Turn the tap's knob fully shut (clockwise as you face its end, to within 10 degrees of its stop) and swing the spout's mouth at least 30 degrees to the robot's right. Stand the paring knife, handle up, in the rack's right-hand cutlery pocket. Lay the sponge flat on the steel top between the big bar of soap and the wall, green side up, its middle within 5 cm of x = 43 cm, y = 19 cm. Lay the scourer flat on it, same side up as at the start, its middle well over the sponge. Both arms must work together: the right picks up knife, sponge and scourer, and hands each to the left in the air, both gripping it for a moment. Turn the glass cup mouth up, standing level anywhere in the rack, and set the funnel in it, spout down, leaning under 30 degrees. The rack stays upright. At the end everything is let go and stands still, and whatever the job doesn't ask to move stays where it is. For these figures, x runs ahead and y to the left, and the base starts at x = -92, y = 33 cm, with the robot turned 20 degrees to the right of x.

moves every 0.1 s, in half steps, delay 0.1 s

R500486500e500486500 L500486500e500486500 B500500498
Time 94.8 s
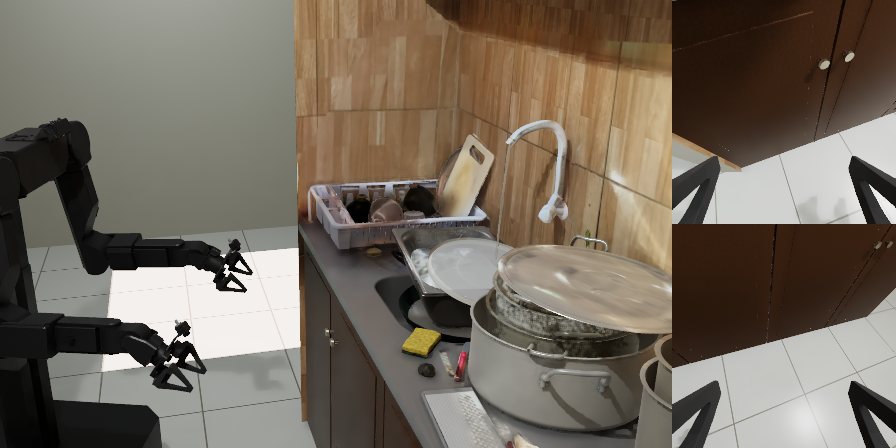C521 R419736618583553482487486402099e302711625 L434734752585553500493511401099e317711770

R500470498e498472500 L498474500e498472500
R500456498e498458500 L498460500e498458500
R500444498e498446500 L498450500e498446500
R500436498e498438500 L498440502e498438502
R500428498e498430500 L498432502e498430502
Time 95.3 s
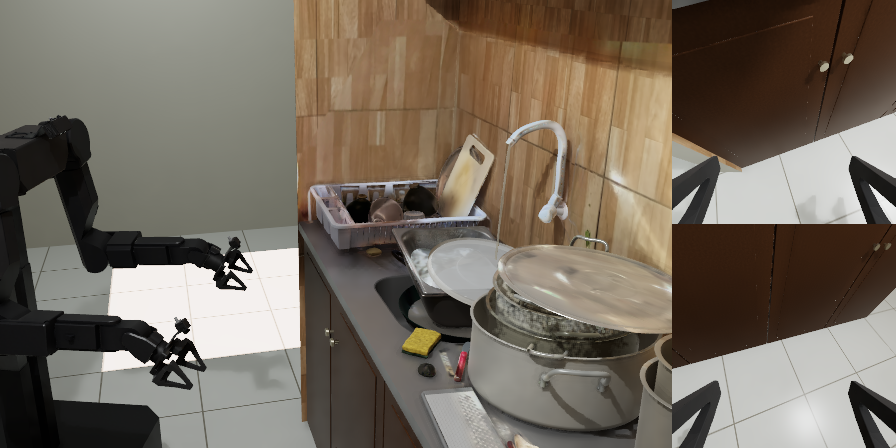C521 R419734618583553482487486402099e302709625 L433732752584554500493511401099e317710770

R500422498e498422500 L498426500e498422500
R502414500e498416502 L500418500e498416498
R502410500e498408502 L500418500e498408498
R504412498e498400502 L502418502e498400498
R504412496e498392502 L502416504e498392498
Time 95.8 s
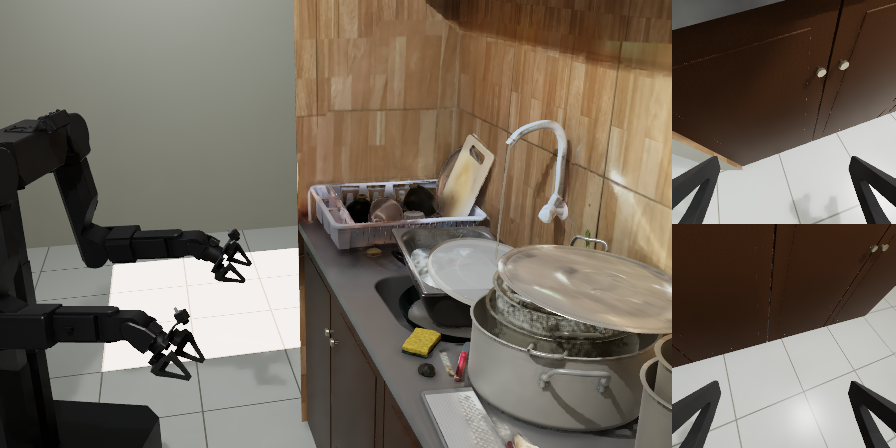C521 R419728618581555482487486402099e302705624 L433725752584555500493510401099e317706770

R504410498e499384506 L503414506e498384498
R504408498e499378508 L504412504e497376494
R506406497e499370512 L504412504e495370492
R506422497e499376514 L504428502e495376488
R508434497e500384516 L504442504e493382487
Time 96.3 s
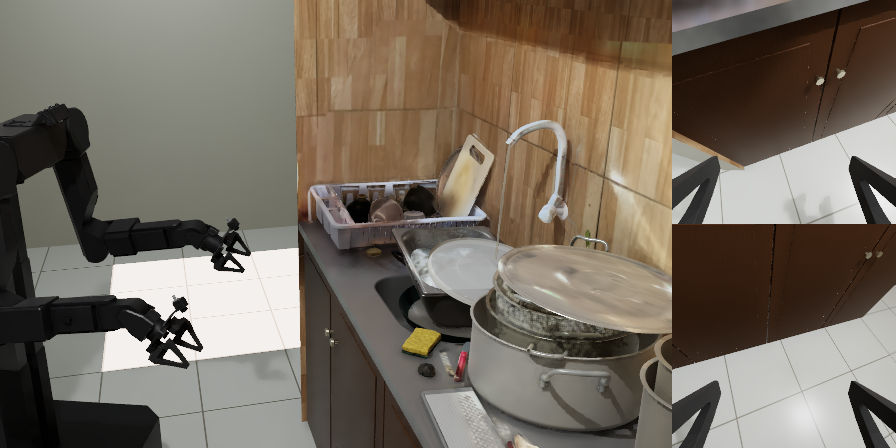C521 R418720618581555482487486402099e302701623 L433716752584555500493510401099e318702771

R506432497e500376516 L502440504e493376487
R504438498e500382516 L500446504e493382487
R506438497e500382516 L502444504e493382487
R504446498e500388516 L502452504e493388487
R504448498e500394516 L500458504e493394487
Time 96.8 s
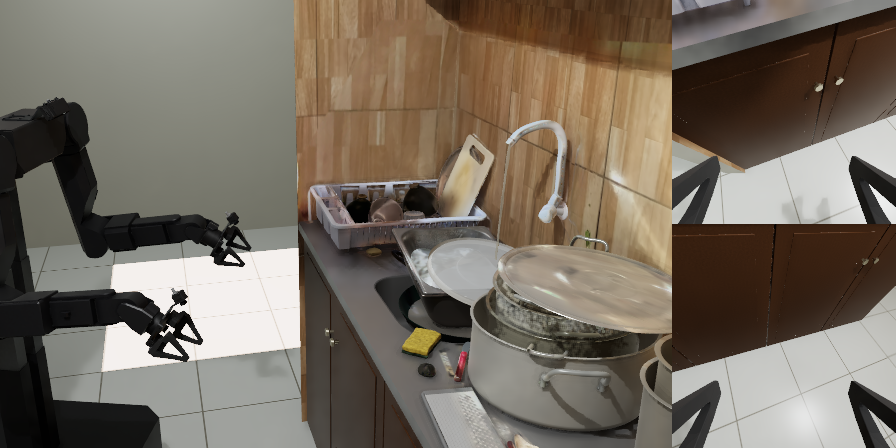C521 R419715618582554482487486402099e302697623 L433712752584554500493511401099e318698772

R504452498e500400516 L500464504e493400487
R502460498e500406516 L498468504e493406487
R500466496e500412516 L498468502e493412489
R500466498e499418514 L496470504e493416489
R500466498e499424514 L498468504e493422489
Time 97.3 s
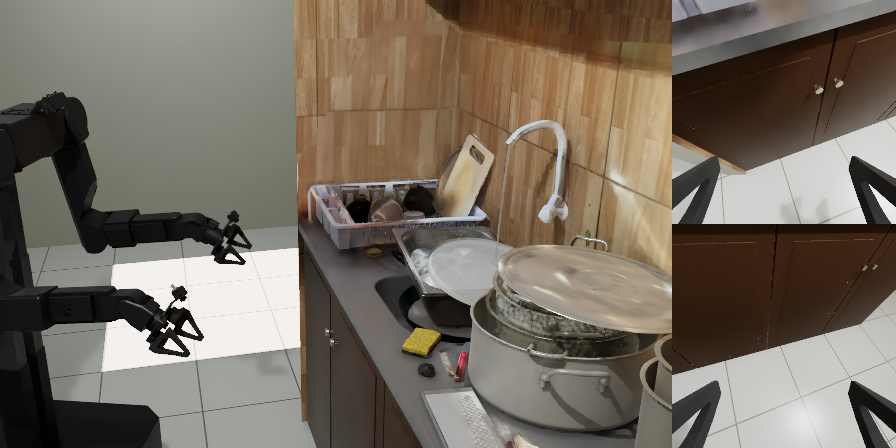C521 R419713618583553482488486402099e302694623 L434711752585553500493511401099e318694771

R500466500e499430514 L498468502e495428490
R500466500e499434512 L498466498e495434490
R500466500e499440508 L497468494e495440490
R500466498e499444506 L497468494e495446490
R500466500e498450504 L498470496e495452492
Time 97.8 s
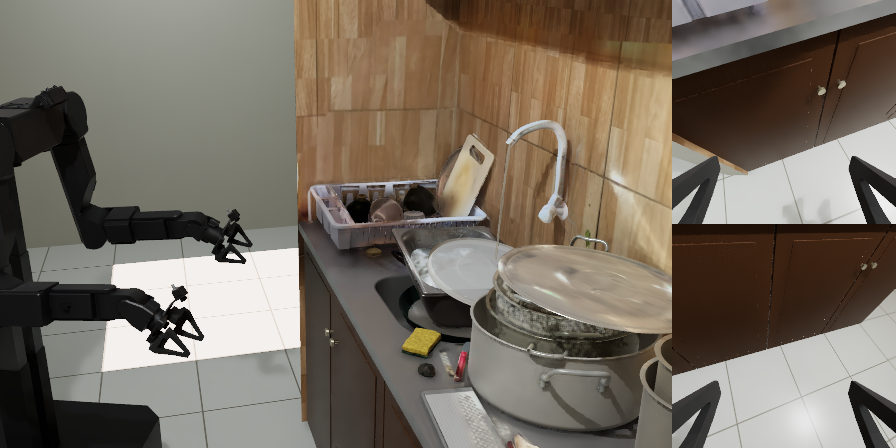C521 R419713618583553482487486402099e302690624 L434710753585553500493512401099e318690771

R498466502e498456504 L498470500e496456498
R500466500e498462502 L498470502e498462500
R500472500e498468502 L498474500e498468500
R500478500e498474502 L498478500e498474500
R500484500e498480502 L498484500e498480500
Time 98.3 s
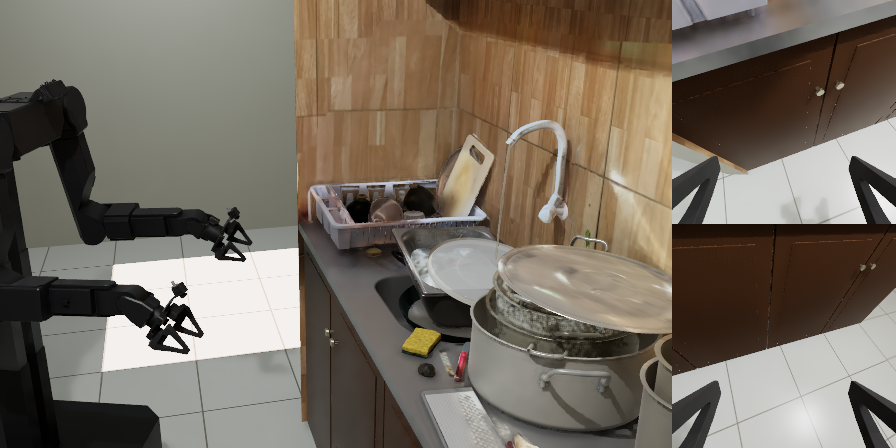C521 R419710618583554482487486402099e302687624 L434708753584553500493511401099e318687770

R500490502 L498490500
R500494502 L498496500
R500496500
R500496502
hold
R500496502
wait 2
R491456535504488498500 L474452484497504494491
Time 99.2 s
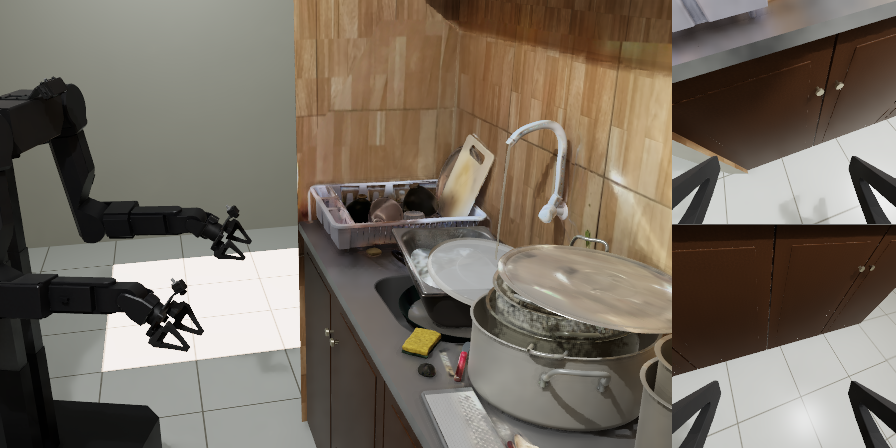C521 R419709618583553482487486402099e302685624 L434707753584554500493511401099e316686770

R483414572506474495500 L447410469495508488491
R480378588507470487500 L434374458492510481486
R479376591505468487500 L435366454490510479491
R475382589503468490500 L437362450490510479485
R472384587503468492500 L433368448490510481491
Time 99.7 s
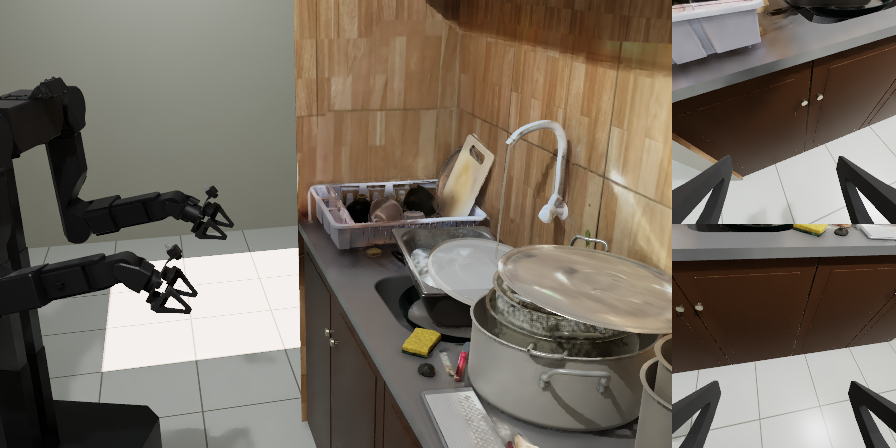C521 R416690636585552503508493401099e300685624 L420688747588547494489508401078e306686771

R475384589505468489500 L433368448488510481486
R478380587505470487500 L431370450488510481491
R482370588505468487500 L431368450490512479485
R483368592507468485500 L429372453490512481490
R483370592507468485500 L429372455490510481485
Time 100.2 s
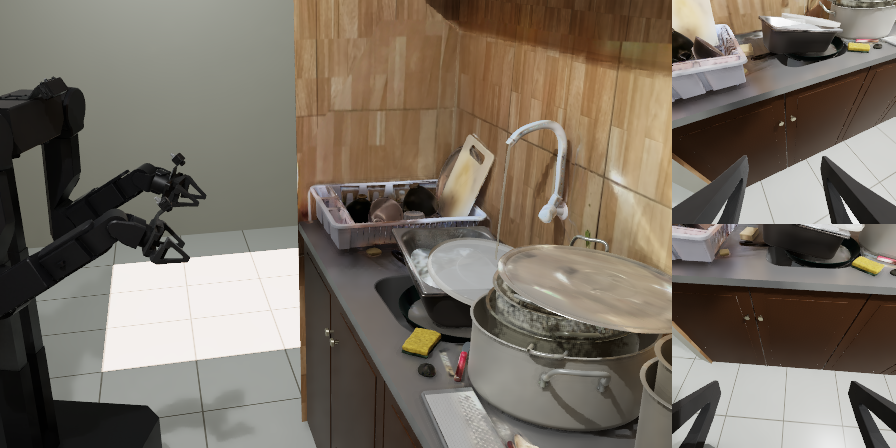C521 R409666657582549529534499406099e306685624 L403660736592536484481503402053e299687768

R477376599507466487500 L427370455488510479491
R488416559503480488500 L455412472492506485500
R496460524501494492500 L485456489497502490500
R497494506 L502486498
R497496506 L504490498
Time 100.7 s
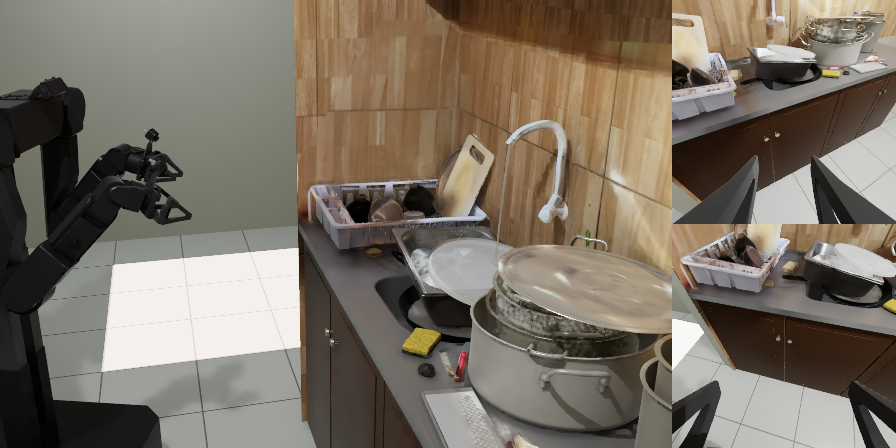C521 R406647670579543544548500412099e318683626 L391642729594527477476500403040e299688763

R495496509 L504490498
R495496507 L504490498
R496494504 L504490498
R498496502 L502494498
L500496498
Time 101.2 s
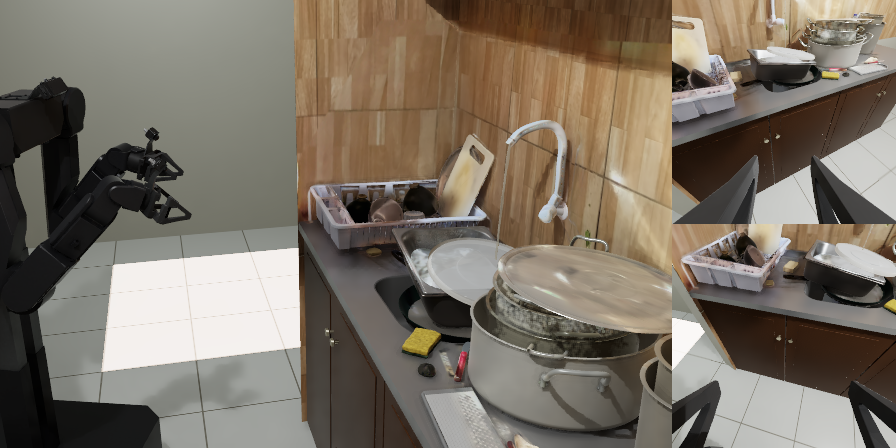C521 R406647671579543544549500413099e318683626 L392641729594526477476500403040e300688763

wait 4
B505501501
B510501503
B514502505
B518503505
B520503505
B520504506
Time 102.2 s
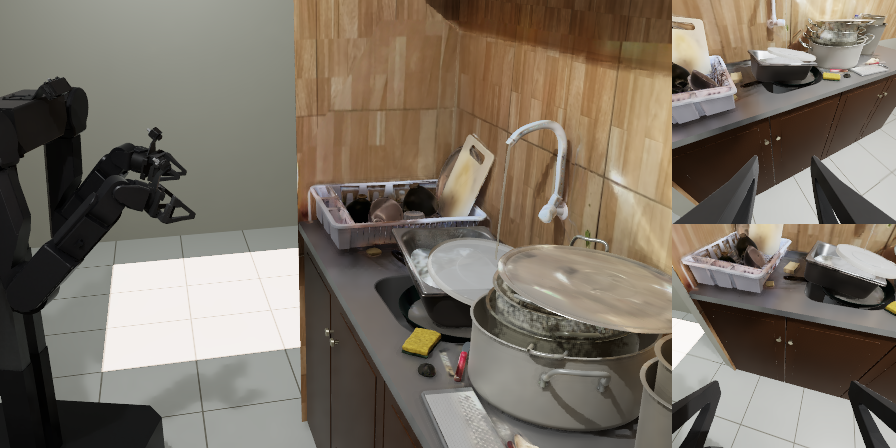C521 R409647672579543544549499413099e321683627 L395641730594526477477500403040e302688763

B520504506
B520504506
B520504505
B520504505
B520503506
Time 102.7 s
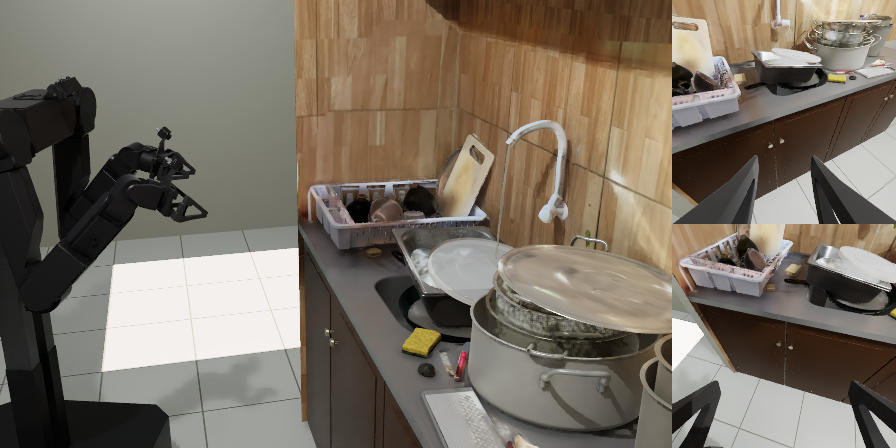C521 R416647674578543546551499414099e329683628 L400641732594526479478500402040e308688764

B520503506
B520503506
B521504505
B521504505
B521504506
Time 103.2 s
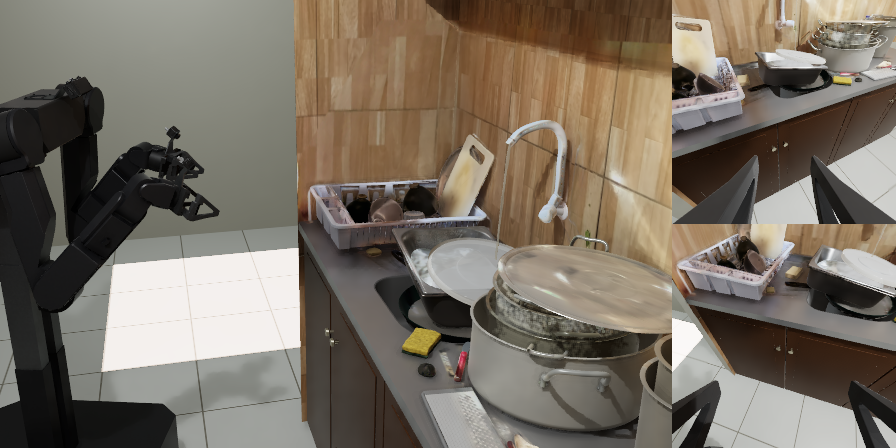C521 R422647677577543547552499415099e336683629 L406641734595526480480500402040e313688764

B520504506
B520504506
B520504506
B520503505
B520503505
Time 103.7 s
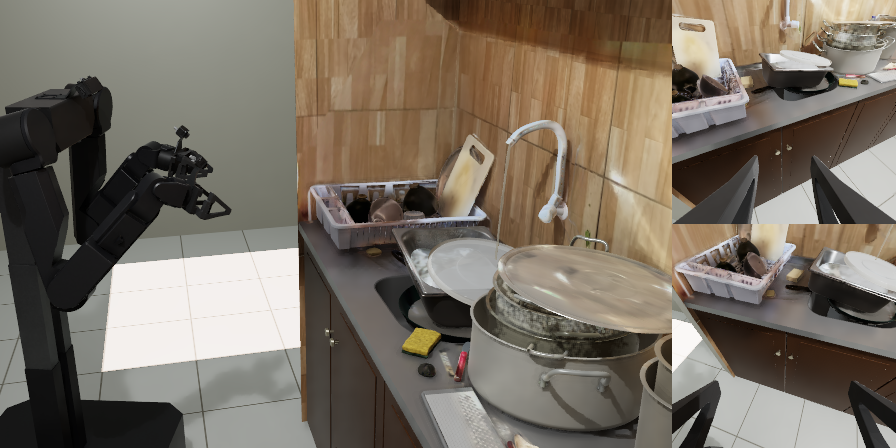C521 R429647679577543548553499415099e344683630 L412641736595526482481500402040e319688765

B520503505
B520504506
B520504506
B520504506
B520504506
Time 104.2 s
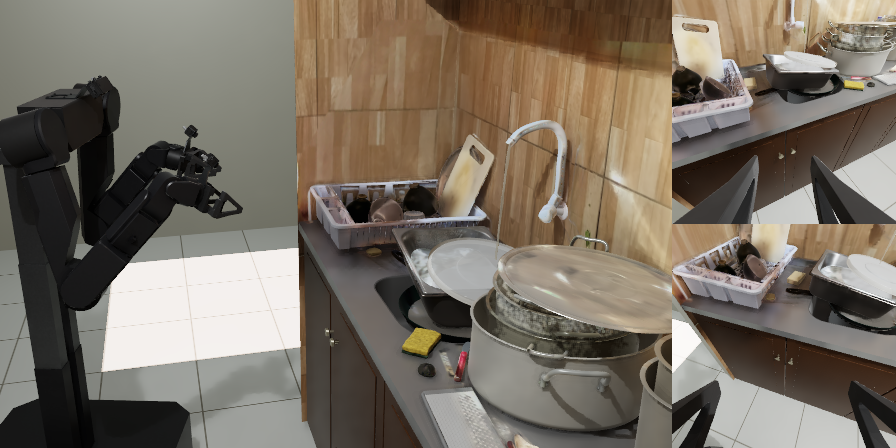C521 R436647682576543549554499416099e351683631 L418641739595526483482500402040e324688766

B520503505
B521503505
B521503506
B521504506
B520504506
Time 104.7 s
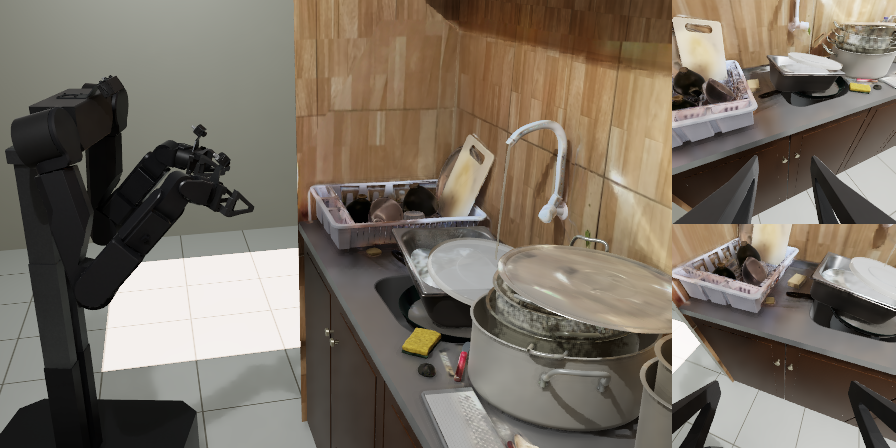C521 R442647684575543550556499417099e358683633 L424641741595526484484500401040e329688767

B520504506
B520504505
B520503505
B520503505
B520503506
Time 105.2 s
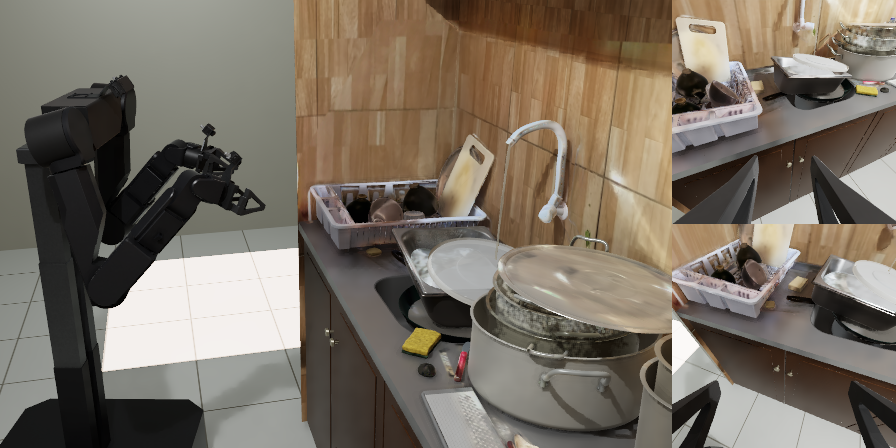C521 R449647687574543551557499418099e366683634 L429641743596526486485500401040e335688769

B520504506
B520504506
B520504506
B521504506
B521503506
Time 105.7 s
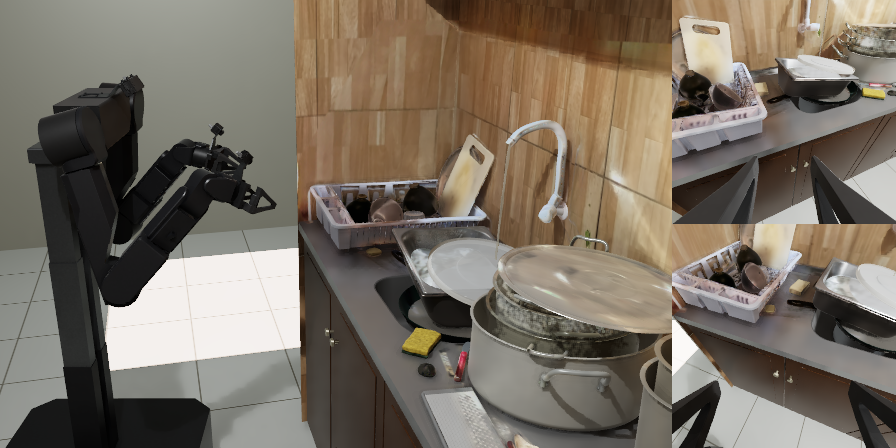C521 R455647690574543552558499419099e373683636 L435641746596526487487500401040e340688770

B521503505
B520503505
B520504505
B520504506
B520504506
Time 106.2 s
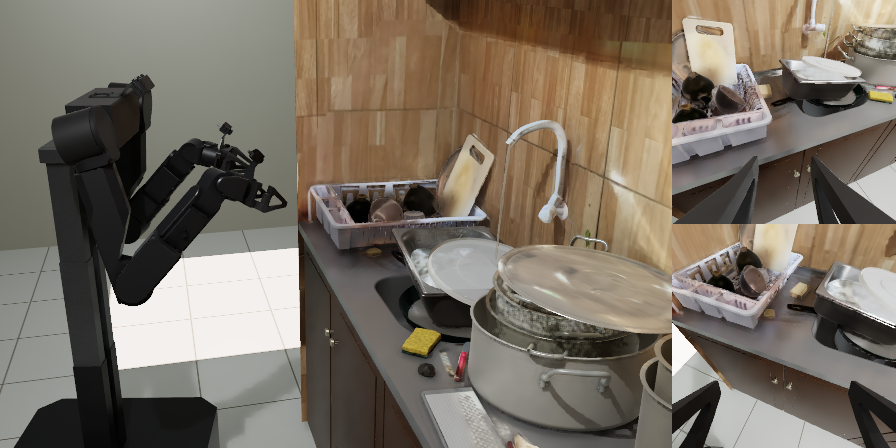C521 R462647693573543553559499419099e380683638 L441641749596526489488500401040e345688771

B520504506
B520503506
B520503505
B521503505
B521503505
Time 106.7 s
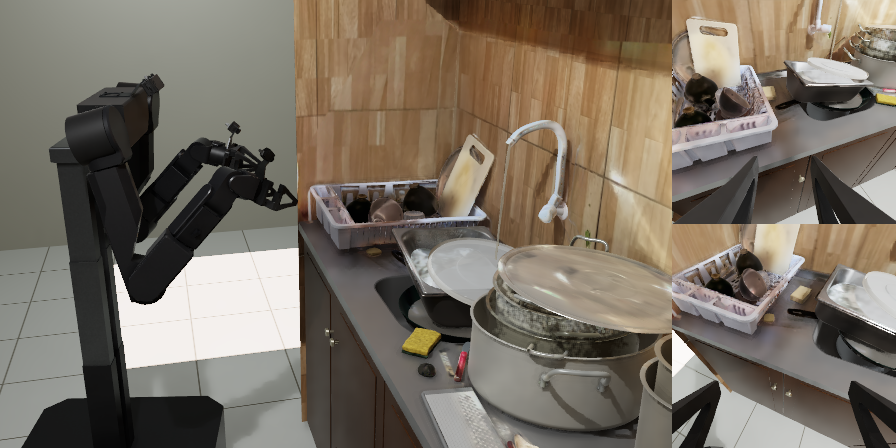C521 R468647696572543554560499420099e387683640 L446641752596526490490500401040e351688772

B521504506
B520504506
B520504506
B520504506
B520503505
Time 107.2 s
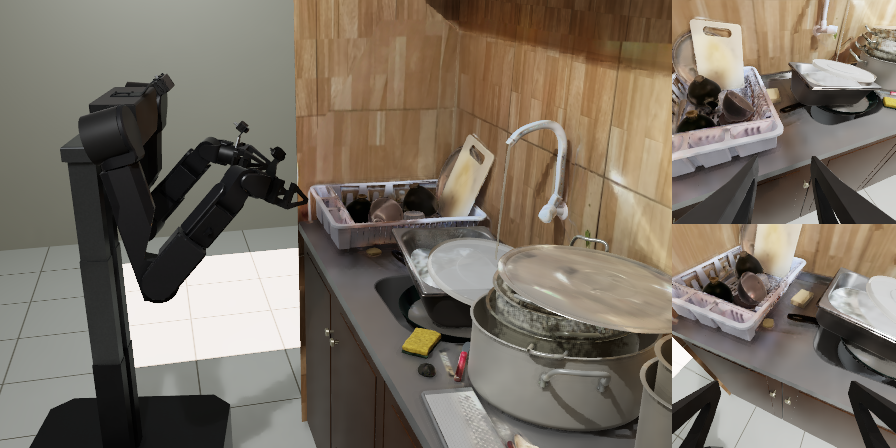C521 R475647700571543555562499421099e395683642 L452641754596526491491500400040e356688774

B520503505
B520503506
B520503506
B521504506
B521504506
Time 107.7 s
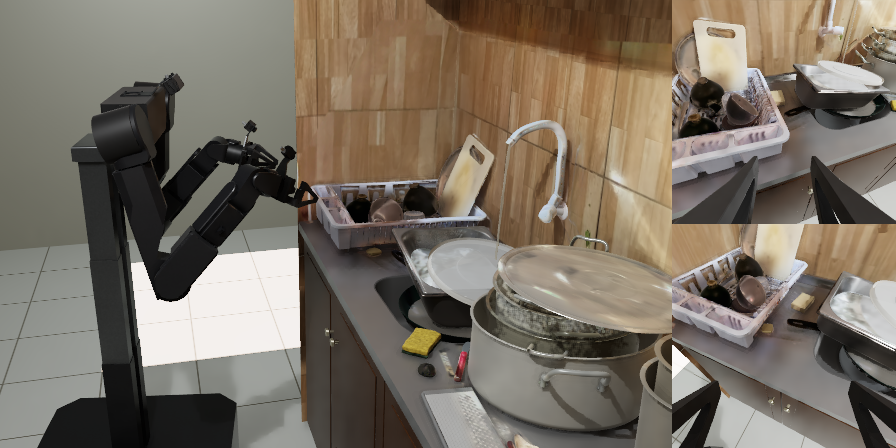C521 R481647703570543556563499422099e402683644 L457641757596526493493500400040e361688775

B521504505
B520504505
B520503506
B520503506
B520503506
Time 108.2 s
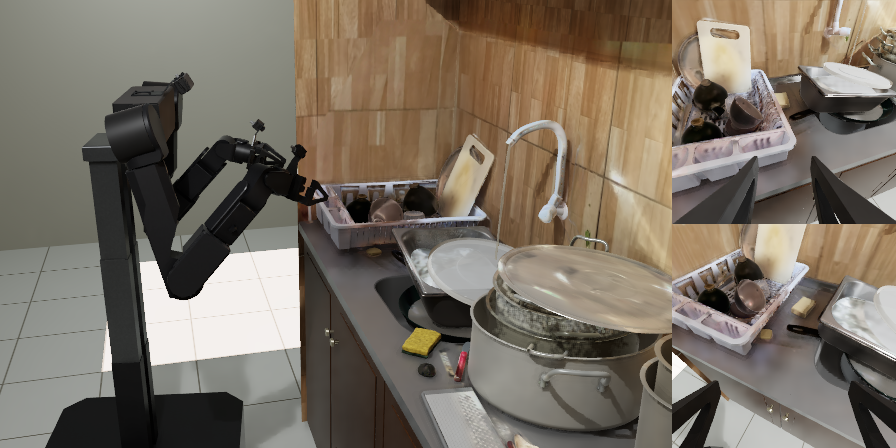C521 R487647706570543557564499423099e409683646 L463641760596526494494500400040e366688777

B520503506
B521504505
B521504505
B521504506
B520503506
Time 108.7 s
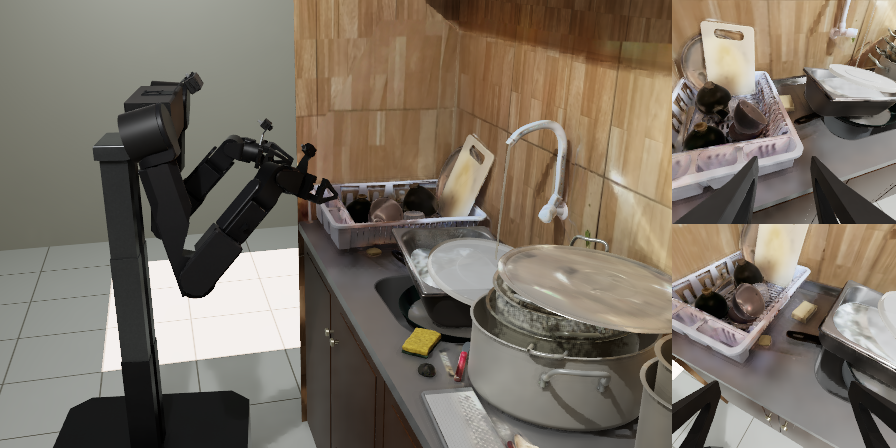C521 R494647710569543558565499424099e416683648 L468641763597526496495500400040e372688779

B520503506
B520503505
B520503505
B520504506
B520504506
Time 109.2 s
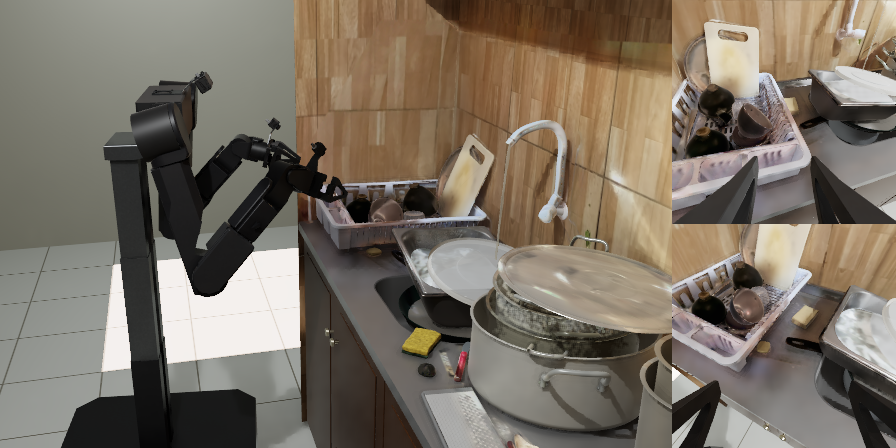C521 R500647713568543559566499425099e423683651 L474641767597526497497500400040e377688780

B520504506
B521503506
B521503505
B521503505
B521503506
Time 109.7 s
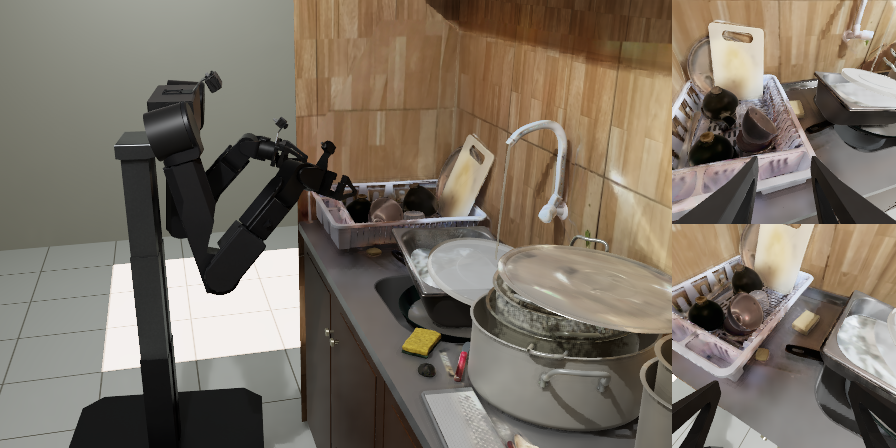C521 R506647717567543560567499426099e430683653 L479641770597526498498500400040e382688782

B520504506
B520504506
B520504506
B520503506
B520503505
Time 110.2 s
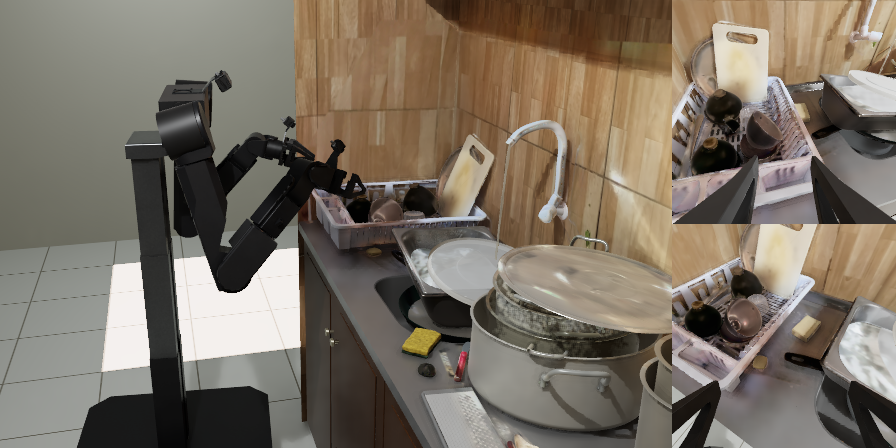C521 R512647721566543561568499427099e437683656 L484641773597526500500500400040e387688784

B520503505
B521503505
B521503506
B521503506
B520503506
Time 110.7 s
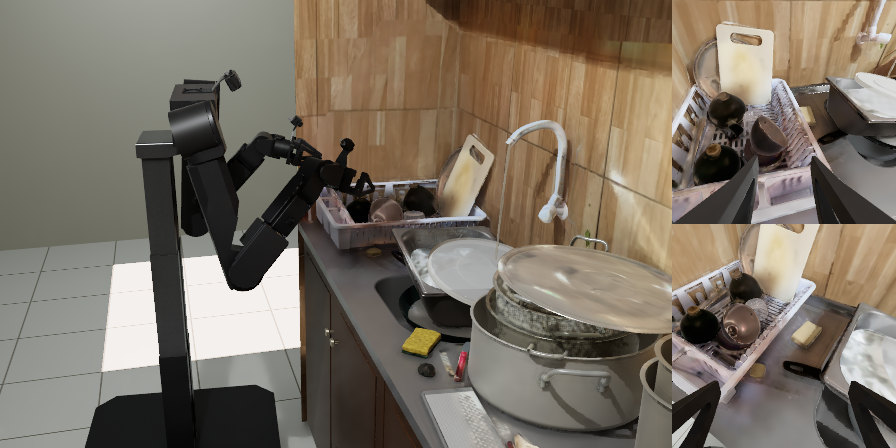C521 R518647724565543562569499428099e444683659 L490641777597526501501500400040e392688786

B520504506
B520504505
B520504505
B520503506
B520503506
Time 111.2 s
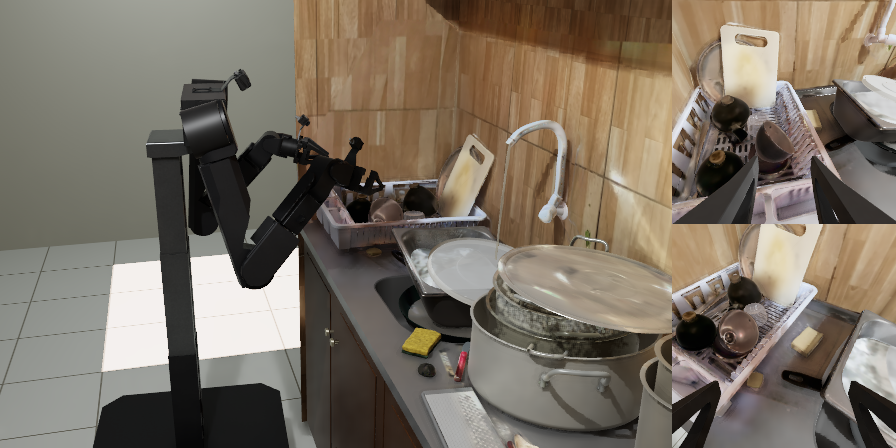C521 R524647728564543563570499429099e451683662 L495641780597526503503500400040e397688788

B521503506
B521503505
B521503505
B521503505
B520504506
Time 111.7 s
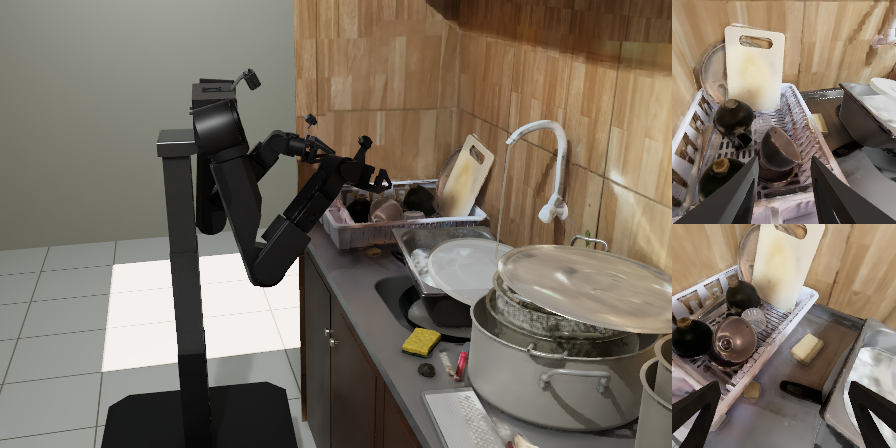C521 R530647732563543564571499430099e458683664 L500641784597526504504500400040e402688790

B520504506
B520504506
B520503506
B520503506
B520503505
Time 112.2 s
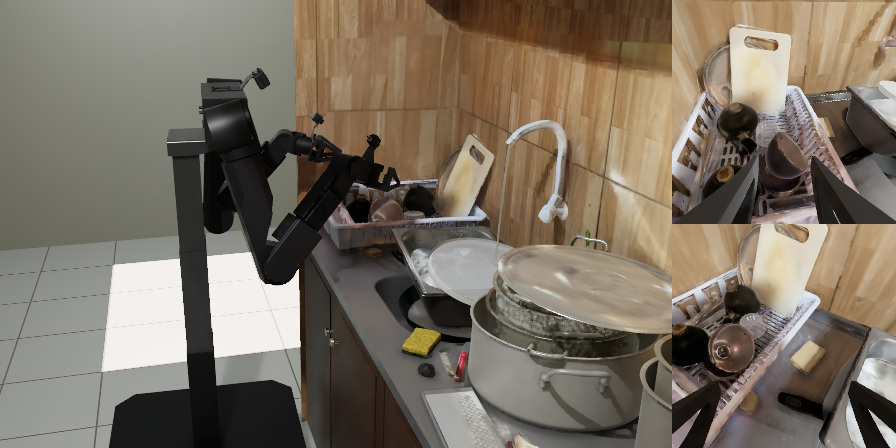C521 R536647736562543565572499431099e465683668 L505641787596526506506500400040e407688793

B520503505
B521503506
B521503506
B521503506
B521504506
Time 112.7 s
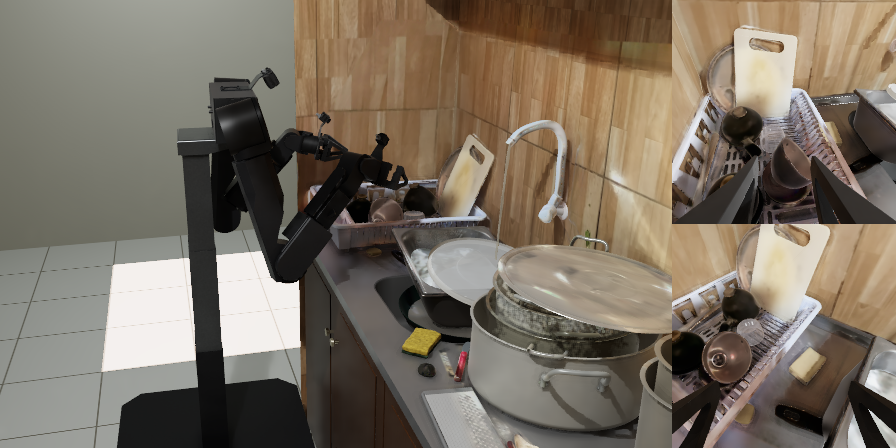C521 R541647740562543566573499432099e472683671 L510641791596526507507500400040e412688795

B520504505
B520504505
B520503505
B520503506
B520503506
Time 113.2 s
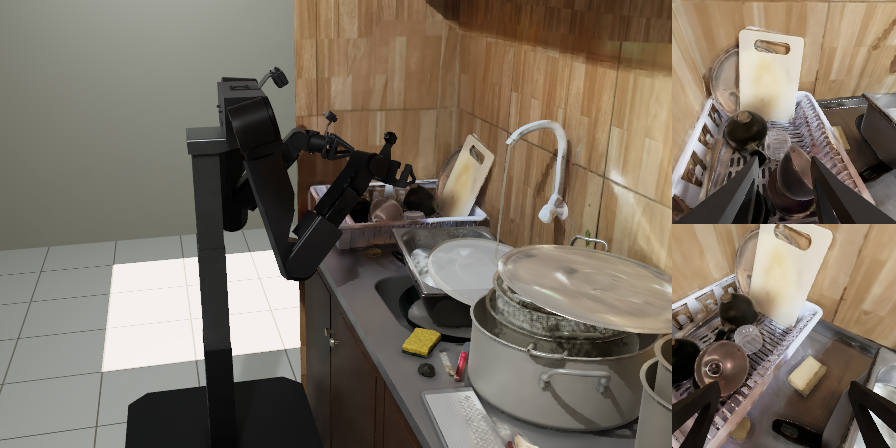C521 R547647745561543567574499433099e478683674 L515641795596526508509500400040e417688797

B520503506
B516502504
B511502502
B506501501
hold
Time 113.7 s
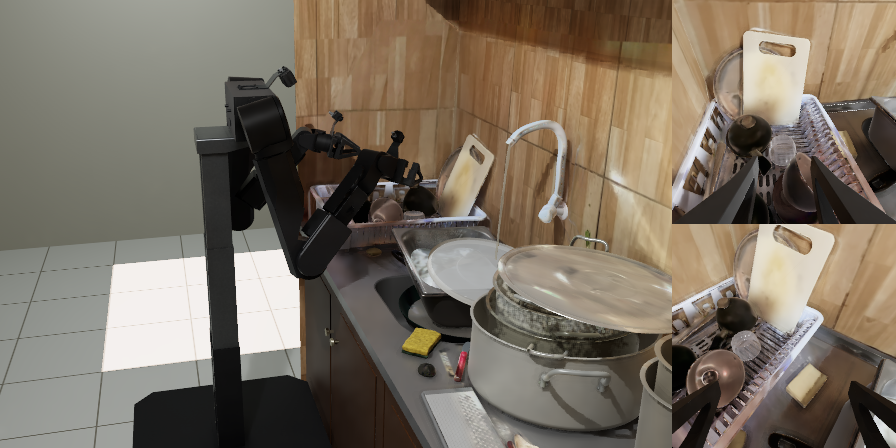C521 R552647748560543568575499434099e484683676 L519641798596526509510500400040e421688799

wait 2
B501505501
B501510501
B501514501
B500517501
B499518501
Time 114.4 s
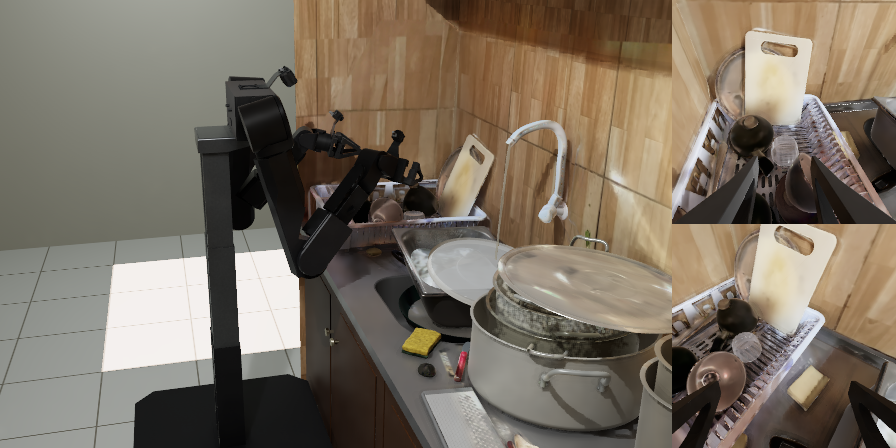C521 R552647750560543568575499434099e484683678 L519641800596526509510500400040e421688801

B499518501
B498518501
B498518501
B498519502
B499514501
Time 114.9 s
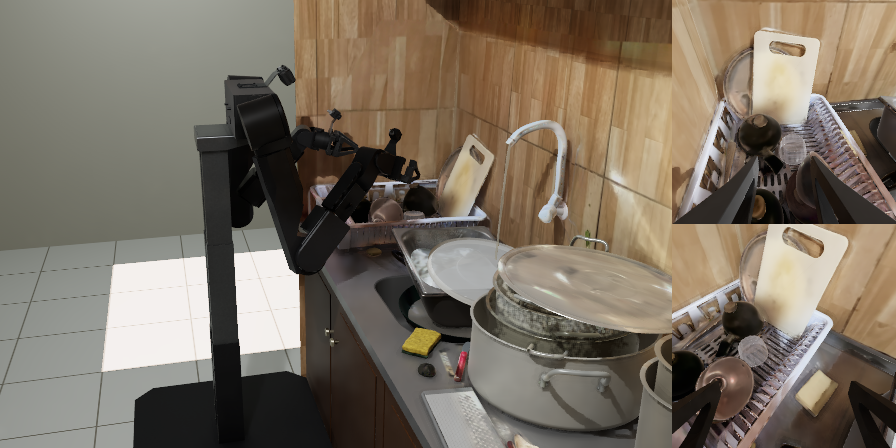C521 R550647756560543568575499434099e483683684 L518641805596526510510500401040e420688806

B499510501
B499505501
hold
hold
hold
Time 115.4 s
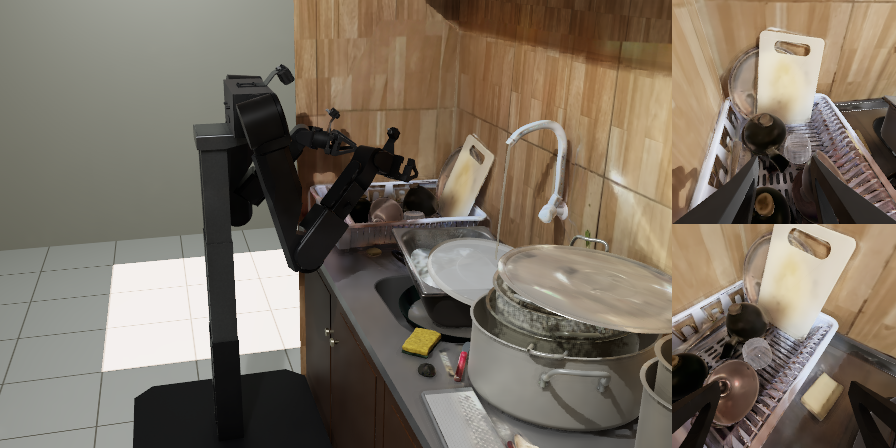C521 R550647759559543568576499434099e483683688 L517641808596526510510500401040e419688809

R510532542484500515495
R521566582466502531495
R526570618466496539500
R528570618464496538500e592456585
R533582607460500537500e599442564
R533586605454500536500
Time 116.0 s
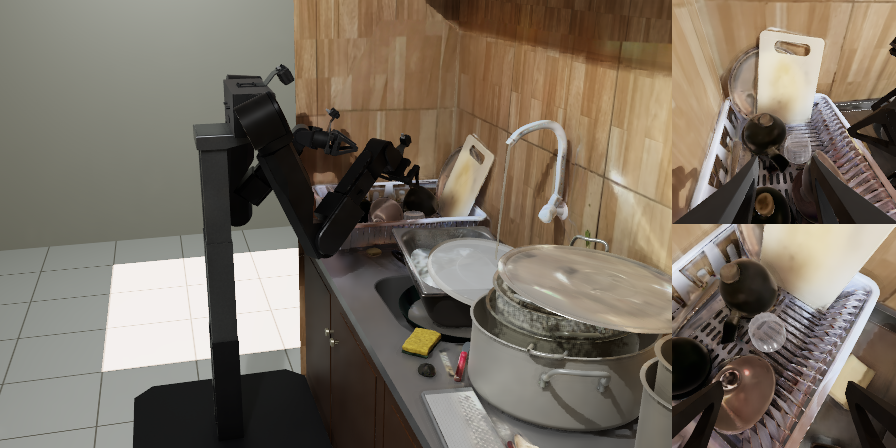C521 R553663778544574550574501433095e497676704 L517641808596526510510500401040e419688809

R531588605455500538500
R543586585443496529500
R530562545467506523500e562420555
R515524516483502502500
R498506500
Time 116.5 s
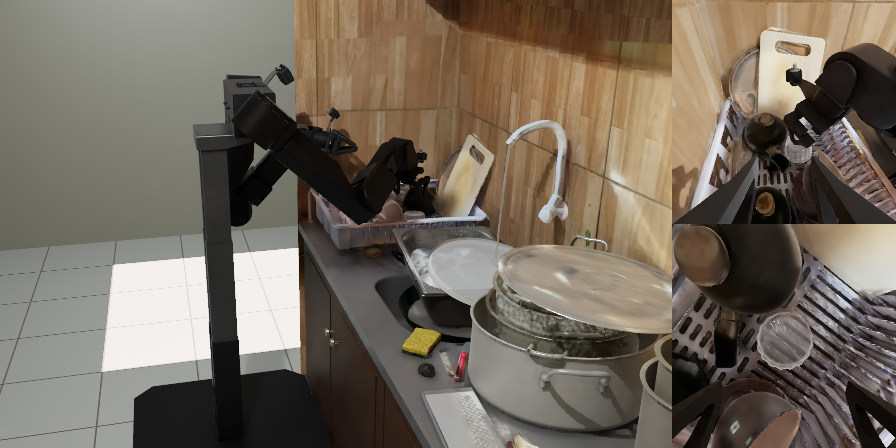C521 R559679799522595523574499433095e523653716 L516641808596526510511500401040e418688809

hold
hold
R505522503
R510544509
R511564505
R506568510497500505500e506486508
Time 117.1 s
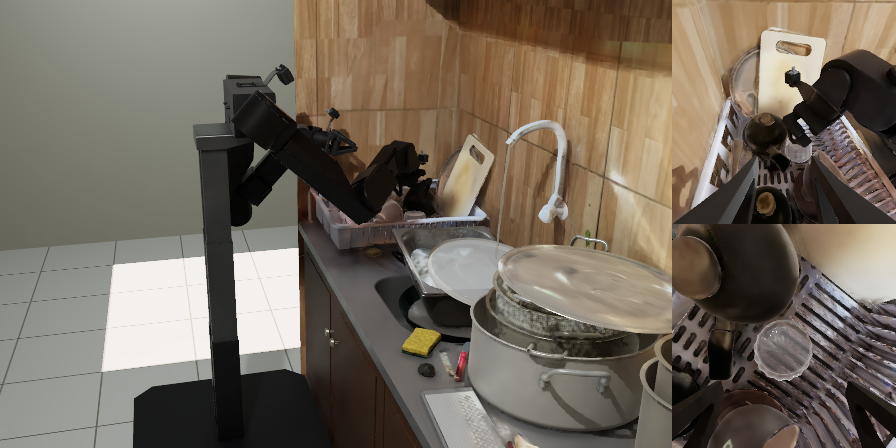C521 R562683800524594524574498432095e523653717 L516641809596526510511500401040e418688809

R502566515499500506500e509482513
R520556503492500498500
R530544505
R521544516
R507526514
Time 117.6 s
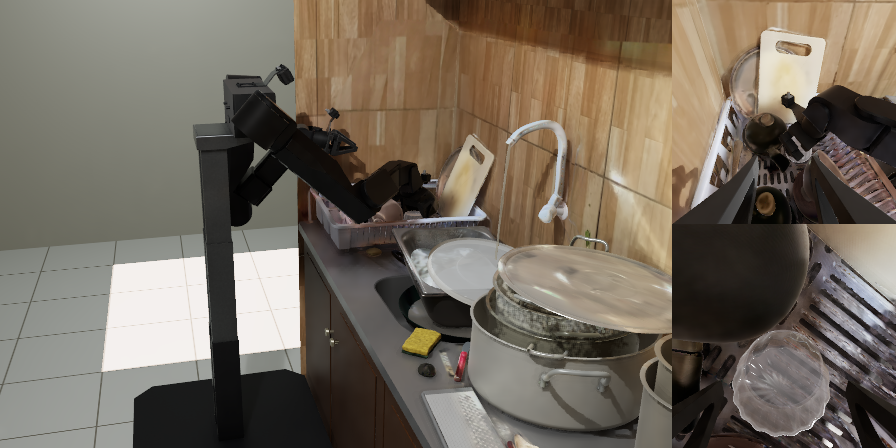C521 R564699803522595523574499433095e523653719 L516641808596526510511500401040e418688809

R505504505
R506492501
R505492503
R505490503500500500495
R505492503500500500495
R505490503500500498492
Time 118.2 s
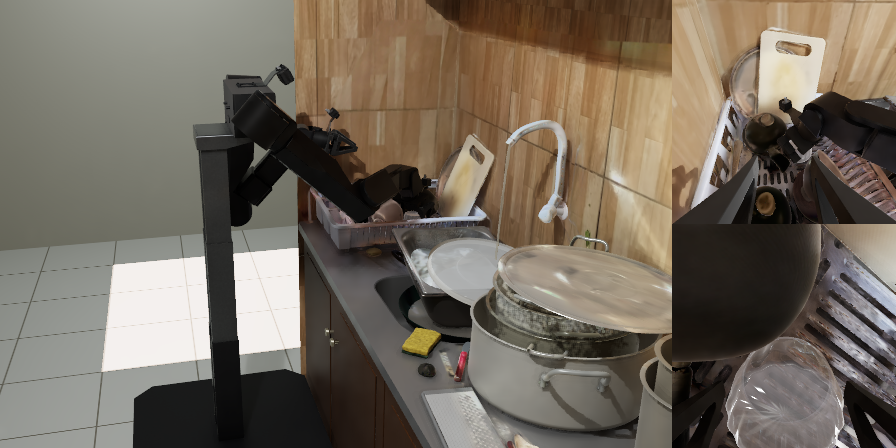C521 R565702803522595522574499433091e523653721 L516641808596526510511500401040e418688809

R501494502500500500492
R499496504500500500492
R499496504500500500492
R500496502500500500492
R500498498500500500492
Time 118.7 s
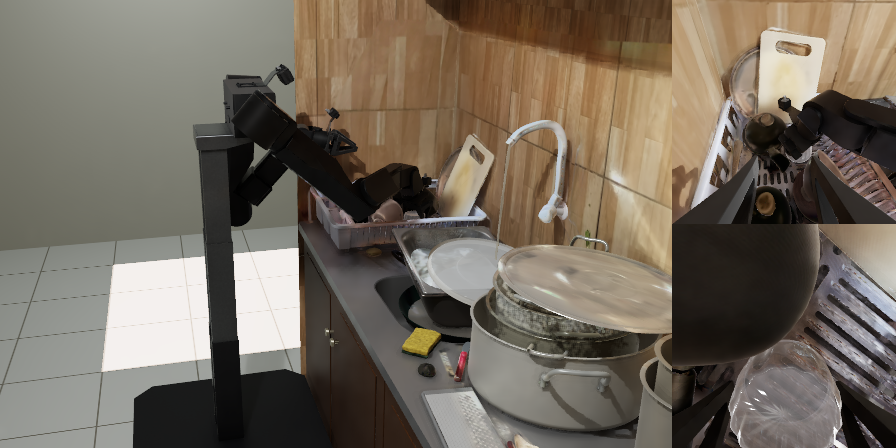C521 R565702804522595523574499433075e523652722 L516641808596526510511500401040e418688809

R500498498500500500492
R500498498500502500492
R500498498500500500495
R500498500500500500495e505492497
R500498498500500500506
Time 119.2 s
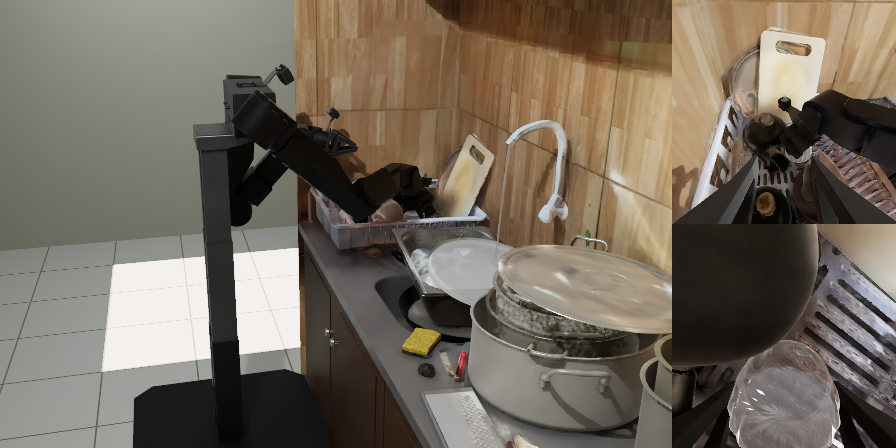C521 R565701804521595523574500433072e523652722 L516641808596526510511500401040e418688809

R503498497
R503498497
hold
R501498496
hold
R503500497
R503500495
R503498497
hold
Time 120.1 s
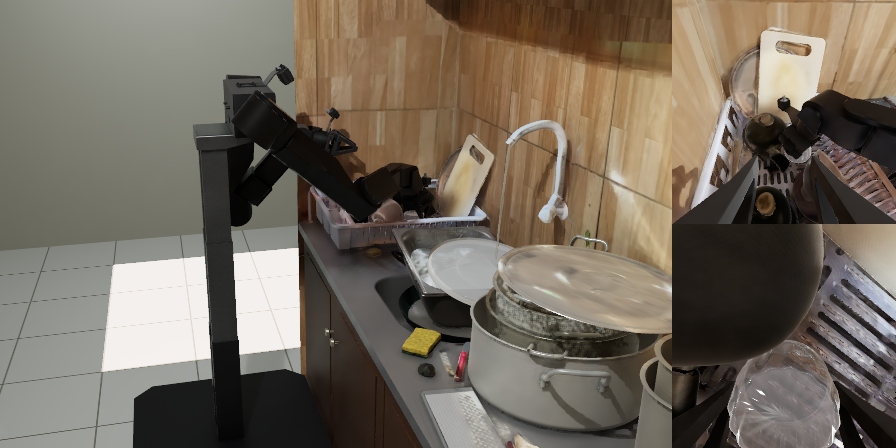C521 R565701804521595523574499433072e523651722 L516641808596526510511500401040e418688809

hold
hold
R493460494
R487422486
R486398490507496496500
R486388498515492491500
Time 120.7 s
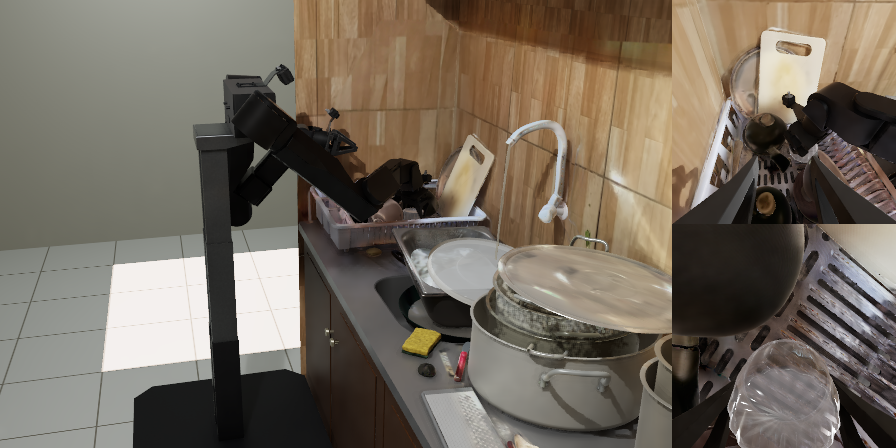C521 R563696800519596519573499431072e525651718 L516641809596526510511500401040e418688809

R482400499525486490500e522478446
R483410494534482488500e518484430
R489428477536476480500
R479440484548472481500
R470452482552472484500
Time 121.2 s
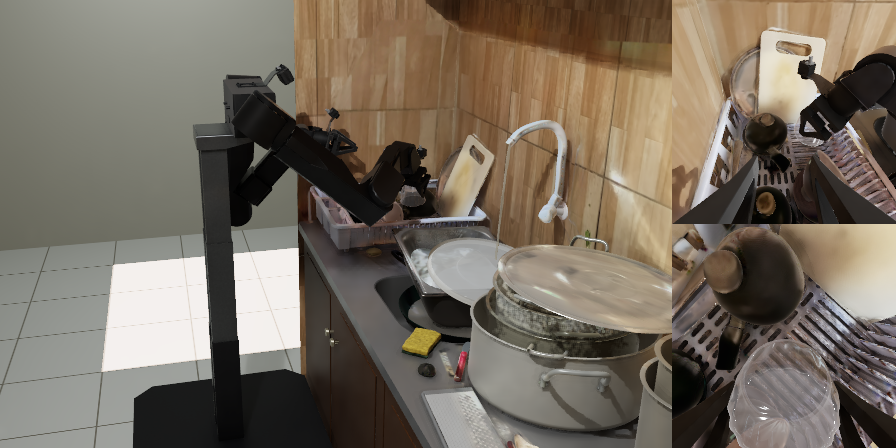C521 R562675798525585546583505444072e528648702 L516641809596526510511500401040e418688809

R466464473549472488500
R474460471548476492500
R480454472549480494500
R480458474548486500500
R480466472542490507500
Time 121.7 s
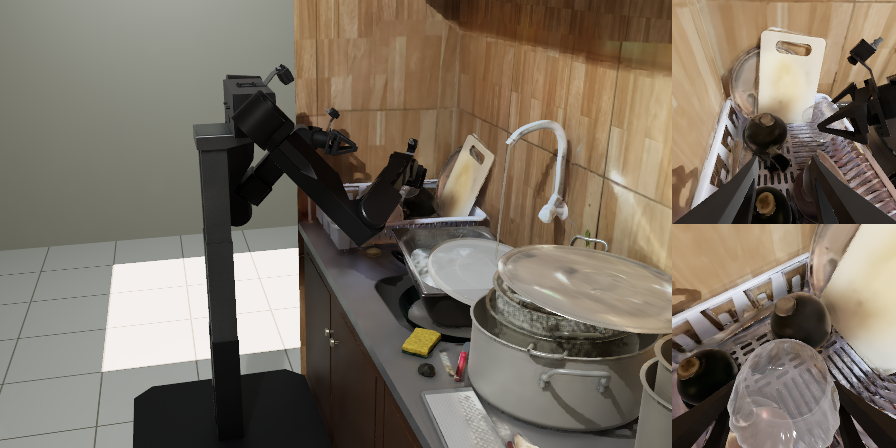C521 R556664793517553583595515471072e521655681 L516641808596526510511500401040e418688809

R480466474539494516500
R486462476537500524500
R486464476535504532500
R481466477534506538500
R481466477529512547500
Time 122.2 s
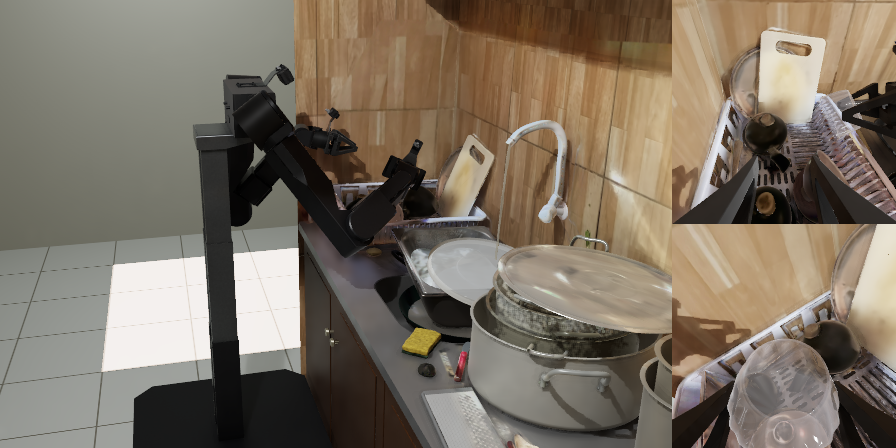C521 R552655787507524597589542483072e513660674 L516641808596526510511500401040e418688809

R481464479527514554500
R475458483529514557500
R474454487527514563500
R469452490527514563500
R470448486528514561500e439550538
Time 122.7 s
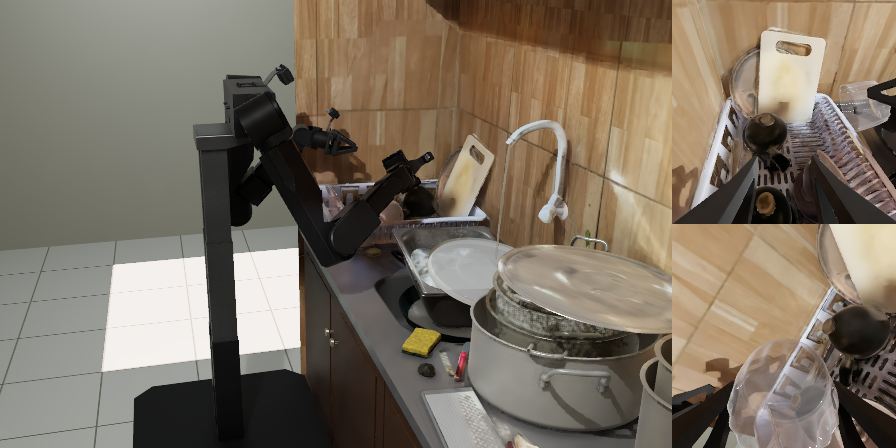C521 R551650781514510598548586484072e502669673 L516641808596526510511500401040e418688809

R471448484530514561500e436550548
R475446483532518562500
R482460489519510532500
R488470497512502503500
R496490499
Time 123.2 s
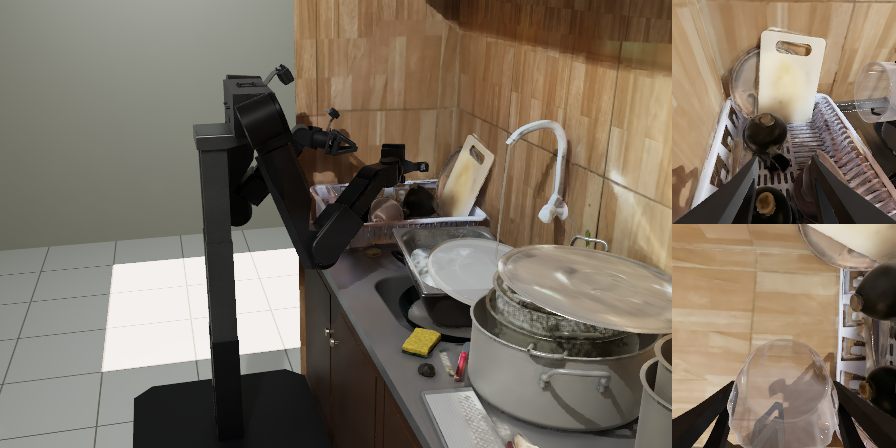C521 R547642778523501597504600498072e492678681 L516641808596526510511500401040e418688809

R499494498
R499494498
R499496498
R496496499
R496496501
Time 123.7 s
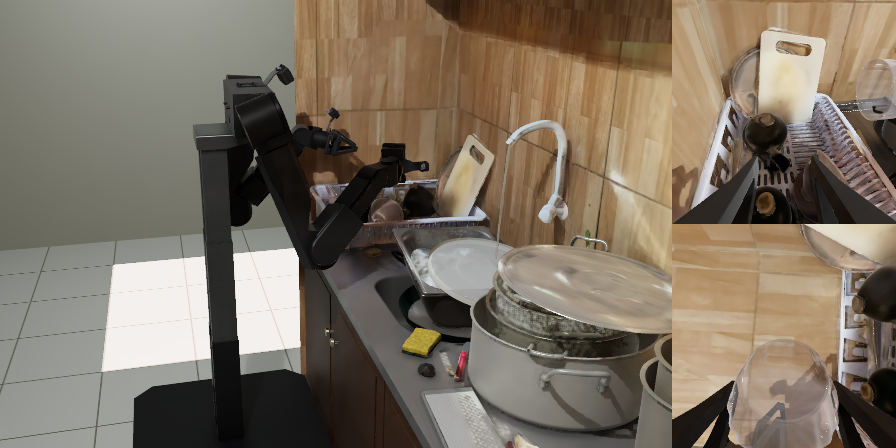C521 R547641778523500597504600499072e492678681 L516641808596526510511500401040e418688809

R498494501
R498496500
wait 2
B500496499
B500491499
B500486500
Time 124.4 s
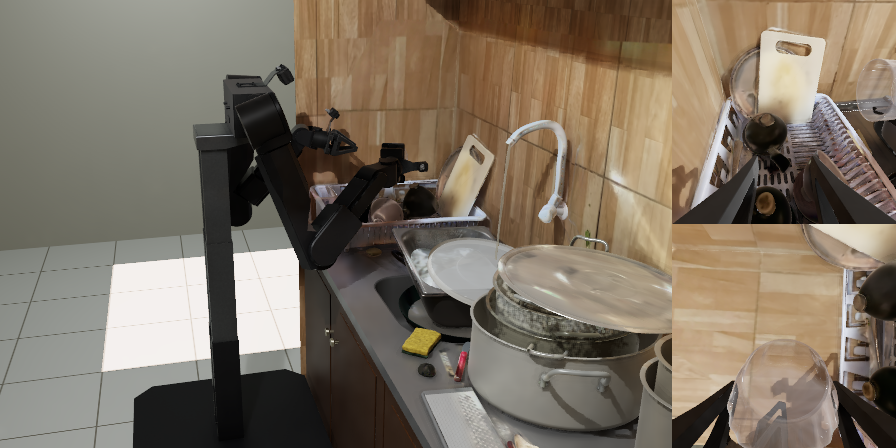C521 R546641778523500597504600499072e491678681 L516641808596526510511500401040e418688808

B500482500
B500480500
B500480500
B500480500
B501480499
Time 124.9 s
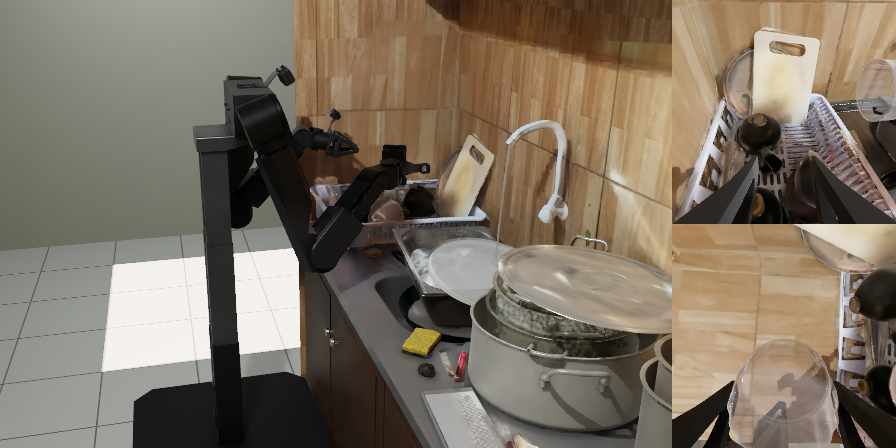C521 R547641773523500597504600499072e492678677 L517641803596526510511500401040e419688804

B501480500
B501480500
B501480500
B501480500
B501480499
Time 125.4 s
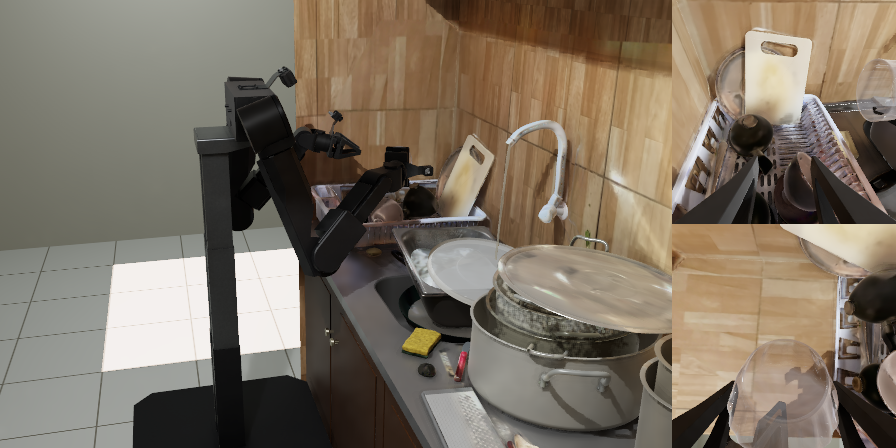C521 R549641767523500597504600499072e493678671 L519641797596526510511500401040e421688798

B501480500
B500480500
B500480500
B500480500
B501480500
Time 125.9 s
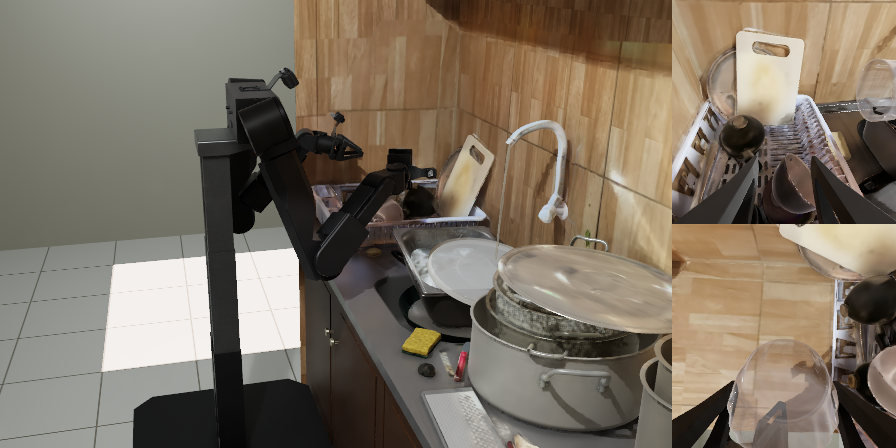C521 R550641761523500597504600499072e495678665 L521641791596526510511500401040e423688792

B501480500
B501480500
B501480500
B501480500
B501479500
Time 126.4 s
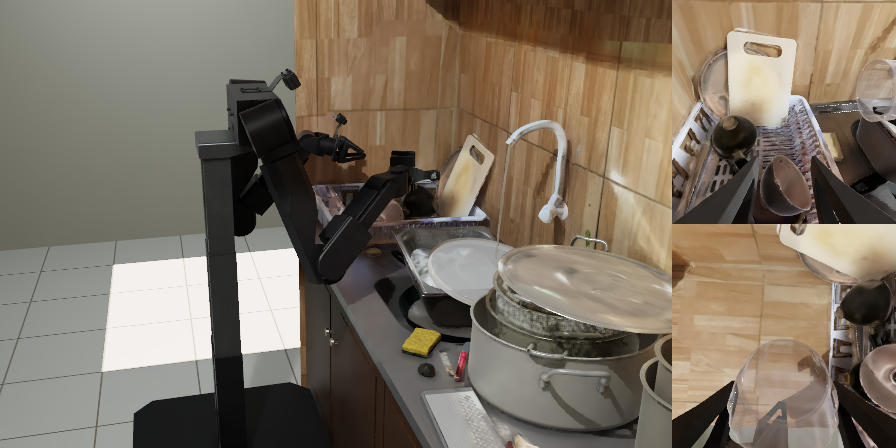C521 R552641755523500597504600499072e497678659 L522641786596526510511500401040e424688786

B501479500
B500479500
B500480500
B500480499
B501480500
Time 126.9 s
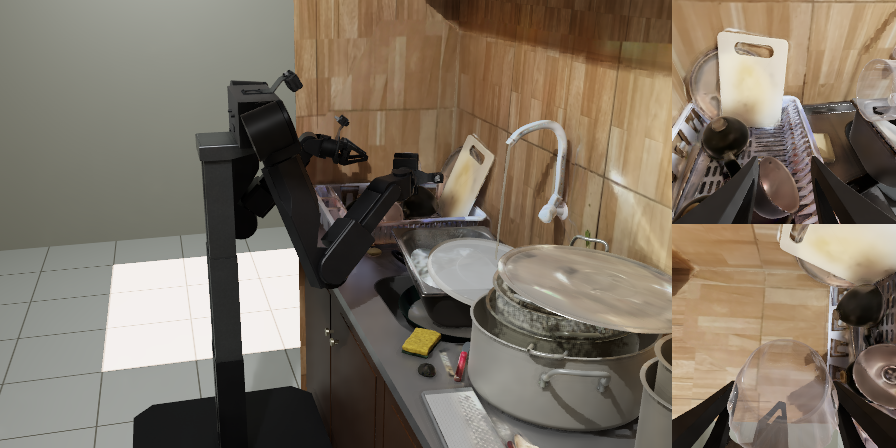C521 R554641749523500597504600499072e498678653 L524641780596526510511500401040e426688780

B501480500
B501480500
B501480500
B501480500
B501480500
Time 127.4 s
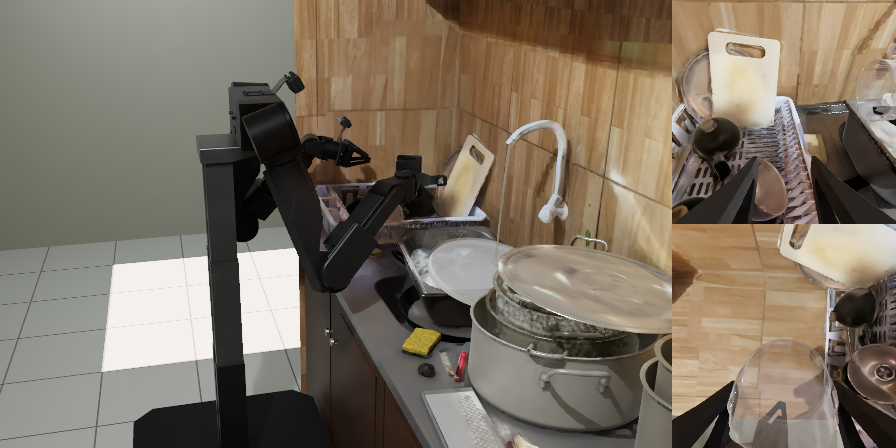C521 R555641743523500597504600499072e500678647 L525641774596526510511500401040e427688774

B500480500
B500480500
B500480500
B501480500
B501480500
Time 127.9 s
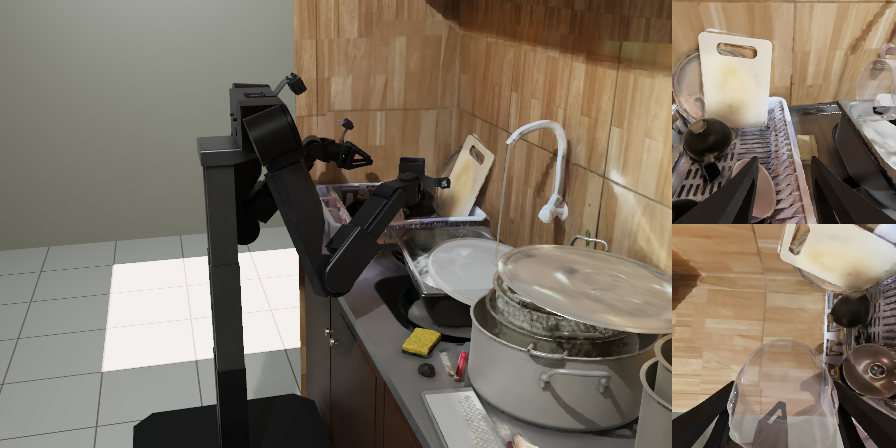C521 R557641737523500597504600499072e501678641 L527641768596526510511500401040e429688768

B501480499
B501479499
B501479500
B501479500
B501480500
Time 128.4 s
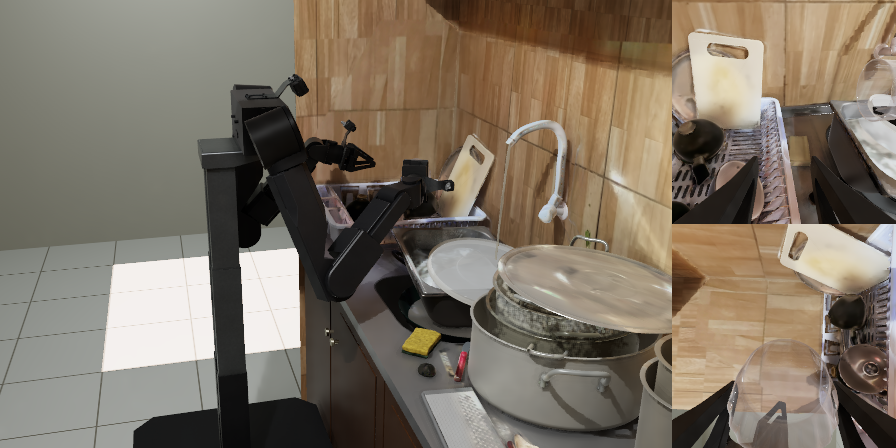C521 R558641731524500597504600499072e503678635 L529641762596526510510500401040e430688762

B500480500
B500480500
B500480500
B501480500
B501480500
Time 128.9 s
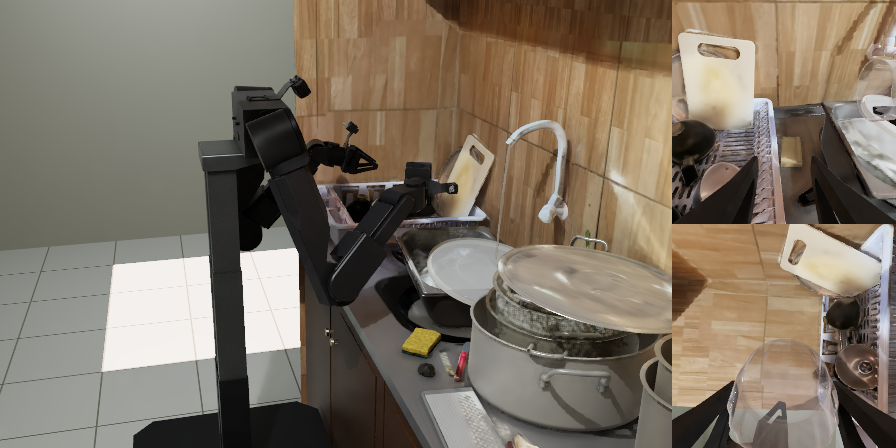C521 R560641725524500597504600499072e504678629 L530641756596526510510500401040e432688756

B501480500
B501480500
B501480500
B501480500
B501480500
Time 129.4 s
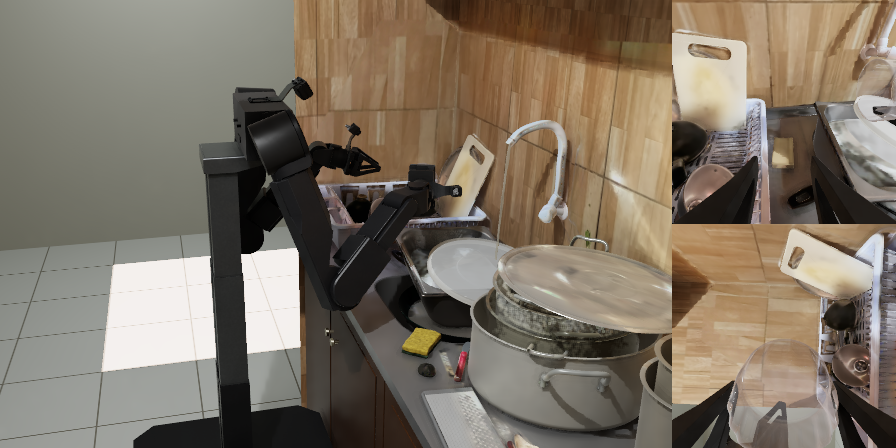C521 R561641719524500597504600499072e506678623 L532641750596526510510500401040e434688750

B500480500
B500480499
B500480499
B501480500
B501480500
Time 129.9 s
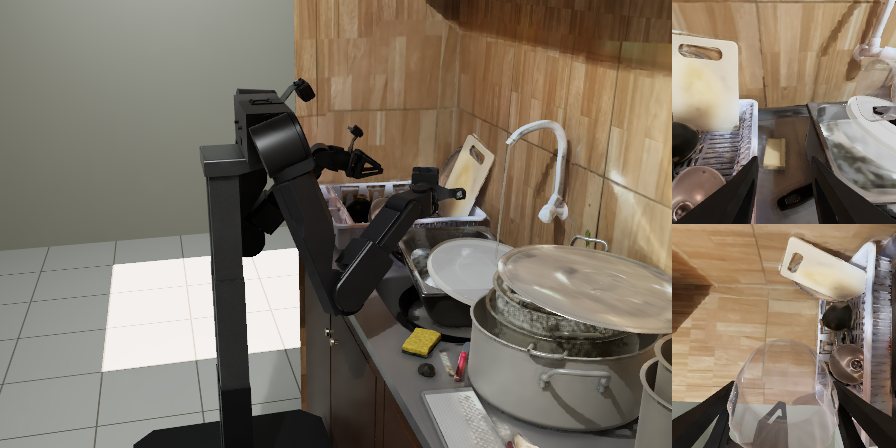C521 R563641713524500597504600499072e507678617 L533641744596526510510500401040e435688745

B501480500
B501479500
B501479500
B501479500
B501480500
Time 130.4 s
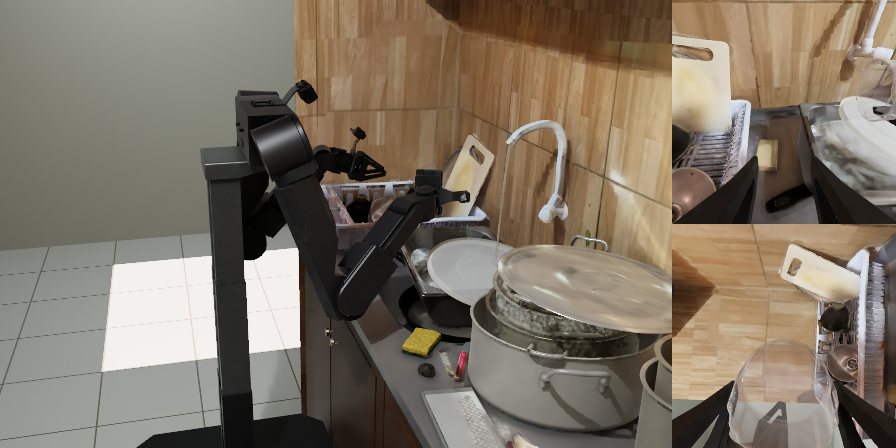C521 R565641707524500597504600499072e509678611 L535641738596526510510500401040e437688739

B500480500
B500485500
B500490500
B501494500
hold
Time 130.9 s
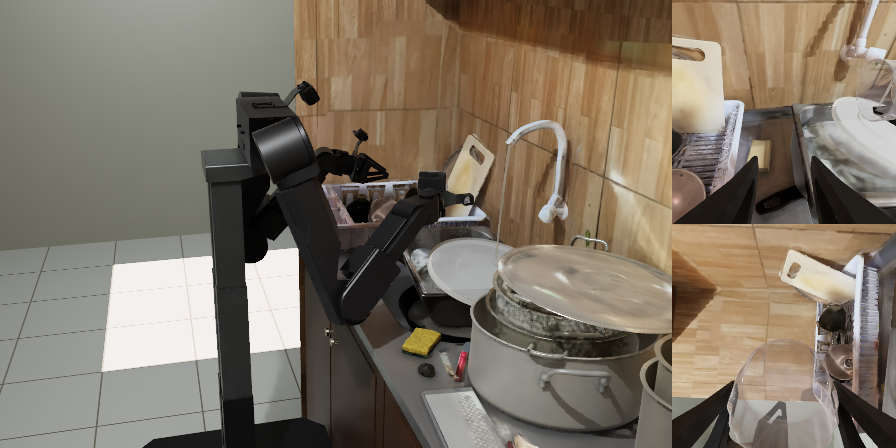C521 R566641702524500597504600499072e510678606 L536641733596526510510500401040e438688734

hold
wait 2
L511496488482516499500
L522494477466534497500
L530492495468532498500
L530498495467534500500
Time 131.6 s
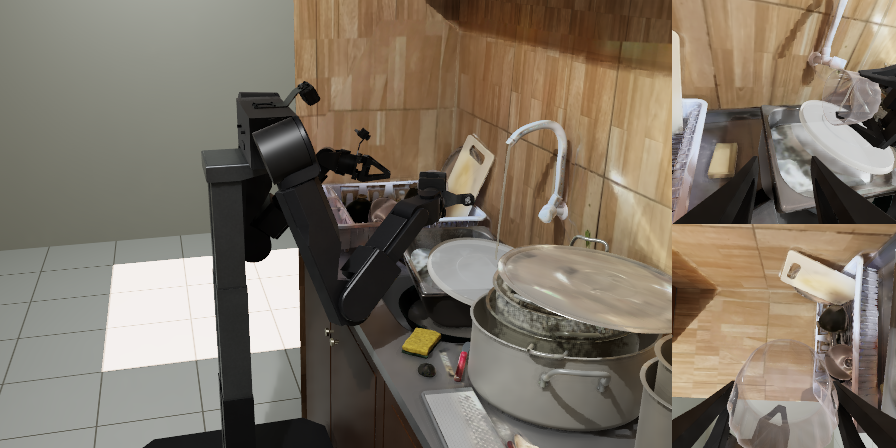C521 R566641702524500597504600499072e510678606 L538640726596524486491481402040e440687737

L531498493467534500500
L533502494467534502500
L534502496467532502500e527492523
L534502494465532501500e530494514
L535502492463534501500
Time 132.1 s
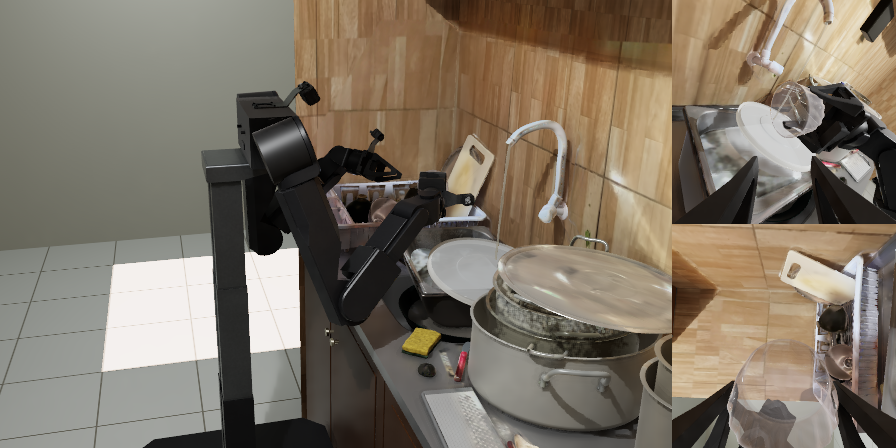C521 R566641702524500597504600499072e510678606 L544638720584510446457449425040e445685747

L537504491462534503500
L539506493464534503500
L536506487462536503500
L540506479466530504500
L540504471472528505500
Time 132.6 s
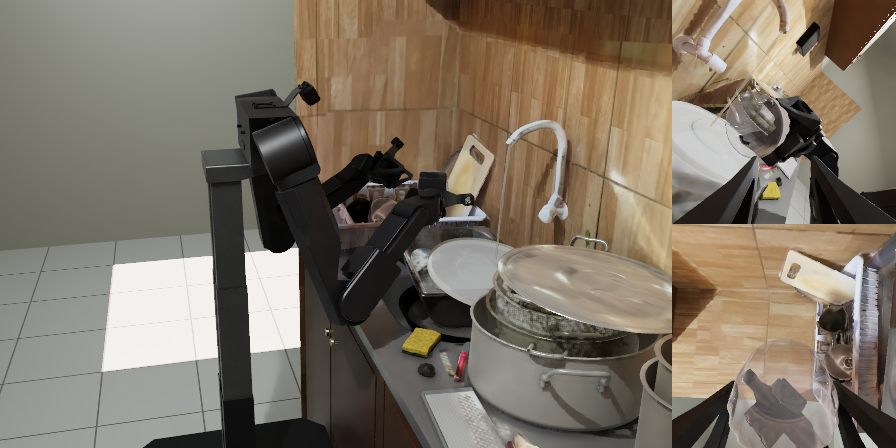C521 R566641702524500597504600499072e510678606 L550636716561485422437431465040e454685749

L538492456479520503500
L541488453487510501500
L537484445494506500500
L539482444
L521484464
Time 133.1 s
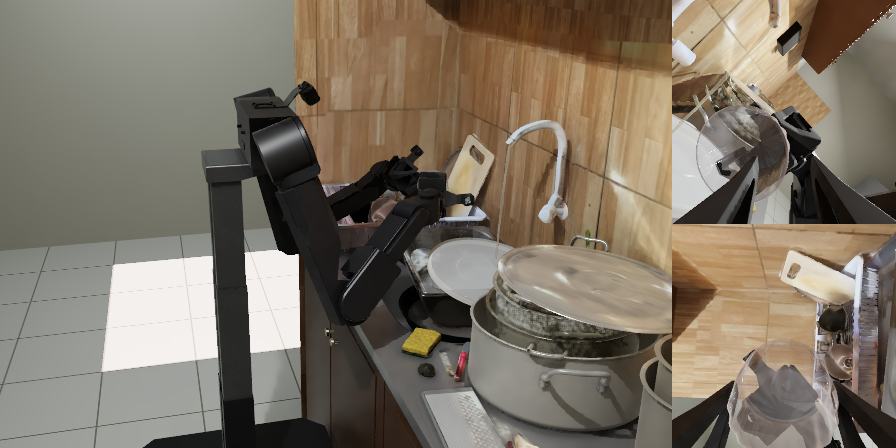C521 R566641702524500597504600499072e510678606 L558634706551476417435426481040e465685744

L508490485
L504498499
L504500499
L504500499498500500495
L504498499498500500495
L502498499500500500492
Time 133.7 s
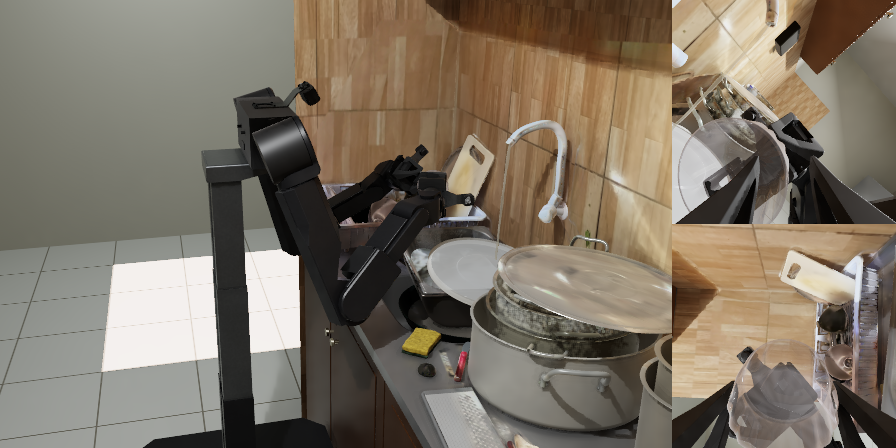C521 R566641702524500597504600499072e510678606 L560633703550475417435426482037e468685741

L500494498500500500492
L500494498498500500492
L499494498499500498492
L500494498500500498492
L500498500500500500492
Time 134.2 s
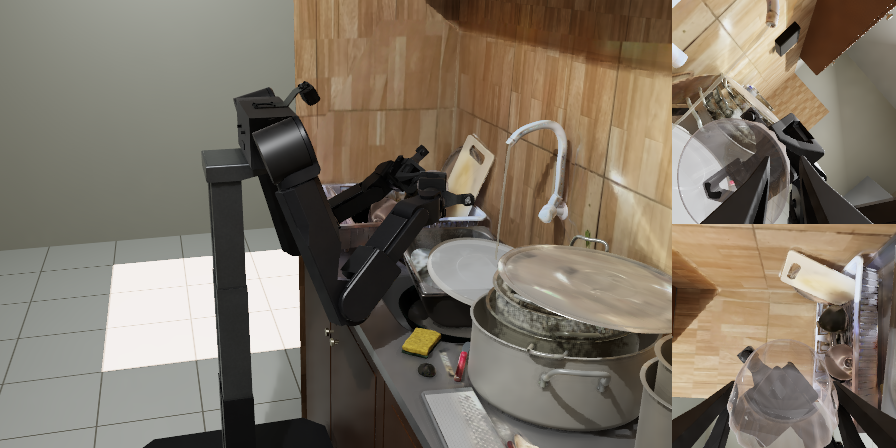C521 R566641702524500597504600499072e510678606 L560633702550475417435426483021e468685741

L500498500500500500492
L500498500500500500494
L500498500500500500495
L498498500500500500495
L498498500500500500495
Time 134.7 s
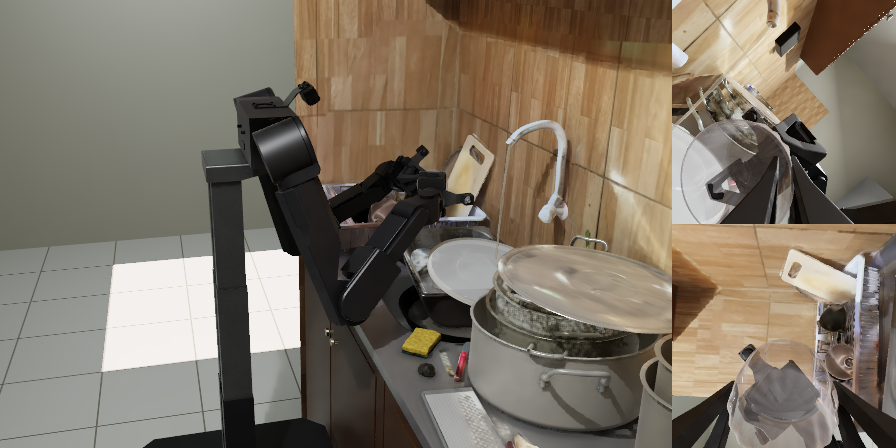C521 R566641702523499597504600500072e510678606 L560633702550475417435426483009e468685741

L500498500500500500495
L500498500500500500495
L500498500500500500506
hold
hold
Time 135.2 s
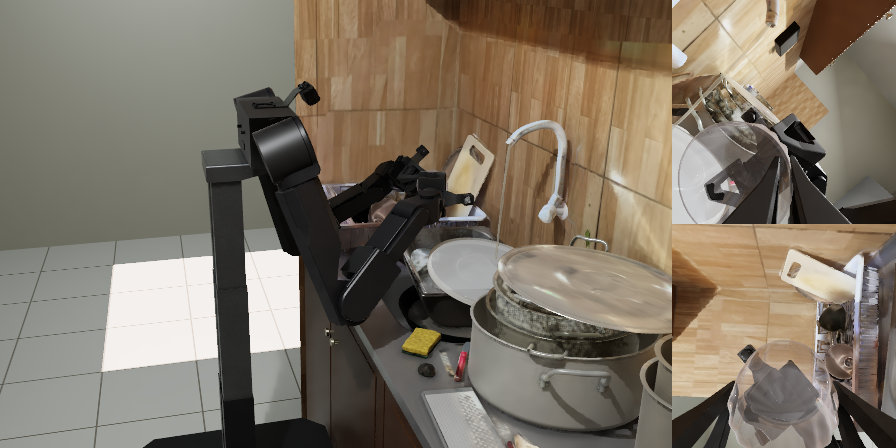C521 R566641702523500597504600499072e510678606 L560633702550475417434427483008e468685741

hold
hold
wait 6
R500498500500500500527
R500498500500500500527
R500500500498500501516
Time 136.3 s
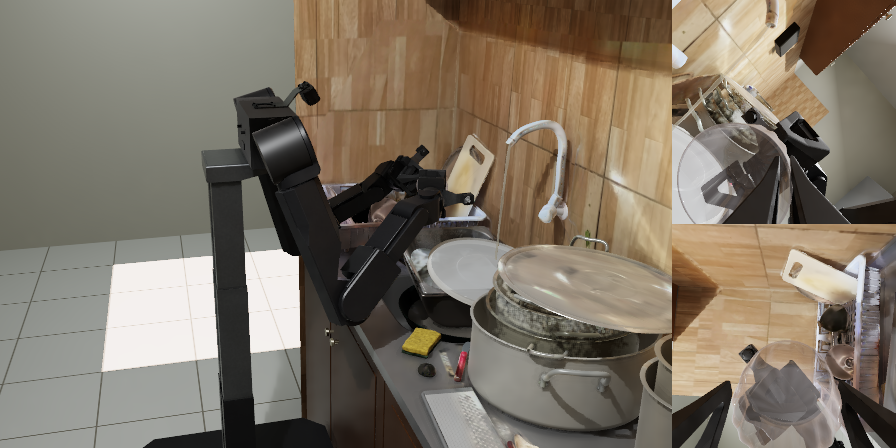C521 R566640702523499597504600500088e510678606 L560633702550474417434427483008e468685741

hold
hold
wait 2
R491498463
R480498423
R488500402494504490500
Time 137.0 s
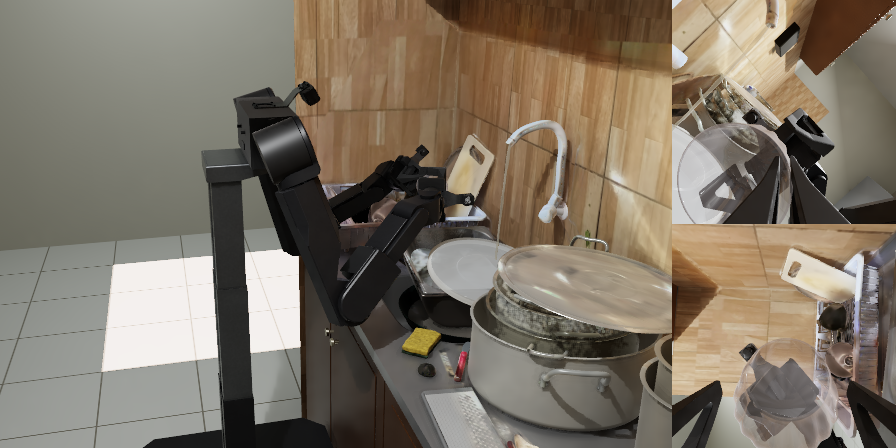C521 R565640698523499597503600500097e510678603 L560633702550474417434427483008e468684741

R498504409488504482500
R522498431479504468495 L503508538522490502500
R541500442472506456495 L504516573545480503500
R551504453469504453492 L501508603556474500500
R562506460465504452495 L500500607556472498500
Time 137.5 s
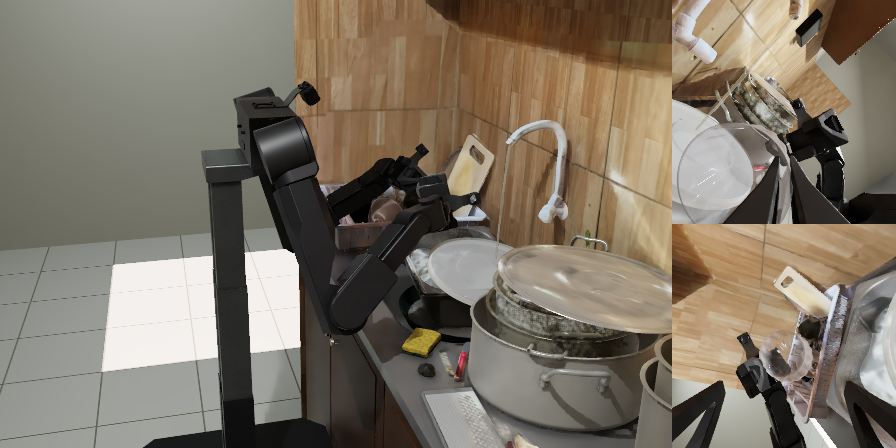C521 R568640679527507596531594484091e507672584 L562638709557493418439429464008e467683748

R566508459465504452493 L499502597554476499500
R566508457465506452495e530456464 L499504595554476499500
R567510455464506454493e524458469 L502504599554474499500
R564506458467506452495 L501502597554476499500
R567506453465508452493 L501502597553476501500e483450578
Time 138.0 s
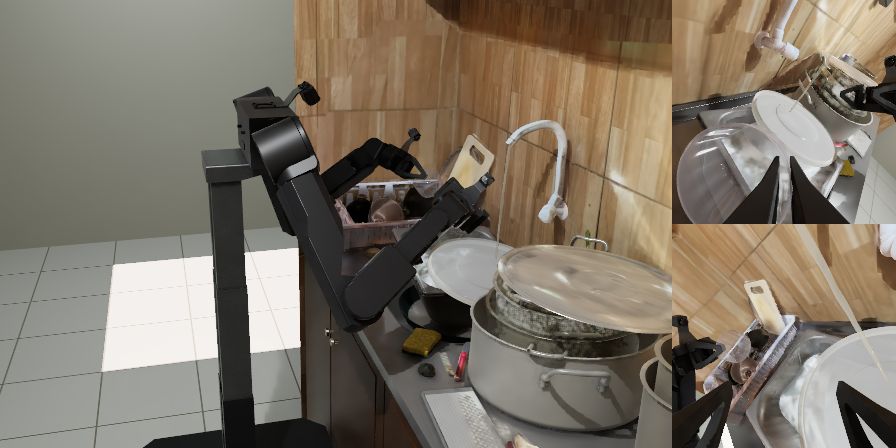C521 R583641669538520590569559458079e514661574 L563643733574530440454456423008e464675767

R567508453467506452495 L500502599555476501500e481448576
R567506453467506452493 L500510593555480503500
R570508451466508454495 L503514585548482506500
R568506451467506452492 L506530584542484513500
R568504451467506452495 L509544589537486517500
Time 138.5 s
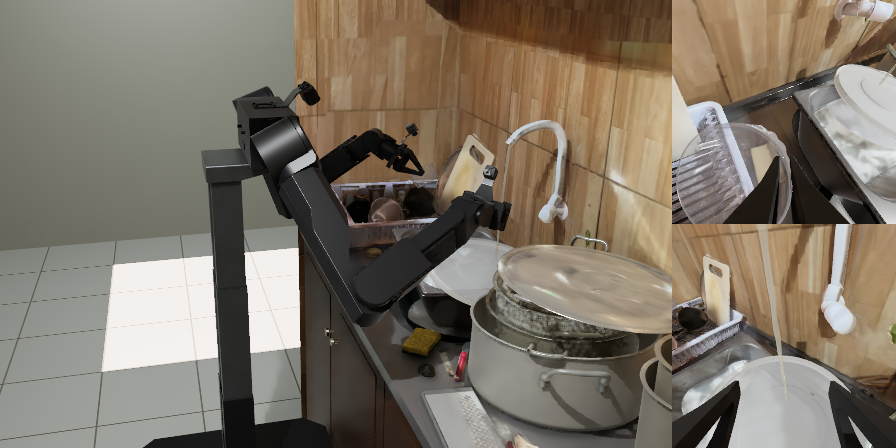C521 R598642659553524581583505444067e519651567 L564648756581553475474495404008e460666781

R568504449466508454493 L513566590531488526500
R566502449467508452495 L515578588525488531500
R541500467482506475500 L519590587518490535500
R516502485 L518600585511492540500e527454533
R505498497 L518606591510490542500e536454530
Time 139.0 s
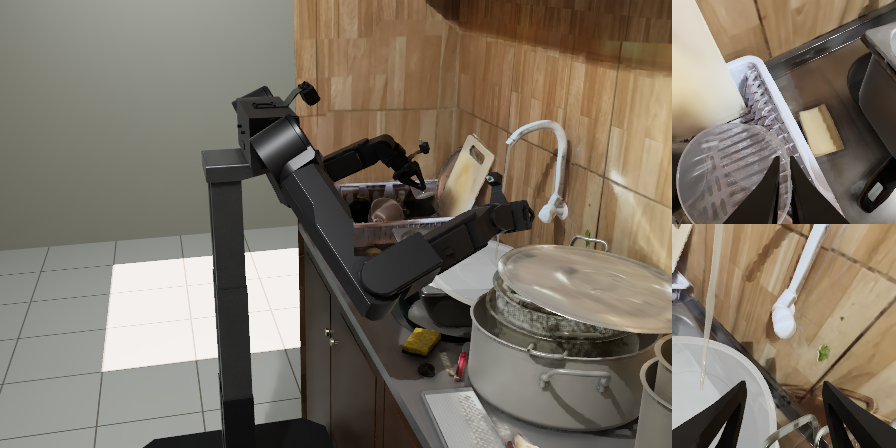C521 R610643649565521573574463444058e521646565 L568667774567574494479510403008e463659788

R504496499 L513608596512490544500
R504496499 L508564566508492527500
R505496497 L500522533503494511500
R505496497 L498496510
R503498497 L500490508
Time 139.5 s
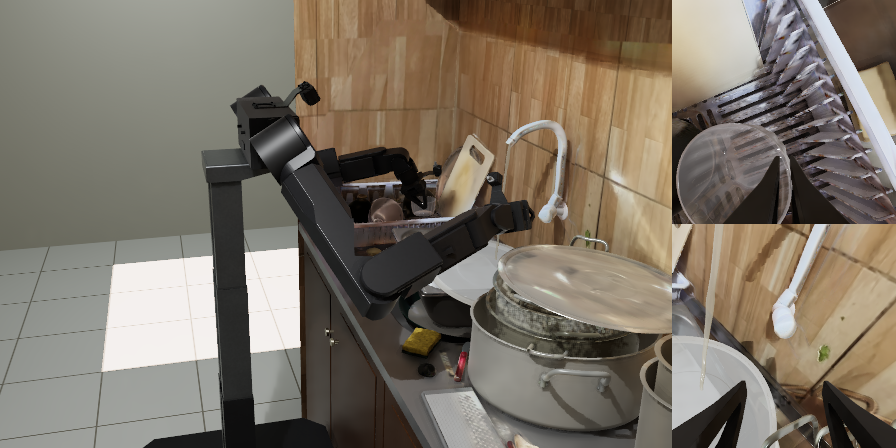C521 R610643649565521573574463444058e521645565 L571685787548588500482511402008e470653791

L500490508
L500490508
L501492504
L501494504
L499494504
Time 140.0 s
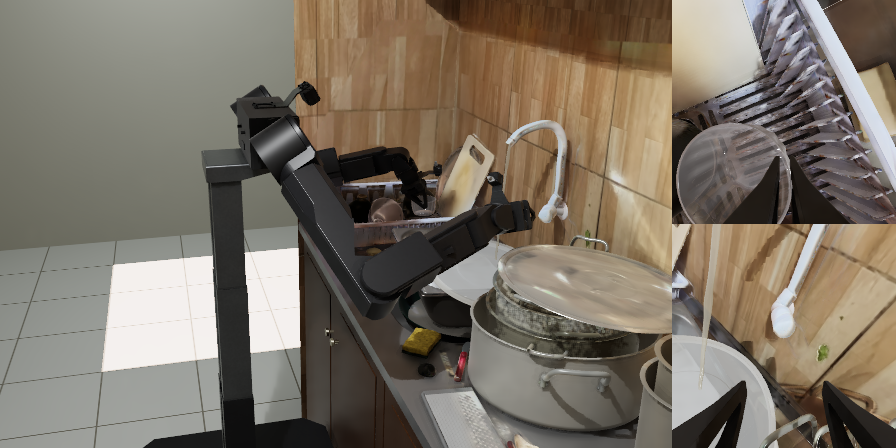C521 R611643649565522573574463444058e522645564 L571684787548588501482511402008e470653791

L499496504
L499496504
L499496504
L499496504
L499496504
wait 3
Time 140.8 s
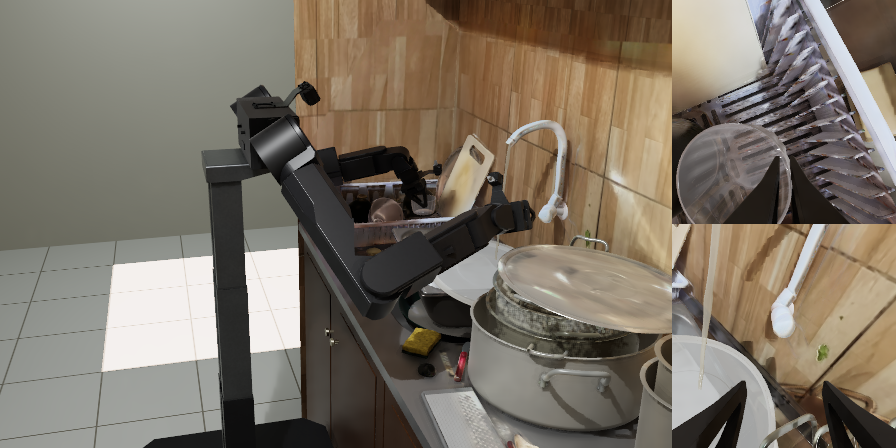C521 R611643649565522573574463444058e522645564 L571684787548588501482511402008e470652791

L503522503498500501500
L504548507497500505500
L501562511498498510500
L500560506496496509500
L503544495495498505500
L505536487
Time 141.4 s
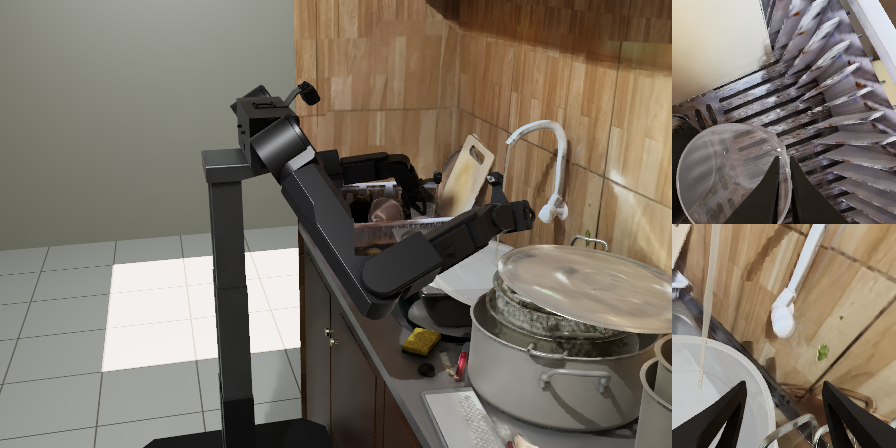C521 R611643649565522573574463444058e522645564 L571692791546589502482511402008e470652791

L504534484
L501536486
L498530485
L498524483
L500518484
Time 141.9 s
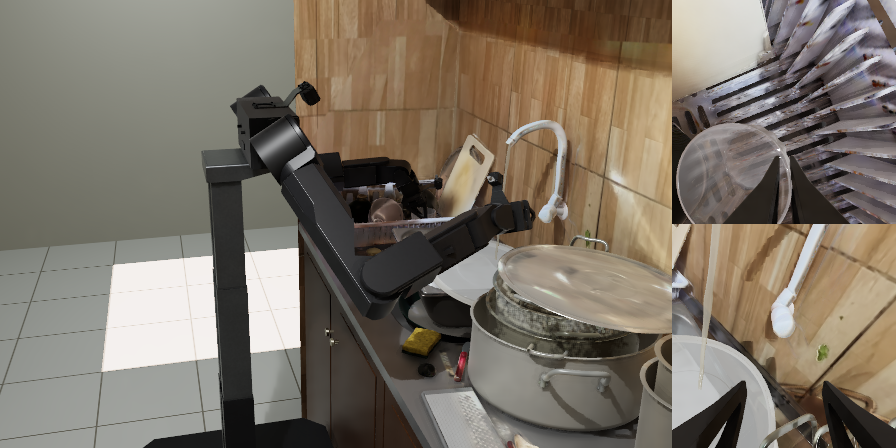C521 R611643649565522573574463444058e522645564 L572696792546589502482511402008e471653790

L498518483
L498518483497500503517
L498516483497500503517
L500510485498502501512
L497508495
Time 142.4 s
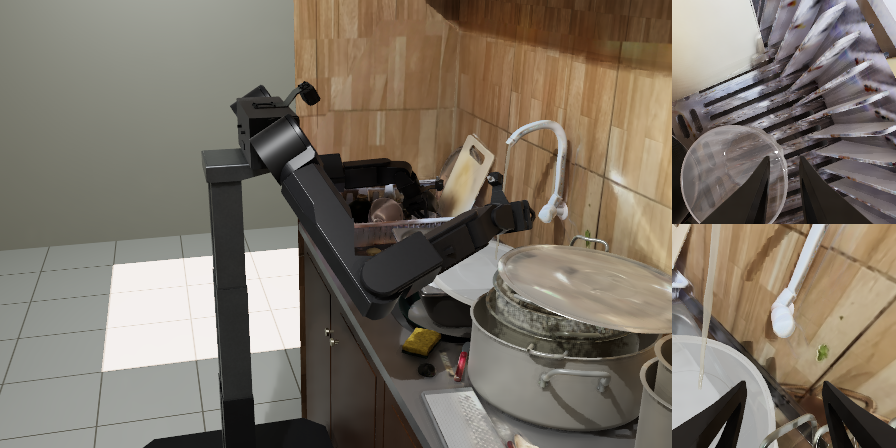C521 R611643649565522573574463444058e522645564 L573697790546589501481511402023e472654790

L494508500
L494506499
L496504499
hold
hold
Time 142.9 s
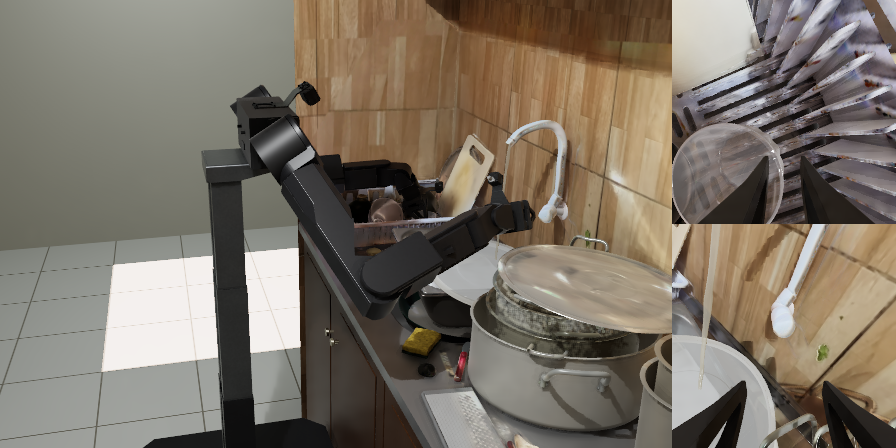C521 R611643649565522573574463444058e522645564 L572698790545589501481510402024e472654790

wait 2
L500468500
L500438500
L499412498505498495500
L491402502511494490500
L462404503526488488500
L433416498536482488500
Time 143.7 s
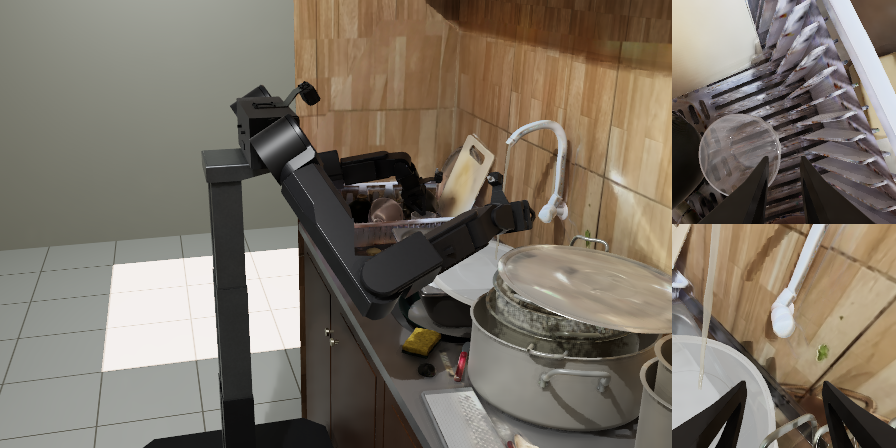C521 R611643649565522573574463444058e522645564 L569687788543590508486515402024e469654790

L403432474542482490505e425494520
L394430470550478488504e432490518
L389428464552482488505
L391474456545486484500
L436498468523496491500e489424545
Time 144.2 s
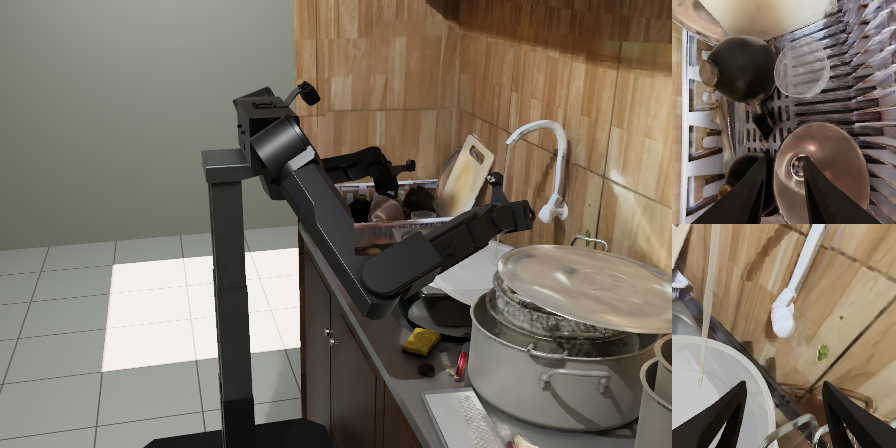C521 R611643649565522573574463444058e522645564 L544673788542571557515556419029e455653793

Re490496506 L473514475499504506500e526394560
L506456526518504502500
R500496502 L511460515507496496500
L500492492e518460502
R497494505 L500482494e517452506
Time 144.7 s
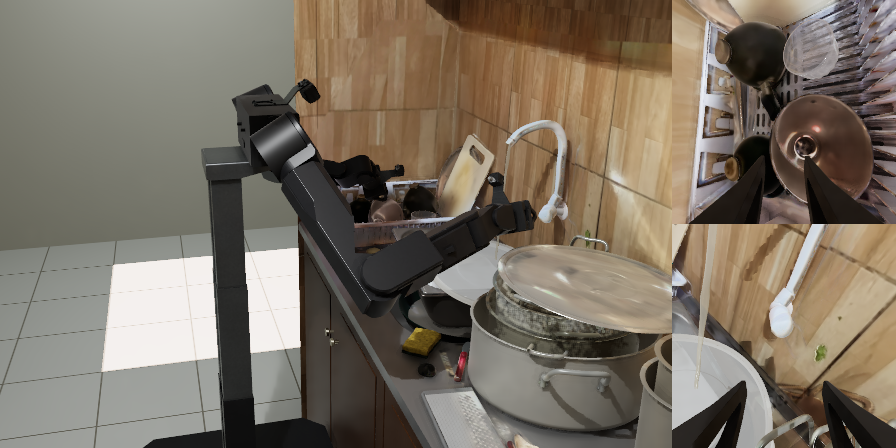C521 R611644649566521572574462444058e522644565 L537676785541567562516561422030e455642800

R496490509 L503460503e512448509
R496492509 L507448514e508448510
R494496507 L503454513e506446510
R494496507 L501456511e506448510
R494498509e495484505 L503456513e506452510
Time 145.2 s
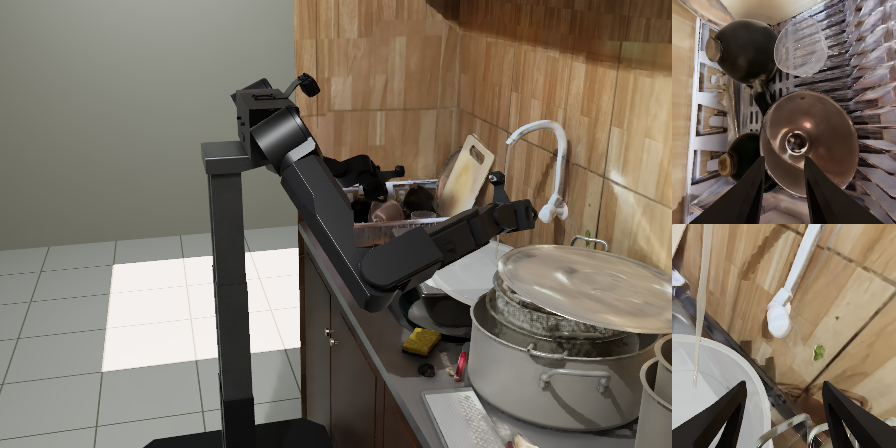C521 R612642648566521572574461444058e521641565 L538674783540569561515560422030e459636801

R494502507e497486505 L497470503e503464505
R494496509e499488506 L500472502e503470505
R494494509 L503468511e495480503
R494498507 L500482506e492492498
R496496507 L501484504e495494497
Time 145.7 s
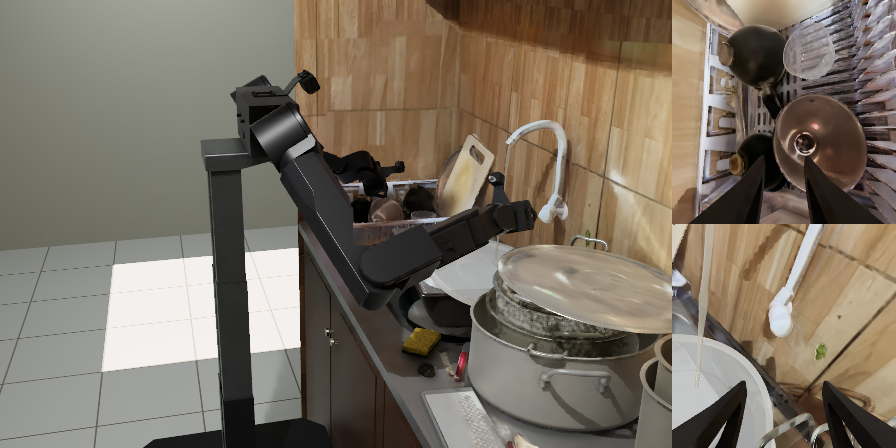C521 R611643649566522572574463444058e521640565 L537672784540568561515561422030e460631803

R496496507 L501484502
R494498509 L501484502e495494497
R494498507 L503484505e489502495
R497498505 L499492504e484510490
R500498502 Le488510491
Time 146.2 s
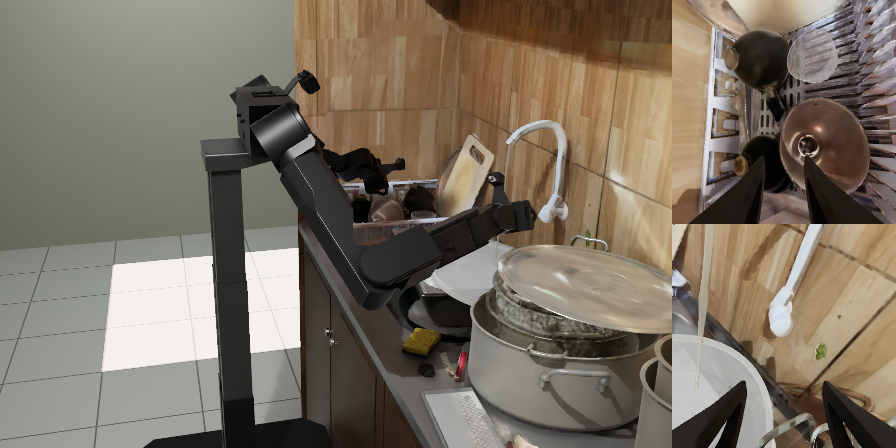C521 R611643649566522572574463444058e521640565 L538669785541567562516561422030e461629803

L498504493
L500500494
L504490501e490508491
L502488509e478516488
L499496504e477522486
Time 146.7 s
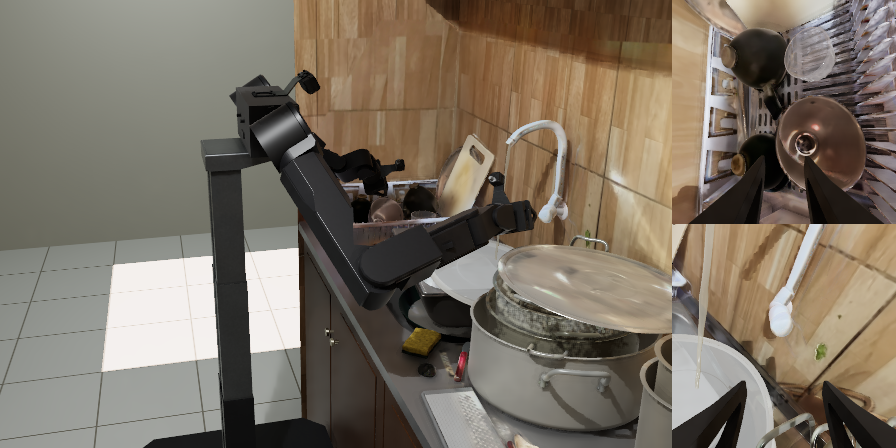C521 R611643649566522572574463444058e521640565 L538670784541568561516561422030e462628804

Le479522486
Le479522486
Le479524486
Le479524484
L501496502e477524484
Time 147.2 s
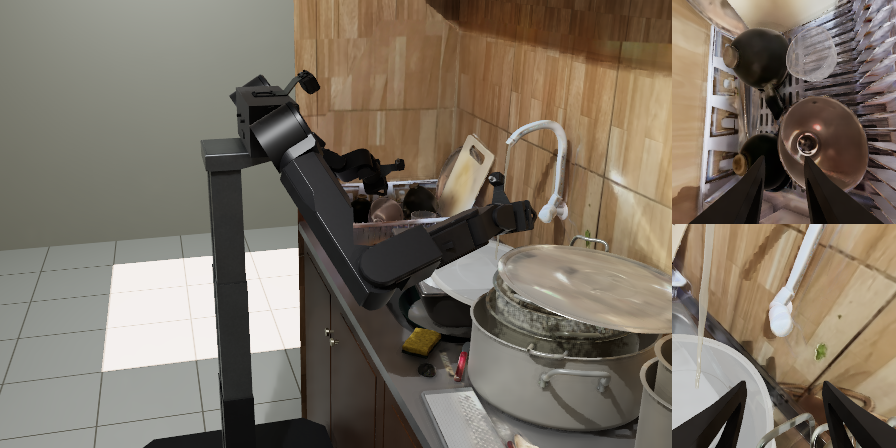C521 R611643649566522572574463444058e521640565 L538670784541568561516561422030e462628804

Le477526484
L497504497
L501506490
L507494498e489514487
L506492501e481522485
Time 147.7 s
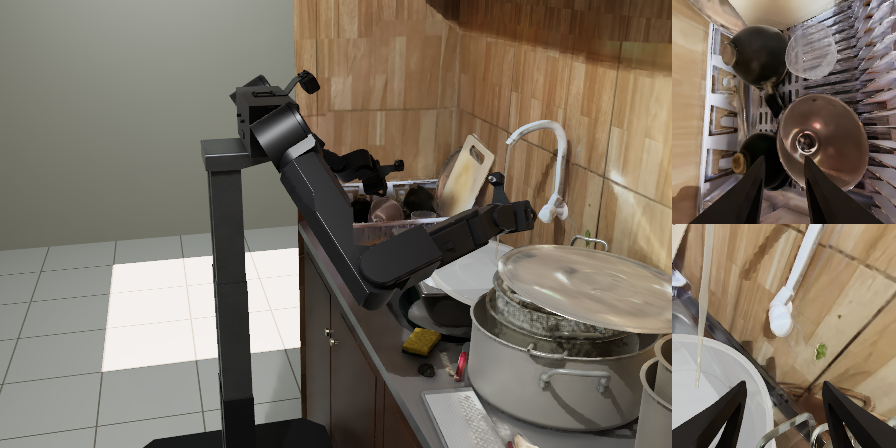C521 R611643649566522572574463444058e521640565 L537670784541568561515561422030e462628804

Le481520487
L498504493e489516487
L500502494e489516487
Le487516486
Le486514488
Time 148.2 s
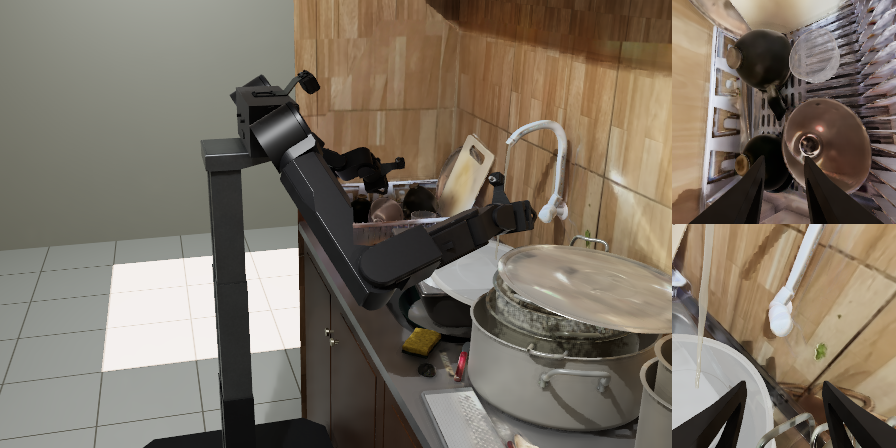C521 R611643649566522572574463444058e521640565 L538669785541567561516561422030e461629804

Le486514488
Le486514488
Le486512488
Le486512488
L503522521498498500500
L506546543497498497500
L502556556498492501500
L502544558499492504500
L510528550501494502500
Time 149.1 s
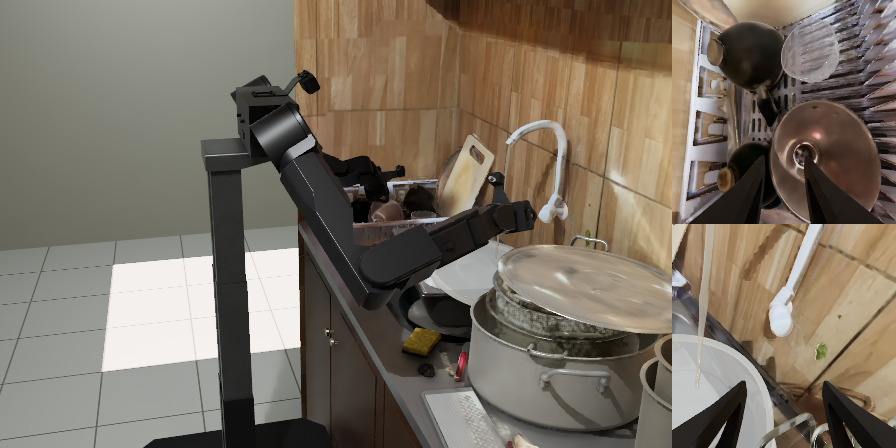C521 R611643649566522572574463444058e521640565 L540678790543569559516558420030e459630803

L512524544504496501500
L508516527
L499508512
hold
L499498504
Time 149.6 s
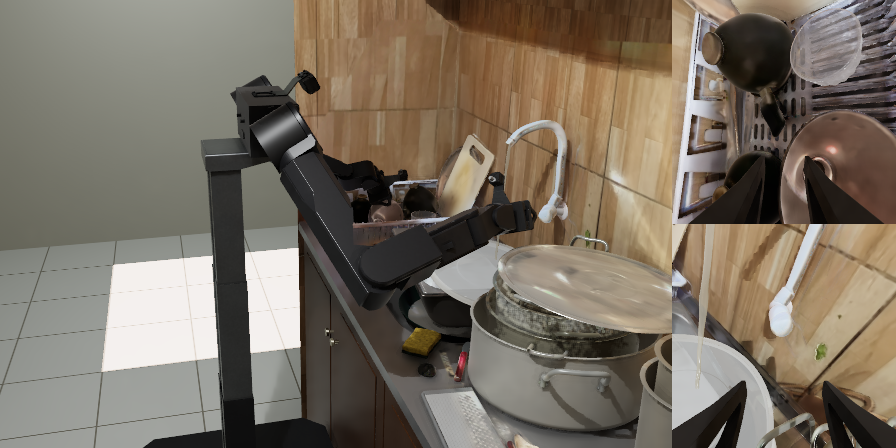C521 R611643649566522572574463444058e521640565 L542682796542568560517559421030e459631803

L501498504498498501495
L501498504498498501495
L501496504500498500492
L501496504500498500492
L501496502500500500492
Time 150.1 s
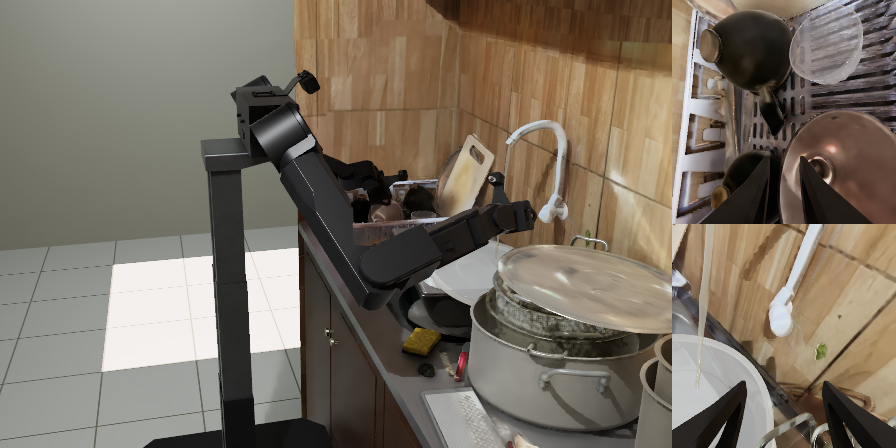C521 R611643649566522572574463444058e521640565 L541683796541569560517559421020e459631803

L502496500500500500492
L500496502500500500494
L502496500500500500495
L500496500500500500495
L500498500500500500495
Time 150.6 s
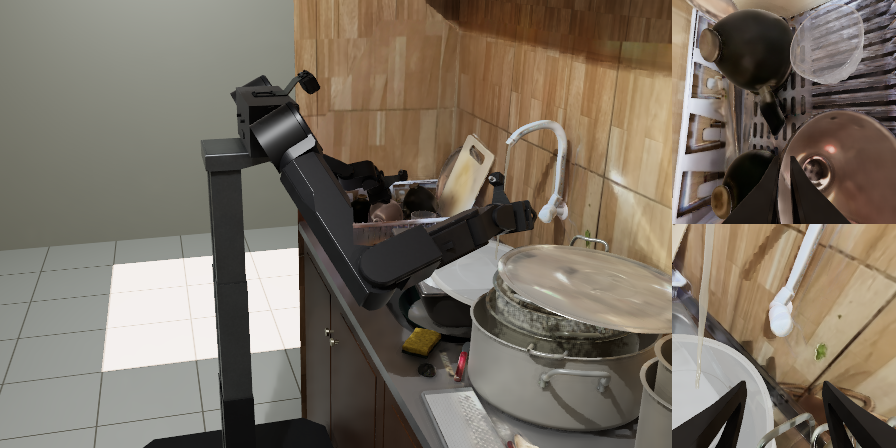C521 R611643649566522572574463444058e521640565 L541683796541569560518559421008e459631803

L500498500500500500495
L500496500500500500506
hold
hold
hold
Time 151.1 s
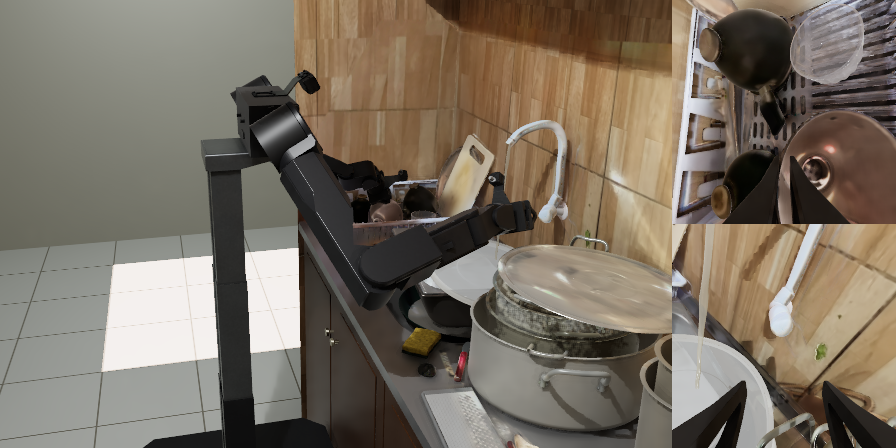C521 R611643649566522572574463444058e521640565 L541683796541569560518559421008e459631803

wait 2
L493466502490490489500
L487434503483478479500
L495418503480476472500
L498432510478476472500
L511454521477472469500
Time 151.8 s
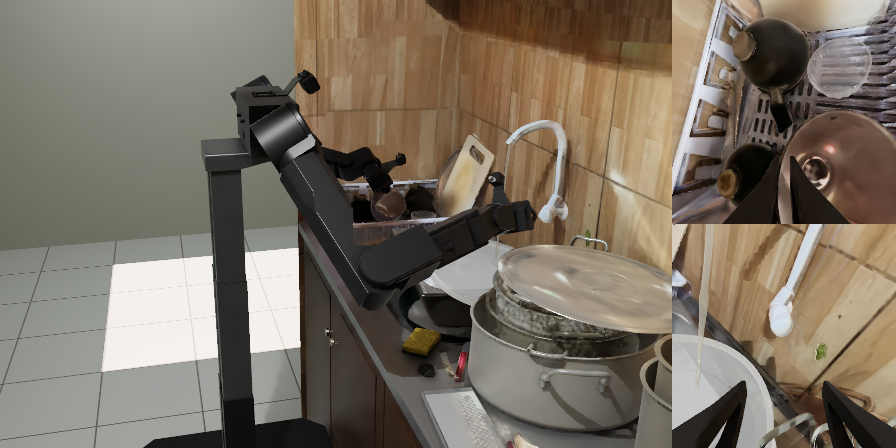C521 R611643649566522572574463444058e521640565 L541672796541571557538543418008e457630803

L524472527473470468500
L536484530471468468500
L543498525469466467500
L540502531469464469500
L539502533469464469500
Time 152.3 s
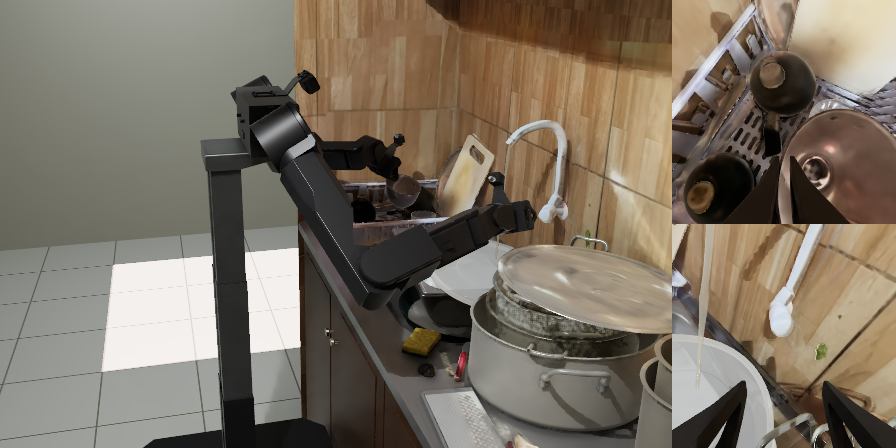C521 R611643649566522572574463444058e521640565 L549666803548572550568506426008e458637800

L543504534475470475500
L545512528480476481500
L552518523488484489500
L561516521495492495500
L538510514
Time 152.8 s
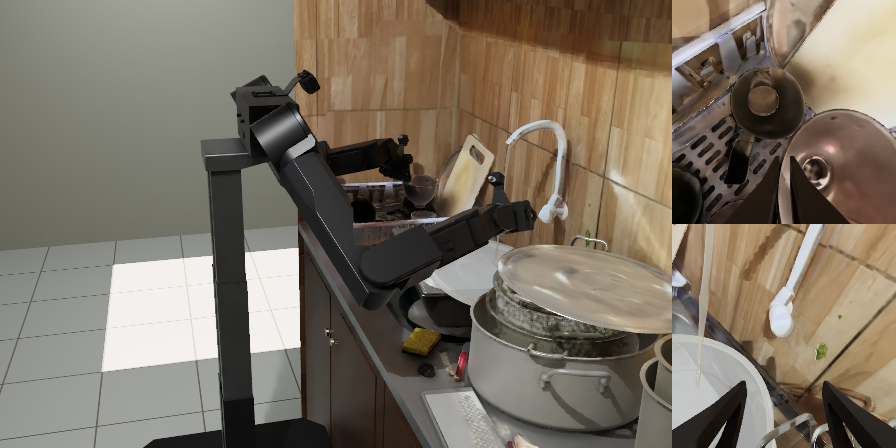C521 R611643649566522572574463444058e521640565 L561669809552571547579481442008e465647792

L510504509
L500496506
L501494504
L501494504
L501494504
L501494504
L501494504
L501494502
L500494502
L500496502
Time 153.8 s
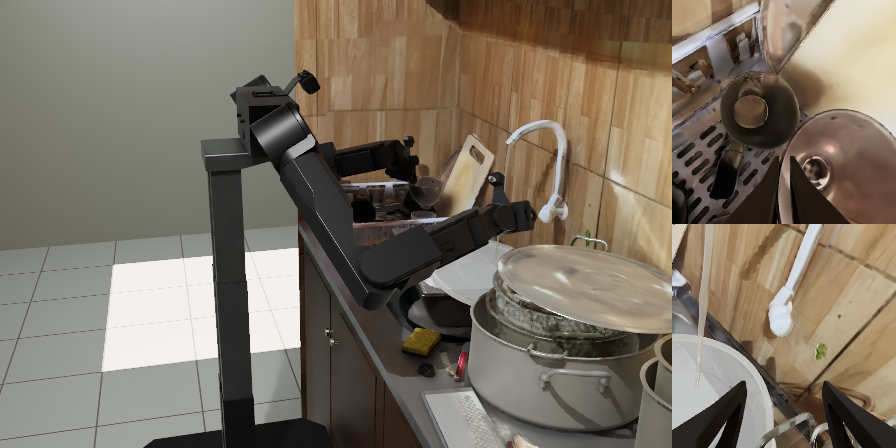C521 R611643648566522572574463444058e521640565 L564670810551572547580481443008e469648790

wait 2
L500518500500500498500
L498538500501500494500
L494556492
L488570483495500503500
L495550488
L494538492
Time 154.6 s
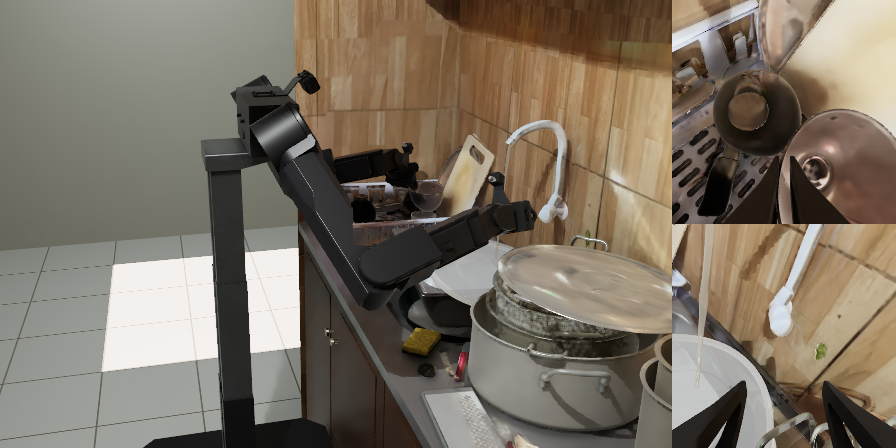C521 R611643648566522572574463444058e521640565 L565676811554568549579478443008e467652786

L495534495
L494536492
L492530490
L494522490
L494516490
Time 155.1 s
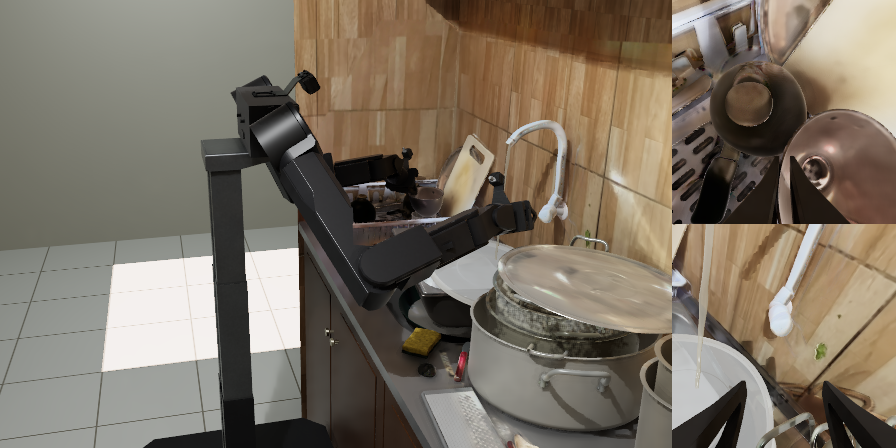C521 R611643648566522572574463444058e521640565 L565680811554568549579478443008e467654784

L494514490
L496514491498502501523
L496514491498502501523
L496512493497500503515
L497506495
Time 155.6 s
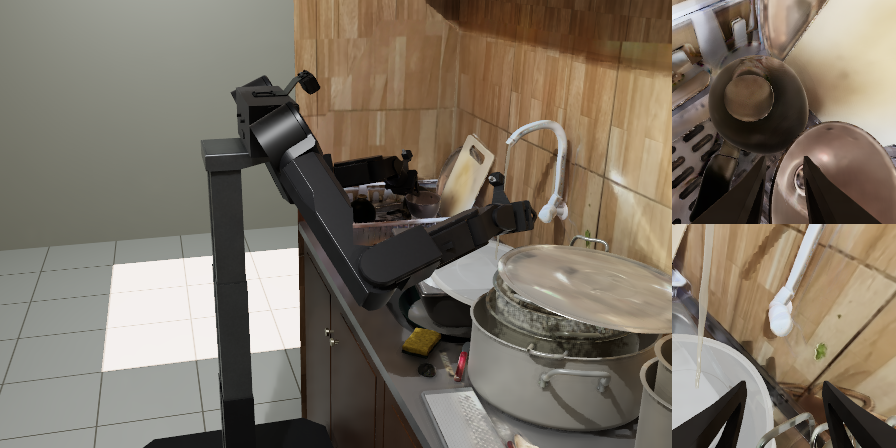C521 R611643648566522572574463444058e521640565 L565682811554569549579478443029e466655784

hold
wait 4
L493472494
L487446486
L489416485505504495500
L489404495508504494500
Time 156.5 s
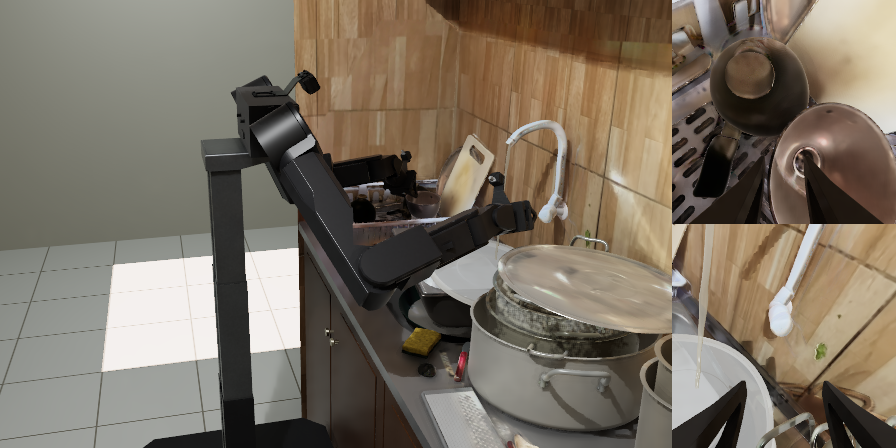C521 R611643648566522572574463444058e521640565 L562681807551573546580478445030e466655785

L495428505508502494500
L507452506506502493500
L503476503
L503478505
L503478505
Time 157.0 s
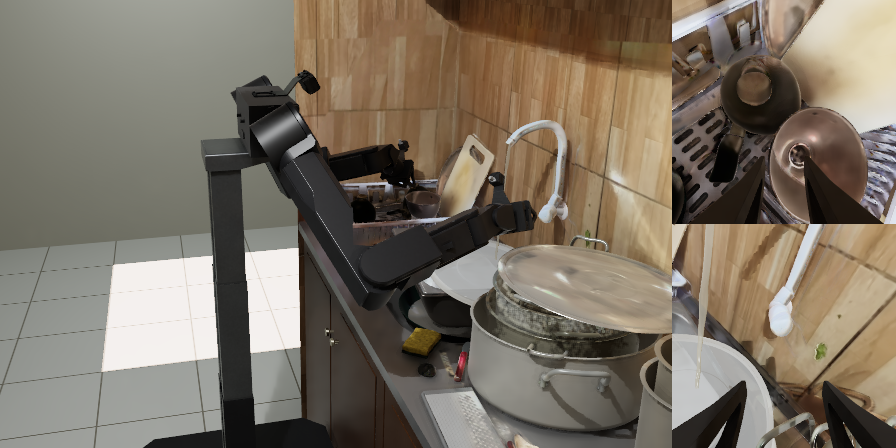C521 R611643648566522572574463444058e521640565 L560673806553571546580478444030e465651788

L503478505
L502480507
L502484507
L501492504
L500496502
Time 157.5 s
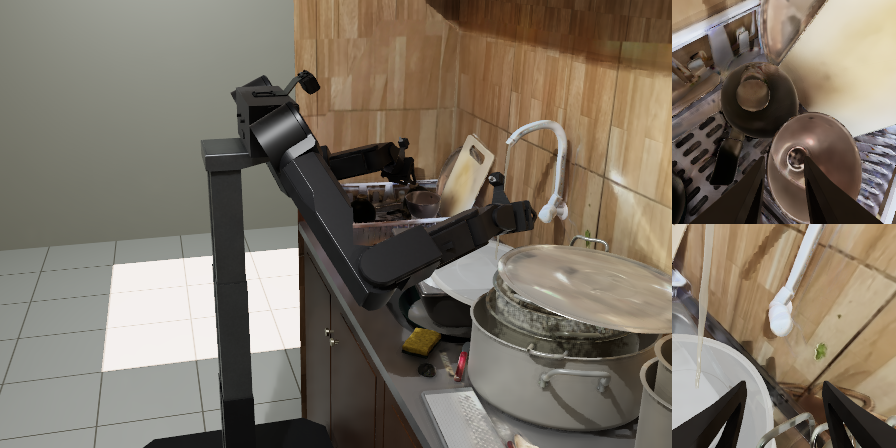C521 R611643648566522572574463444058e521640565 L561671807554570547579477443030e465651788

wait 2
L501498494500504498500e496500499
L506496477503514497500e490504498
L510496451503526495500e481508495
L511502422502538492500e469514492
L507498399500548490500e459518490
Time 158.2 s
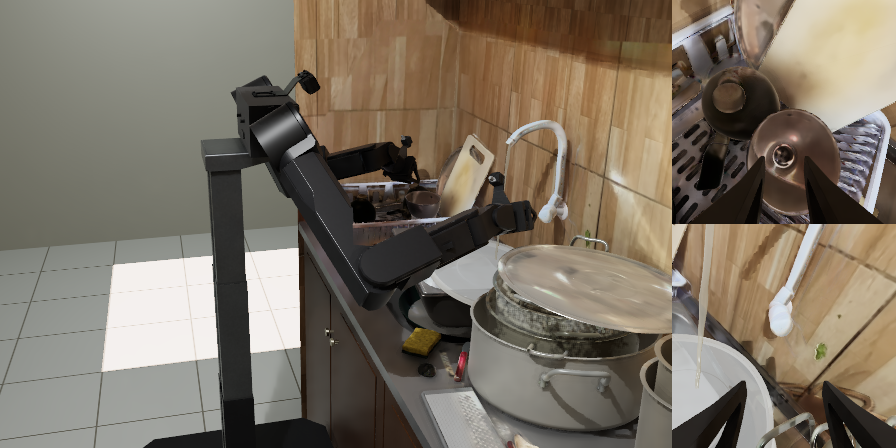C521 R611643648566522572574463444058e521640565 L564668800563566542569477432030e463652788

L501486381500554484500e453520488
L493472362500558477500e448520485
L480464351498560475500e446518484
L467454345496560474500e446516484
L452446348495556472500e448514485
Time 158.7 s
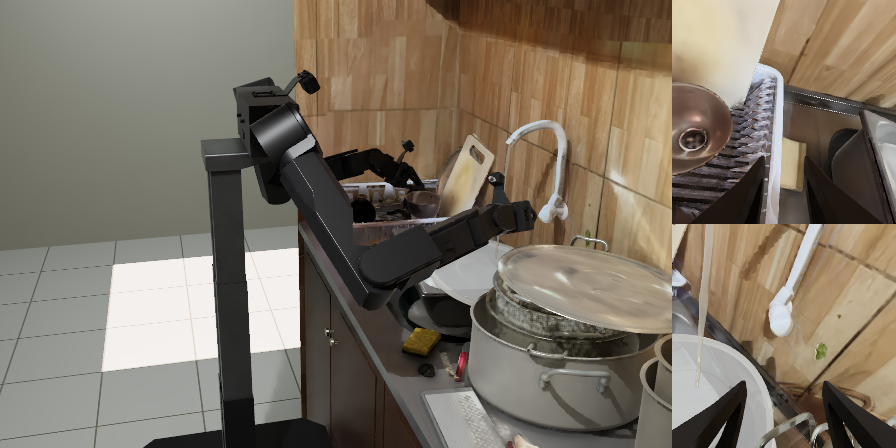C521 R611643648566522572574463444058e521640565 L564662766586551502520470407030e452656785

L443440356493552471500e450512485
L437444373492546475500e454510486
L439448398491538477500e460506488
L449460425492528483500e468506488
L468478457494516492500e480504491
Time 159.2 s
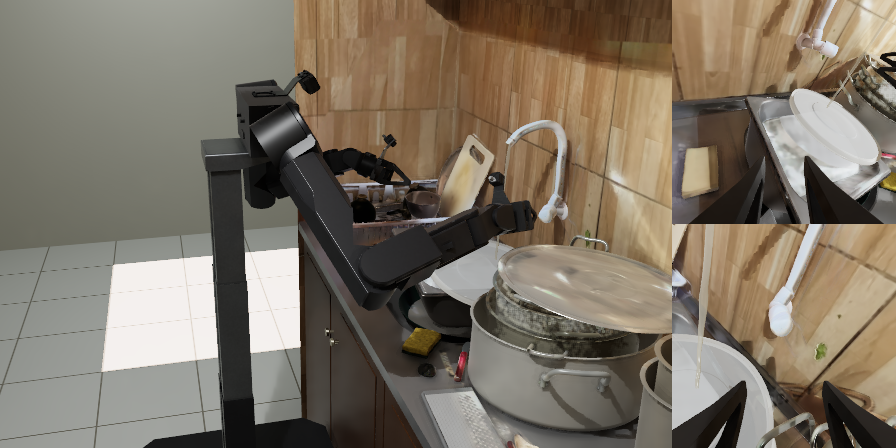C521 R611643648566522572574463444058e521640565 L551648734588529462472468409030e442658783

L487488484495504497500e491502494
L495498497
L497502497
L497502497
hold
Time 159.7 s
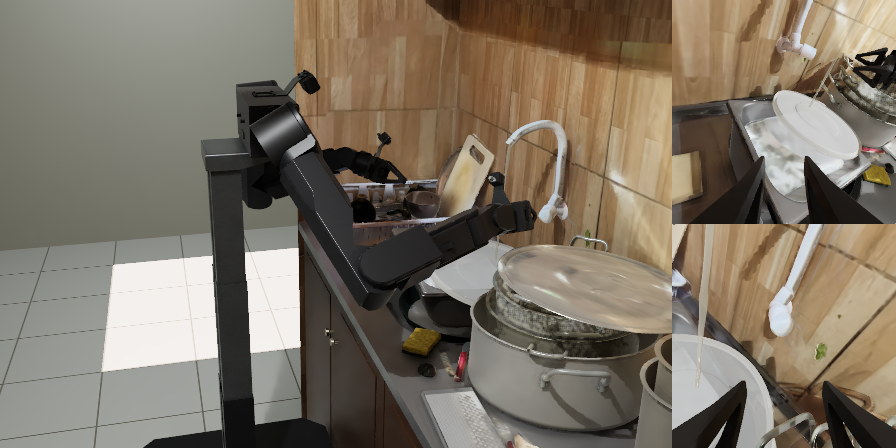C521 R611643648566522572574463444058e521640565 L548646730587526458467468411030e441659783

hold
hold
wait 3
R530508536
R560518573
R577522597
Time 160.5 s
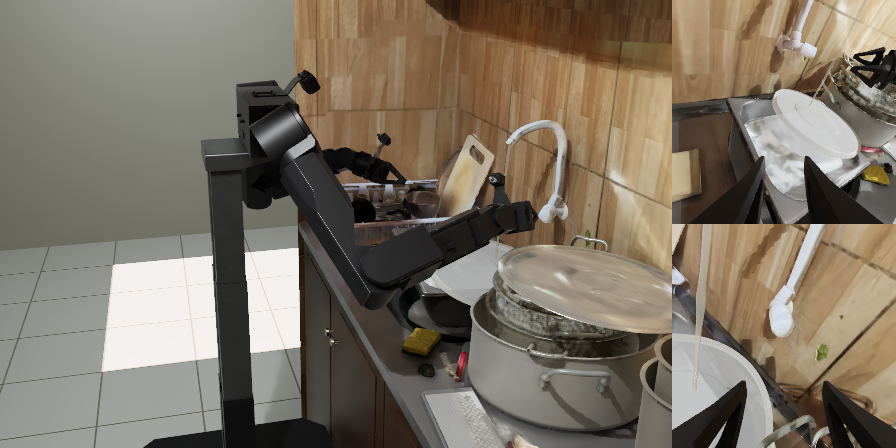C521 R614645652566522572574462444058e523641568 L548646730587526458467467411030e440659782

R579522590
R574524568
R566524558
R556520547
R549518541
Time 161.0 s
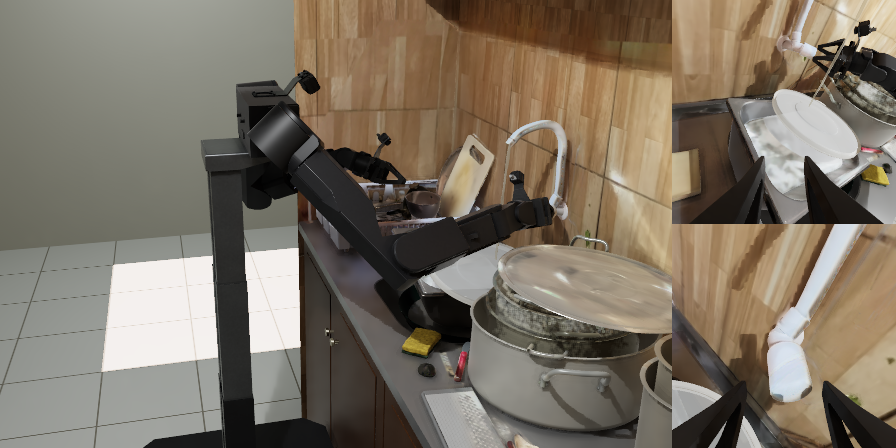C521 R630649674565521573574463444058e538642589 L548646730587526458467467412030e440659782

R532510520
R516504504
R506502493
R505500495
R505498495498500500495
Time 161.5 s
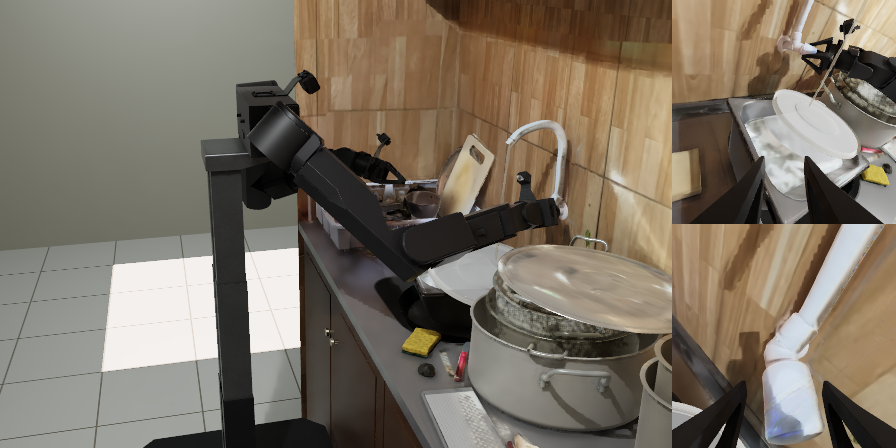C521 R634651678565521573575464444058e543641595 L548646730587526458467467411030e440659782

R505498495498500500495
R505494497500500500494
R502494499500500500494
R500496498500500500494
R500496500500500500494
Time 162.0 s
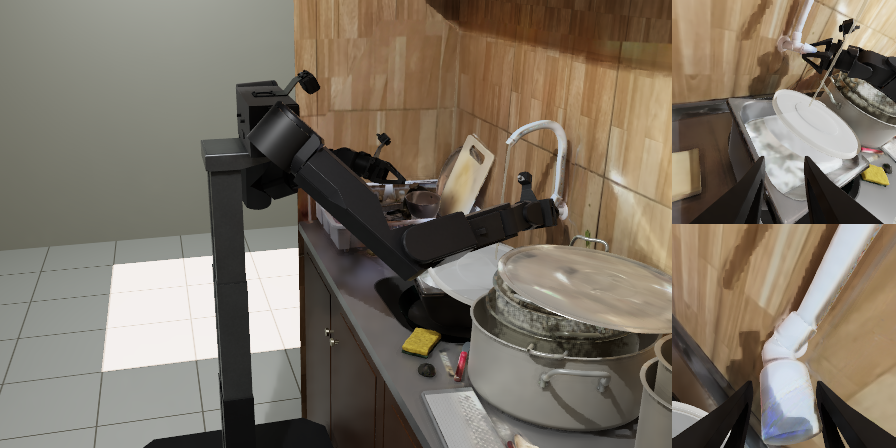C521 R635651678565522573575463445048e543641595 L548646730587526458467467411030e440659782

R500496500500500500494
R500496500500500500494
R500496502500500500494
R498498501500498500494
R498498501500498500495
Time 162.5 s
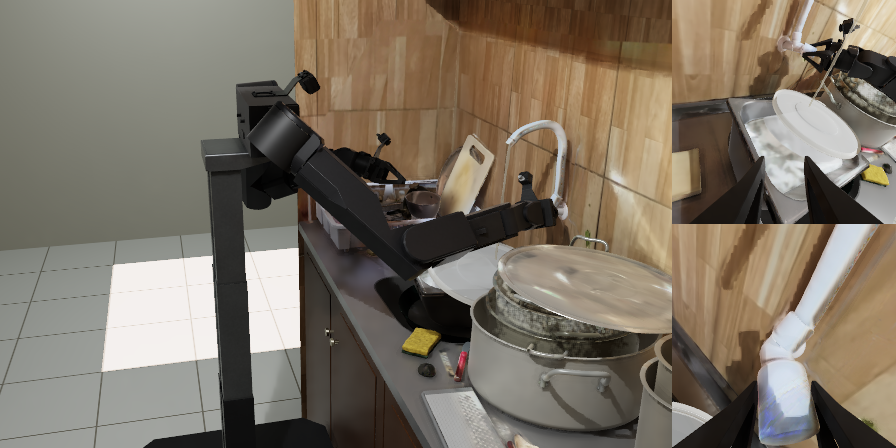C521 R635651678565522573574463444040e543640595 L548646730587526458467467412030e440659782

R498498501500500500495
R498498501500500500507
hold
hold
hold
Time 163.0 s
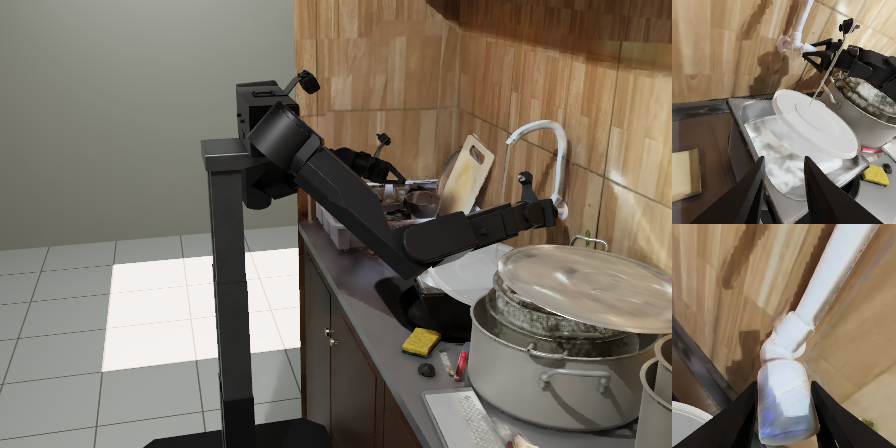C521 R635651678565522573575463444040e543641596 L548646730587526458467467412030e440659782

R500502500519506521500
R498502500539512543500
R500498500548516547500
R500500502549518550500
R501500504547518549507
R501500504547518549500
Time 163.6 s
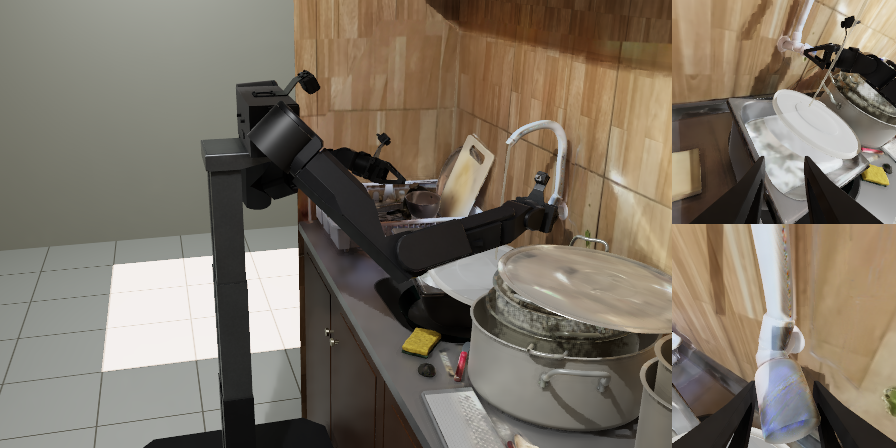C521 R635651678564523573573513433044e540647600 L548646730587526458467467411030e440659782

R501502502547518551507
R500502500547518551500
R500498500548518549507
R500498500548518549500
R500498500548518549500
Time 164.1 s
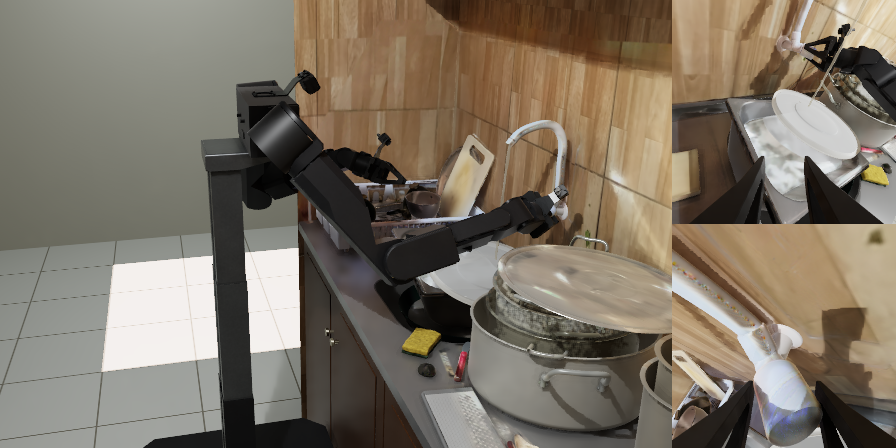C521 R635651678564523573542569441047e535655610 L548646730587526458467467412030e440659782

R500498500548518549500e480526563
R500498502548518549500e482520566
R499498504551518550500
R497496503528508528500
R500496502509502506500
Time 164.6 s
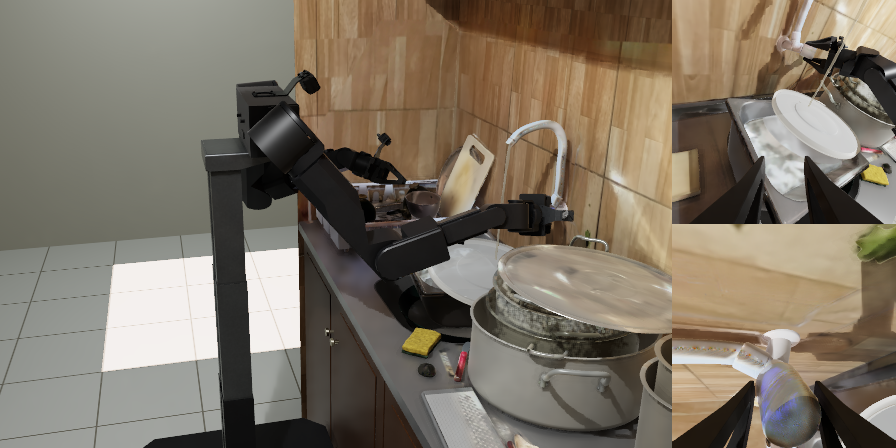C521 R635651678565522573499596472045e532660622 L548646730587526458467467412030e440659782

hold
hold
R500498498502502500514
R500498500502502500513
R500498502501500502508
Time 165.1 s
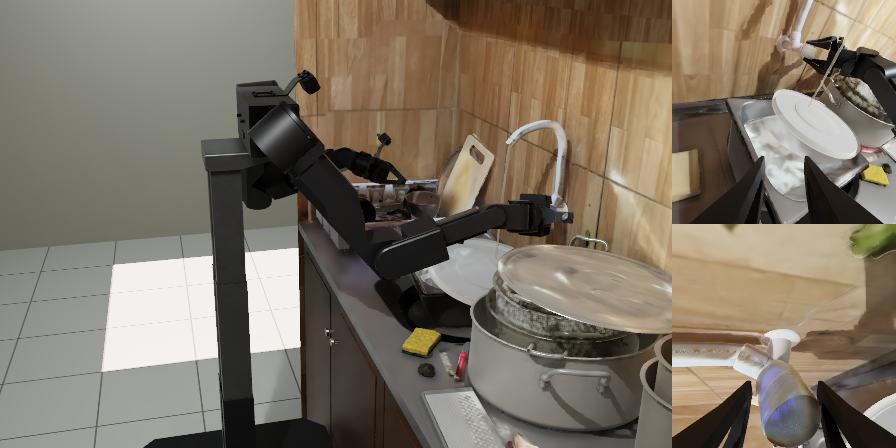C521 R635651678565521573498596474053e531660623 L548646730587526458467467412030e440659782

hold
R500496500
R500494500
R466484463499500498500
R432472425497500495500
R421454419483504475500
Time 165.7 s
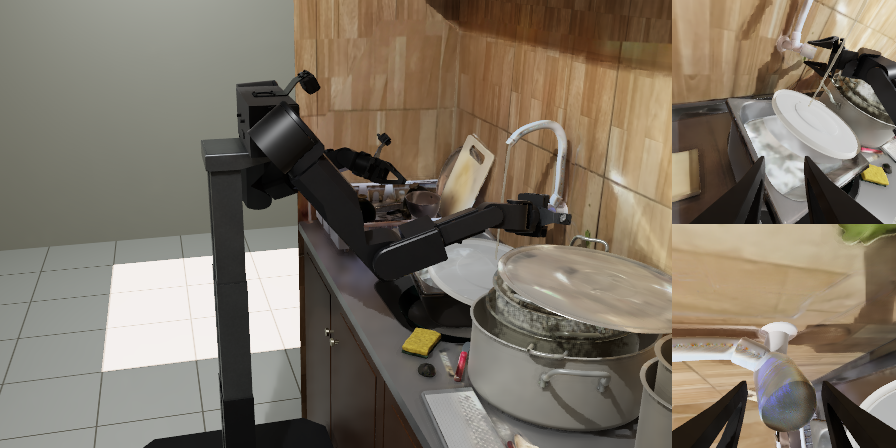C521 R631651676563523574495597475057e529662622 L548646730587526458467467412030e440659782

R432450427470508464500
R432440458464504454500
R429438478459500450500
R429450480458500454500
R429448478458500452500
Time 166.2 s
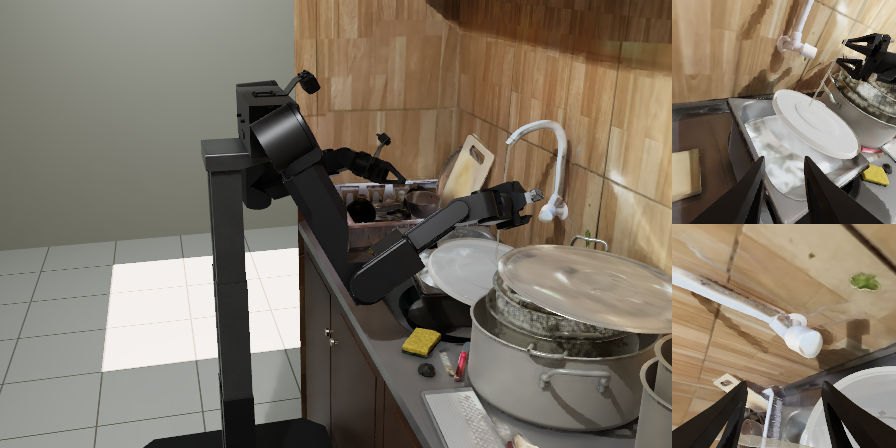C521 R615639663574518565524583450057e517669609 L548646730587526458467467411030e440659782

R434444485458502452500
R437440496458504454500e481494454
R447428515460506455500e503488472
R455420530462506455500
R467410547459508457500
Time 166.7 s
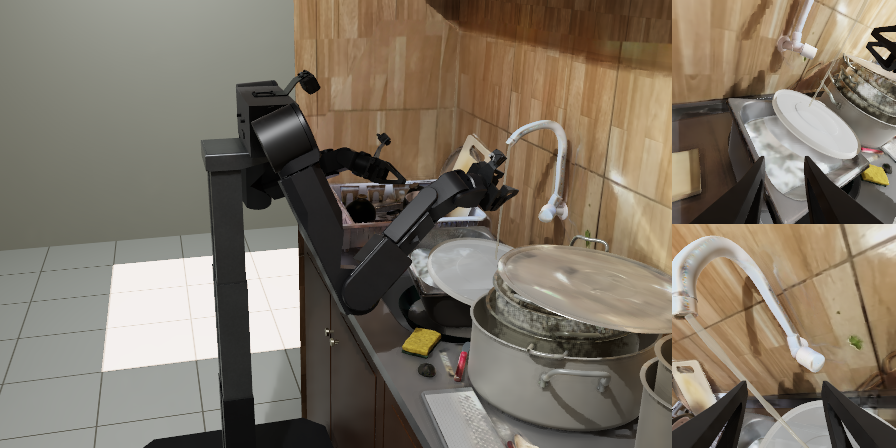C521 R603625660584508554545543422057e514668600 L548646730587526458467467412030e440659782

R480394555462510455500
R490394564471504460500
R502416558475506467500
R529452550482504481500
R545474550492498492500
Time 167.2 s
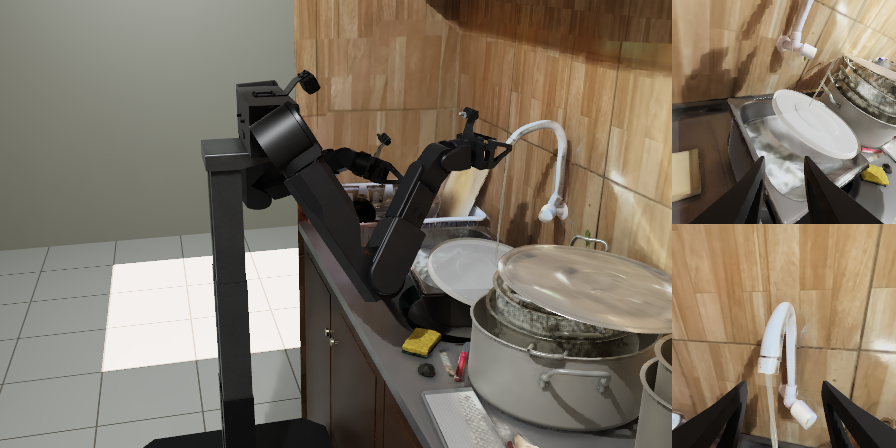C521 R601603671590492544544502410057e527660602 L548646730587526458467467412030e440659782

R559496527
R557504512
R545504485497496503500
R535502459497494503500
R536498431498498500500
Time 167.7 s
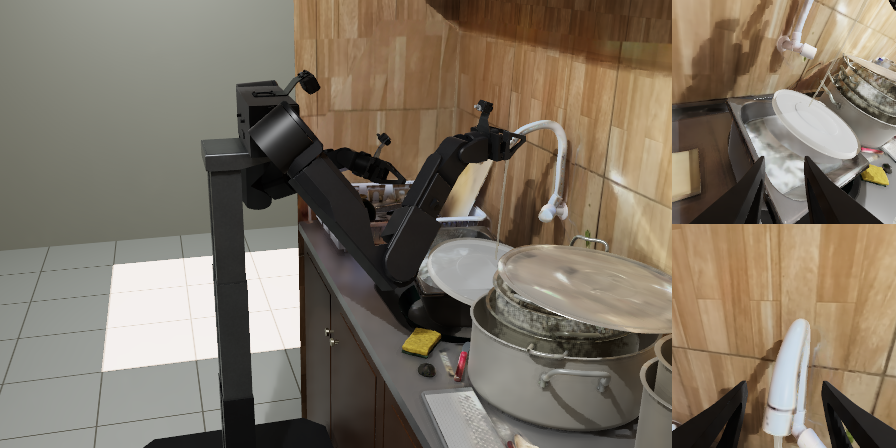C521 R611601677587492549549500413057e534655605 L548646730587526458467467412030e440659782

R539496425498498500500e493482445
R545502435496496501500
R551504437498494501500
R557506436497494503500
R562502435497496503500
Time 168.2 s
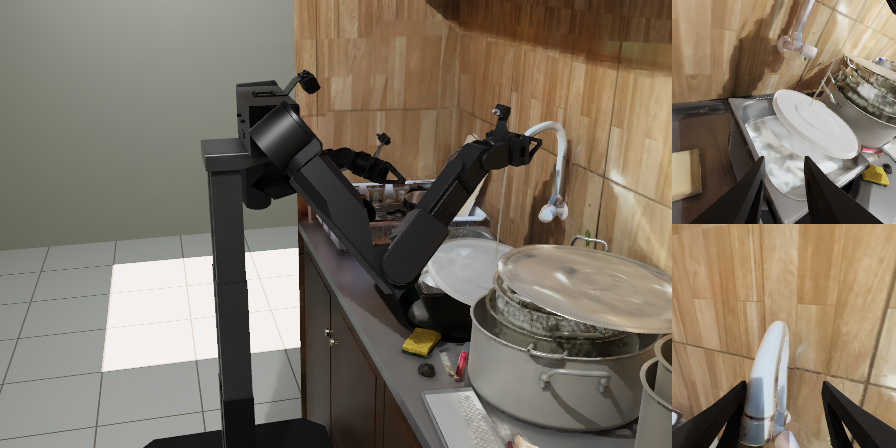C521 R617601666581491559559499419058e534651594 L548646731587526458467467411030e440659782

R564500444498496501500
R567500447498496501500
R550502457
R531500467499506504500
R510498484
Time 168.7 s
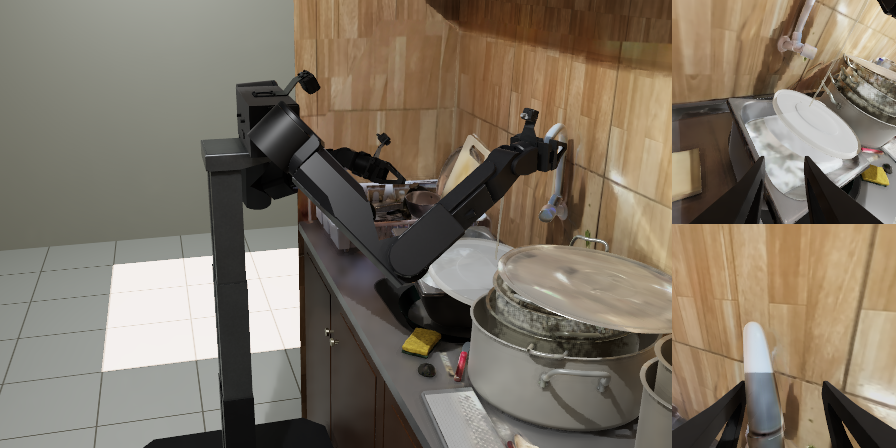C521 R628601658576492564564499423058e537644588 L548646731587526458467467411030e440659782

R508498485
R508498485
R508498485
R507496487
R504494491
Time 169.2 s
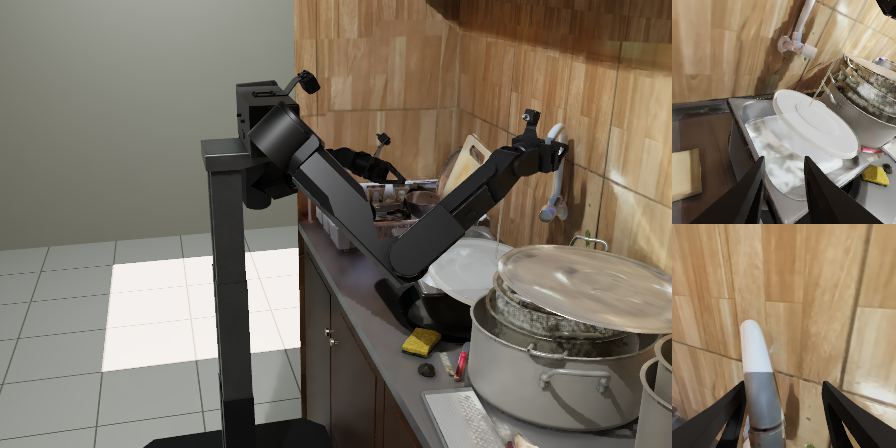C521 R629602657577492564564499423058e536644587 L548646731587526458467467411030e440659782

R503494495
R500494498
R500494498
R500494500
R500494500
R500496500
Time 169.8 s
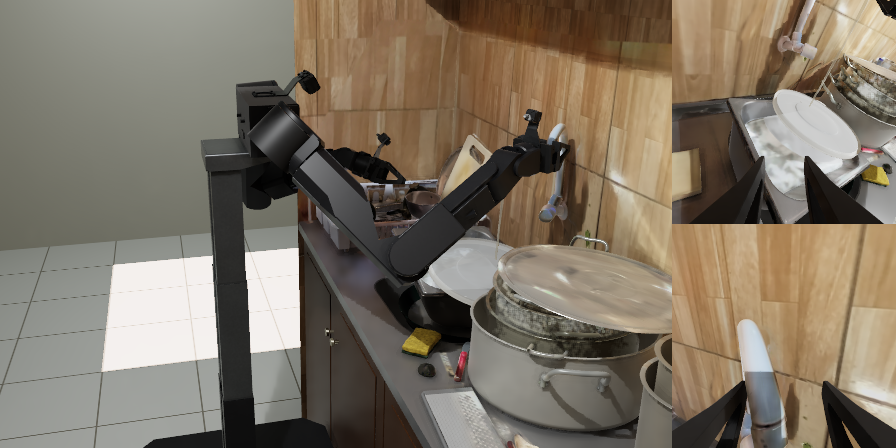C521 R629602656577493563563499423058e536643587 L548646731587526458467467411030e440659782

hold
hold
hold
R466502479
R432506458
R401524450493502502500
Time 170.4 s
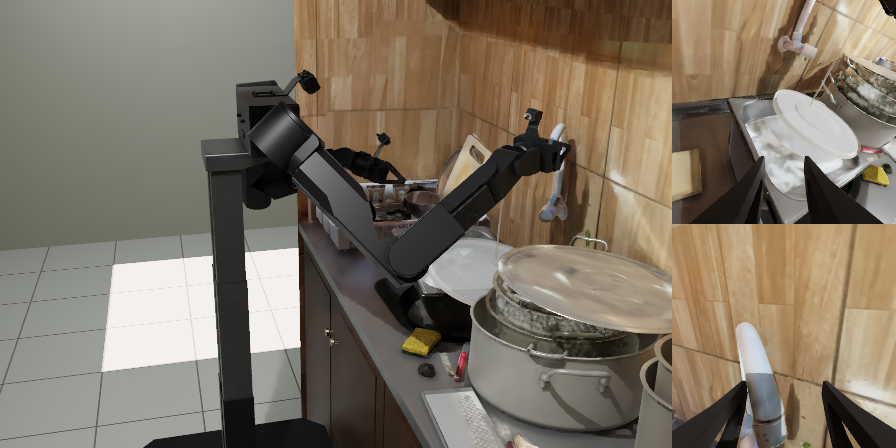C521 R627601652578492562562501422058e534644585 L548646731587526458467467411030e440659782

R389540466492502508500
R376550485491502512500
R369560489486504515500
R361568494483504518500
R362568492485508519500
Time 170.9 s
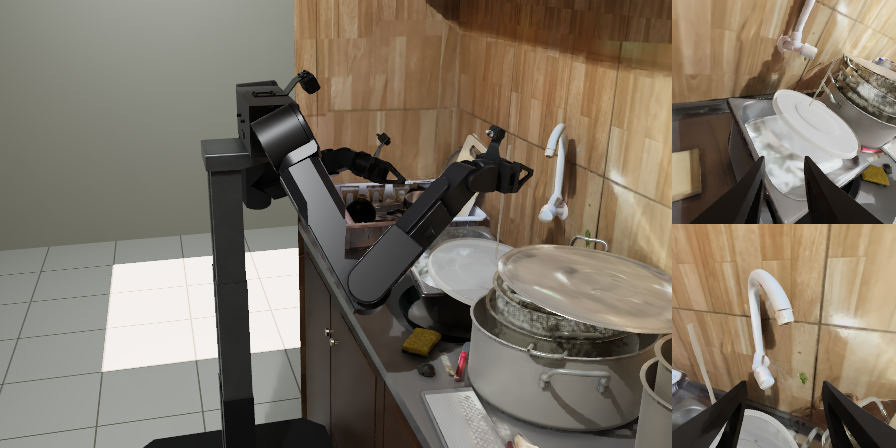C521 R603614640583508555555503417058e513652571 L548646731587526458467467411030e440659782

R361564494485506519500e395530475
R361568496484504521500
R371568486487502519500
R376574485486498523500
R390582470481494524500
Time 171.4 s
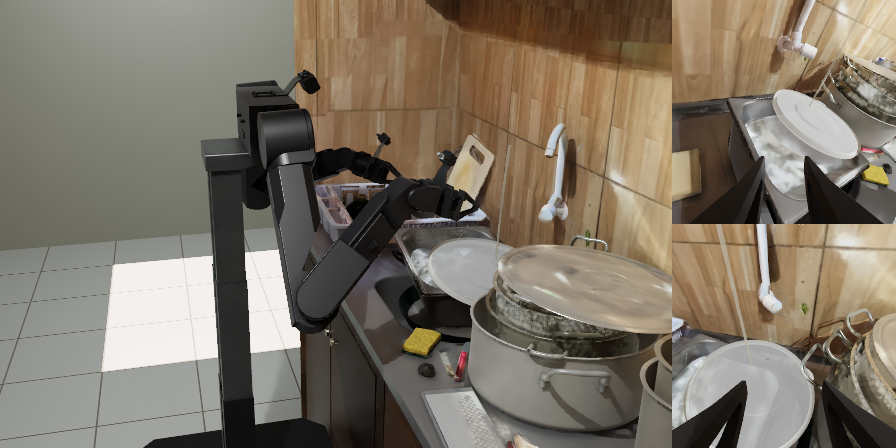C521 R574633634583532546548501412058e488655563 L548646731587526458467467411030e440659782

R400582464480488522500
R416596450477482525509
R425600446477476527509e409410442
R444612428470472528512e441398442
R459622417474472530508
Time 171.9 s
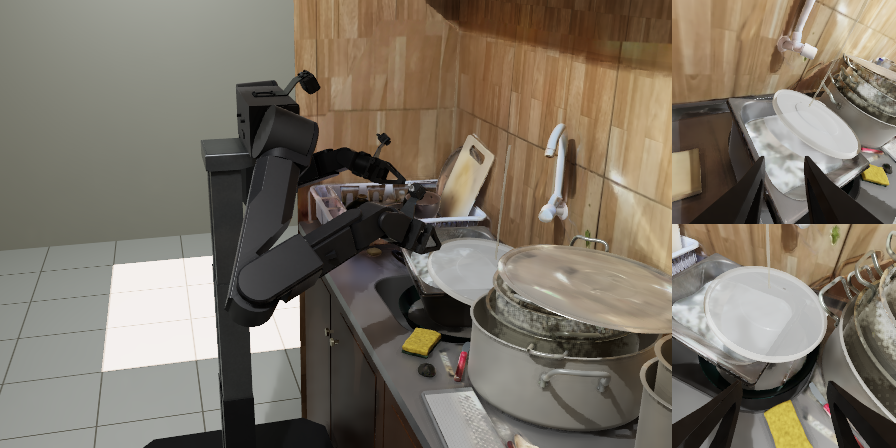C521 R552654625567553552563495423067e465639548 L548646731587526458467467411030e440659782

R464630404469468533512
R466630405471464532509
R469632401469464531512
R465636400469464533508
R473588437482482524500
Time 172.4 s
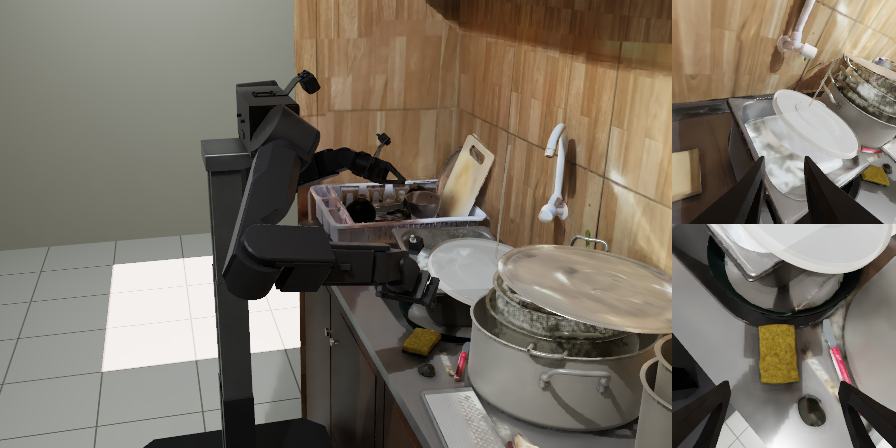C521 R544682606532577555588496453085e469618538 L548646730587526458467467411030e440659782

R495534472492500508500
R493506502
R490502508
R490502508
R490502508
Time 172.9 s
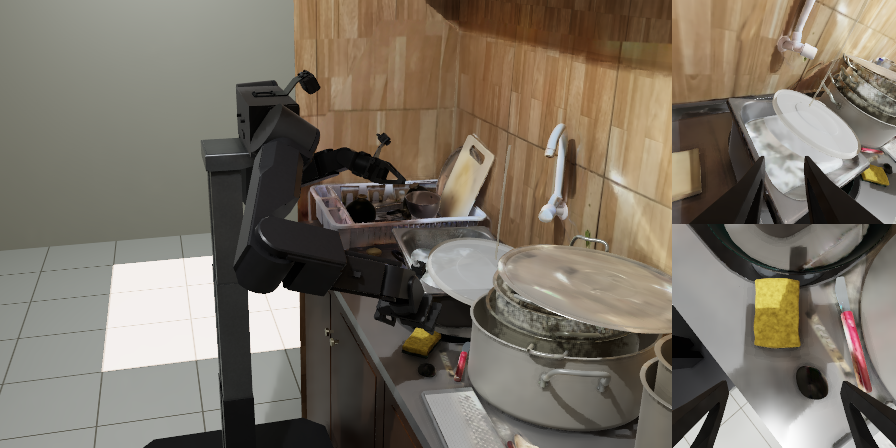C521 R543690598525583550590499456087e475614537 L548646731587526458467467411030e440659782

R490502508
R490502508
R492500506
R495500505
R495498503
R498498501
hold
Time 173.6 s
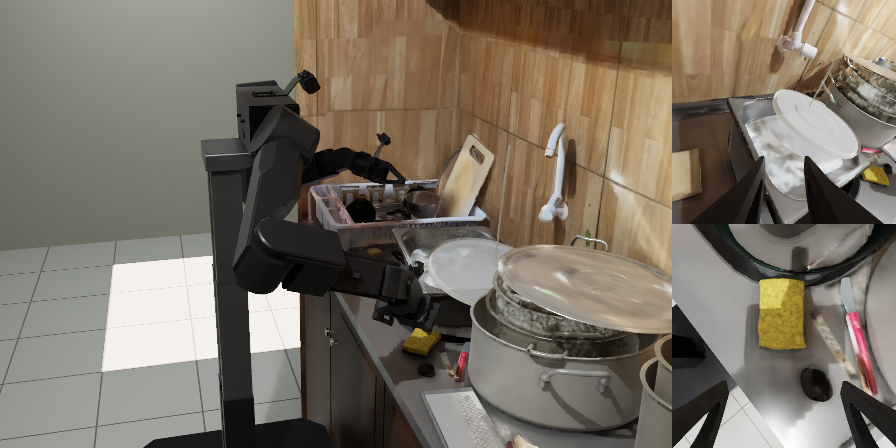C521 R542690599525583550590500456087e475616537 L548646731587526458467467411030e440659782

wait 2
R509530523500502500500
R517562546
R523570557504504501500
R525570539501506502500
R528564530
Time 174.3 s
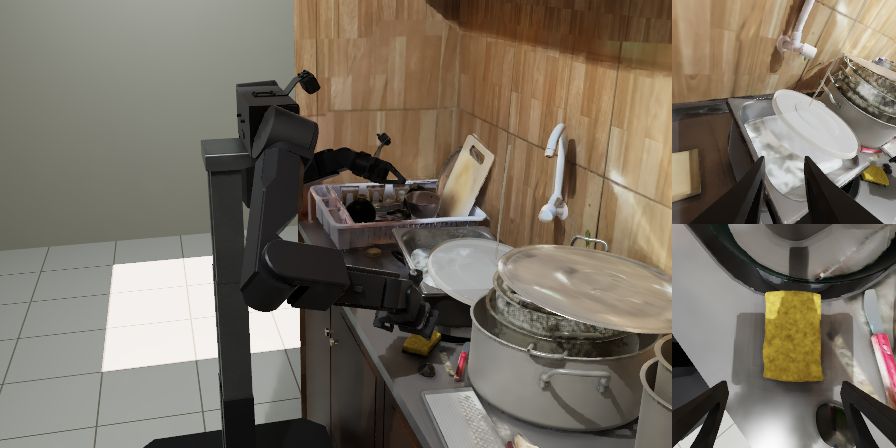C521 R544701609525582552590500457087e477628542 L548646730587526458467467412030e440659782

R527562525
R518538511
R509516496
R507502489
R509500488
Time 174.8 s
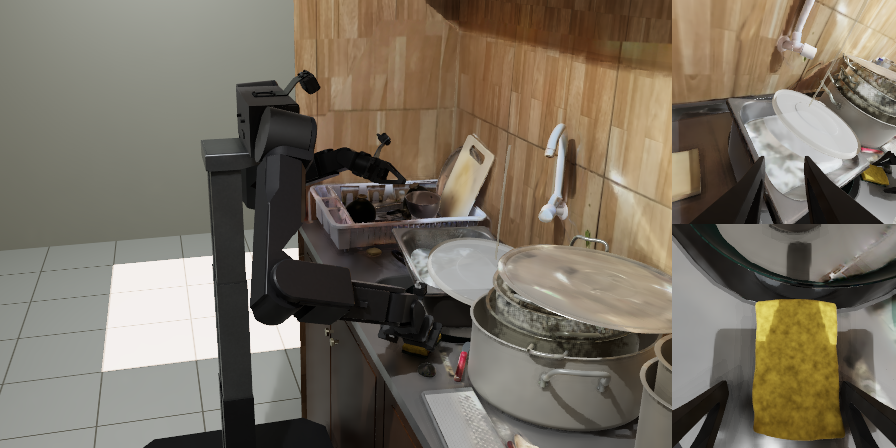C521 R546710615525582552590501456087e479639548 L548646730587526458467467412030e440659782

R509500488498502500495
R506500491498502500495
R504498493498500500490
R503498495498500500490
R503498495498500500490
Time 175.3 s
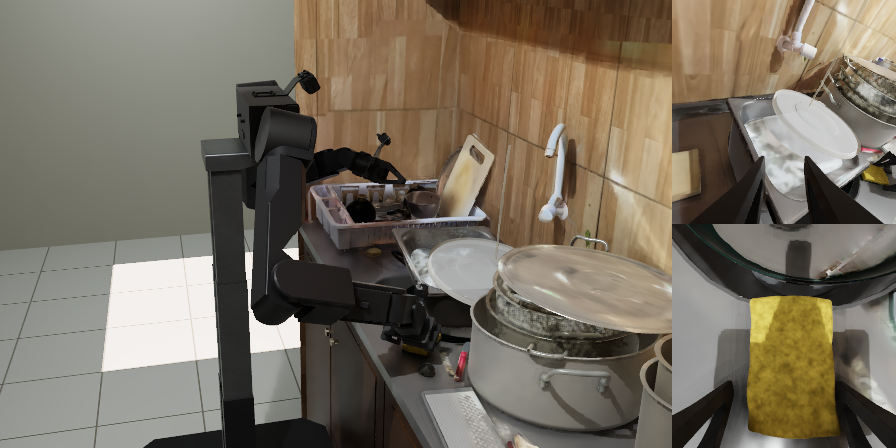C521 R547710614525582551589500455076e479639548 L548646730587526458467467412030e440659782

R500498498500500500490
R500498498500500500490
R500498500500500500490
R500498500500500500490
R500498500500500500490
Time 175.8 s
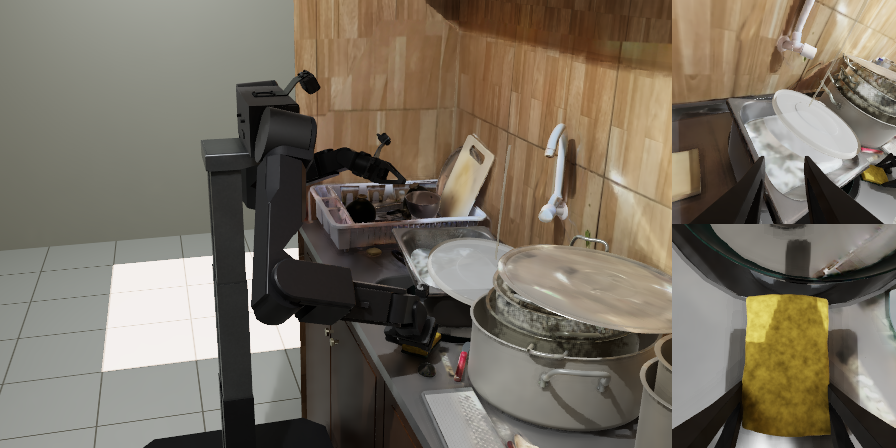C521 R548710614525582551589500455059e480639547 L548646730587526458467467412030e440659782

R500498500500500500495
R500498500500500500495
R500498500500500500495
R500498500500500500505
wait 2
R482446498 L496498491479502509511
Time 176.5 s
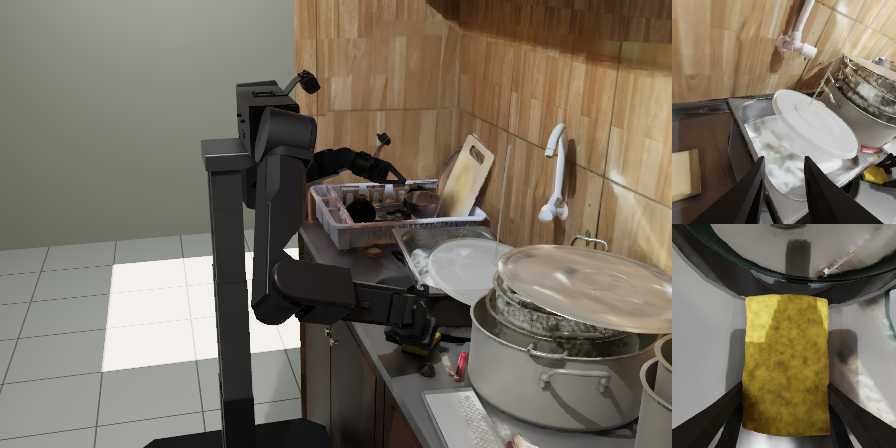C521 R548710614525582551589500455059e479638547 L548646730587526458467467412030e440659782

R465396493501502502500 L491498479456504518511
R460370513516502510500 L491498477452500519515
R468378535532508520500 L489502477451500521510
R484392539539516524500 L488496474450502520516
R482404537540518531500 L489496477452502519511
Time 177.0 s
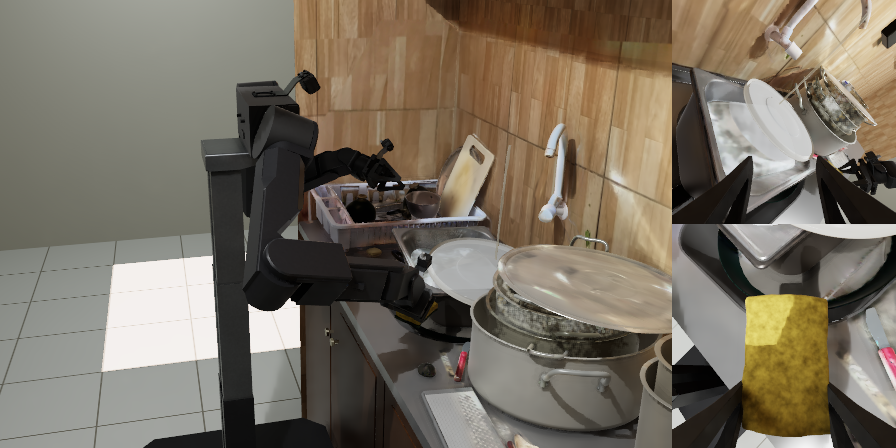C521 R543687616520576562583521448059e477626541 L546646724581521446474430434051e439665775

R486410546538520530500 L487496476452502519516
R486414554540518529500 L487498476450502520511
R481420574542516529500 L489496477451500521516
R487428583538518528500 L489498477451500521511
R489430611541516525500 L487494476450502518516
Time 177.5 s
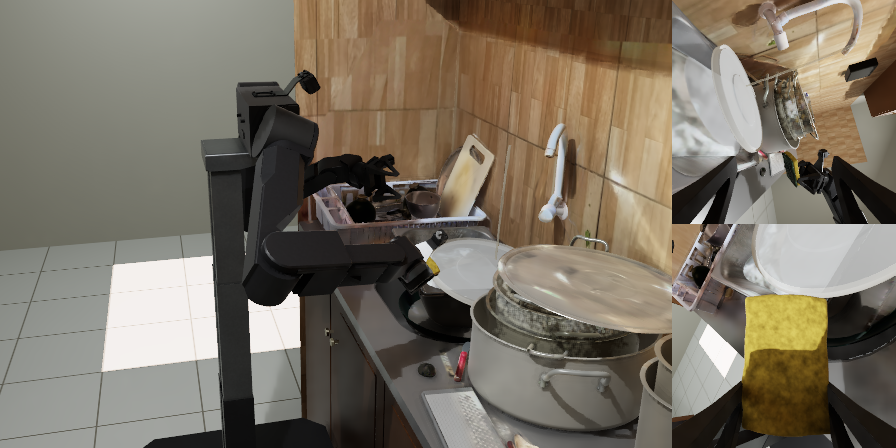C521 R543668627517556581557562446059e477625540 L543646718577509436489404473075e437672762

R487434627544512523500 L487498478450502520511
R485440641544512521500 L493498488472500512506
R490446646542514521500 L498500500493498502500
R486444653546512524500 L499500504
R489442652544512523500 L499502506
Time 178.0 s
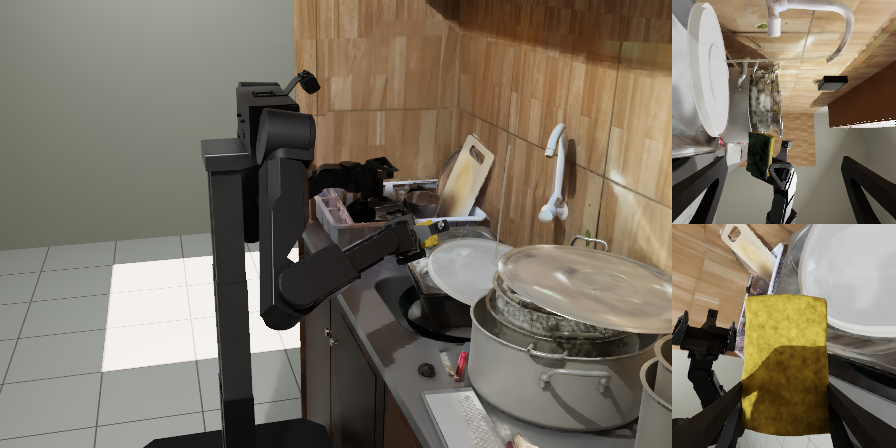C521 R545658657523533592529588462059e483648555 L542645713575499434499400501088e436677751

R490444648544512523500 L499502504
R488440646544512521500 L499502504
R491446644542512523500 L499502504
R493446643544512523500
R495464585527506515500e485544616
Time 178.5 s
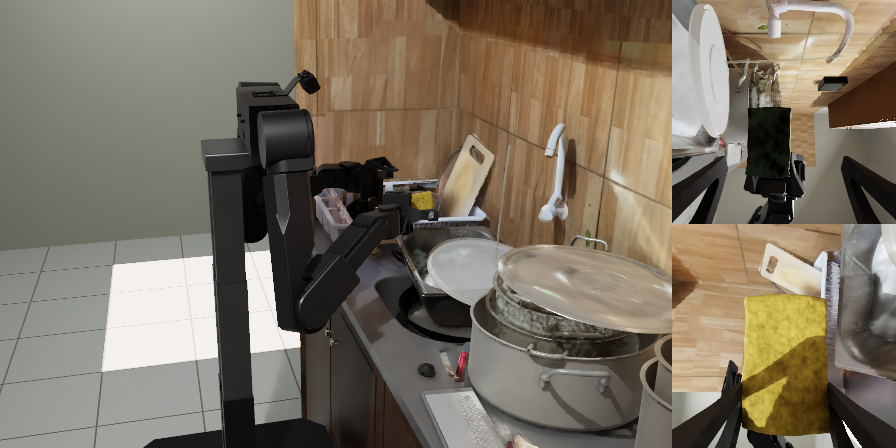C521 R545648692534506594505600492059e487673588 L542645714575499434499400501088e435677751

R495490530508500508500e486514546
R501500494
R501498494
R501496494
R501496494
R501496496
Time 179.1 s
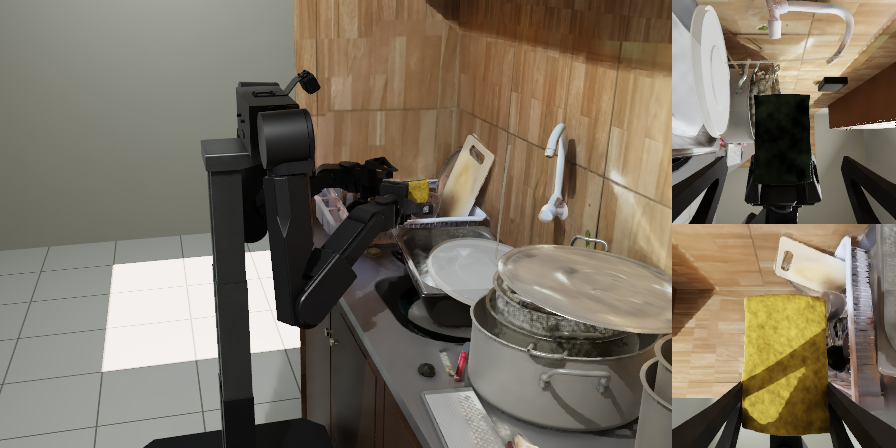C521 R544645701534500594500600500059e486678601 L541645714575499434499400501088e435677751

R499496498
R500496500
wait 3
L518498484
L537498468
L549494453498504501500
L554490452496504499500
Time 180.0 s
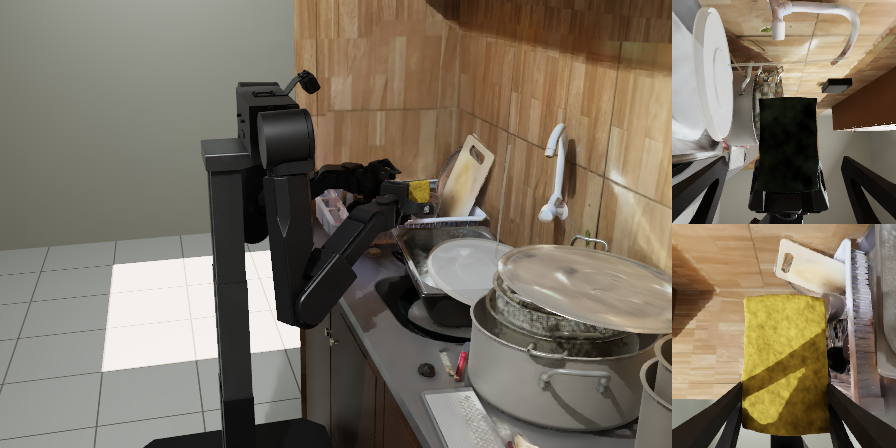C521 R545645700534500594500600500059e486678601 L545646711576501435500400499088e439677750

L553492456
L553498454496504501500
L535494468
L516494486
L503496495
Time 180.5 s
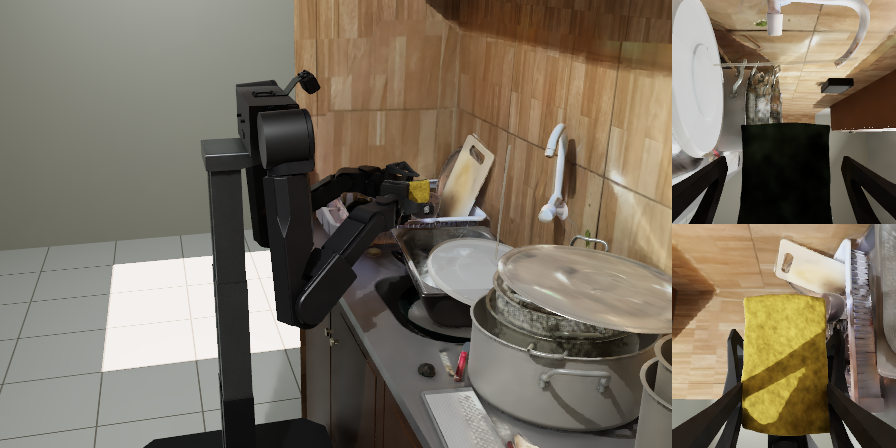C521 R545645700534500594500600500059e486678601 L555645703575499433500400501088e451679746

L503496495
L503496495500502500495
L503496495500502500495
L505496497500500500490
L502496499500500500490
L502496499500500500490
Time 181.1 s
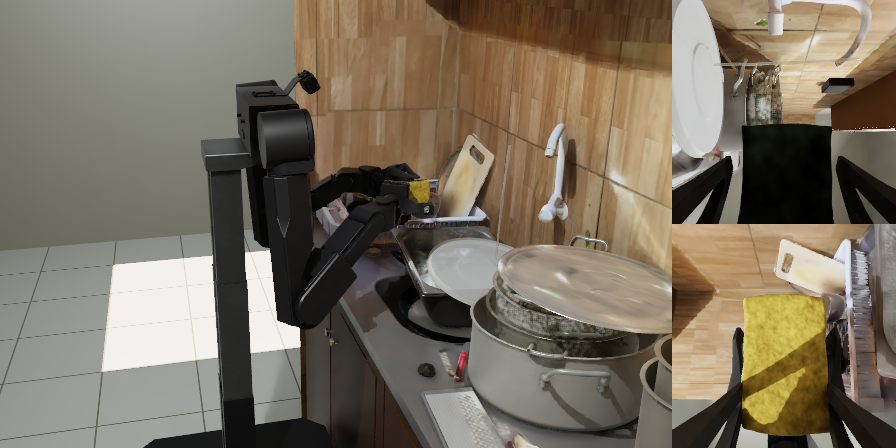C521 R545645700534500594500600500059e486678601 L555645703574500433500400501077e451679746

L500496498500500500490
L500496498500500500490
L500496498500500500490
L500496500500500500490
L500496500500500500490
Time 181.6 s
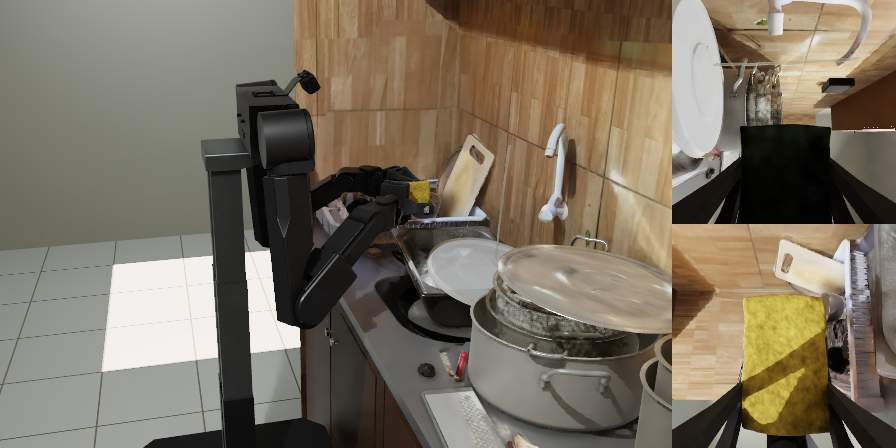C521 R545645700534501594500600499059e486678601 L555645703574500433500400501059e452679746

L500496500500500498495
L500496500500500498495
L500498500500500500495
L500498500500500500505
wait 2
R498498500500500500528
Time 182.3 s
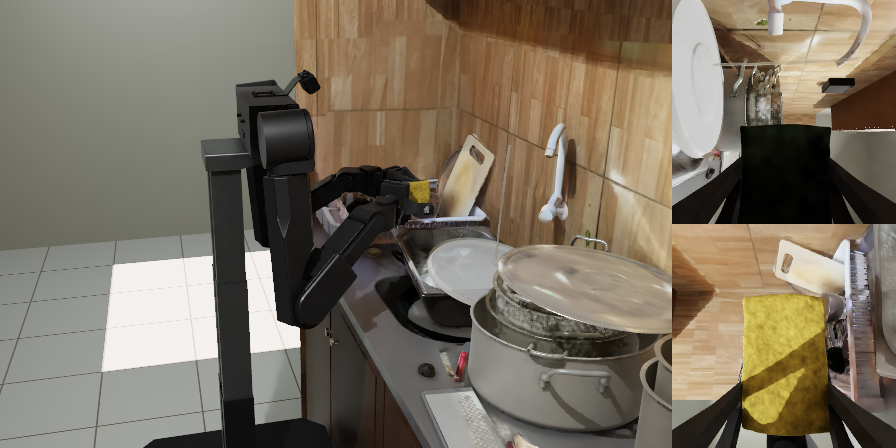C521 R545645700534501594500600499059e486678601 L555645703574500433500400501058e452679746

R498498500500500500528
R500498500500500500517
hold
hold
hold
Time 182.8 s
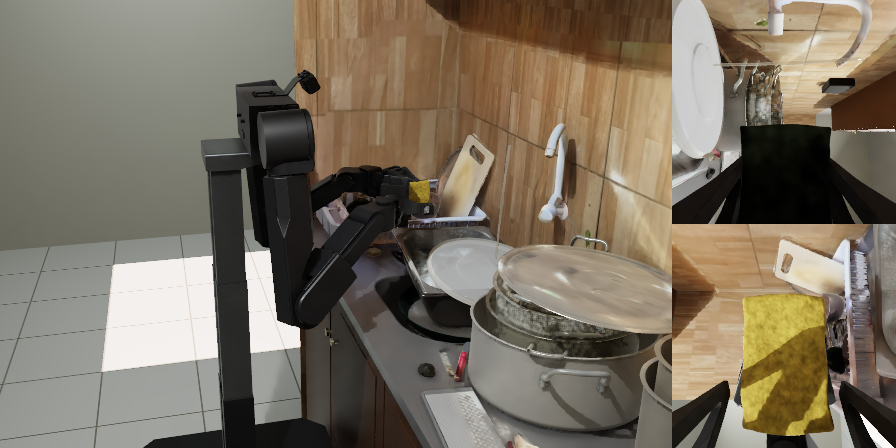C521 R545645700534501594500600499085e485678599 L555645703574500433500400500058e452679746

hold
R485498461
R472498425
R472504400489506493500
R481496404485512486500
R498492411475518475495 L517502523523492498500
R508502413465524468495 L536506546546484497500
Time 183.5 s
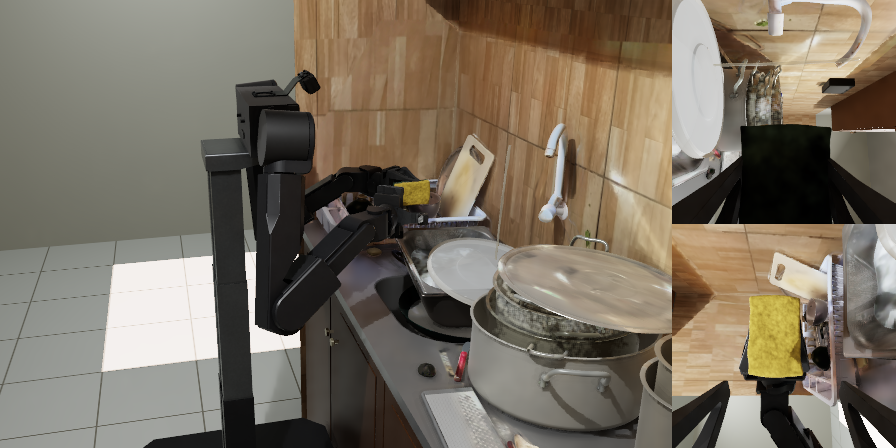C521 R541648682540506591504600491084e475673584 L556646703576501435500400498058e453678748

R513502415461526465490 L541496560557484494500
R512504419461526465493 L539498566561482495500
R514506421461526467491e470458449 L535502558559482496500
R514508421460528469494e470462457 L534496552557484494500
R511508422463532476492 L539502557556488498500
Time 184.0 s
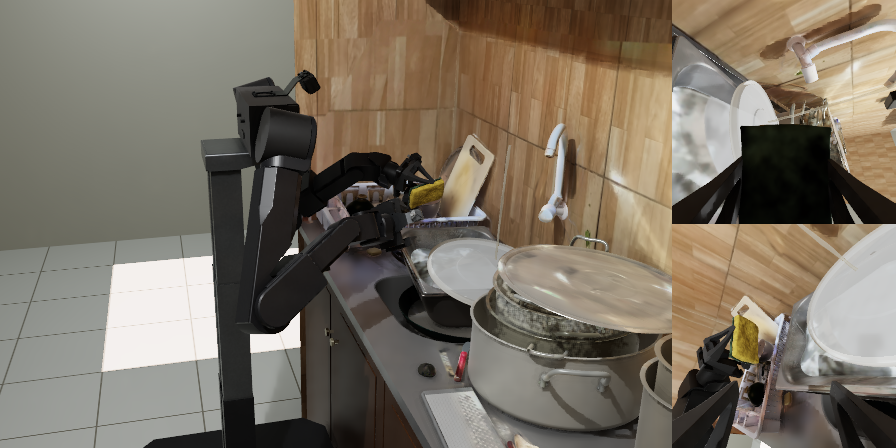C521 R547652659567520571526584452069e469663568 L567648717586527457502413450058e465670763

R509512424461532482495 L543510558555490504500
R507510432465532485494 L553526569555490512500
R502514436465532491500 L555536568553494518500
R499518440468536498500 L563544576553496526500
R500518442471538501500e492524533 L569554577550498531500
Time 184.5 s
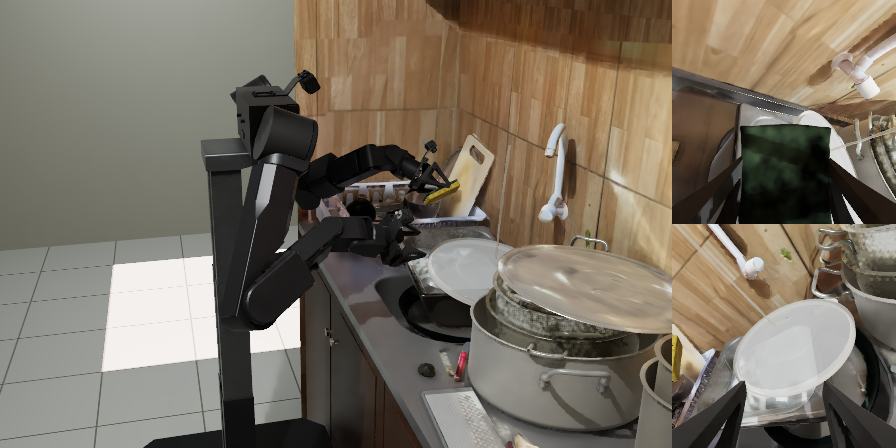C521 R551657636590529532512555417059e464659564 L580652729585548479510446416058e481655777

R500520451476540506500e502540550 L575556585549498535500
R500530451481548512500 L574566589547500543500
R506524458483544512500 L577564594549498541500
R513530456480546514500 L579564596549496541500
R513536456478548515500e529544573 L547542557527496525500
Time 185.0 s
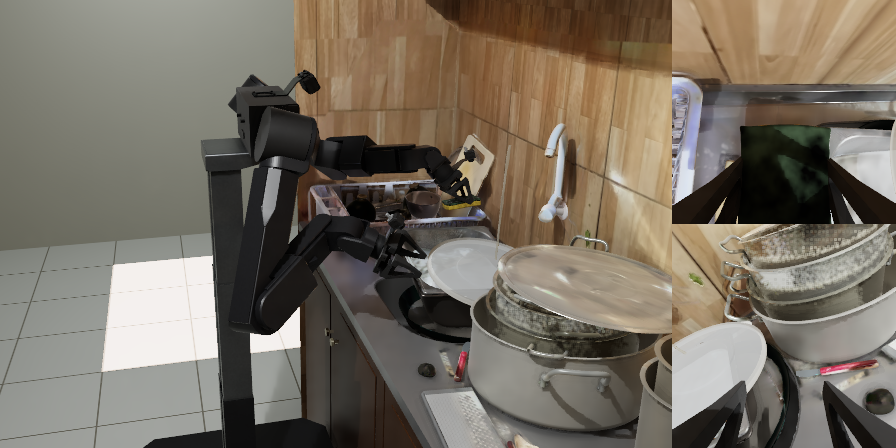C521 R550662617591538482469532410059e467667575 L598667747564577504517491402058e501635782

R515544456477548517500e475558609 L517518521508496508500
R504564443486560521500 L496506507
R502564436486562521500 L497504505
R503572445495560521500e486538637 L497502505
R505580454501560519500e509530638 L497504505
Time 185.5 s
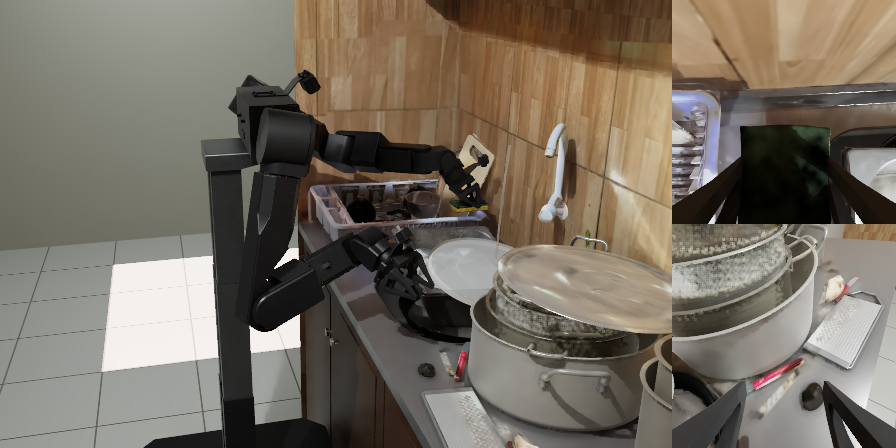C521 R549673603565543437427509432059e465678598 L603669751558581510518499402058e508629779

R497594462510562519500 L497502505
R499598465512560519500 L496502507
R515596475507540514500 L497502505
R526598488506520510500 L498502501
R523552489496504507500e538496481
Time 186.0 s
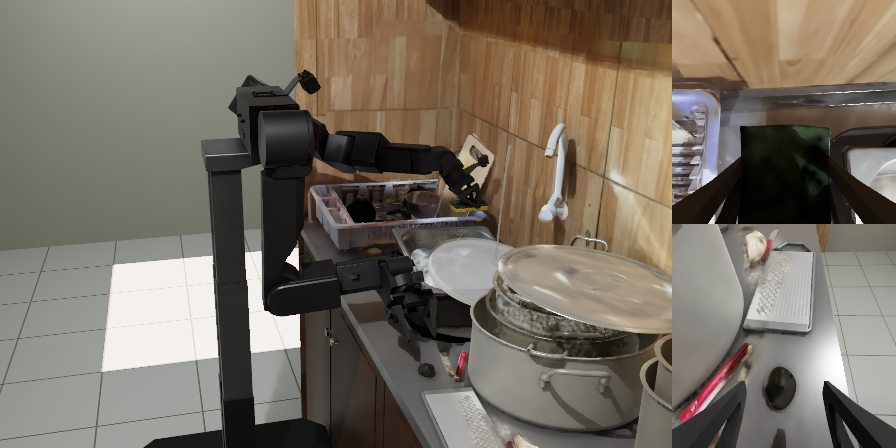C521 R548697594524556420404503473059e472682620 L603670751558581510518499402058e508629779

R521502491491498502500e518498502
R512494511
R514492512
R514490510
R514490510
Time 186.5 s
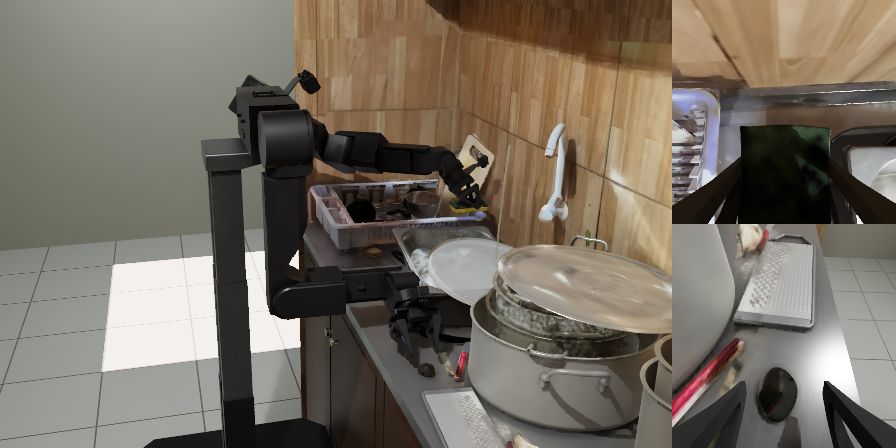C521 R549702592521553418404497473059e475682617 L603670751558581510519499402058e507629779

R509492506
R504494501
hold
R502496500
R502496500
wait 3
L517548504
L533596506
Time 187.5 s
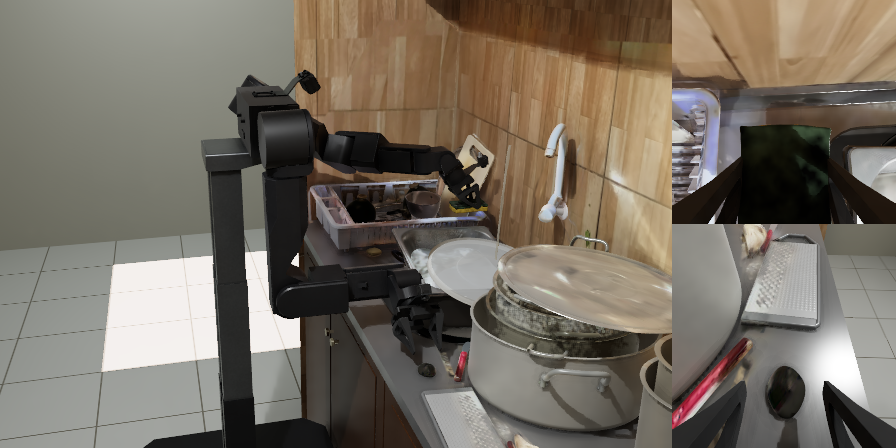C521 R551701593522553418404499473059e476682618 L604671751559580511518500402058e508630778

L531632510498494508500
L529626501496496507500
L527598507497496503500
L519582513497494503500
L508568510497494503500
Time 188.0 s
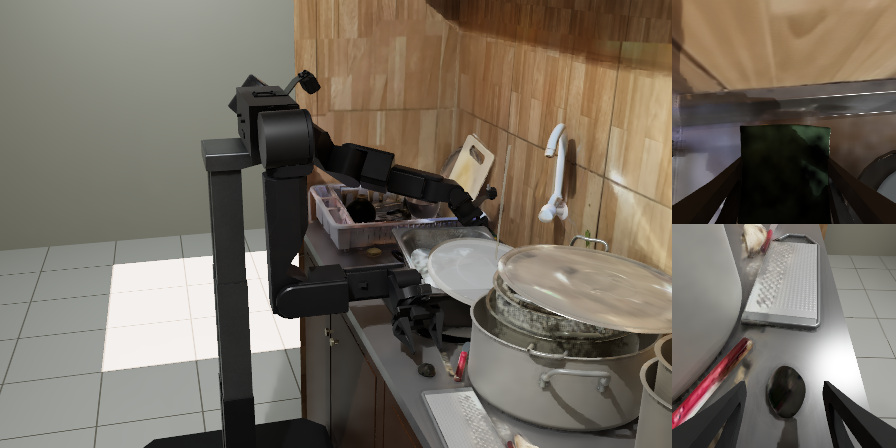C521 R551701593522553418404499473059e476682618 L612697753560580511517501401058e512637767

L503558505499496504500
L503550497
L503546495
L501526494
L501508496
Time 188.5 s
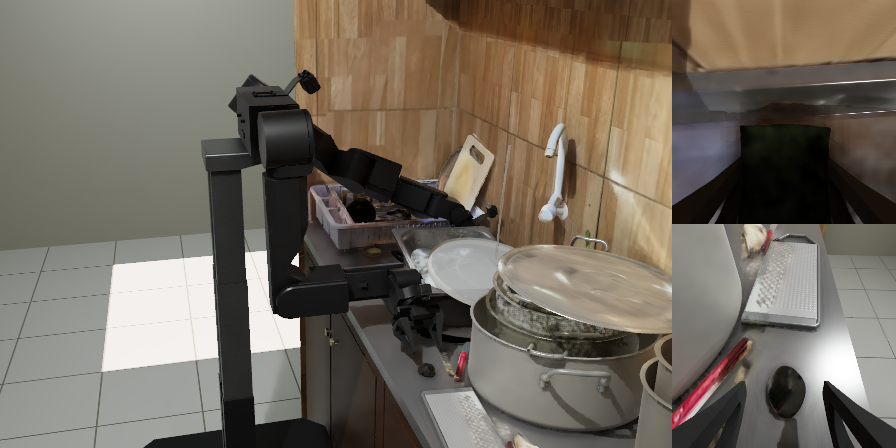C521 R551701593522553418404499473059e476682618 L613710755559580512518501402058e516639760

L503498495
L501498494
L501498494498498501517
L502498492498498501517
L504496493498500500511
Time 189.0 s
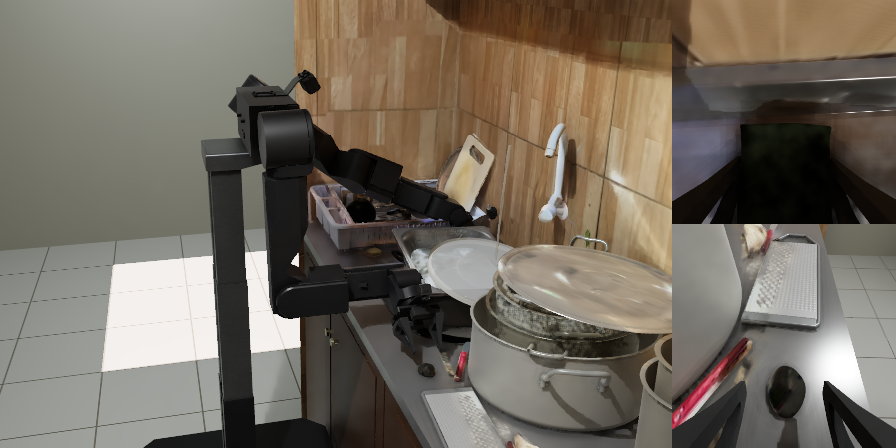C521 R551701593522553418404499473059e476682618 L613711755558581512519501402068e516639759

L506490491
L503492497
L503492497
L502494499
L502494499
L502496499
hold
L497468497
L495440497
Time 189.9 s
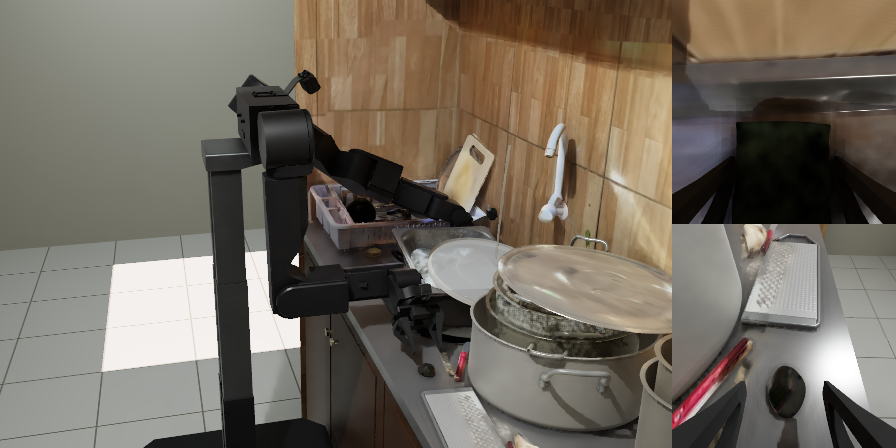C521 R551701593522553418404499473059e476682618 L613711754557582512520501402074e516638759

L493402494500504494495
L476396513501500496495
L467380506501504494490
L461372492501506494490
L463364484501506494490
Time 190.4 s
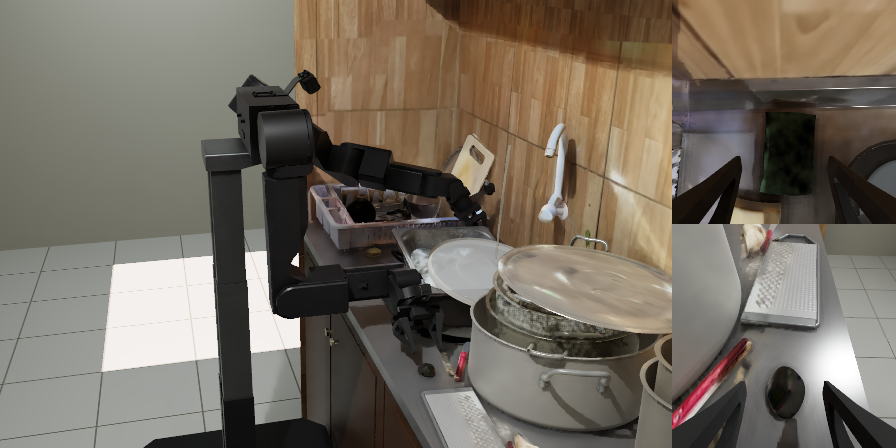C521 R551701593522553418404499473059e476682618 L607689752555583511521499402063e510636771

L463360484502506492491
L484402496504504491494
L499452504504504493500
L499496512
L497502514
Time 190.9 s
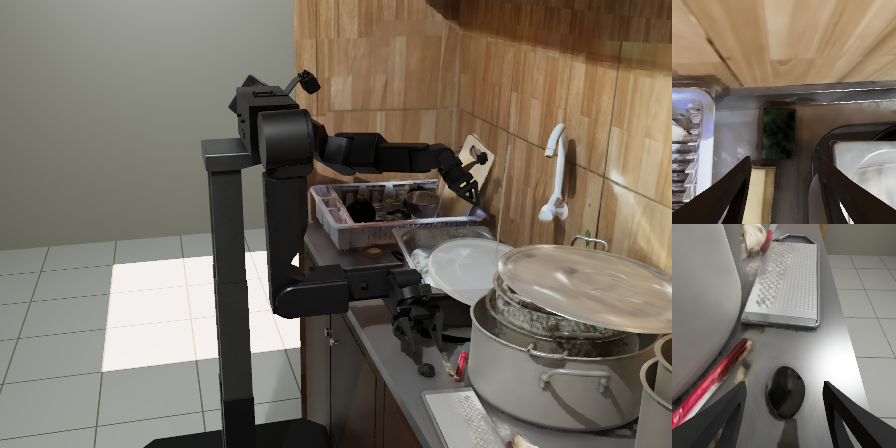C521 R551701593522553418404499473059e476682618 L602667748558581509518498402051e507631779

L497502514
L497502514
L497502514
L497500512
L498500508
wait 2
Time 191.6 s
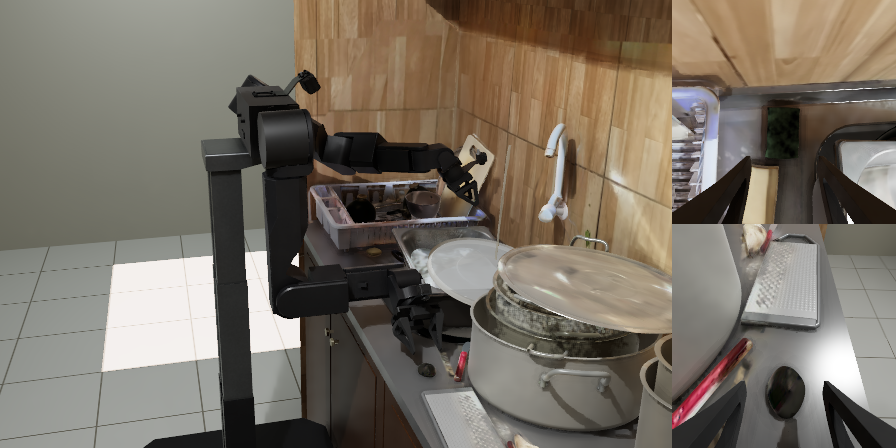C521 R551701593522553418404499473059e476682618 L601668749558581510518499402051e507631779

hold
R500518492
R502536484
R507530479493496502500
R503530478
R498522485e478502548
R489520493e478502556
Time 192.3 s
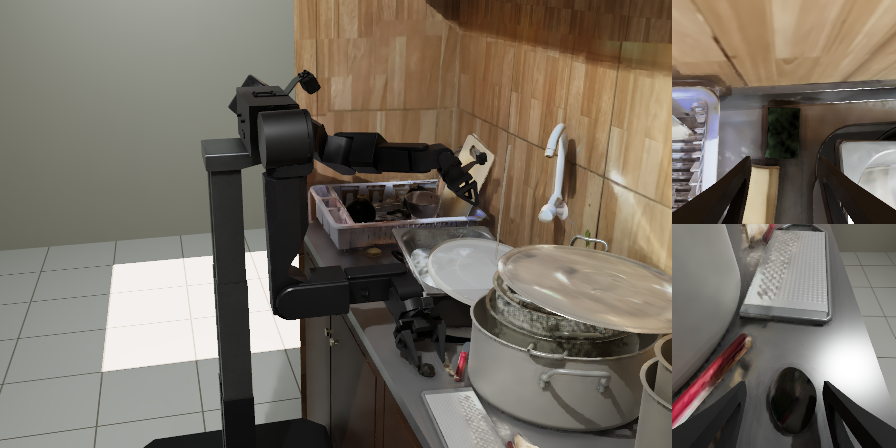C521 R553707590525552418404501472059e476682617 L601668749558581510518499402051e507631779

R483532510507504506500
R496522501
R496512493
R497508495e500498510
R499506498500500502495e500498510
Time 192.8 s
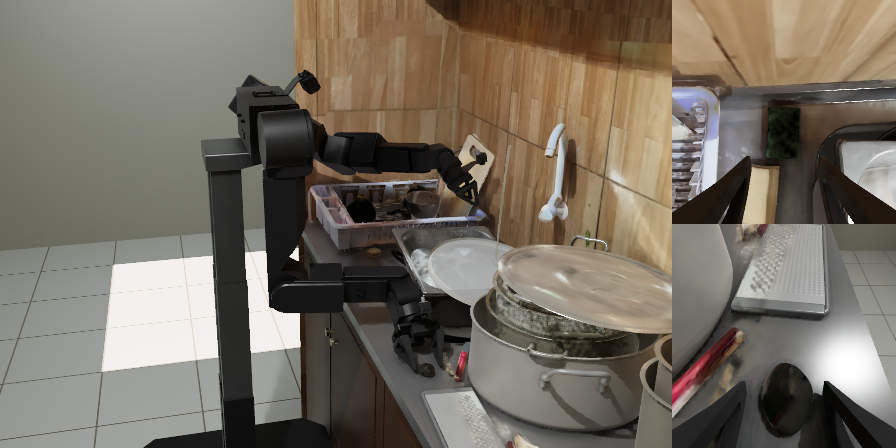C521 R552710590523554419404501473059e473682624 L601668749558581510518499402051e507631779

R496508501501502502495
R497508503501500504495
R498504500499500504495
R500502500500498502495
R502500499500500500495
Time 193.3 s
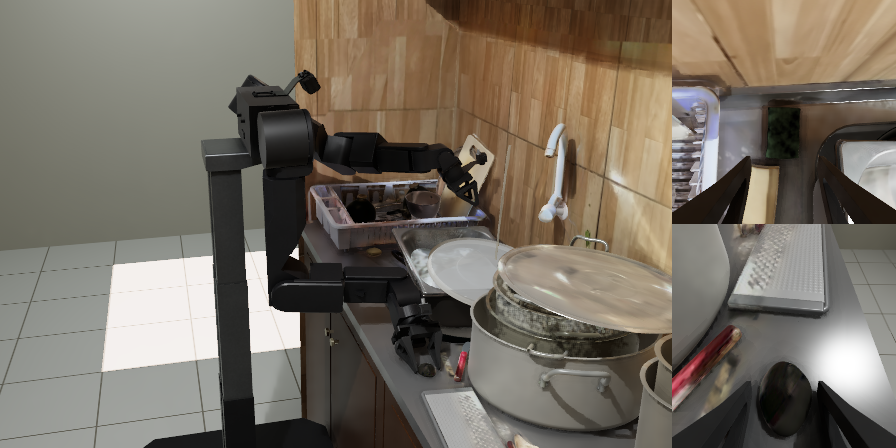C521 R551711590522554419404500474050e473682626 L601668749558581510518499402051e507631779

R500500498500500500495
R500498500500500500495
R498498500500500500495
R500498500500500500495
R498498500500500500495
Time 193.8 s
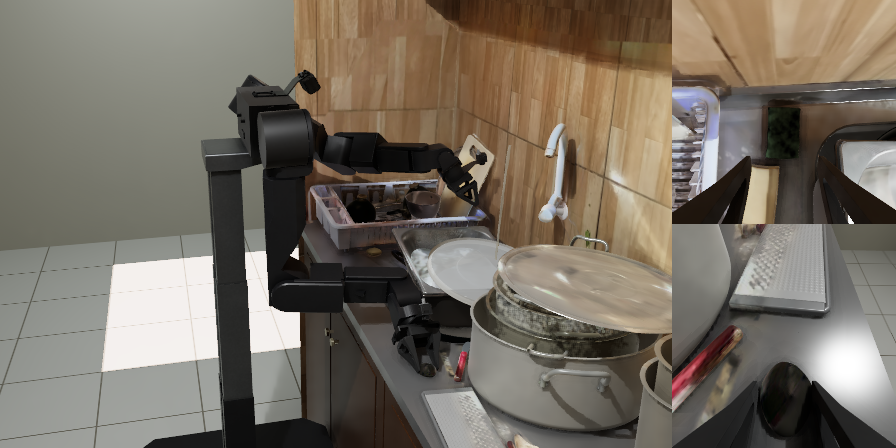C521 R551711590523554419404500473040e473682626 L601668749558581510518499402051e507631779

R500498500500500500495
R500498500500500500495
R500498500500500500495
R500498500500500500495
R500498500500500500495
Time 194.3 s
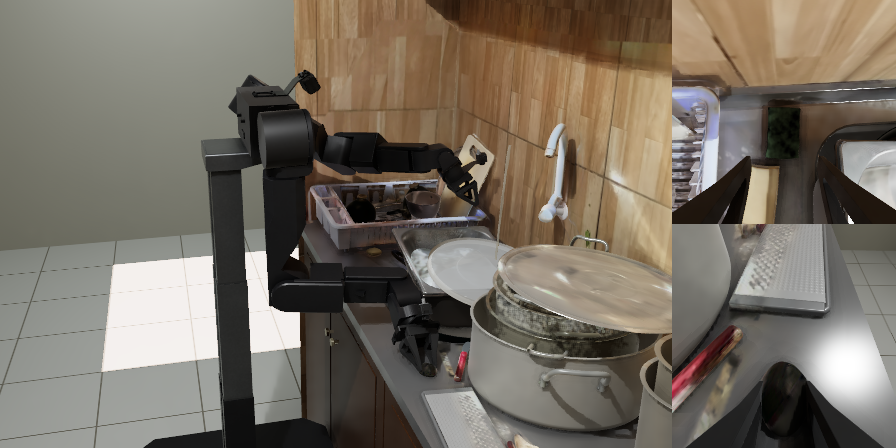C521 R551711590523554419404500473031e473682626 L601668749558581510518499402051e507631779

R500498500500500500495
R500498500500500500495
R500498500500500500495
R500498500500500500508
hold
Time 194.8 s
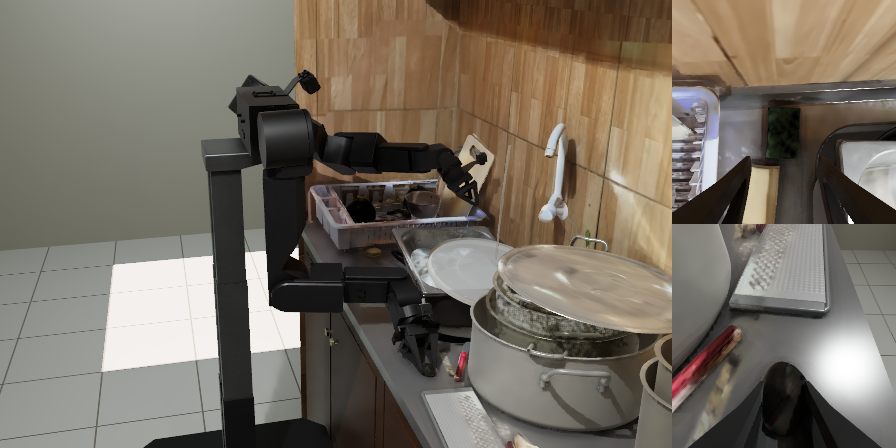C521 R551711590523554419404500473030e473682625 L601668749558581510518499402051e506630780

hold
hold
R494450507498496500500 L463474493500524494500
R486400513496492499500 L425450485499548489500
R495394528488468489500e444496486 L399436485496556484500
R486420540485456486500e412492489 L402426478494554482500
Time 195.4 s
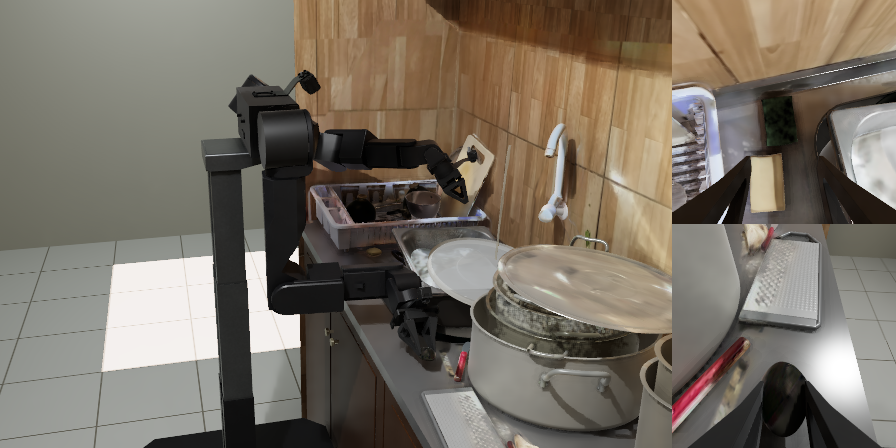C521 R552700592527552419406498467030e471682621 L592664749561579498497500400051e497629788

R468436556484452488500 L405428458489554485500
R477432560483444485500 L411432453487552484500
R485424552481444485500 L417444454483544487500
R482420545479444484500 L422454451477540492500
R482426553481444485500 L428466441470534497495
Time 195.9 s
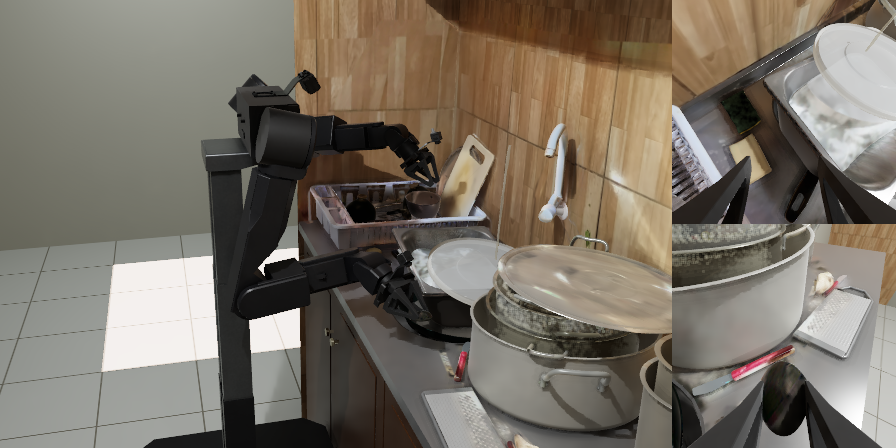C521 R549684606567534434430498428030e454679610 L569650741560570461454491412051e476624802

R482430555481444487500 L436472436463528501495
R485436560481444487500 L440484427455524505494
R484440562481444487500 L445490424452518509500
R486446564482444489500 L448494419450518510494
R487450567482444489500 L448492411446518511500
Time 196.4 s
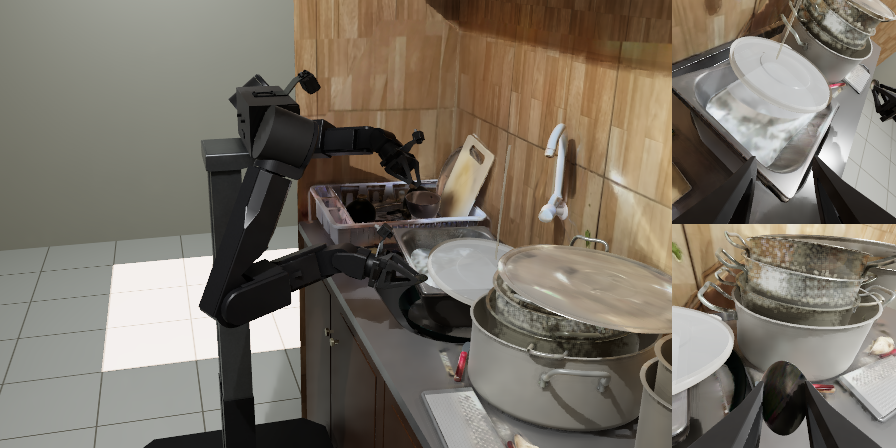C521 R547670622595515472473487404030e449671588 L554647726546550427438459433042e467628803

R489452569481444487500 L452494405443518512494
R488460573482444489500 L452496405443518512500
R491466576482444489500 L475496442467510508500
R495464579481444487500 L497498479489502503500
R502462581481444485500 L505490495
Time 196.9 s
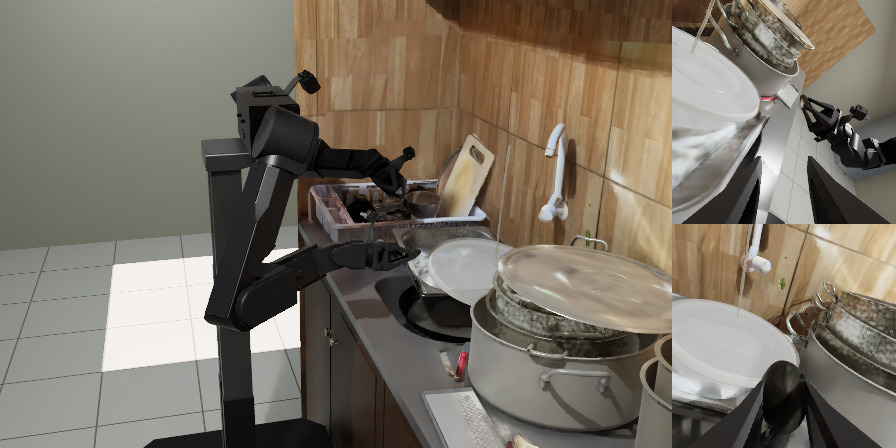C521 R546663641598506521521470407030e460662569 L543648708532522408437432462035e465639797

R506462582484444483500 L503488497
R506464584482444483500 L503488495
R504466583481444485500 L503486495
R504468581481446485500e596472489 L501488494
R505470580482446483500e598474498 L501490494
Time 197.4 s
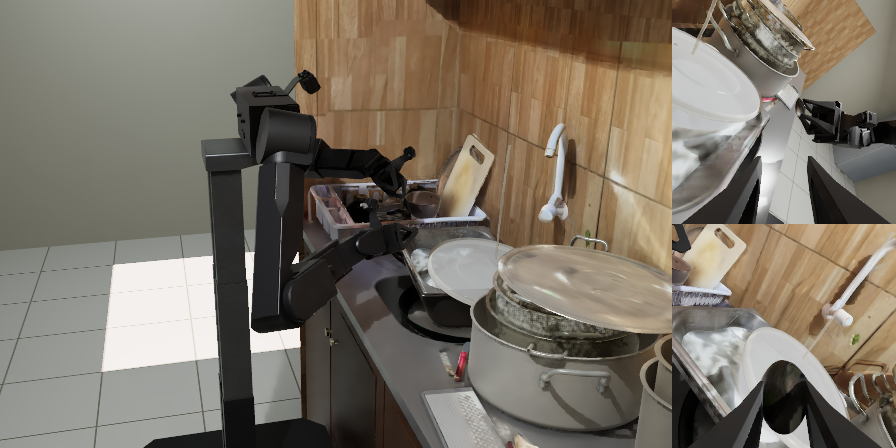C521 R547658663575504566559451436030e483655561 L543648709532522408437432462035e465639797

R505472580483446485500 L500492494
R510478577477448484500 L501494496
R512482573477450484500 L500494498
R512482577479448484500 L500496498
R513484578479448484500 L500496500
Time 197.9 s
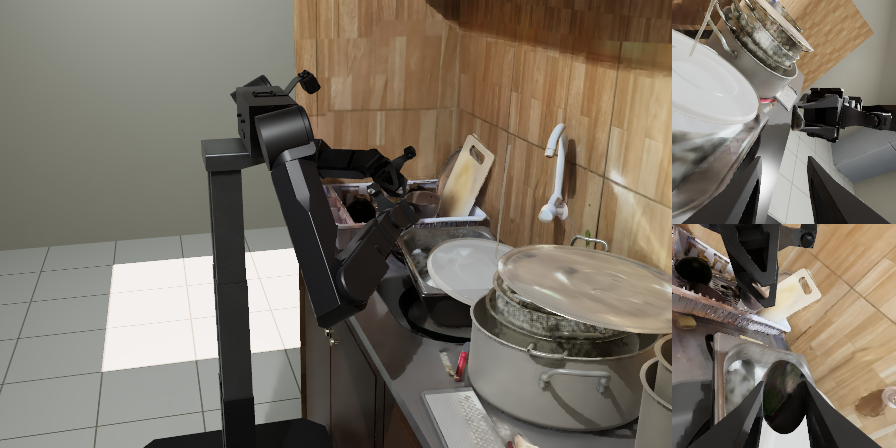C521 R546652685533512594574435482030e510648565 L544647708532521408437432463035e465640797

R516482582481448487500
R512486552492472492500
R514494520
R492512498
R494512499
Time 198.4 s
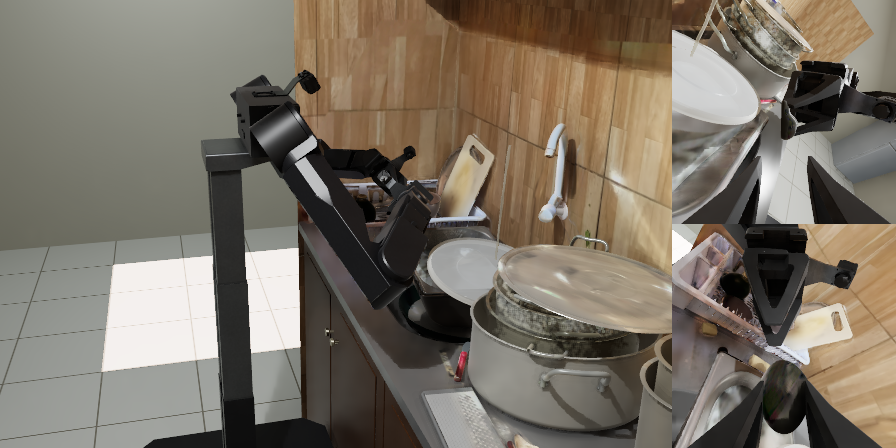C521 R549647698507519598569428509030e529643575 L543647708532521408437432463035e465640797

R494512499
R492512498
R494510499
R496506499
hold
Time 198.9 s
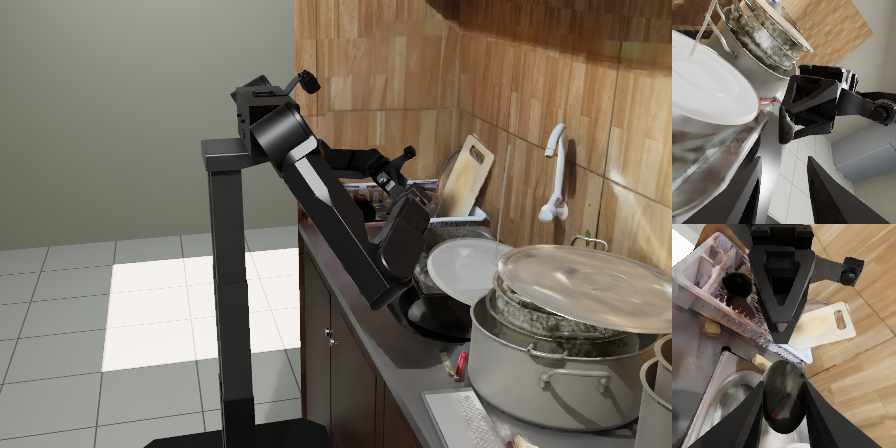C521 R548649697507520598570429509030e528643575 L544647708532521408437432463035e465640797

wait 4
L509500473502498499500
L517502449504496499500
L510496436
L500498442499506498500
L506508458
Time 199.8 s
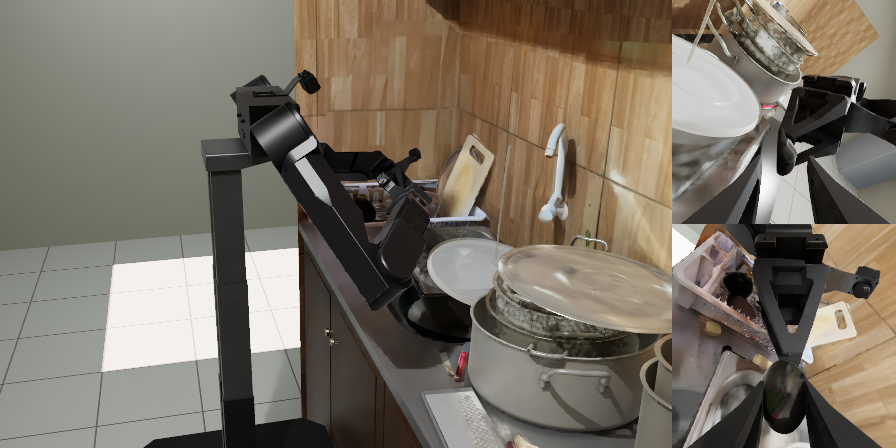C521 R548649697507520598570429509030e528643575 L547647701534522409438433460035e470644793

L510510459
L505506472
L501506490
L501508502
L501508502
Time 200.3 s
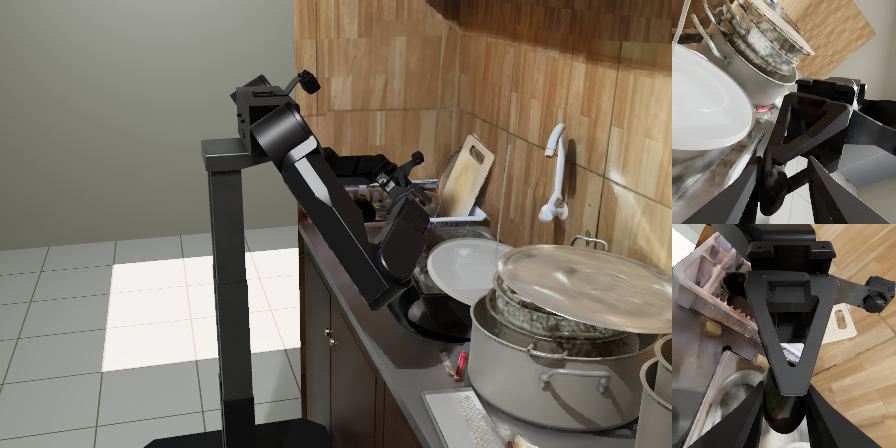C521 R548649697507520598570429509030e528643575 L548647694533521408436433462035e474647789

L501506502501500502495
L500504502501500502495
L500500502500500500495
L498498500500500500495
L500498500500500500495
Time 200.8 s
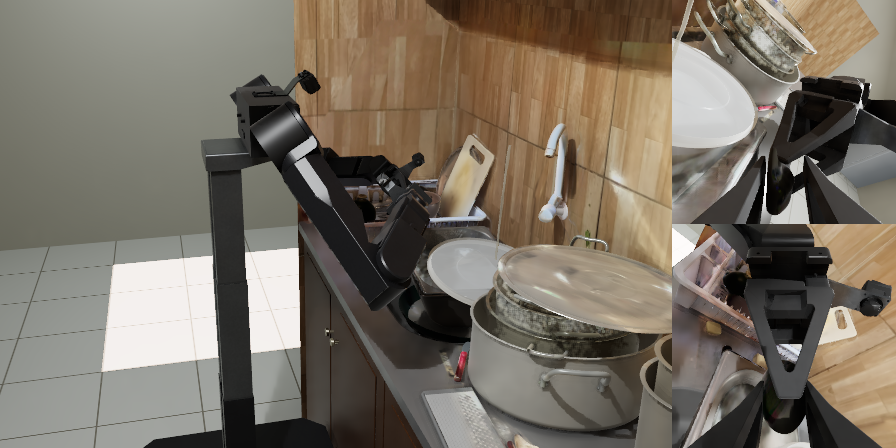C521 R548649697507520598570429509030e528643575 L548648694533522408437433461027e474647789

L498498500500500500495
L500498500500500500495
L498498500500500500495
L500498500500500500495
L498498500500500500495
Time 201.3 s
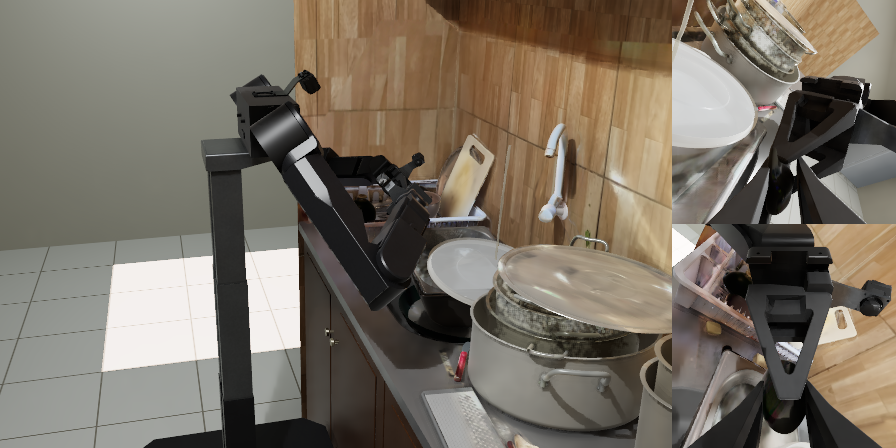C521 R548649697507520598570429509030e528643575 L548648694533522408437433461017e474647789

L500498500500500500495
L498498500500500500495
L500498500500500500495
L498496500500500500495
L500496500500500500495
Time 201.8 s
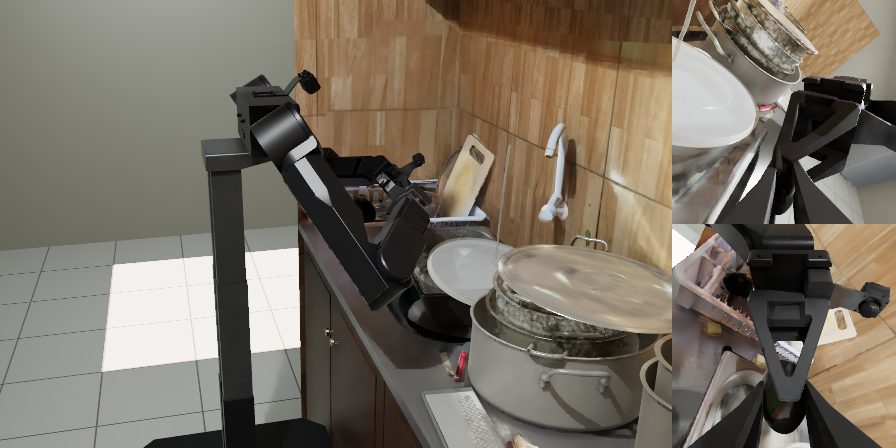C521 R548649697507520598570429509030e528643575 L549649694534522408438433461010e474647789

L499496498500500500495
L500498500500500500507
hold
hold
hold
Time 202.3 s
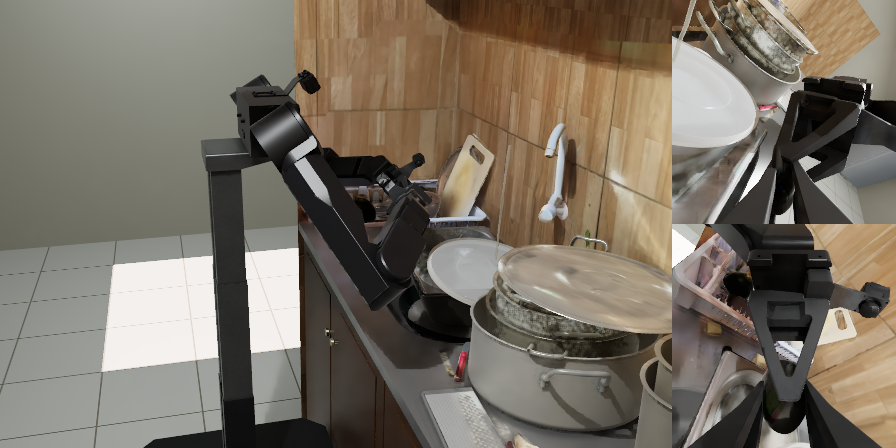C521 R548649697507520598570429509030e528643575 L549649694534522408438433461010e474647789

hold
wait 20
R500496500500500500528
R500496500500500500528
R500496500500500500516
hold
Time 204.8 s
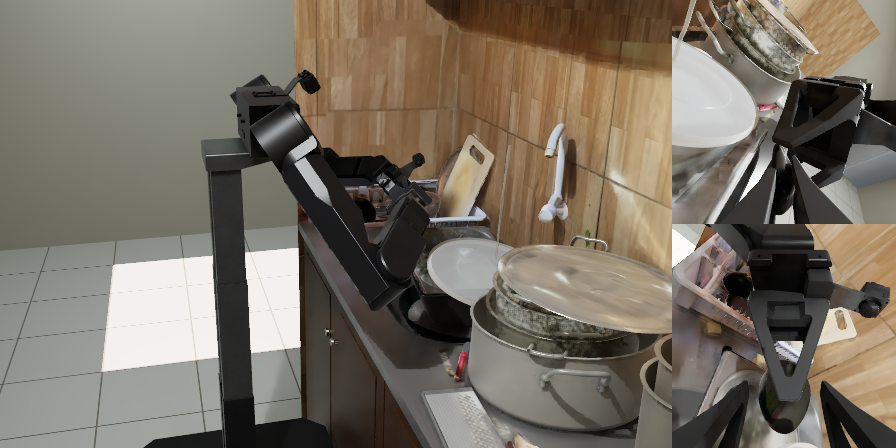C521 R548649697507520598570429509056e528643574 L549649694534522408437433461010e474647789

hold
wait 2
R498488460
R495480420
R496488387493508502500
R489486388493510504500
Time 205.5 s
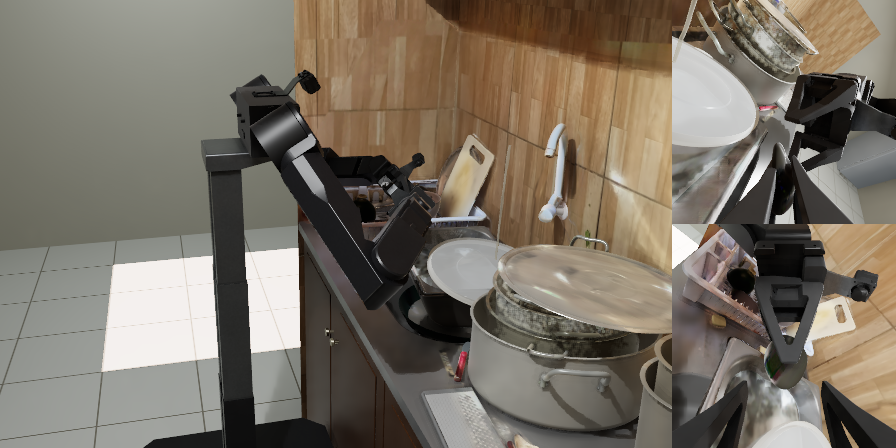C521 R549650687508522597571431510056e524637566 L549649695534522409438433461010e473647789

R482496384489516510495 L518496525488480505500
R486506375484524514495 L536496553479458511500
R484518368479526517495 L535502567476452514500
R488520369477528517495 L528502569476454514500
R489524371480526515495 L532494568476454513500
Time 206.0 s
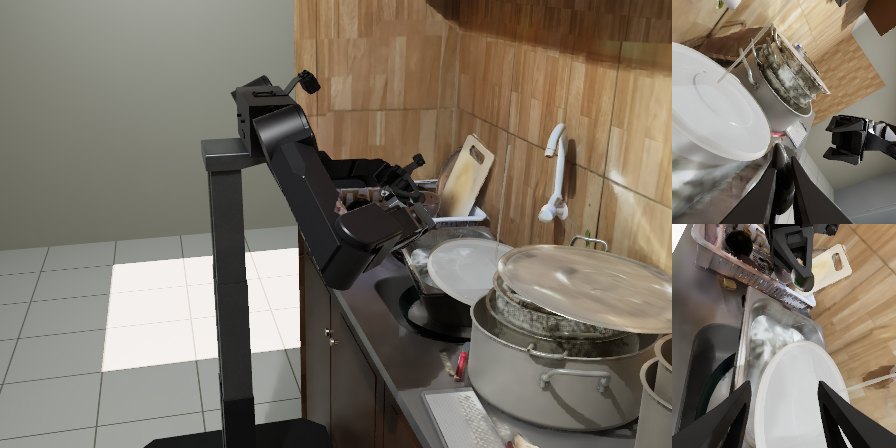C521 R548653654525537590581441501050e508612544 L557649704558513419455423456010e467650788

R491530374482524516495 L531494566476454513500
R495542375481522518495 L532492562474454512500
R501550372480520515495 L531492557474454512500
R509566366480520515495 L535492548476456513500
R514570363482520514495 L538492547478458513500
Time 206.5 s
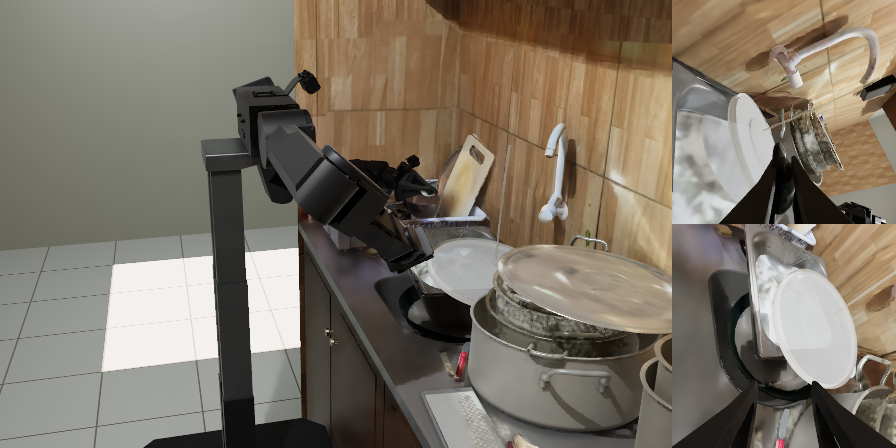C521 R547661623536552578587451492040e502582539 L567650724587509451486410458010e460656785

R518572364484522513495 L548498547486462515500
R516574362484520515500 L553506544493466521500
R519572360483520512500 L565510543502470525500
R521570359483520510500 L578510549510472527500
R519570369485520511495 L585526546518478535500
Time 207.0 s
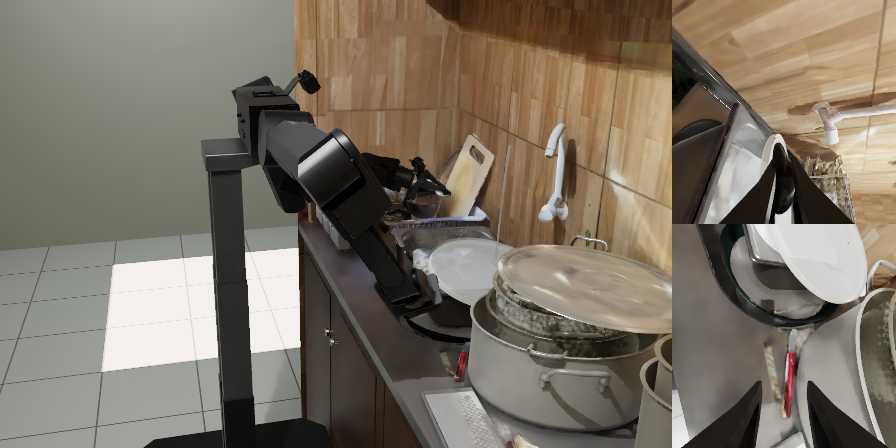C521 R551677591541564565590460483034e503578540 L580654737594528483520409463010e470659778

R521572375485520511495 L587540540522482543500
R523576425492514508500 L591542540524482545500
R532576465493510504500 L591544541524482545500
R547570518500506498500 L557528521514490526500
R564560549504504493500 L521514507504496509500
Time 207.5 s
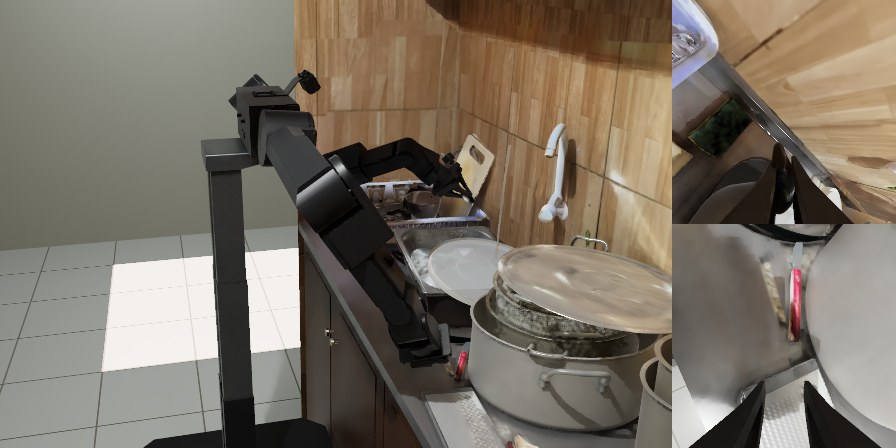C521 R554696571540574553592467478030e503589539 L600663749580560507556431453010e496647775

R550528537504504493500 L497514497
R529500517506502493500 L497510495
R517486496 L497510495
R518486494 L497510497
R517486496 L497508495
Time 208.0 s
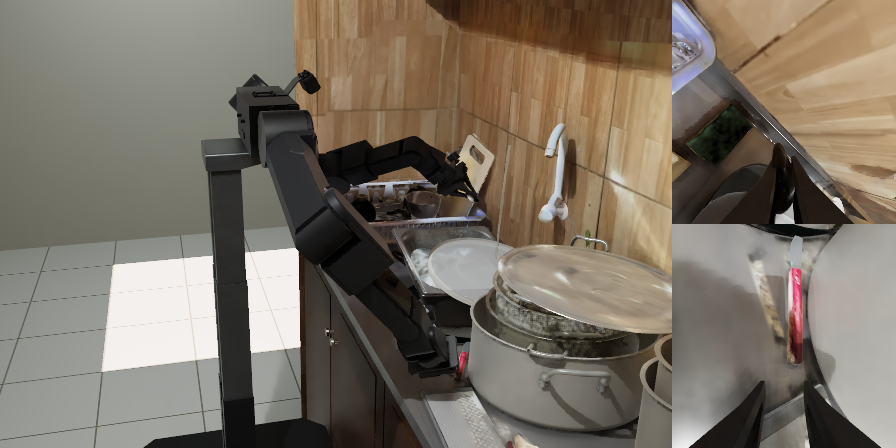C521 R559704577542573555591466476030e502602539 L602663749579561508557433453010e499645774

R517486496 L499504496
R513488497 L499500496
R506494500 L501500496
R504496501
R502496500
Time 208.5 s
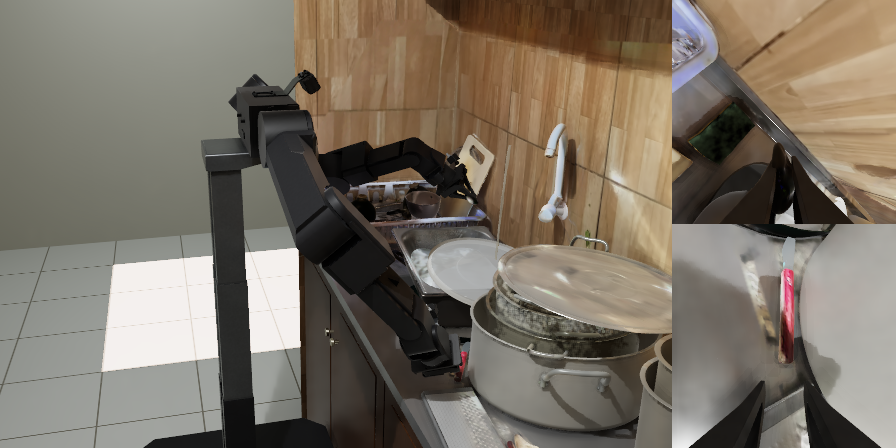C521 R561703577543572554590465475030e502602539 L601664749578562508558433453010e499645774

hold
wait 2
L516540502
L532584506
L530622512500498508500
L527626515500496508500
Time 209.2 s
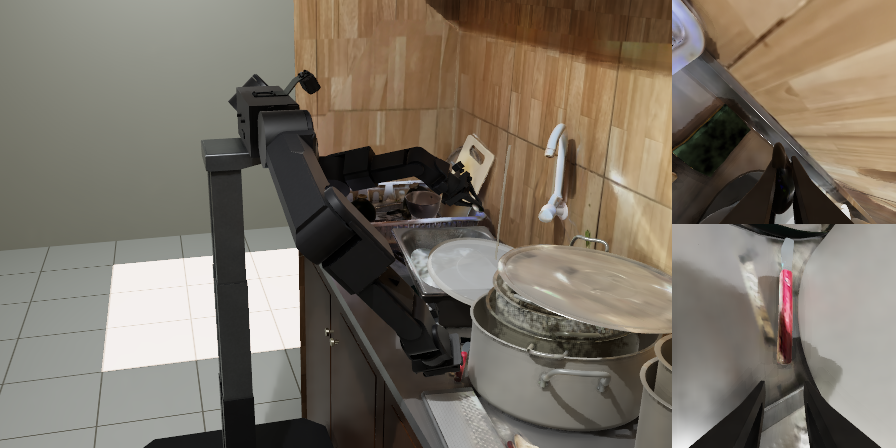C521 R561703577543572554590465475030e502602539 L606673748580560506555431452010e500647771

L526602519501494504500
L521590516500496506500
L512574511503498505500
L508560516503496505500
L507546512
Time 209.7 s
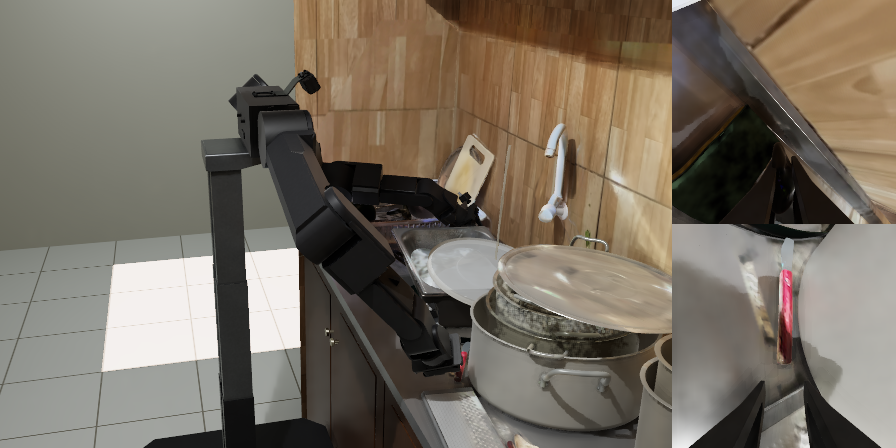C521 R561703577543572554590465475030e502602539 L612696750578562507557433453010e503650764

L508540510
L506518508
L504502507
L505492505
L504490507
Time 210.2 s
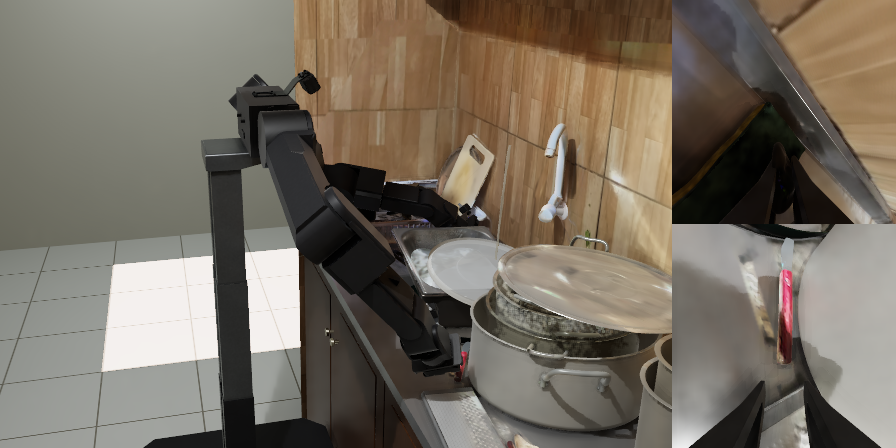C521 R561703577543572554590465475030e502602539 L612704750577563507559434454010e504651761

L505490505502500499515
L505490505502500499515
L505490505500500498510
L505488503
L505490505
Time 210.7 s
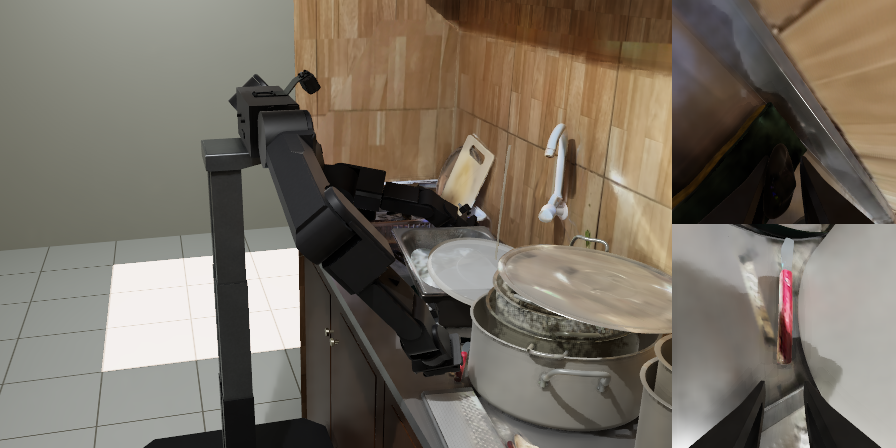C521 R561703577543572554590465475030e502602539 L612704750577563507559434453024e504651761

L503492505
L503492505
L501496504
L501496502
hold
L485498500
L473498500
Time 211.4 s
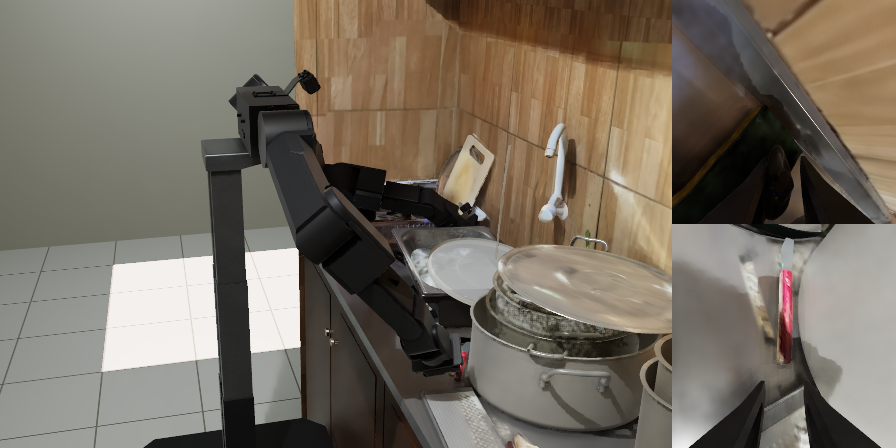C521 R561703577543572554590465475030e502602539 L613703750577563507558434453024e504651761

L467496492
L457506500
L462486503
L469460499
L485410494
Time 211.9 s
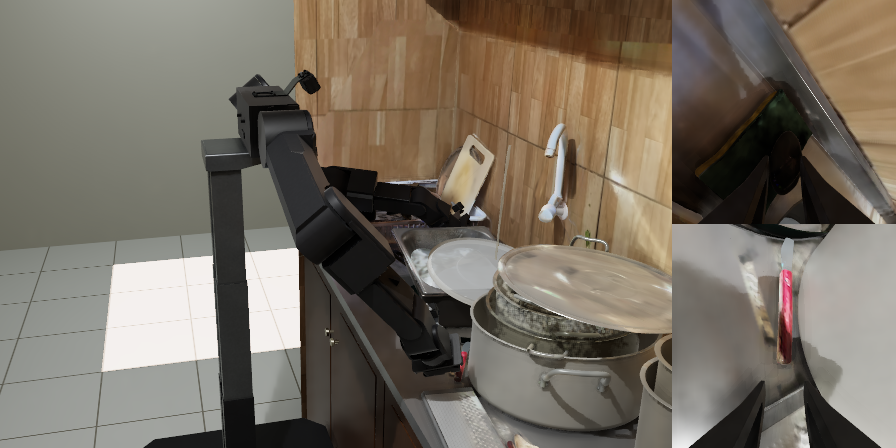C521 R561702577543572554590465475030e502602539 L606702750577564508559435453024e499654764

L490382491
L494362492498502493500
L496348493498502491500
L494342490499504489500
L488348489498504491500
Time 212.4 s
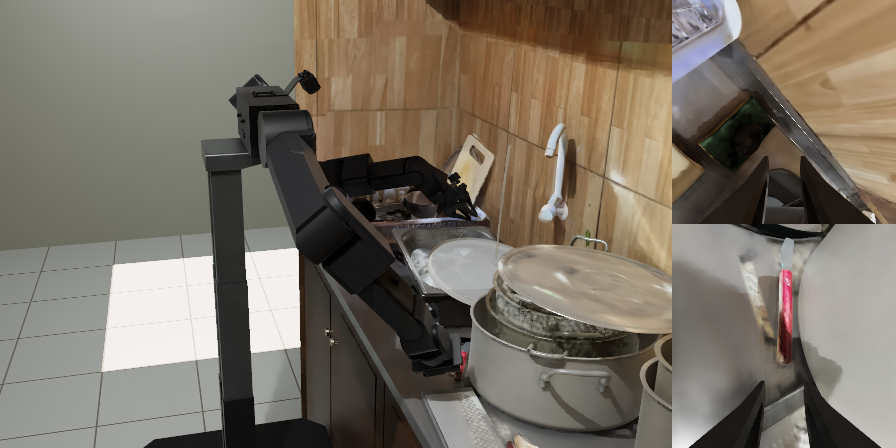C521 R561702577543572554590465475030e502602539 L602676749575565509561436454024e498650770

L492408492500504494500
L500456494500504494500
L494498499
L493508502
L493508502
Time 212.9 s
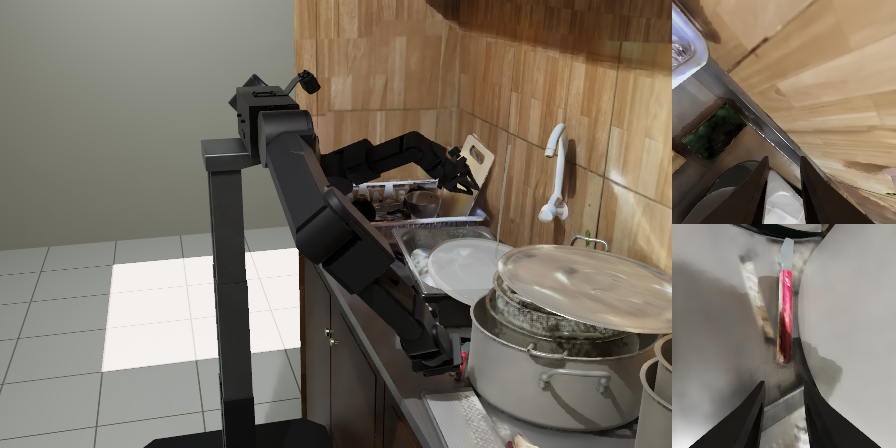C521 R561702577543572554590465475030e502602539 L602659748579561508557433452024e501645773

L493506502
L493506502
L496506501
L496504501
hold
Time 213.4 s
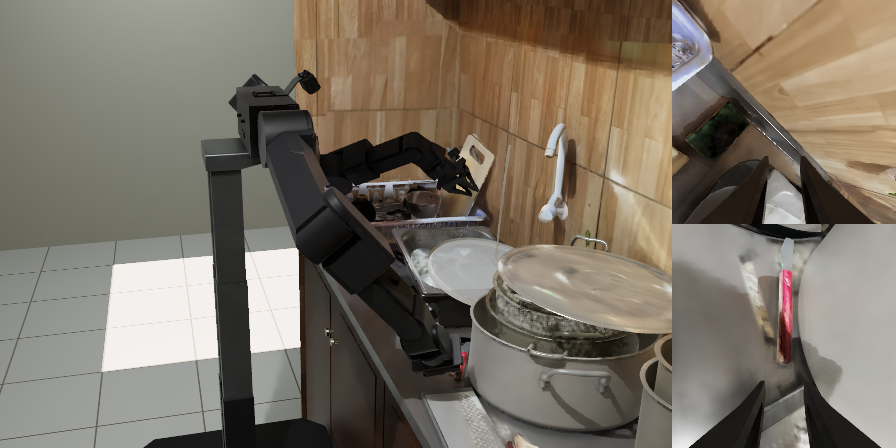C521 R561702577543572554590465475030e502602539 L601660748578562507558433453024e501645773

hold
hold
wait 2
R508502525481512493495
R515504549461522484495
R498498600469514484495
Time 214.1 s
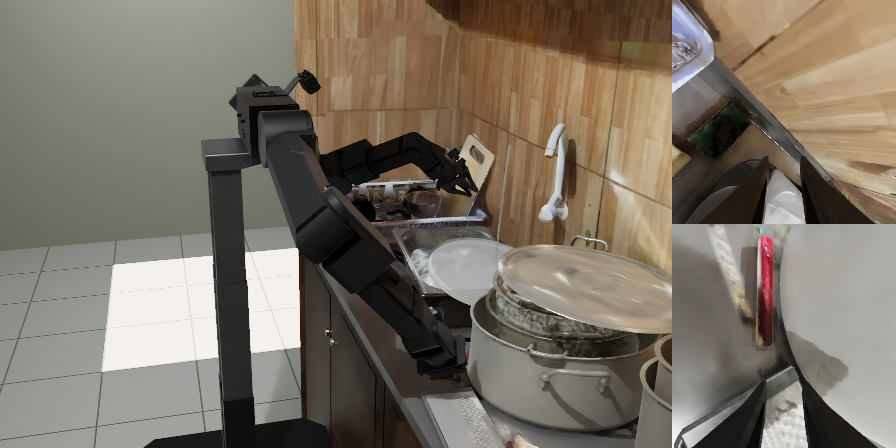C521 R566703573552577537585455473026e502603539 L601660748578563507558434453024e500645773

R489506611470512486495
R493512610473518485495
R501506610473518483495
R511504596477514484495
R514504584485510486495
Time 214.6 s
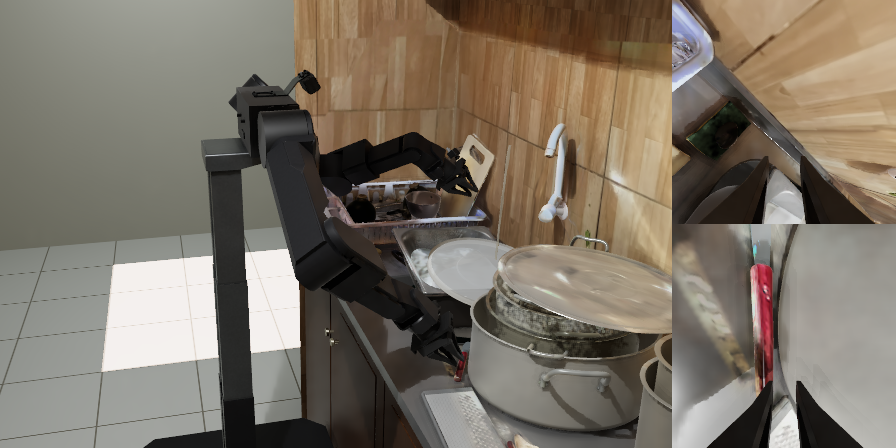C521 R568704589568573495571433481016e501617542 L601660748578562507558434453024e500645773

R516510549491506494495
R519514532502500499495
R525514508500500498495
R526520496
R516516504
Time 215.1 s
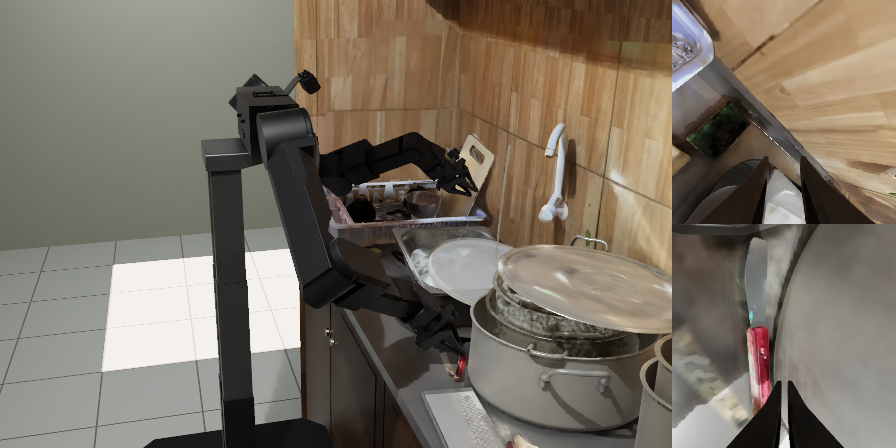C521 R573706597572569489567428482004e504629548 L601660748578562507558434453024e500645773

R506508508
R505504505
R505504505
R503502503
R503500503
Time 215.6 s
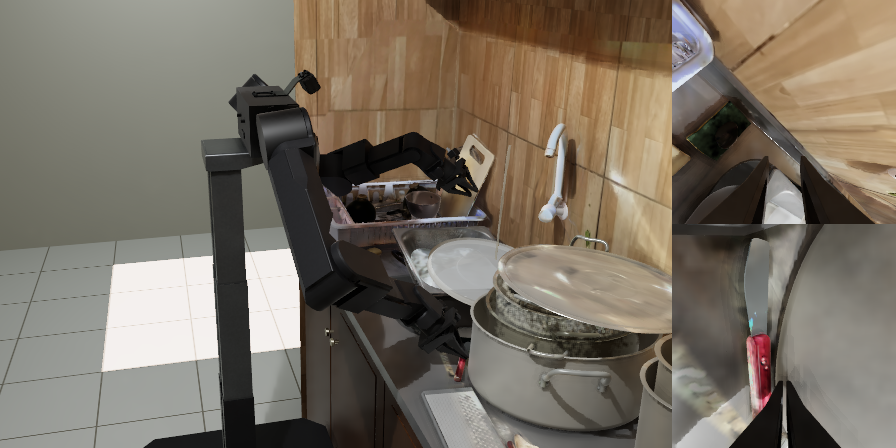C521 R574707597571569489567428482003e504630549 L601660748578562507558434453024e500645773

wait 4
R500500500
hold
hold
hold
R500504500
R500504500
R500504500
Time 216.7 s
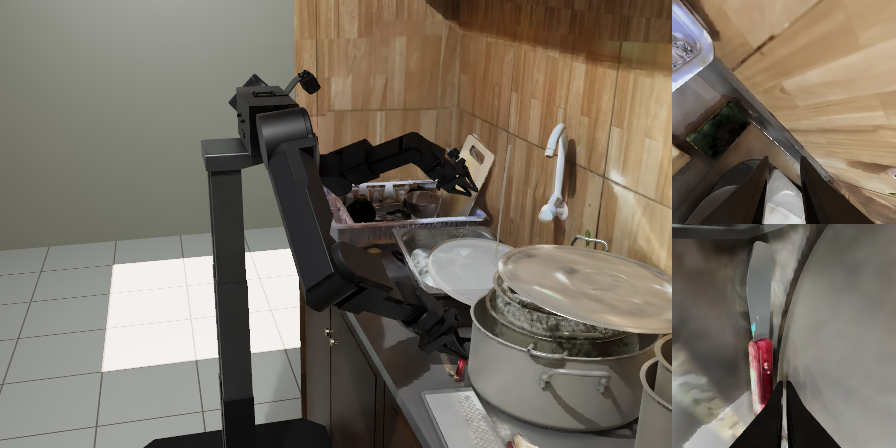C521 R574708598571569489567428482003e504631549 L601660748578563507558434453024e500645773

R499502498
R500502498
R500504498
R499504498
hold
R499502498
R499502498
R490502500
R481502501
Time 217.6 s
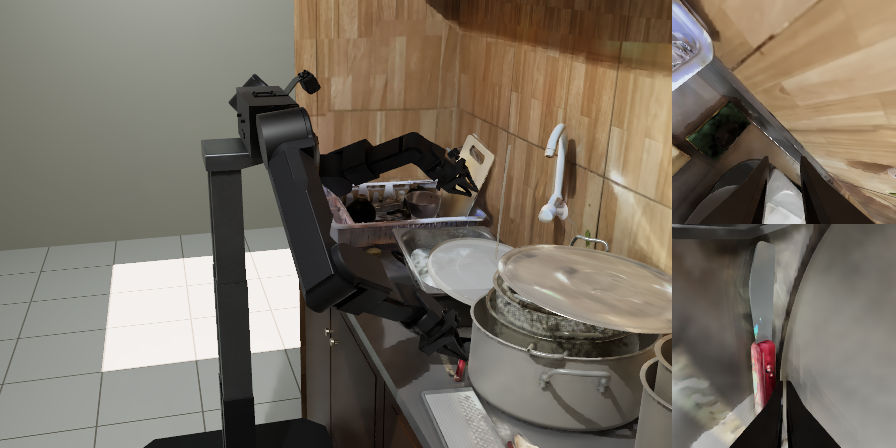C521 R574709598572569489567428482003e504632549 L601660748578563507558434453024e500645773

R476504504
R478504505
R474510506
R469512507
R463514509500498506500
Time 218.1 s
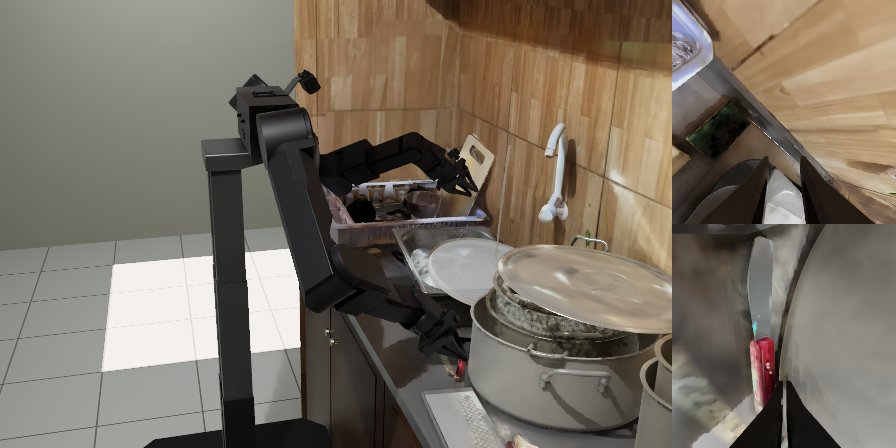C521 R574709597573567488565426482003e504632549 L601660748578563507558434453024e500645773

R460516511500498506500
R462516513502498507500
R464516512502496507500
R468516513502496507500
R468518511500498508500
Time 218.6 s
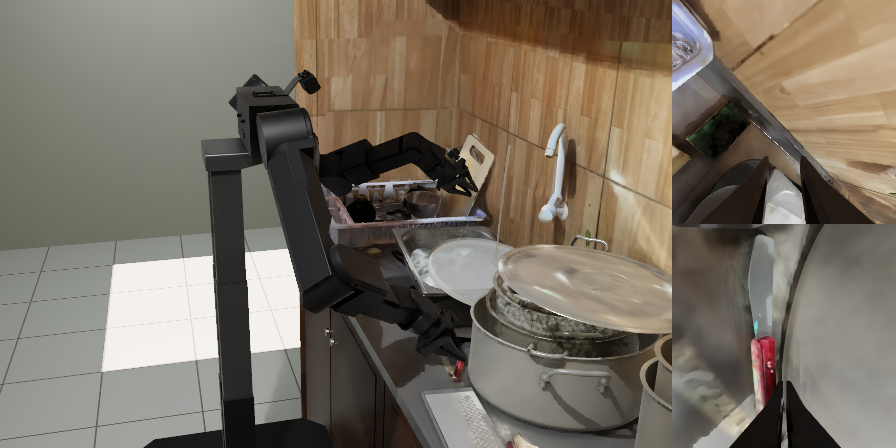C521 R573709597574566487564425482003e503632549 L601660748578563507558434453024e500645773

R468518511502498509500
R500500500500500500500
R500500500
R497500503
R497500505
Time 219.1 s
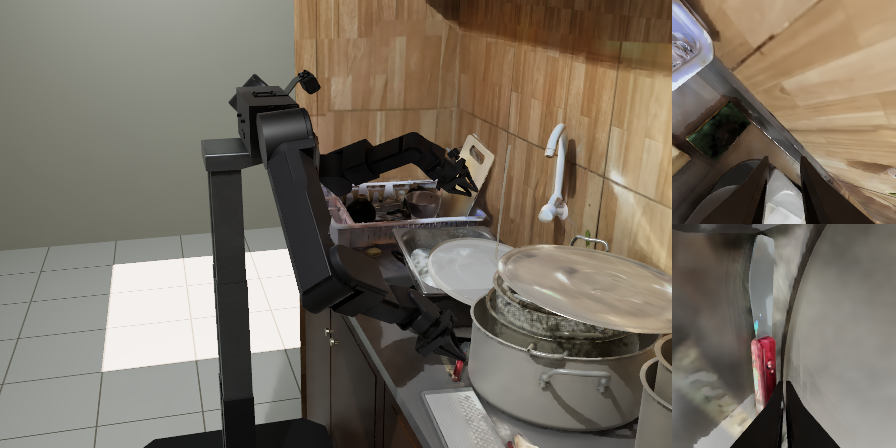C521 R572709598574566487564425482002e503632549 L601660748578563507558434453024e500645773

R497500505
R497500503
R497498503
R497500503
R497498503
R495500503
R496500501
R496500501
R496500501
R496500499
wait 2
R495480495505498503505
R492460490509496506505
R485462469521486514508
R489466454535480517507
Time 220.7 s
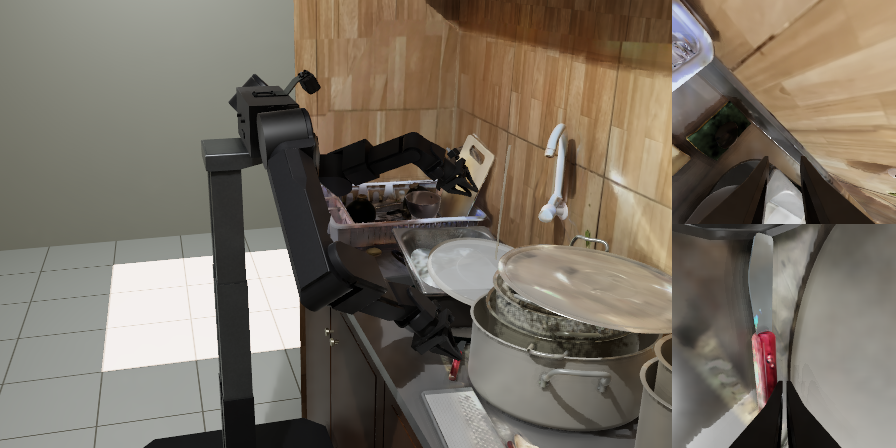C521 R569708599569572496570432478005e502628547 L601660748578563507558434453024e500645773

R495466429531482516510
R495472429533482516507
R497480423531484518510
R499484415528486519507
R505482415529486517510
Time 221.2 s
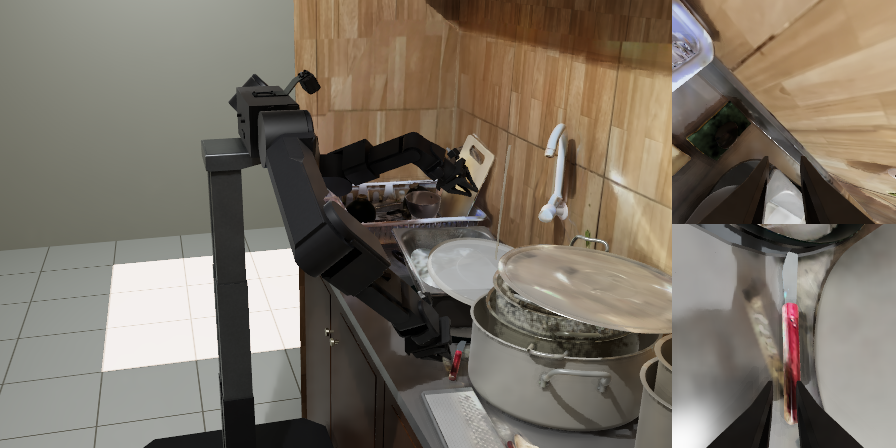C521 R560705591548578541588460474019e501608540 L601660748578563507558434453024e500645773

R507482415529486516507
R525482432511498505500
R541484451494506492500
R529478483498502491500
R525478490498500493500
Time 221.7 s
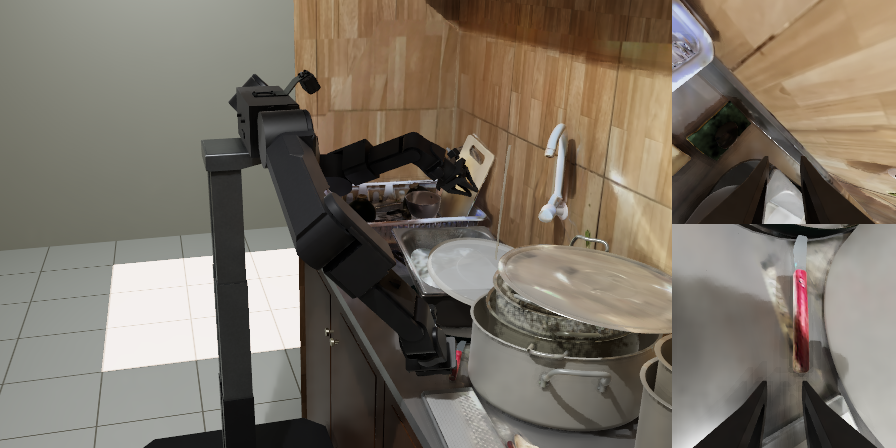C521 R557706580534575557594476475027e502604539 L601660748578563507558434453024e500645773

R523478491497500495500
R524478494498500493500
R520482495
R509490496
R506494500
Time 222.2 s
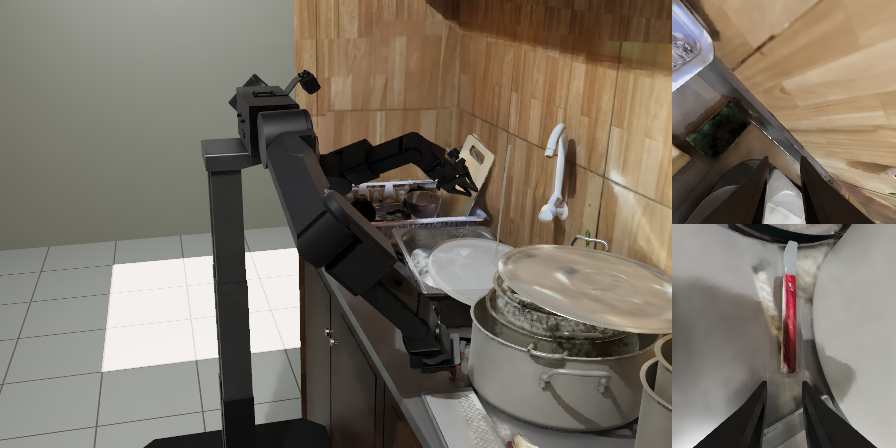C521 R559703580536574557593474475027e502603539 L601660748578563507558434453024e500645773

R502494499
R502494499
R502496499
hold
hold
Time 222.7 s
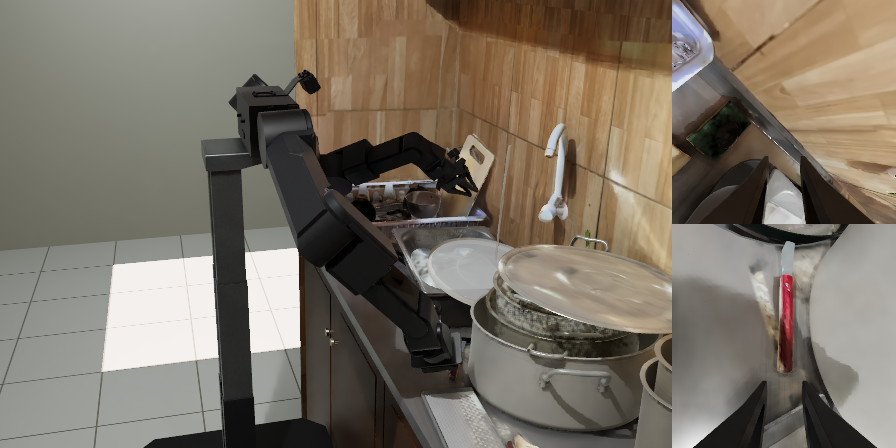C521 R560703580536574557593473475027e502604539 L601660748578563507558434453024e500645773

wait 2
R511518515
R523538531
R527542540504504499500
R519534538504504499500
R512522511
R509514498
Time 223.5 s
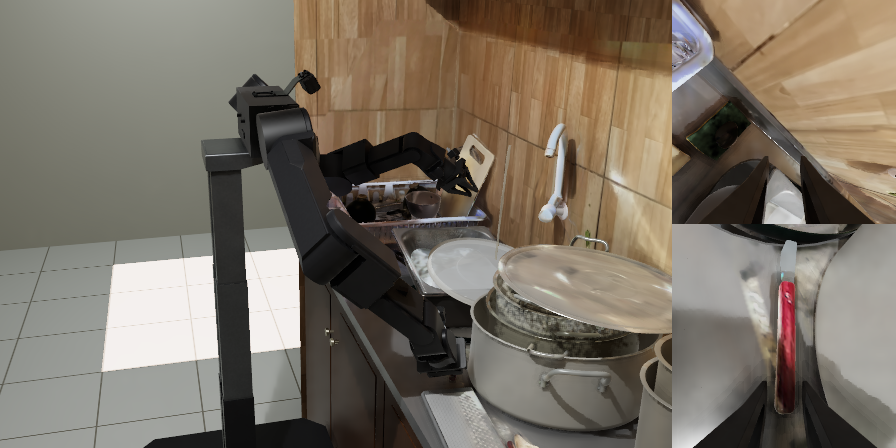C521 R564710586537574557593473475027e503612541 L601660748578563507558434453024e500645773

R501516496
R500516502
R497512503
R497510503
R497510505
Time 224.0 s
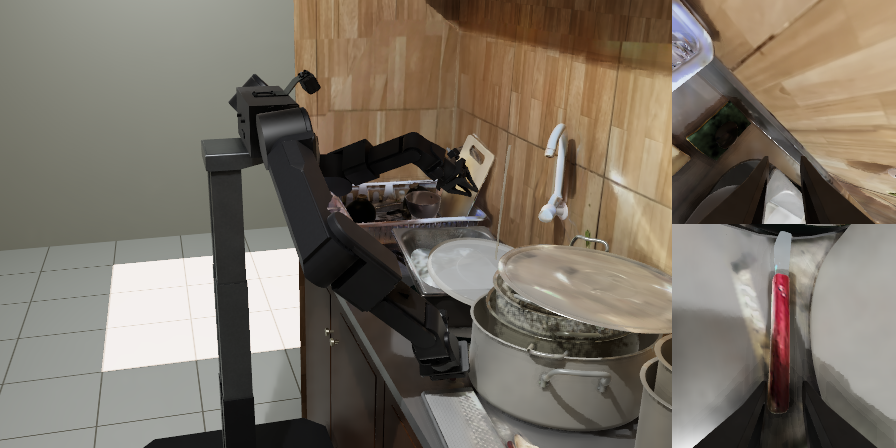C521 R565711585537574556593472475027e504614542 L601660748578563507558434453024e500645773

R497510505
R497510505
R497510505
R497510505
R495510505
R497514505501500502495
R497516505501500502495
R497516503501502502490
R495514503500502502490
R495510503500502500491
R491510502500502502492
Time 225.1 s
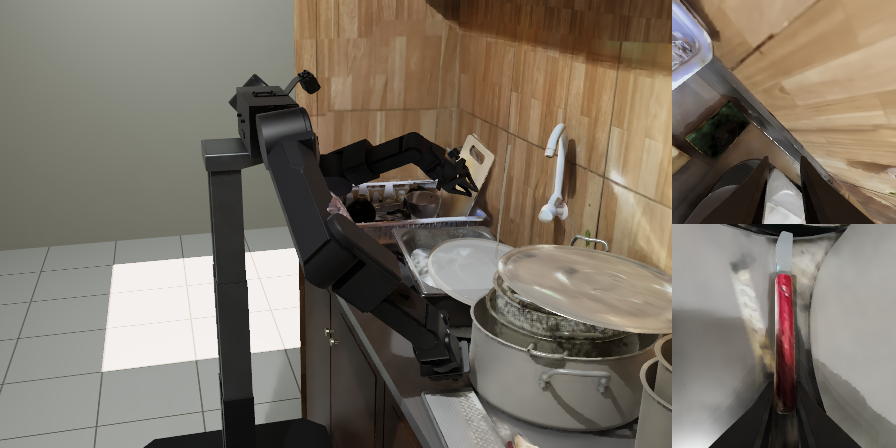C521 R566711585538573557593472475016e504614542 L601660748578563507558434453024e501645773

R489510501501500504495
R489508501501500504495
R489510501500502502505
R489510501
R489508503
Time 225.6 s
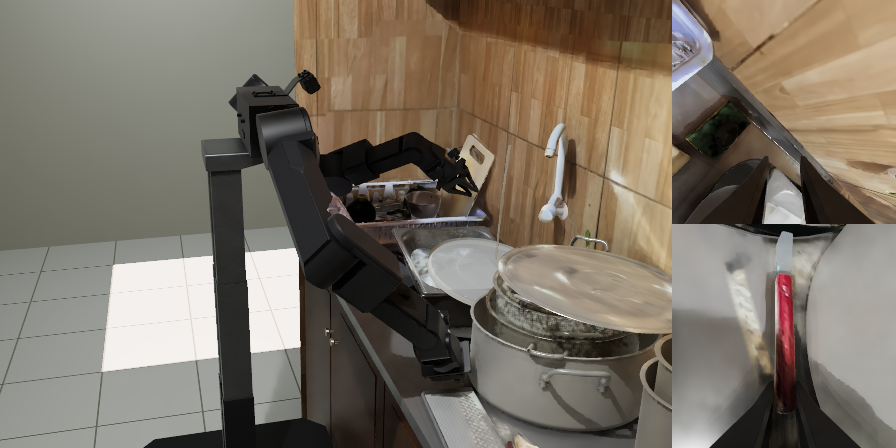C521 R567711585539573556592471475016e504614542 L601660748578563507558434453024e500645774

R487508503
R487508503
R486508505
R487508503
R486508505
R468460486 L484492496518516492500
R451412465 L467484494538532487500
R440384475503498511500 L451484500548536487500
R462376505512502511500 L451480496547538487500
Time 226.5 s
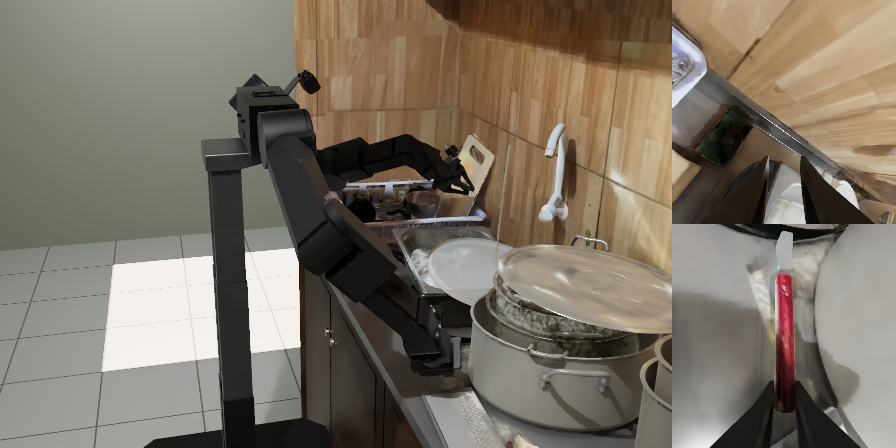C521 R560703580537574555592475471016e502605540 L597659748582557507547440435024e496641780

R455396573526504521500 L455476483545542486500
R436420608533508533500 L456472487547540487500
R442420624537508532500 L461466490547538485500
R443420622535508533500 L462464488545540484500
R454420616535510533500 L458472487544540488500
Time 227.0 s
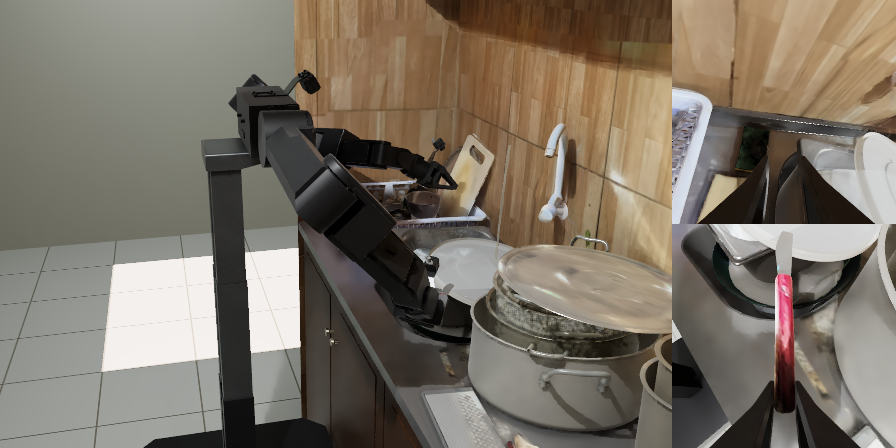C521 R550681598529566569590507456016e502587538 L586655746589545498512471405024e487629795

R455420621537512534500 L456472493545538486500
R467426626538512530500 L458472494545538486500
R469430632540510531500 L459476492545538486500
R483434642542512531500 L459476490543536484500
R489434644542514529500 L460478488543534484500
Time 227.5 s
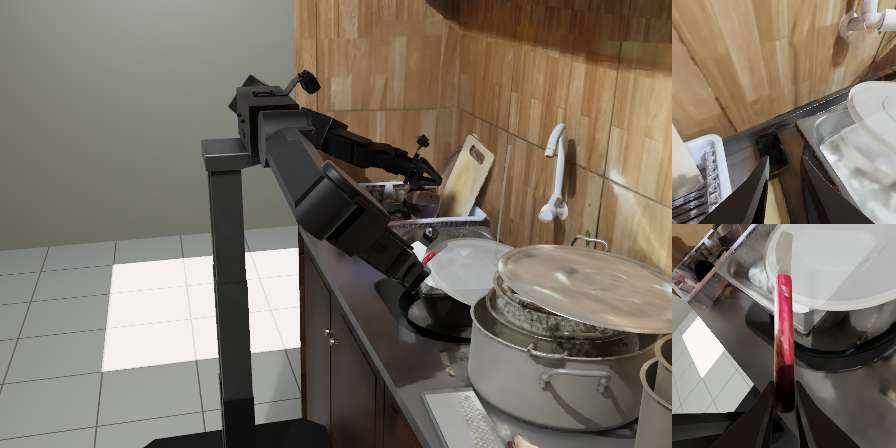C521 R542668626522551583571550451016e501593539 L575650744591538483476514404024e480615804

R499436644545514528500 L462482480542532482500
R501442645544512530500 L465482475541532477500
R511446645544514530500 L465490467541530477500
R514446644544516532500e518658577 L467490467541528475500
R514450642544516532500e521654598 L467492457537530474506
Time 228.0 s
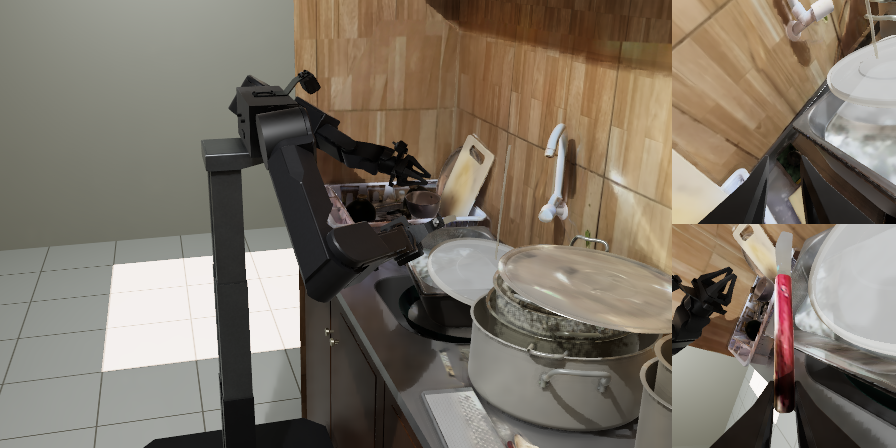C521 R545660661525529592541583463016e504626548 L565647738591528470459556428024e475609807

R514446642546516530500 L469494457538528470506
R520450635542516529500 L473500452537528468506
R520460633539516532500 L472508446534526469500
R514482578522510520500e495572594 L474512440535526467505
R506494524505502505500e486530538 L473518434534528469500
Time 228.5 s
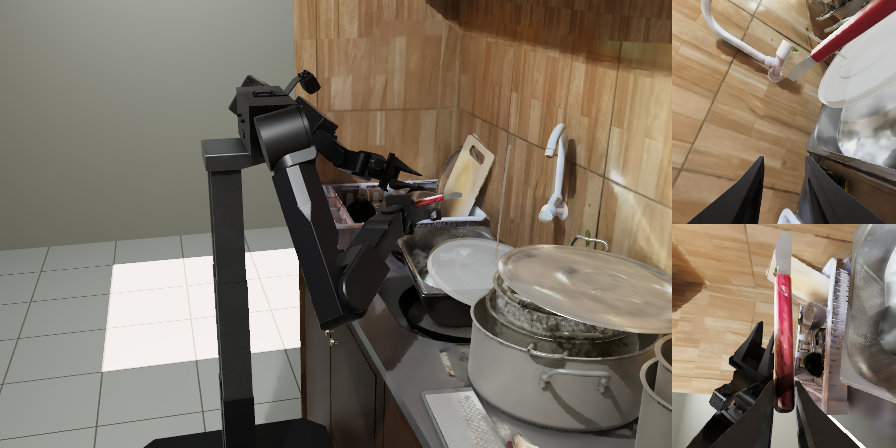C521 R548650696533503594510599493016e508659575 L558645727589513456470589466032e476609806

R514502485 L475518434535528468505
R507504487 L480518439536526466500
R501506490 L480522439535524468505
R502504490 L478518439535526468500
R502504490e484504498 L489512462518516484500
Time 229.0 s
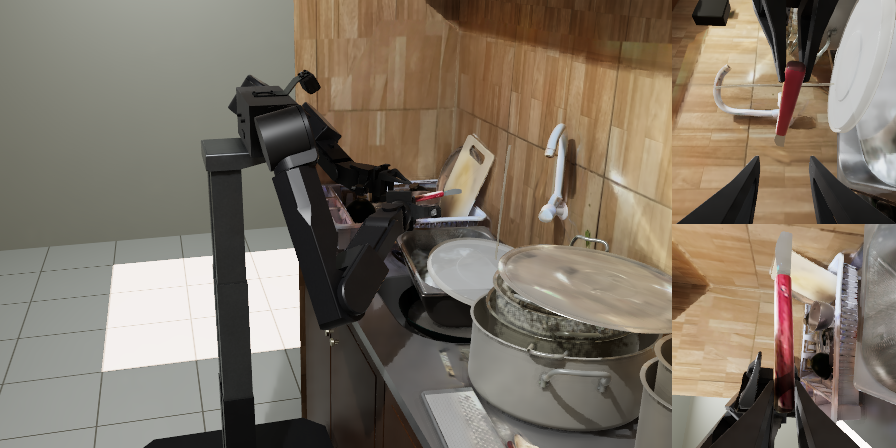C521 R549649698534502594509599494016e508663581 L550648712578503438499600504038e480614804

R501500494e487504501 L503508486
L507502496
R497496503 L507502496
R500496502 L505500495
R500496502 L505500495
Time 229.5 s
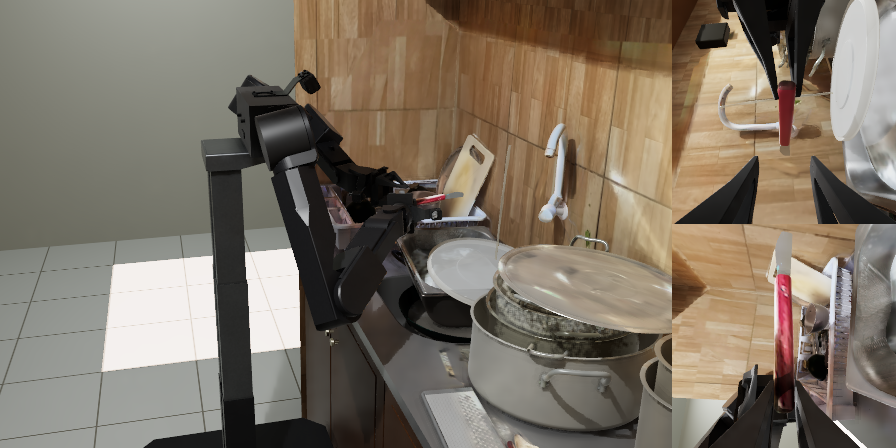C521 R550651696535504594509599493016e506663580 L549649709576503435504600509039e482615803

R500496502 L503500495
R500496502 L503500495
R500496502
hold
hold
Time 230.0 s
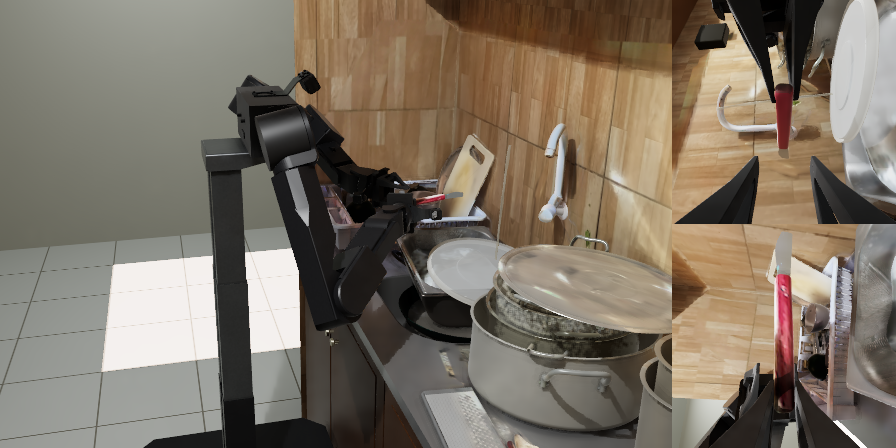C521 R550650696535504594509599493016e506663580 L549649708575503434503600509039e484616802

hold
L530498481
L559500461500502498500
L569490447500504494500
L567486455
L540490481
L519490499
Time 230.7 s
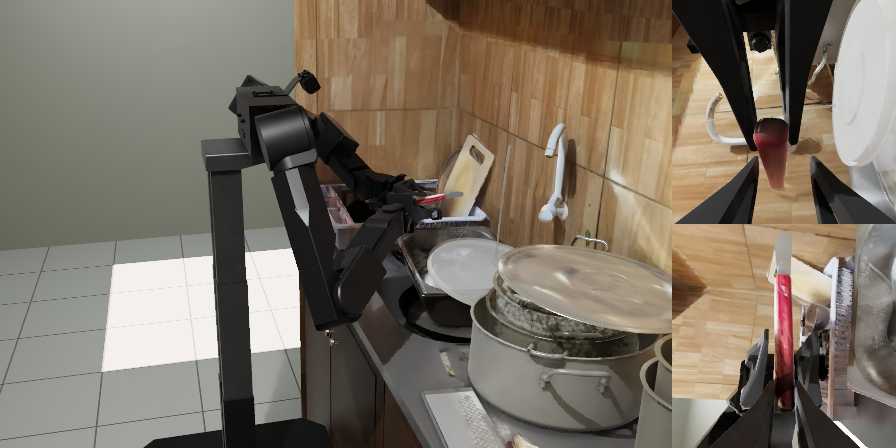C521 R550650696535503594509599493016e506663581 L560651698574504433503600509039e494619795

L506490508
L508490510
L505490505500498498495
L503494505500498498495
L500496502500500500490
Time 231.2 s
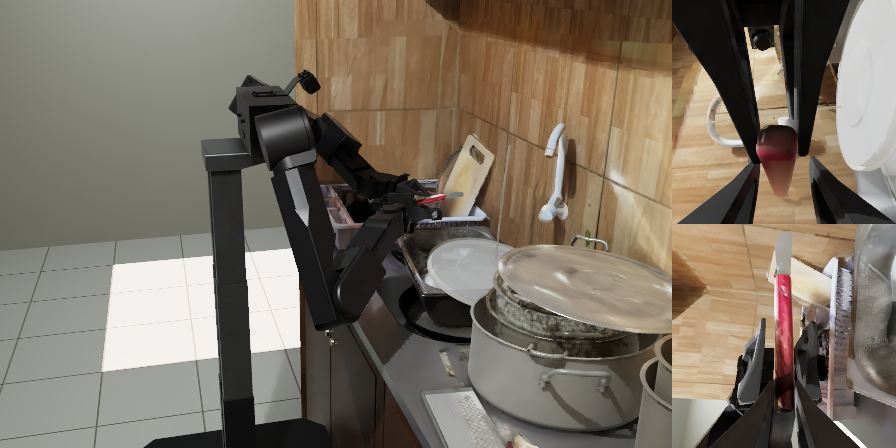C521 R550650696535504594509599493016e506663580 L562650697574503433504600509036e496620794

L500498502500500500490
L500496502500500500490
L500498502500500500490
L500498502500498500490
L500498502500498500492
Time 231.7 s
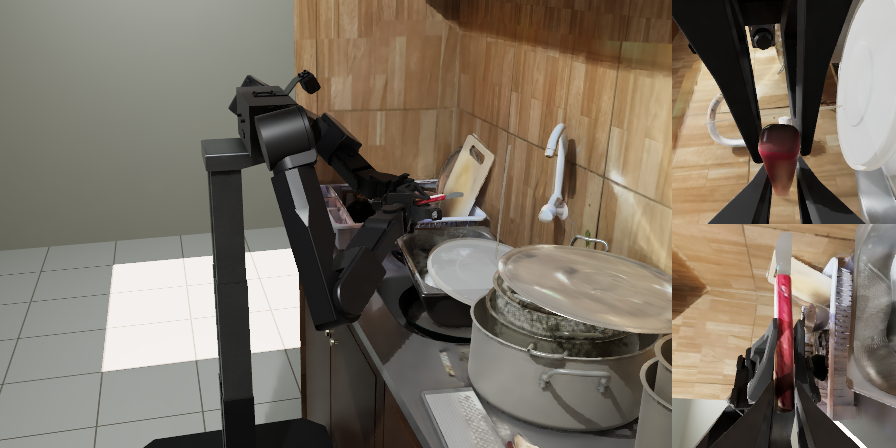C521 R550651696535504594509599493016e506663580 L562650697574503433504600509016e496620794

L498498501500500500493
L498498501500500500495
L500498502500500500495
L500500502500500500505
hold
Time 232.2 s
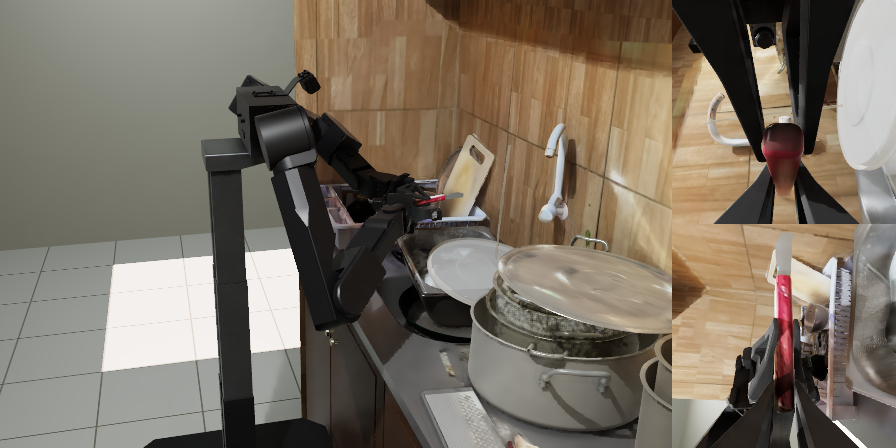C521 R550651696535504593509599493015e506663580 L562650697574503433504600509014e496620794

hold
hold
R500498500500500500528
R500498500500500500528
R500498500500500500517
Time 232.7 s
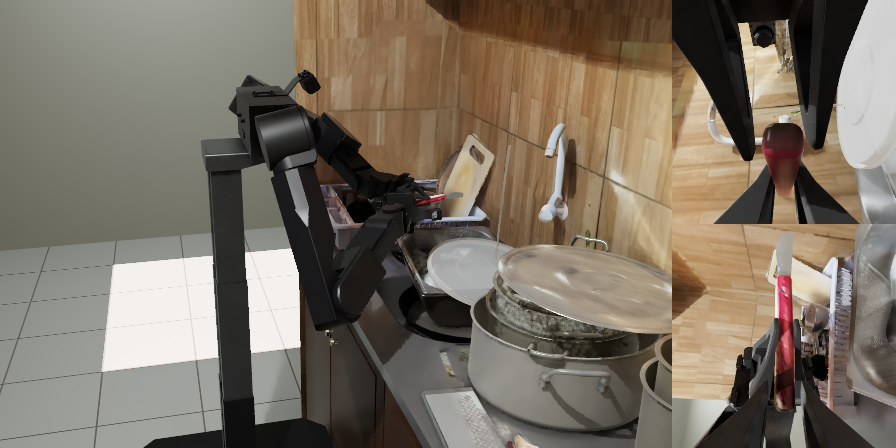C521 R550651696535504594509599493032e506663580 L562650698574503433504600509014e495620794

L500496494
L500498494
L500498494
L499496496
R488498466
R475496434
R469502412
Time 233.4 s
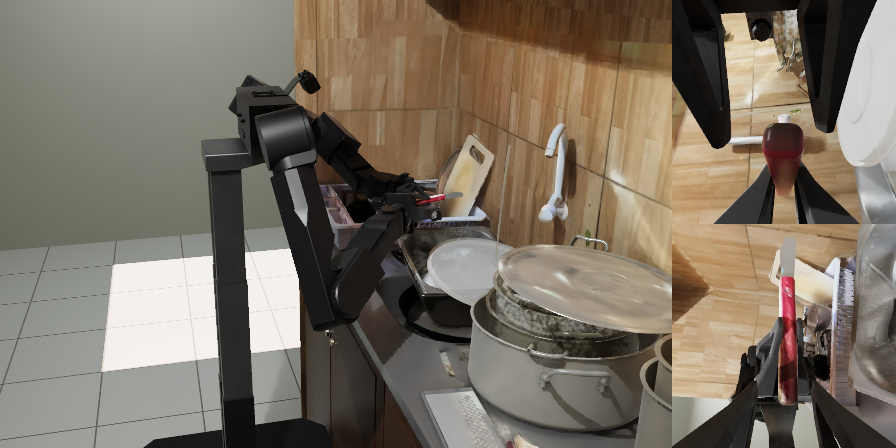C521 R548650693535502594509599494041e504663578 L562650699575503433504600509014e495620795

R468494414e433460421
R478490449e452482461 L483494525482488512500
R492490482 L466490551463474524500
R498488500 L445494563456472528500
R500488500 L441498564455472532500
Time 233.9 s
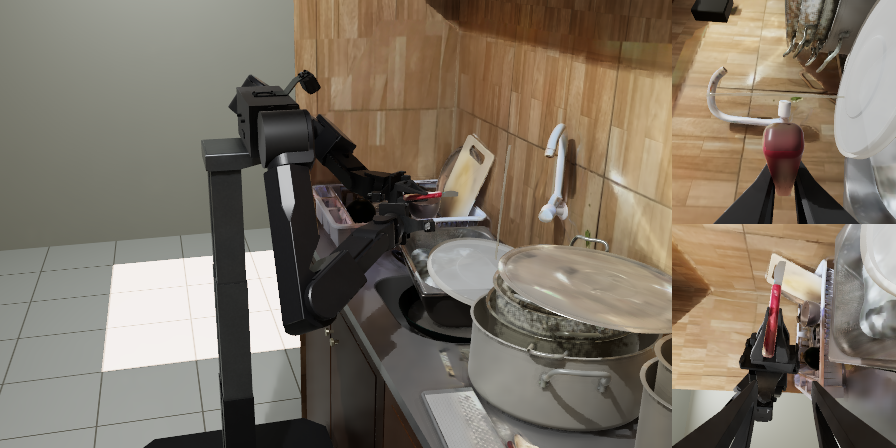C521 R544652679536504593507599493041e493658566 L559649704582500443494599491014e490622797

R500488500 L446490561458472529500
R500488500e490506506 L445484556456474526500
R500490500e487510509 L445486556456472528500
R500492500 L445488556458472529500
R496502501 L445484554454474528500
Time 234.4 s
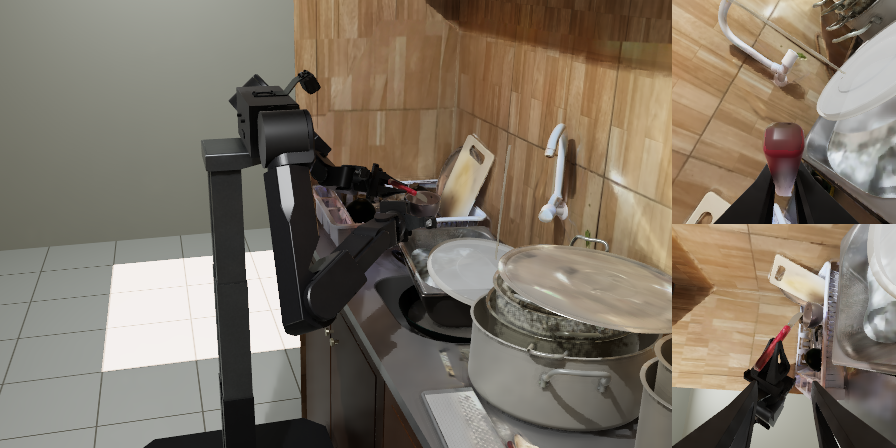C521 R544650679536503593509599493041e492658566 L548648722594506467477583448014e472624803

R496504501 L447484557456472526500
L447484557458472527500
L447484555456474528500
Re485510511 L447480555456474526500
Re485510511 L445480554456472526500
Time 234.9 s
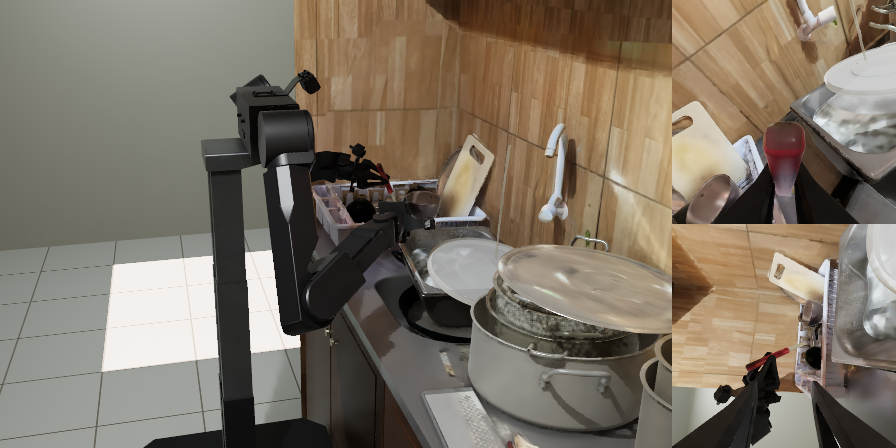C521 R543651680535504594509599493041e491659567 L537647738597523489479547414014e459620807

R502494500 L446478552457474524500
R502496499 L448478551459474523500
L448480559467476518500
R502496499 L449484555471482516500
L448494567484486513500
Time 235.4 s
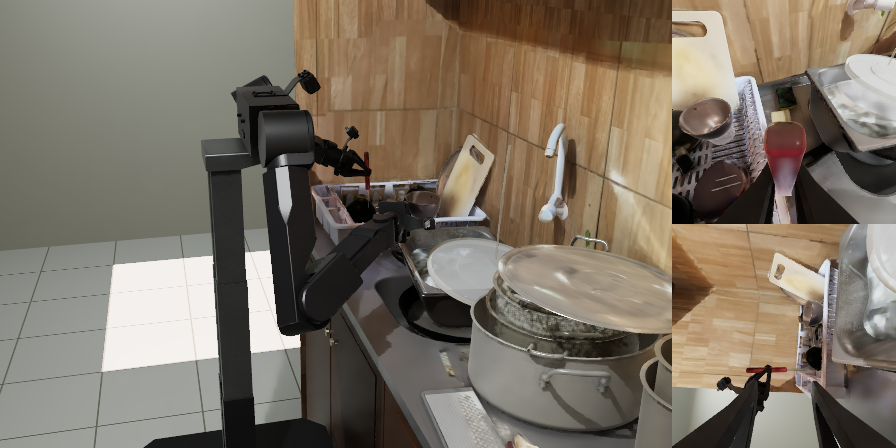C521 R543650680536503593508599493041e490660568 L524646753590544500497506400014e445605811

Re490508508 L452500568490490506500
Re487508509 L448522578496492507500
L449534590505494505500
R496502501 L443546597508494508500
L439554594506494510500
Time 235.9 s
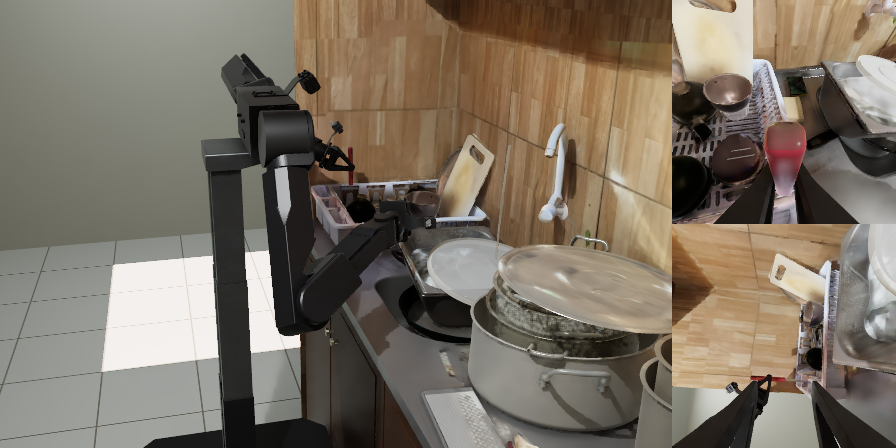C521 R544650680536503593509599493041e489661569 L512648768589545498500495400014e432577810

L459538566506494508500
L480522538506494508500
L492506506
L493504502
L494504500
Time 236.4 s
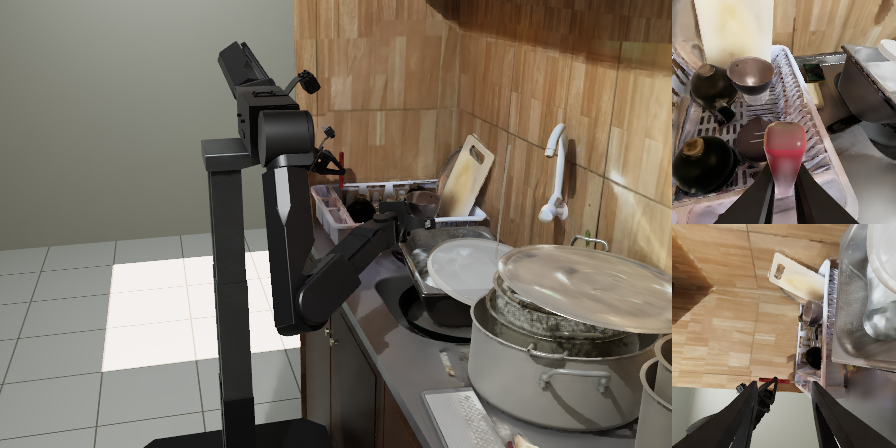C521 R544650680535504593508599493041e488661569 L507653778588547501503498400014e432569809

L494504500
L494502500
L496502501
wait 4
L497516503
L495536503500500498500
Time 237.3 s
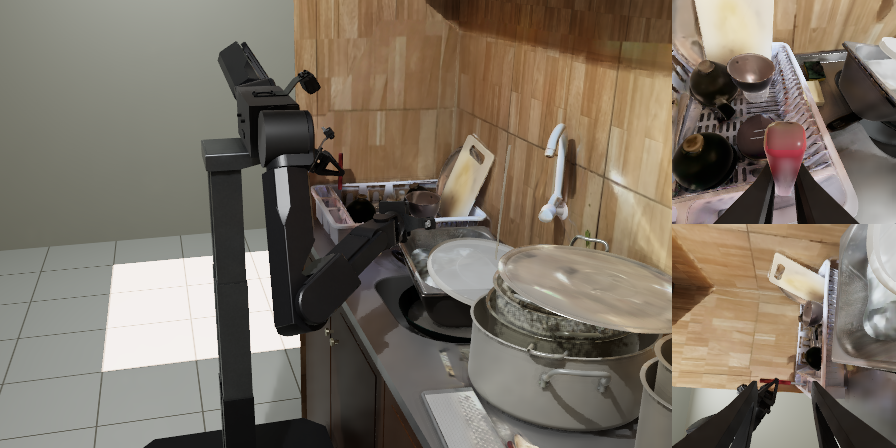C521 R544650680535504593508599493041e488661569 L506654778588548502503498400014e432570809

L495554503
L501564496
L503562497
L502562499
L502562500
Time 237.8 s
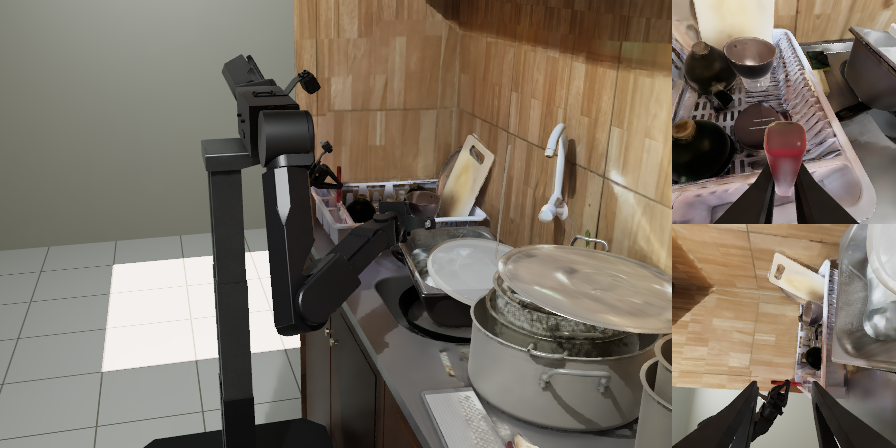C521 R544650680535504593508599493041e488661569 L505666778588548502503498400014e434581811

L504560499
L507546504493500502500
L508534508488500507500
L512522519489500510500
L519514523490500506500
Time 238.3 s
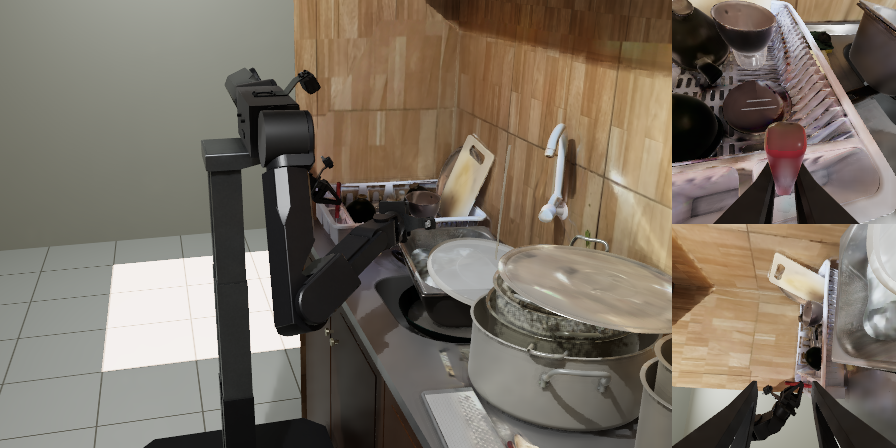C521 R544650680535504593508599493041e488661569 L504678779585552498503492400014e436589812

L518512525490498506500
L518512525490498508500
L516504516495500503500
L511500513
L508500508500500498540
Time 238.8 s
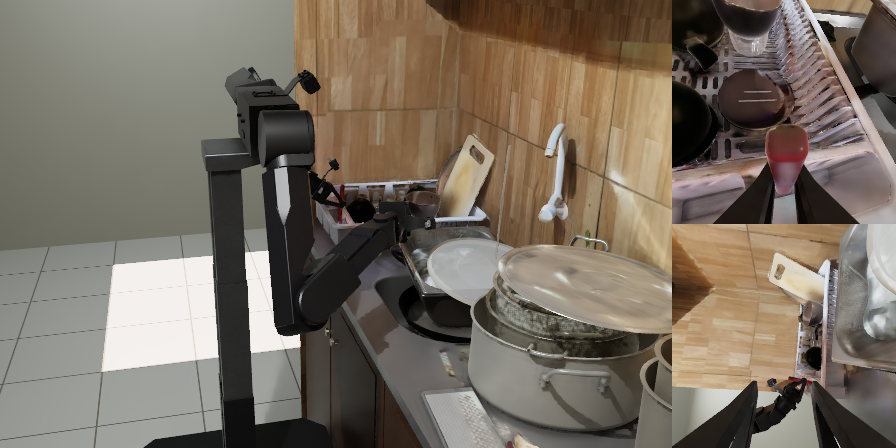C521 R544650680535504593508599493041e488661569 L506681781582557493504482402014e435589812

L508500508500500498540
L509498504500500498531
L508494500500500498511
L507494498
L505496495
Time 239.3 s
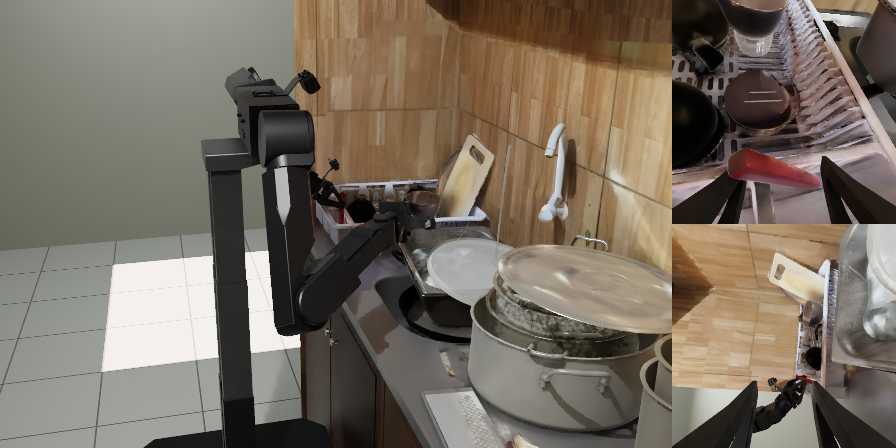C521 R544650680535504593508599493041e488661569 L507682783582557494504484401055e435589812

L503496495
L503498497
L501498496
L501498496
L484482498
L465468500
L452450502
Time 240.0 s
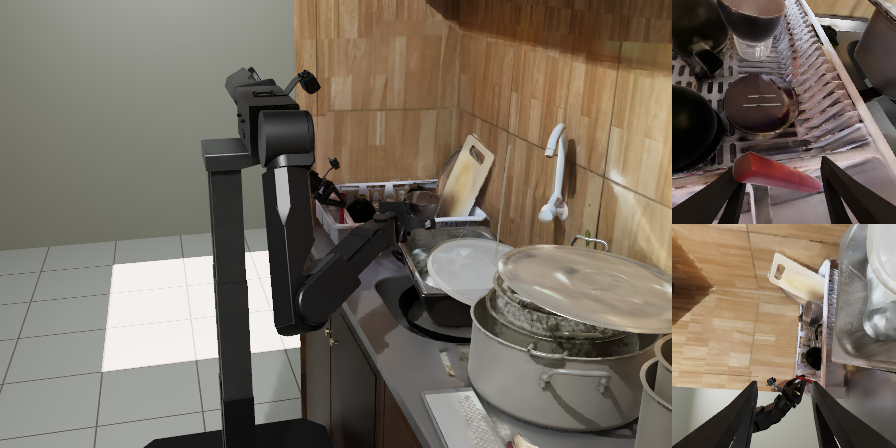C521 R544650680535504593508599493041e488661569 L507680783584555494504483402055e435587812

L446442509502500507500
L456424503
L461412499
L473442500
L484480500
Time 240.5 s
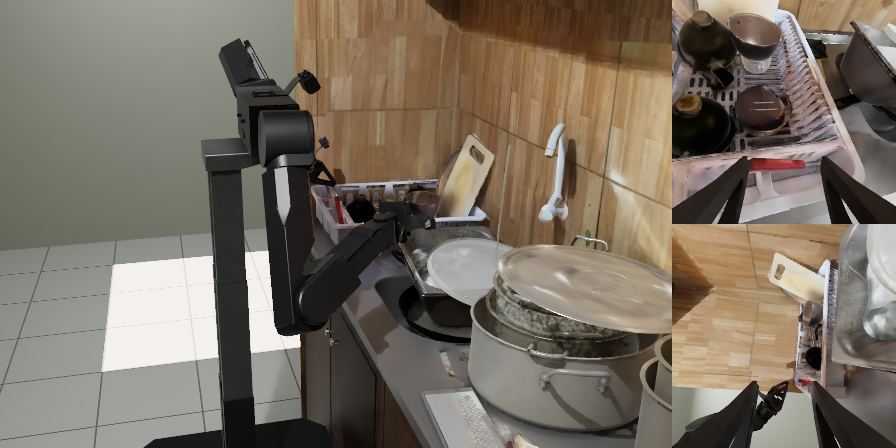C521 R544650680535504593508599493041e488661569 L499663784583555494504484401055e433568808

L494502492
L493504494
L493502494
L493502494
L493502494
L495502497
hold
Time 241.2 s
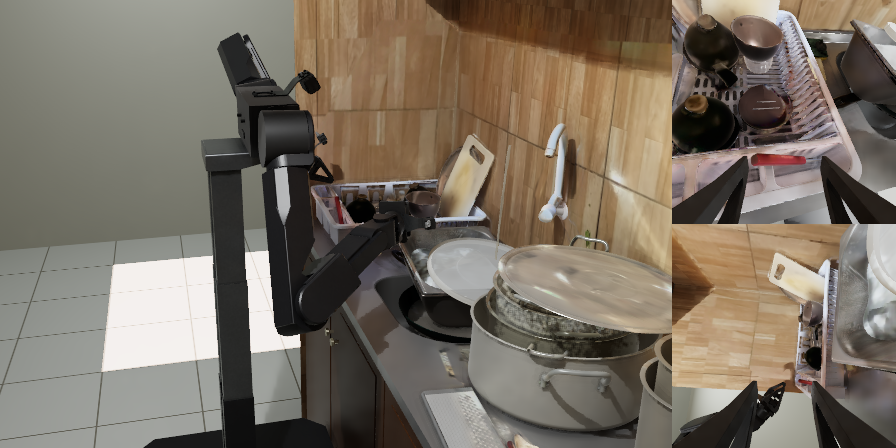C521 R544650680535504593508599493041e488661569 L497662784583556495504485401055e433564807

hold
hold
L505494495507524506500
L512490493515546514500
L522482518524548512495
L523480532529550509495
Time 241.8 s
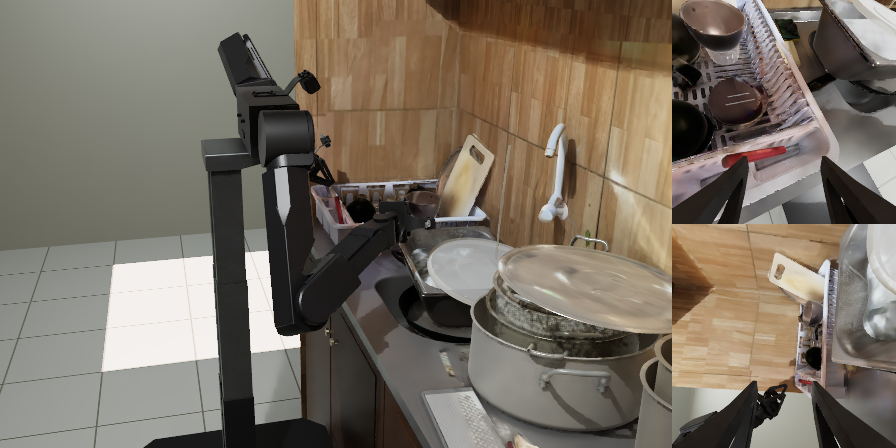C521 R544650680535504593508599493041e488661569 L498662777574562476482485403055e433563807

L522482528528550511490
L524482527526548511493
L528486528523548506492
L529492532521546505495
L529506532517544504500
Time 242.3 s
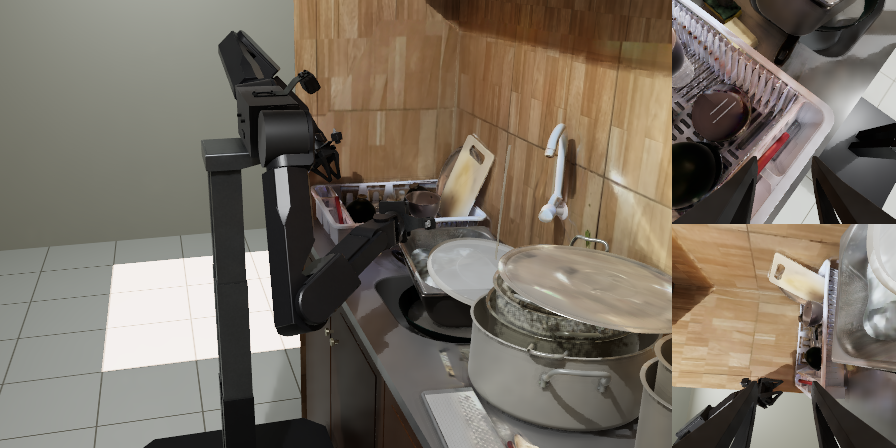C521 R544650680535504593508599493041e488661569 L500659778548577458437497423040e431562806

L528510536516544500500
L530518547513540497500
L531520551509540496500
L535524556508536492500
L541524560507534487500
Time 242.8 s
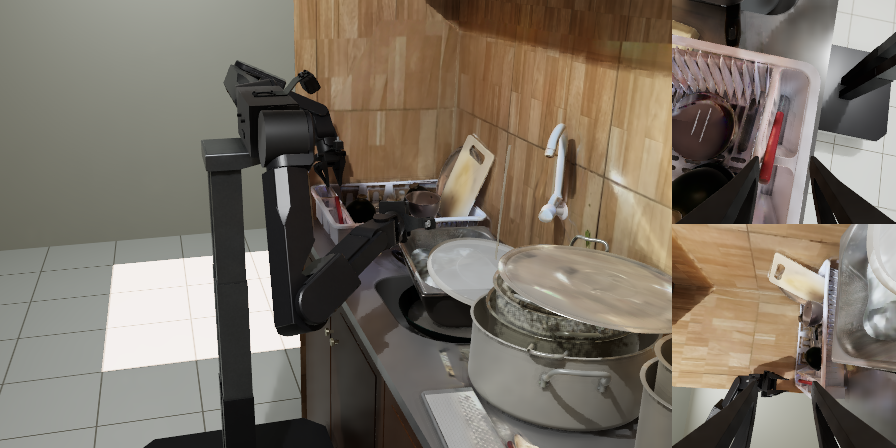C521 R544650680535504593508599493041e488661569 L500667783520584449408499461038e431583811

L532524555504536493500
L536520546500534492500
L536502519497516489500e530518503
L513494505
L499494520508498500500
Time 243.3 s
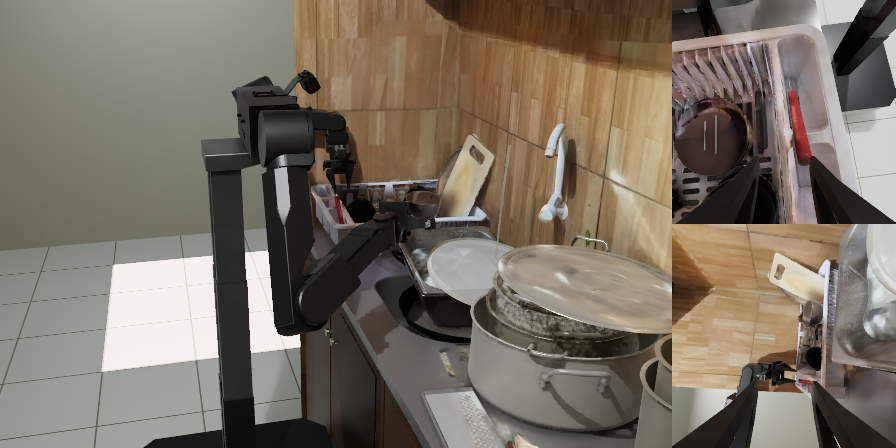C521 R544650680535504593508599493041e488661569 L505674791509583445401503489038e437603811

L501488521506496500500
L502486517
L502488517
L504488516
L505490512
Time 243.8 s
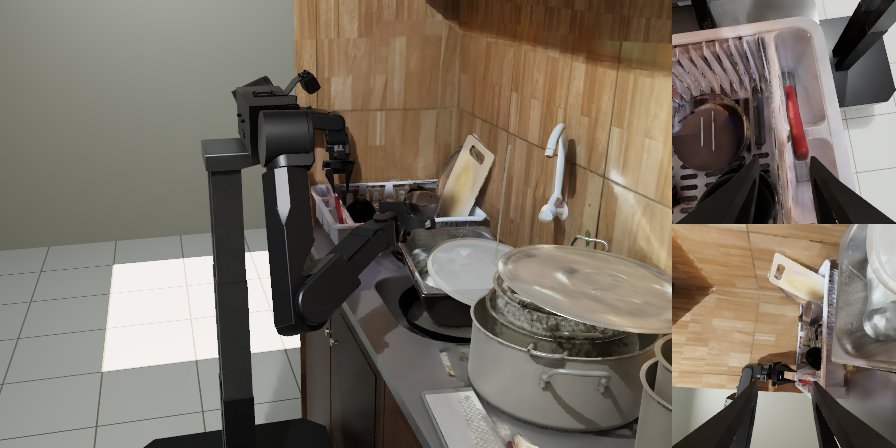C521 R544650680535504593508599493041e488661569 L504674792509584447401503489038e437602811

L504494507
L499496504
hold
hold
hold
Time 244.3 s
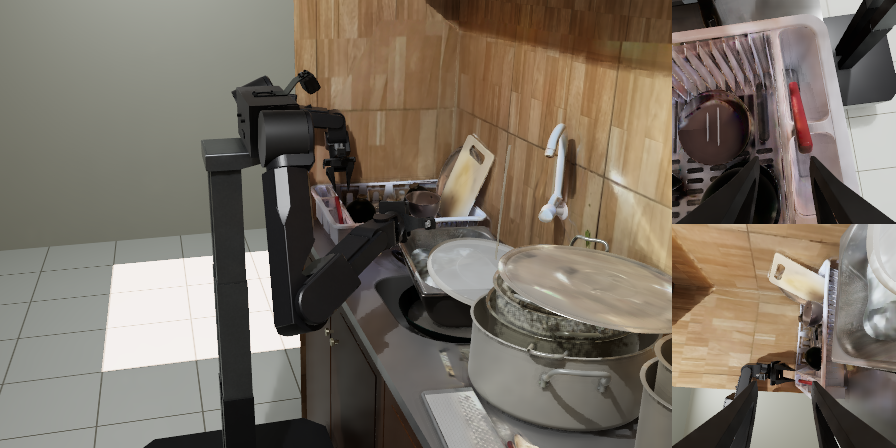C521 R544650680535504593508599493041e488661569 L505673793510585448401504488038e436601811

hold
L491504496500492500500
L482508491500484500500
L466516498503484505500
L468512494501484504500
L482512489500492500500e494466500
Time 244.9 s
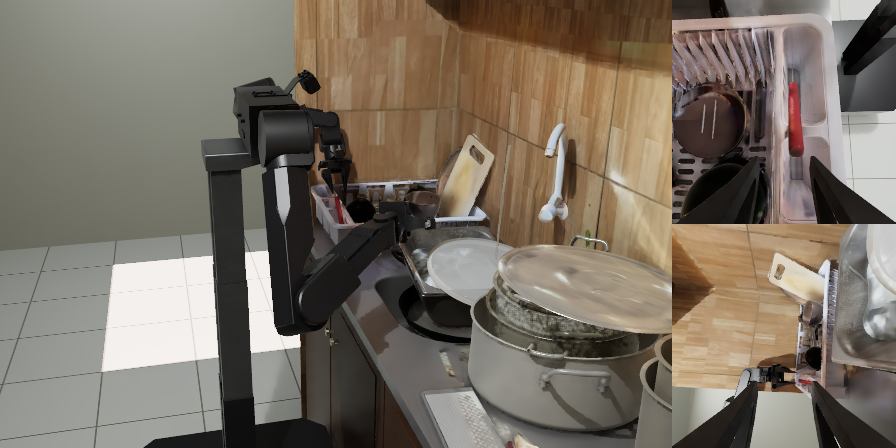C521 R544650680535504593508599493041e488661569 L502674792517584449403504476038e433599811

L485516486e502482500
L492518482
L503514480
L505516479
L504520474
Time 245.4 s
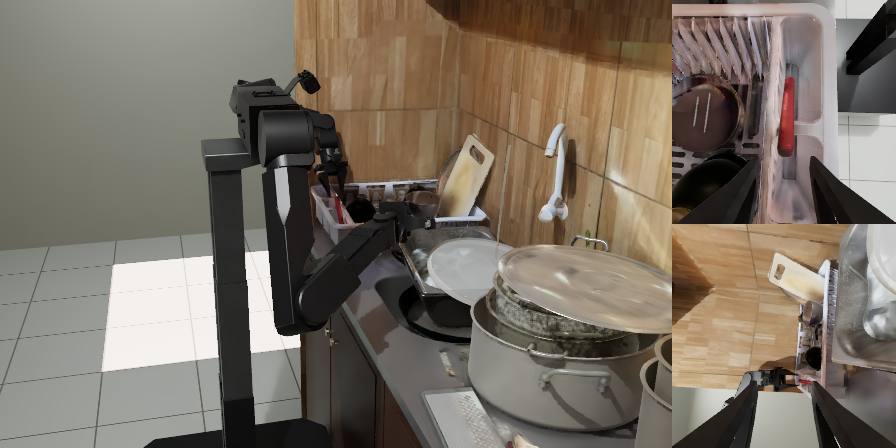C521 R544650680535504593508599493041e488661569 L500677793518585451404504473038e432595811

L506522468
L506522468
L502516474
L501510478
L500506482
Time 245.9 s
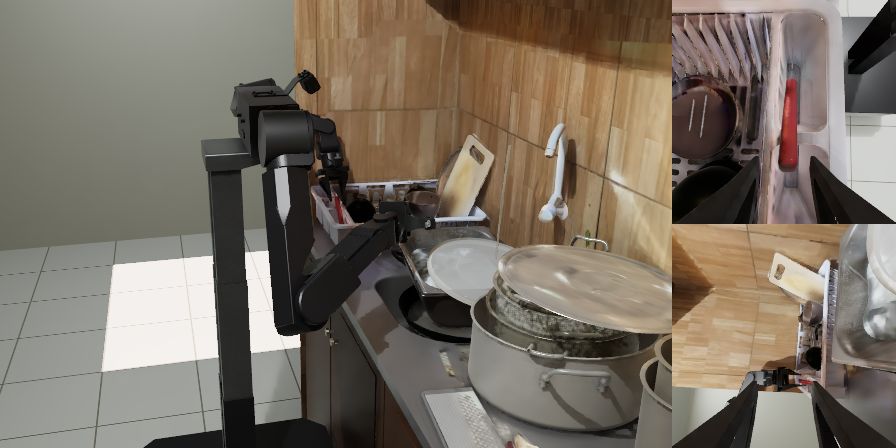C521 R544650680535504593508599493041e488661569 L501680791518586451404505473038e433598811

L500506482
L500506482496502501495
L500506482496502501495
L502504484496500499490
L500500492498500500490
L497500497500500500490
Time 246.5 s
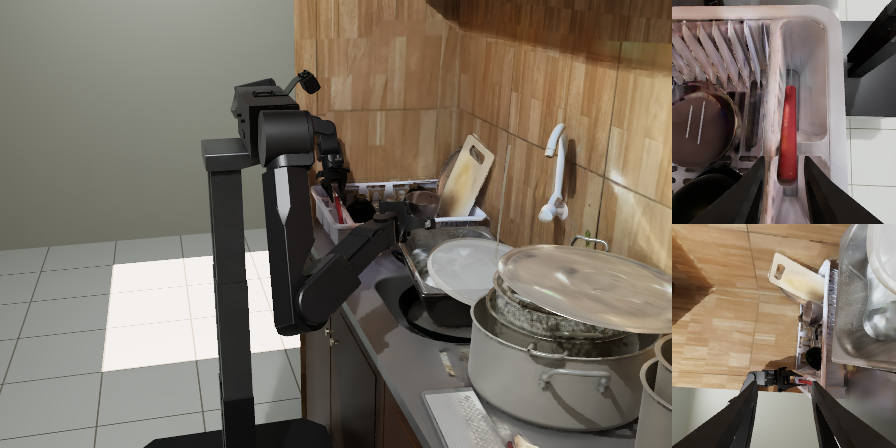C521 R544650680535504593508599493041e488661569 L502681789518585450404504473027e433599811

L498498500502500500490
L498498501501500502490
L498498500500500500492
L501498502500500500494
L500498502500500500495
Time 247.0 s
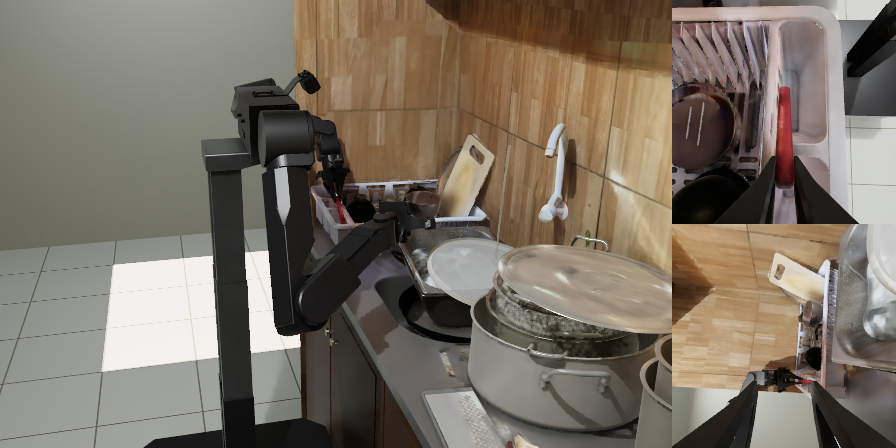C521 R544650680535504593508599493041e488661569 L502681788518585450404504474013e433599811

L501498502500500500495
L500498502500500500505
hold
hold
hold
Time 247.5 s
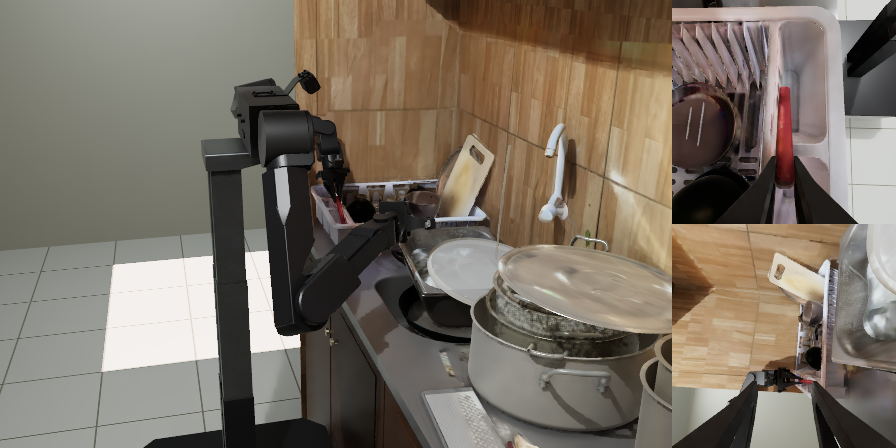C521 R544650680535504593508599493041e488661569 L502681788518585450404504474013e433599811

L497484514
L494468525
L495460530504502501500
L497460536512502501500
L507460520517508496500
L504466507525516498500
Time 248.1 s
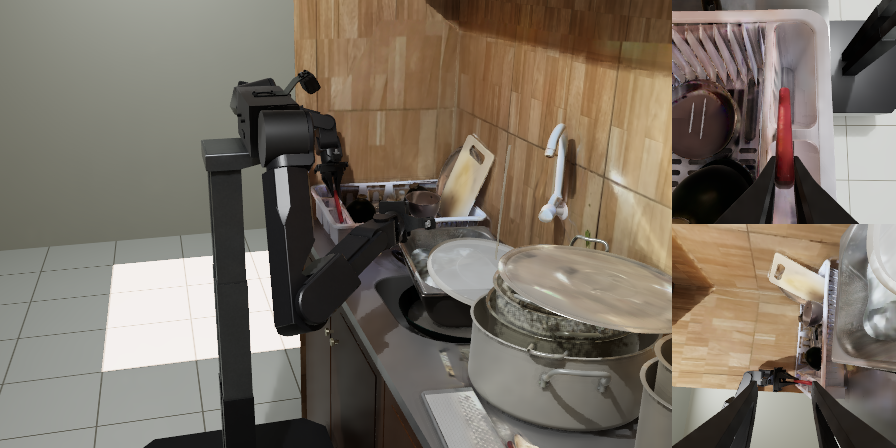C521 R544650680535504593508599493041e488661569 L500676792515586451403503476013e432596811

L509470488530524497500
L514472477532528496500
L514476470532528496500
L515480467530528495500
L516482463530530497500
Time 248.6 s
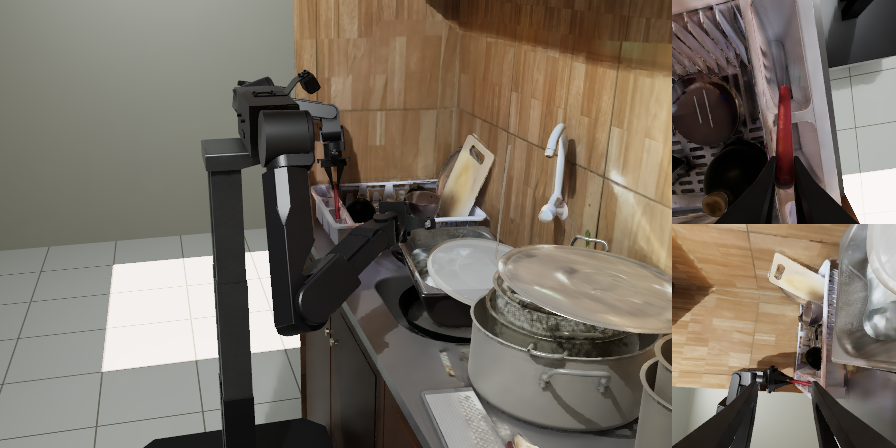C521 R544650680535504593508599493041e488661569 L500671791507597477400506497013e433595811

L516482461528530497500e532510504
L516484461528530497500e538502505
L508482467531530500500
L513486466530530497500
L511488464529530499500
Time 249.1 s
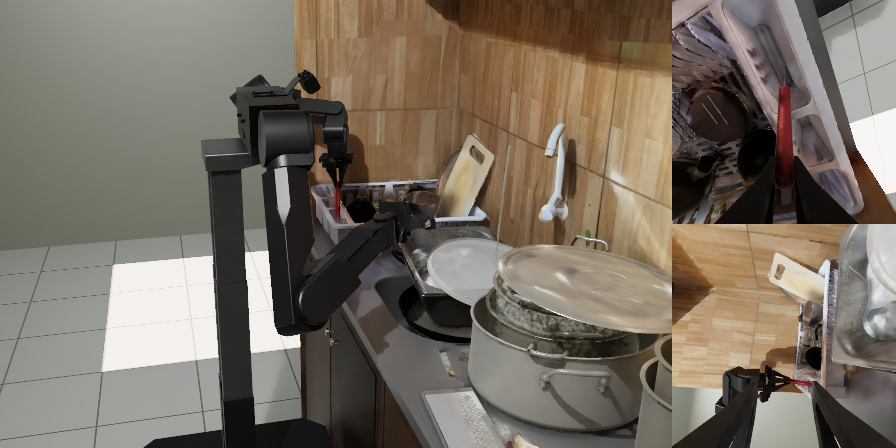C521 R544650680535504593508599493041e488661569 L502667785505600506402503522013e440598812

L508490475518524500500
L512496486508516500500
L508500502501506502500e514490501
L509502504493504502500e506490501
L511502515496502501500
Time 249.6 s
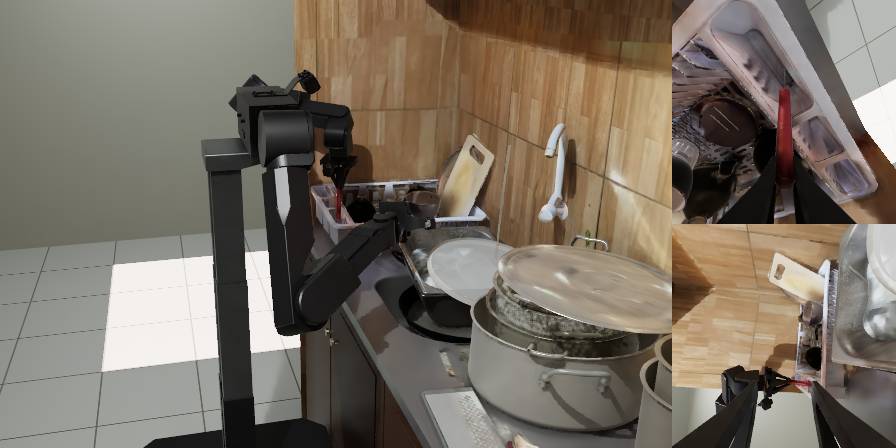C521 R544650680535504593508599493041e488661569 L503667782504599515407498536011e447599813

L508502516494498500505
L508506516493498502500
L507506512491498504500
L509504513493500502500
L508502516495498503500
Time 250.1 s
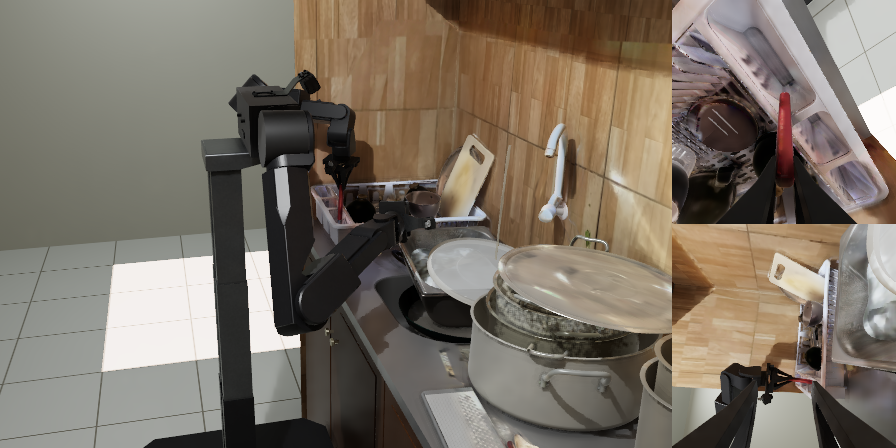C521 R544650680535504593508599493041e488661569 L505669785501600508407498537012e447599813

L506506518495498503505
L507508522495498503500
L504504516e504478501
L500502508e502480500
L501502511
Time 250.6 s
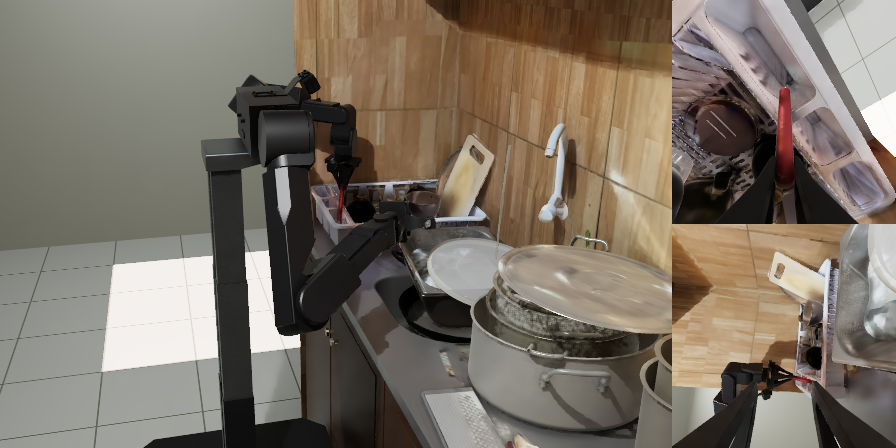C521 R544650680535504594508599493041e489661569 L505670787499600503407498538013e447596813

L501500511
L499502510
L499502510
L500502508
L500502508
L500502508
L500502508
L500502508500498500533
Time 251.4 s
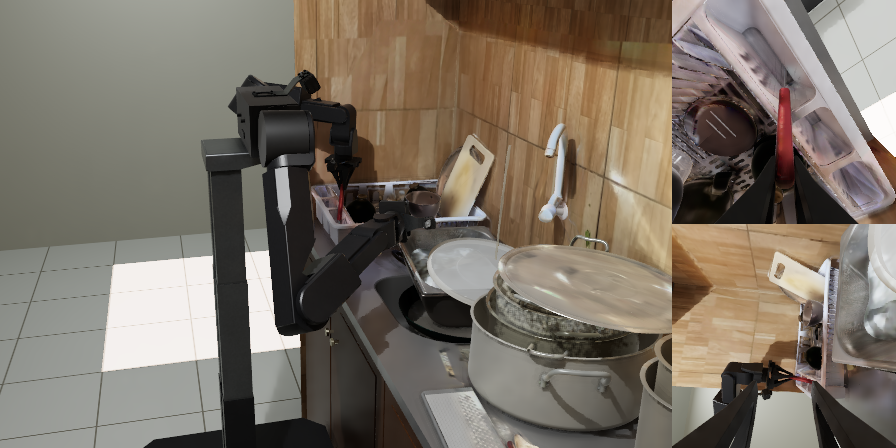C521 R544650680535504594508599493041e489661569 L505670787499600502407498538013e448596813

L500502508500498500533
L500498508502498499522
L503496505
L500496502
hold
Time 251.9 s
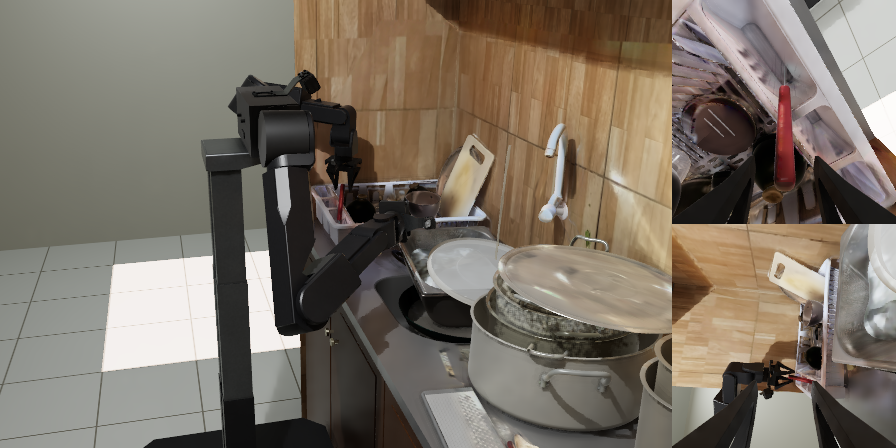C521 R544650680535504594508599493041e489661569 L506671788499600503407498537045e448596813

L499496504
L499496504
hold
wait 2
L500474498
L500452498
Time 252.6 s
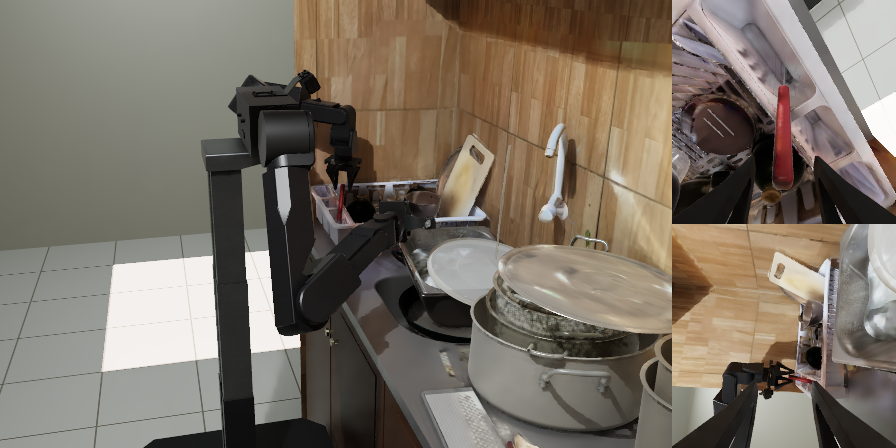C521 R544650680535504594508599493041e489661569 L505670788499600503407498537045e447594813

L510436501
L504436501
L500442502
L496442499
L498466500
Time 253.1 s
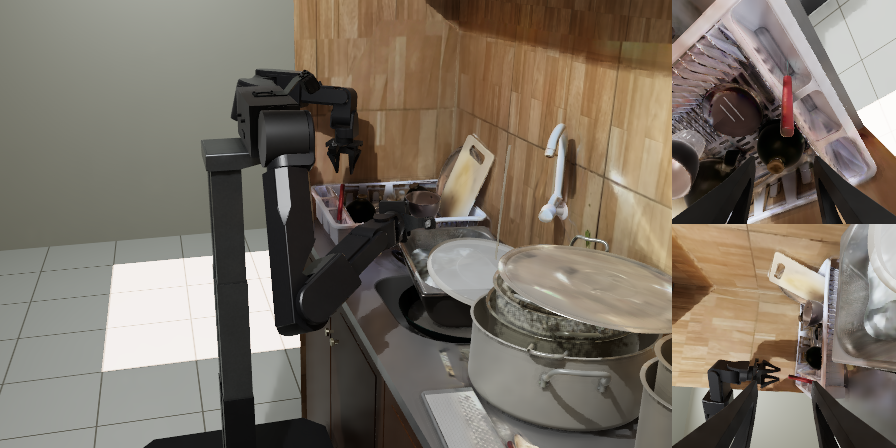C521 R544650680535504594508599493041e489661569 L507655788500600502407500536045e447585813

L496490501
L491504494
L493502496
L493504496
L493502496
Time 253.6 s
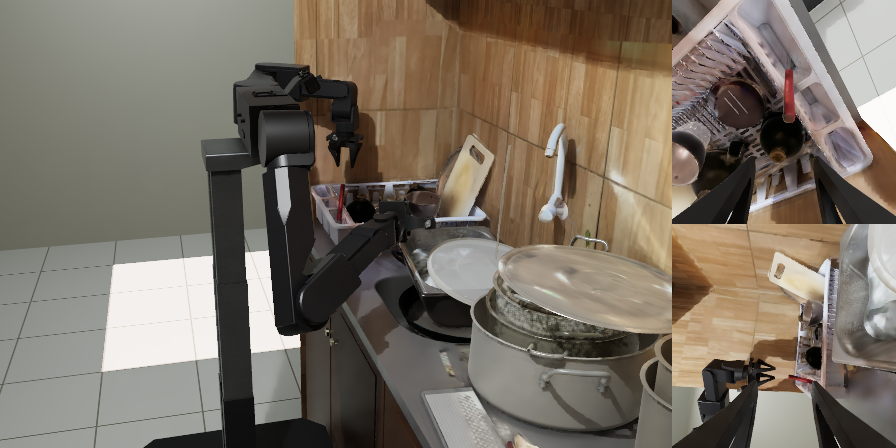C521 R544650680535504594508599493041e488661569 L507652788501600503407500536045e447581812

L495502497
L496500499
hold
hold
hold
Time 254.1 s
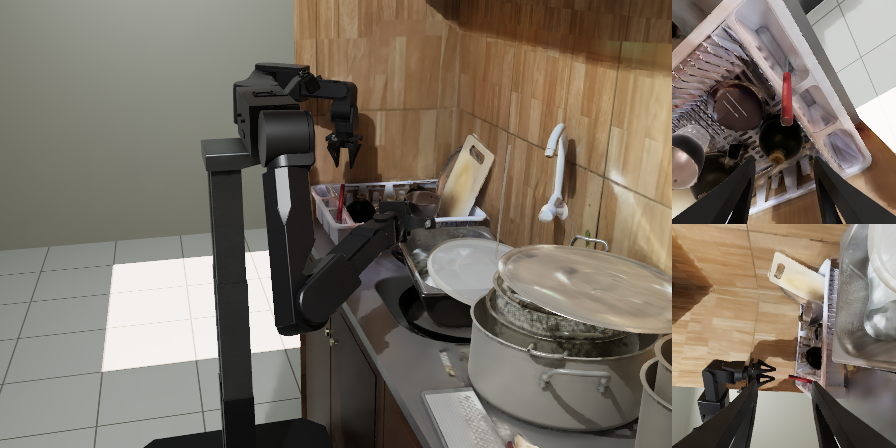C521 R544650680535504594508599493041e488661569 L507652788501600503407499537045e447581812

hold
hold
hold
hold
hold
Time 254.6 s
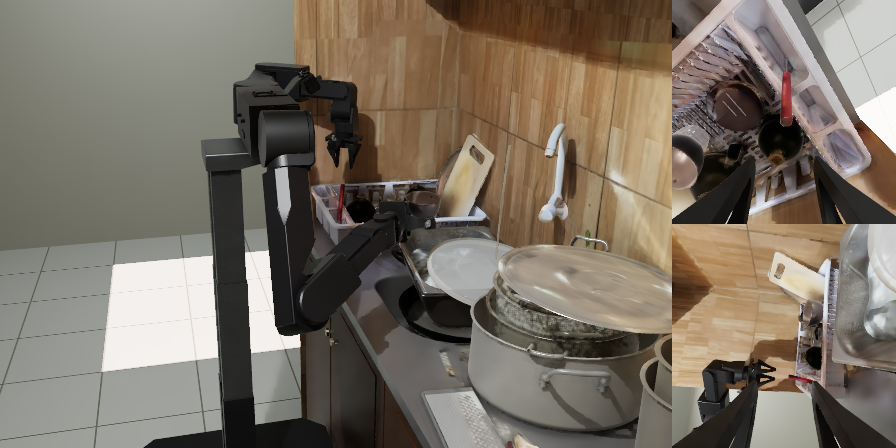C521 R544650680535504594508599493041e488661569 L506652788501600503407499537045e447581812

hold
hold
hold
hold
hold
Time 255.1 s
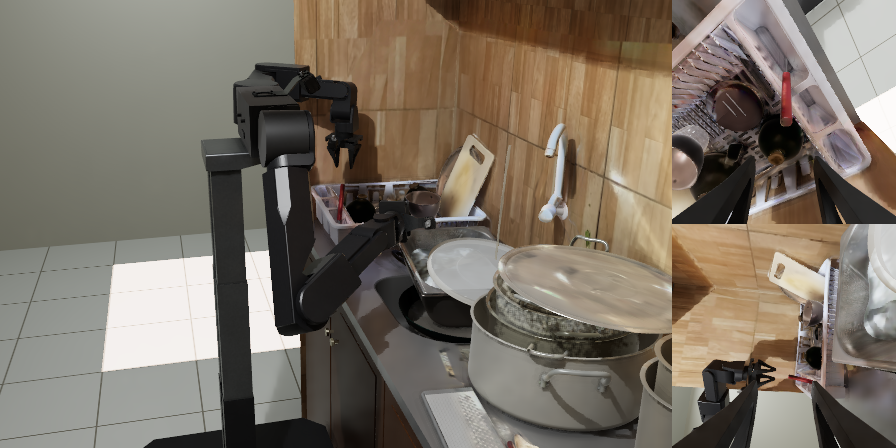C521 R544650680535504594508599493041e488661569 L506652788500600503407499537045e447581812

done
